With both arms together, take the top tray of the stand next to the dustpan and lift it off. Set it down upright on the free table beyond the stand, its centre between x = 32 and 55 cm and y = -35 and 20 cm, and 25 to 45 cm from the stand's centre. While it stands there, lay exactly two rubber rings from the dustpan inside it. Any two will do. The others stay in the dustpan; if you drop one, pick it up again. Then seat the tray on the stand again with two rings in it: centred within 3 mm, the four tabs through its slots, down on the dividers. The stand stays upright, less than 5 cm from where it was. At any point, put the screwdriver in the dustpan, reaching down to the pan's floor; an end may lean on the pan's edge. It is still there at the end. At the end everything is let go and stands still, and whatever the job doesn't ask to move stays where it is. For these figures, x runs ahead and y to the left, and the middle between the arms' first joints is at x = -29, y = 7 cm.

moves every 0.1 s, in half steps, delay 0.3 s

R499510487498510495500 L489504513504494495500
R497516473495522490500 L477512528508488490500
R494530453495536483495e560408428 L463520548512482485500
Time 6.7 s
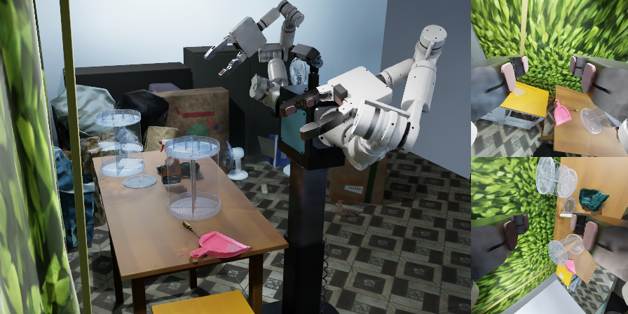C520 R473597822426561472557579523101e562590902 L541595576411534469458469585102e606592547

R492538440493546478495e572380392 L452526561517476483500
R490542439491552479500 L448532566516474480500
R491542437488552481494 L451538565516474480500
R491542437488550481490 L451546565518474479500
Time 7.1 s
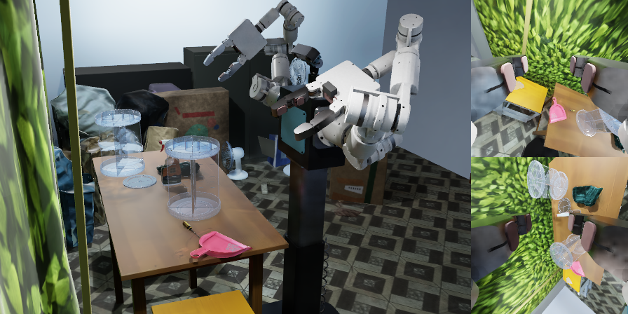C520 R472603813429569487569572503099e569575890 L533598585419544462445463575102e600580555

R490540435488550481500 L449550564518474479500
R491540433485550484491 L449558564518472479500
R491542433481548487494e493446363 L451564565518472479500
R490542435479548488505e482458376 L451572565518474481500
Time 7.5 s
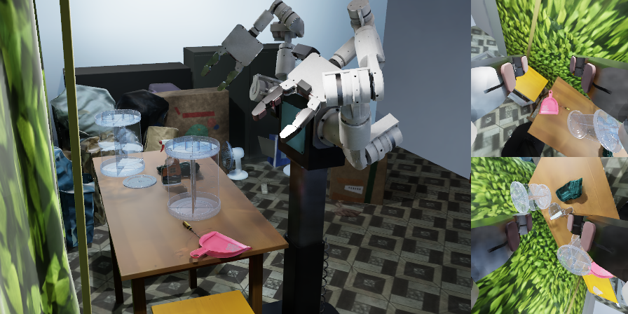C520 R470612799438578506573560467086e575554861 L522606599434561456427462557102e586566571

R489540436479548488491 L451576563518474481500
R491538437480546491496 L454580560518476481500
R490536439481544495500 L455582558518476481500
R492536442480542497493e450484439 L458584555516476480500
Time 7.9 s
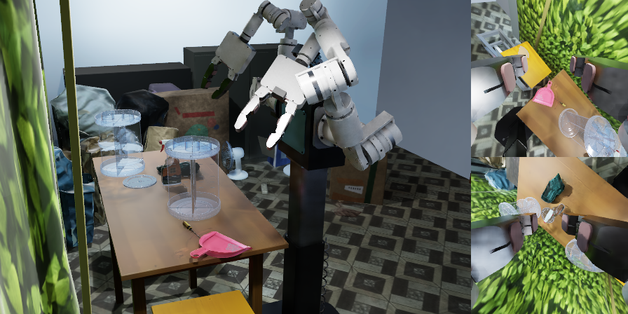C520 R469622785450585514559546434069e572543835 L511620613452575454413465535102e571563585

R494534442480542497495e439484456 L458586555515476482500
R494534442480540497506 L461590554516478485500
R493534444480538501494 L462592550516480485500
R491530448482538504496 L463592548514480484500
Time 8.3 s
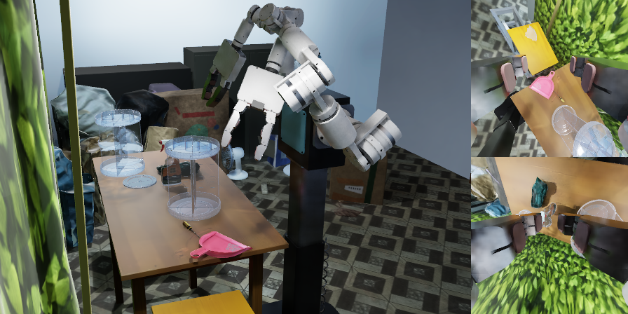C520 R467630773457589517533533412058e565540817 L501637625469586458405473515102e556568596

R493528449482536502500e462496471 L465592549514478484500
R493528450482536504505e456494482 L468594548514480484500
R498532448483534505500 L468596546514482486500
R496528452485532507506 L468596546514482486500
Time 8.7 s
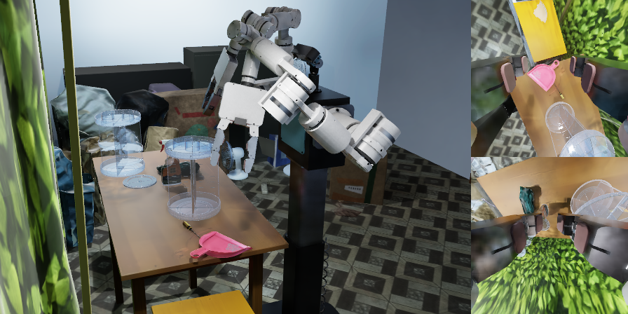C520 R465637762460590517504521402047e560540807 L493656636484593465402482497102e544577603

R494526453485532507500e485504467 L469596544514480486500
R493524455485534507500e474502471 L469598544514480486500
R496528452485532507500 L471598545512482485500
R498516471492516505507 L487558525507490492500
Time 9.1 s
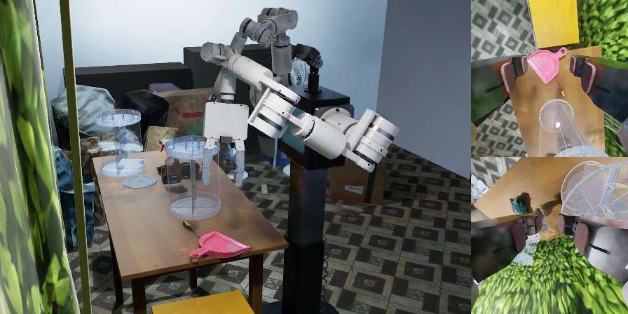C520 R464644751460590516474506404040e556541798 L484677646499597476402494480102e534590611

R499500491e490498498 L499518508
R501494498e484494509
R501498496499500497506
R501498496
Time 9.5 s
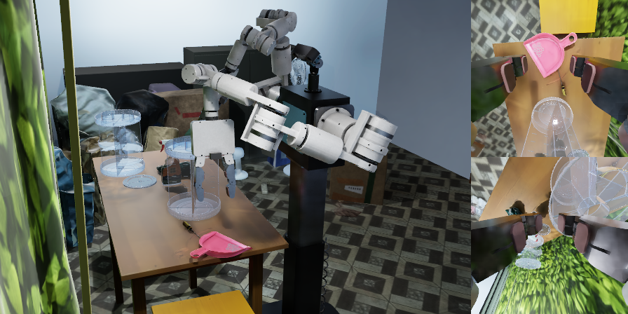C520 R463648747458589517464501407038e555542794 L481687651505598481404499474102e530597614

R501496496
R498496499
R500498500500500500507
hold
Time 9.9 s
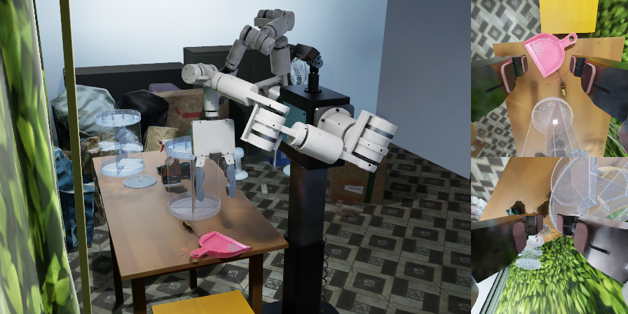C520 R463648746459590517464501407040e553542794 L481687651505598481404500474102e530597614

hold
R500500500500500500506
hold
hold
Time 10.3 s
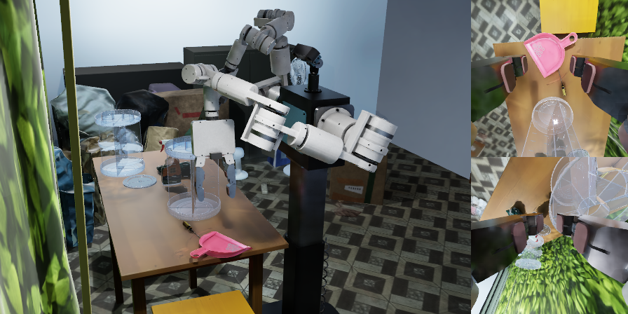C520 R464648746459590516464501407044e553542795 L481687651505598481404500474102e530597614

hold
R500500500500500500506
hold
hold
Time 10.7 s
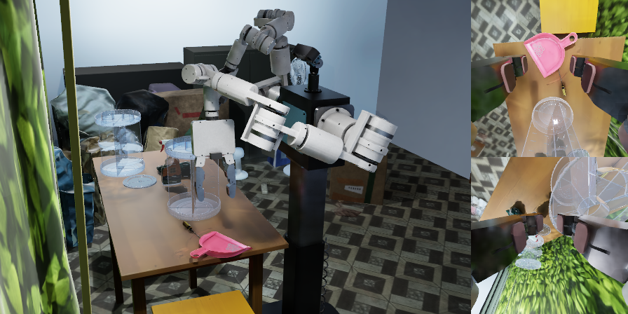C520 R464648746459590516465501407047e553542795 L481687651505598481403500474102e530597614

R500500500500500500507
hold
hold
hold
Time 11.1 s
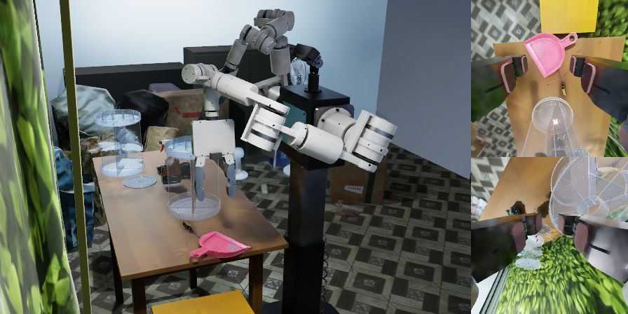C520 R464648746459590516465501407046e553542795 L481687651505598481403500474102e530597614

hold
hold
hold
R500500500500500500507
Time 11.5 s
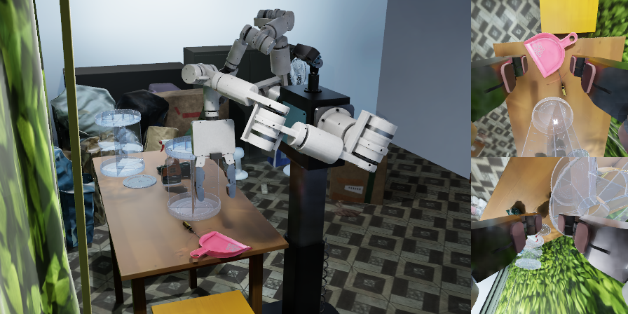C520 R464648746459590516465501407042e553542795 L481687651505598481404500474102e530597614

hold
hold
R500500500500500500506
hold
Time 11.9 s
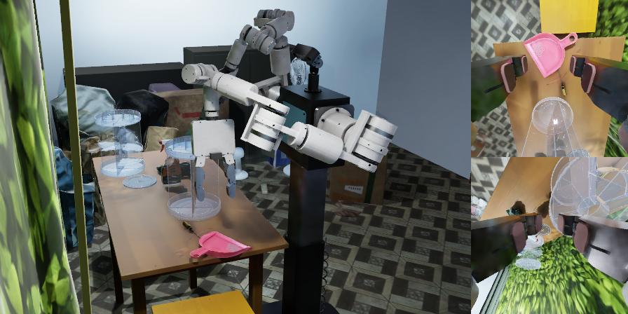C520 R464648746459590516465501407038e553542795 L481687651505598481404500474102e530597614

hold
hold
R500500500500500500506
hold
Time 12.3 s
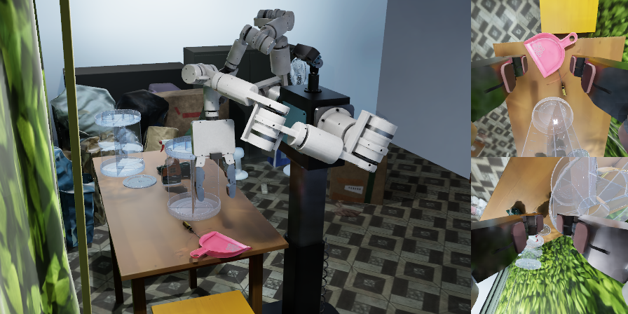C520 R464648746459590516465501407041e553542795 L481687651505598481403500474102e530597614

hold
R500500500500500500506
hold
hold
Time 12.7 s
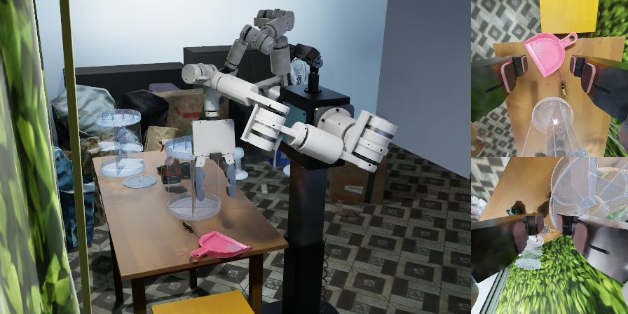C520 R464648746459590516464501407045e553542795 L481687651505598481403500474102e530597614

hold
R500500500500500500507
hold
hold
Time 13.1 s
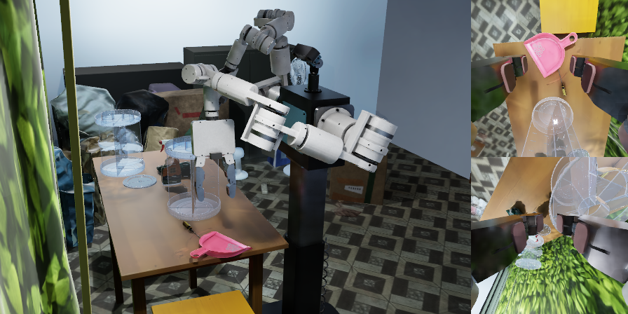C520 R464648746459590516464501407046e553542795 L481687651505598481403500474102e530597614

R500500500500500500507
hold
hold
R500500500500500500505
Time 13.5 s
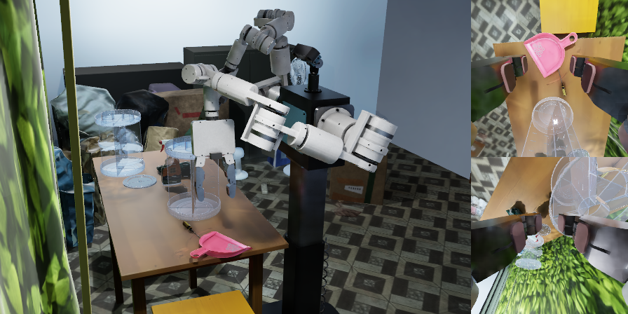C520 R464648746459590516464501407042e553542795 L481687651505598481403500474102e530597614

R500500500500500500505
hold
hold
R500500500500500500508
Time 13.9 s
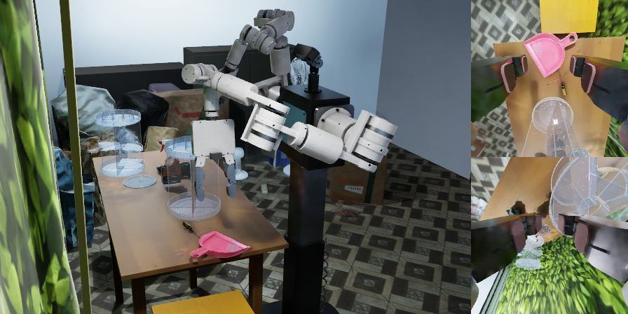C520 R464648746459590516464501407041e553542795 L481687651505598481403500474102e530597614

hold
hold
R500500500500500500506
hold
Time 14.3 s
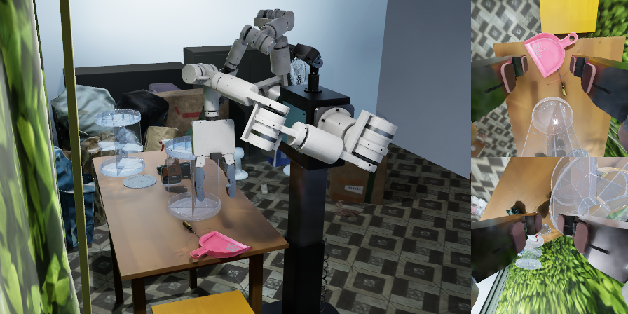C520 R464648746459590517464501407039e553542795 L481687651505598481403500474102e530597614

hold
hold
R500500500500500500507
hold
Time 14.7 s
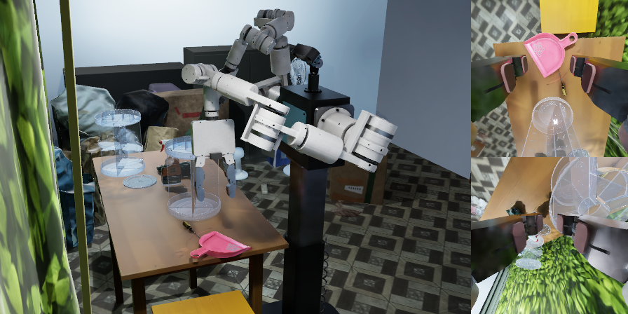C520 R464648746459590517464501407039e553542795 L481687651505598481404500474102e530597614

hold
R500500500500500500506
hold
hold
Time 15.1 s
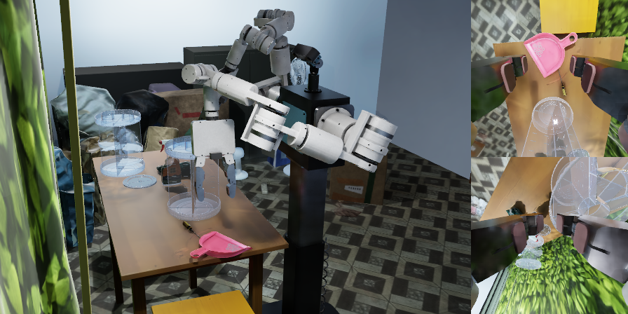C520 R464648746459590517464501407044e553542795 L481687651505598481404500474102e530597614

hold
R498500499500500500507
hold
hold
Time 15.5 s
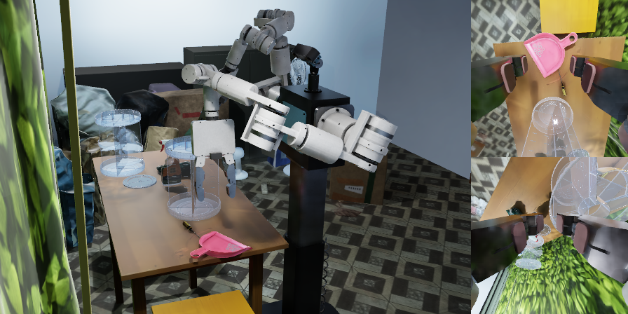C520 R464648746459590517464501407046e553542795 L481687651505598481403500474102e530597614

R500500500500500500507
hold
hold
hold
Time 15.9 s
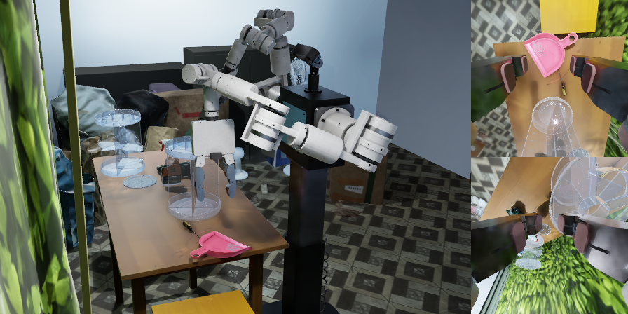C520 R464647746459590517464501407046e553542795 L481687651505598481404500474102e530597614

R500500500500500500506
hold
hold
R500500500500500500507
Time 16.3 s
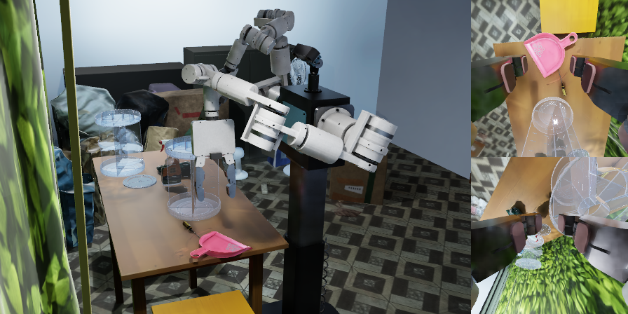C520 R464647746459590517464501407041e553542795 L481687651505598481404500474102e530597614

hold
hold
R500500500500500500505
R500500500500500500505
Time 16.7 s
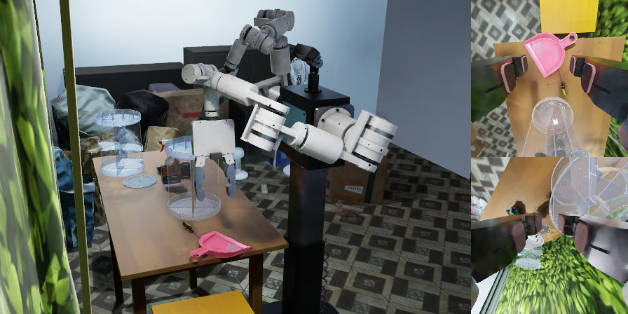C520 R464647746459590517464501407041e553542795 L481687651505598481404500474102e530597614

hold
hold
R500500500500500500507
hold
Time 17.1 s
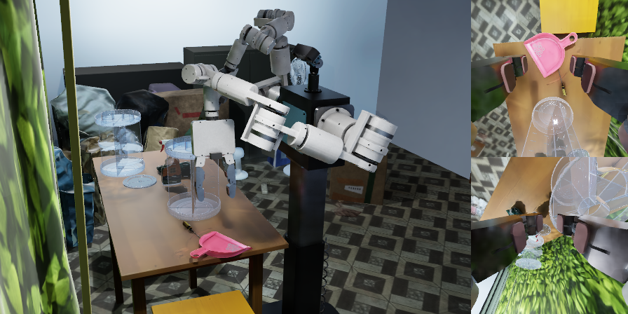C520 R464647746459590517464501407040e553542795 L481687651505598481404500474102e530597614

hold
R500500500500500500506
hold
hold
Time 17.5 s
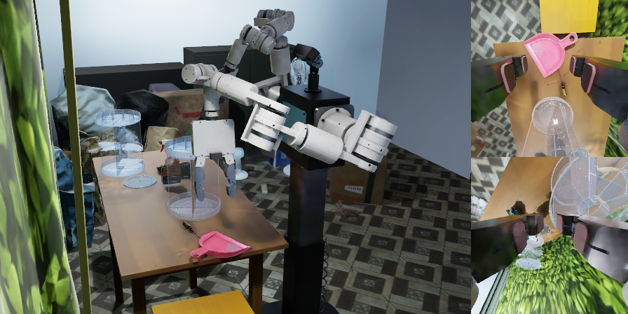C520 R464647746459590517464501407045e553542795 L481687651505598481404500474102e530597614

hold
R500500500500500500506
hold
hold
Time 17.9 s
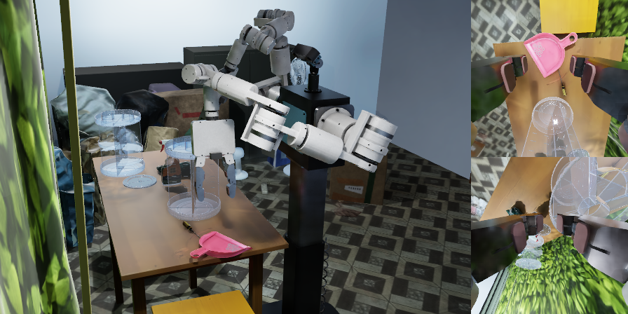C520 R464647746459590517464501407046e553542795 L481687651505598481404500474102e530597614

R500500500500500500508
hold
hold
hold
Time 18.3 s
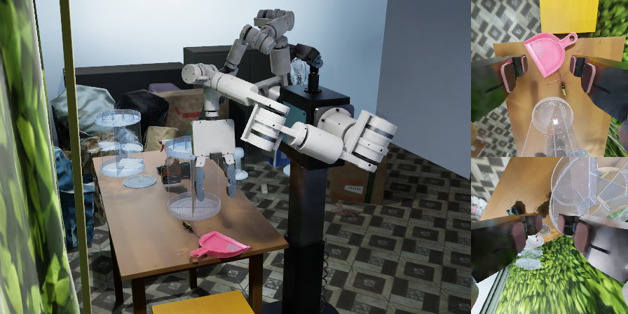C520 R464647746459590517464501407046e553542795 L481687651505598481404500474102e530597614

R500500500500500500505
hold
hold
R500500500500500500507
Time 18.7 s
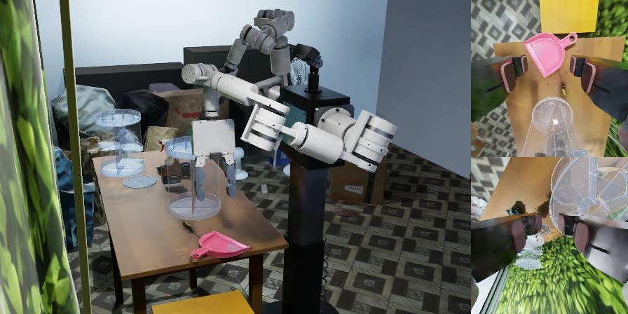C520 R464647746459590517464501407042e553542795 L481687651505598481404500474102e530597614

hold
hold
R500500500500500500506
hold
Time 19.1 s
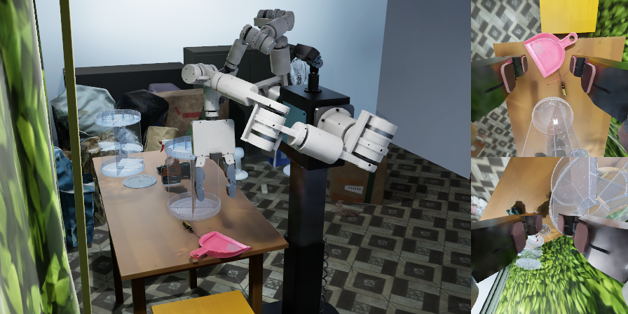C520 R464647746459590517464501407038e553542795 L481687651505598481404500474102e530597614

hold
hold
R500500500500500500508
hold
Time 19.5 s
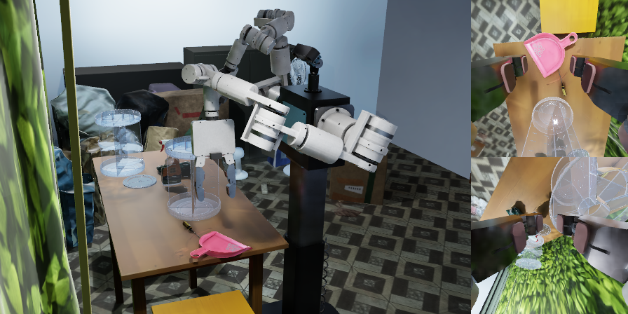C520 R464647746459590517464501407038e553542795 L481687651505598481404500474102e530597614

hold
R500500500500500500506
hold
hold
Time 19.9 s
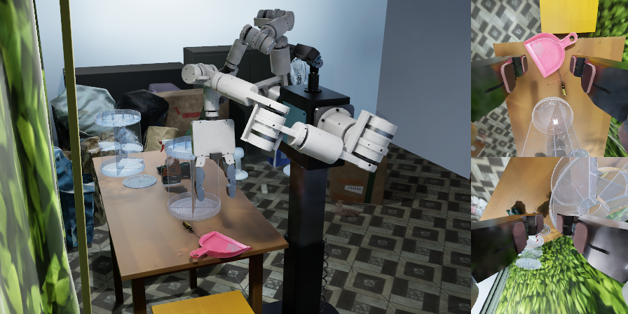C520 R464647746459590517464501407046e553542795 L481687651505598481404500474102e530597614

hold
R500500500500500500506
hold
hold
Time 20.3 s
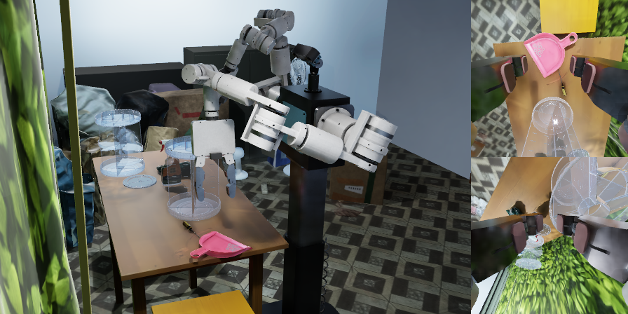C520 R464647746459590517464501407047e553542795 L481687651505598481404500474102e530597614

R500500500500500500506
hold
hold
hold
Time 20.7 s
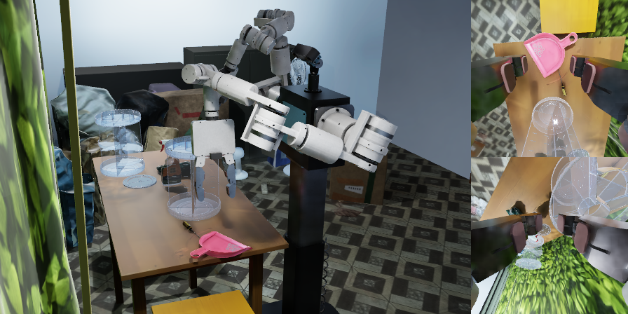C520 R464647746459590517464501407047e553542795 L481687651505598481404500474102e530597614

R500500500500500500507
hold
hold
R500500500500500500506
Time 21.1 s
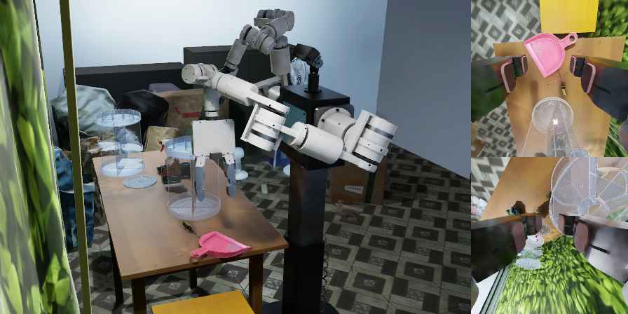C520 R464647746459590517464501407045e553542795 L481687651505598481404500474102e530597614

hold
hold
hold
R500500500500500500505
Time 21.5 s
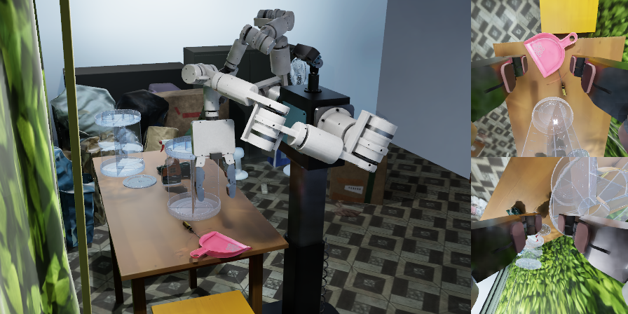C520 R464647746459590517464501407040e553542795 L481687651505598481403500474102e530597614

hold
hold
R500500500500500500508
hold
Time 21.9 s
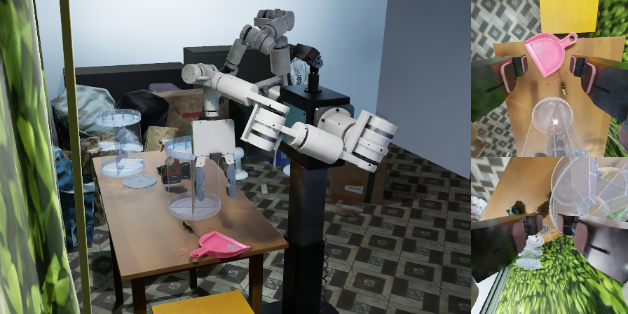C520 R464647746459590517464501407038e553542795 L481687651505598481403500474102e530597614

hold
R500500500500500500506
hold
hold
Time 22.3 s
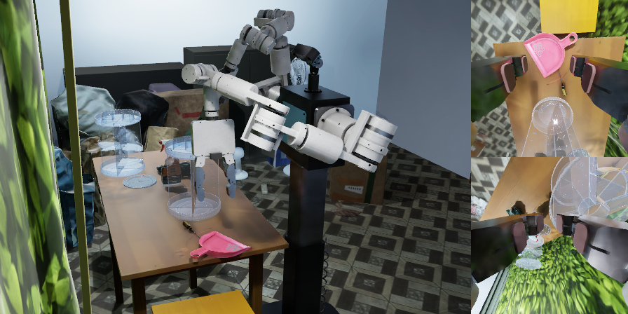C520 R464647746459590517464501407045e553542795 L481687651505598481403500474102e530597614

hold
R500500500500500500507
hold
hold
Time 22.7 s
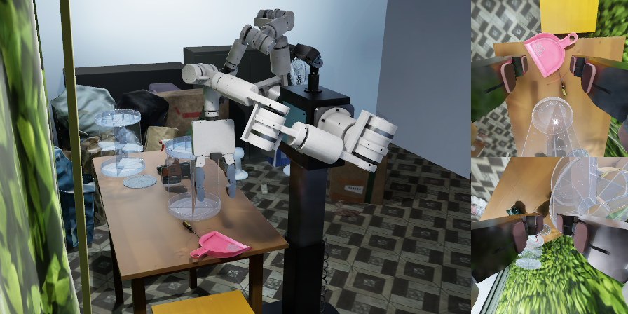C520 R464647746459590517464501407047e553542795 L481687651505598481403500474102e530597614

R500500500500500500506
hold
hold
hold
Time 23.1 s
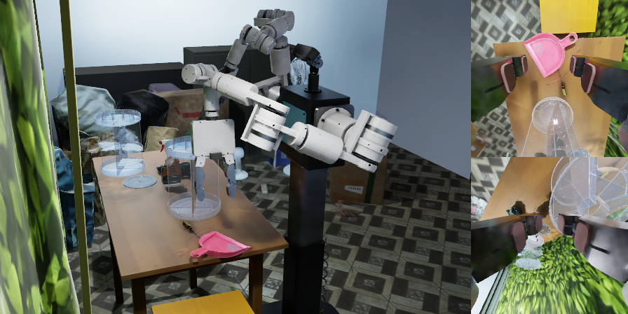C520 R464647746459590517464501407046e553542795 L481687651505598481403500474102e530597614

R500500500500500500507
hold
L493508506502498501493
R500500500500500500506 L487514512504496501493
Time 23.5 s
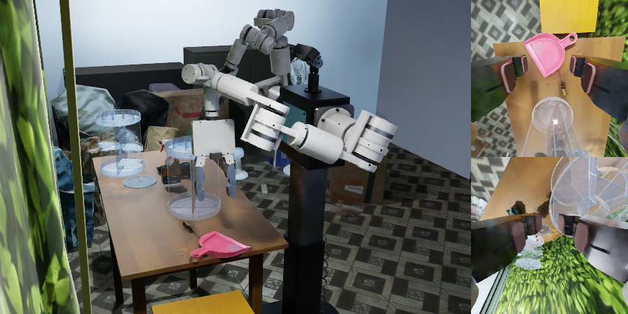C520 R464647746459590517464501407045e553542795 L481687651505598481403500474102e530598614

L484518515504496501505
L487516512504496501500
L487516512504494501489
R500500500500500500507 L484516513506494502487
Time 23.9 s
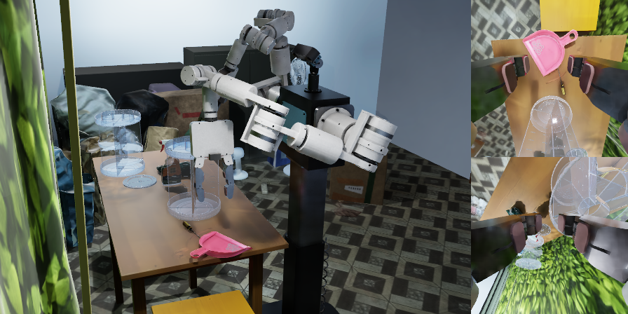C520 R464647746459590517464501407040e553542795 L479690653505598483404500472095e529599615

L484518515506496502500
L484518515504496501500
R500500500500500500506 L484516515504494501500
L484518515506494502500
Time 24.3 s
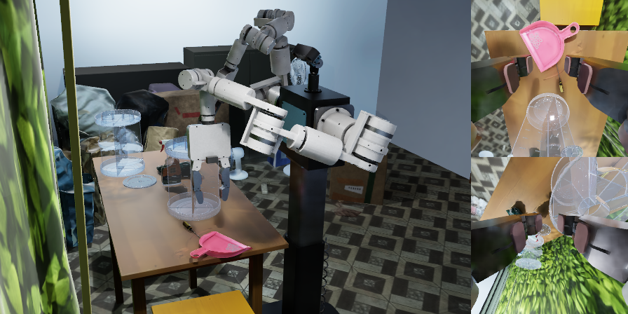C520 R464647746459590517464501407038e553542795 L476693656504599486405499469083e528601615

L484518513506494502500e500502496
L490512511e501498498
R500500500500500500507 L489512507501496503490
L485516512505494504488
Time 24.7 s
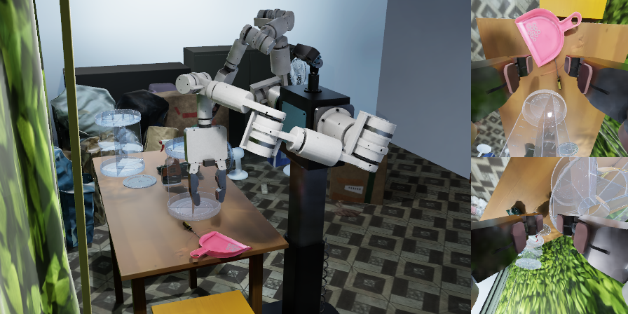C520 R464647746459590517464501407039e553542795 L472697660503599490406499465081e527603616

L484518515506496502500
R500500500500500500506 L484516515506496502500
L484516515506494502500
L484518513504494501500
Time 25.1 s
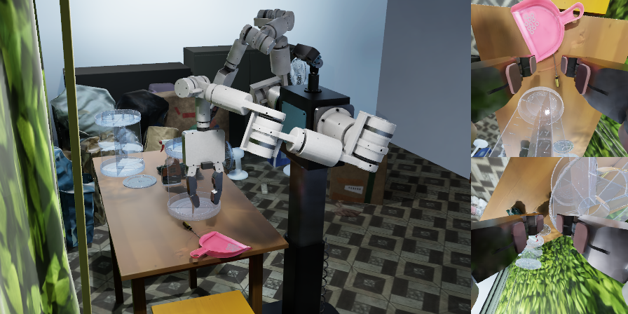C520 R464647746459590517464501407044e553542795 L469699662501600493408498461070e527604615

L484518513504494501500
R500500500500500500506 L490512511
L490512511504496501488
L486516514506496502490
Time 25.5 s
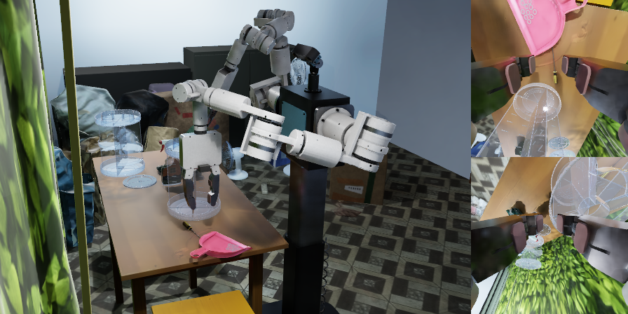C520 R464647746459590517464501407047e553542795 L466703665500600497409498458069e526607616

R500500500500500500507 L484518515506496502500
L484518513506494502500
L484518513506494502500
R500500500500500500506 L484518515504494501500e499502504
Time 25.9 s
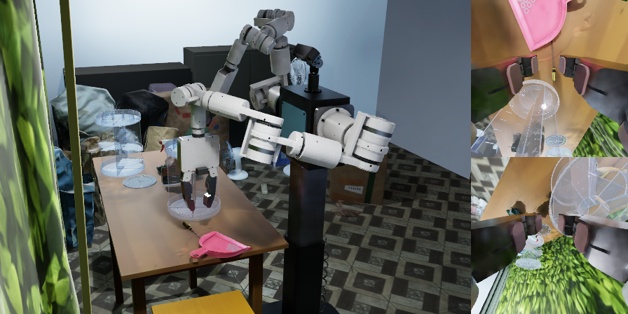C520 R464647746459590517464501407042e553542795 L462706668498600500411499455056e526609616

L484518515504494501500e499502504
L487512506
L488512508504496501487
R500500500500500500506 L487518512506494502488
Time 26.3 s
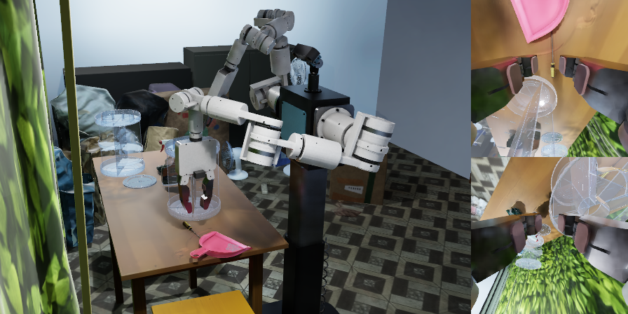C520 R464647746459590517464501407041e553542795 L459709671497600503413499451056e525611616

L486520514506494502500
L486520514506496502500
R500500500500500500507 L484520513505494504500
L486520514505494504500
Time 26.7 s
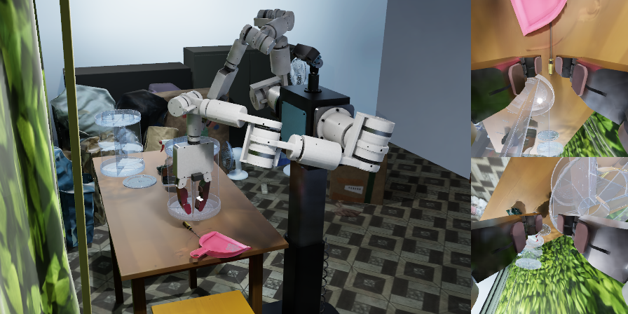C520 R464647746459590517464501407038e553542795 L456713673496600506414499448044e525613616

L486520514506496502500
L491514507
R500500500500500500506 L494516504
L493524506502498501500
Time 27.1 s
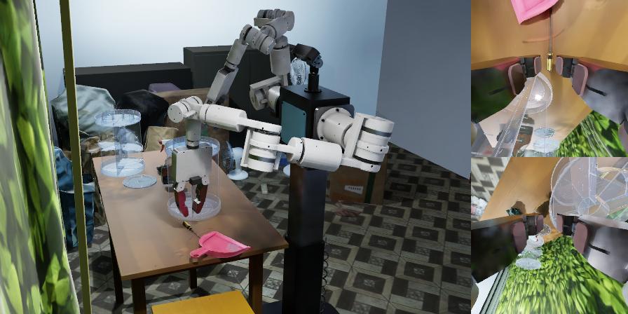C520 R464647746459590517464501407041e553542795 L453717677493599510416500445043e525616615

L495526507
R500500500500500500507 L496526505
L496522505
L497520503
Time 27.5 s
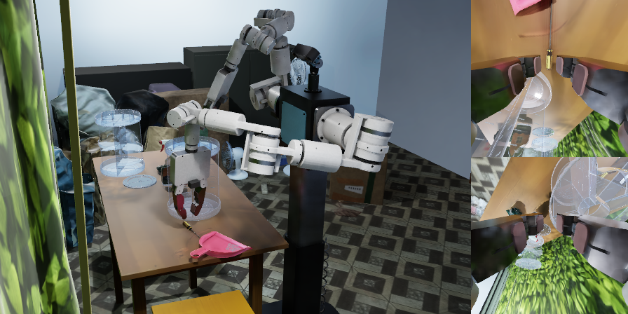C520 R464647746459590517464501407046e553542795 L452721678492599511417500444043e524618615

R500500500500500500505 L497518503
L499516502
L500516500e501496498
L500514500e501496498
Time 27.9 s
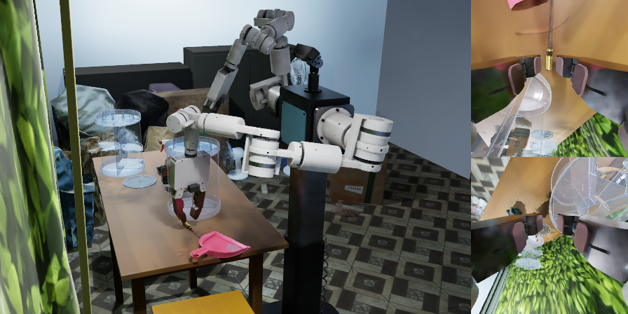C520 R464647746459590517464501407046e553542795 L451725679492599511417500444041e524620616

R500500500500500500507 L500512496
L500512500
L500510500
R500500500500500500505 L500510500
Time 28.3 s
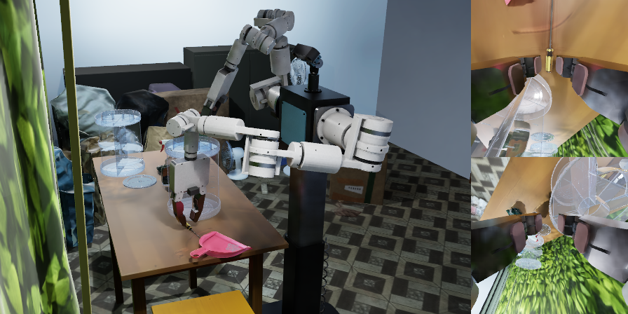C520 R464647746459590517464501407046e553542795 L451728679492599511417500444040e524621616

R500500500500500500506 L500508500
L501508498
L501508498
R500500500500500500507 L500506500
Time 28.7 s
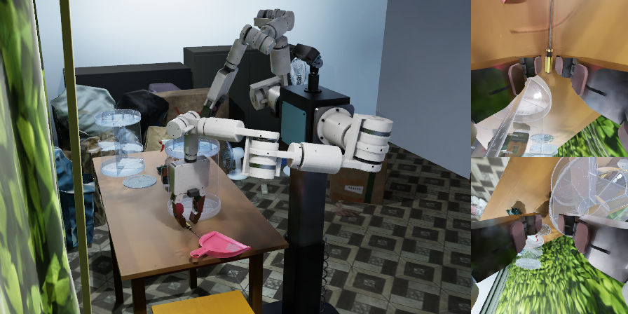C520 R464647746459590516464501407042e553542795 L451730679492599511417500444041e524622616

L500506500
L500506500
R500500500500500500505
R500500500500500500505 L500504500
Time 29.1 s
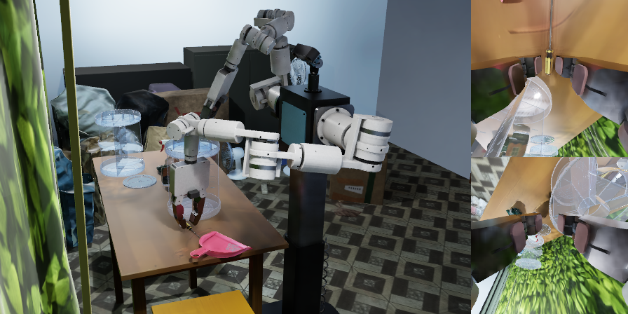C520 R464647746459590517464501407039e553542795 L451731679492599511417500444042e524623616

L501504498
L501504498
R500500500500500500508 L500506500
L500506500
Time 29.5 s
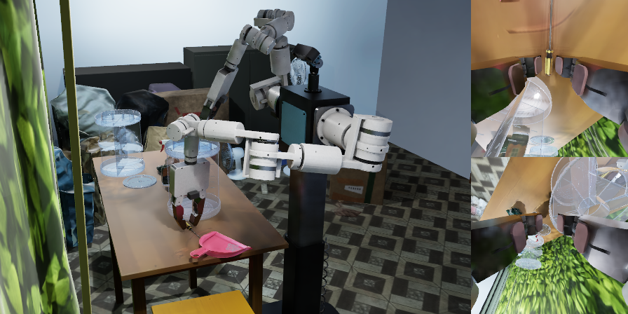C520 R464647746459590516464501407038e553542795 L451732679492599511417500444043e524623616

L500506500
L500504500
R500500500500500500506 L500504500e501492498
Le501490498
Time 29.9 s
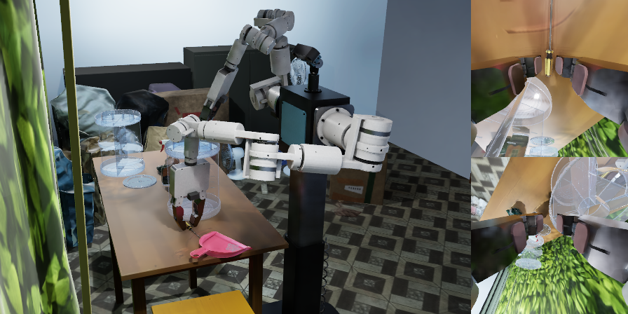C520 R464647746459590517464501407040e553542795 L451733679492599511417500444043e523623616

L500502496
R500500500500500500507
hold
hold
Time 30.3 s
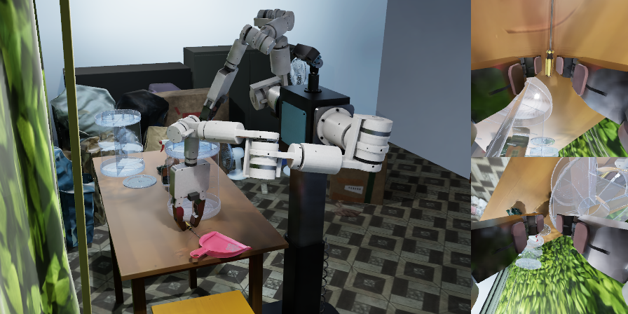C520 R464647746459590517464501407045e553542795 L451733679493599512417500444042e524622616

hold
R500500500500500500505
hold
hold
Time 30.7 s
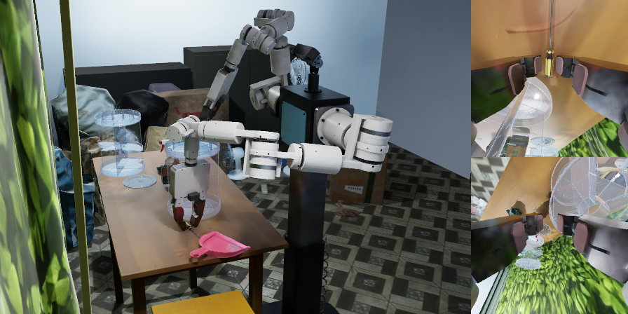C520 R464647746459590517464501407047e553542795 L451733679492599512417500444042e524622615

R500500500500500500508
hold
hold
R500500500500500500506
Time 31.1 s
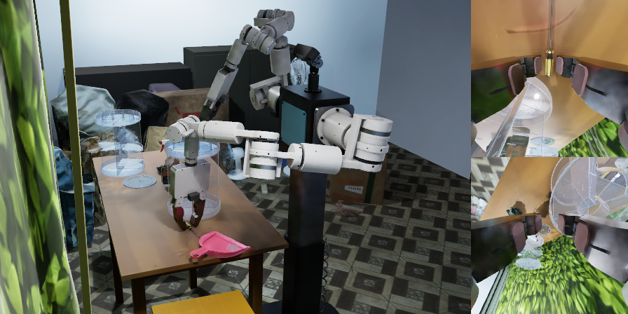C520 R464647746459590517464501407045e553542795 L451733679492599512417500444042e524622615

hold
hold
hold
R500500500500500500506
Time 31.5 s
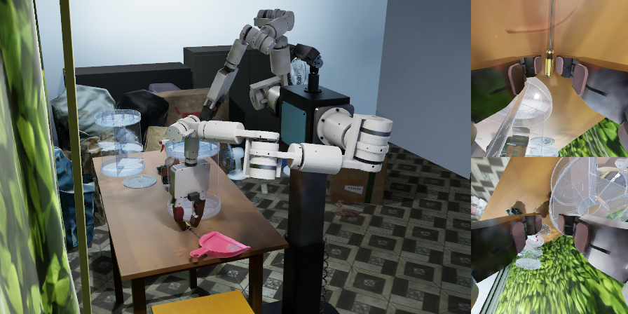C520 R464647746459590517464501407040e553542795 L451733679492599512417500444042e524622615

hold
hold
R500500500500500500508
hold
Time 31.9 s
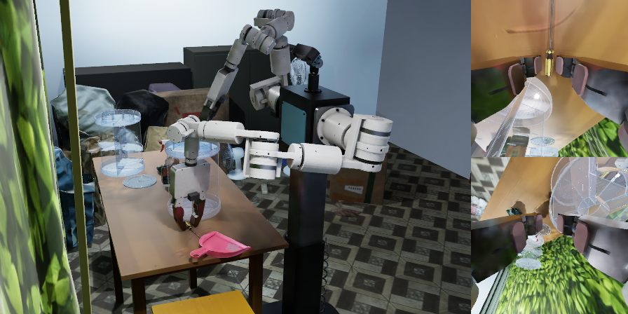C520 R464647746459590517464501407042e553542795 L451733679492599512417500444042e524622615

hold
R500500500500500500505
hold
hold
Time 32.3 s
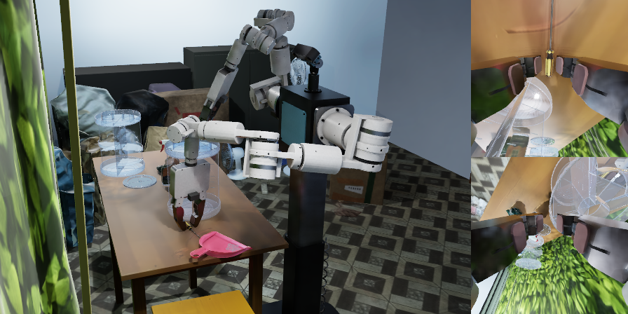C520 R464647746459590517464501407043e553542795 L451733679492599512417500444042e524622615

hold
R500500500500500500507
hold
L498500499500498500477
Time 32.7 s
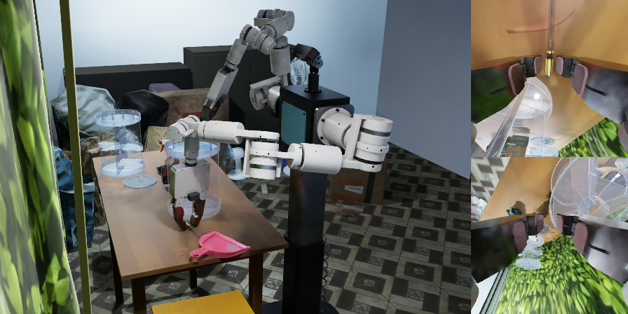C520 R464647746459590517464501407047e553542795 L451733679492599512417500444042e524622615

L498500499500498500477
R500500500500500500505
hold
hold
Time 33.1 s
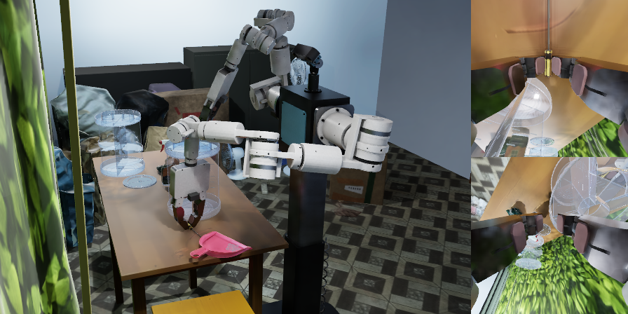C520 R464647746459590517464501407047e553542795 L451733679492599511417500444017e524622615

R500500500500500500508
hold
hold
R500500500500500500505
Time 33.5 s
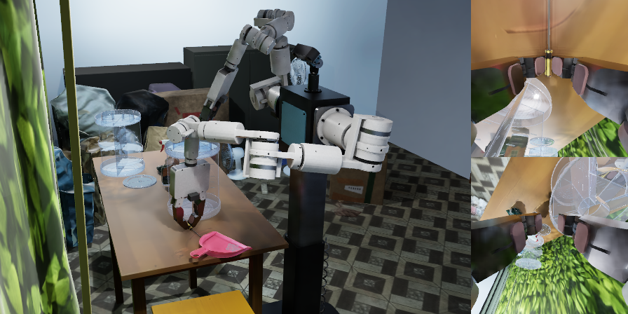C520 R464647746459590517464501407046e553542795 L451733679492599511417500444019e524622615

hold
hold
hold
R500500500500500500507
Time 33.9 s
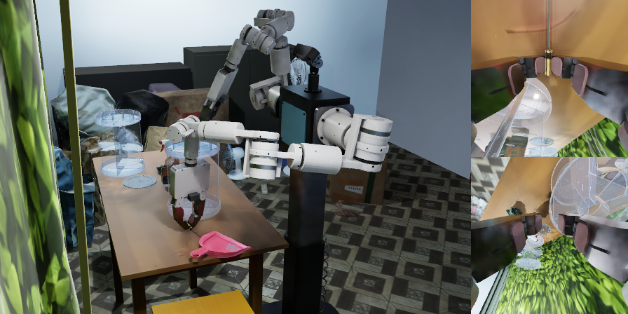C520 R464647746459590517464501407042e553542795 L451733679492599511417500444018e524622615

hold
hold
R500500500500500500506
hold
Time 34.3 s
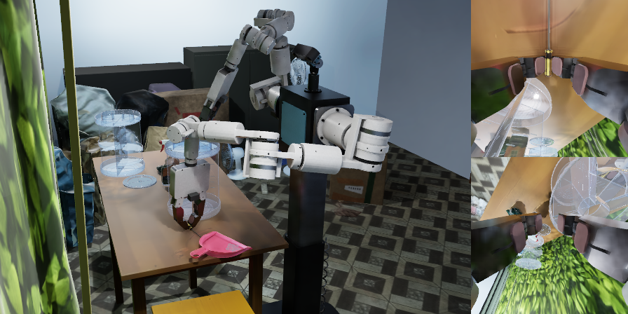C520 R464647746459590517464501407038e553542795 L451733679492599511417500444018e524622615

hold
hold
R500500500500500500506
hold
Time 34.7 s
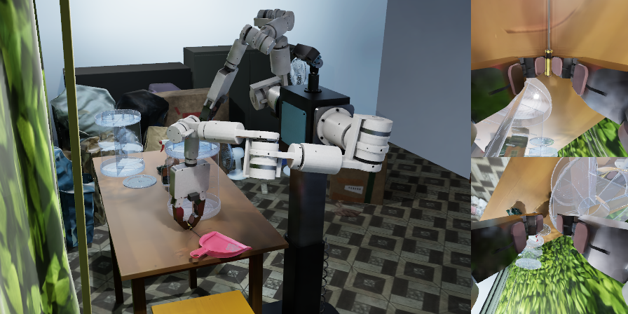C520 R464647746459590517464501407041e553542795 L451733679492599511417500444018e524622615

hold
R500500500500500500506
hold
hold
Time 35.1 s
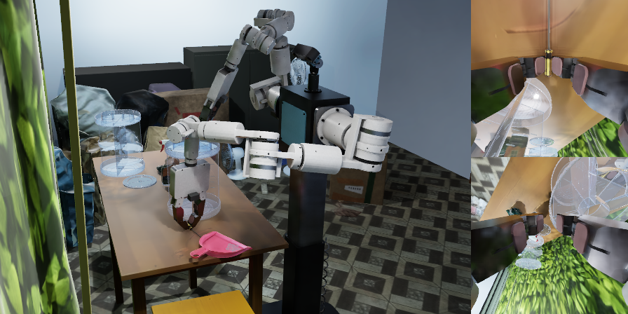C520 R464647746459590517464501407045e553542795 L451733679492599511417500444018e524622615

hold
R500500500500500500506
hold
hold
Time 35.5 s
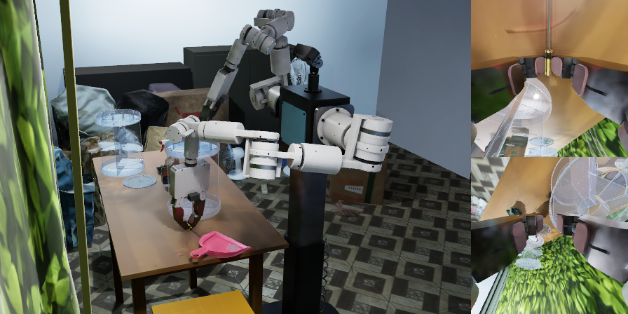C520 R464647746459590517464501407046e553542795 L451733679492599511417500444018e524622615

R500500500500500500507
hold
hold
hold
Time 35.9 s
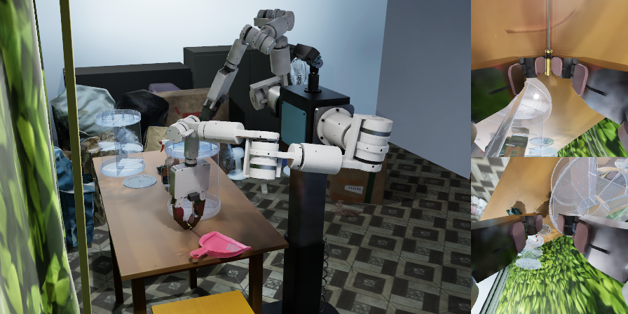C520 R464647746459590517464501407046e553542795 L451733679492599511417500444018e524622615

R500500500500500500507
hold
hold
R500500500500500500506
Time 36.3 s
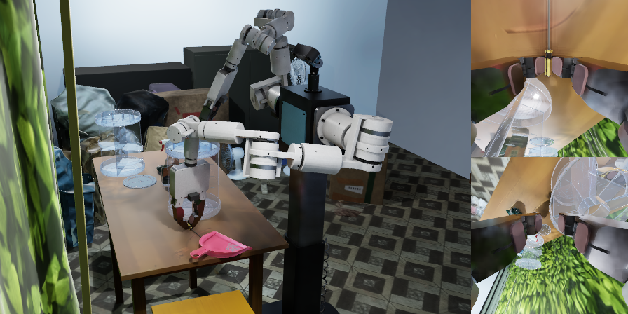C520 R464647746459590517464501407045e553542795 L451733679492599511417500444018e524622615

hold
hold
hold
R500500500500500500507
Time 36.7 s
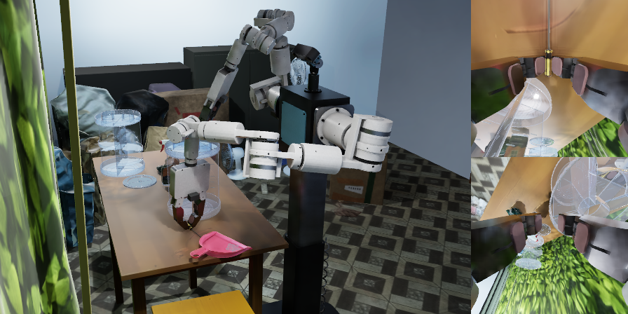C520 R464647746459590517464501407042e553542795 L451733679492599511417500444018e524622615

hold
L500496500
R500500500500500500506 L500488500
L500490500500516500500
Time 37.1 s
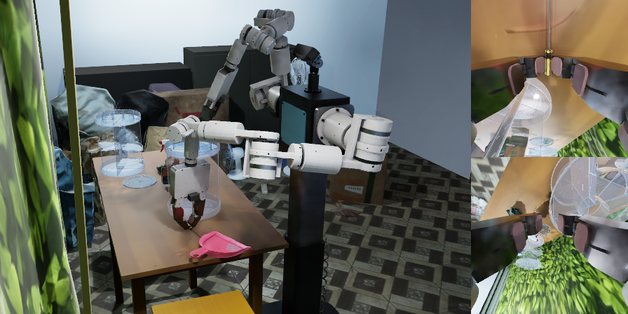C520 R464647746459590517464501407038e553542795 L451733679492599511417500444018e524622616

L500496500500532500500
L499486502500524500500
R500500500500500500507 L499476502500512500500
L499470502500510500500
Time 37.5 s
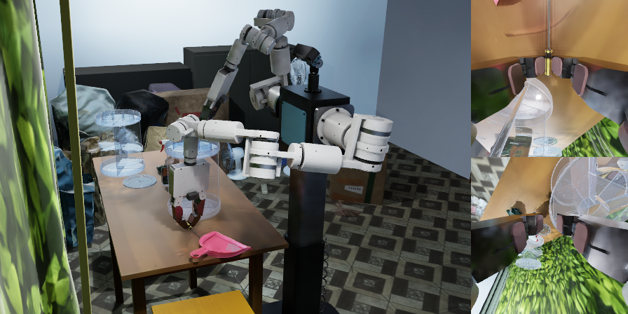C520 R464647746459590517464501407043e553542795 L451732678494599512411500455018e524622616

L498474499500508500500
R500500500500500500506 L501476496500506500500
L507474494
L507472494499504502500
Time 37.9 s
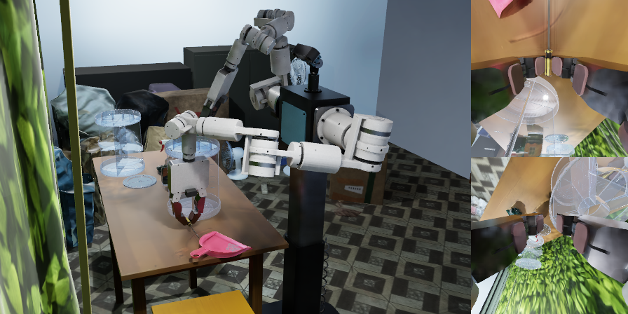C520 R464647746459590517464501407044e553542795 L451727678495599512408500461018e524620617

L507472494
R500500500500500500507 L507472492500504500500
L505480493
L508488490497510501500
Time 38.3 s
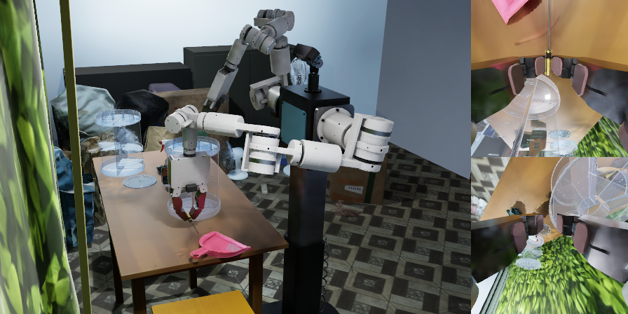C520 R464647746459590517464501407047e553542795 L452722677495599512407499464018e524618616

R500500500500500500506 L516490485496520500500
L520490482496522500500
L514492486496516500500
L513494488496512500500
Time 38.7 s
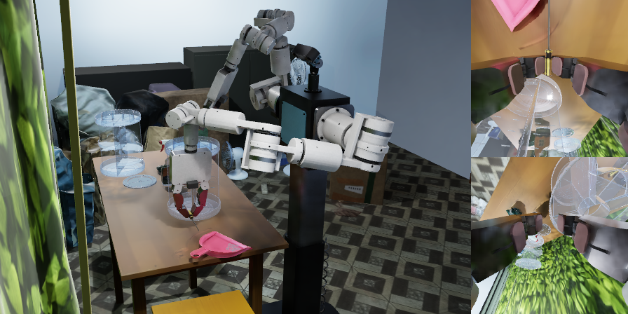C520 R464647746459590517464501407046e553542795 L455719675496599511404499472018e525615614

R502500501500500500507 L514496486497512501500
L514498484498514499500
L514498486498512499500
R500500500500500500506 L512498490497510501500e506486489
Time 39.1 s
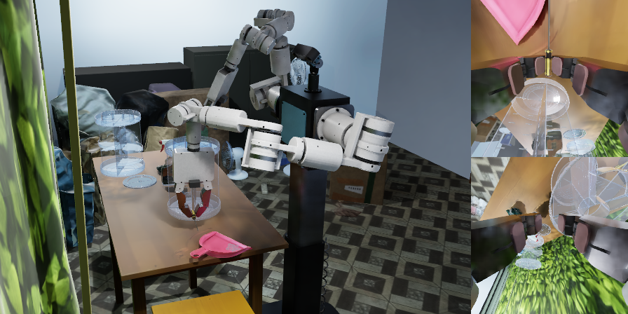C520 R464647746459590517464501407041e553542795 L458717672497600508401498484018e526613611

L510498489497510501500e506486489
L508498490497508501500
L507498492498506499500
R500500500500500500507 L507498492498506499500
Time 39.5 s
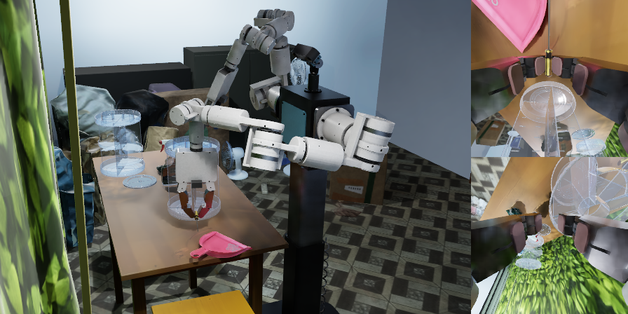C520 R464647746459590517464501407041e553542795 L461717670497600507400498491018e526612609

L507498492498506499500
L507498494499506502500
R500500500500500500507 L506498496499506502500
L505498493
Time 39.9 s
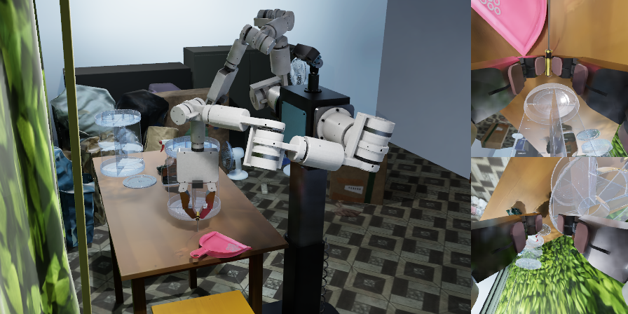C520 R464647746459590517464501407038e553542795 L462717668497600506400498496018e527611607

L504498495498504499500
L504500495
R500500500500500500506 L503500497500504500500
L503498497
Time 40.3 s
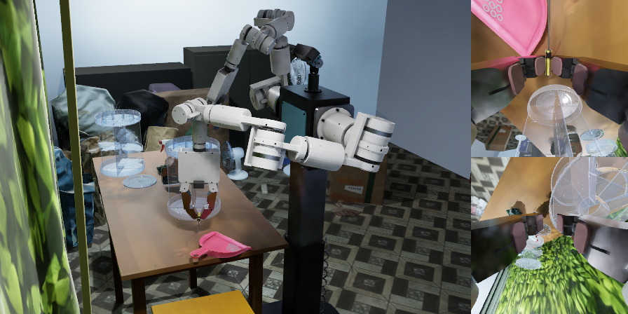C520 R464647746459590517464501407040e553542795 L463717667497600505400497499018e527610606

L504498495500504500500
R500500500500500500507 L503500497
L503500497498504499500
L503500497
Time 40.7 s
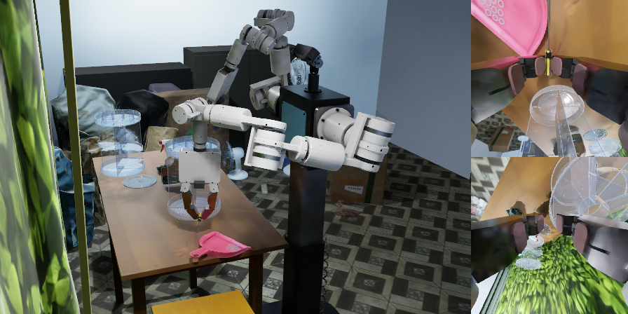C520 R464647746459590517464501407045e553542795 L464717666497600505400497502018e528610605

L503500497499502502500
R500500500500500500506 L503498497499504502500
L504498495
L501498496
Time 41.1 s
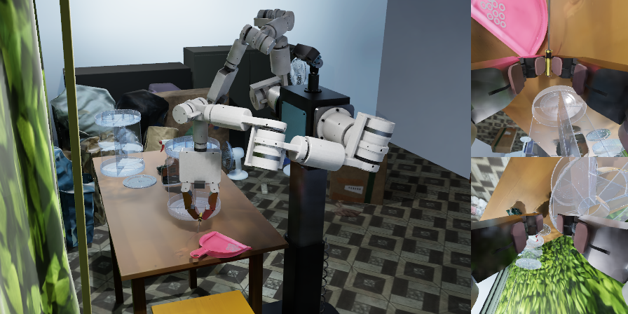C520 R464647746459590517464501407046e553542795 L465717665498600504400497504019e528610605

R500500500500500500507 L503500497500502500500
hold
hold
hold
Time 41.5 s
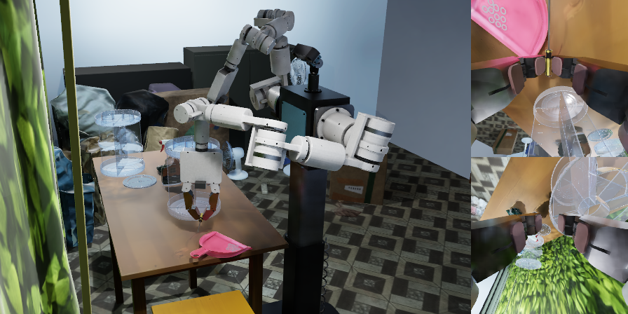C520 R464647746459590517464501407043e553542795 L466716665497600504400497506018e528610604

R500500500500500500505
hold
hold
R500500500500500500507
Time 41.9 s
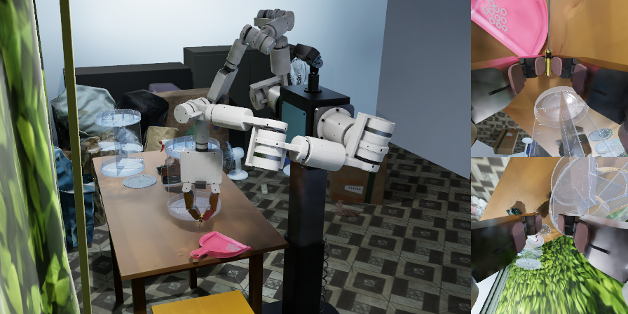C520 R464647746459590517464501407044e553542795 L466716665497600504400497506018e528610604

hold
hold
hold
R500500500500500500506
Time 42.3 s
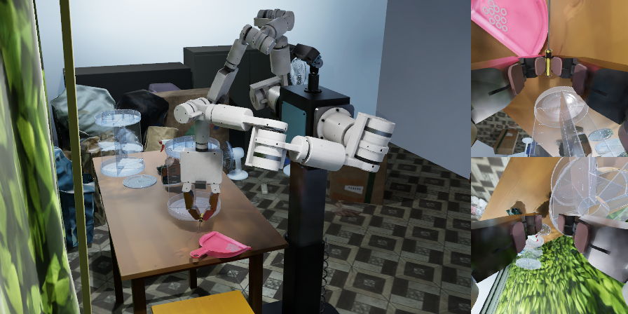C520 R464647746459590517464501407040e553542795 L466716665497600504400497506018e528610604

hold
hold
R500500500500500500506
hold
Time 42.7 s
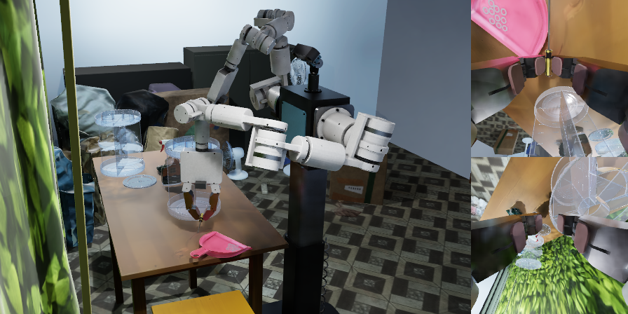C520 R464647746459590517464501407038e553542795 L466716665497600504400497506018e528610604

hold
hold
R500500500500500500505
hold
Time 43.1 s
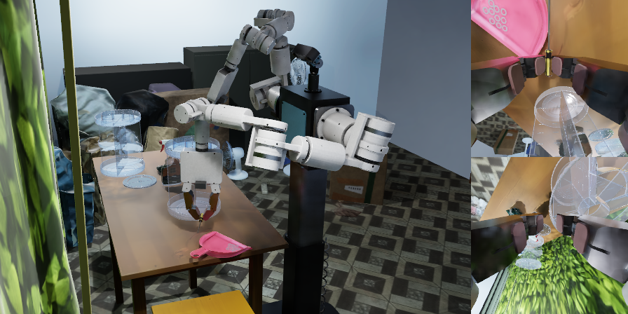C520 R464647746459590517464501407041e553542795 L466716665497600504400497506018e528610604

hold
R498500499500500500508
hold
hold
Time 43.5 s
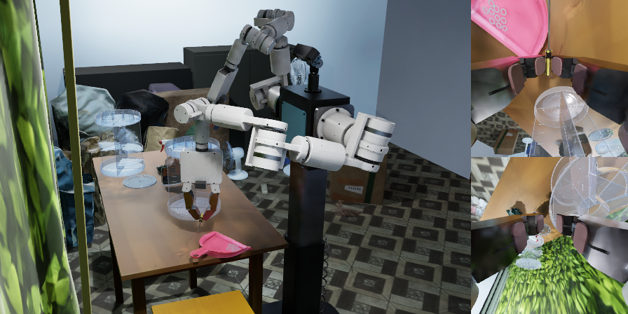C520 R464647746459590517464501407045e553542795 L466716665497600504400497506018e528610604

hold
hold
hold
hold
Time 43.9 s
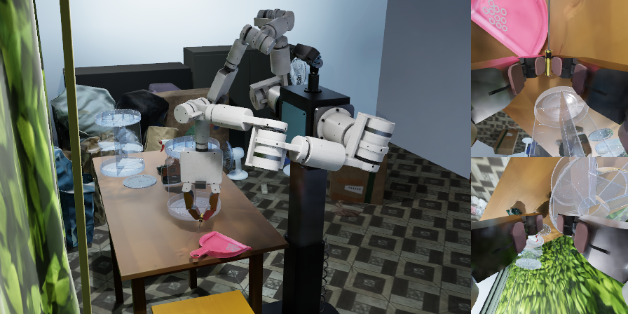C520 R464647746459590517464501407045e553542795 L466716665497600504400497506018e528610604

R500500500500500500507
hold
hold
hold
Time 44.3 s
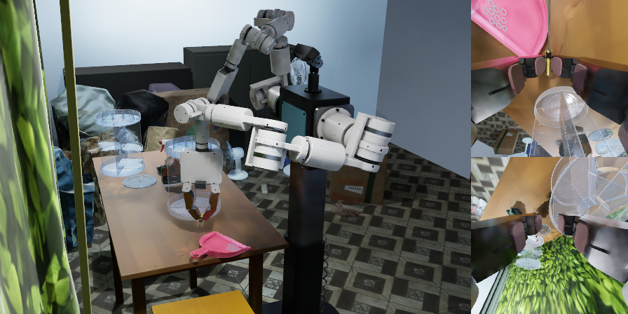C520 R464647746459590516464501407046e553542795 L466716665497600504400497506018e528610604

R500500500500500500506
hold
hold
R500500500500500500507
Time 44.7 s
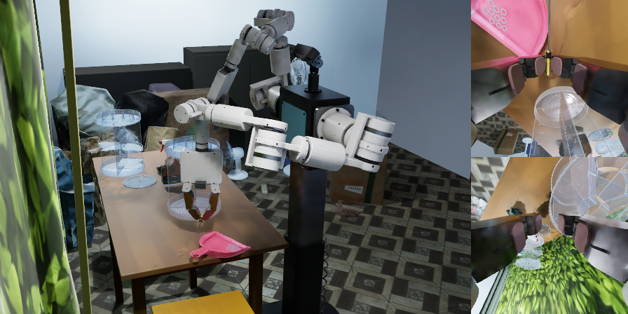C520 R464647746459590516464501407041e553542795 L466716665497600504400497506018e528610604

hold
hold
R502500501500500500505
R500500500500500500505
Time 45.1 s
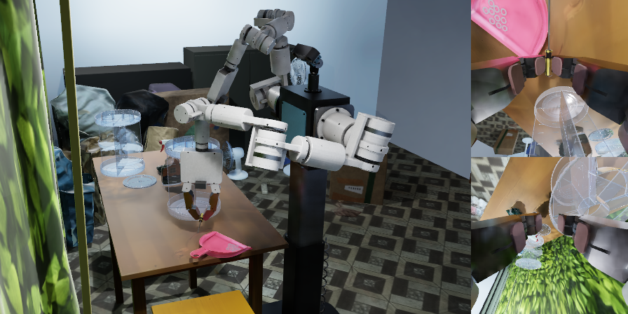C520 R464647746459590516464501407041e553542795 L466716665497600504400497506018e528610604

hold
hold
R502500501500500500507
hold
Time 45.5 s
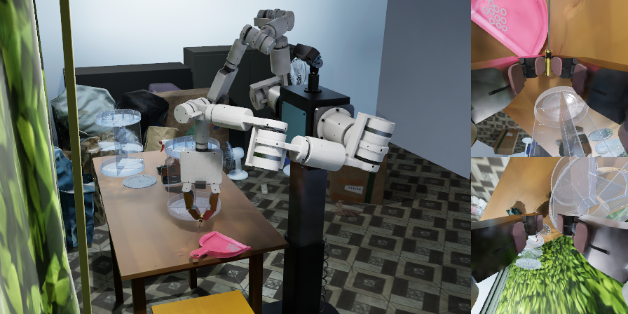C520 R464647746459590516464501407043e553542795 L466716665497600504400497506018e528610604

hold
R500500500500500500507
hold
hold
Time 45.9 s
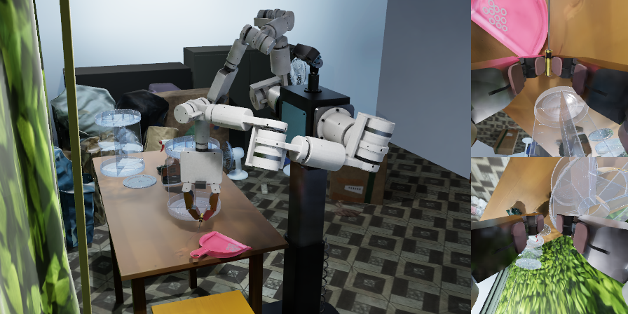C520 R464647746459590517464501407044e553542795 L466716665497600504400497506018e528610604

hold
R500500500500500500506
hold
hold
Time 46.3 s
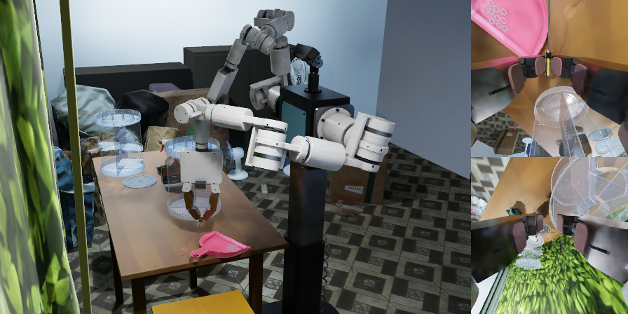C520 R464647746459590517464501407047e553542795 L466716665497600504400497506018e528610604

R500500500500500500507
hold
hold
hold
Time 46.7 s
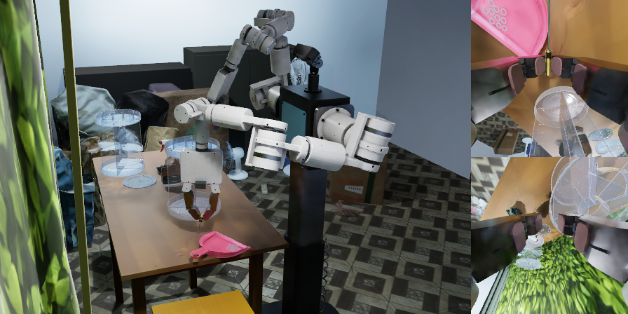C520 R464647746459590517464501407047e553542795 L466716665497600504400497506018e528610604

hold
hold
hold
R500500500500500500507
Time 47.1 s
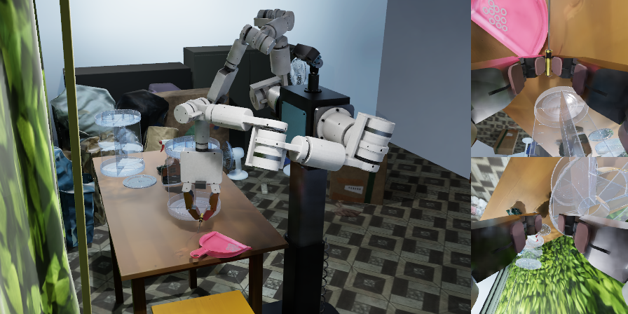C520 R464647746459590517464501407043e553542795 L466716665497600504400497506018e528610604

hold
L507502494498508499500
R500500500500500500505 L513504488496514500500
R500502500500500500505 L517504483496518500500
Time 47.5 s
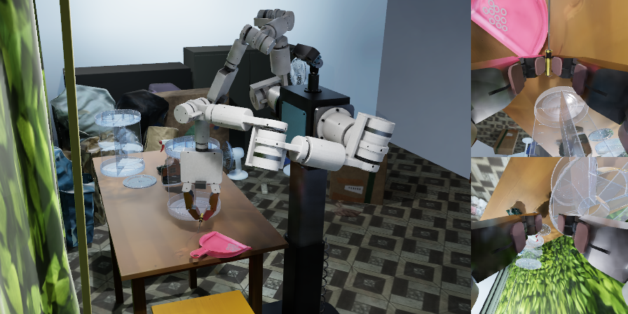C520 R464647746459590517464501407039e553542795 L466716665497600504400497506018e528610603

L518504481496522500500
L518506481496520500500
R500500500500500500507 L512504490497512501500
L513504488497514501500
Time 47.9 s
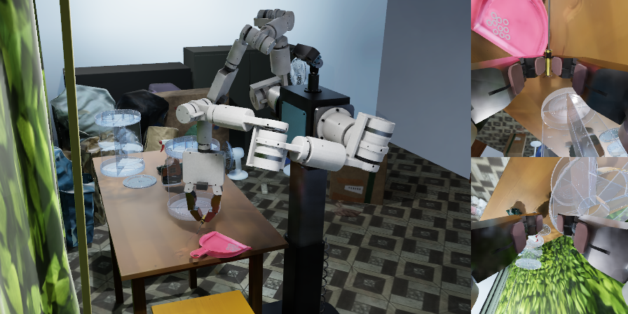C520 R464648746459590516464501407039e553542795 L469717661497600501402497520018e529609601

L518504481496520500500
R500500500500500500505 L520506480496520500500
R500500500500500500505 L510504489498512499500
L510504489496512499500
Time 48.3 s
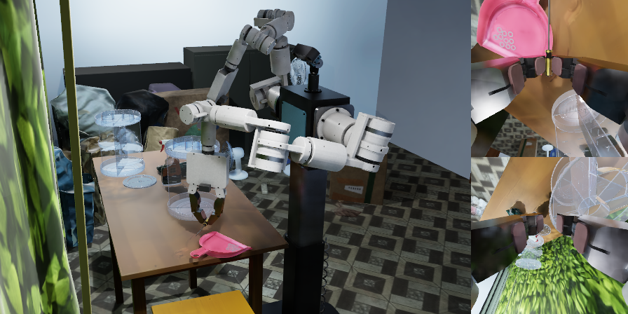C520 R464648746459590516464501407042e553542795 L472718658497600499405497532018e530609598

L517506483496518500500
R500500500500500500507 L520506482496522500500
L511502487497512501500
L510506491497512501500
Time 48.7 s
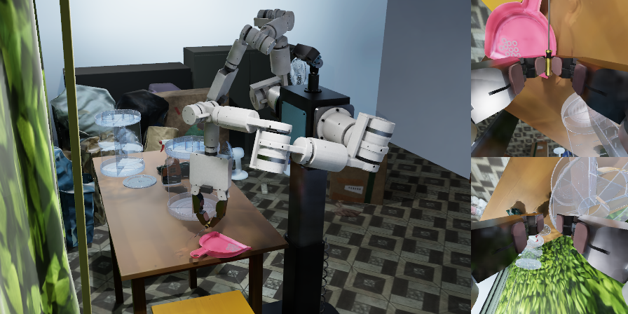C520 R464648746459590516464501407046e553542795 L475720655497600496410499543019e531609596

L513508488496518500500
R500498500500500500506 L513510488496520500500
L507506492497512501500
L504508495
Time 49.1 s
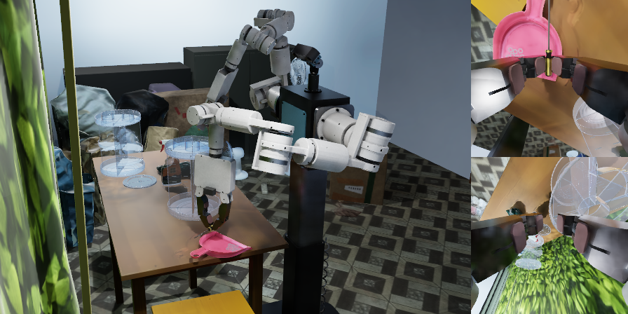C520 R464648746459590516464501407046e553542795 L478721652495600494416499554019e532609593

R500500500500500500507 L503514497
L503516499
L503514499
L503512499
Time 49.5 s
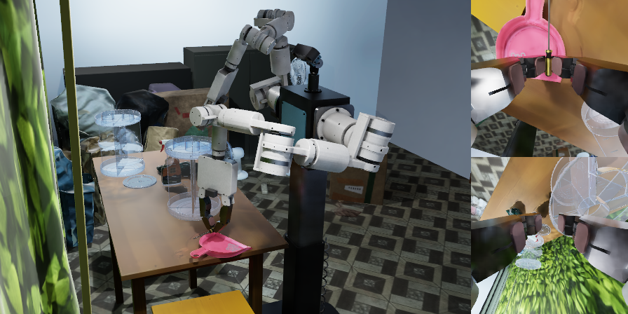C520 R464648746459590516464501407046e553542795 L479722651494600493419499559019e533610592

R500500500500500500506 L503510499
L501510498
L501510498
R500500500500500500508 L503508499
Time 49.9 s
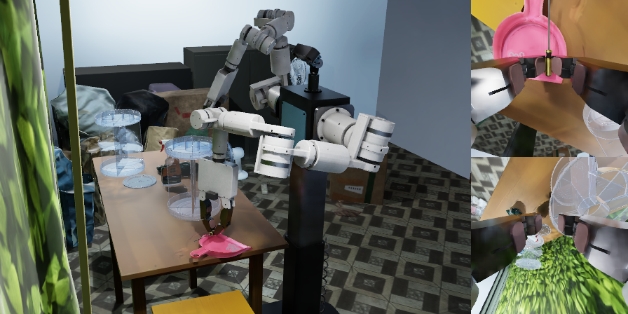C520 R464648746459590516464501407043e553542795 L479725651494600493419499559019e533611591

L503508499
L501506498
L501506498
R499500502500500500505 L501506498
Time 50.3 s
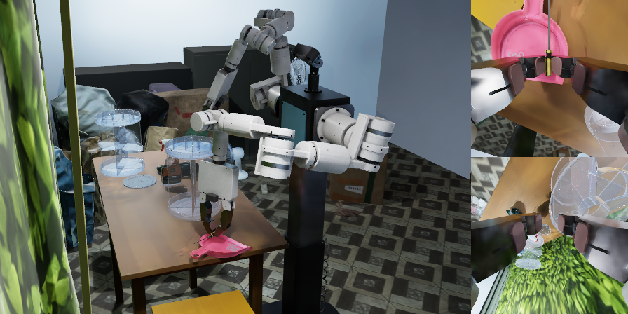C520 R464648746459590516464501407039e553542795 L480727651494600493419499559019e533612591

L503506499
hold
R500500500500500500508 L500504500
L500504500
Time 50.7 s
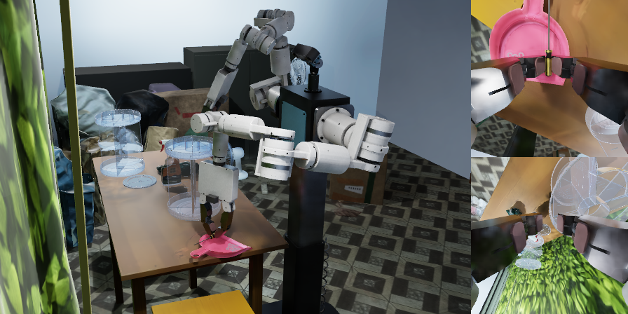C520 R464648746459590516464501407042e553542795 L480728650494600493419499559019e533612590

L500504500
R500500500500500500505 L500506500
L500506500
L500506500
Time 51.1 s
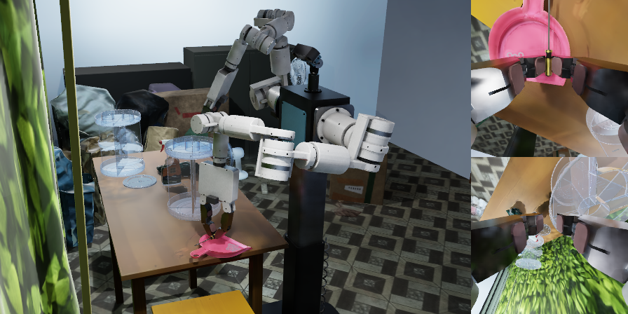C520 R464648746459590516464501407043e553541795 L480728650494600493419499559019e533613590

L500504500
R500500500500500500508 L500504500
L500504500500500500511
L500502500500500500511
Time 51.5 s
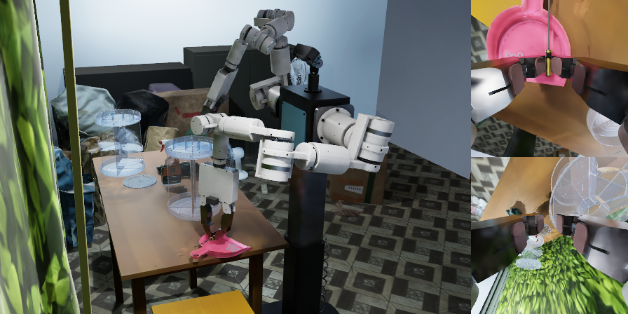C520 R464648746459590516464501407046e553541795 L480729650494600493419499559019e533613590

R500500500500500500506
hold
hold
hold
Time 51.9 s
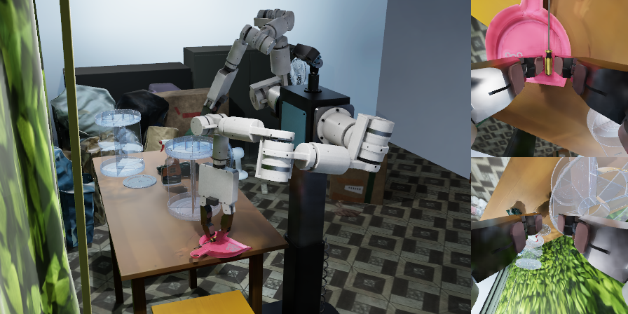C520 R464648746459590516464501407046e553541795 L480730650494600493419499559031e533613590

R500500500500500500507
hold
hold
R500500500500500500506 L500500500500500500505
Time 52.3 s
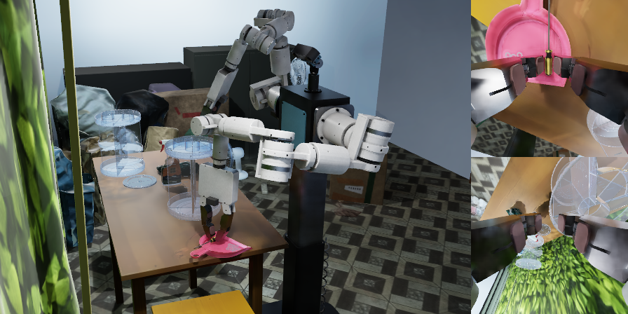C520 R464648746459590517464501407045e553541795 L480730650494600493419499559029e533613590

hold
hold
hold
R500500500500500500508
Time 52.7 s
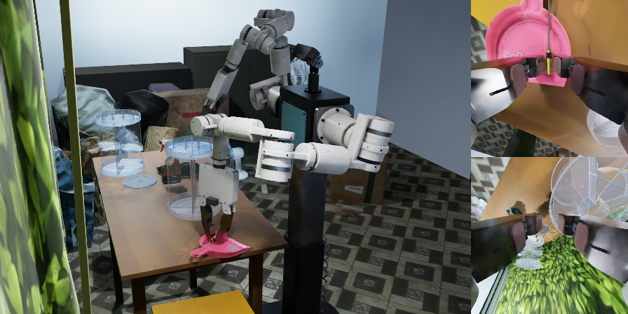C520 R464648746459590517464501407040e553541795 L480730650494600493419499559026e533613590

hold
hold
R500500500500500500506
hold
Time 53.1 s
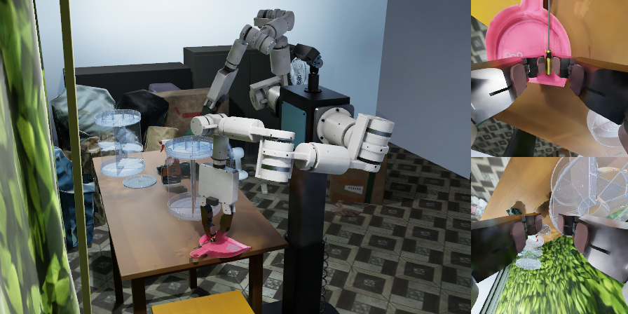C520 R464647746459590517464501407039e553541795 L480730650494600493419499559027e533613590

hold
L500500500500500500505
R500500500500500500507
hold
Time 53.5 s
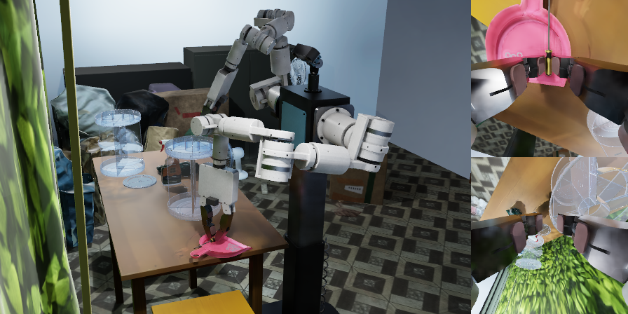C520 R464647746459590517464501407039e553541795 L480730650494600493419499559031e533613590

hold
hold
R500500500500500500506
hold
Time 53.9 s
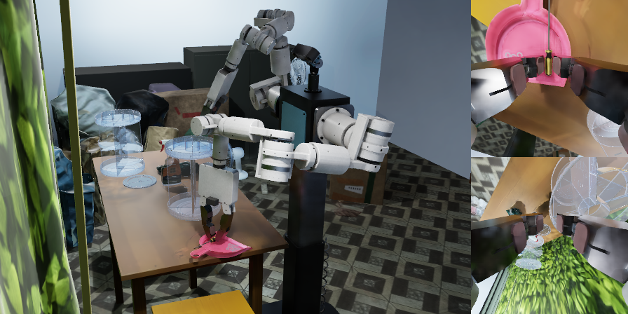C520 R464647746459590517464501407044e553541795 L480730650494600493419499559030e533613590

L500500500500500500505
R500500500500500500507
hold
hold
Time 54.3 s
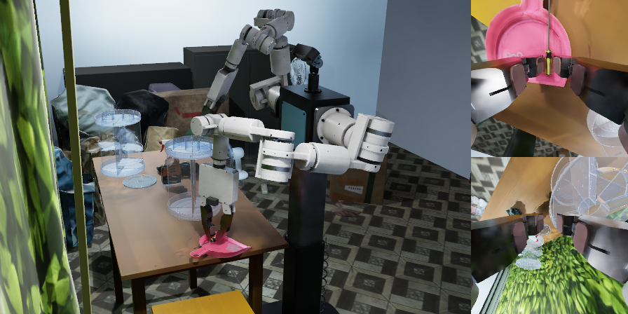C520 R464647746459590517464501407046e553541795 L480730650494600493419499559028e533613590

hold
R500500500500500500506
hold
hold
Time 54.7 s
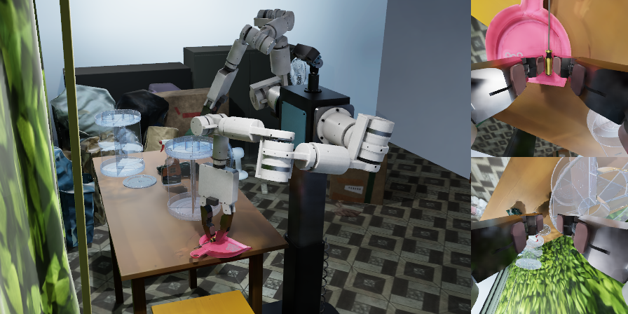C520 R464647746459590517464501407045e553541795 L480730650494600493419499559027e533613590

R500500500500500500507
hold
L500500500500500500505
hold
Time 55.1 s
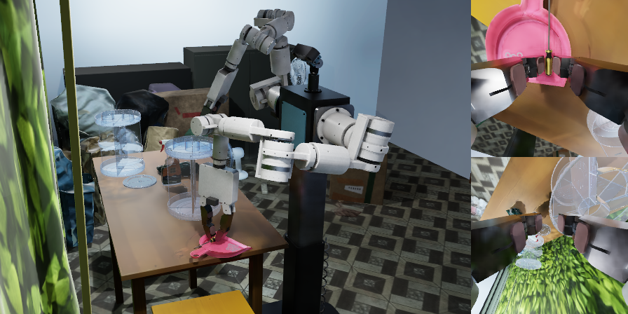C520 R464647746459590517464501407047e553541795 L480730650494600493419499559025e533614590

hold
hold
hold
R500500500500500500507
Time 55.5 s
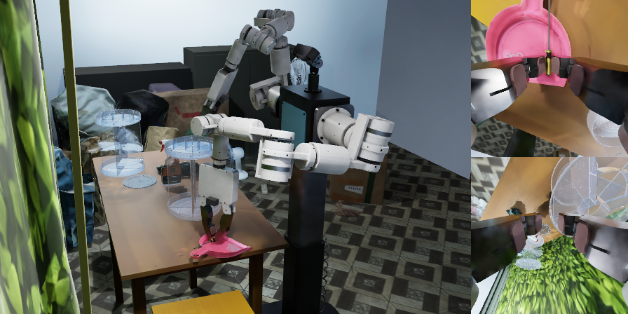C520 R464647746459590517464501407041e553541795 L480730650494600493419499559031e533614590

hold
hold
R500500500500500500507
hold
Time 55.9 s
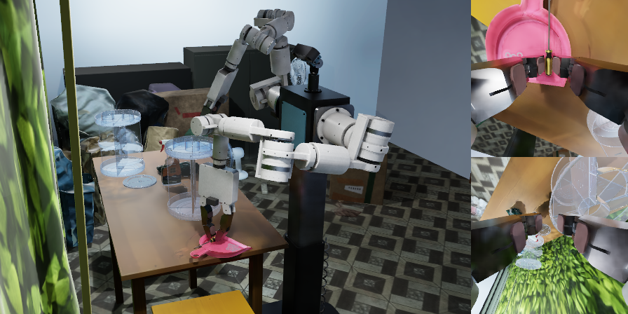C520 R464647746459590517464501407042e553541795 L480730650494600493419499559031e533614590

hold
R500500500500500500505
hold
hold
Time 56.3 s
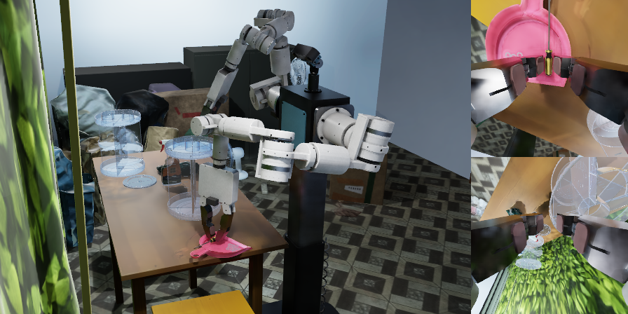C520 R464647746459590517464501407043e553541795 L480730650494600493419499559031e533614590

hold
R500500500500500500507
hold
L500500500500500500505
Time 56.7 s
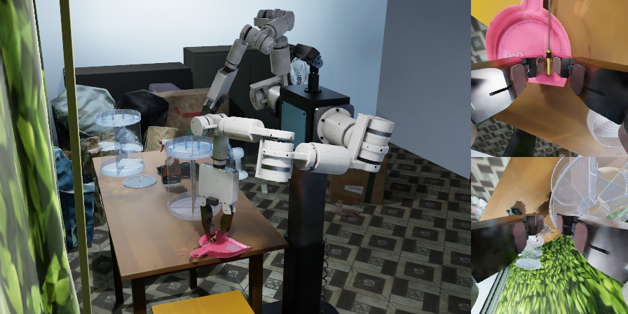C520 R464647746459590517464501407047e553541795 L480730650494600493419499559030e533614590

R500500500500500500506
hold
hold
hold
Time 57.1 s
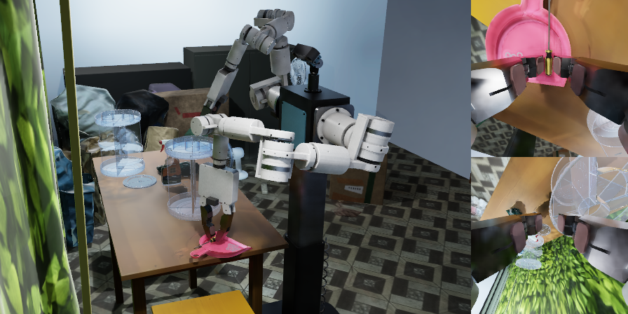C520 R464647746459590517464501407046e553541795 L480730650494600493419499559024e533614590

R500500500500500500506
hold
hold
R500500500500500500507
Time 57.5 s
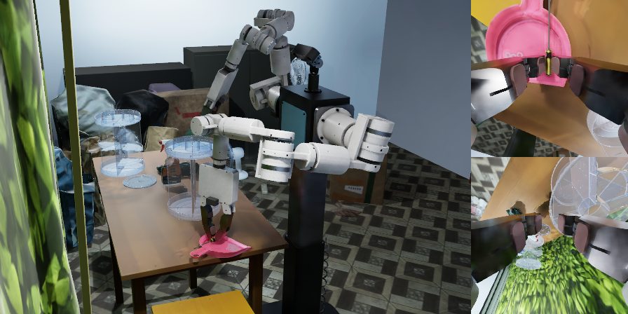C520 R464647746459590517464501407041e553541795 L480730650494600493419499559031e533614590

hold
hold
hold
R500500500500500500506
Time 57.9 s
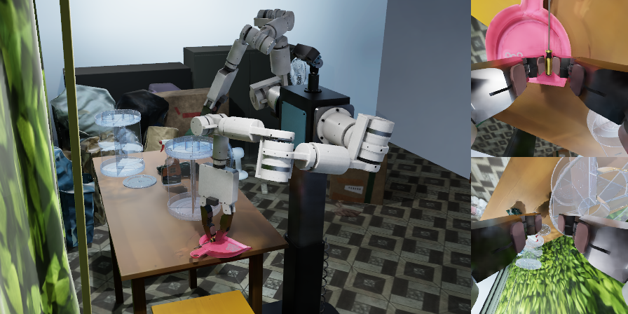C520 R464647746459590517464501407041e553541795 L480730650494600493419499559031e533614590

L500500500500500500505
hold
R500500500500500500506
hold
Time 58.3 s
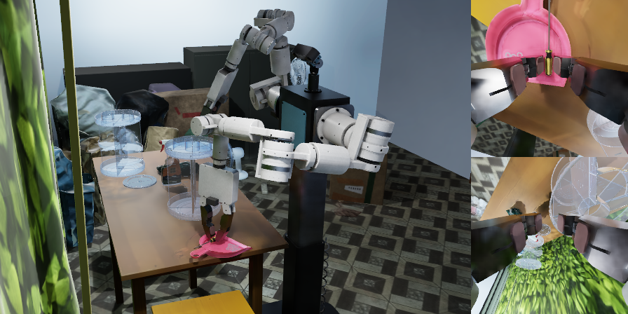C520 R464647746459590517464501407042e553541795 L480730650494600493419499559028e533614590

hold
hold
R500500500500500500506
hold
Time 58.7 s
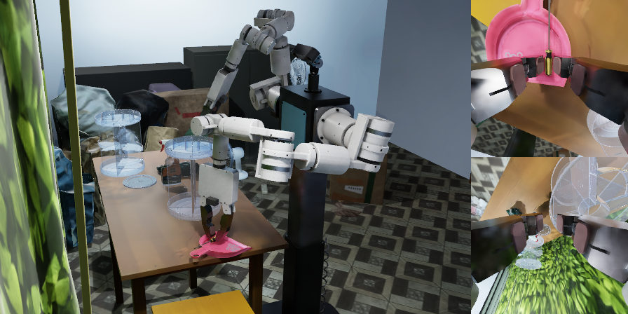C520 R464647746459590517464501407040e553541795 L480730650494600493419499559027e533614590

hold
R500500500500500500506
L500500500500500500505
hold
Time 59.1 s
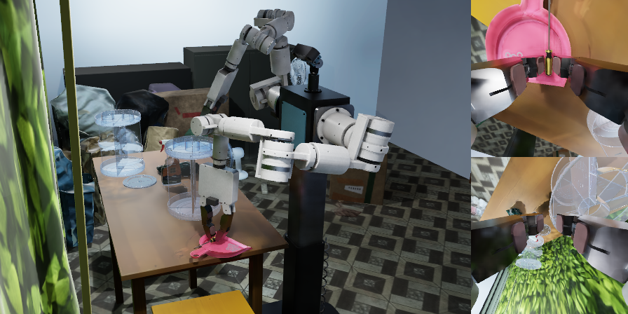C520 R464647746459590517464501407045e553541795 L480730650494600493419499559028e533614590

hold
R500500500500500500507
hold
hold
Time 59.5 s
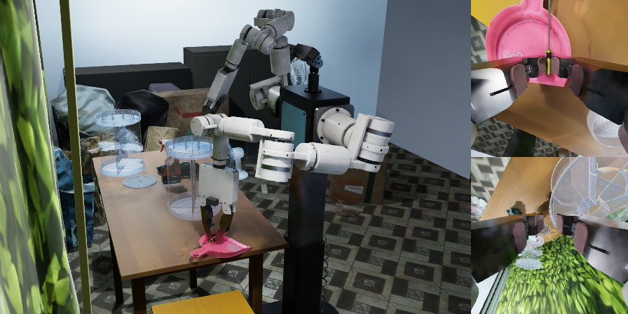C520 R464647746459590517464501407047e553541795 L480730650494600493419499559031e533614590

R500500500500500500507
hold
hold
L500480500
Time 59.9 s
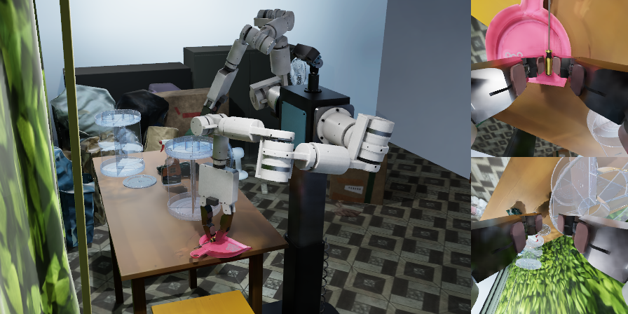C520 R464647746459590517464501407046e553541795 L480730650494600493419499559031e533613590

R500500500500500500505 L500460500500500500505
L496432500
L491412501
R500500500500500500508 L469402503498516506500
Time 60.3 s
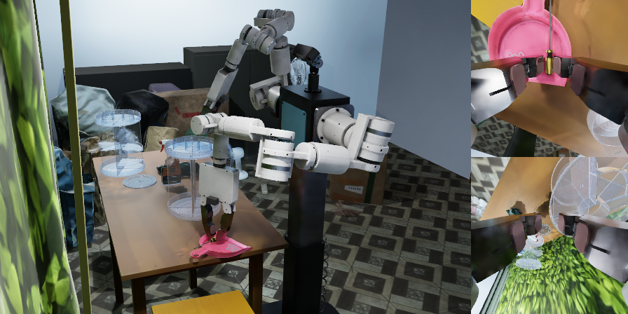C520 R464647746459590517464501407043e553541795 L480727650495600493419500558031e533611591

L449400505496530511500
L439402510497534514500
R500500500500500500505 L438402513497536514500
L438402518497536514508
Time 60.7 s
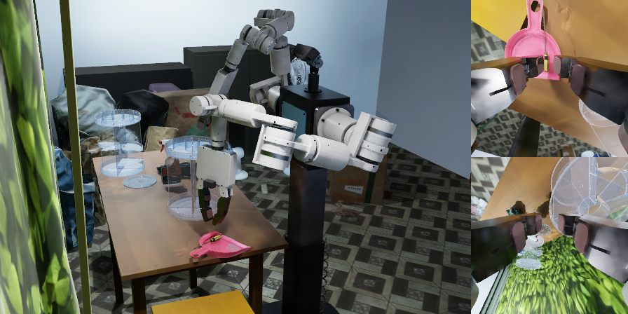C520 R464647746459590517464501407041e553541795 L473705651489599493428497570027e535601593

L439404522497538514500
L442404530496540516500
R500500500500500500508 L445404535496542516506
L448404543496544516505
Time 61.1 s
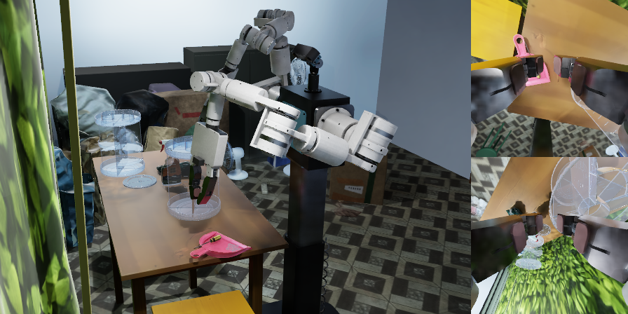C520 R464647746459590517464501407038e553541795 L461687654478597495449493586030e536594597

L452406549496544518500
R500500500500500500507 L457410559496544518500
L462414567496546518505e499486525
L470420576496546518505e497490525
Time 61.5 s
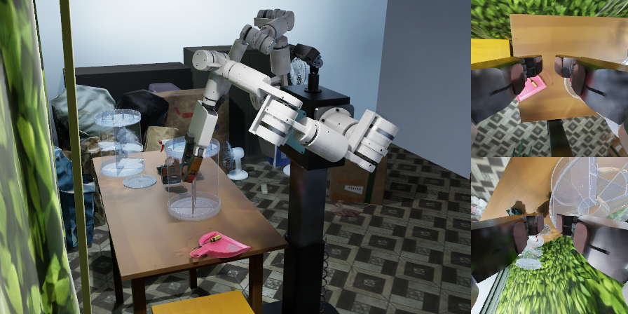C520 R464647746459590517464501407045e553541795 L451667662466594500481493598037e538588601

L476424583496546516500
R500500500500500500505 L482430589496548516500
L486438595498548518500
L493482570498532512500
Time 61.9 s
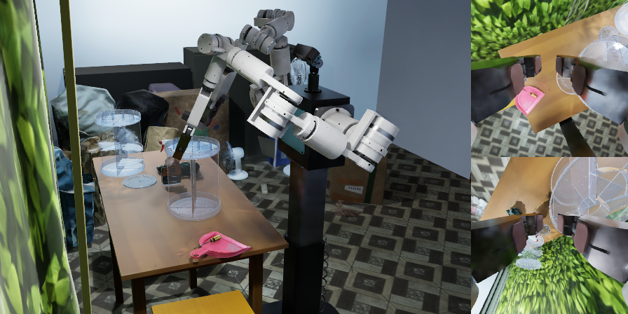C520 R464647746459590517464501407045e553541795 L443648680456589512521497598043e538585607

R500500500500500500507 L497522542498518506500
L499524519499508502500
L500508504
hold
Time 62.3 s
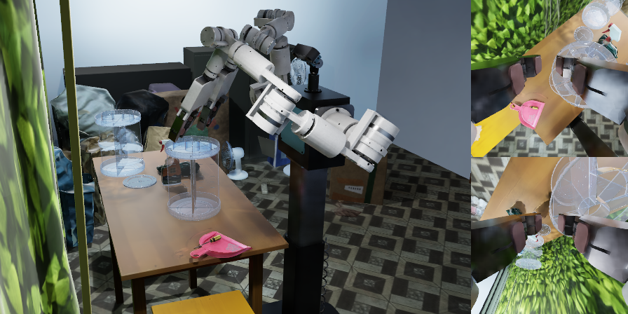C520 R464647746459590517464501407046e553541795 L441645693452585521541500591044e537584609

R498500499500500500506
hold
hold
R500500500500500500508
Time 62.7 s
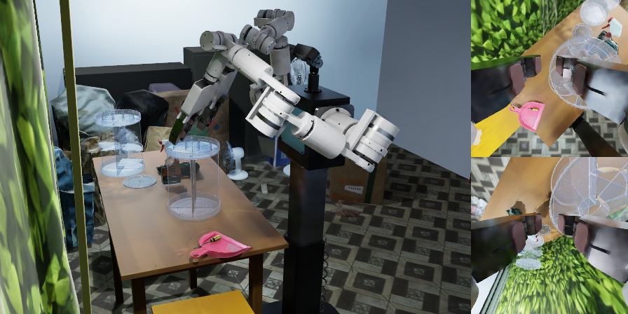C520 R464647746459590517464501407042e553541795 L442646693453586521542501591044e537586609

hold
hold
R500500500500500500505
hold
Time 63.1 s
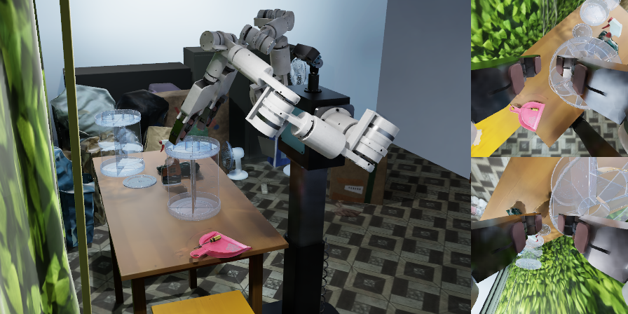C520 R464647746459590517464501407039e553541795 L442646693453586521542500591043e537586609

hold
hold
R500500500500500500508
hold
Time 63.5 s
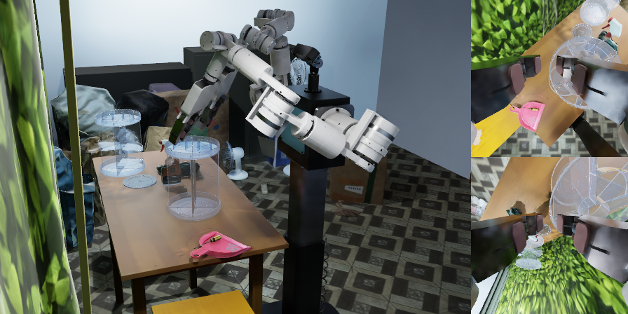C520 R464647746459590517464501407038e553541795 L442646693453586521542500591043e537586609

hold
R500500500500500500507
hold
hold
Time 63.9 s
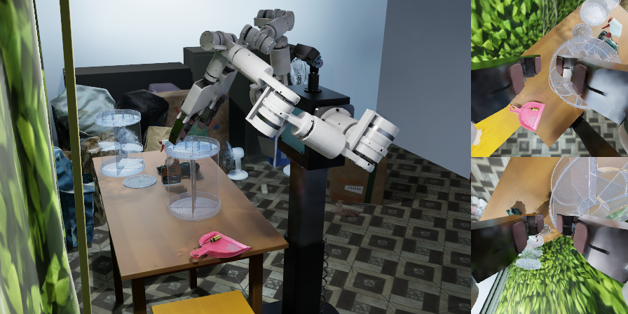C520 R464647746459590517464501407046e553541795 L442646693453586521542500591041e537586609

hold
R500500500500500500506
hold
hold
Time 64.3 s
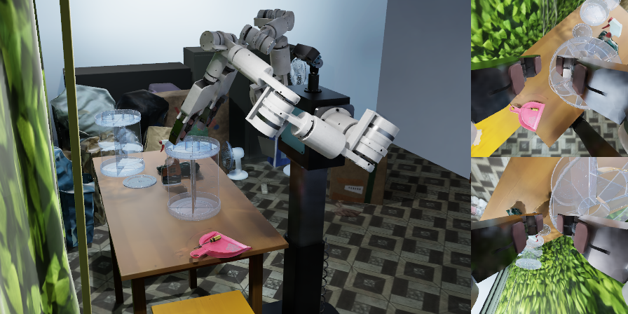C520 R464647746459590517464501407045e553541795 L442646693453586521542500591042e537586609

R500500500500500500507
hold
hold
R500500500500500500505
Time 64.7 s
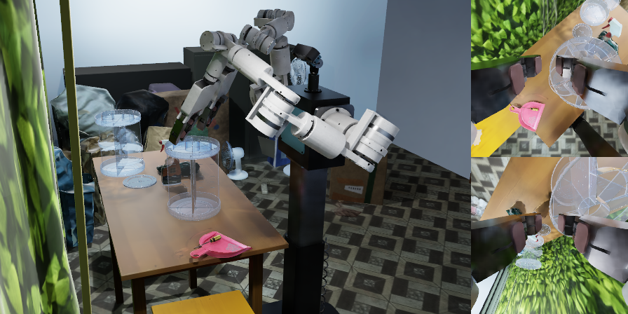C520 R464647746459590517464501407046e553541795 L442646693453586521542500591041e537586609

hold
hold
hold
R500500500500500500507
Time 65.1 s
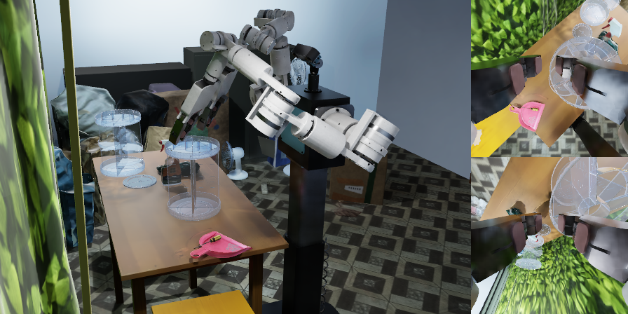C520 R464647746459590517464501407040e553541795 L442646693453586521542500591043e537586609

hold
hold
R500500500500500500508
hold
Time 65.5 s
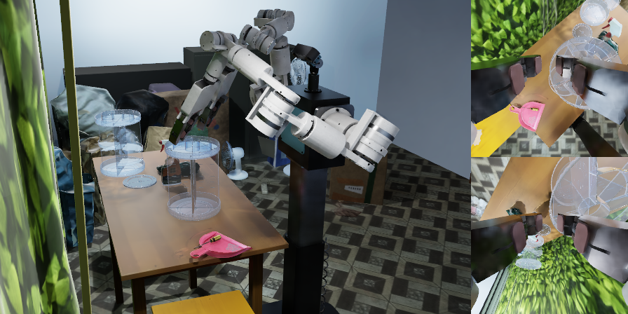C520 R464647746459590517464501407038e553541795 L442646693453586521542500591044e537586609

hold
R500500500500500500505
hold
hold
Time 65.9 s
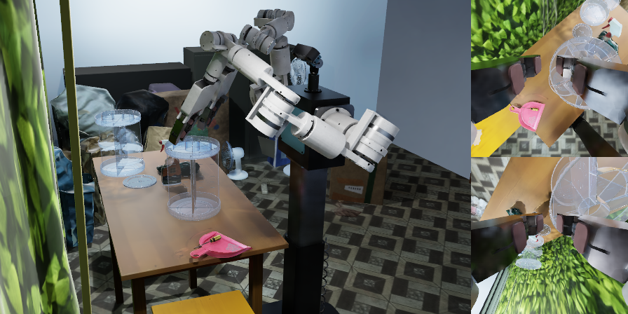C520 R464647746459590517464501407043e553541795 L442646693453586521542500591044e537586609

hold
R500500500500500500507
hold
hold
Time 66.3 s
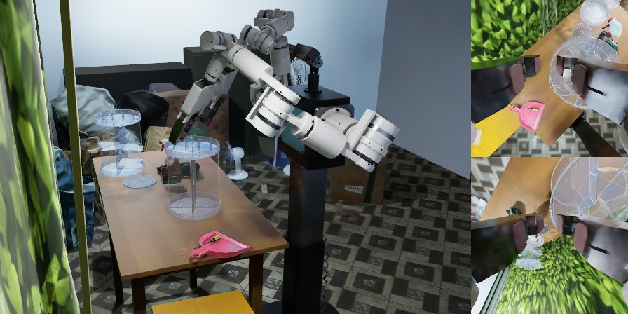C520 R464647746459590517464501407046e553541795 L442646693453586521542500591043e537586609

R500500500500500500505
hold
hold
hold
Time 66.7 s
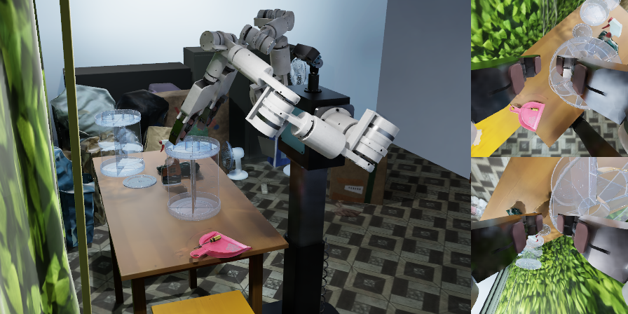C520 R464647746459590517464501407046e553541795 L442646693453586521542500591042e537586609

R500500500500500500508
hold
hold
R500500500500500500506
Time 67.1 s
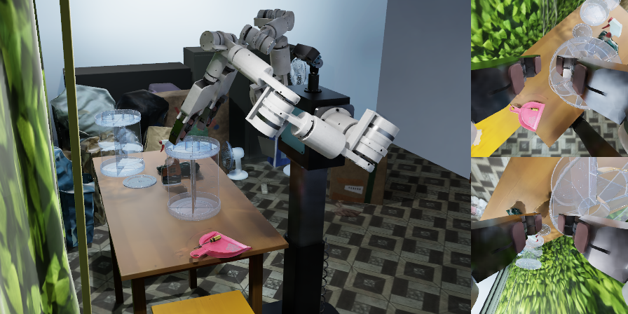C520 R464647746459590517464501407045e553541795 L442646693453586521542500591041e537586609

hold
hold
hold
R500500500500500500507
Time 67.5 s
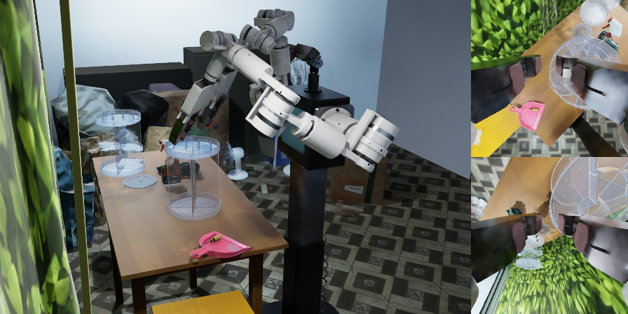C520 R464647746459590517464501407042e553541795 L442646693453586521542500591041e537586609

hold
hold
R500500500500500500507
hold
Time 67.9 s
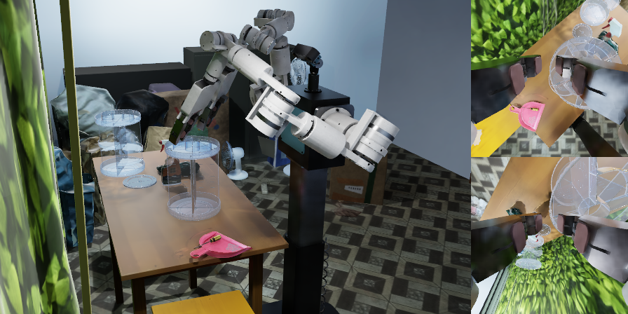C520 R464647746459590517464501407037e553541795 L442646693453586521542501591042e537586609

hold
hold
hold
hold
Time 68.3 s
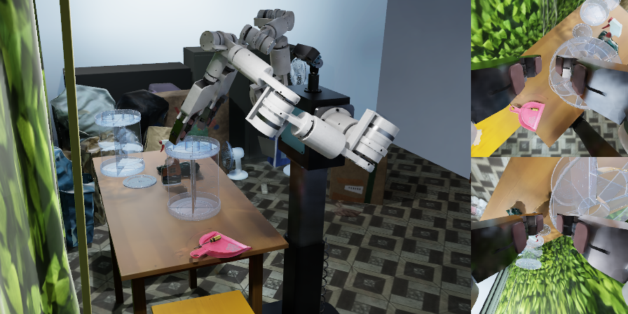C520 R464647746459590517464501407042e553541795 L442646693453586521542501591044e537586609

hold
R500500500500500500507
hold
hold
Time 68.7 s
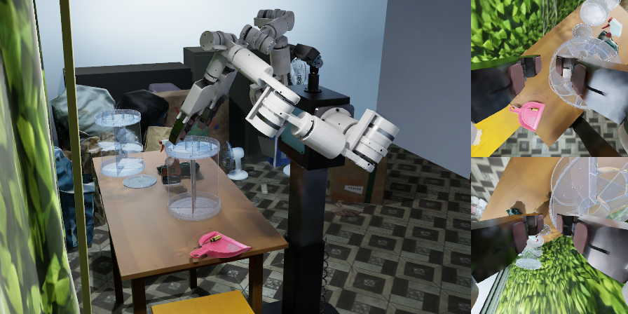C520 R464647746459590517464501407047e553541795 L442646693453586521542501591044e537586609

R501500498500500500506
R501500498
hold
hold
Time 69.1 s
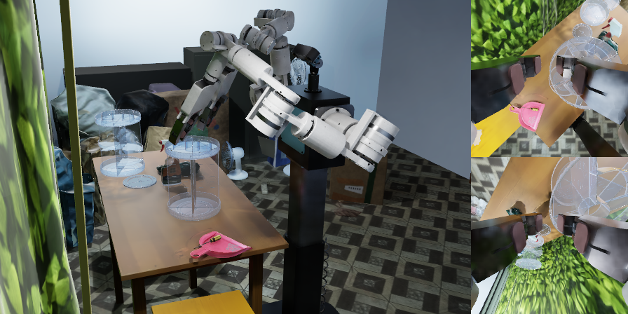C520 R464647746459590516464501407046e553541795 L442646693453586521542501591043e537586609

R500500500500500500506
hold
hold
R500500500500500500507
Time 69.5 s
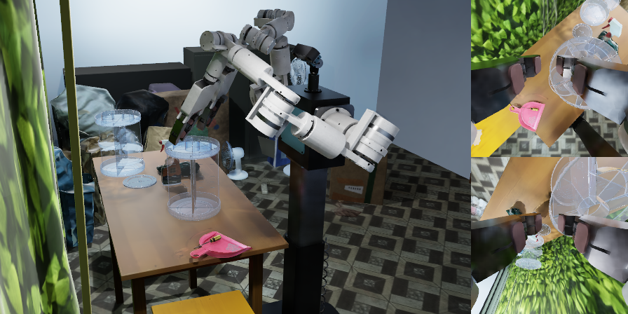C520 R464647746459590516464501407041e553541795 L442646693453586521542501591042e537586609

hold
hold
hold
R500500500500500500506
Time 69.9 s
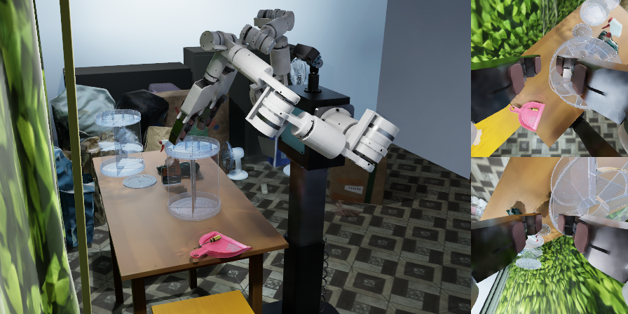C520 R464647746459590516464501407040e553541795 L442646693453586521542501591042e537586609

hold
hold
R500500500500500500508
hold
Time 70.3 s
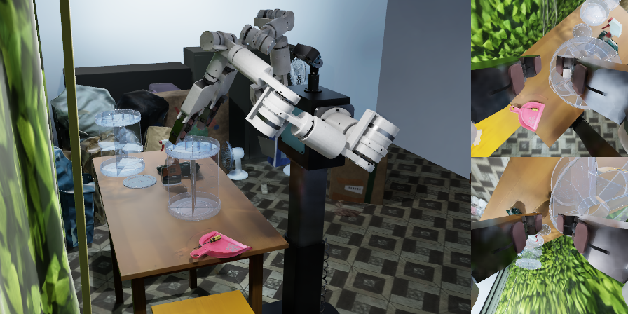C520 R464647746459590516464501407038e553541795 L442646693453586521542501591041e537586609

hold
R500500500500500500505
R500500500500500500505
hold
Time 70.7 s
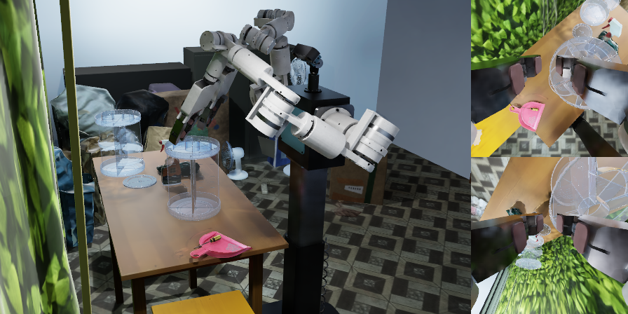C520 R464647746459590516464501407044e553541795 L442646693453586521542501591043e537586609

hold
R500500500500500500507
hold
hold
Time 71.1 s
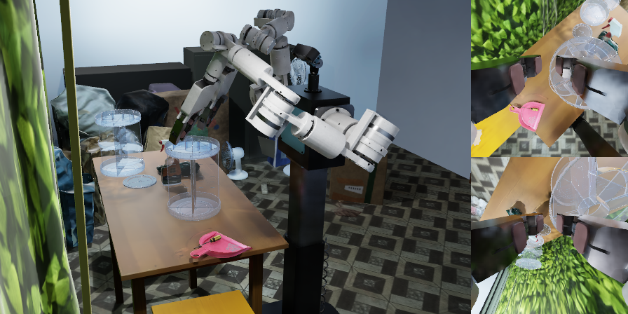C520 R464647746459590516464501407046e553541795 L442646693453586521542501591042e537586609

hold
hold
hold
hold
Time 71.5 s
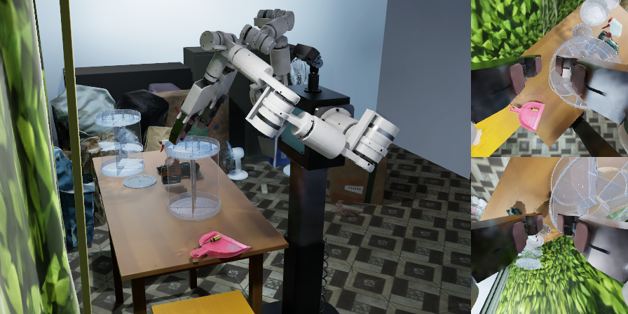C520 R464647746459590516464501407044e553541795 L442646693453586521542501591043e537586609

R500500500500500500508
hold
hold
hold
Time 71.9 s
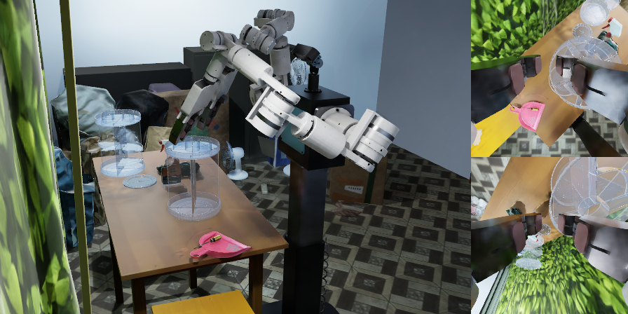C520 R464647746459590516464501407043e553541795 L442646693453586521542501591043e537586609

R500500500500500500505
hold
hold
R500500500500500500507
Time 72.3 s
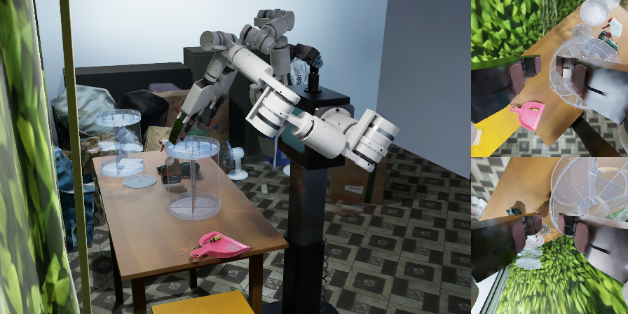C520 R464647746459590516464501407041e553541795 L442646693453586521542501591043e537586609

hold
hold
R500500500500500500505
R500500500500500500505
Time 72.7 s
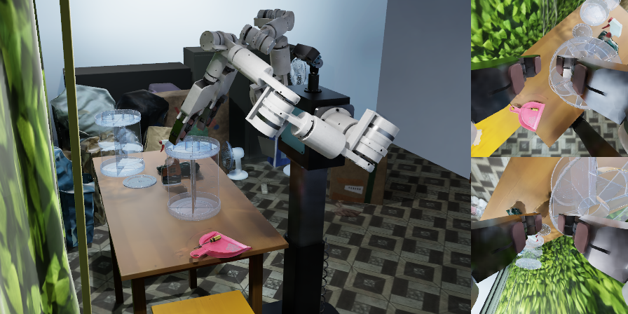C520 R464647746459590516464501407039e553541795 L442646693453586521542501591043e537586609

hold
hold
R500500500500500500507
hold
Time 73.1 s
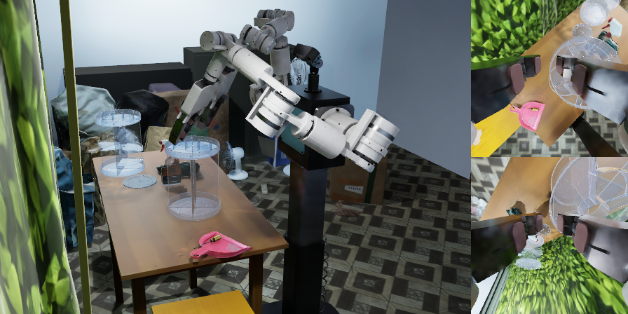C520 R464647746459590516464501407039e553541795 L442646693453586521542501591042e537586609

hold
R500510500500500500505 L501512503
R500522500 L500524504
R502524501e474494512 L500526504
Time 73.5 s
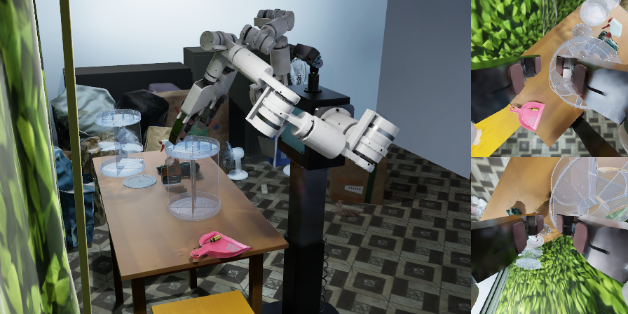C520 R464647746459590516464501407043e553541795 L442646693453586521542501591041e536586608

R502520501e462490516 L499524502
R503520499500500500507 L499522502
R500518500 L501520503
R500516500e466494511 L501518503
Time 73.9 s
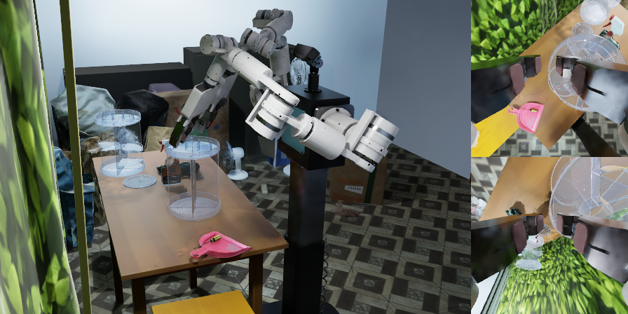C520 R464651746459590517464501407047e550541796 L442650694453585522542500591041e536588608

R501514498500502500507e457494514 L499516502
R505512498 L499512502
R502510501 L500510500
R500510500500500500505 L500510500e492516499
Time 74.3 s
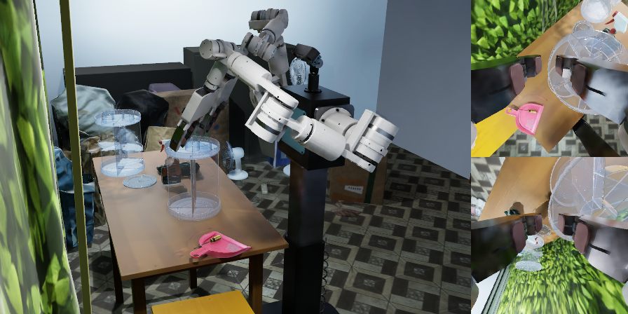C520 R463655746458589517463500407046e546540797 L441654695453585522542500591042e535589607

R500510500e476498506 L500512500e492516499
R500510500e471498509 L503512503
R503512499 L502510501
R500510500500500500507 L500508500
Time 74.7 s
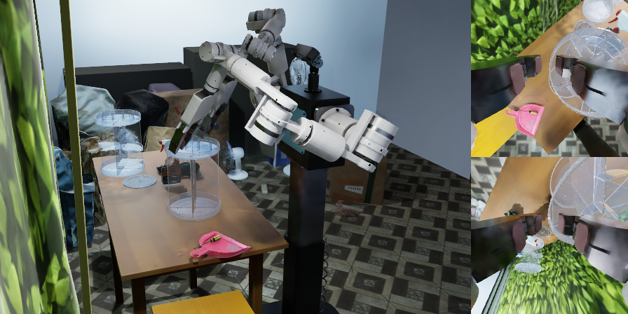C520 R464657746458589517463500407041e543540798 L441656694452585521542501591043e534591606

R500506500 L500506500
R500506500 L500506500
R499506502500500500506e481498506 L500506500
R499506502e478498507 L500506500
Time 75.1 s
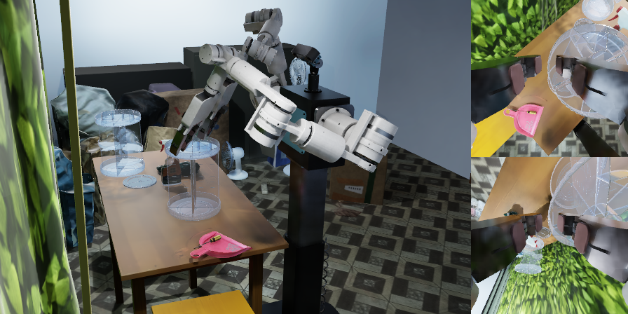C520 R464659746459590517463500407042e540539799 L442658695453585522542500591043e534593606

R503506499 L500506500
R500504500 L500506500
R500504500500500500507 L501504498
R500506500 L501504498
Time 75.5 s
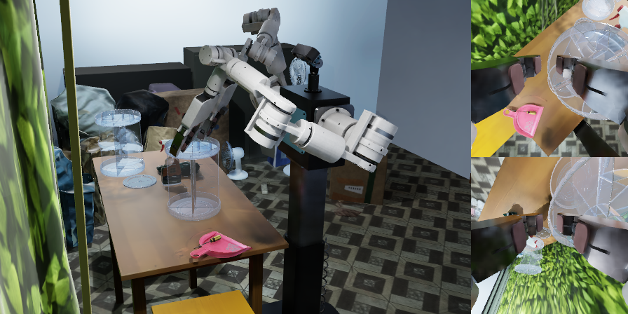C520 R464660746459589517463501407039e538539799 L441659695453585522542500591044e534593605

R500506500e484500503 L500506500
R500504500500500500507e482500504 L500506500
R503506499 L500504500
R500506500 L500504500
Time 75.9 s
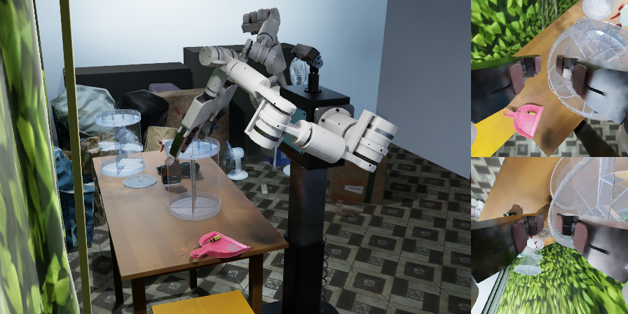C520 R464661746458589517463500407046e537539799 L442660695453585522542500591042e533594605

R500504500 L500506500e495512502
R500502500500500500505 Le495510502
hold
Re489500502
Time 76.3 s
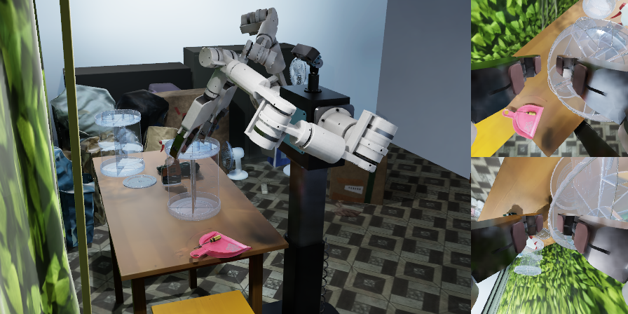C520 R464662746459589517463501407046e536539800 L441661694452585521541501591041e533594605

Re489500502
hold
hold
hold
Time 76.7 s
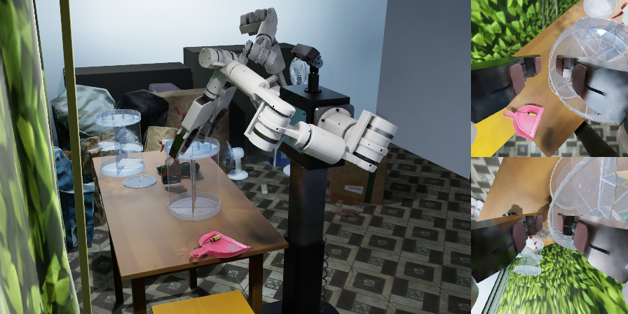C520 R464662746458589517463500407044e535539800 L441661694452585521542501591041e533595605

hold
hold
hold
hold
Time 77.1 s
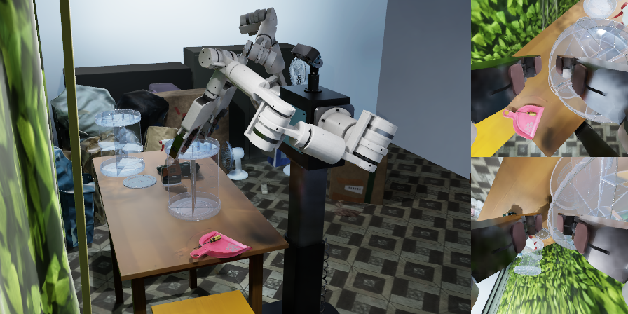C520 R464662746458589517463500407043e535539800 L441661694452585521542501591041e533595605

hold
hold
hold
hold
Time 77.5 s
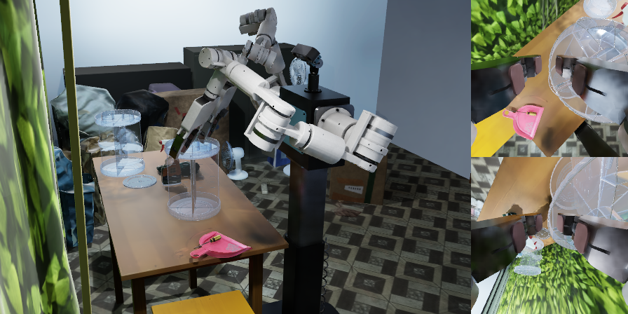C520 R464662746458589517463500407043e535539800 L441661694452585521542501591042e533595605

hold
hold
hold
hold
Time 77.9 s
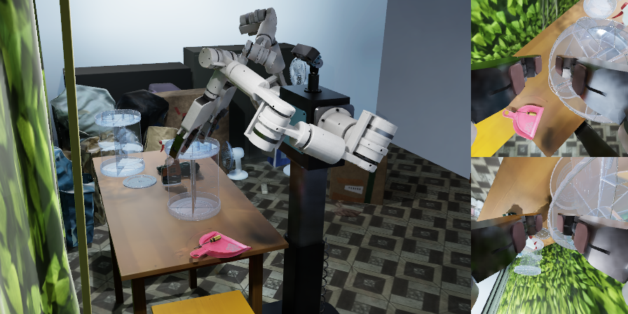C520 R464662746458589517463500407043e535539800 L441661694452585521542501591043e533595605

hold
hold
hold
hold
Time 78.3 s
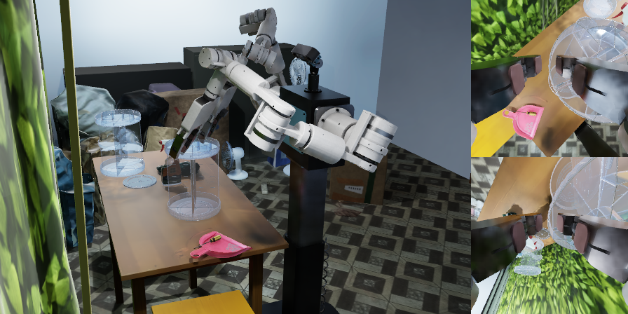C520 R464662746458589517463500407043e535539800 L441661694452585521542501591044e533595605

hold
R500500500500500500475 L500500500500500500475
R500500500500500500475 L500500500500500500472
L500500500
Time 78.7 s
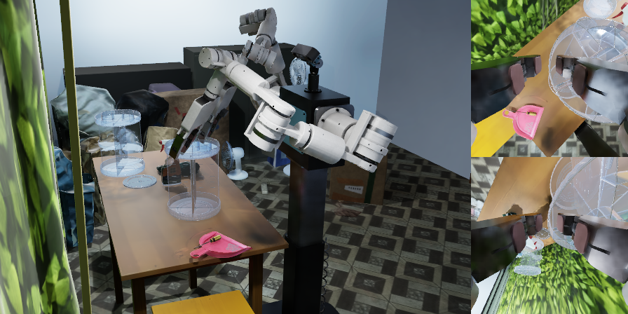C520 R464662746458589517463500407043e534539800 L441661694452585521542501591044e533595605

L500500500
hold
hold
L500500500500500500505
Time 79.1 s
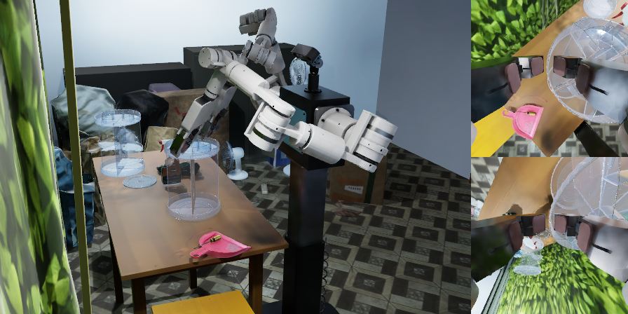C520 R463662746458589517463500407018e534539800 L441661695452585521541500591016e533595605

hold
R500494500 L500494500
R500488500 L500488500
R500480500 L500480500
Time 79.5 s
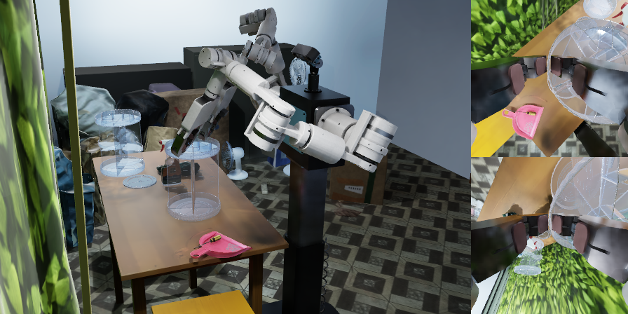C520 R463662746458589517463500407016e534539800 L441661695452585521541500591016e533595605

R500474500 L500474500
R501478498 L498476499
R501478498 L500476500
R500474500 L500472500
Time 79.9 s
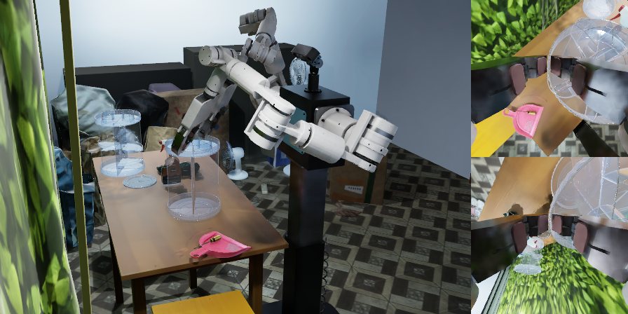C520 R464658746459589517463501407016e534539801 L441658695453585521541500591015e533593606

R500470500 L499470502
R501470498 L497470501
R499482497 L500480500
R500494500 L500492500
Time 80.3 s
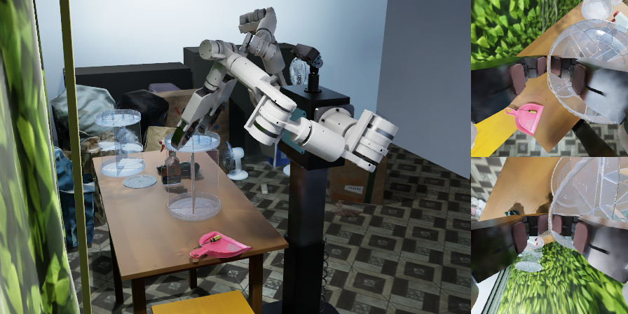C520 R464653746459589517463501407016e534539802 L441652695453585521541500591015e534591608

hold
hold
hold
hold
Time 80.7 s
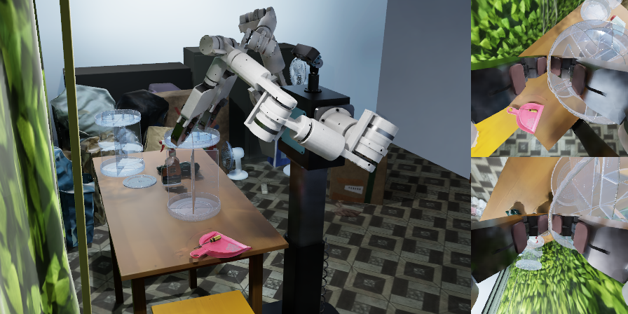C520 R464651746459589517463501407016e534539802 L441650695452585521541500591015e535589608

R491500490500498500500 L498500489500496500500
R483500481500494500500 L496500477500492500500
R482502480500492500500 L495500473500492500500
R482502480500492500500 L497500473500492500500
R480500478500492500500 L497500473500490500500
R480500478500492500500 L497500473500490500500
R482500479500492500500 L497500473500492500500
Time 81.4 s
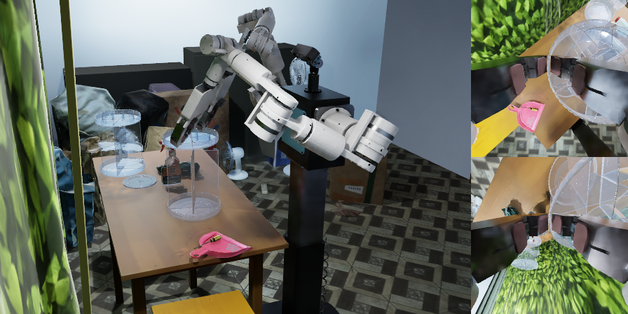C520 R460650742458589515468501405016e532539801 L441650690452586519536500593015e535589607

R482500480500490500500 L495500473500492500500
R482502480500490500500 L495500473500492500500
R488502487 L497500484
R488500487498496499500 L499500485500494500500
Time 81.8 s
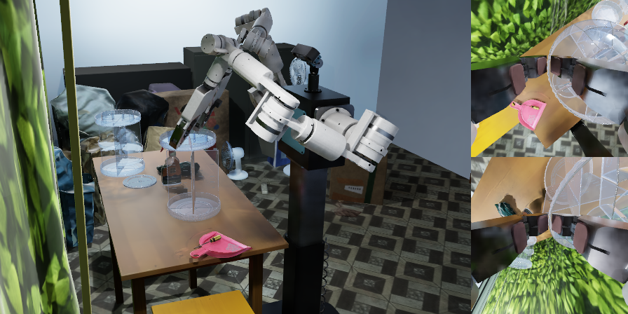C520 R456650738457589512475501403016e529540800 L440650684451586515530500595015e536588605

R483500481500494500500 L498500478500492500500
R482500479500492500500e493504489 L496500475500492500500
R482502479500492500500 L496500475500492500500
R480500480500492500500 L496498475500490500500
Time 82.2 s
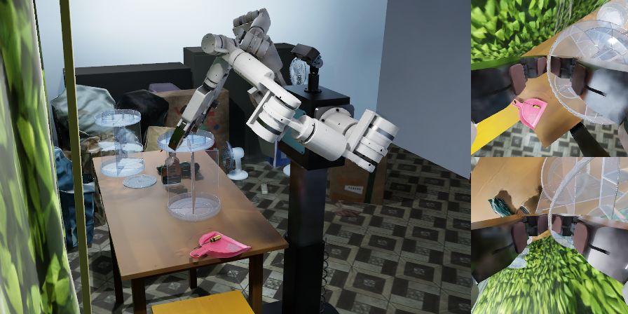C520 R453650735456589510479500402016e526541799 L440650680450586513526500597015e537588603

R480502478500492500500 L497500473500490500500
R488502485 L498500482e499508491
R488500487500494500500 L497500484500494500500
R483500481500492500500 L498500482502492501500
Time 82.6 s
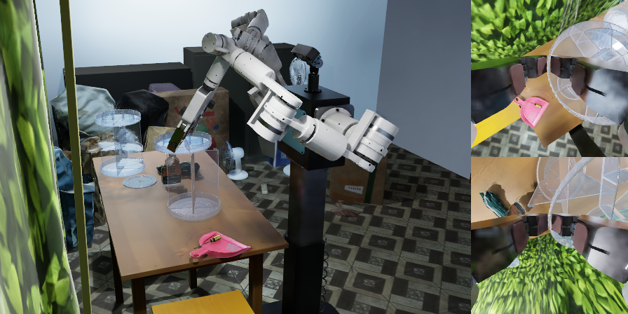C520 R449650729456589507485500401016e524541798 L439650674449586509519500598015e537588602

R482502479500492500500 L498500476500492500500
R482502479500492500500 L498500476500492500500
R482500479501492498500 L498500478500492500500
R482500479501492498500 L496500475500492500500
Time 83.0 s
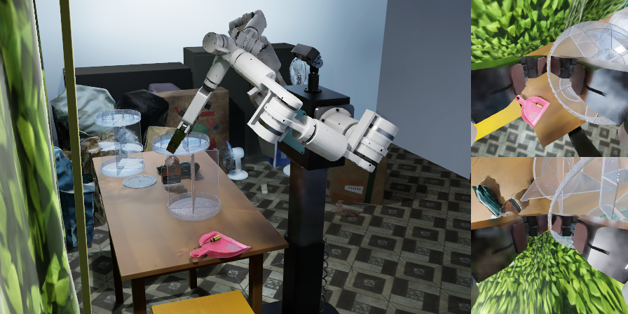C520 R446650726455589505490500400016e521542796 L439650671449586507514500599015e538588601

R487502484 L496500482500494500500
R487502483498494499500 L498500482500494500500
R484500479500492500500 L499500480500492500500
R482500479500492500500 L498498478500492500500
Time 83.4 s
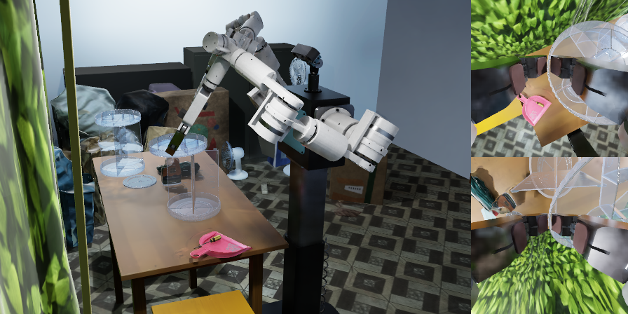C520 R442651722456590502496501400016e517544795 L438650666448586504509500600015e538588600

R482502479500492500500 L496498477500492500500
R482502479500492500500 L496500477500492500500
R483502477500492500500 L498500478500492500500
R485500482e497504490 L498500482500492500500
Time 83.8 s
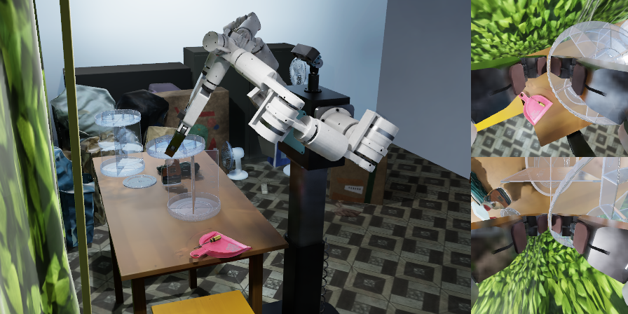C520 R439650718456590500502501400016e515545793 L438650662448586502504500600015e539587599

R485500482500494500500e497504490 L498500482500494500500
R484500479500492500500 L497500480500494500500
R482502479498492499500 L498500478500492500500
R483502477498492499500 L498500478500492500500
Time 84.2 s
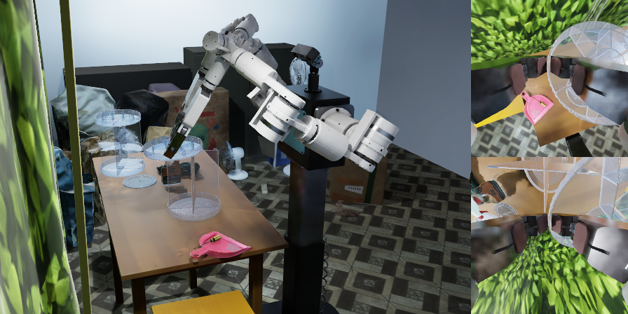C520 R435650714456590498507501400016e512546792 L437650658448586499498501600015e539587598

R483502477500492500500 L497500480500492500500
R483502477500494500500 L497500480500492500500
R485500482500494500500 L498500482500492500500
R486500480500494500500 L498500482500492500500
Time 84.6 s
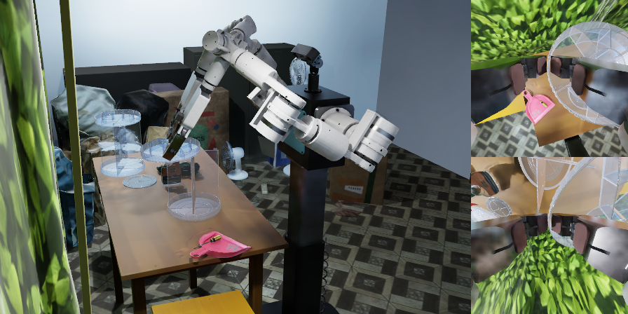C520 R431650709456590494513500401016e509548790 L437650653449586496493501600015e540586598

R484502479500492500500 L497500480500492500500
R483502477500492500500 L497500480502492501500
R483502477500492500500e496510482 L497500480499492502500
R483502477500494500500e496510482 L497498480500492500500
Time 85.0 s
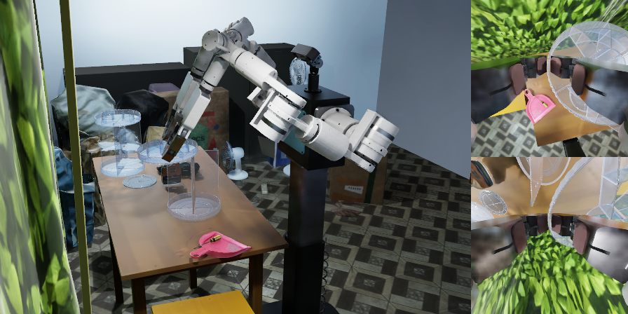C520 R428650705456590492518500402016e507550788 L436650650449586493487501599015e540586598

R483500477500494500500 L499500480500492500500
R486502480500492500500 L498500482500494500500
R486502480500492500500 L498500482500494500500
R485502477500492500500 L496500482500492500500
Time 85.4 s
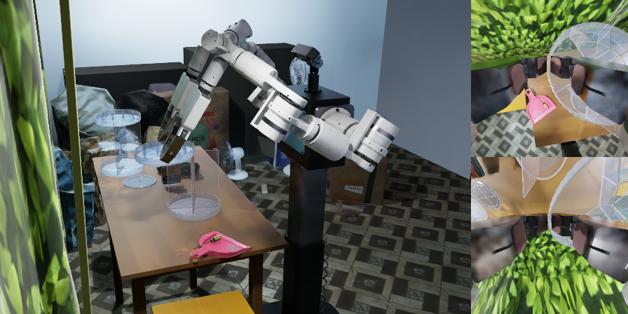C520 R424650700457590490524500403016e505552785 L436650645449586490481500598015e540586597

R484502475499494497500 L498502482500492500500
R486502476501494498500 L498502482500492500500
R483504477500492500500e497512480 L499500480500492500500
R486504476500492500500e498510482 L499500480500492500500
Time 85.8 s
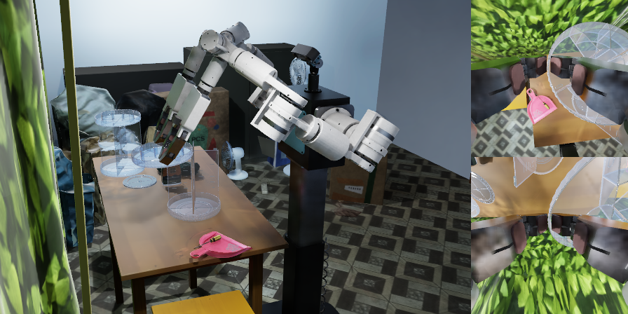C520 R421650695458590487529500404016e502555783 L435650641450586487476500597015e541585597

R482500479500494500500 L498500482500492500500
R485508477500492500500 L497506484500492500500
R487512478500492500500 L497510484500492500500
R486514480500492500500 L499512485500492500500
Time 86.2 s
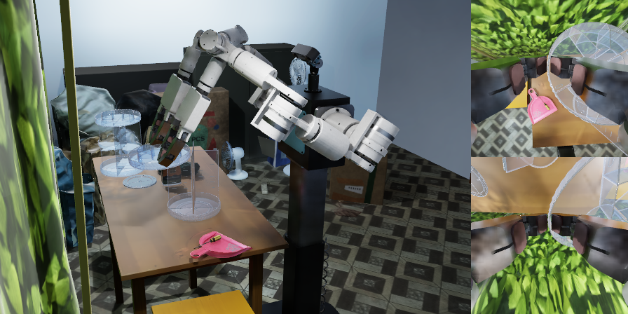C520 R417651690458590485534500406016e500558779 L435650637451586484471500596015e541585598

R484514479498492499500 L499512485500490500500
R484514479500492500500 L499512485500490500500
R486512480500492500500e497516480 L499512487500492500500
R487514478501492498500e498516478 L499512485500492500500
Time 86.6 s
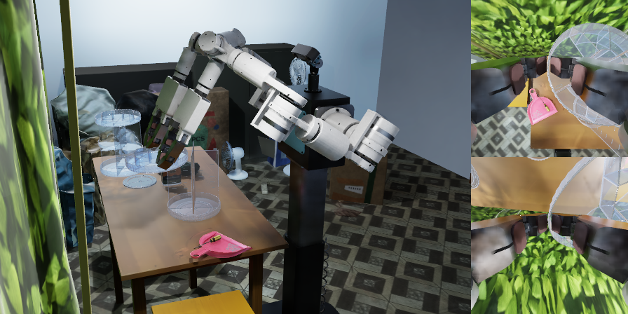C520 R414653686459589482540500409016e497561776 L435652634452585481464500593015e540586598

R490508488 L499508491
R499518491 L500514496
R498524493 L498524495
R498528495 L498530493
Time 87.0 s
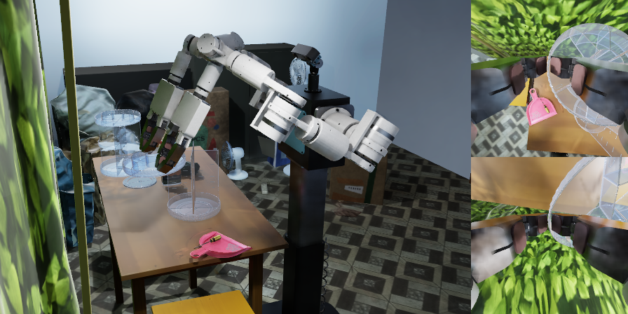C520 R411655682461590480545500411016e496564773 L434654631453585479459500591016e540587598

R498530495 L498530495
R498528495 L498528495
R498528495 L496528492
R498526495 L496526492
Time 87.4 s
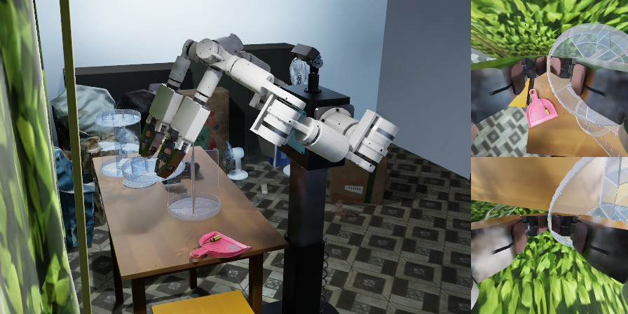C520 R411660681460590481545501411016e495566773 L434660630453585479459500591015e539589596

R499528497 L499528497
R500528500 L500528500
R500530500 L500530500
R500530500 L501530498
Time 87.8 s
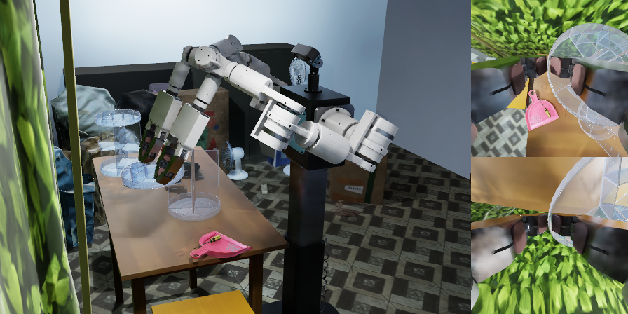C520 R410667680460590481545500411016e493567772 L433666629453585479459500591015e539592594

R502530501 L500530500
R499528502 L500530500
R500528500e483504511 L500530500
R500530500e483506511 L502528501
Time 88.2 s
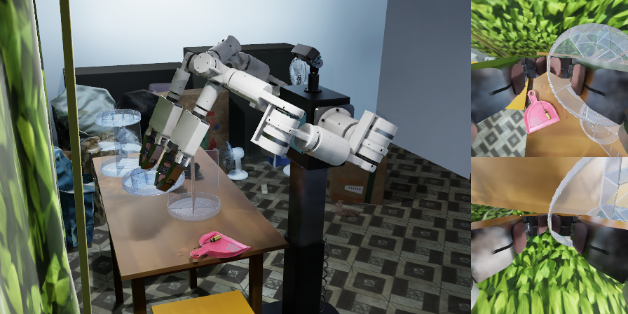C520 R410672680460590481545500411016e492568773 L433671629453585478459501591015e538594592

R504532500 L500528500
R502530501 L500530500
R500528500 L500530500
R500530500 L500530500
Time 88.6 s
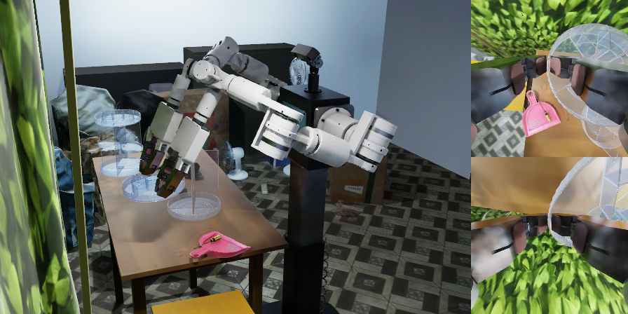C520 R410678680460590480545500411016e490569773 L433677629453585479459501591015e537597591

R499530502 L501530498
R501528503e484508509 L502528501
R502528501e481510510 L502528501
R503532499 L500530500e495524492
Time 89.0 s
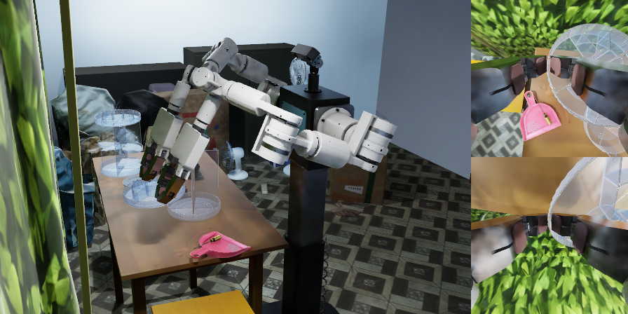C520 R410684680460590480545500411016e488570773 L433683629453585479459500591015e537600590

R500530500 L500530500e495526492
R500530500 L501530503
R502530501 L502530501
R501530503 L501530498
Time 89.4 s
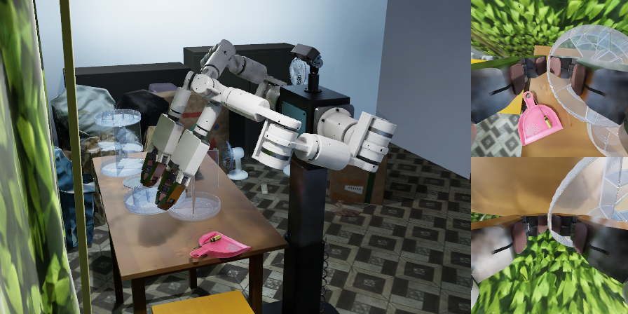C520 R410690680461590480545500411016e486572774 L433689629453585478459501591015e536604589

R500528500e485510505 L500530500
R500528500e483512506 L500530500
R503530499 L500530500
R502530501 L500530500
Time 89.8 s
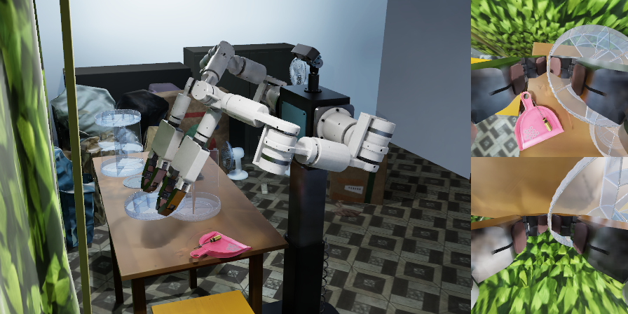C520 R410696680460590481545501411016e485574773 L433695629453585479459500591015e535607588

R502530501 L502530501
R502530501 L502528501
R500530500 L500528500
R500530500e483514505 L500530500
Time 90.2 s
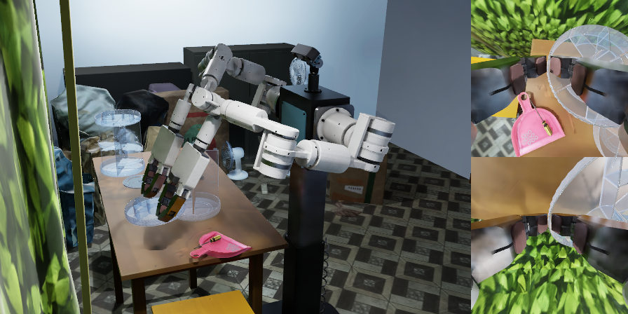C520 R410702680461590480545500411016e483576773 L433701629453585479459500591015e535610588

R502530501e483516506 L503530499
R504532500 L502530501
R500530500 L500530500
R500530500 L500530500
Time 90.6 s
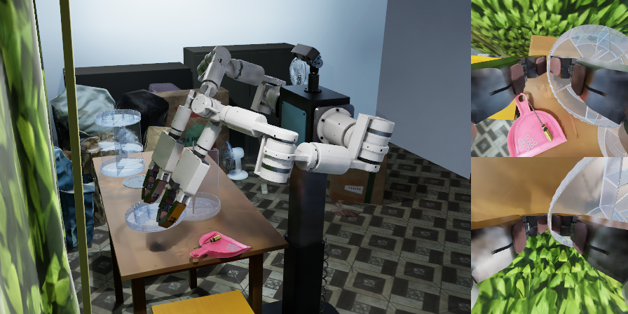C520 R411708680461590481545500411016e481579772 L433707629453585478459501591015e534613587

R502528501 L500530500
R502528501 L500530500
R500530500e484516503 L502528501
R500530500e483518505 L503528499
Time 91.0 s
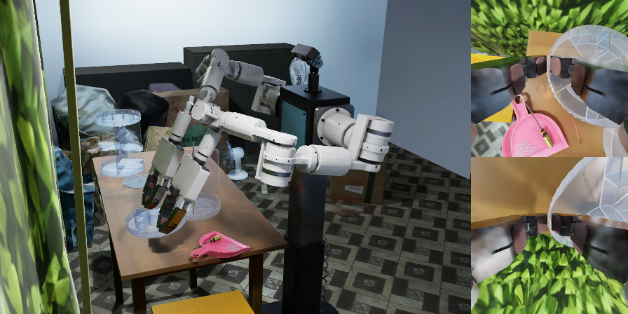C520 R410714680461590480545500411016e479582772 L433713629453585479459500591015e534616587

R504528501 L500526500
R502524501 L500524500
R500522500 L500522500
R500520500 L500520500
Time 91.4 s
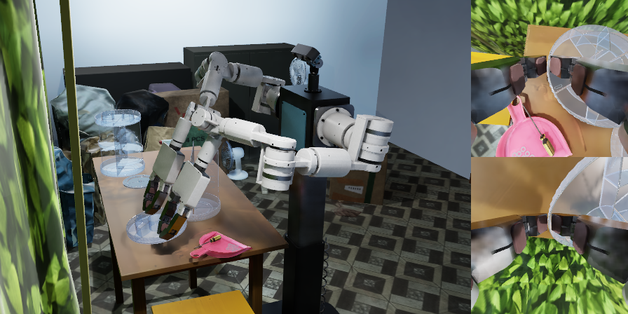C520 R411720680461590480545500411016e477585771 L433719629453585479459500591015e533619587

R502518501e487514506 L500518500
R502516501e484514509 L502516501
R503516499 L502514501
R502514501 L500512500
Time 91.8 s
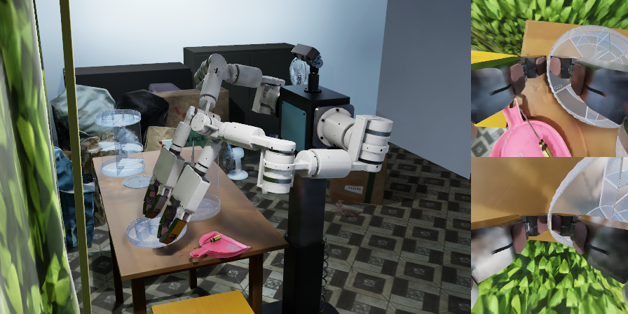C520 R411723680460590481545501411016e476587771 L433722629453585479459500591015e533621587

R502512501 L500512500
R500510500 L500510500
R500510500 L500510500
R500508500e486512508 L500508500
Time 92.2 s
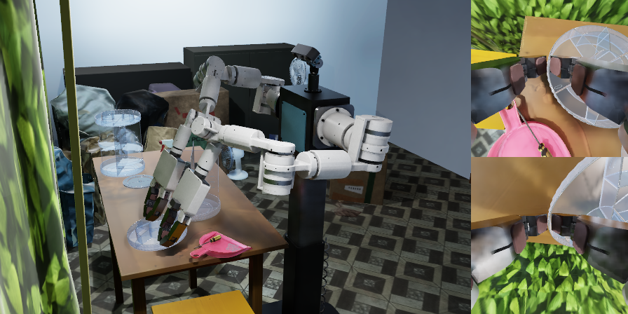C520 R411726680461590480545500411016e475589771 L433725629453585479459500591015e533623587

R500504500e485512512 L500506500
R503508499 L500504500
R503508499 L500506500
R500506500 L500506500
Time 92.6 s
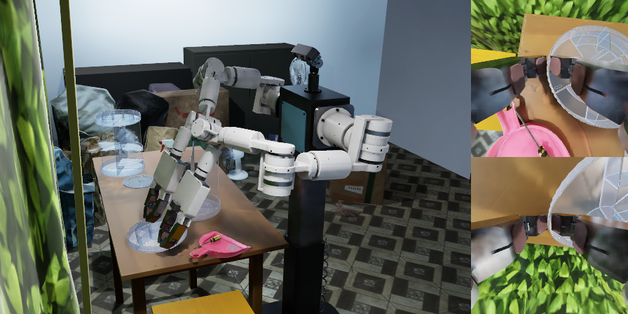C520 R411728680461590481545500411016e474591771 L433727629453585478459501591015e533623587

R500506500 L500506500
R500506500 L500506500
R500506500e488510508 L500506500
Re488510510
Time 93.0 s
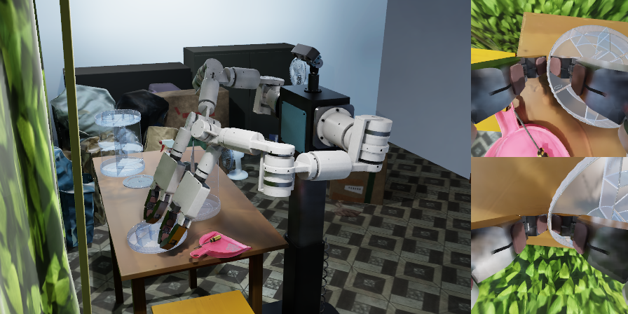C520 R411729680461590480545500411016e472592772 L433728629453585479459500591015e533624587

R503504499 L502504501
R502504501 L500504500
R502506501 L500504500
R500506500 L500504500
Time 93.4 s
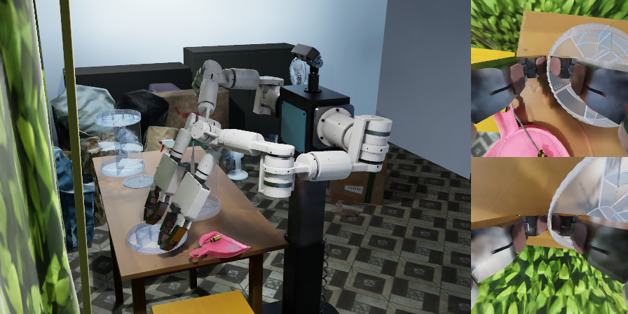C520 R411730680461590480545500411016e471593772 L433729629453585478459501591015e533624587

R500506500 L500506500
R500506500e488510508 L500506500
R500506500e488512510 L500506500
R503506499498500499527 L500504500500500500527
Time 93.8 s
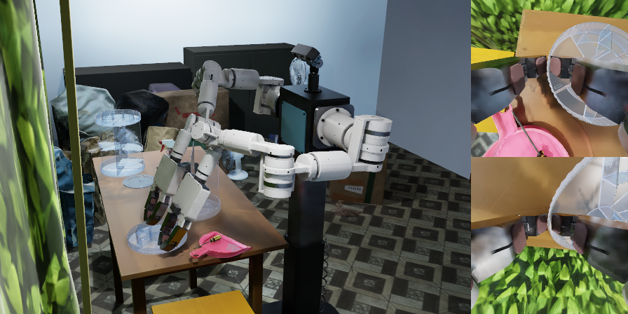C520 R411731680461590480545500411016e471594772 L433729629453585479459500591015e533625587

R502502501500500500527 L500500500500500500527
R500500500500500500509 L500500500500500500508
hold
R499500502500500500507
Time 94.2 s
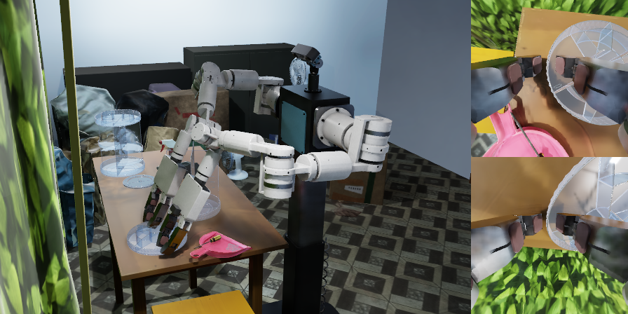C520 R411731679461590480546500411042e470596773 L433730629453585479459500591043e533625587

hold
hold
hold
hold
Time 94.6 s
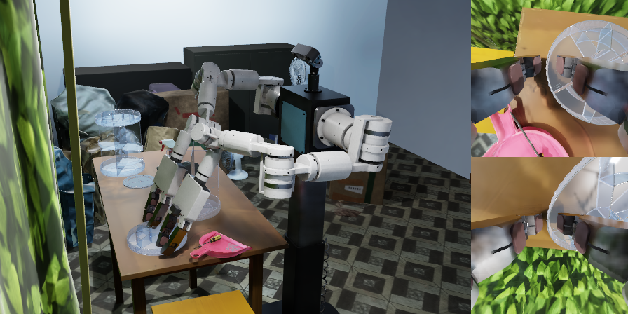C520 R411731679461590480546500411042e470595773 L433730629453585479459500591039e533625587

hold
hold
hold
hold
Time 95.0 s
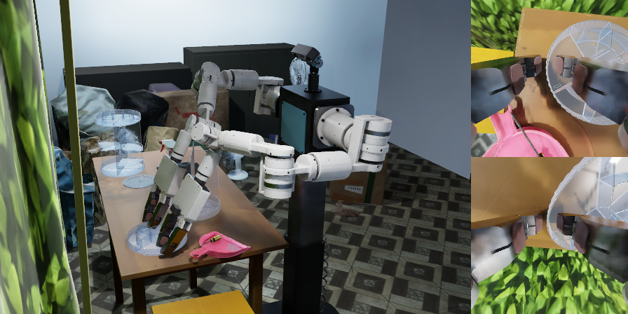C520 R411731679461590480546500411042e470595773 L433730629453585479459500591039e533625587

hold
hold
hold
hold
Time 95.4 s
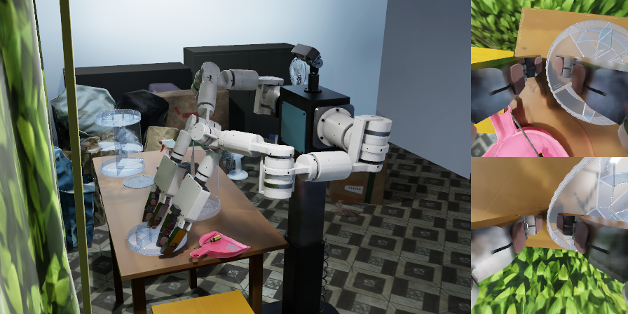C520 R411731679461590480546500411042e470595773 L433730629453585479459500591041e533625587

hold
hold
hold
hold
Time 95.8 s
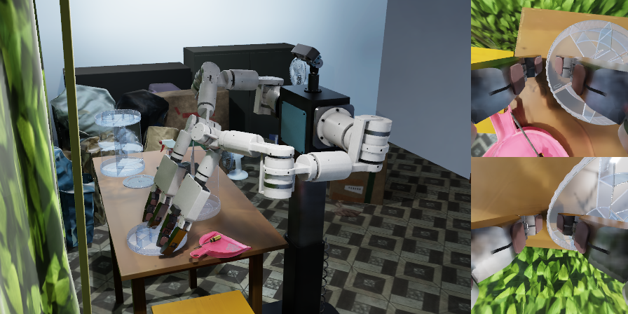C520 R411731679461590480546500411042e470595773 L433730629453585479459500591042e533625587

hold
hold
hold
hold
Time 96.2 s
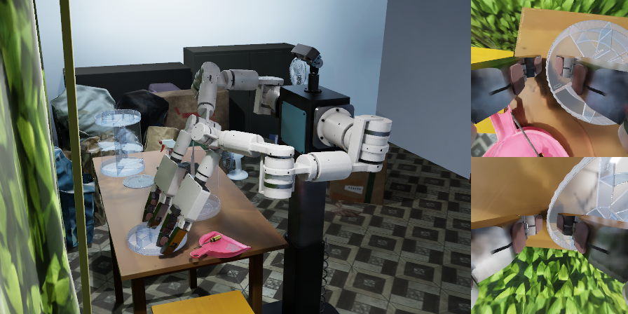C520 R411731679461590480546500411042e470595773 L433730629453585479459500591042e533625587

hold
hold
hold
hold
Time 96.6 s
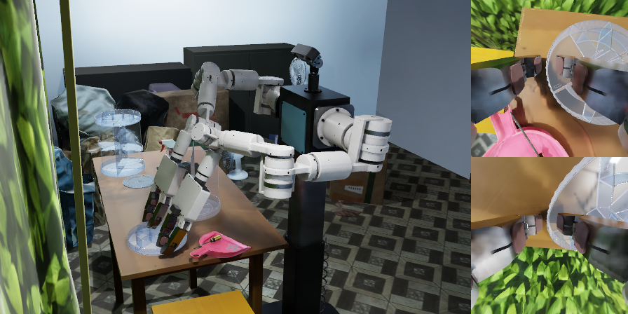C520 R411731679461590480546500411042e470595773 L433730629453585479459500591042e533625587

hold
hold
hold
hold
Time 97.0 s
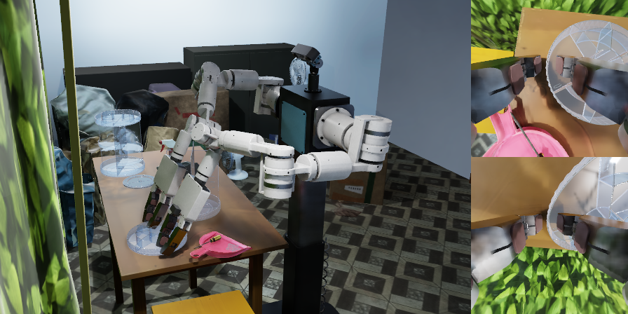C520 R411731679461590480546500411042e470595773 L433730629453585479459500591041e533625587

hold
hold
hold
hold
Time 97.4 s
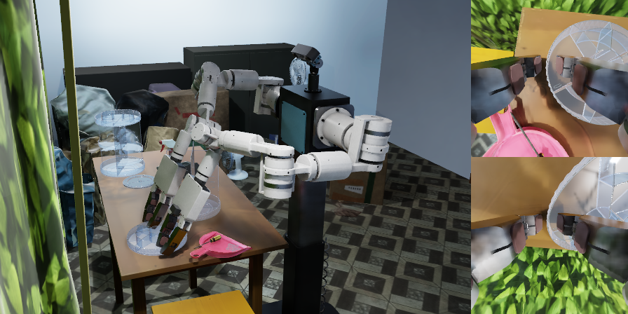C520 R411731679461590480546500411042e470595773 L433730629453585479459500591040e533625587

hold
hold
hold
hold
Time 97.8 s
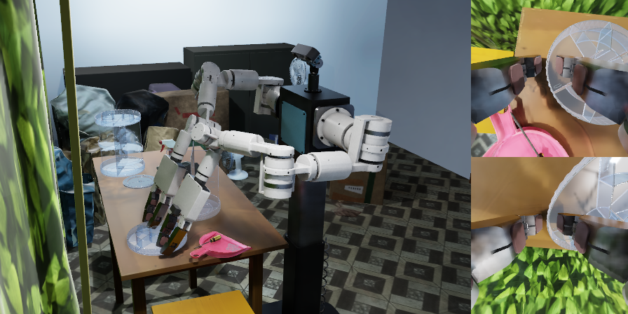C520 R411731679461590480546500411042e470595773 L433730629453585479459500591039e533625587

hold
hold
hold
hold
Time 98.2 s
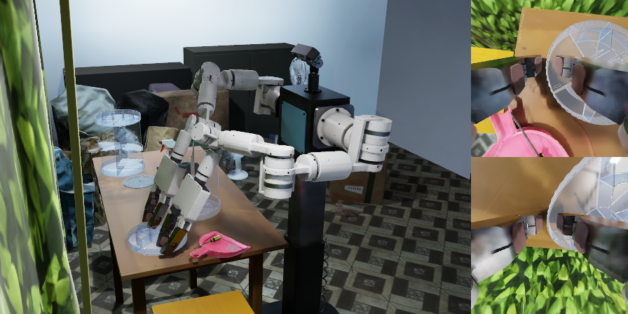C520 R411731679461590480546500411042e470595773 L433730629453585479459500591040e533625587

hold
hold
hold
hold
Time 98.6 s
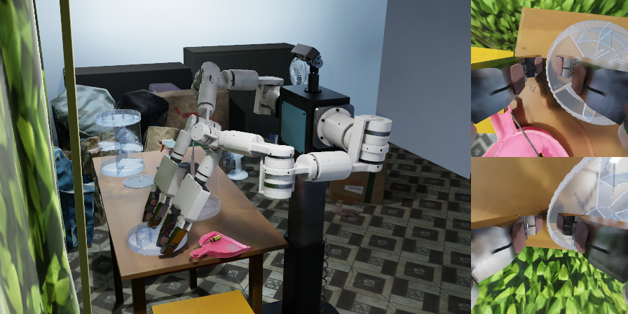C520 R411731679461590480546500411042e470595773 L433730629453585479459500591041e533625587

hold
hold
hold
hold
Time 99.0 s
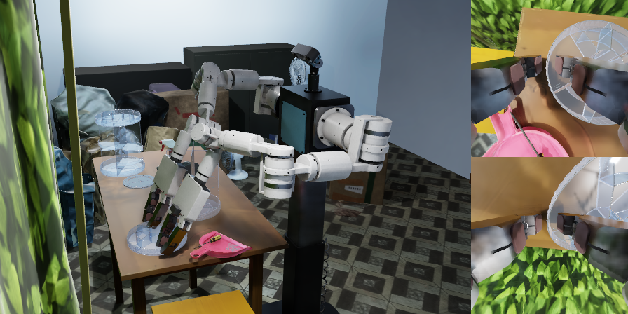C520 R411731679461590480546500411042e470595773 L433730629453585479459500591042e533625587

hold
hold
hold
L500488500
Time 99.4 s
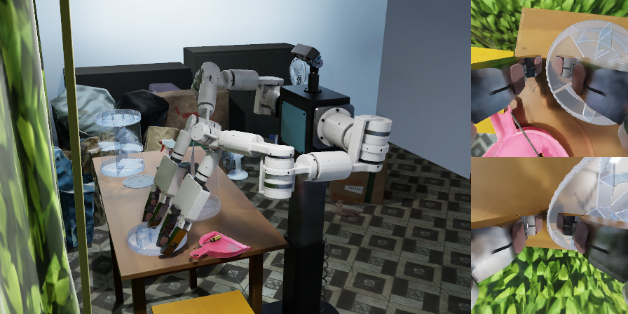C520 R411731679461590480546500411042e470595773 L433730629453585479459500591042e533625587

L500476500
L500470500
L500480500
L502482501
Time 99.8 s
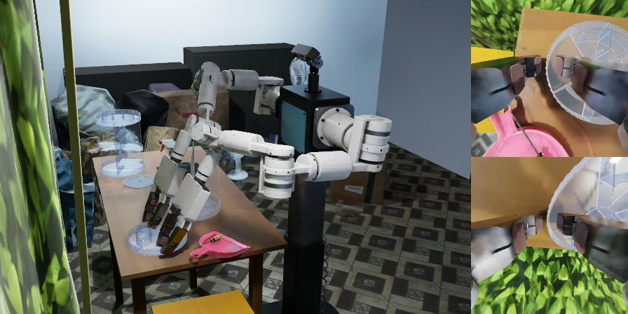C520 R411731679461590480546500411042e470595773 L433728629453585479459500591042e533624587

L506476500
L506472500501500498500
L506470500
L506470500503500499500
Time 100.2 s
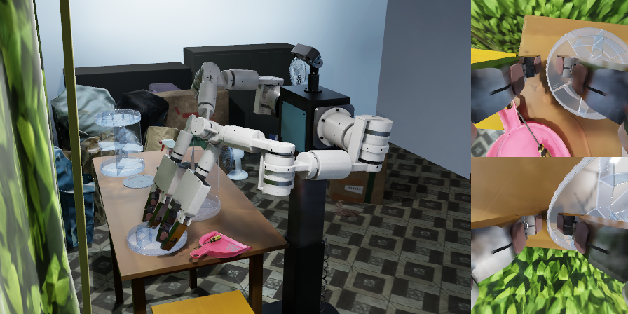C520 R411731679461590480546500411042e470595773 L434724629453585479459500591041e533622586

L506472500
L504482500501500498500
L515494501502500494500
L523498500503498492500
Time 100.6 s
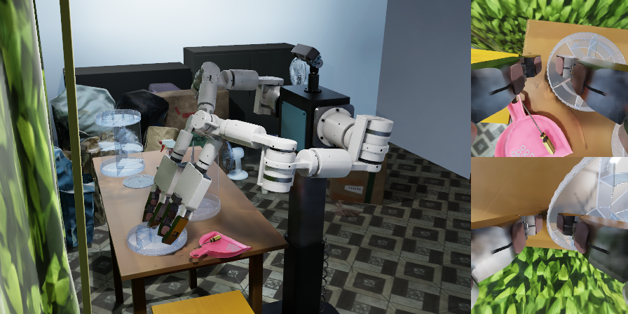C520 R411731679461590480546500411042e470595773 L435718629454586480459500591040e534619586

L527498501503500492500
L526498499503500492500
L526500499505500493500
L527500501505500491500
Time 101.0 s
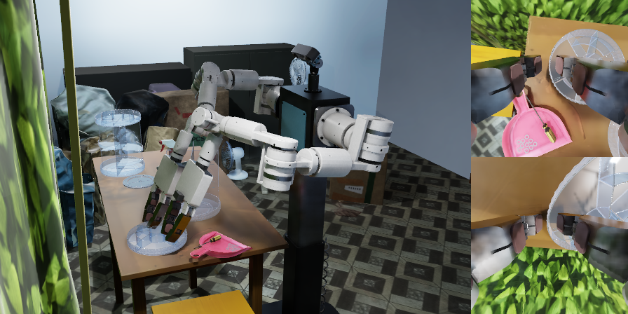C520 R411731679461590480546500411042e470595773 L440717630458589481459500591039e535618585

L528500500503498491500
L523498500502500494500
L523498502502500494500
L525500501503500492500
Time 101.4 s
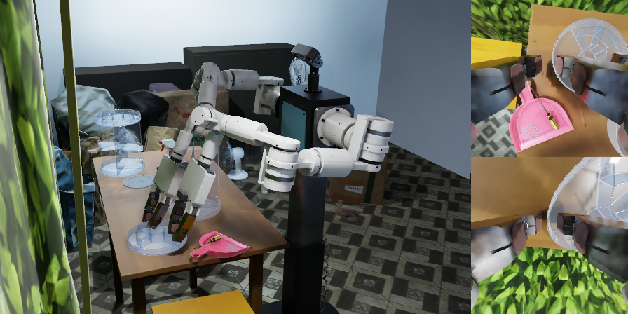C520 R411731679461590480546500411042e470595773 L446717630464592483459500591039e536618583

L525500501505500491500
L528500500505500491500
L528500500503498492500
L527500501503498492500
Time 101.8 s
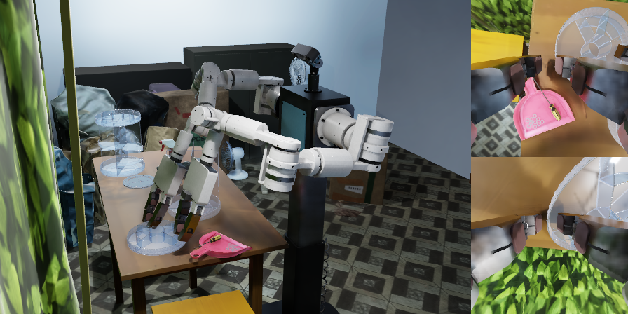C520 R411731679461590480546500411042e470595773 L451717630469594486459500591040e536618582

L527500501503500492500
L523500500503500492500
L523500500505500493500
L525500501505500493500
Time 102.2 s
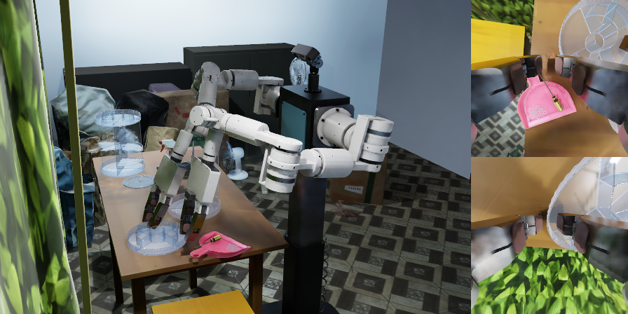C520 R411731679461590480546500411042e470595773 L457717630474596488458500591042e537618580

L528500500503500492500
L527500501503500492500
L527500501503500492500
L528500500503500492500
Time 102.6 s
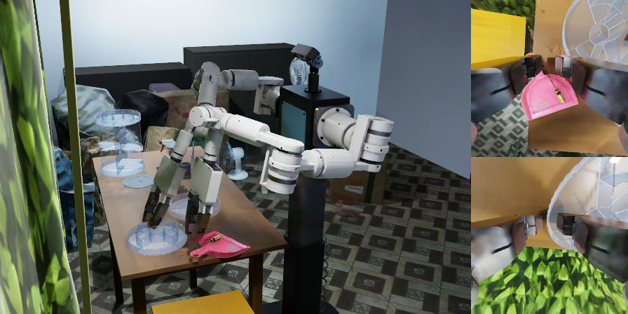C520 R411731679461590480546500411042e470595773 L462717630479597490458500591042e538618579

L528500500505500491500
L523500500505500493500
L523504502502498494500
L525506503503498492500
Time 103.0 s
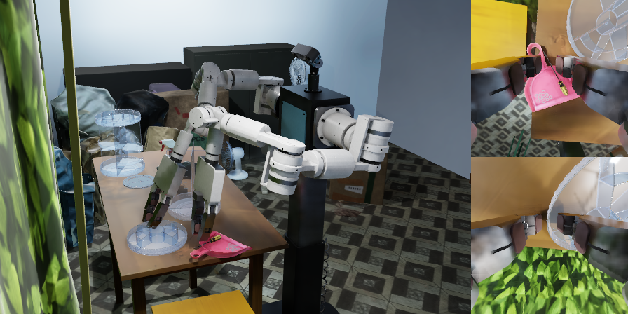C520 R411731679461590480546500411042e470595773 L468717630485599493459500591042e539618578

L526506503503500492500
L525506503502500494500
L521506501502500494500
L519506501
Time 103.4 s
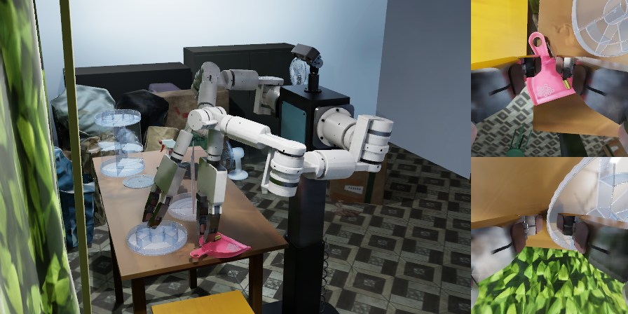C520 R411731679461590480546500411042e470595773 L473718631490599495458501591042e539619577

L518506502503500497500
L516504502503500497500
L513502500
L508504503
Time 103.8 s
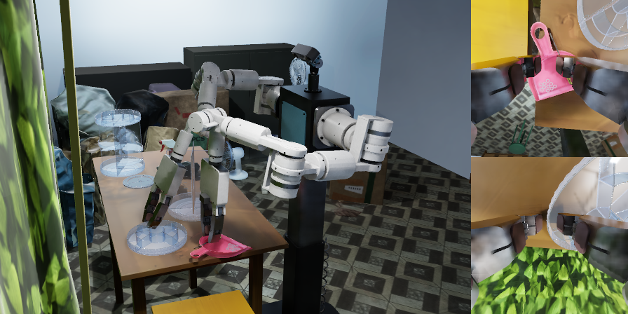C520 R411731679461590480546500411042e470595773 L477719631493600497458500591041e540620576

L507508505
L508510503
L508510503
L506508502
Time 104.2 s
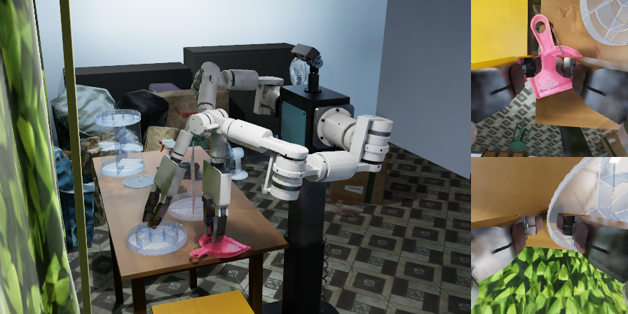C520 R411731679461590480546500411042e470595773 L480720632494600497458500591040e541622575

L506506502
L506506502
L504506501
L504504501
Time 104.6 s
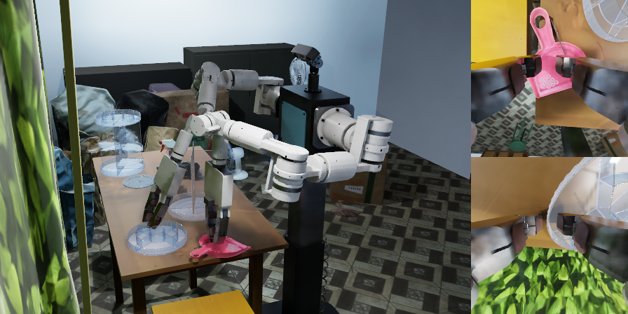C520 R411731679461590480546500411042e470595773 L481722632494600497458500591039e541622574

L504504501
L504504501
L502504501
L502504501
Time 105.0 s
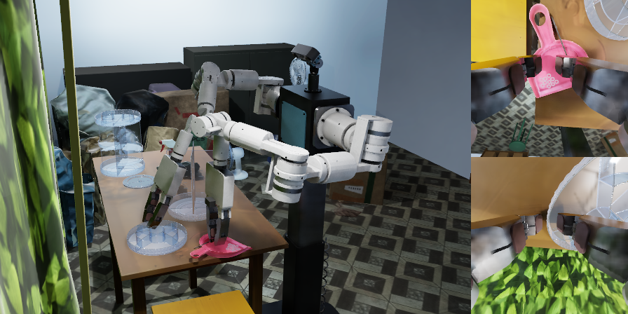C520 R411731679461590480546500411042e470595773 L482723632494600497458500591040e541623574

L504504501
L504504501
L504504501
L504504501
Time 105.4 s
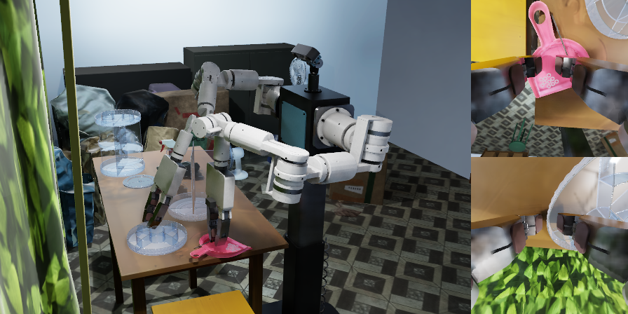C520 R411731679461590480546500411042e470595773 L482723633494600497458500591041e541623574

L504504501
L502504501
L502504501e496510505
hold
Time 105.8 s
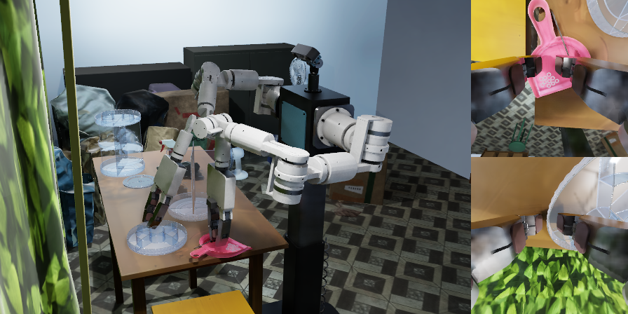C520 R411731679461590480546500411042e470595773 L483724633494600497458500591042e542624573

hold
hold
hold
hold
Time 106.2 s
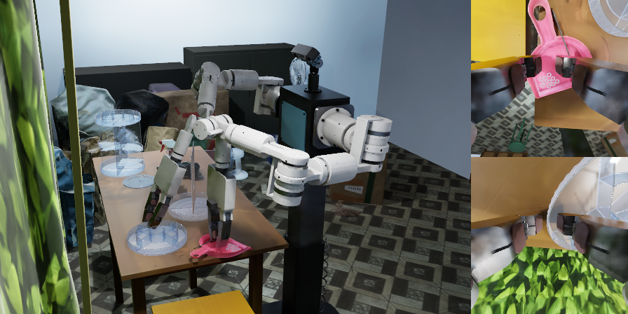C520 R411731679461590480546500411042e470595773 L483725633494600497458500591042e542625573

hold
hold
hold
hold
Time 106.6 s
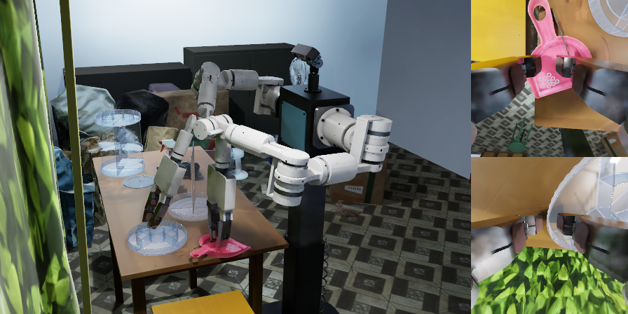C520 R411731679461590480546500411042e470595773 L483725633494600497458500591042e542625573

hold
hold
hold
hold
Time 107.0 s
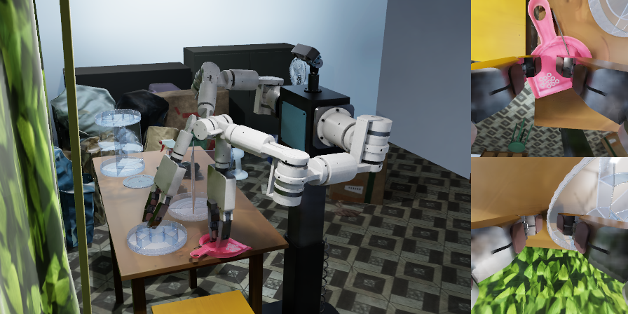C520 R411731679461590480546500411042e470595773 L483725633494600497458500591041e542625573

hold
hold
hold
hold
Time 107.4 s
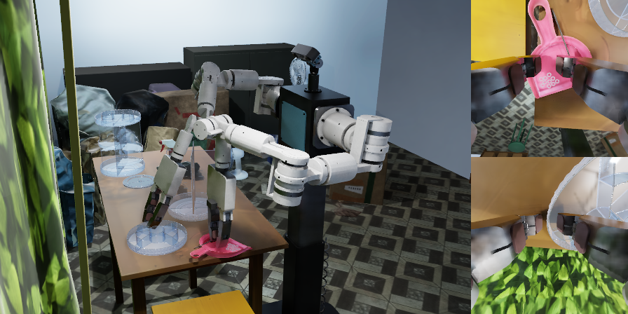C520 R411731679461590480546500411042e470595773 L483725633494600497458500591041e542625573

hold
hold
hold
hold
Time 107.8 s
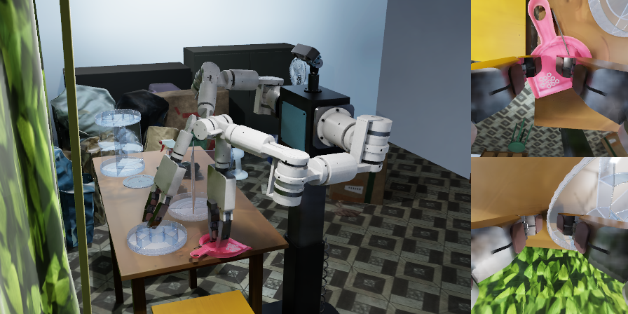C520 R411731679461590480546500411042e470595773 L483725633494600497458500591039e542625573

hold
hold
hold
hold
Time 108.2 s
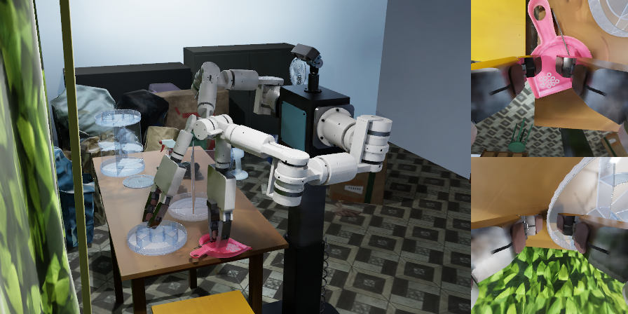C520 R411731679461590480546500411042e470595773 L483725633494600497458500591039e542625573

hold
hold
hold
hold
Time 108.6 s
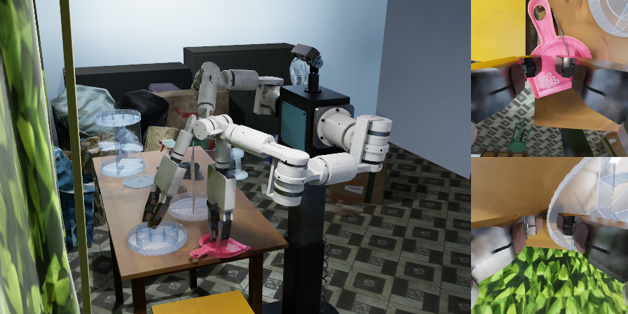C520 R411731679461590480546500411042e470595773 L483725633494600497458500591040e542625573

hold
hold
hold
hold
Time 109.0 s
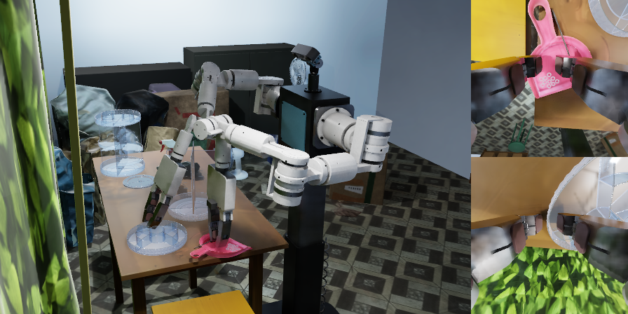C520 R411731679461590480546500411042e470595773 L483725633494600497458500591042e542625573

hold
hold
hold
hold
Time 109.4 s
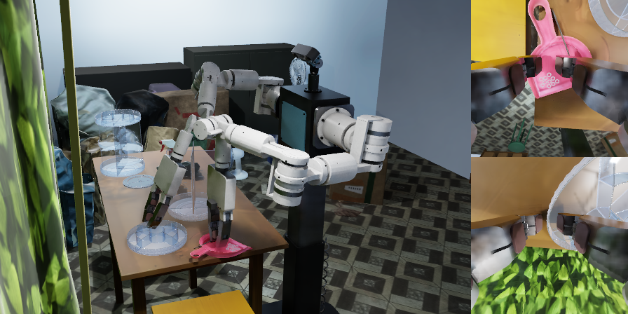C520 R411731679461590480546500411042e470595773 L483725633494600497458500591042e542625573

hold
hold
hold
hold
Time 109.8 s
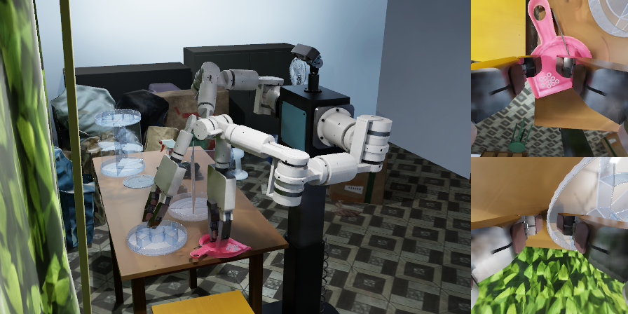C520 R411731679461590480546500411042e470595773 L483725633494600497458500591042e542625573

hold
hold
hold
hold
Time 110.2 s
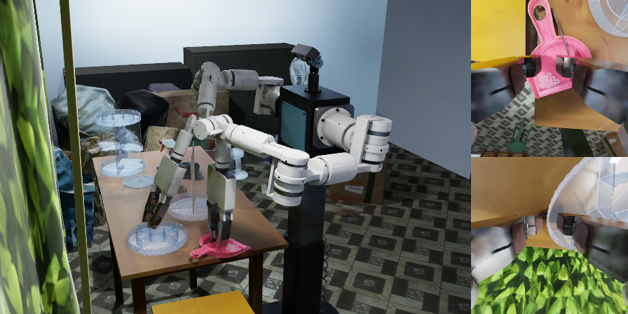C520 R411731679461590480546500411042e470595773 L483725633494600497458500591040e542625573

hold
hold
L505506504501498498487
L509510505501498498488
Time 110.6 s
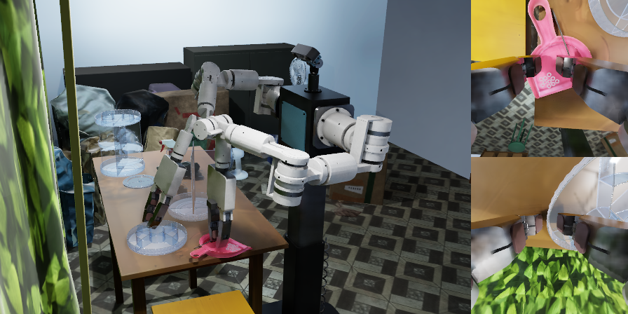C520 R411731679461590480546500411042e470595773 L483725633494600497458500591040e542625573

L509510505
L509510505498498499500
L509510503
L509508503
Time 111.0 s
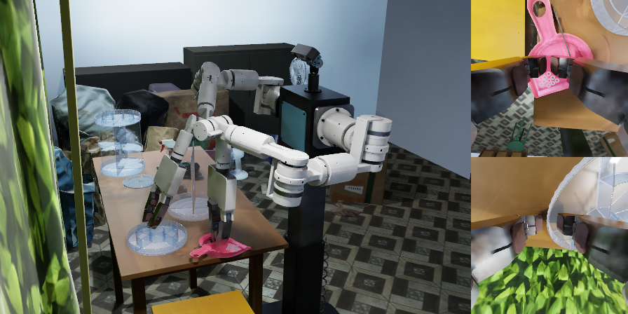C520 R411731679461590480546500411042e470595773 L485726634495600498457500590028e541626573

L508508503
L506508502501498498500
L506506502
L506506502
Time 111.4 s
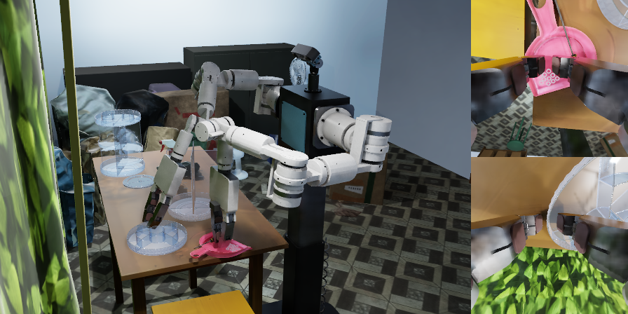C520 R411731679461590480546500411042e470595773 L486728635495600497456501590028e541627574

L504504501
L502504501
L502506501
L504506501
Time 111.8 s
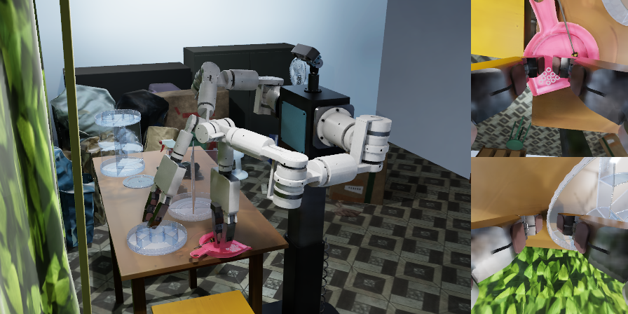C520 R411731679461590480546500411042e470595773 L487729635496600497456501590028e541627574

L502504501
L502504501
L502506501
L502506501
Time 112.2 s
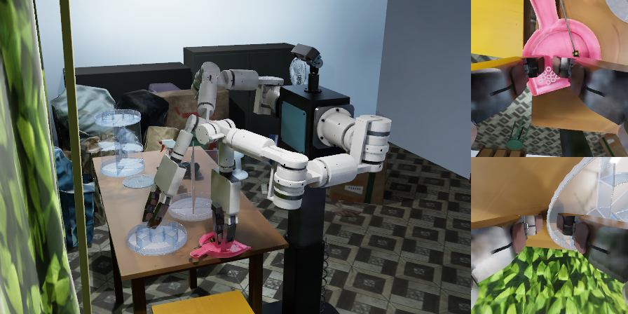C520 R411731679461590480546500411042e470595773 L488730636496600497456501590028e541628574

L502504501
L502504501
L502504501
L502504501500498500500
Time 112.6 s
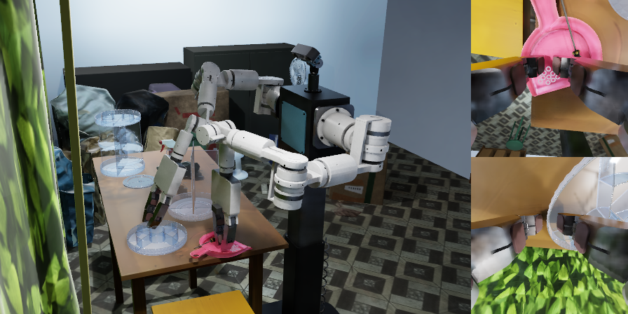C520 R411731679461590480546500411042e470595773 L488731636496600497456501590028e541628574

L502504501
hold
hold
hold
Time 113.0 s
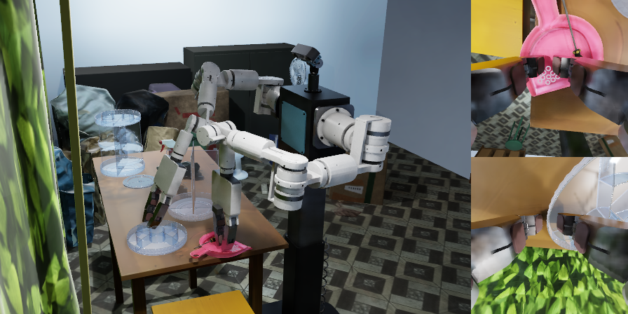C520 R411731679461590480546500411042e470595773 L488732636496600497455501589025e541629574

hold
hold
hold
L501502498
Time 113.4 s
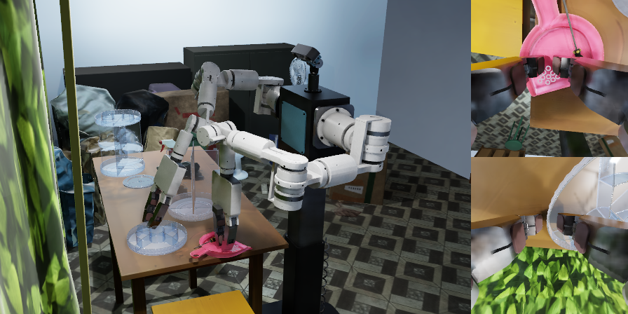C520 R411731679461590480546500411042e470595773 L488732636496600497455501589025e541629574

L501504498
L501506498
L500506500
hold
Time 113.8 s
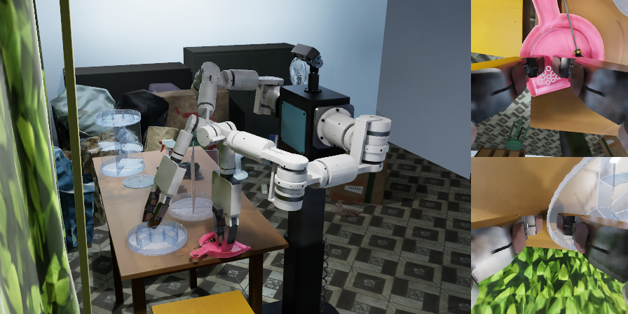C520 R411731679461590480546500411042e470595773 L489732636496600497455501589027e541629573

L500502500
L500504500
L500506500
L500504500
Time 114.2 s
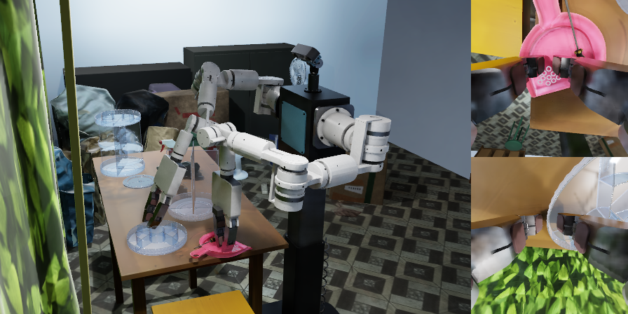C520 R411731679461590480546500411042e470595773 L489733636496600497455501589027e541629573

hold
hold
hold
hold
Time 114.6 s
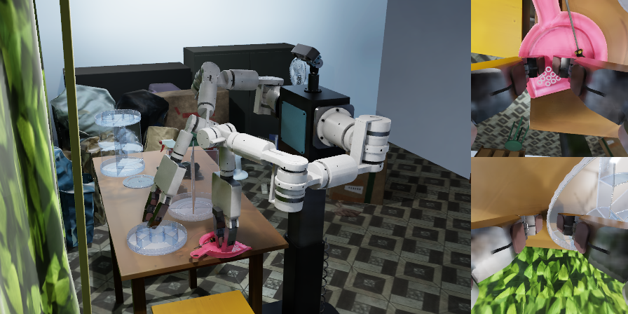C520 R411731679461590480546500411042e470595773 L488734636496600497455501589025e541630573

hold
hold
L500502500
L500504500
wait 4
L500500500500500500492
L500500500500500500492
L503502499
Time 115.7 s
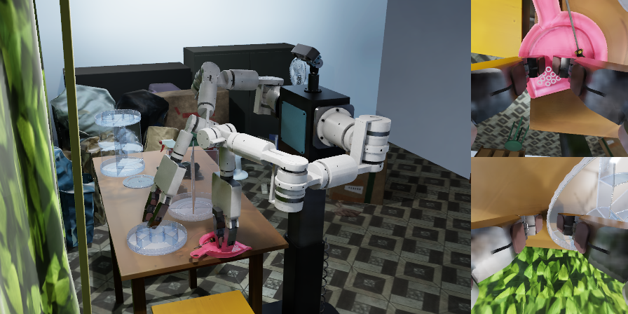C520 R411731679461590480546500411042e470595773 L488734636496600497455501589026e541630573

hold
hold
hold
hold
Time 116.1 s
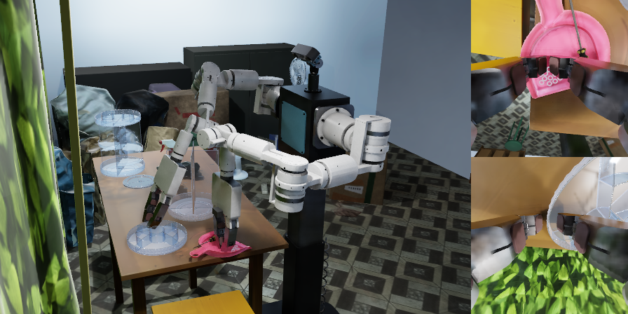C520 R411731679461590480546500411042e470595773 L489734636496600497455501589017e542630573

hold
hold
hold
L500494500
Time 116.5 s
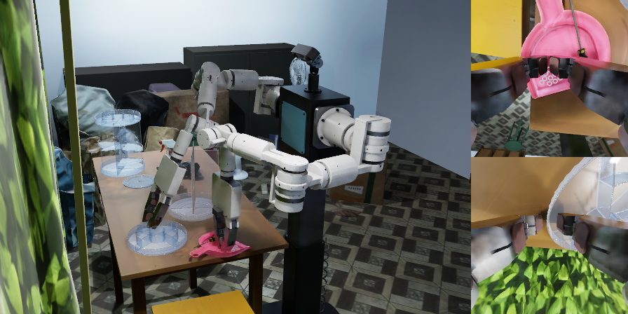C520 R411731679461590480546500411042e470595773 L489734636496600497455501589017e542629573

L500490500
L498480499
L498474499
L498480499
L491484497
L484482492
L480480491
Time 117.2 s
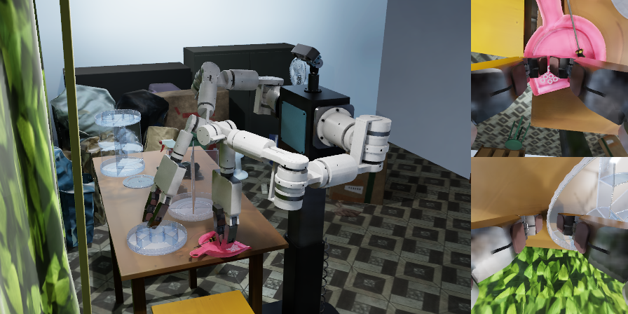C520 R411731679461590480546500411042e470595773 L488730635496600497454501589017e541628573

L482480491
L480482491
L478484490
L478484490
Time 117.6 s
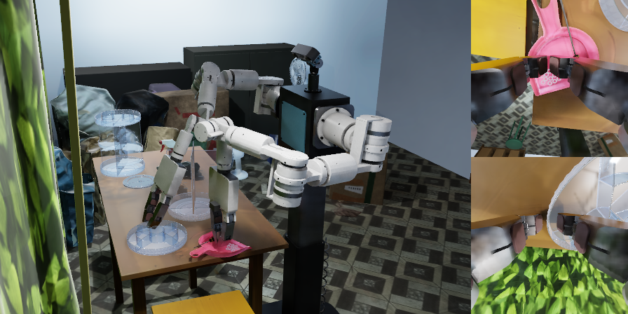C520 R411731679461590480546500411042e470595773 L485726633496600497454501589017e541626574

L478482490
L484486492
L492494497
hold
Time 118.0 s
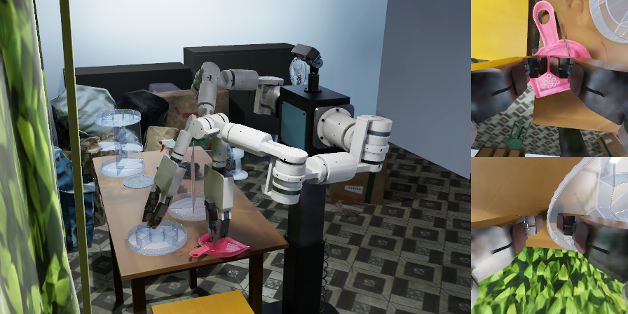C520 R411731679461590480546500411042e470595773 L480722631496600497454501589017e540624575

hold
hold
L498500499500500500524
L500500500500500500524
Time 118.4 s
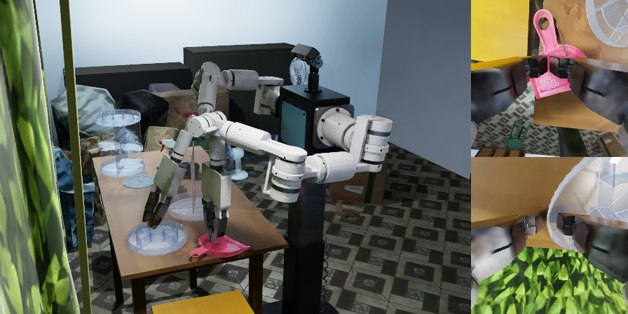C520 R411731679461590480546500411042e470595773 L480722631496600497454501589017e540623575

L500500500500500500508
hold
hold
hold
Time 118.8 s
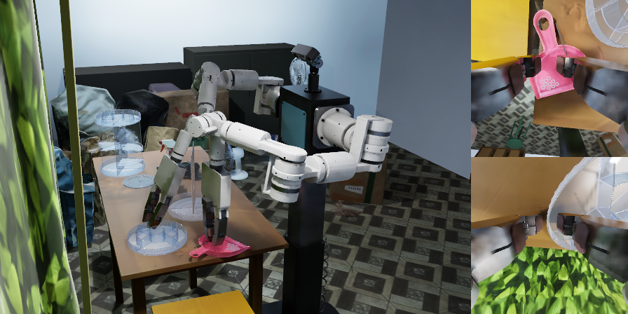C520 R411731679461590480546500411042e470595773 L480722631496600497454501589039e540623576

hold
hold
hold
hold
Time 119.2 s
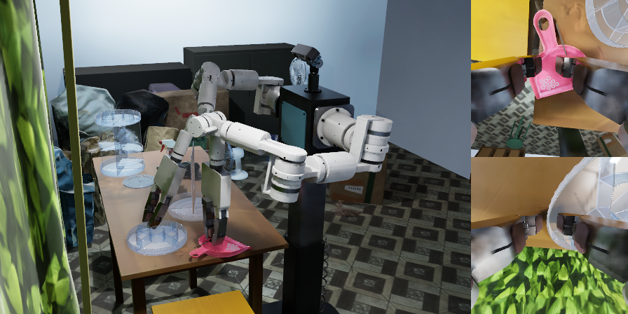C520 R411731679461590480546500411042e470595773 L480722631496600497454501589041e540623576

hold
hold
hold
hold
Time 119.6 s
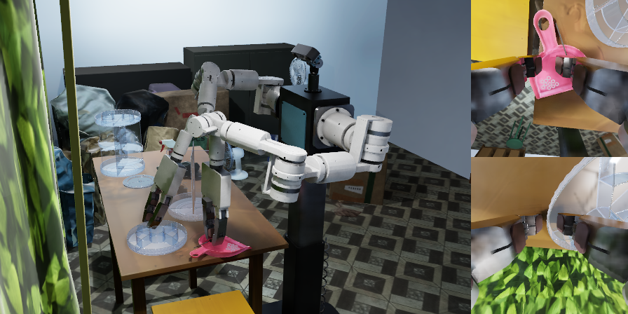C520 R411731679461590480546500411042e470595773 L480722631496600497454501589042e540623576

hold
hold
hold
hold
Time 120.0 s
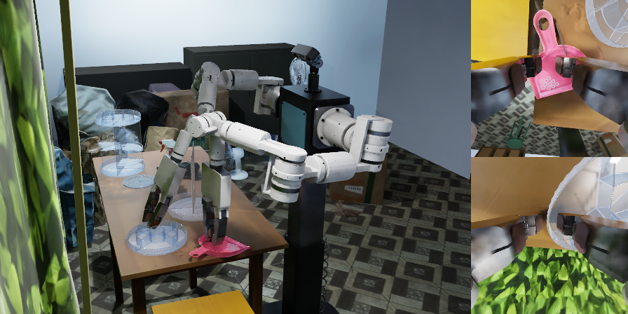C520 R411731679461590480546500411042e470595773 L480722631496600497454501589042e540623576

hold
hold
hold
hold
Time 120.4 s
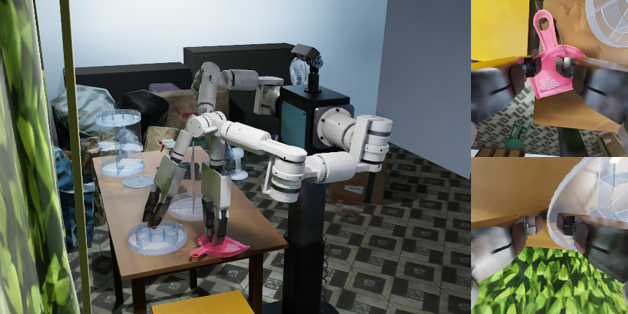C520 R411731679461590480546500411042e470595773 L480722631496600497454501589042e540623576

hold
hold
hold
hold
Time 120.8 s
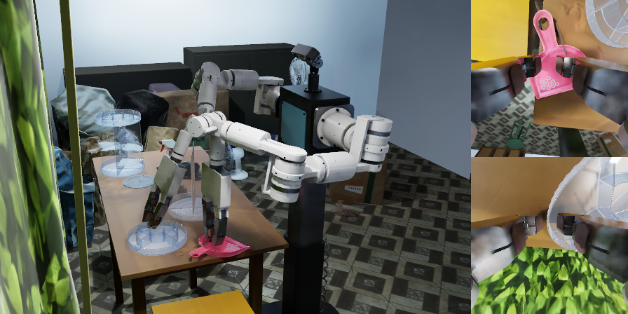C520 R411731679461590480546500411042e470595773 L480722631496600497454501589040e540623576

hold
hold
hold
hold
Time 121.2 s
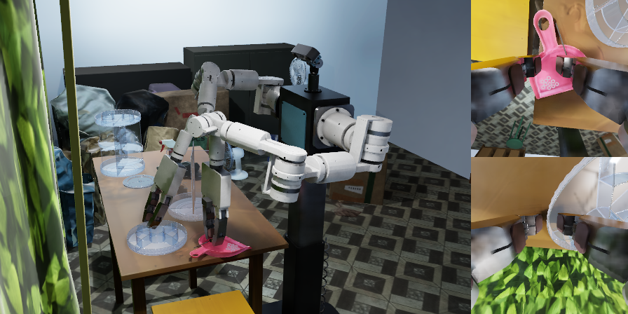C520 R411731679461590480546500411042e470595773 L480722631496600497454501589040e540623576

hold
hold
hold
hold
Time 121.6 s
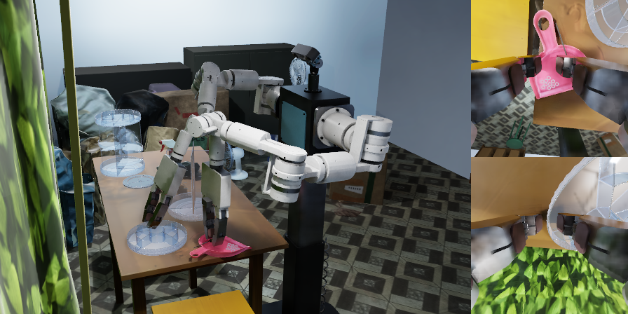C520 R411731679461590480546500411042e470595773 L480722631496600497454501589040e540623576

hold
hold
hold
hold
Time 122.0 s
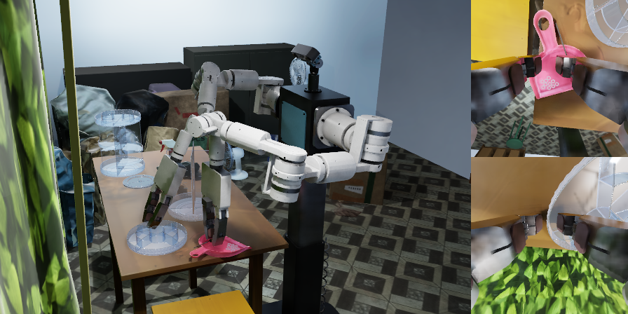C520 R411731679461590480546500411042e470595773 L480722631496600497454501589039e540623576

hold
hold
hold
hold
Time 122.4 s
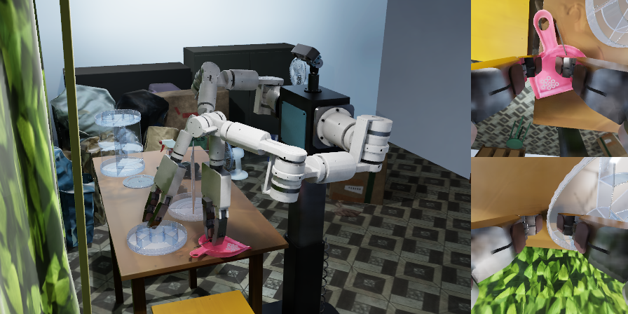C520 R411731679461590480546500411042e470595773 L480722631496600497454501589040e540623576

L509508505500502500492
L516514508500502500494
L518518509500502500506
L514516507
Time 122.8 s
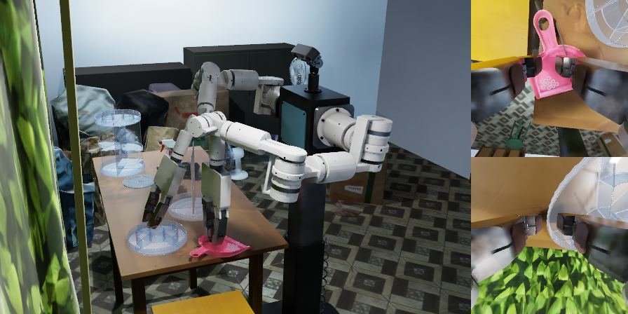C520 R411731679461590480546500411042e470595773 L480722631496600497455501589024e540624575

L512514507
L507510505500502500505
L507508505500502500491
L511510504500502500491
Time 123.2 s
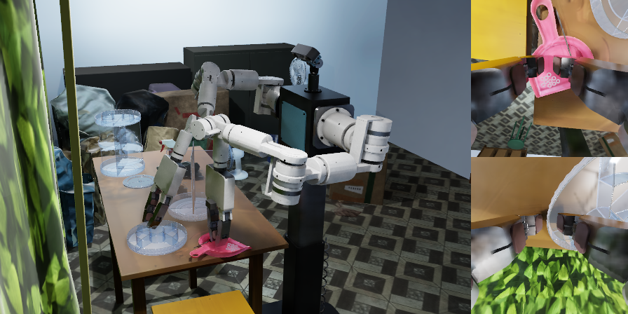C520 R411731679461590480546500411042e470595773 L483725633496600497456501590034e541625575

L511512504
L509510505
L507508505
L508508503
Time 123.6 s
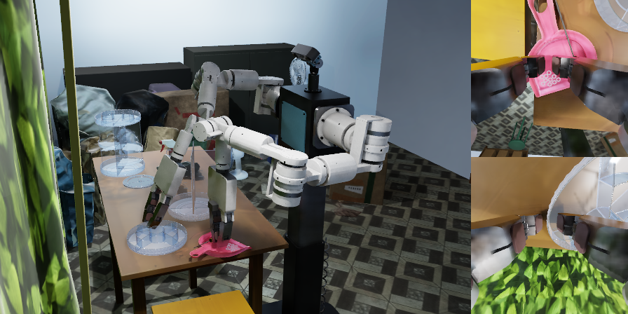C520 R411731679461590480546500411042e470595773 L485727634496600497457501590024e541626574

L508508503497502501500
L506506502
L506506502
L505506504
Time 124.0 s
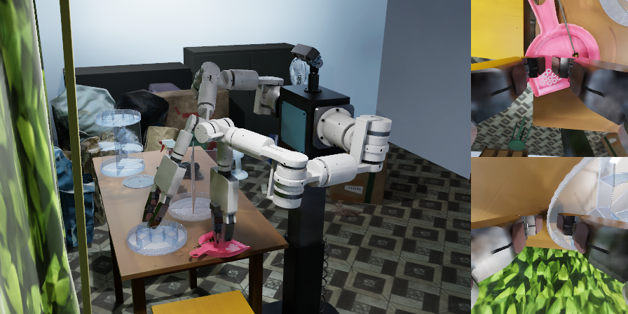C520 R411731679461590480546500411042e470595773 L487729635496600496458501591023e541627574

L504506501
L504504501
L502504501
L502504501
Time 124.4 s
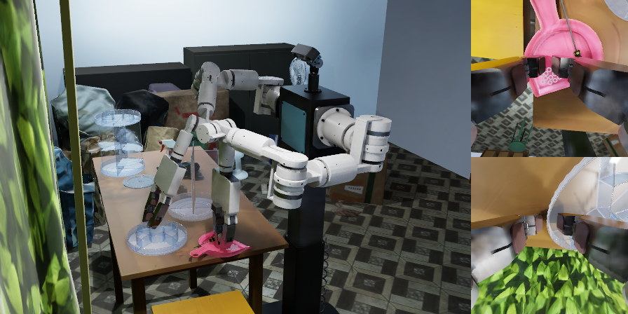C520 R411731679461590480546500411042e470595773 L488730635495600496458502591023e541628574

L502504501
L502504501
L502506501
L502506501
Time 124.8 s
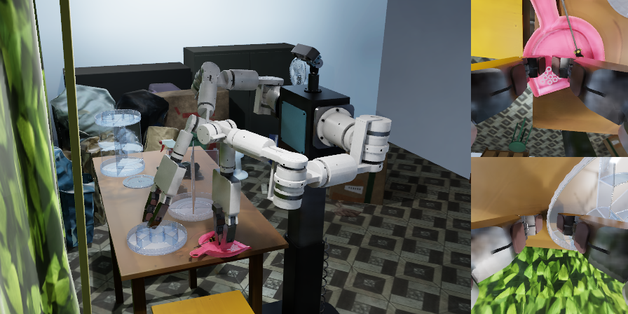C520 R411731679461590480546500411042e470595773 L488731636495600496458502591023e541628574

L502506501
L502504501
L502504501
L502504501
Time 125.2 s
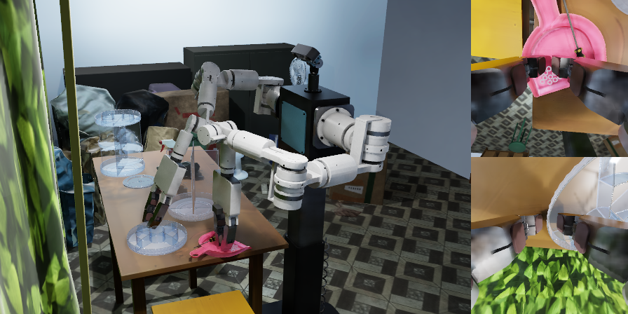C520 R411731679461590480546500411042e470595773 L488732636495600496458502591022e541629574

L502504501
hold
hold
hold
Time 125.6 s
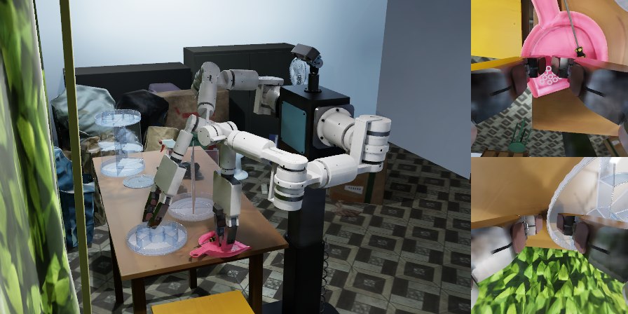C520 R411731679461590480546500411042e470595773 L489733636495600496458502591022e541629574

hold
hold
hold
hold
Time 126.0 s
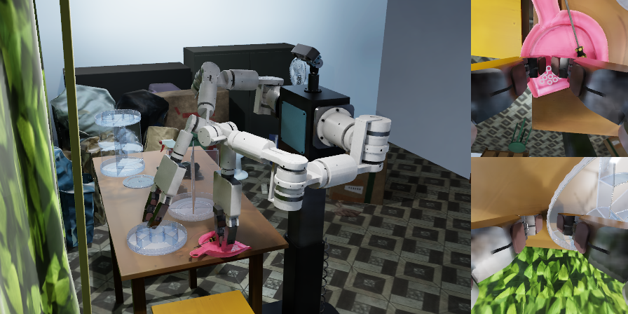C520 R411731679461590480546500411042e470595773 L489733636495600496458502591022e541629574

hold
hold
hold
L498502499
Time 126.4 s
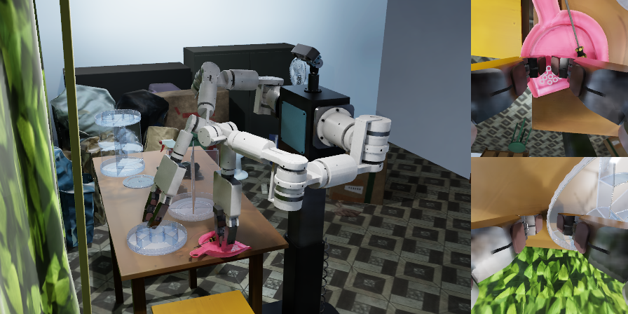C520 R411731679461590480546500411042e470595773 L489733636495600496458502591023e541629574

L498504499
L501504498
L501504498
L498504499
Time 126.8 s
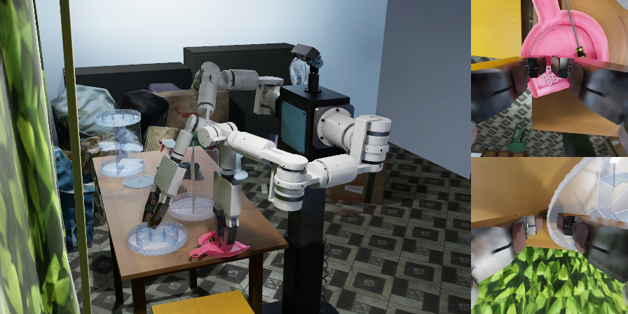C520 R411731679461590480546500411042e470595773 L489733636495600496458502591023e541629574

L500504500
L500504500
hold
hold
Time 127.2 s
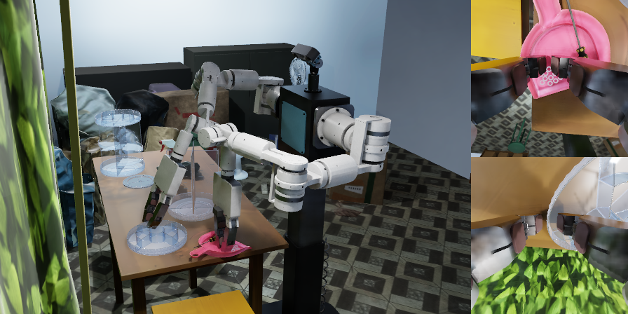C520 R411731679461590480546500411042e470595773 L489734636495600496458502591023e541630574

hold
hold
hold
L500504500
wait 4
L500502500500500500494
L500502500500502500494
L500502500500502500507
hold
hold
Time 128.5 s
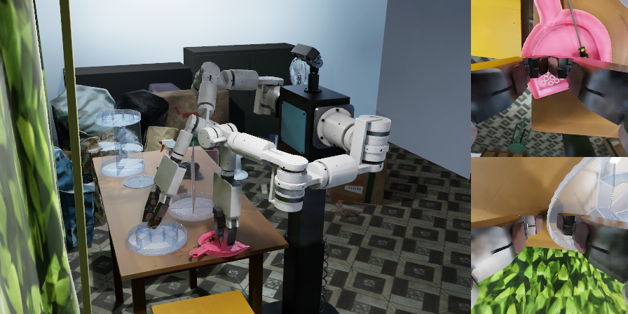C520 R411731679461590480546500411042e470595773 L489734636495600496458502591019e541630573

hold
hold
hold
hold
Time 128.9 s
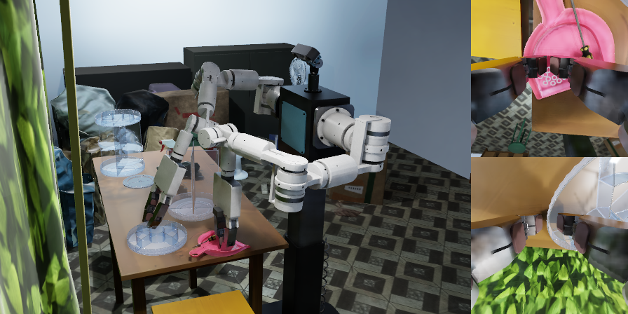C520 R411731679461590480546500411042e470595773 L489734636495600496458502591017e541630573

hold
L500496500
L500490500
L500480500
L498474499
L498480499
L491484497
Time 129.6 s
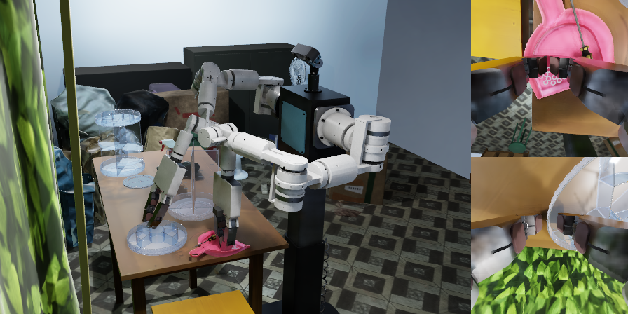C520 R411731679461590480546500411042e470595773 L489732636495600496459502591017e541629573

L483482494
L480480491
L482482491
L479484492
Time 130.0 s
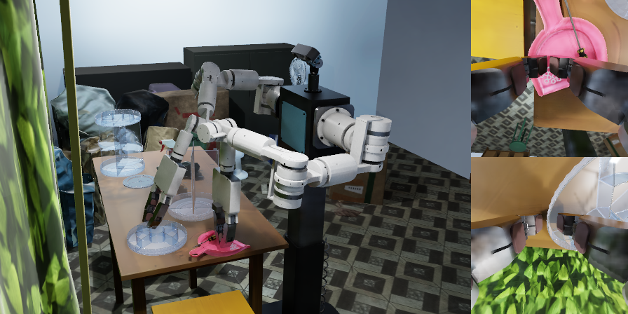C520 R411731679461590480546500411042e470595773 L487728635495600496459502591017e541627574

L477484492
L478484490
L478484490
L483488494
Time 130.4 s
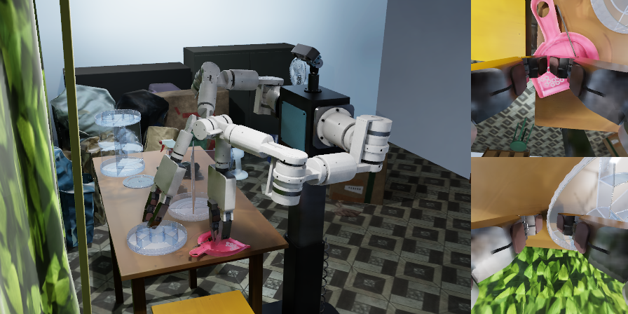C520 R411731679461590480546500411042e470595773 L483725633495600496459502591017e540625575

L492494497
hold
hold
hold
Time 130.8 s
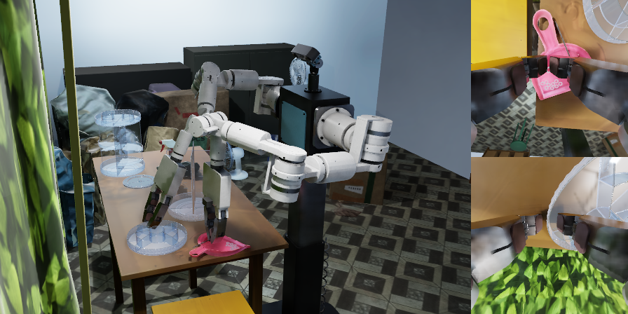C520 R411731679461590480546500411042e470595773 L479722632495600496459501591017e540623576

L489498502502494501500
L475498504503488503500
L475498504502488505500
L475498504502488505500
L473498503502488505500
L471498504502488505500
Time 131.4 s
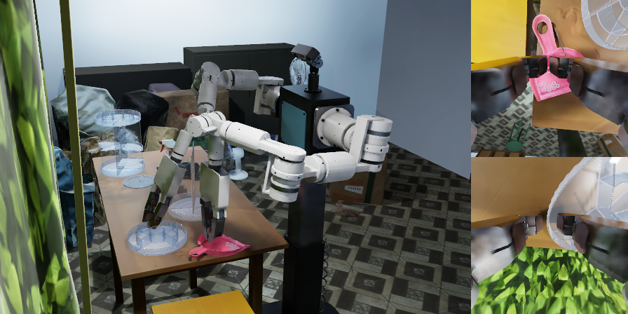C520 R411731679461590480546500411042e470595773 L476722632493600497452499588017e539623576

L473500505503488503500
L473498505503488503500
L478498502502490505500
L478498502502490505500
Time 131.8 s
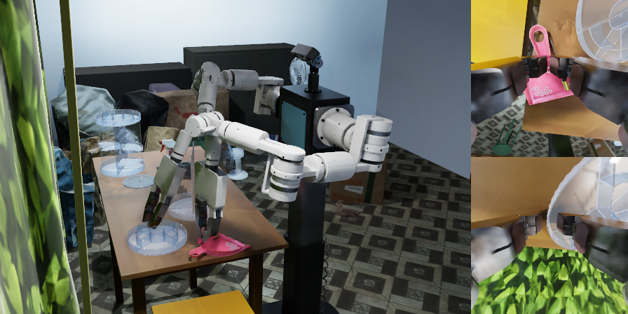C520 R411731679461590480546500411042e470595773 L470722633490600498445496584017e539623577

L473500503503488503500
L471500504503486503500
L473498505502486505500
L473498503502488505500
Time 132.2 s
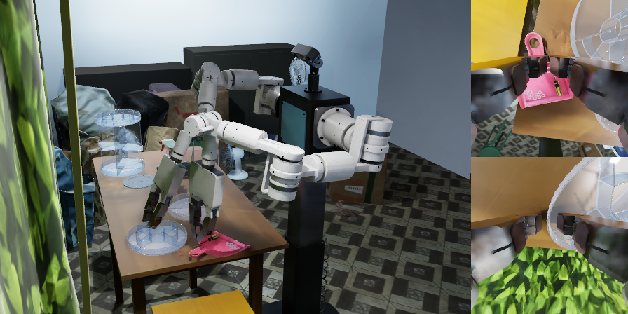C520 R411731679461590480546500411042e470595773 L465721633487599500439492579017e538623578

L478498502502490505500
L477498504502490505500
L473498503503488503500
L471498504503488503500
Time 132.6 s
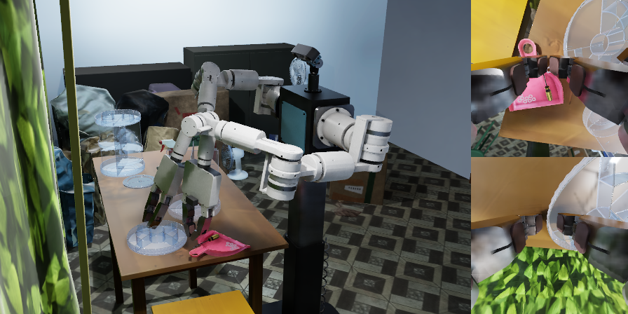C520 R411731679461590480546500411042e470595773 L459720634484599500432489572017e537623579

L473498505502488505500
L473500505502488505500
L478500502502490505500
L478500502503488503500
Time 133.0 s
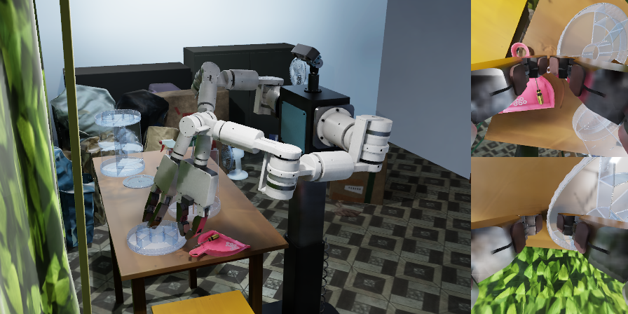C520 R411731679461590480546500411042e470595773 L453720635480598501426484565017e536623581

L475498504503488503500
L471498504502488505500
L471498504502488505500
L473498505502488505500
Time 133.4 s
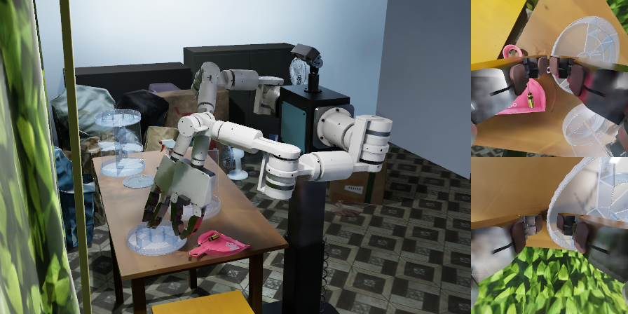C520 R411731679461590480546500411042e470595773 L448720636477597501422481559017e536623582

L478500502503490503500
L478500502503490503500
L475498504502486505500
L473498505502486505500
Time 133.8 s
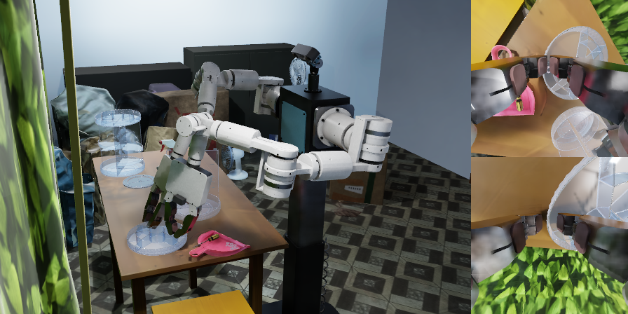C520 R411731679461590480546500411042e470595773 L443719636474597501418477552017e535623584

L473498505502488505500
L473498505502488505500
L477500504503490503500
L475500504503490503500
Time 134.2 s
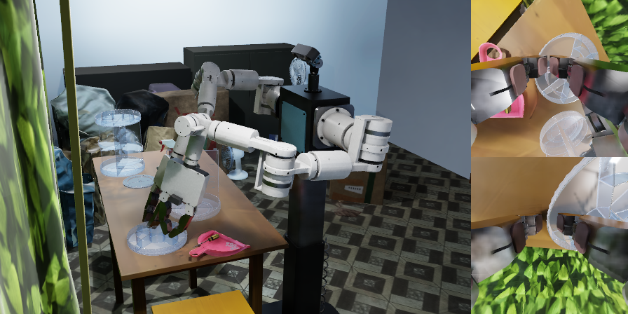C520 R411731679461590480546500411042e470595773 L436719637470595500413473542017e533624586

L473502503502486505500
L473502505502486505500
L475502506502488505500
L475502504502488505500
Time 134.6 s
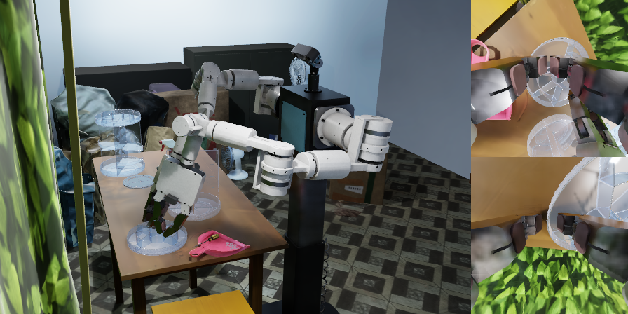C520 R411731679461590480546500411042e470595773 L431719638467594499411469533017e532624589

L484502503501492503500
L493510502
L496516500
L496518500
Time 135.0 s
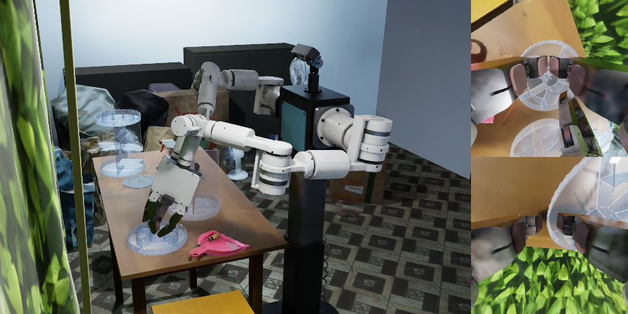C520 R411731679461590480546500411042e470595773 L427719639464593498410466527017e531624591

L497516501
L498516499502498501500
L497514501
L500512500
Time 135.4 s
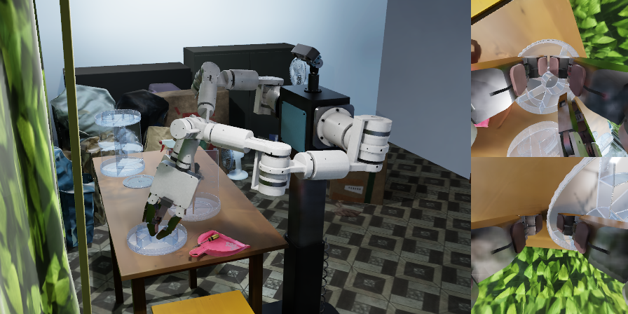C520 R411731679461590480546500411042e470595773 L426722639464593498410466526017e531626591

L498510499
L498510499
L499510502
L499508502
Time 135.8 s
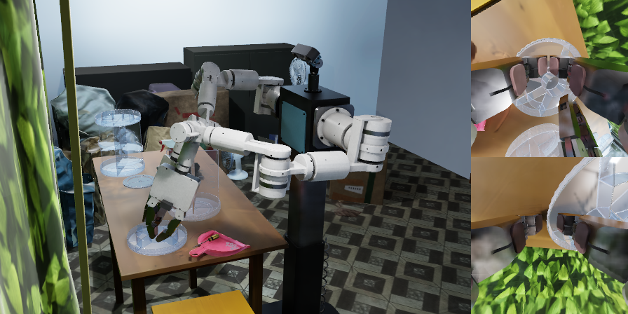C520 R411731679461590480546500411042e470595773 L425725639464593499410466525017e531627591

L500508500
L500506500
L498504499
L500506500
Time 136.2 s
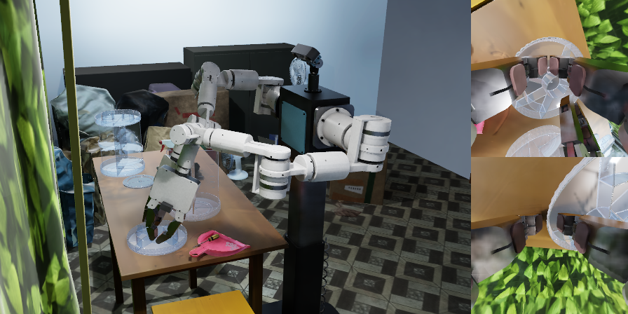C520 R411731679461590480546500411042e470595773 L425727639464593498410466525017e530628591

L500506500
L500506500
L500506500
L500504500
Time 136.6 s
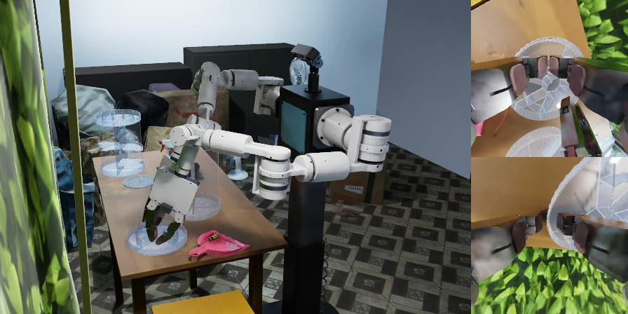C520 R411731679461590480546500411042e470595773 L425728639464593498410466525017e530629591

L500504500
L500506500
L500506500
L500506500
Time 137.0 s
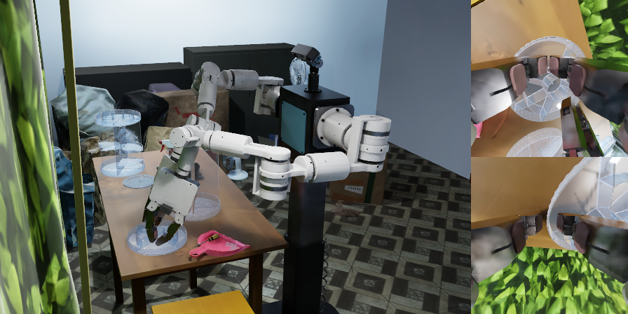C520 R411731679461590480546500411042e470595773 L425728639464593498410466525017e530629591

L500504500
L500504500
L500502500500498500511
L502500501500498500511
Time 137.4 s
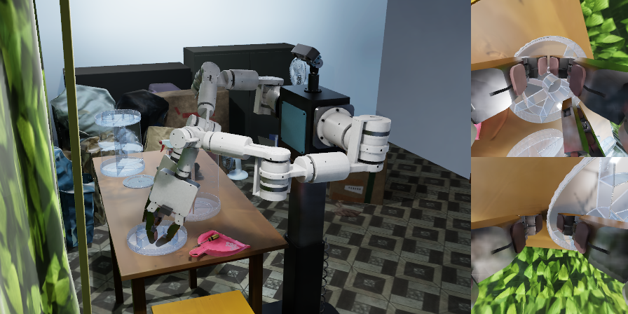C520 R411731679461590480546500411042e470595773 L425729639464593498410466525017e530629591

hold
hold
hold
hold
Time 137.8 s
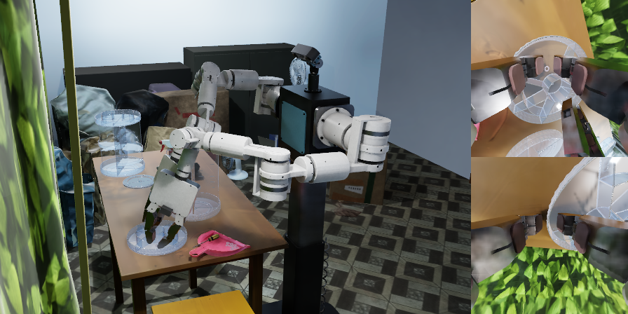C520 R411731679461590480546500411042e470595773 L425730639464593498409466525029e530630592

hold
hold
hold
hold
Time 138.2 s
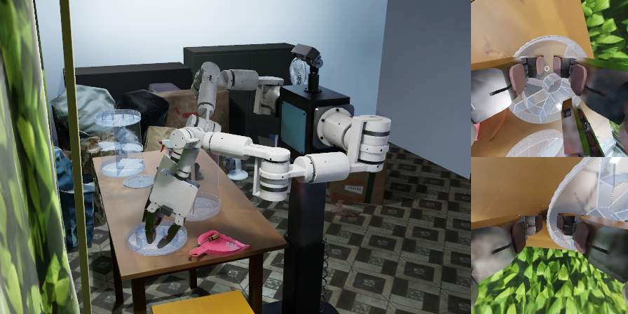C520 R411731679461590480546500411042e470595773 L425730639464593498409466525026e530630592

hold
hold
hold
L500500500500500500505
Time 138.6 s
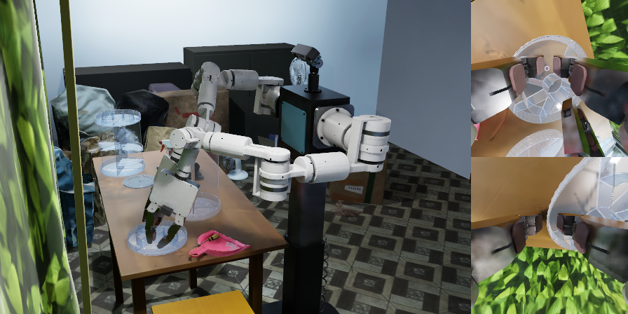C520 R411731679461590480546500411042e470595773 L425730639464593498409466525026e530630592

hold
hold
hold
hold
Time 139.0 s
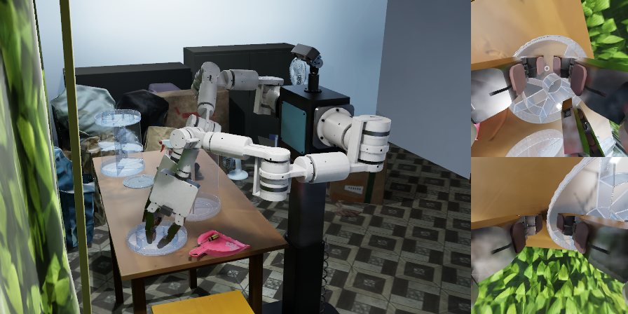C520 R411731679461590480546500411042e470595773 L425730639464593498409466525025e530630592

hold
hold
hold
hold
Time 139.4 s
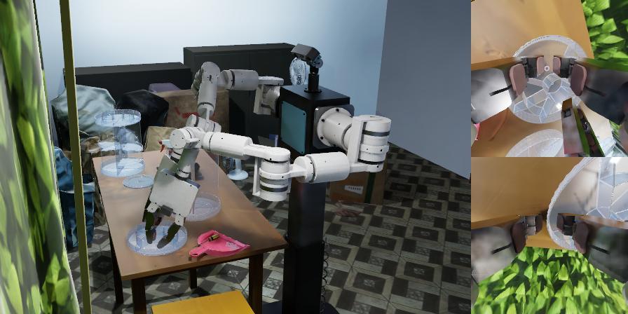C520 R411731679461590480546500411042e470595773 L425730639464593498409466525024e530630592

hold
hold
hold
hold
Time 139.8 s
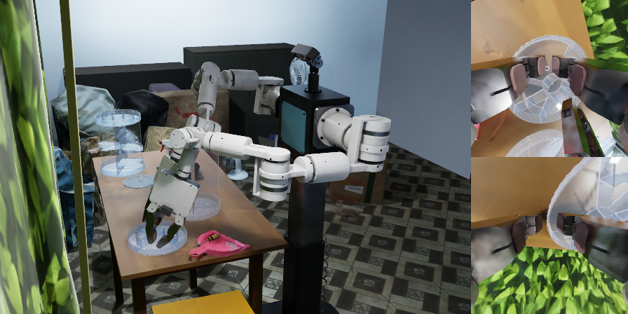C520 R411731679461590480546500411042e470595773 L425730639464593498409466524028e530630592

hold
hold
hold
hold
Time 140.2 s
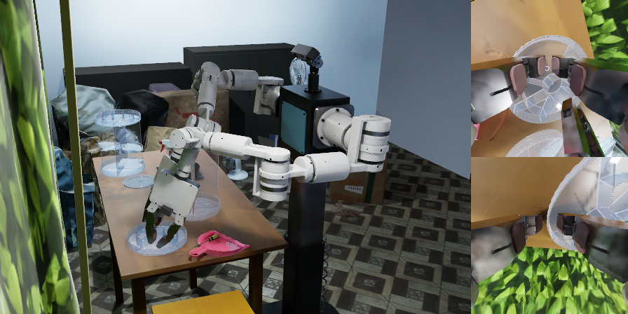C520 R411731679461590480546500411042e470595773 L425730639464593498409466525030e530630592

hold
hold
hold
hold
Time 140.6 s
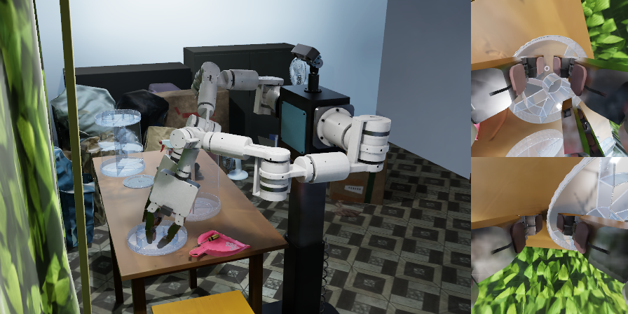C520 R411731679461590480546500411042e470595773 L425730639464593498409466525030e530630592

hold
hold
hold
hold
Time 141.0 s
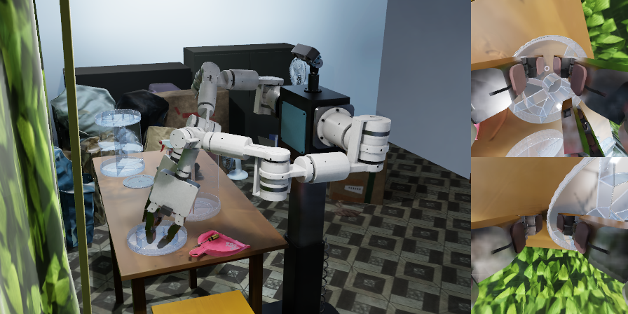C520 R411731679461590480546500411042e470595773 L425730639464593498409466525029e530630592

hold
hold
hold
hold
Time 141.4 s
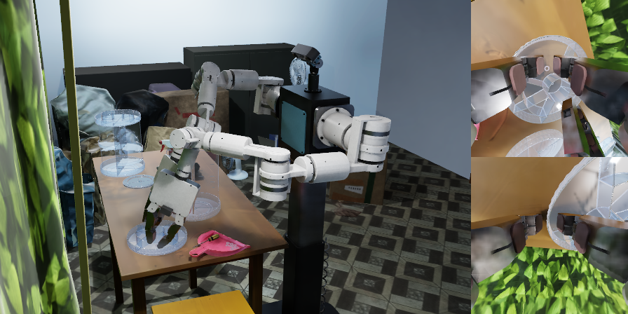C520 R411731679461590480546500411042e470595773 L425730639464593498409466525025e530630592

hold
hold
hold
hold
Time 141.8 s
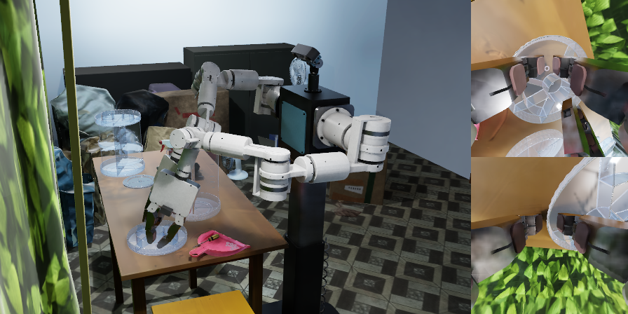C520 R411731679461590480546500411042e470595773 L425730639464593498409466525024e530630592

hold
hold
hold
hold
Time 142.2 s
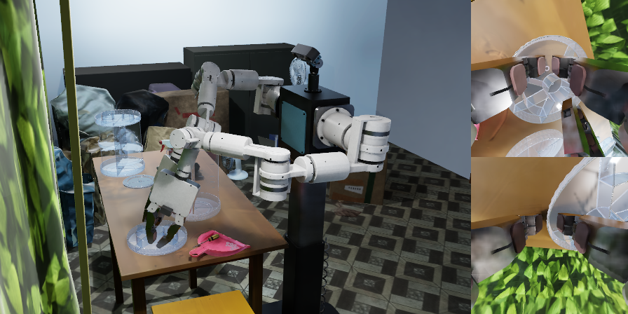C520 R411731679461590480546500411042e470595773 L425730639464593498409466525029e530630592

hold
hold
hold
hold
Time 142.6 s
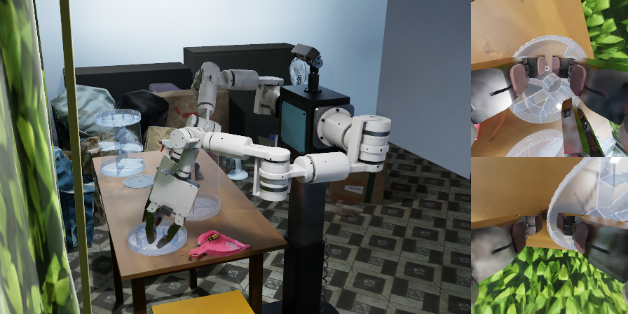C520 R411731679461590480546500411042e470595773 L425730639464593498409466525030e530630592

hold
hold
hold
hold
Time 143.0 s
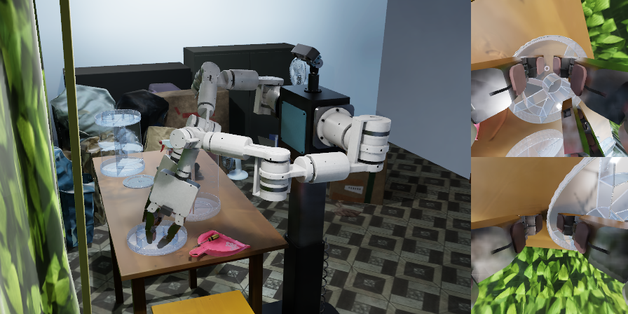C520 R411731679461590480546500411042e470595773 L425730639464593498409465525030e530630592

hold
hold
hold
hold
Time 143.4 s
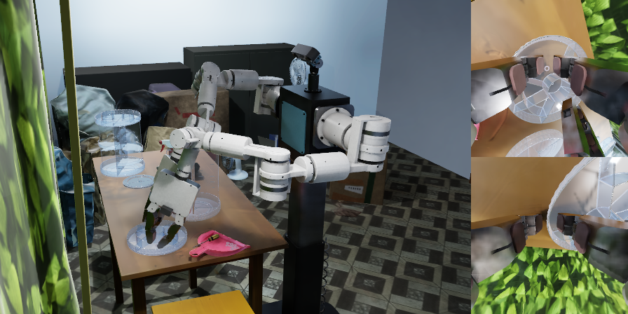C520 R411731679461590480546500411042e470595773 L425730639464593498409465525026e530630592

hold
hold
hold
hold
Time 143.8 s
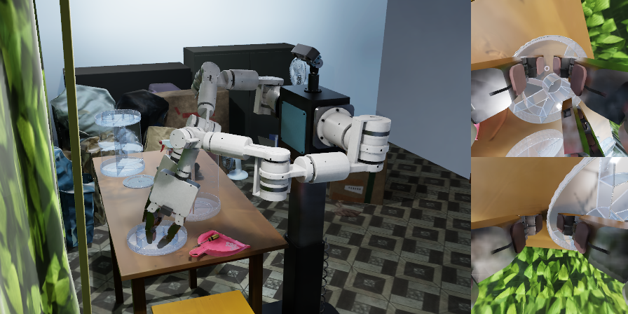C520 R411731679461590480546500411042e470595773 L425730639464593498409465525024e530630592

hold
hold
L500484500
L498466499
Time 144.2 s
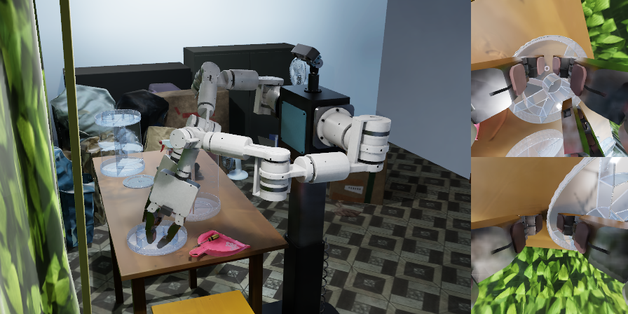C520 R411731679461590480546500411042e470595773 L425730639464593498409465525027e530629592

L513444499496508499500
L529430496495514496500
L561448497493526489500
L588472494491536484500
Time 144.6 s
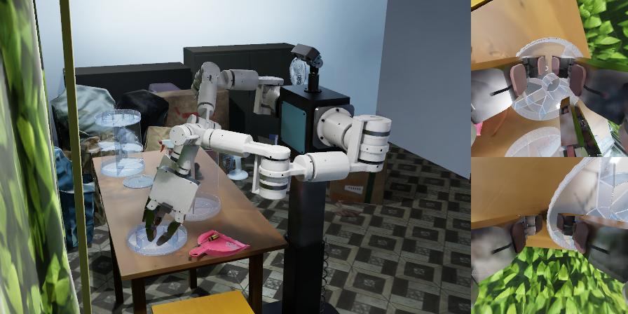C520 R411731679461590480546500411042e470595773 L427722638465594498410467529030e531626590

L598488494490538481507
L598490494490538481511
L598496495492540482505
L598500495492540482500
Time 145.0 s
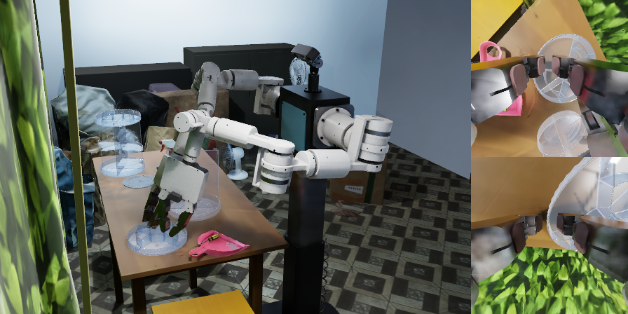C520 R411731679461590480546500411042e470595773 L443717637475597499416479550034e533621587

L598504494491538479500
L598508495491540479506
L587518500493534485500
L579528506493526489500
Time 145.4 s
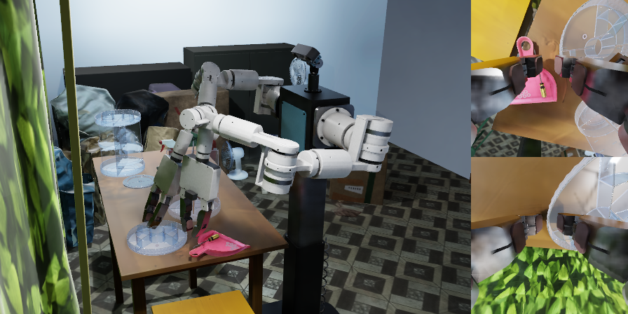C520 R411731679461590480546500411042e470595773 L467717636491599497436496577040e535620583

L560540511496514494500
L541546517
L521528512
L508508503
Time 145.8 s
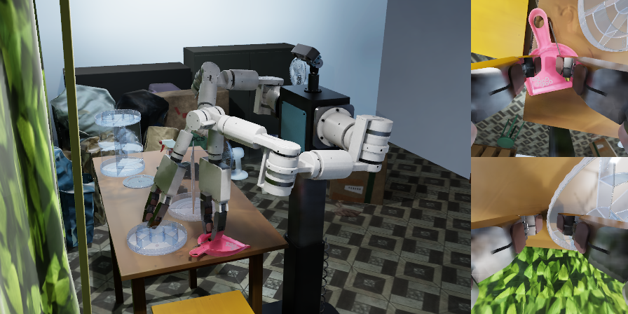C520 R411731679461590480546500411042e470595773 L481722638496600494449503586042e536622582

hold
hold
hold
hold
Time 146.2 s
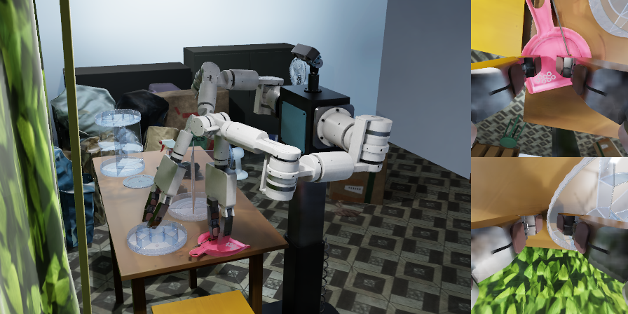C520 R411731679461590480546500411042e470595773 L484726639497600494449504586041e536624581

hold
hold
hold
hold
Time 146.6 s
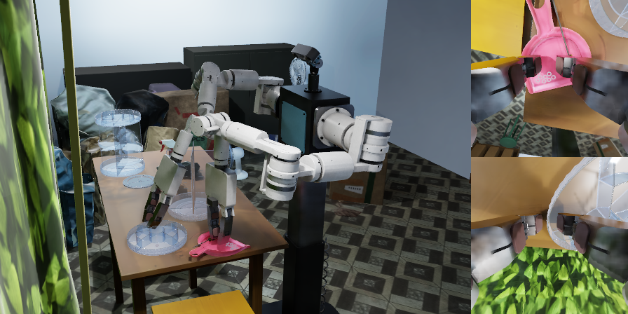C520 R411731679461590480546500411042e470595773 L484726639497600494449504586039e536624581

hold
hold
hold
hold
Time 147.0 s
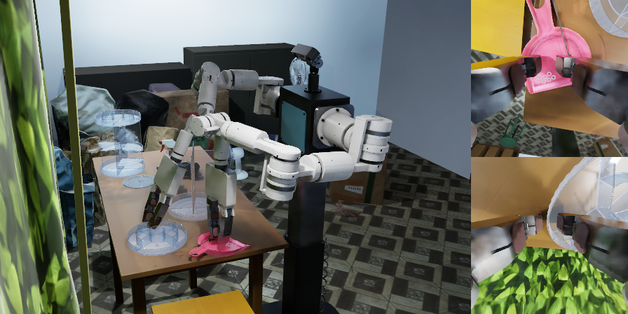C520 R411731679461590480546500411042e470595773 L484726639497600494449504586040e536624581

hold
hold
hold
hold
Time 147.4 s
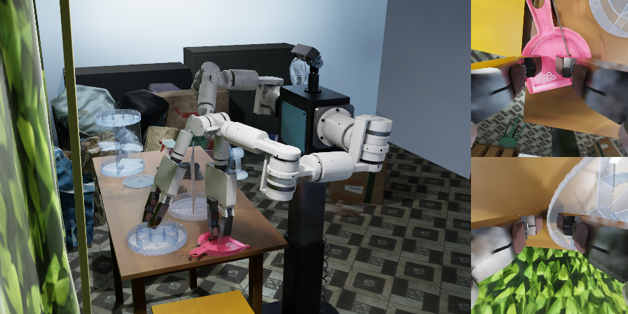C520 R411731679461590480546500411042e470595773 L484726639497600494449504586039e536624581

hold
hold
hold
hold
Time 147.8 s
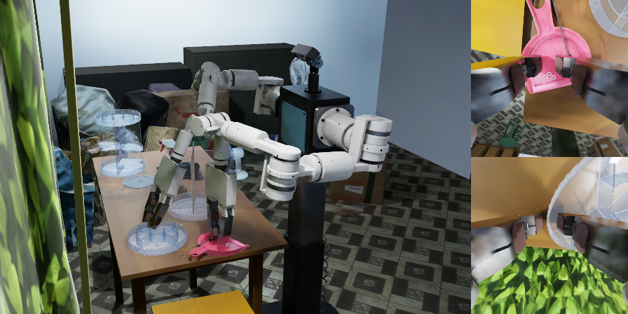C520 R411731679461590480546500411042e470595773 L484726639497600494449504586041e536624581

hold
hold
hold
hold
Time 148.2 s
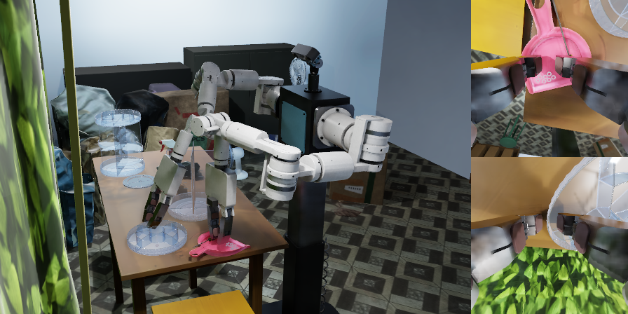C520 R411731679461590480546500411042e470595773 L484726639497600494449504586042e536624581

hold
hold
hold
hold
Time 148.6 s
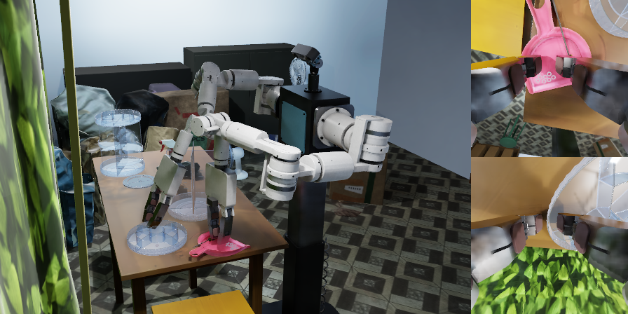C520 R411731679461590480546500411042e470595773 L484726639497600494449504586041e536624581

hold
hold
hold
hold
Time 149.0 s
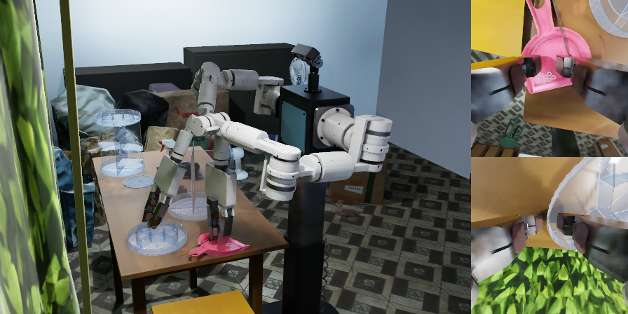C520 R411731679461590480546500411042e470595773 L484726639497600494449504586042e536624581

hold
hold
hold
hold
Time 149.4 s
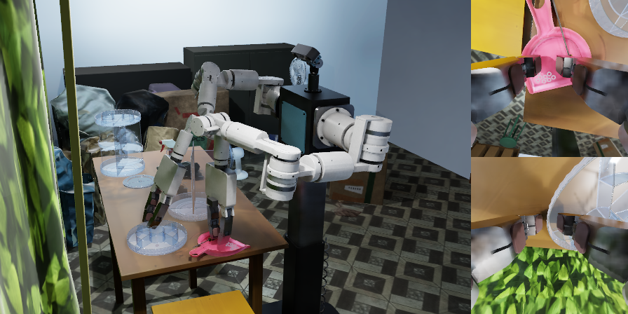C520 R411731679461590480546500411042e470595773 L484726639497600494449504586040e536624581

hold
hold
hold
hold
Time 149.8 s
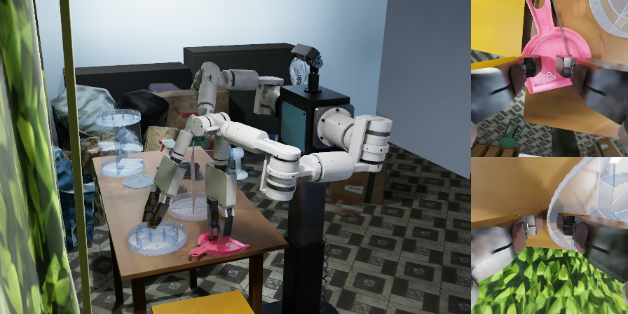C520 R411731679461590480546500411042e470595773 L484726639497600494449504586040e536624581

hold
hold
hold
hold
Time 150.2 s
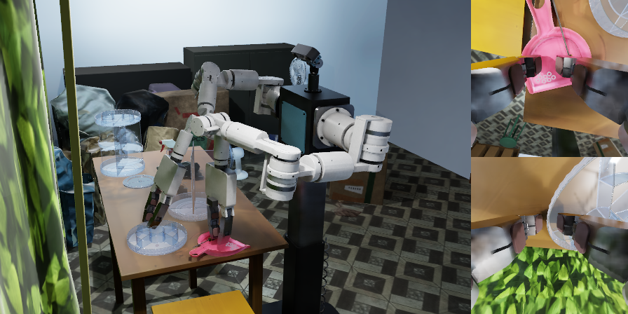C520 R411731679461590480546500411042e470595773 L484726639497600494449504586041e536624581

hold
hold
hold
L503506503500500500484
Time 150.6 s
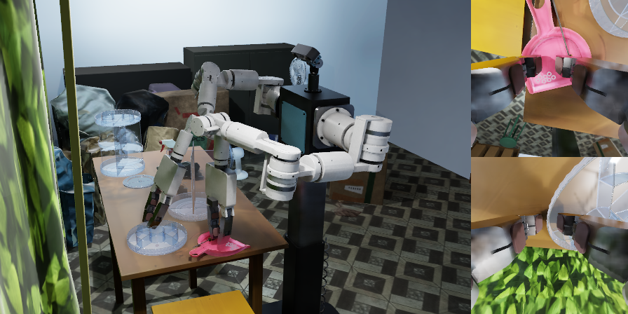C520 R411731679461590480546500411042e470595773 L484726639497600494449504586041e536624581

L509510505501498498484
L509512505
L507512505
L507510505
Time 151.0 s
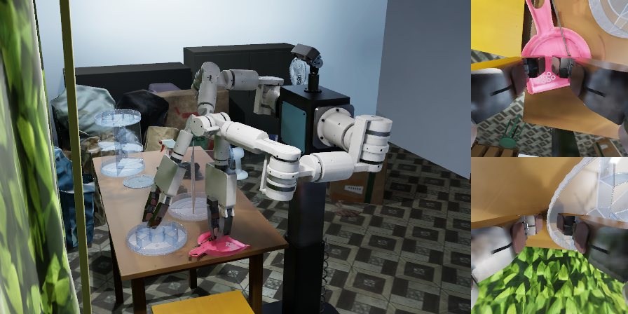C520 R411731679461590480546500411042e470595773 L484727639497600494448504586023e536625581

L507508505
L508508503
L506508502
L505506504
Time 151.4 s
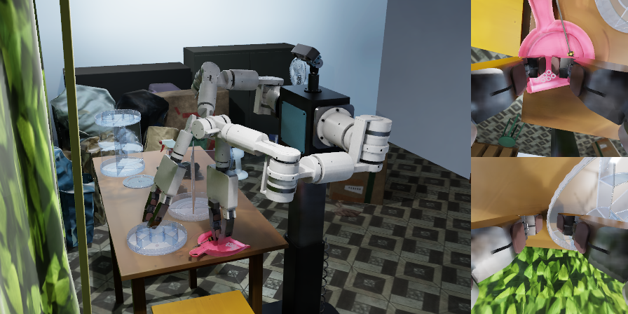C520 R411731679461590480546500411042e470595773 L486729641497600494448504585025e536626581

L505506504
L504506501
L504504501
L502504501
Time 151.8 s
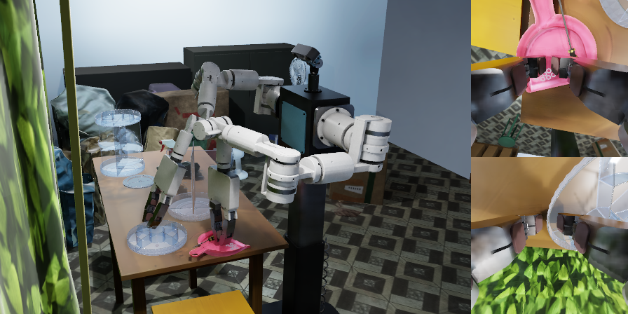C520 R411731679461590480546500411042e470595773 L487730641497600494448504585025e536627581

L502504501
L502504501
L502506501
L502506501
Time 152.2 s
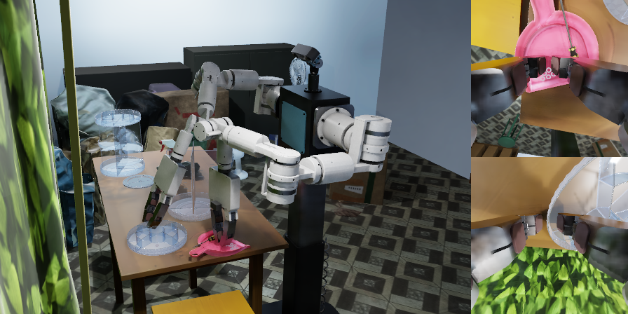C520 R411731679461590480546500411042e470595773 L487731642498600494448504585025e536627581

L502504501
L502504501
L502506501
L502506501
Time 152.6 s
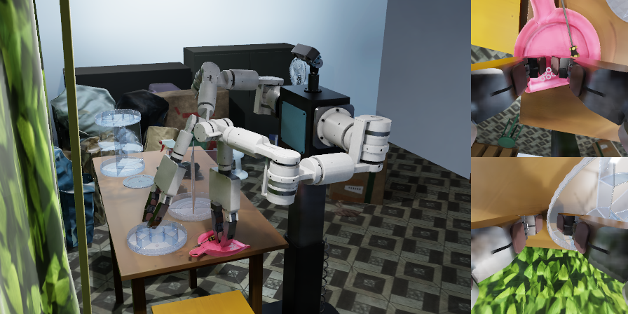C520 R411731679461590480546500411042e470595773 L488732642497600494448504585025e536628580

L502504501
L502504501
hold
hold
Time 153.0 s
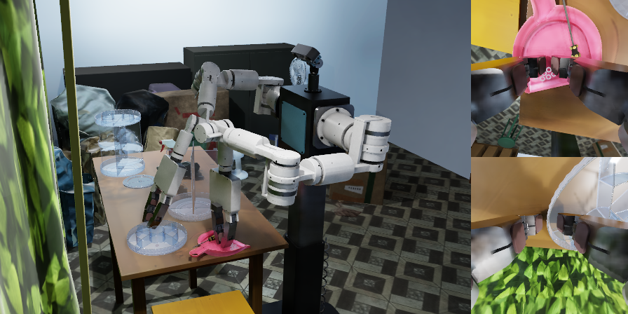C520 R411731679461590480546500411042e470595773 L488733642498600494448504585025e536628580

hold
hold
hold
hold
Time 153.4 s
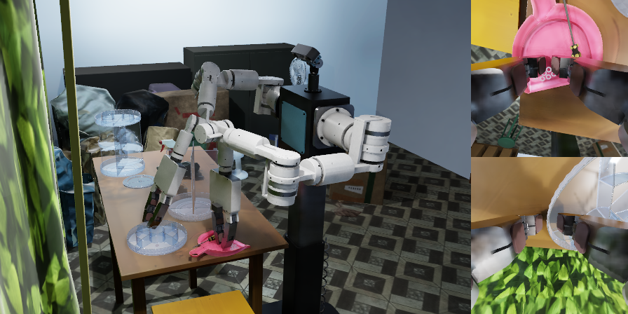C520 R411731679461590480546500411042e470595773 L488733642498600494448504585025e536628580

hold
hold
L501502503
L502504501
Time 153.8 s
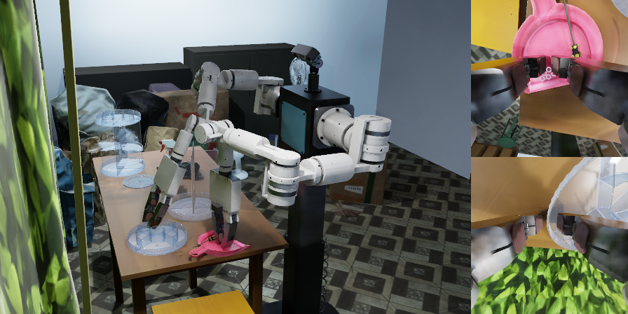C520 R411731679461590480546500411042e470595773 L488733642498600494448504585025e536628580

L502504501
hold
L502504501
L502506501
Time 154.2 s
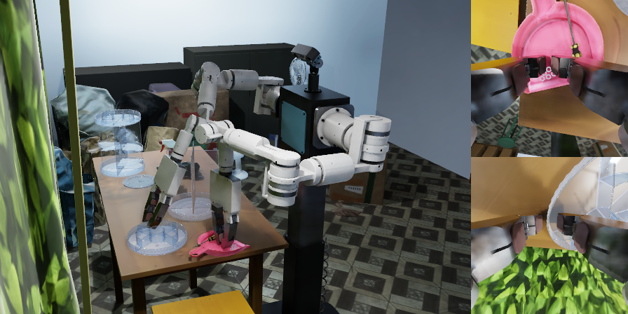C520 R411731679461590480546500411042e470595773 L488734642497600494448504585025e536629580

L500504500
hold
hold
hold
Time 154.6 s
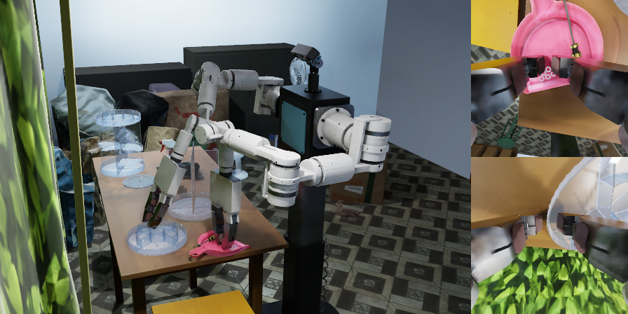C520 R411731679461590480546500411042e470595773 L488734642497600494448503585024e536629580

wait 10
L500504500498500499493
L500502500500500500493
L502504501
hold
hold
hold
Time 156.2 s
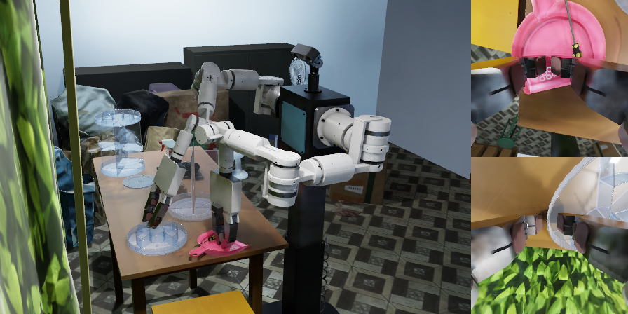C520 R411731679461590480546500411042e470595773 L488734642497600494448504585016e536629580

L500494500
L500490500
L496482499
L493476495
L491472497
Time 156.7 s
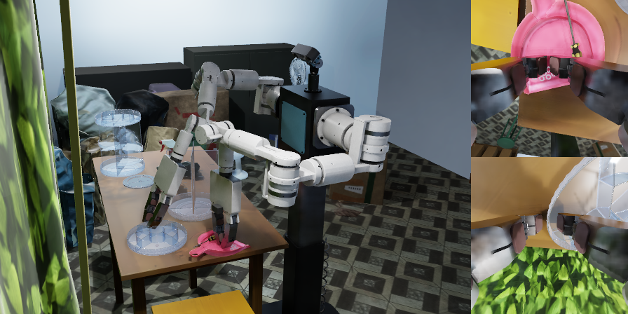C520 R411731679461590480546500411042e470595773 L488734642497600494448504585017e536628580

L492476497
L488480493
L483482489
L479484488
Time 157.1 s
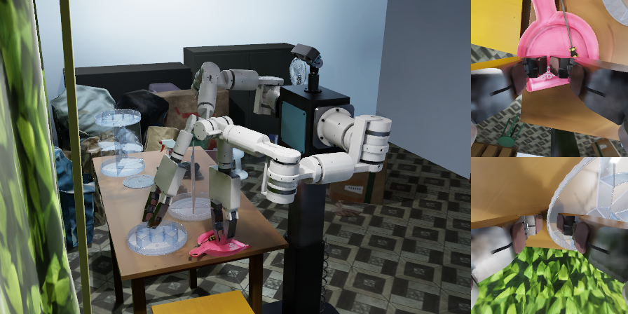C520 R411731679461590480546500411042e470595773 L487729641497600494448504585017e536626580

L479484488
L479484488
L479484488
L483488489
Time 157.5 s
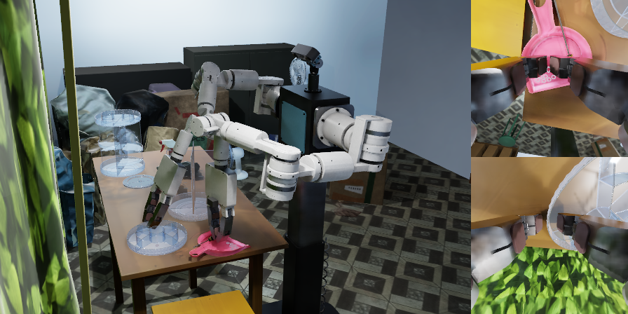C520 R411731679461590480546500411042e470595773 L483725638497600494448504585017e536624581

L491494495
L496498499
hold
hold
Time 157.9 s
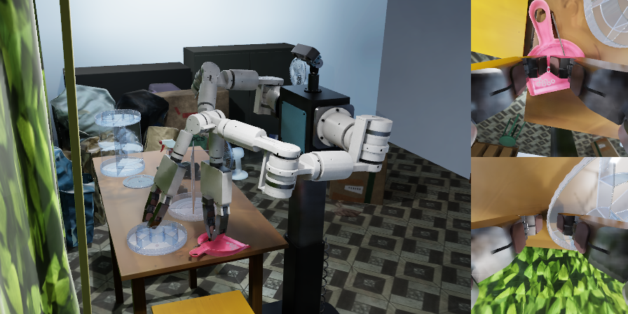C520 R411731679461590480546500411042e470595773 L480723637497600494448504585017e536623582

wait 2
L489498500499494502500
L477498500500488504500
L481498499500490504500
L482498498500490504500
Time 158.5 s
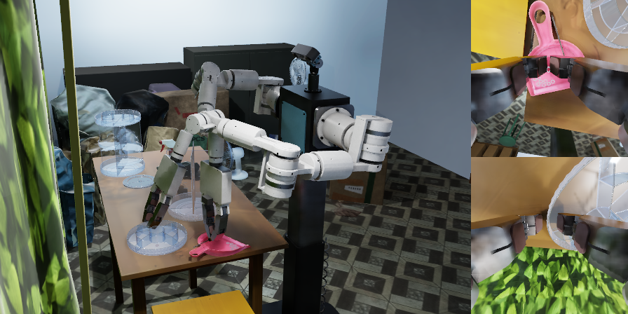C520 R411731679461590480546500411042e470595773 L479722637497600494446503584017e536622582

L475498499500486504500
L470498500502484505500
L471498498502484505500
L479498499500488504500
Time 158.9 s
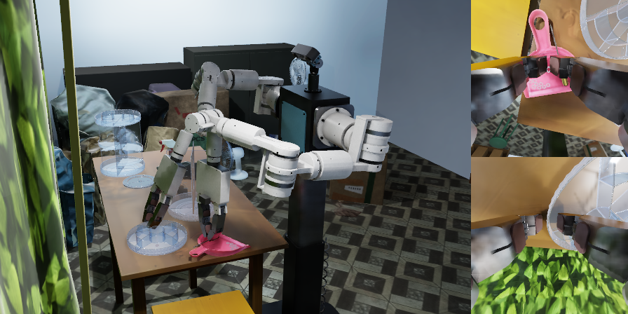C520 R411731679461590480546500411042e470595773 L474722637494600494439501579017e535622583

L478498501500490504500
L475498499500486504500
L471498498500484506500
L471498498502486507500
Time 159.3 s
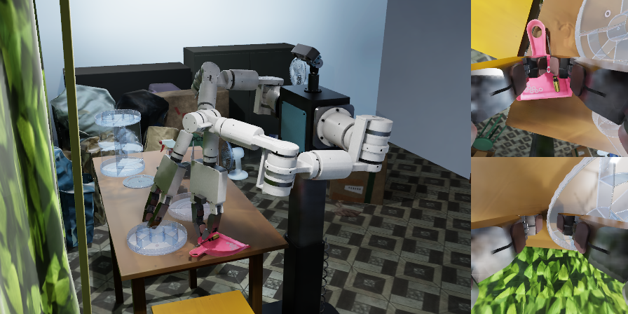C520 R411731679461590480546500411042e470595773 L469722637491599495432498573017e535622584

L479500499502488505500
L479500499500488504500
L473498499500486504500
L472498500500486504500
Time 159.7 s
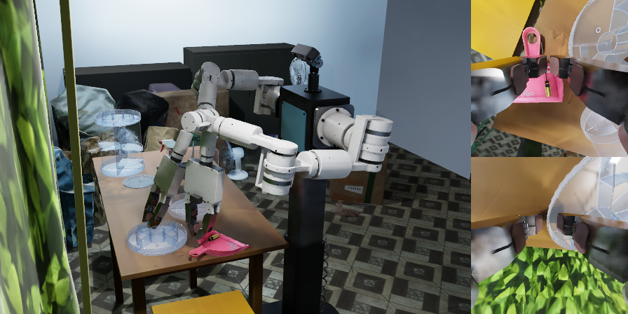C520 R411731679461590480546500411042e470595773 L464721637488599494424494565017e534621585

L473498499502486505500
L478498501500488504500
L477498498500488504500
L473498499502486507500
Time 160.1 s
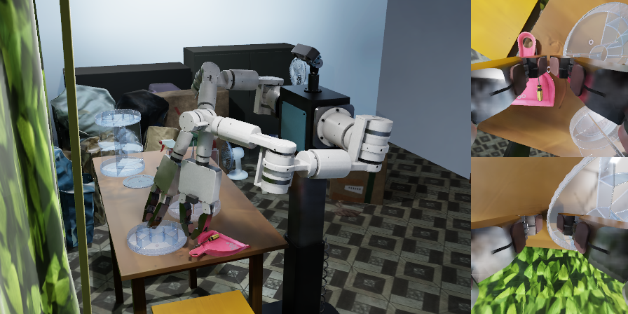C520 R411731679461590480546500411042e470595773 L458721636485599494418491557017e533621586

L471498498502484507500
L473498499500486504500
L478498501500488504500
L478500501500488504500
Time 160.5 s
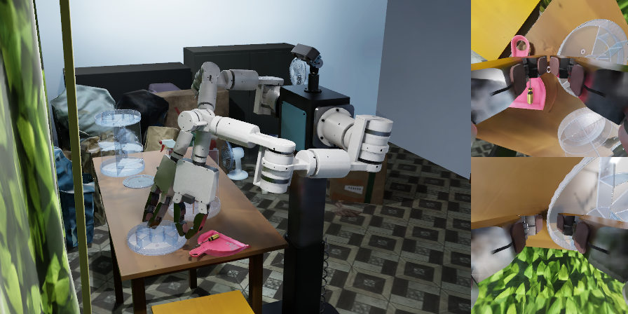C520 R411731679461590480546500411042e470595773 L452720636481598493413486547017e533621588

L475498499500486504500
L471498498500486504500
L471498498502486507500
L477498498502488505500
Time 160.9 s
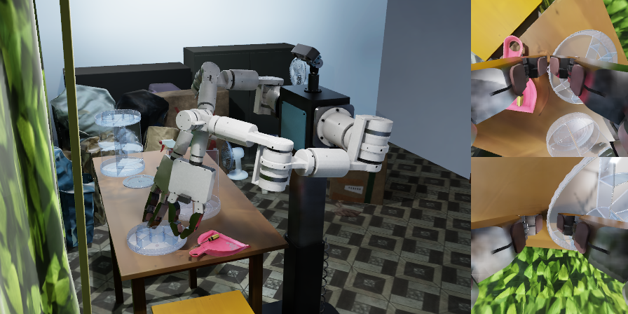C520 R411731679461590480546500411042e470595773 L448720636479597492409484539017e532621590

L479498499500488504500
L475498499500486504500
L472498500500486504500
L472498500500484506500
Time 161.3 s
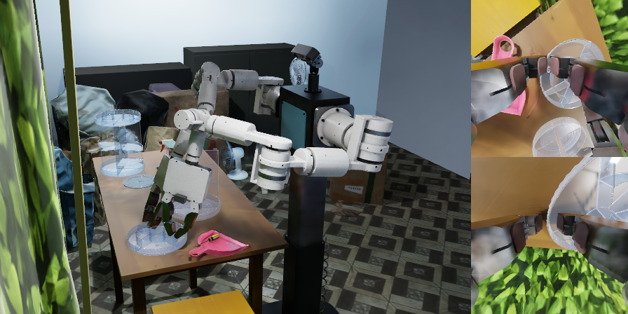C520 R411731679461590480546500411042e470595773 L441720636476596490406479528017e530620593

L478500501500488504500
L477500500500490504500
L473498499502486505500
L473498499502486505500
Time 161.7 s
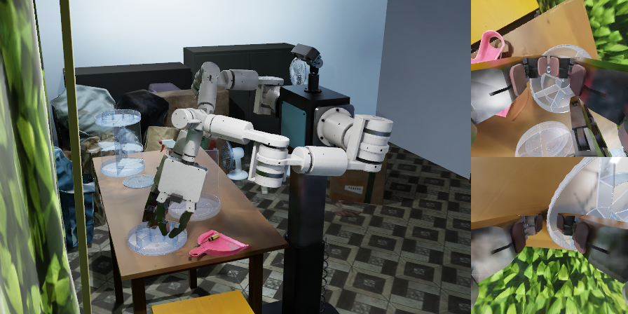C520 R411731679461590480546500411042e470595773 L437719636474596488405476519017e529620597

L473498499500486506500
L479498499500488504500
L478502501500486504500
L473504499502484507500
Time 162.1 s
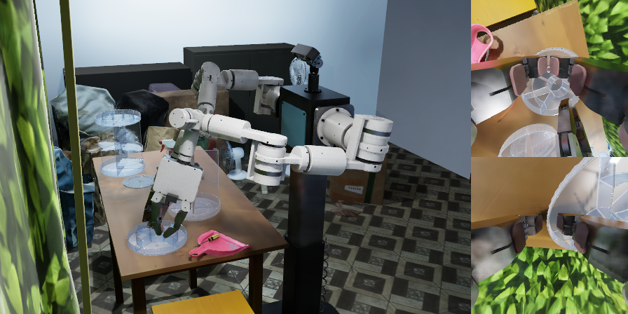C520 R411731679461590480546500411042e470595773 L431719635471595486404472509017e528620600

L474506501502486507500
L479506499500486504500
L487504500501490503500
L494510500
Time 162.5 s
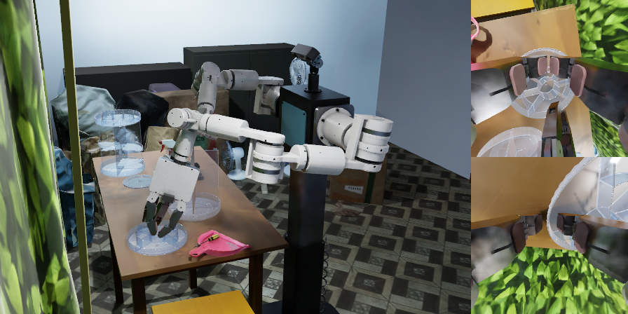C520 R411731679461590480546500411042e470595773 L425719635468593484406467498017e526620604

L498516499
L498516499
L498514499
L498514499
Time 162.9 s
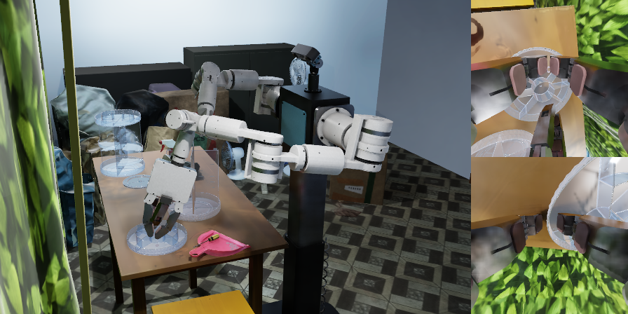C520 R411731679461590480546500411042e470595773 L424721635468593483406467495017e526622606

L498514499
L500512500
L500512500
L498510499
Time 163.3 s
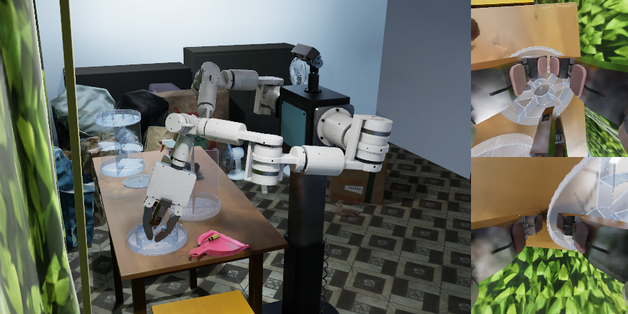C520 R411731679461590480546500411042e470595773 L423724635468593483406467494017e525623606

L500508500
L500508500
L500508500
L498506499
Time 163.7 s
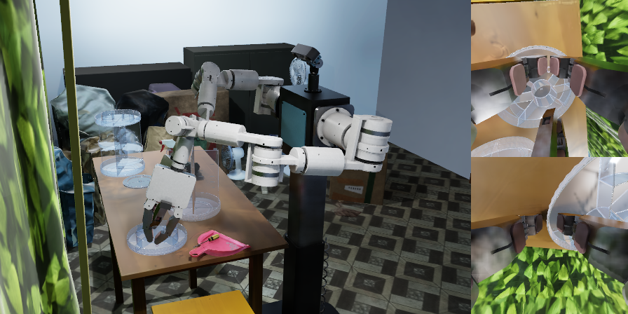C520 R411731679461590480546500411042e470595773 L423726635468593483406467495017e525624606

L498504499
L500504500
L500506500
L500506500
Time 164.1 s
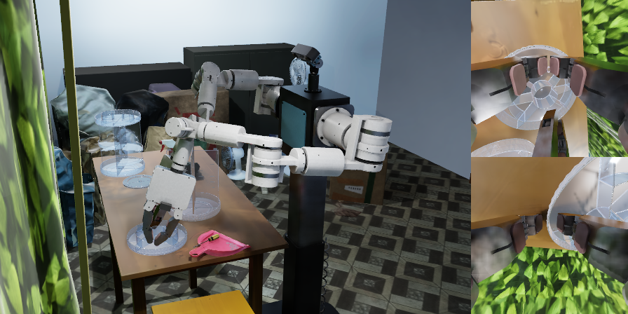C520 R411731679461590480546500411042e470595773 L423727635468593483406467494017e525625606

L501506498
L500506500
L500504500
L501504498
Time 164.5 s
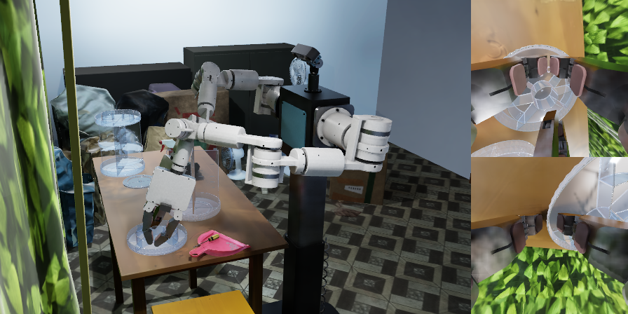C520 R411731679461590480546500411042e470595773 L423728635468593483406467494017e525625606

L501506498
L500506500
L500504500
L500502500500500500512
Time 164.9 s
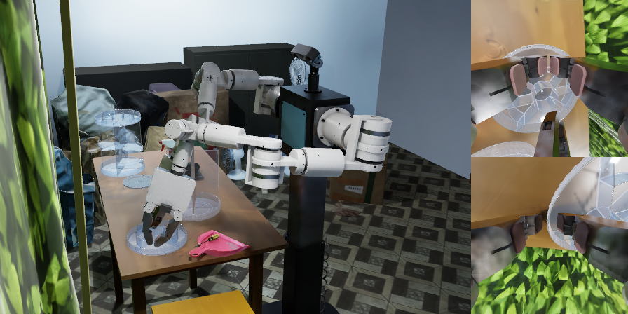C520 R411731679461590480546500411042e470595773 L423729635468593483406467495017e525626606

L501500498500500500512
hold
hold
hold
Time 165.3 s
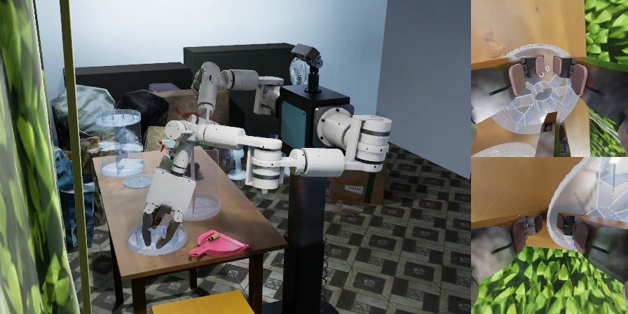C520 R411731679461590480546500411042e470595773 L423730635468593483406467495030e525626606

hold
hold
hold
hold
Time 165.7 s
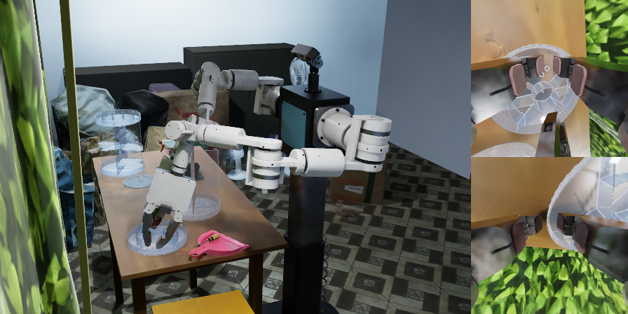C520 R411731679461590480546500411042e470595773 L423730635468593483406467495030e525626606

hold
hold
hold
hold
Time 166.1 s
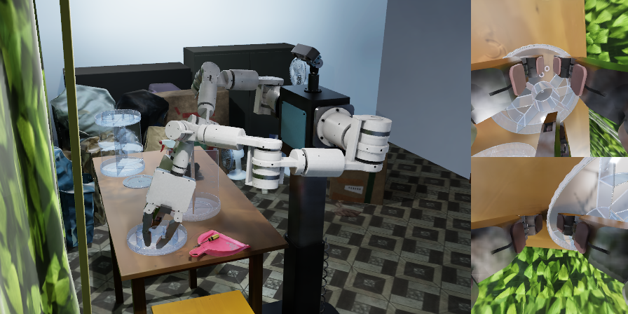C520 R411731679461590480546500411042e470595773 L423730635468593483406467495027e525626606

hold
hold
hold
hold
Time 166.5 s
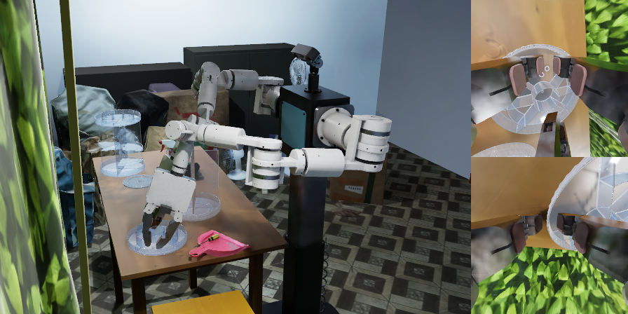C520 R411731679461590480546500411042e470595773 L423730635468593483406467495026e525626606

hold
hold
hold
hold
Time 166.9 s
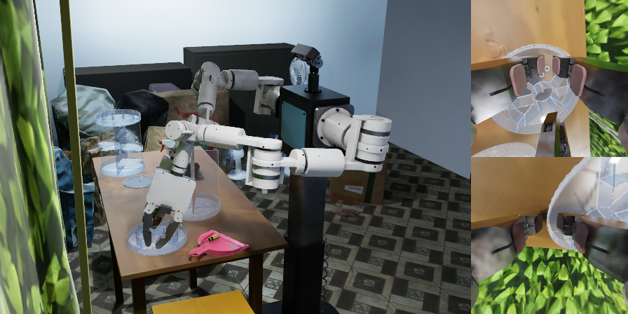C520 R411731679461590480546500411042e470595773 L423730635468593483406467495024e525626606

hold
hold
hold
hold
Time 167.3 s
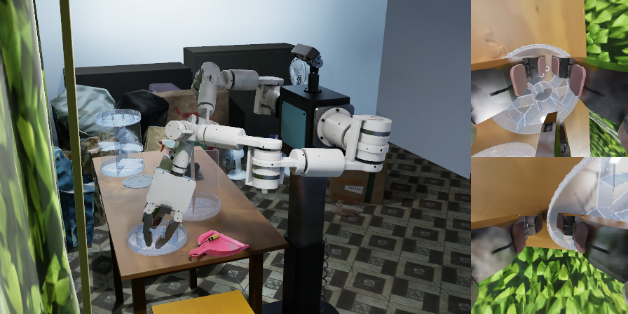C520 R411731679461590480546500411042e470595773 L423730635468593483406467495030e525626606

hold
hold
hold
hold
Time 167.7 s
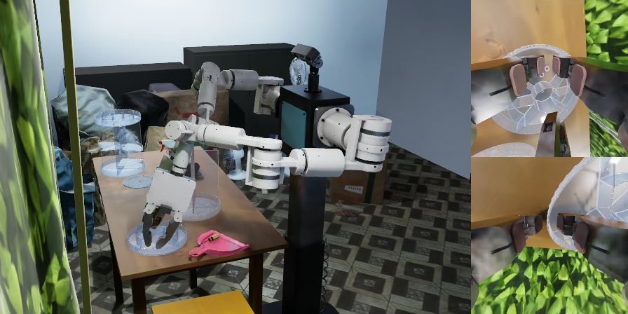C520 R411731679461590480546500411042e470595773 L423730635468593483406467495030e525626606

hold
hold
hold
hold
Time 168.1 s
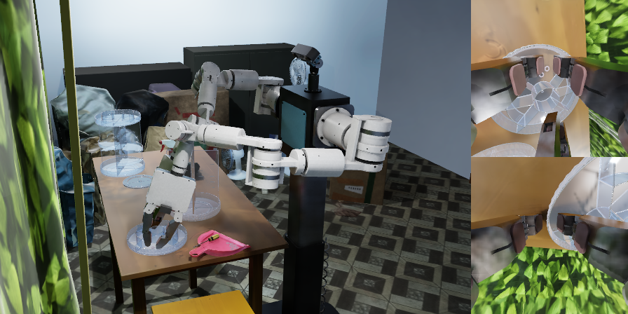C520 R411731679461590480546500411042e470595773 L423730635468593483406467495029e525626606

hold
hold
hold
hold
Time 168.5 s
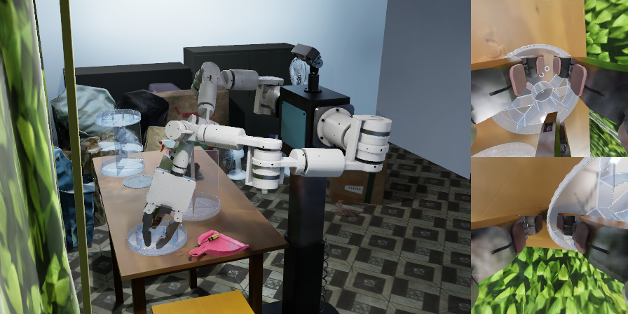C520 R411731679461590480546500411042e470595773 L423730635468593483406467495026e525626606

hold
hold
hold
hold
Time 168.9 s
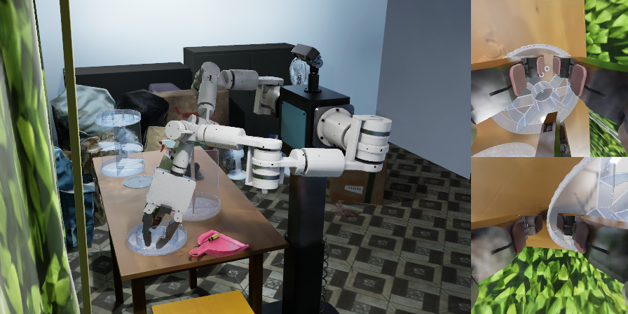C520 R411731679461590480546500411042e470595773 L423730635468593483406467495027e525626606

hold
hold
hold
hold
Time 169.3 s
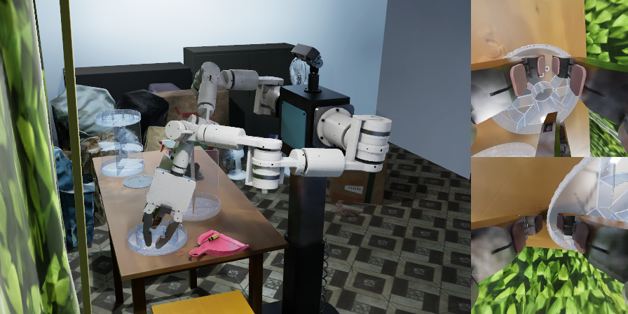C520 R411731679461590480546500411042e470595773 L423730635468593483406467495026e525626606

hold
hold
hold
hold
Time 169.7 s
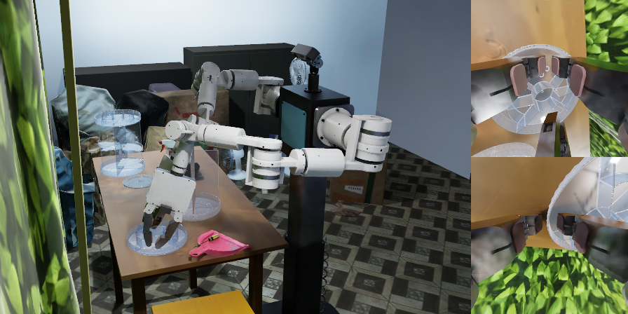C520 R411731679461590480546500411042e470595773 L423730635468593483406467495030e525626606

hold
hold
hold
hold
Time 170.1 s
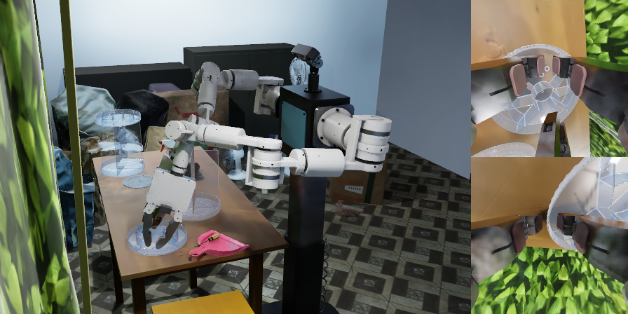C520 R411731679461590480546500411042e470595773 L423730635468593483406467495030e525626606

hold
hold
hold
hold
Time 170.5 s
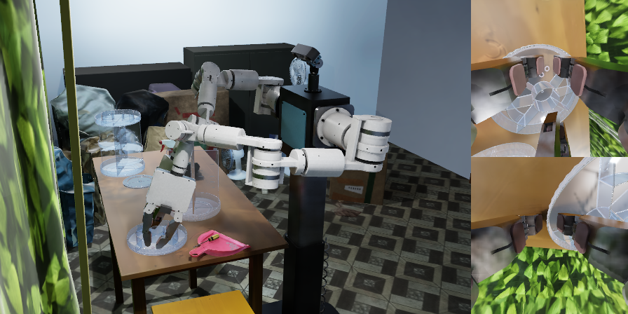C520 R411731679461590480546500411042e470595773 L423730635468593483406467495030e525626606

hold
hold
hold
L500482500
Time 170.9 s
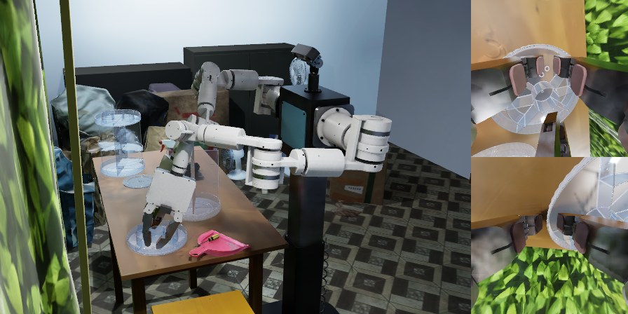C520 R411731679461590480546500411042e470595773 L423730635468593483406467495029e525626606

L500464500
L498440499498502499500
L501424498497504501500
L505446498489524500506
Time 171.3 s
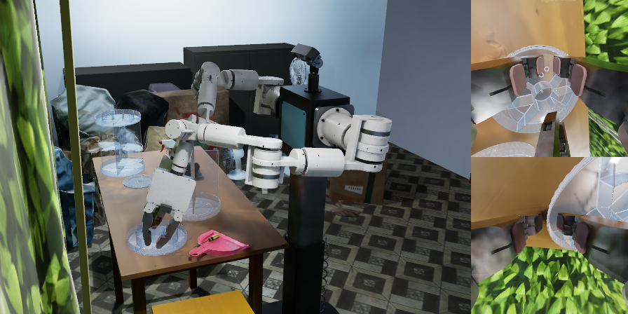C520 R411731679461590480546500411042e470595773 L423726635468593483406467494026e525624606

L511476493480542497500
L514494490476546495500
L514498490475548497508
L516500491478548496508
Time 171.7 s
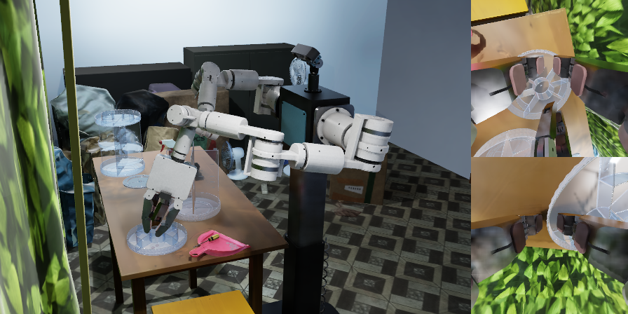C520 R411731679461590480546500411042e470595773 L424716635466592481406468513025e527618604

L517500489478548496505
L517500489478548496505
L517500489476548495507
L516500491476548495500
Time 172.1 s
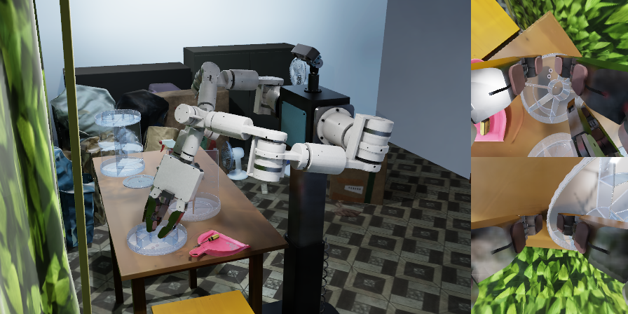C520 R411731679461590480546500411042e470595773 L428716633461589478417476551036e529617598

L516500491478548496506
L515500488478546496500
L515500488478546496500
L510500495487528500500
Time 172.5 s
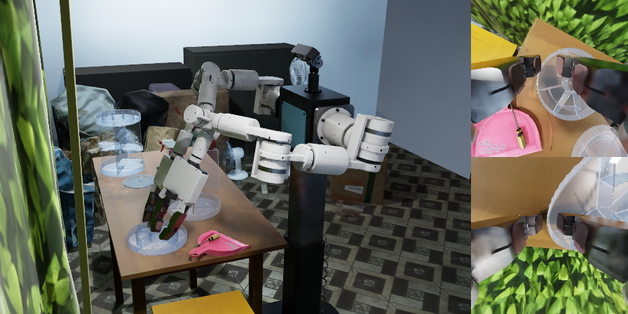C520 R411731679461590480546500411042e470595773 L431716631456587478442491581045e532616592

L504500495497506501500
hold
hold
hold
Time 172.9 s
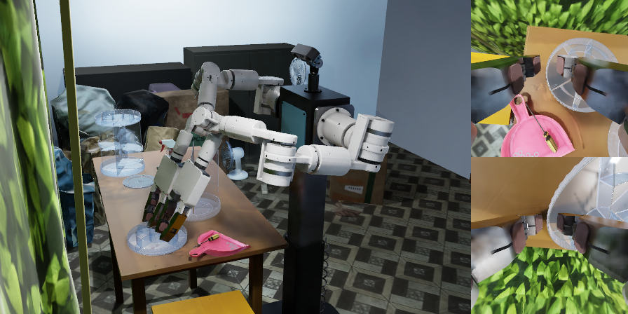C520 R411731679461590480546500411042e470595773 L433716630452585479460500592043e534615587

hold
hold
hold
hold
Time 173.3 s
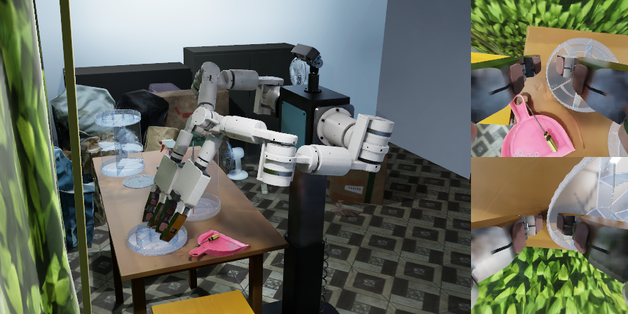C520 R411731679461590480546500411042e470595773 L433716630452585479460500592043e534615586

hold
hold
hold
hold
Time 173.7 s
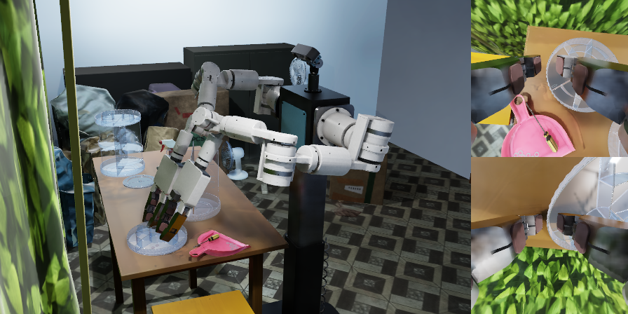C520 R411731679461590480546500411042e470595773 L433716630452585479460500592045e534615586

hold
hold
hold
hold
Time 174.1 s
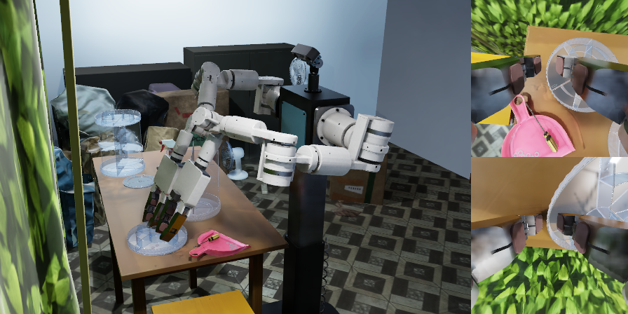C520 R411731679461590480546500411042e470595773 L433716630452585479460500592046e534615586

hold
hold
hold
hold
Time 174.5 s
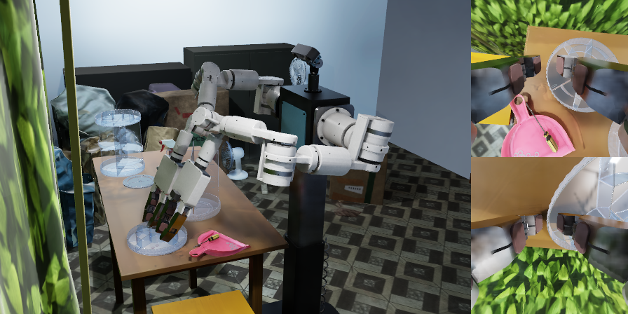C520 R411731679461590480546500411042e470595773 L433716630452585479460500592046e534615586

hold
hold
hold
hold
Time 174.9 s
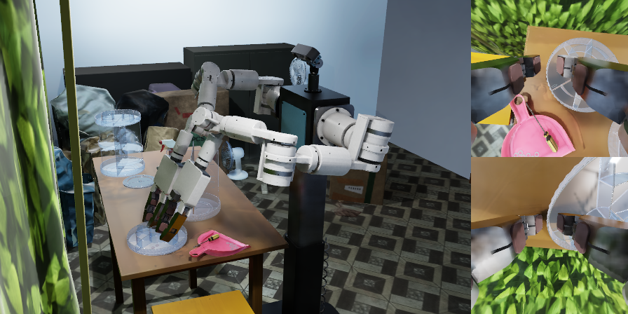C520 R411731679461590480546500411042e470595773 L433716630452585479460500592046e534615586

hold
hold
hold
hold
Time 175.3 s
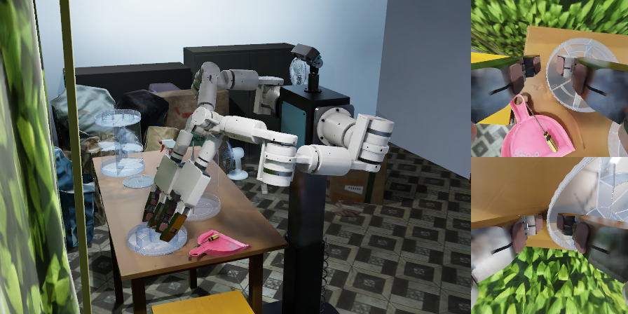C520 R411731679461590480546500411042e470595773 L433716630452585479460500592045e534615586

hold
hold
hold
hold
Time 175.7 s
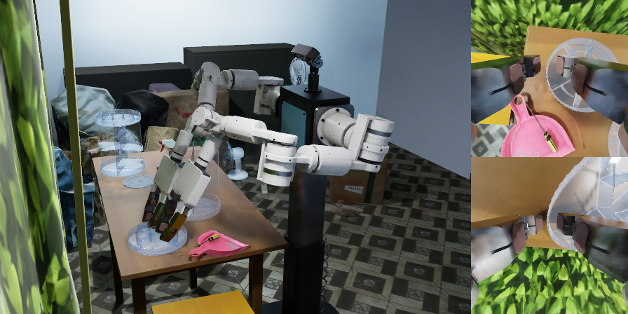C520 R411731679461590480546500411042e470595773 L433716630452585479460500592043e534615586

hold
hold
hold
hold
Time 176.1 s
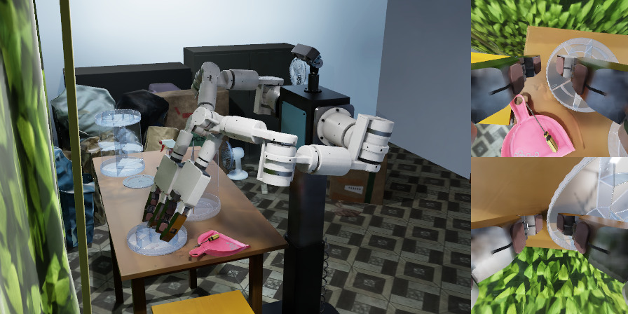C520 R411731679461590480546500411042e470595773 L433716630452585479460500592044e534615586

hold
hold
hold
hold
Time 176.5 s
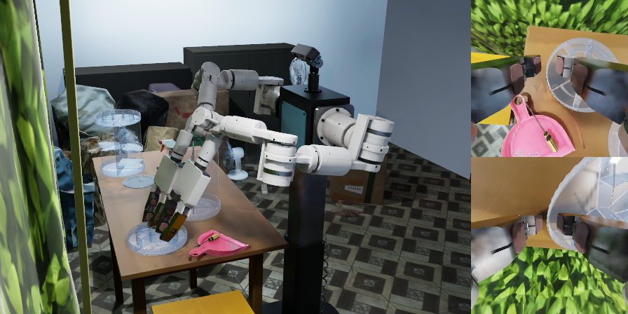C520 R411731679461590480546500411042e470595773 L433716630452585479460500592045e534615586

hold
hold
hold
hold
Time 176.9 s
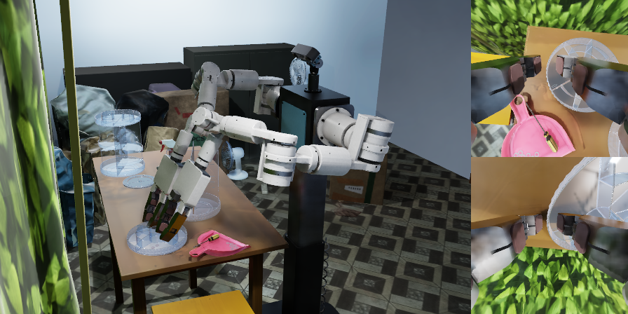C520 R411731679461590480546500411042e470595773 L433716630452585479460500592046e534615586

hold
hold
hold
hold
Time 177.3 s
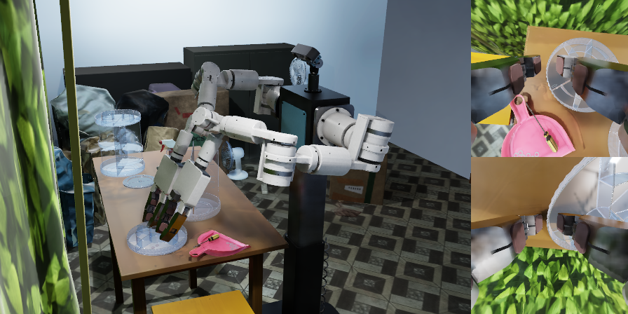C520 R411731679461590480546500411042e470595773 L433716630452585479460500592046e534615586

hold
hold
hold
hold
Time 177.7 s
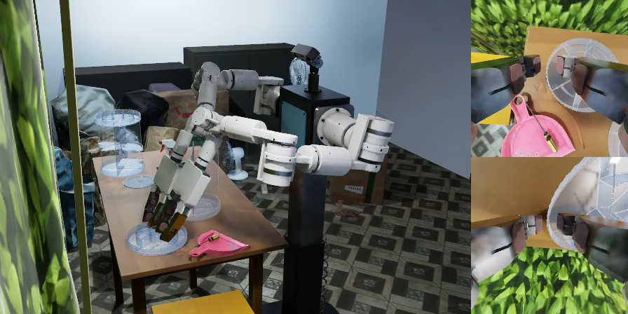C520 R411731679461590480546500411042e470595773 L433716630452585479460500592046e534615586

hold
hold
hold
hold
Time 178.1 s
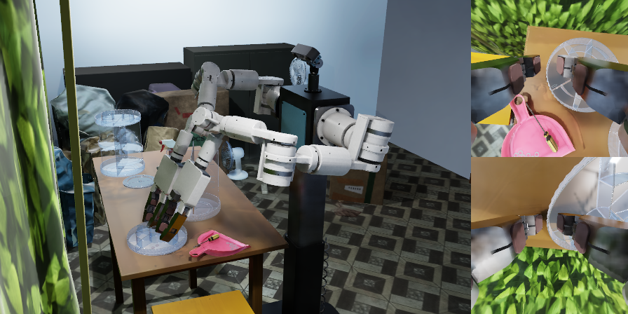C520 R411731679461590480546500411042e470595773 L433716630452585479460500592045e534615586

hold
hold
hold
hold
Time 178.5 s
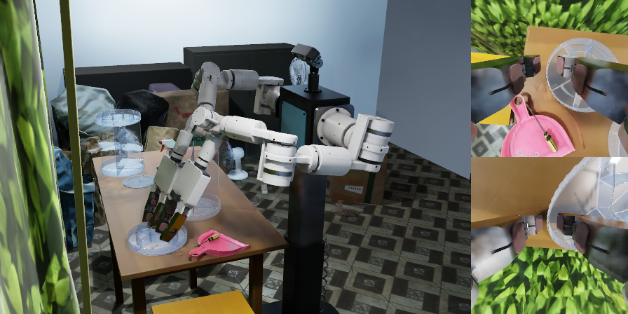C520 R411731679461590480546500411042e470595773 L433716630452585479460500592044e534615586

L501512498
L501524496501502498500
L502530494
L502530494498504499500
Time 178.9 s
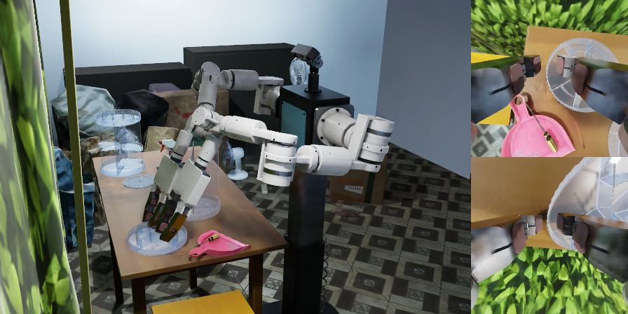C520 R411731679461590480546500411042e470595773 L433716629452585479460500592043e534616586

L502528494
L503526497501502498500
L503526499
Re491510507 L501528498
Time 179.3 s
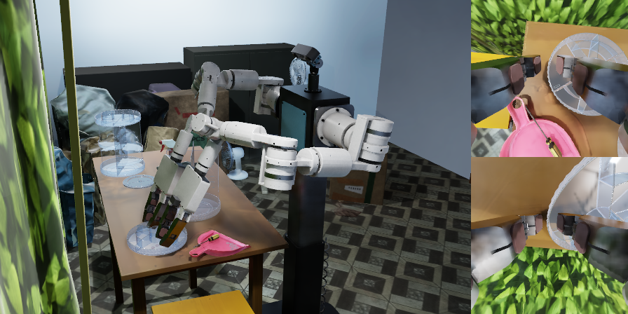C520 R411731679461590480546500411042e469596773 L433722628452585480462500592044e534618585

Re488512508 L500530500
L502520501
R499500504 L502512501
R497500508 L500512500
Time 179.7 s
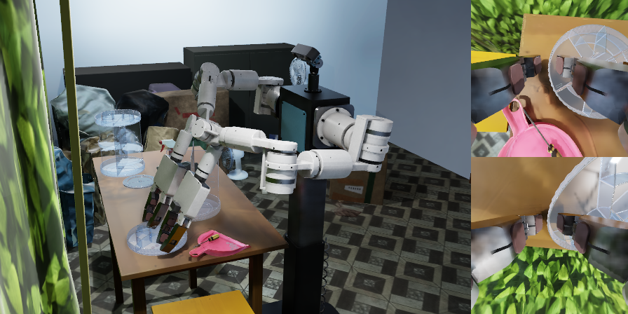C520 R411731679461590480546500411042e469596774 L433728628453586480462500593045e534621584

R498500506500500500476 L500508500500500500472
R497500501500500500476 L500502500500500500473
R500500500
R500500500500500500506 L500500500500500500505
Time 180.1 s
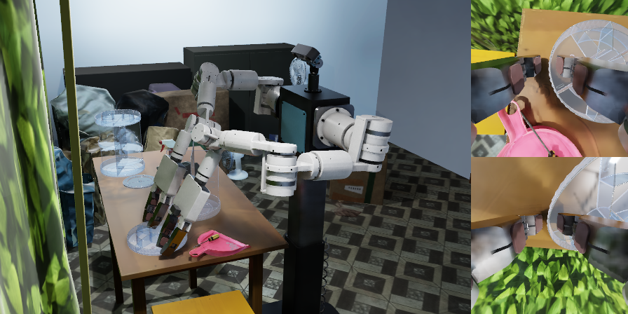C520 R411731680461590480545499411019e468596774 L433730628452586481462500592020e534622584

hold
R497498501
hold
hold
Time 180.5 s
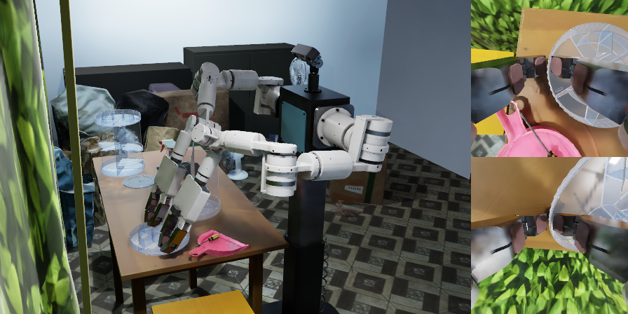C520 R412732680461590479546499411016e469596774 L433730628452586481462500593016e534623584

R498494499 L500494500
R500490500 L500488500
R500480500 L500480500
R499474502 L500474500
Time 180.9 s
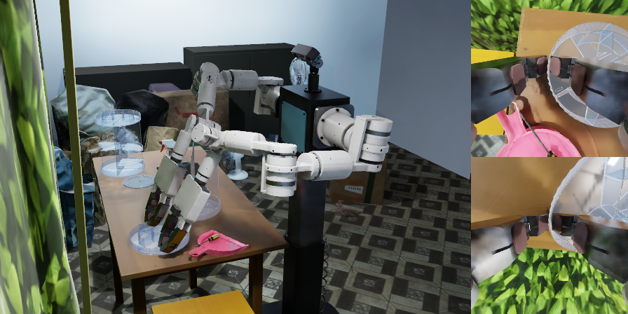C520 R412731680461590479546499411016e469596774 L433730628452586481462500593016e534622584

R497474501 L498474499
R498474499 L498474499
R498470499 L500472500
R498470499 L500470500
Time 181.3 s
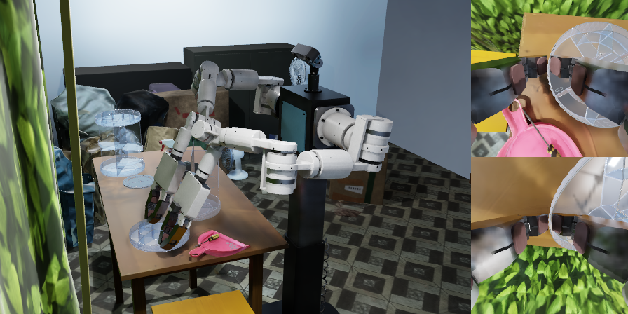C520 R412727680461590480546499411016e469594775 L434726628453586480462500593016e535620584

R498470499 L498470499
R500474500 L498474499
R500486500 L500486500
R498496499 L500496500
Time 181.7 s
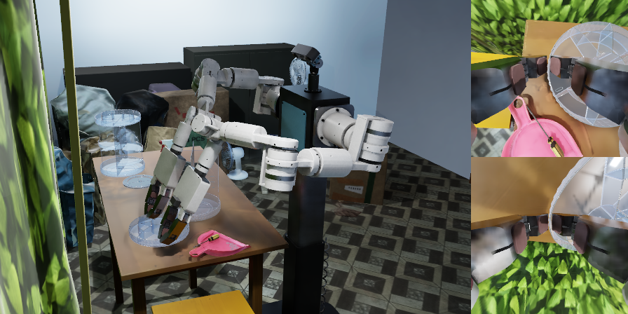C520 R412722680462590480546499411016e469592776 L434720628453586480462500593016e535618584

hold
hold
R499488502 L500488500
R499476502 L500476500
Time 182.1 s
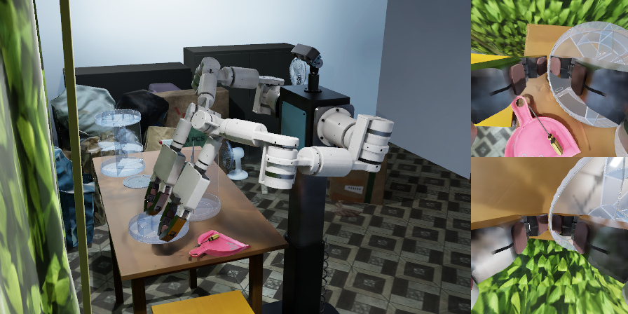C520 R412720680461590479546499411016e470590777 L433718628452586480462500593016e535616584

R500470500 L498470499
R498476499 L500478500
R498476499 L500478500
R500474500 L500474500
R498470499e516476497 L497470501
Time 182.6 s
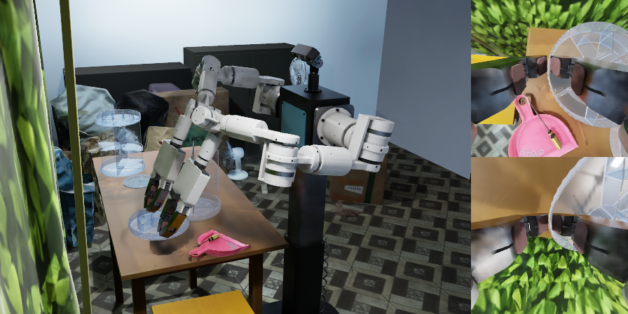C520 R412715680461590479546499411016e470588777 L434713628453586480462500593016e536614584

R498470499e518476496 L498470499
R496468500 L500470500
R499470502 L500470500
R500472500 L499472502
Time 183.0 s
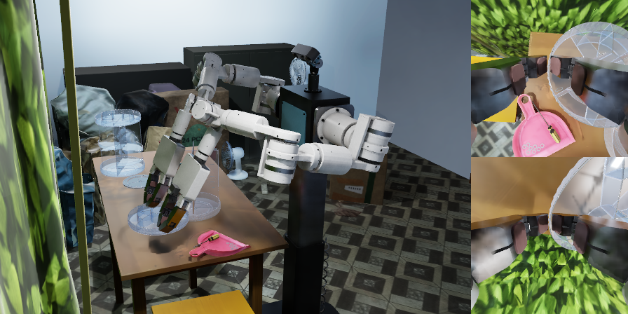C520 R412709680462590479546499411016e472585778 L434708628453586480462500593016e536611584

R498472499 L498472499
R498472499 L498472499
R498472499e518478496 L500472500
R500472500e521476495 L500470500
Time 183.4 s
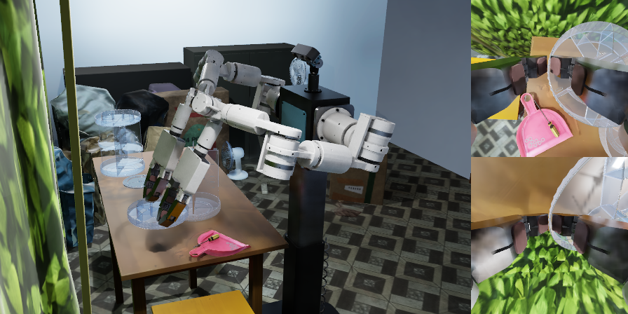C520 R412703679462590479546499411016e474582778 L434702628453586480462500593016e537609585

R495468502 L498470499
R497470501 L498470499
R498472499 L499472502
R498472499 L499472502
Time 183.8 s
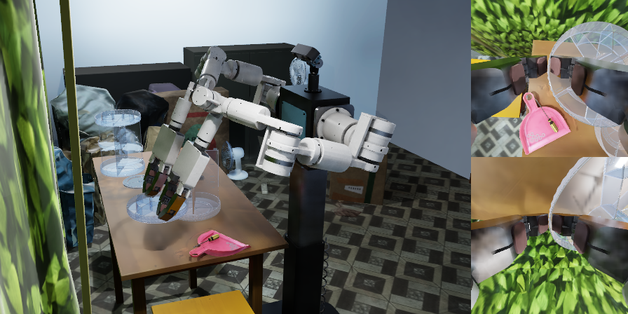C520 R412697679462590479546499411016e477579778 L434696628453586480462500593016e537606585

R500470500e518480496 L500472500
R500470500e524478494 L498470499
R496468500 L498470499
R497470501 L500470500
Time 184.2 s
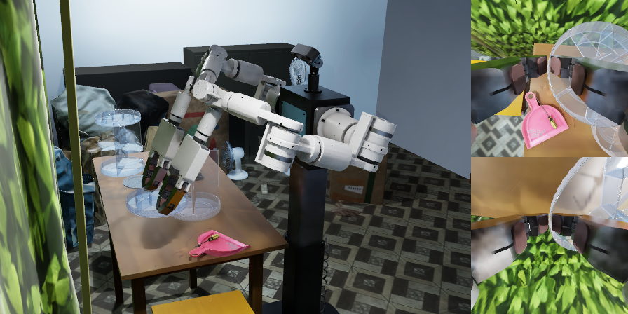C520 R412691680462590479545499411016e479576778 L434689628453586480462500593016e538603586

R500472500 L500470500
R498472499 L498474499
R498472499e519486494 L498474499
R500472500e522484493 L500472500
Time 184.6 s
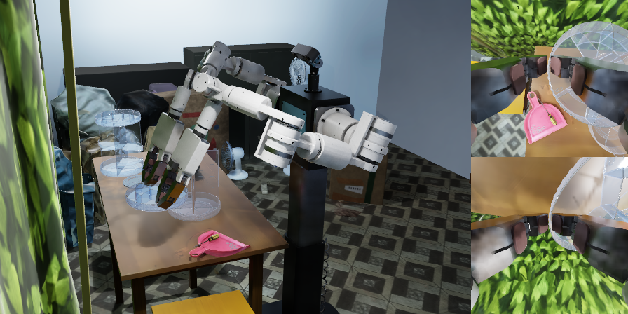C520 R412686679462590479545499411016e482573777 L434684628453586480462500593016e538600587

R497468501 L500470500
R498470499 L500470500
R498472499 L499470502
R500472500 L497470501
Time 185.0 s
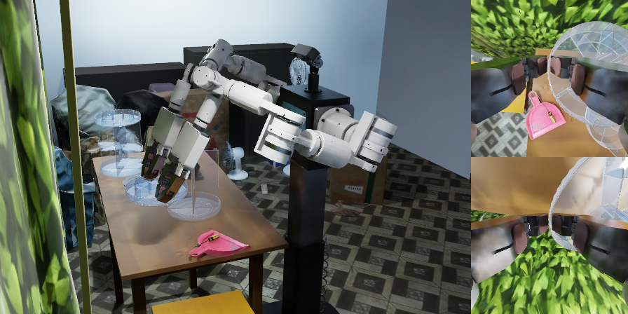C520 R412679679462590479545499411016e484571777 L434678628453586480462500593016e539597588

R500472500e520488492 L498472499
R500472500e522486491 L500472500
R495470502 L500472500
R497470501 L500472500
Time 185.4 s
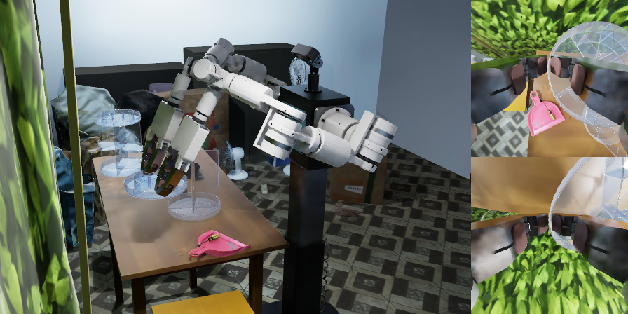C520 R412673680462590479545499411016e486569776 L434672628453586480462500593016e539594590

R500470500 L499470502
R500472500 L499470502
R500472500 L500470500
R500474500e521492489 L500472500
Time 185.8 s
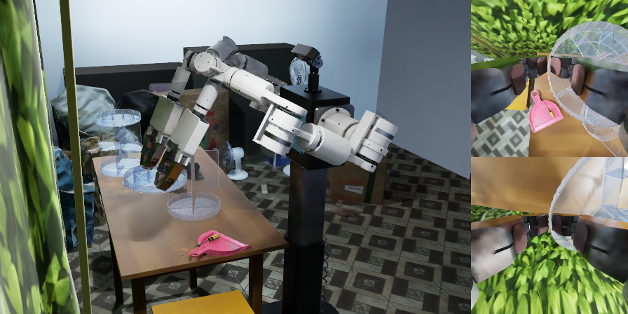C520 R412668679462590479546499411016e489568775 L434667628453586480462500592016e540592591

R502474505e524486492 L500474506
R501472513 L503476510
R506474513500502500500 L502476511500502500500
R506474513 L502474511
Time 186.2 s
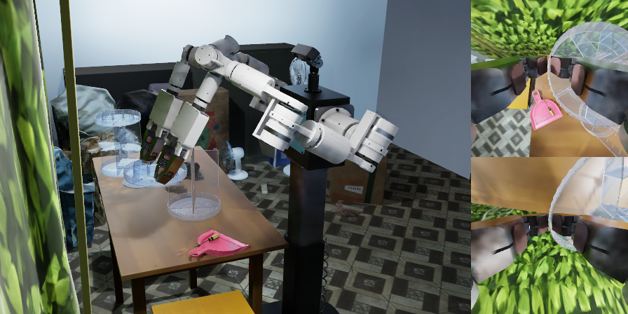C520 R412663680462590479545499411016e491566775 L434661628453586480462500592016e540589593

R506474513500502500500 L502474511500502500500
R505474515 L504474512
R505482510500502500500e519488501 L503480510
R508488514500506500500e523484502 L500488511500506500500
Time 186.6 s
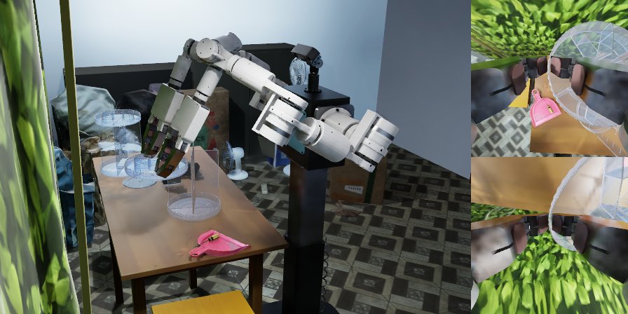C520 R413657683461590480544499410016e494564775 L434656630453586481463500593016e541587595

R511490523501510503500 L499494515500510500500
R514492524501508503500 L500494517500510500500
R515492523500508500500 L501494515500508500500
R514492524500510500500 L499494515500508500500
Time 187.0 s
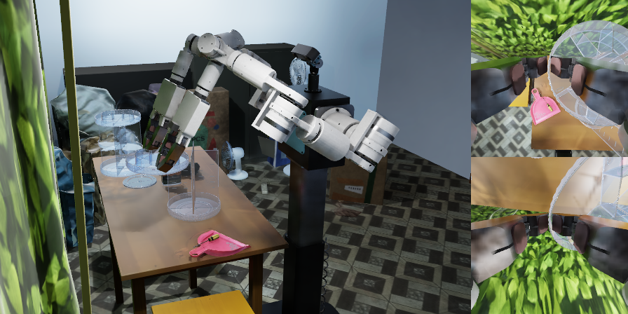C520 R415654686460590482540499409016e498561777 L435653633452586483467501594016e541585596

R515492523500508500500 L498494516500510500500
R512494519500506500500 L499496515500508500500
R512498519500506500500 L501498515500506500500
R513500522500508500500 L502500518500506500500
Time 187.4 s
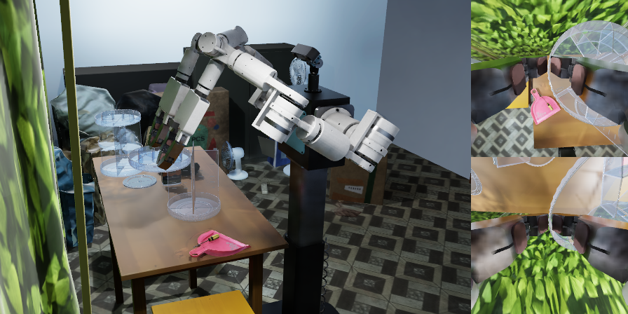C520 R419653690459590484535499406016e501557779 L435652636451586486473501596016e541585596

R514498524502508501500 L501500520500508500500
R516498525502508501500 L501500520500508500500
R516500525500506500500 L502502518500508500500
R514500524500506500500e507486522 L501502520500508500500
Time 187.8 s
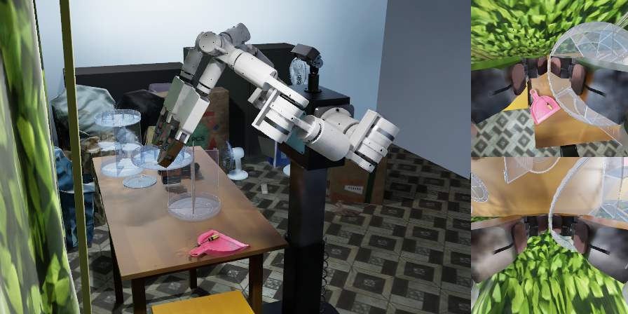C520 R422653695459590487529499404016e504554782 L435651640450586488478500598016e541586596

R509498516 L501500513
R512500515500504500500 L501500513500504500500
R513502522500508500500 L502502518500506500500
R514500524500508500500 L501502520500508500500
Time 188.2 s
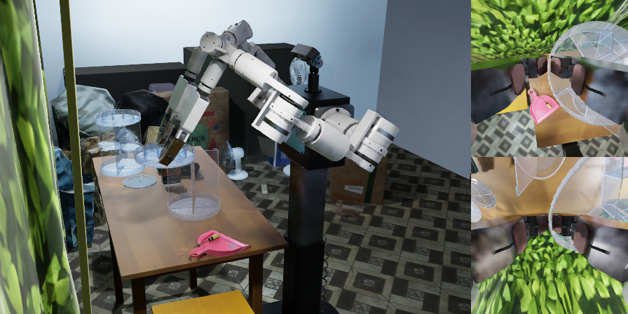C520 R425653699458590488525499403016e506552784 L435651643449586491483500599016e541586596

R517500523500508500500 L501502520500508500500
R516500525499508502500 L501502520500508500500
R514500524501506503500 L503502520500508500500
R509498516e493498512 L501500513
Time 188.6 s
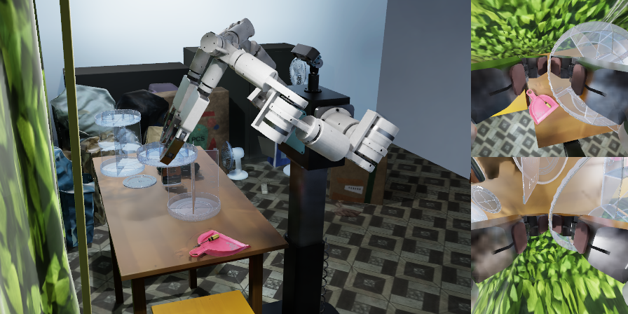C520 R428653703458590491520499402016e509550787 L435651647449586494488500599016e541586596

R510500514500504500500e491498512 L500500513500504500500
R514502520499508497500 L502502518500506500500
R516500525500508500500 L502502522500508500500
R515500523500508500500 L501502522500508500500
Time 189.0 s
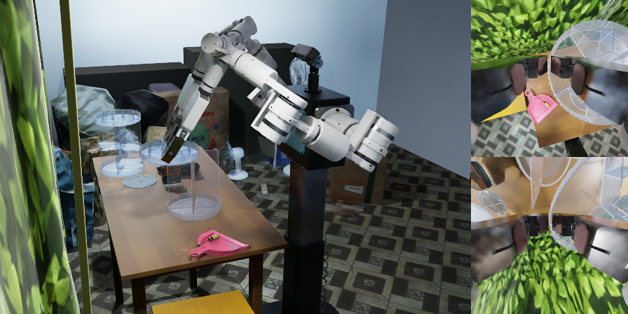C520 R430653707456590492516499401016e511548789 L436651651449586496493500600016e540587596

R517500523502508501500 L501502522500508500500
R517500523502508501500 L503502520500508500500
R517500523500506500500e507492515 L503502520500508500500
R515500523500506500500e505492517 L502500522500508500500
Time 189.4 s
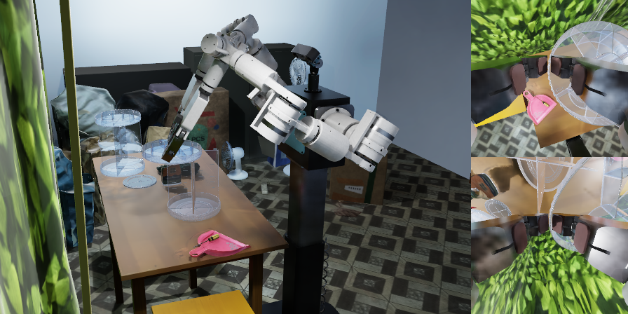C520 R434654712457590495509499400016e513546791 L436652655449586499498500600016e540587597

R517500523500508500500 L502500522500508500500
R517500523500508500500 L502502522500508500500
R517500523500508500500 L501502522500508500500
R515500523500508500500 L501502522500508500500
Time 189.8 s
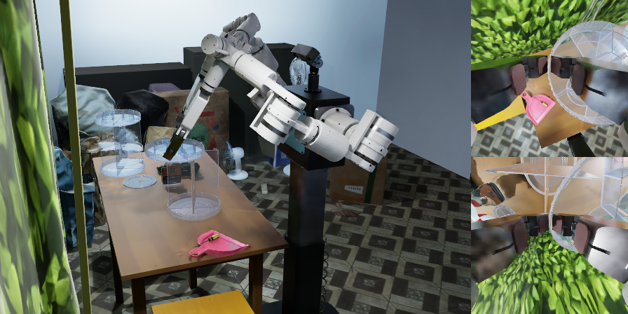C520 R438654717456590498504499400016e516545794 L437652660448586502504500600016e539588597

R515500523500508500500 L502502522500506500500
R515500523502508501500 L502502524500506500500
R517500523502506501500 L502502524500508500500
R517500523500506500500e507494515 L502502522500508500500
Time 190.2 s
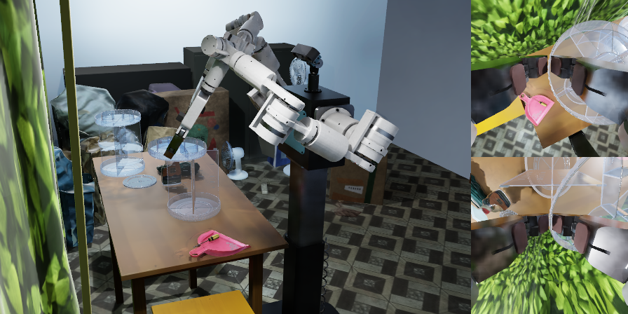C520 R441654721456590500498499400016e519543795 L437652665449586505509500600016e539588598

R517500523500508500500 L502502522500508500500
R516500521500508500500 L501502522500508500500e491512507
R516500521499508502500 L501502522500508500500e491512507
R518500521500508500500 L502502524500508500500
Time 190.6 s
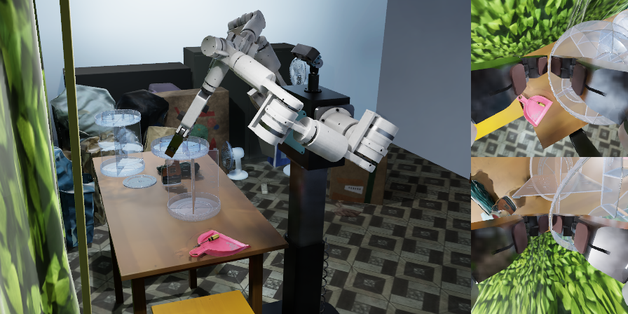C520 R445654726456590503493500400016e522542797 L438652670449586508515500599016e538589599

R517500523502508501500 L504502525500508500500
R517502523500508500500 L502502524500508500500
R517500523500508500500e506496513 L502502524500508500500
R515500518 L501502520500506500500
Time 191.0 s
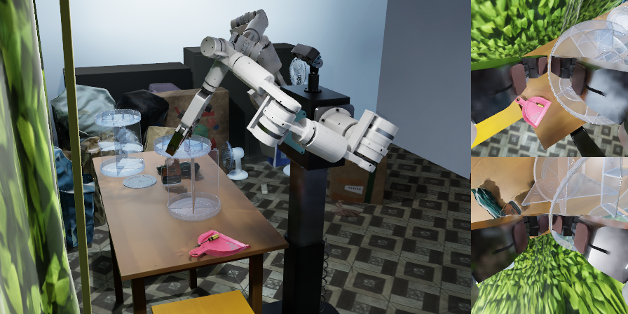C520 R448654730456590505486499401016e525541799 L438653675449586511521500598016e536590601

R517500519500506500500 L501502522500508500500
R518500521500508500500 L502500524500508500500
R516500521502508501500 L504500525500508500500
R514500520500508500500 L502502522500506500500
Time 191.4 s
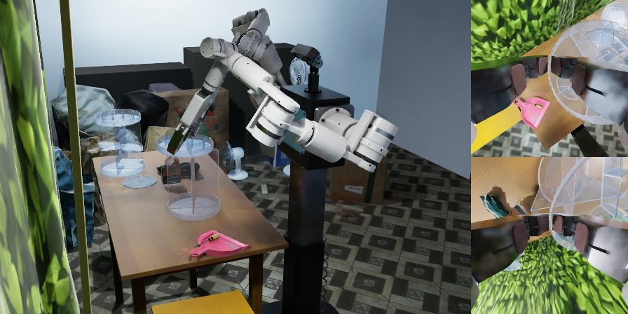C520 R452655735457590507482499402016e527540800 L438653680450586514527500596016e536591602

R515500518500506500500 L501502520500506500500
R513500516500504500500 L502502518500506500500
R510500512500504500500 L501500515500506500500
R508500512500506500500 L501500515
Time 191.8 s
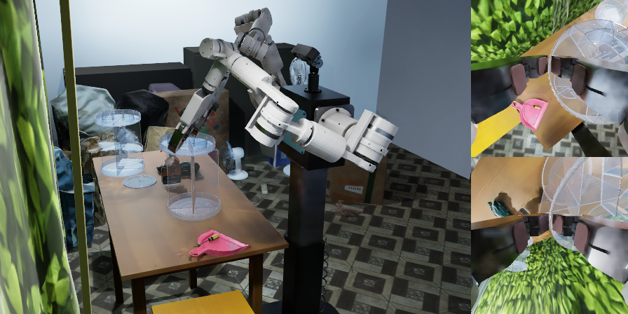C520 R455655739457590510476500403016e529540802 L439653684451586516532500595016e535592604

R508500512 L501502513500504500500
R508500512502504501500 L501502513
R508500512 L500500511500504500500
R507500509500504500500e497498509 L500500511
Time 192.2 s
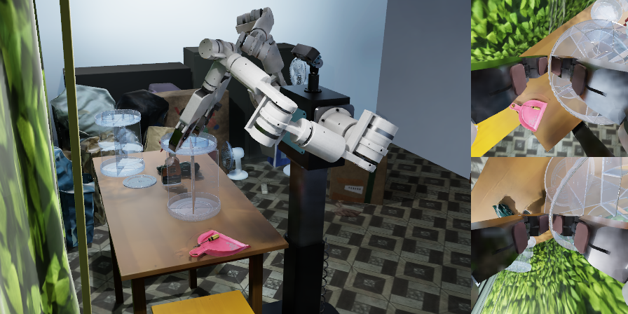C520 R457655741458590511473499404016e531539802 L439653688451586518535500594016e534592605

R505500508e495498509 L501500509500504500500
R507500505 L502502507
R506500507500502500500 L500500506
R504500506 L500500506
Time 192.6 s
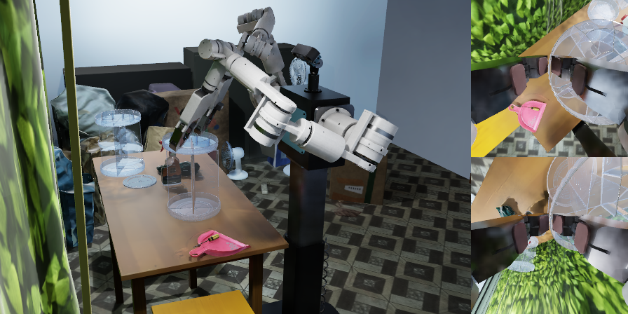C520 R459655743458590513470500405016e532539803 L440653690452586519538500593016e534592606

R504500506 L500500506500502500500
R504500506500502500500 L500500506
R502500505 L500500504
R502500505 L500502504500502500500
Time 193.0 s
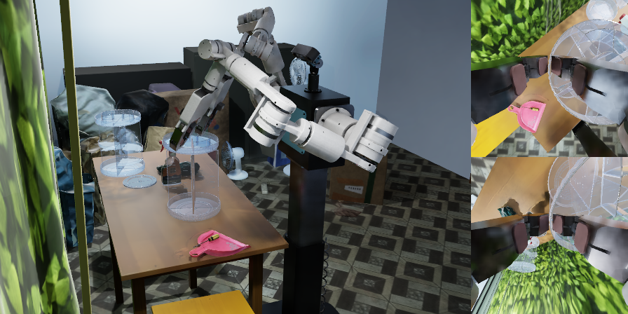C520 R460655744458590513469500405016e533539804 L440654691452586520538500592016e533592607

R502500505500502500500 L500500504
R503500503 L500500504
R503500503500502500500 L500500504500502500500
R502500505 L500500504
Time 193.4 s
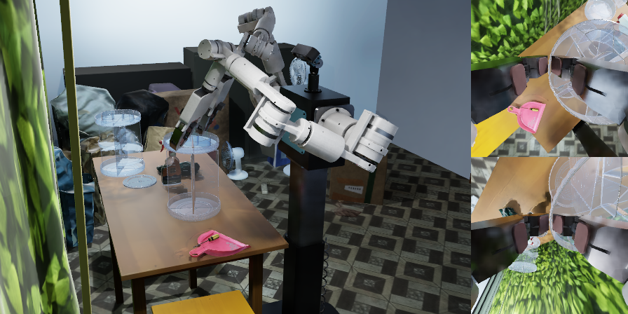C520 R461655745458590513468500405016e533539804 L440654692452586520539500592016e533592607

R502498505502502501500 L499500504
R504500506 L499500504500502500500
R503500503 L500500504
R503500503500502500500 L500502504
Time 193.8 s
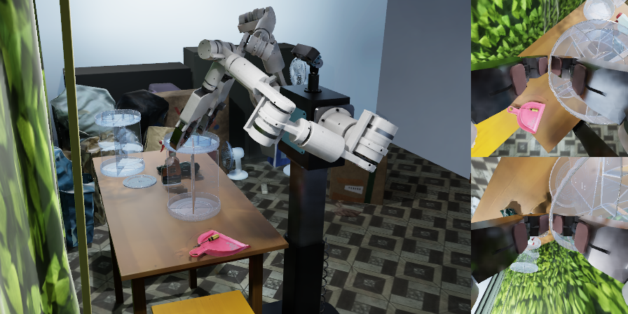C520 R461655746459590514467500406016e533539804 L440654693453586521540500592016e533592607

hold
hold
hold
hold
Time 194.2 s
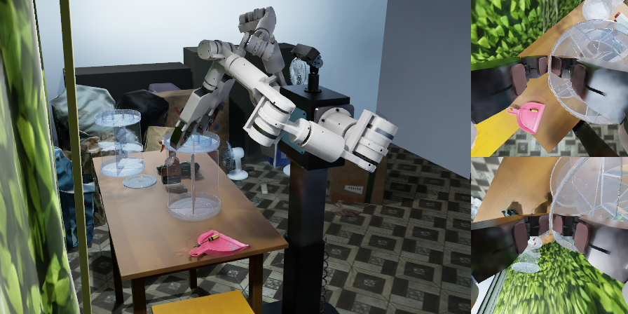C520 R462655746459590515466500406016e534539804 L440654694453585521541500591016e533593608

hold
R502502501 L499502502498502499500
R502506501498502499500 L499506502
R500506500 L497506501499502497500
R500506500 L497506501
R502506501499502497500 L499504502
R502506501 L499504502
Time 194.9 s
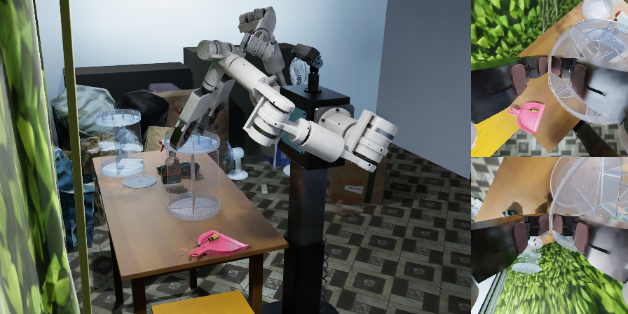C520 R462656746459590515465499406016e534539804 L440654694454586521542500591016e533593609

R500504500 L499504502498502499500
R500504500 L499504502
R502506501 L499504502
R502506501 L499504502498502499500
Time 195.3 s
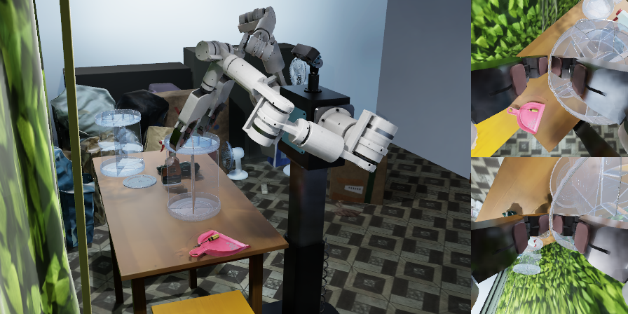C520 R462657746460590514464499407016e534539804 L439655694454586521543501591016e532593610

R500504500499502497500 L498504499
R500504500e485500505 L497504501501502498500
R500506500 L499504502
R502506501 L499506502498502499500
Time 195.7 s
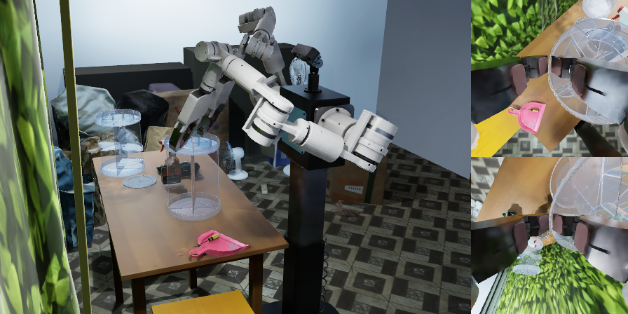C520 R462658747460591514464499407016e533539804 L439656695455587521543501590016e532593610

R502506501 L499506502
hold
hold
hold
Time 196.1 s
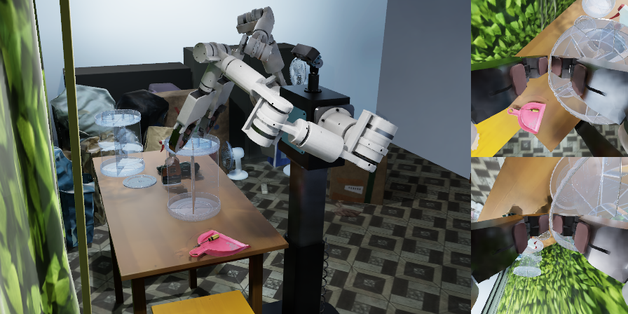C520 R463659747461591514463499407016e532539804 L439657695456587521544501590016e532594611

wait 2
R500502500497502497500 L500500500499500497500
R498504499 L499502497
R498504499497500497500 L498502499498500495500
R499504497 L500502500
hold
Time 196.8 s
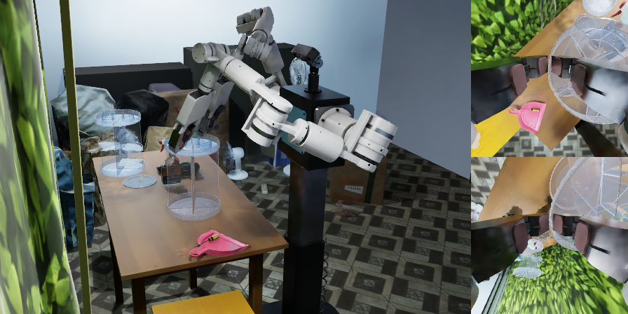C520 R462659747462592513463498407016e531539805 L439658695457588520544501590016e531594613

hold
hold
hold
hold
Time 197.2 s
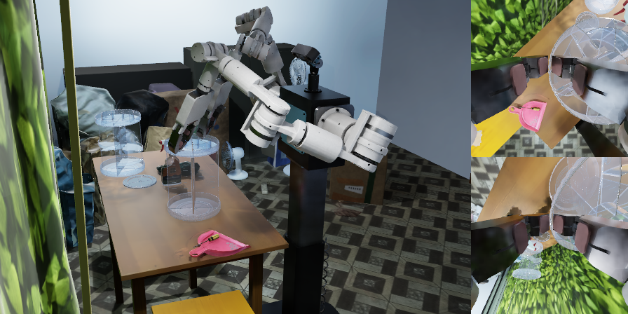C520 R462660746463592513463498407016e530539806 L439658694458588519544502590016e530596615

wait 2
R501504503 L500504500
R502506501 L499506502
R502504501 L501504503
R499502502 L502502501500498500500e505490493
R497502503500498500500 L503502499e508486490
R500502500 L500502496
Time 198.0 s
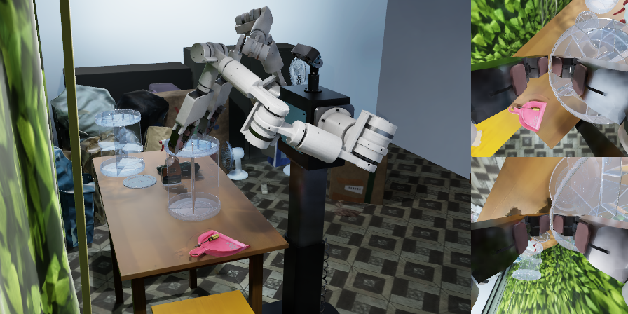C520 R462661747463592513463498407016e530539806 L439659695458589519544501590016e530597615

R504502500500504500500 L496502500500504500500
R505502498 L495500502
R503500499500504500500
R499500502500500500500 L500502500
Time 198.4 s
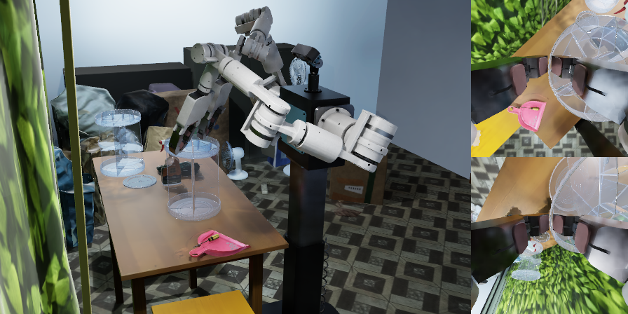C520 R462661747463592512462497407016e530539806 L439659695458588519544502590016e530596615

R497502501 L503502499
R497504501 L503504499
R498504499 L500504500
R500506500 L500506500
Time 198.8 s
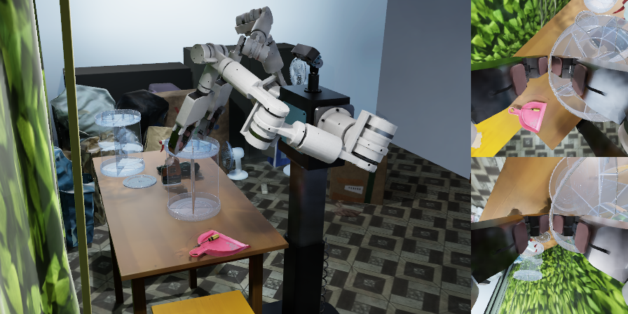C520 R463661746463592513462498408016e530539805 L439659695458588520545501589016e529598615

R500504500 L500504500
R502504501 L500504500
R502504501 L500504500
R499504502 L500504500e504492495
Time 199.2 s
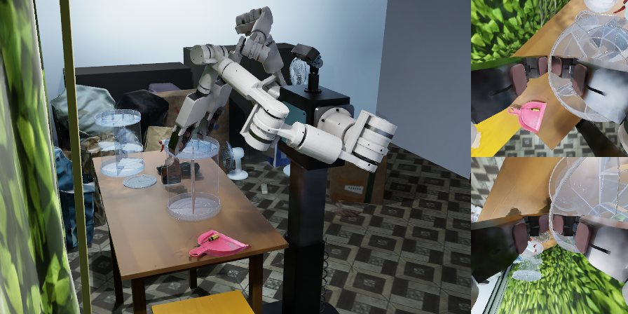C520 R462662746463592513462497407016e530539805 L439660695458589520545501589016e529599614

R500504500 L500504500e504490495
L500502496
hold
hold
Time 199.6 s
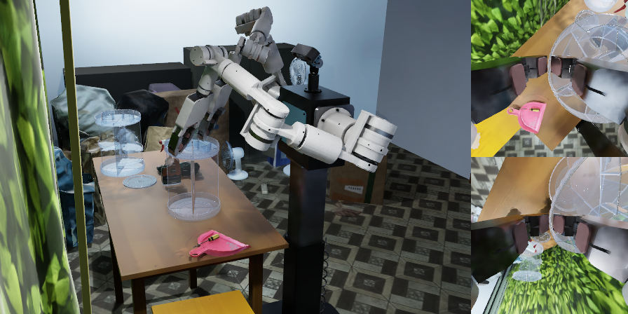C520 R462662746463592512462497408016e530539805 L439661695458589520545501589016e529598614

hold
R502502501 L499502502
R504502500
R507502498501502498500 L499502502500502500500
R504502500501504498500
R504502500 L498502499500504500500
R502502501 L500500500500502500500
R497502501500496500500 L504500501501498498500
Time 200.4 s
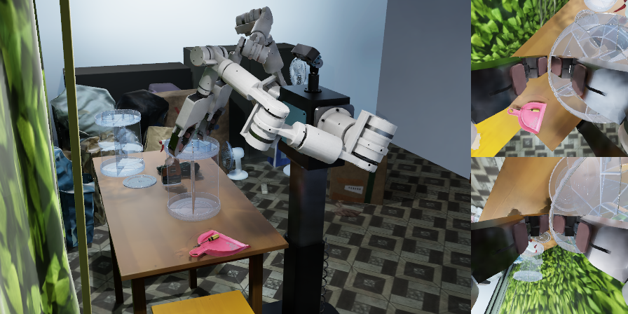C520 R462662746463592513461498408016e530539805 L439661695458588520545501589016e529598614

R496502500 L503500497
R497502501500496500500 L503502497500496500500
R495500502500496500500 L504502500500494500500
R495500502500496500500 L504500500
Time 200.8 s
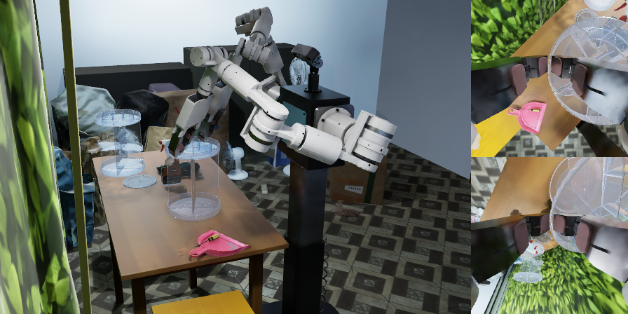C520 R463663746464592513462498407016e530539805 L439661695458589520545501589016e529599614

R500502500 L500500500
R503502499500502500500
R503502499 L497502501500504500500
R503502499500504500500 L497502501
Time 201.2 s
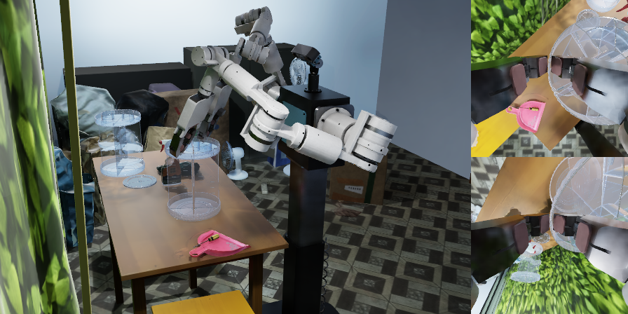C520 R462663747463592512464498407016e529539806 L440662695458589519543501590016e529599614

Le504492495
R502502501 L499502502e504490495
L497502497
hold
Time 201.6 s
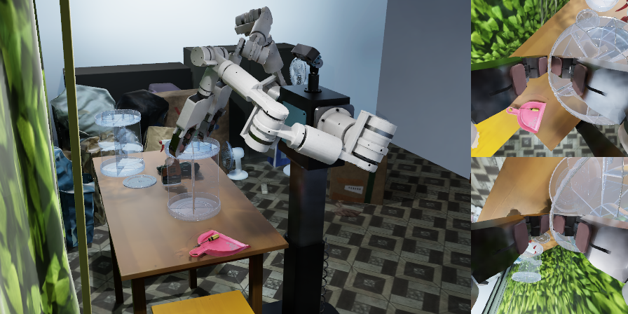C520 R463663746464592513462498407016e529539805 L439662695458589520544501590016e529599613

hold
hold
R500500500500500500524 L500500500500502500523
R500500500500500500524 L500500500500500500523
R500500500500500500513 L500500500500500500509
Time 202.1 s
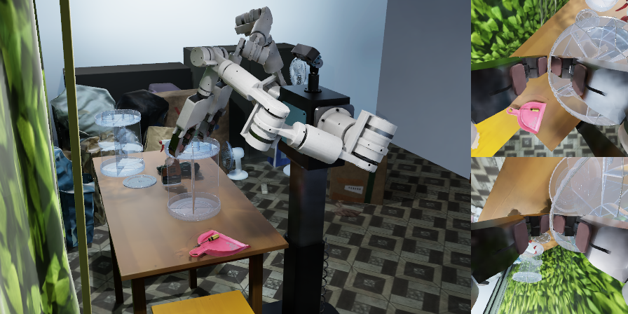C520 R463663746464592513462498408016e530539805 L439662695458589520544501590016e529598613

R500500500500500500507
R502498501500500500506
R502498501500500500506
R502496501500500500505
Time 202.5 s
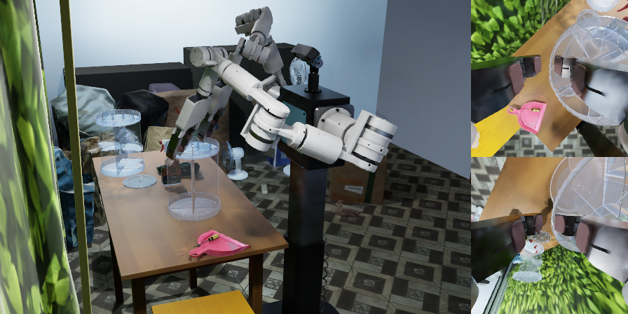C520 R463663747464592513462498407031e530539805 L438662694458589519544501590037e529598613

R502498501500500500505
hold
hold
hold
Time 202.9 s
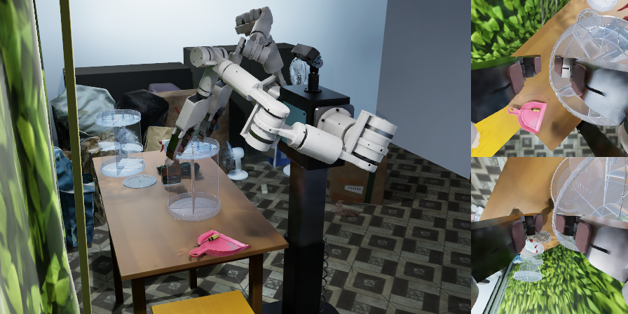C520 R463663748464592513462499407036e530539805 L439662694458589519544502590038e529598613

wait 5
R501490498 L500492500500496500500
R501482498 L500480500503494499500
R499476497 L500474500504494500506
R500472500500500500509 L498472499504492500505
R500472500500500500508 L498470499503492499500
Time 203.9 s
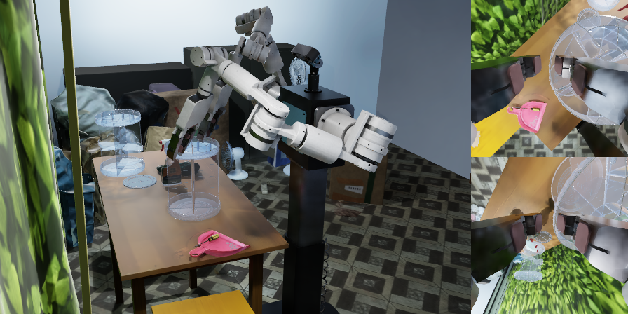C520 R463661748464592514462499408034e530539806 L439661694458589519543501590038e530597614

R501482498 L500480500
R502482501498500499508 L497480497503494499500
R502476507 L496476494505492498500
R502472507 L495472492505492498500
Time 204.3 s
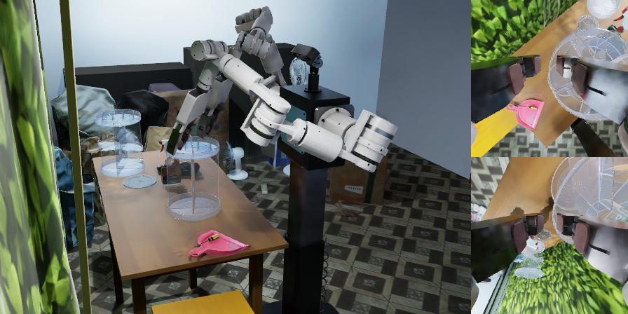C520 R463657748464592514462499408045e530539807 L439655694458589519538499592043e531594616

R504472508500500500505 L495472492503492499500
R502482505500500500505e516498502 L496480494503494499500
R502482505e518498502 L494482493503494499500
R502476511 L493478489503492499505e509480505
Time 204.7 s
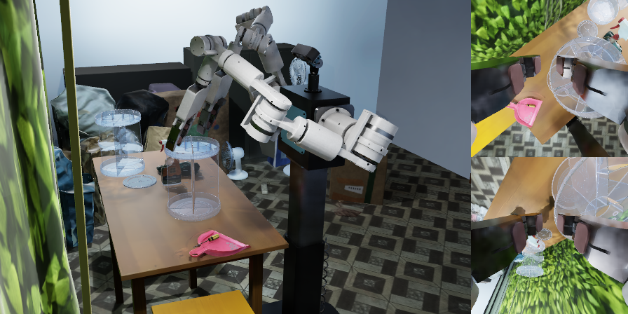C520 R464651749464592514462499408048e531538809 L438650692458589519533495594042e531592617

R504476512500500500507 L492474488504492500500e511478506
R504476512 L491474484504490500500
R504474512 L491474484505490498500
R504480508499500502507 L493480491503494499500
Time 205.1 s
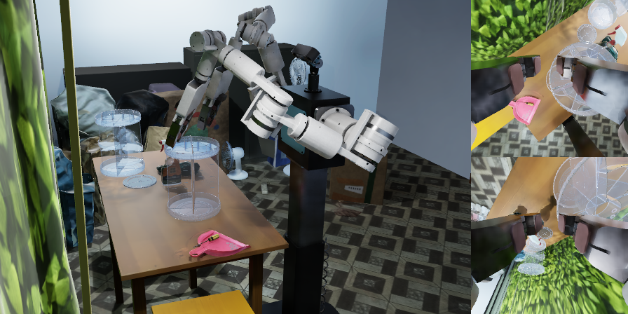C520 R464647751464592514462499408045e533538810 L437646691458589519529493595042e533589619

R501492503 L497492497
hold
hold
hold
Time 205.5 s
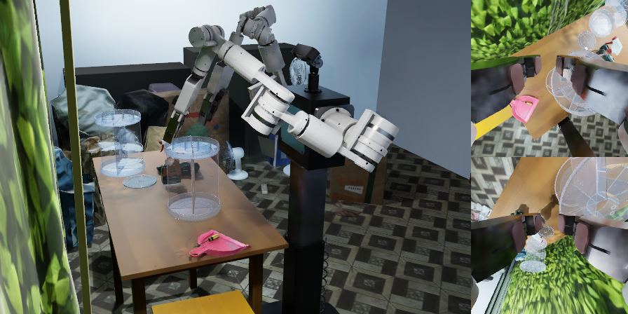C520 R465643753464592514462499408040e534537812 L436642689458589520524490597043e534587620

hold
hold
R500500500500500500507
hold
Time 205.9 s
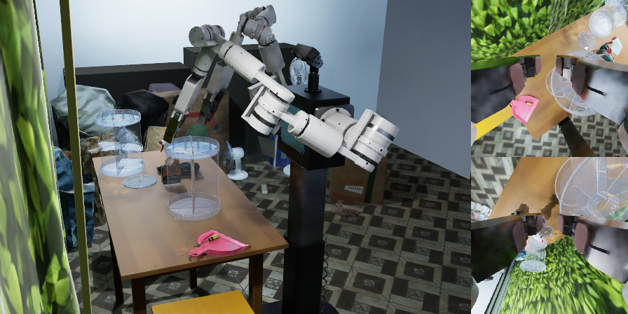C520 R465643753464592514462499408044e534537813 L436642689458589520524490597045e534587620

hold
R500500500500500500506
hold
hold
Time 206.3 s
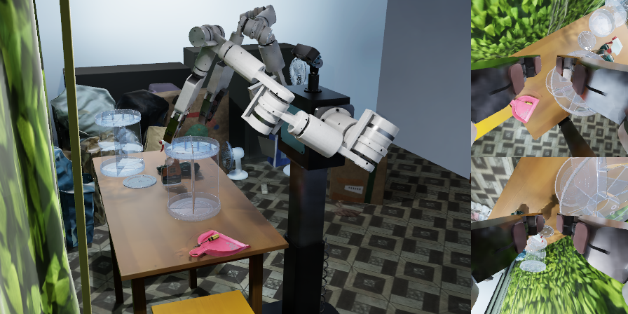C520 R465643753464592514462499408045e534537813 L436642689458589520524490597045e534587620

hold
R500500500500500500507
hold
hold
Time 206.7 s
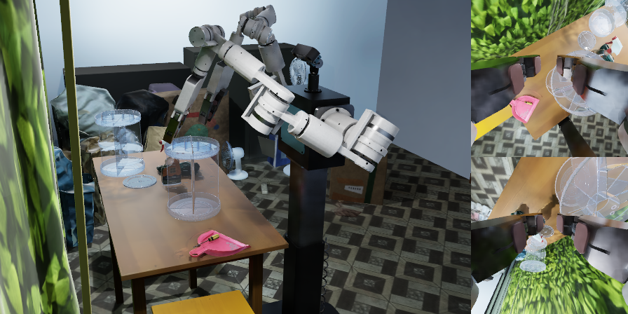C520 R465643753464592514462499408047e534537813 L436642689458589520524490597045e534587620

R500500500500500500506
hold
hold
hold
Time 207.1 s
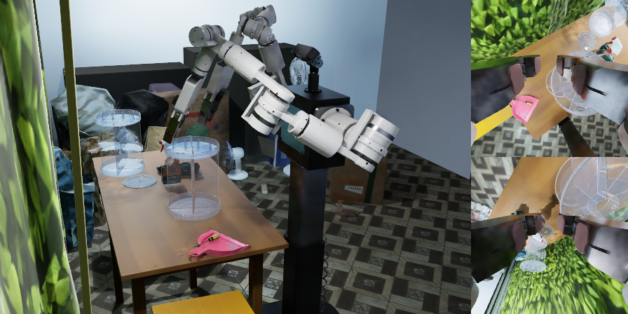C520 R465643753464592514462499408047e534537813 L436642689458589520524490597045e534587620

R500500500500500500508
hold
hold
R500500500500500500506
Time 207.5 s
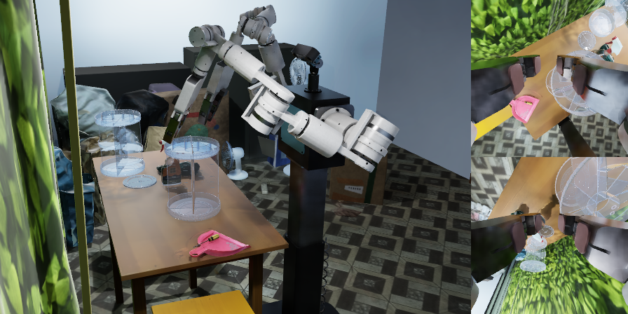C520 R465643753464592514462499408046e534537813 L436642689458589520524490597043e534587620

hold
hold
hold
R500500500500500500506
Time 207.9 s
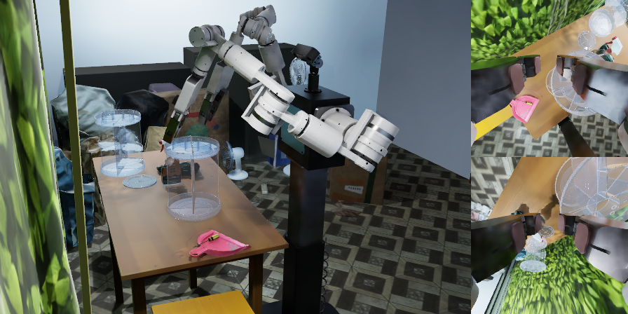C520 R465643753464592514462499408041e534537813 L436642689458589520524490597044e534587620

hold
hold
R500500500500500500507
hold
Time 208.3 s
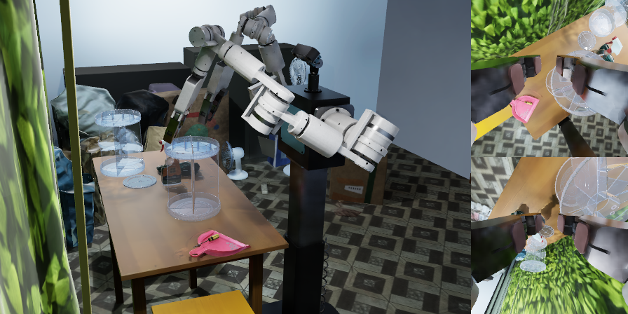C520 R465643753464592514462499408039e534537813 L436642689458589520524490597043e534587620

hold
hold
R500500500500500500505
hold
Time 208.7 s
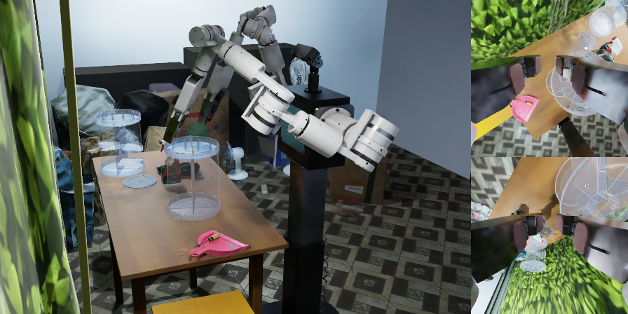C520 R465643753464592514462499408043e534537813 L436642689458589520524490597045e534587620

hold
R500500500500500500507
hold
hold
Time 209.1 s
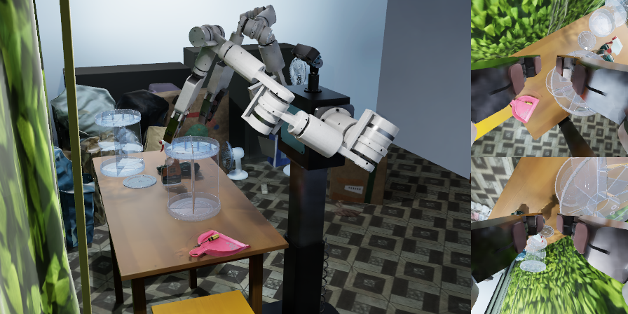C520 R465643753464592514462499408047e534537813 L436642689458589520524490597045e534587620

R500500500500500500505
hold
hold
hold
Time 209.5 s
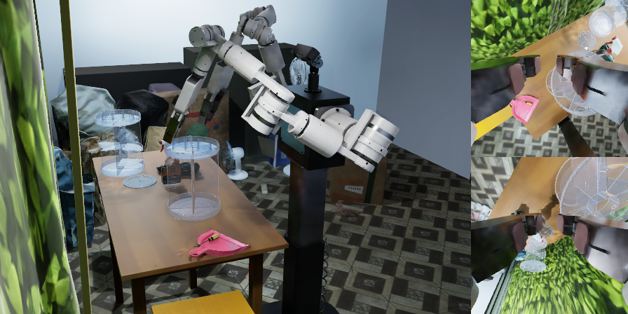C520 R465643753464592514462499408047e534537813 L436642689458589520524490597045e534587620

R500500500500500500507
hold
hold
hold
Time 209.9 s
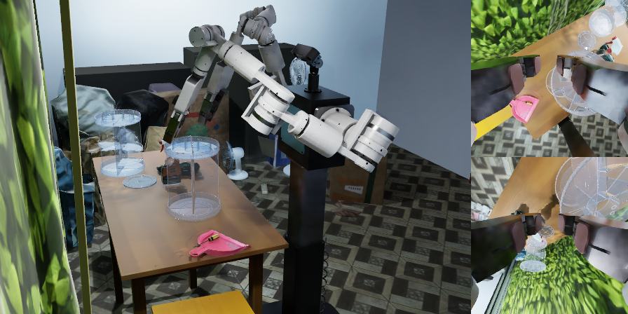C520 R465643753464592514462499408047e534537813 L436642689458589520524490597045e534587620

R500500500500500500505
hold
hold
R500500500500500500507
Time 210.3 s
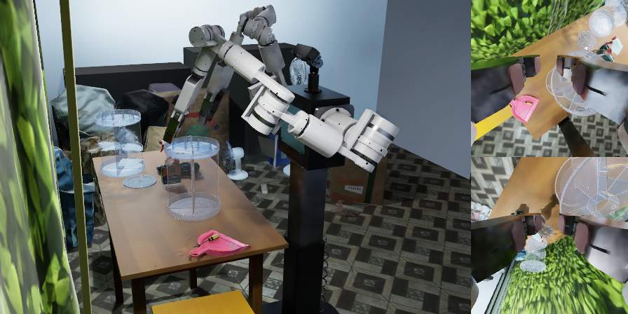C520 R465643753464592514462499408042e535537813 L436642689458589520524490597044e534587620

hold
hold
R500500500500500500507
hold
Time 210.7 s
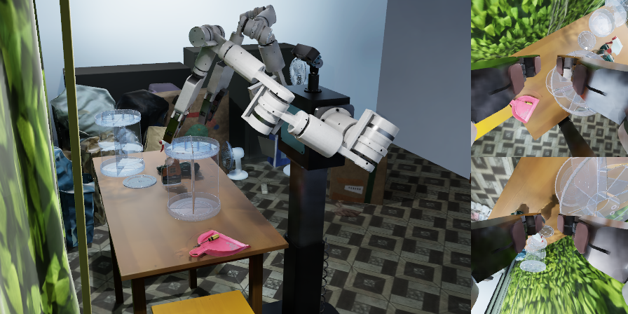C520 R465643753464592514462499408042e535537813 L436642689458589520524490597043e534587620

hold
R500500500500500500505
R500500500500500500505
hold
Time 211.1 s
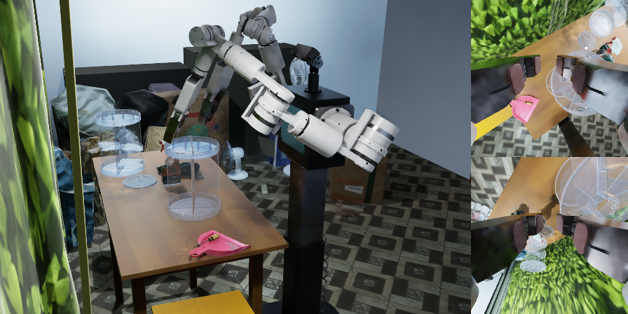C520 R465643753464592514462499408045e535537813 L436642689458589520524490597044e534587620

hold
R500500500500500500508
hold
hold
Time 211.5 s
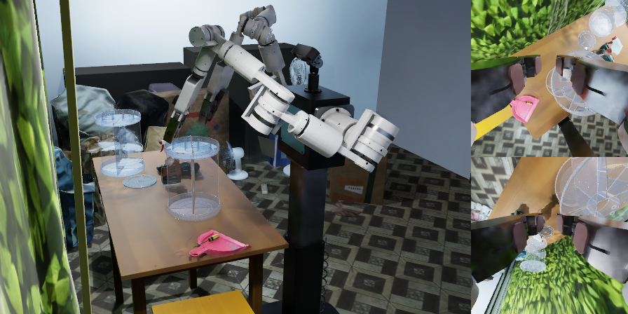C520 R465643753464592514462499408047e535537813 L436642689458589520524490597045e534587620

R500500500500500500506
hold
hold
hold
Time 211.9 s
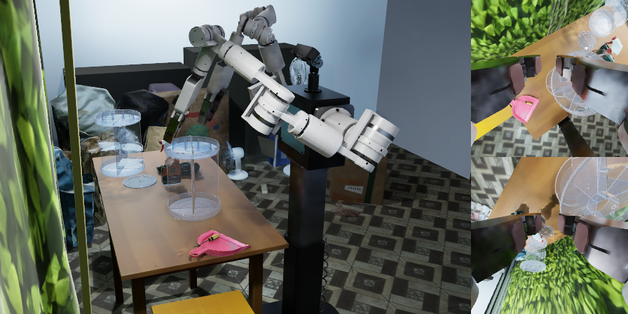C520 R465643753464592514462499408047e535537813 L436642689458589520524490597045e534587620

R500500500500500500507
hold
hold
R500500500500500500507
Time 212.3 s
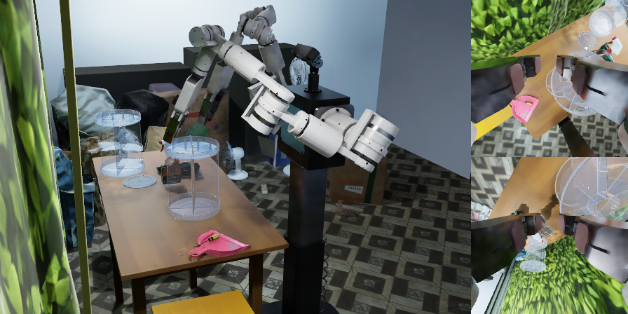C520 R465643753464592514462499408042e535537813 L436642689458589520524490597045e534587620

hold
hold
hold
R500500500500500500505
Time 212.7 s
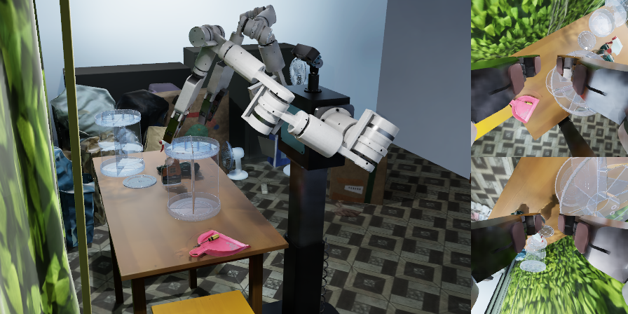C520 R465643753464592514462499408041e535537813 L436642689458589520524490597045e534587620

hold
hold
R500500500500500500507
hold
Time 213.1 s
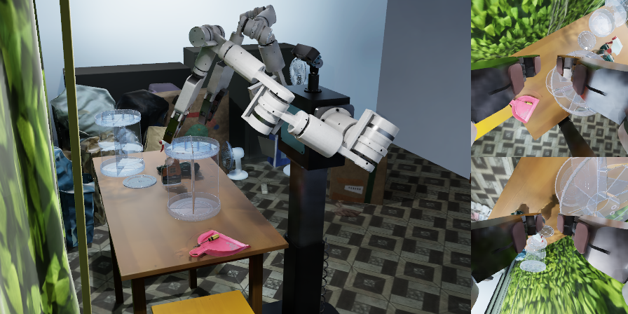C520 R465643753464592514462499408039e535537813 L436642689458589520524490597044e534587620

hold
R500500500500500500506
hold
hold
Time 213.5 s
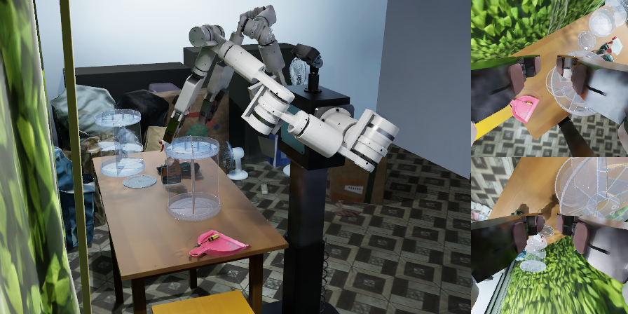C520 R465643753464592514462499408043e535537813 L436642689458589520524490597043e534587620

hold
R500500500500500500507
hold
hold
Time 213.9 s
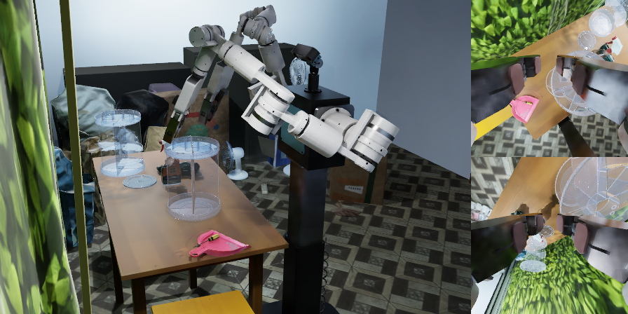C520 R465643753464592514462499408046e535537813 L436642689458589520524490597044e534587620

R500500500500500500507
hold
hold
R500500500500500500505
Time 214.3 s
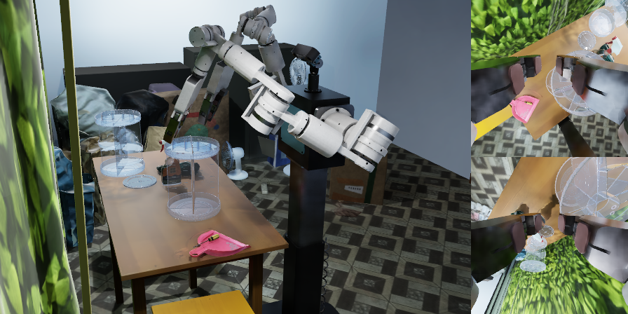C520 R465643753464592514462499408047e535537813 L436642689458589520524490597044e534587620

hold
hold
hold
R500500500500500500507
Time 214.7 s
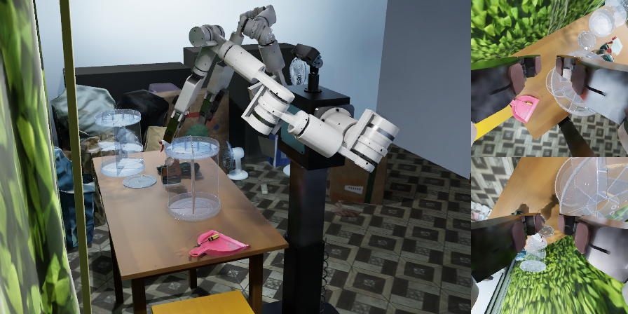C520 R465643753464592514462499408041e535537813 L436642689458589520524490597045e534587620

hold
hold
R500500500500500500505
hold
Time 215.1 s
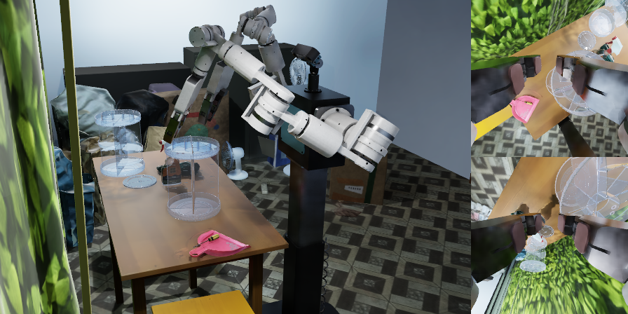C520 R465643753464592514462499408042e535537813 L436642689458589520524490597045e534587620

hold
hold
R500500500500500500508
hold
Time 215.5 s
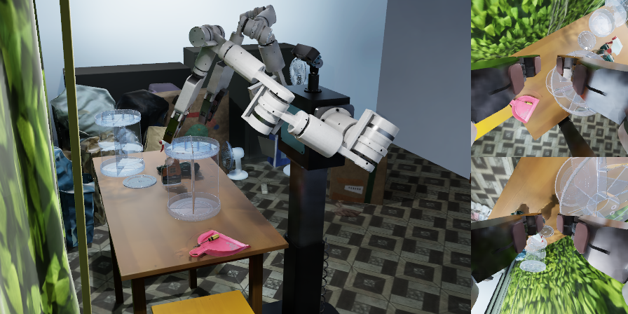C520 R465643753464592514462499408039e535537813 L436642689458589520524490597045e534587620

hold
R500500500500500500507
hold
hold
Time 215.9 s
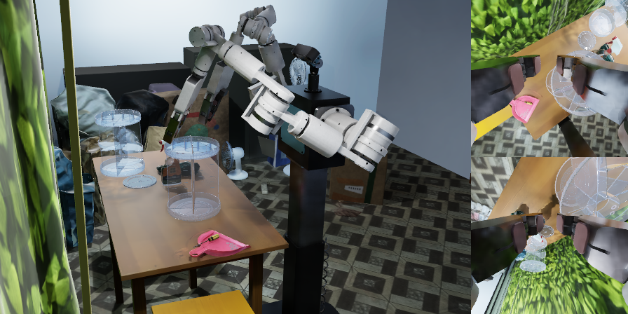C520 R465643753464592514462499408047e535537813 L436642689458589520524490597044e534587620

hold
R500500500500500500506
hold
hold
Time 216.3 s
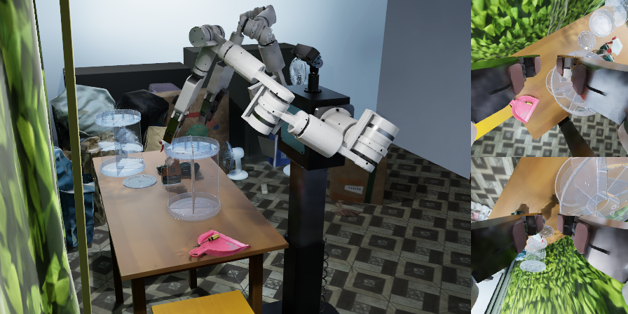C520 R465643753464592514462499408046e535537813 L436642689458589520524490597043e534587620

R500500500500500500508
hold
hold
R500500500500500500505
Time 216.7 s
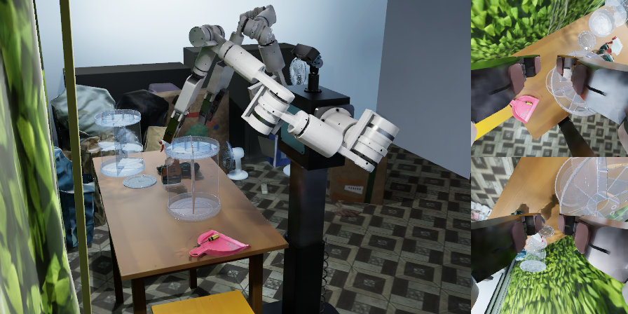C520 R465643753464592514462499408047e535537813 L436642689458589520524490597043e534587620

hold
hold
hold
R500500500500500500508
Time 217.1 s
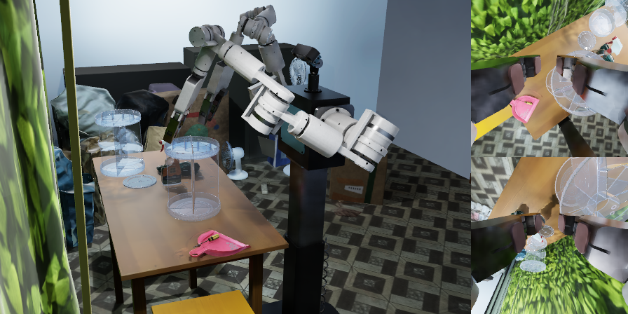C520 R465643753464592514462499408041e535537813 L436642689458589520524490597044e534587620

hold
hold
hold
hold
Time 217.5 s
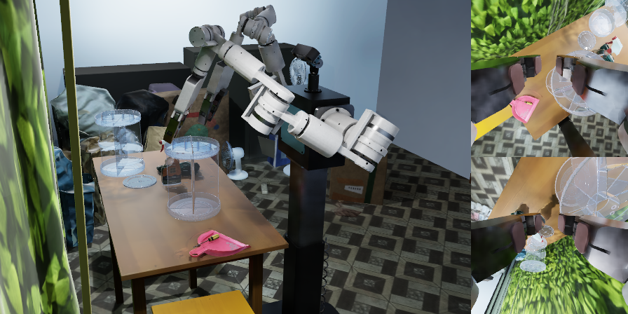C520 R465643753464592514462499408040e535537813 L436642689458589520524490597044e534587620

hold
hold
hold
hold
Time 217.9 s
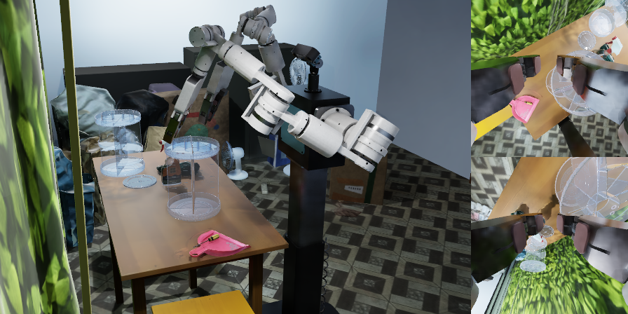C520 R465643753464592514462499408041e535537813 L436642689458589520524490597045e534587620

done
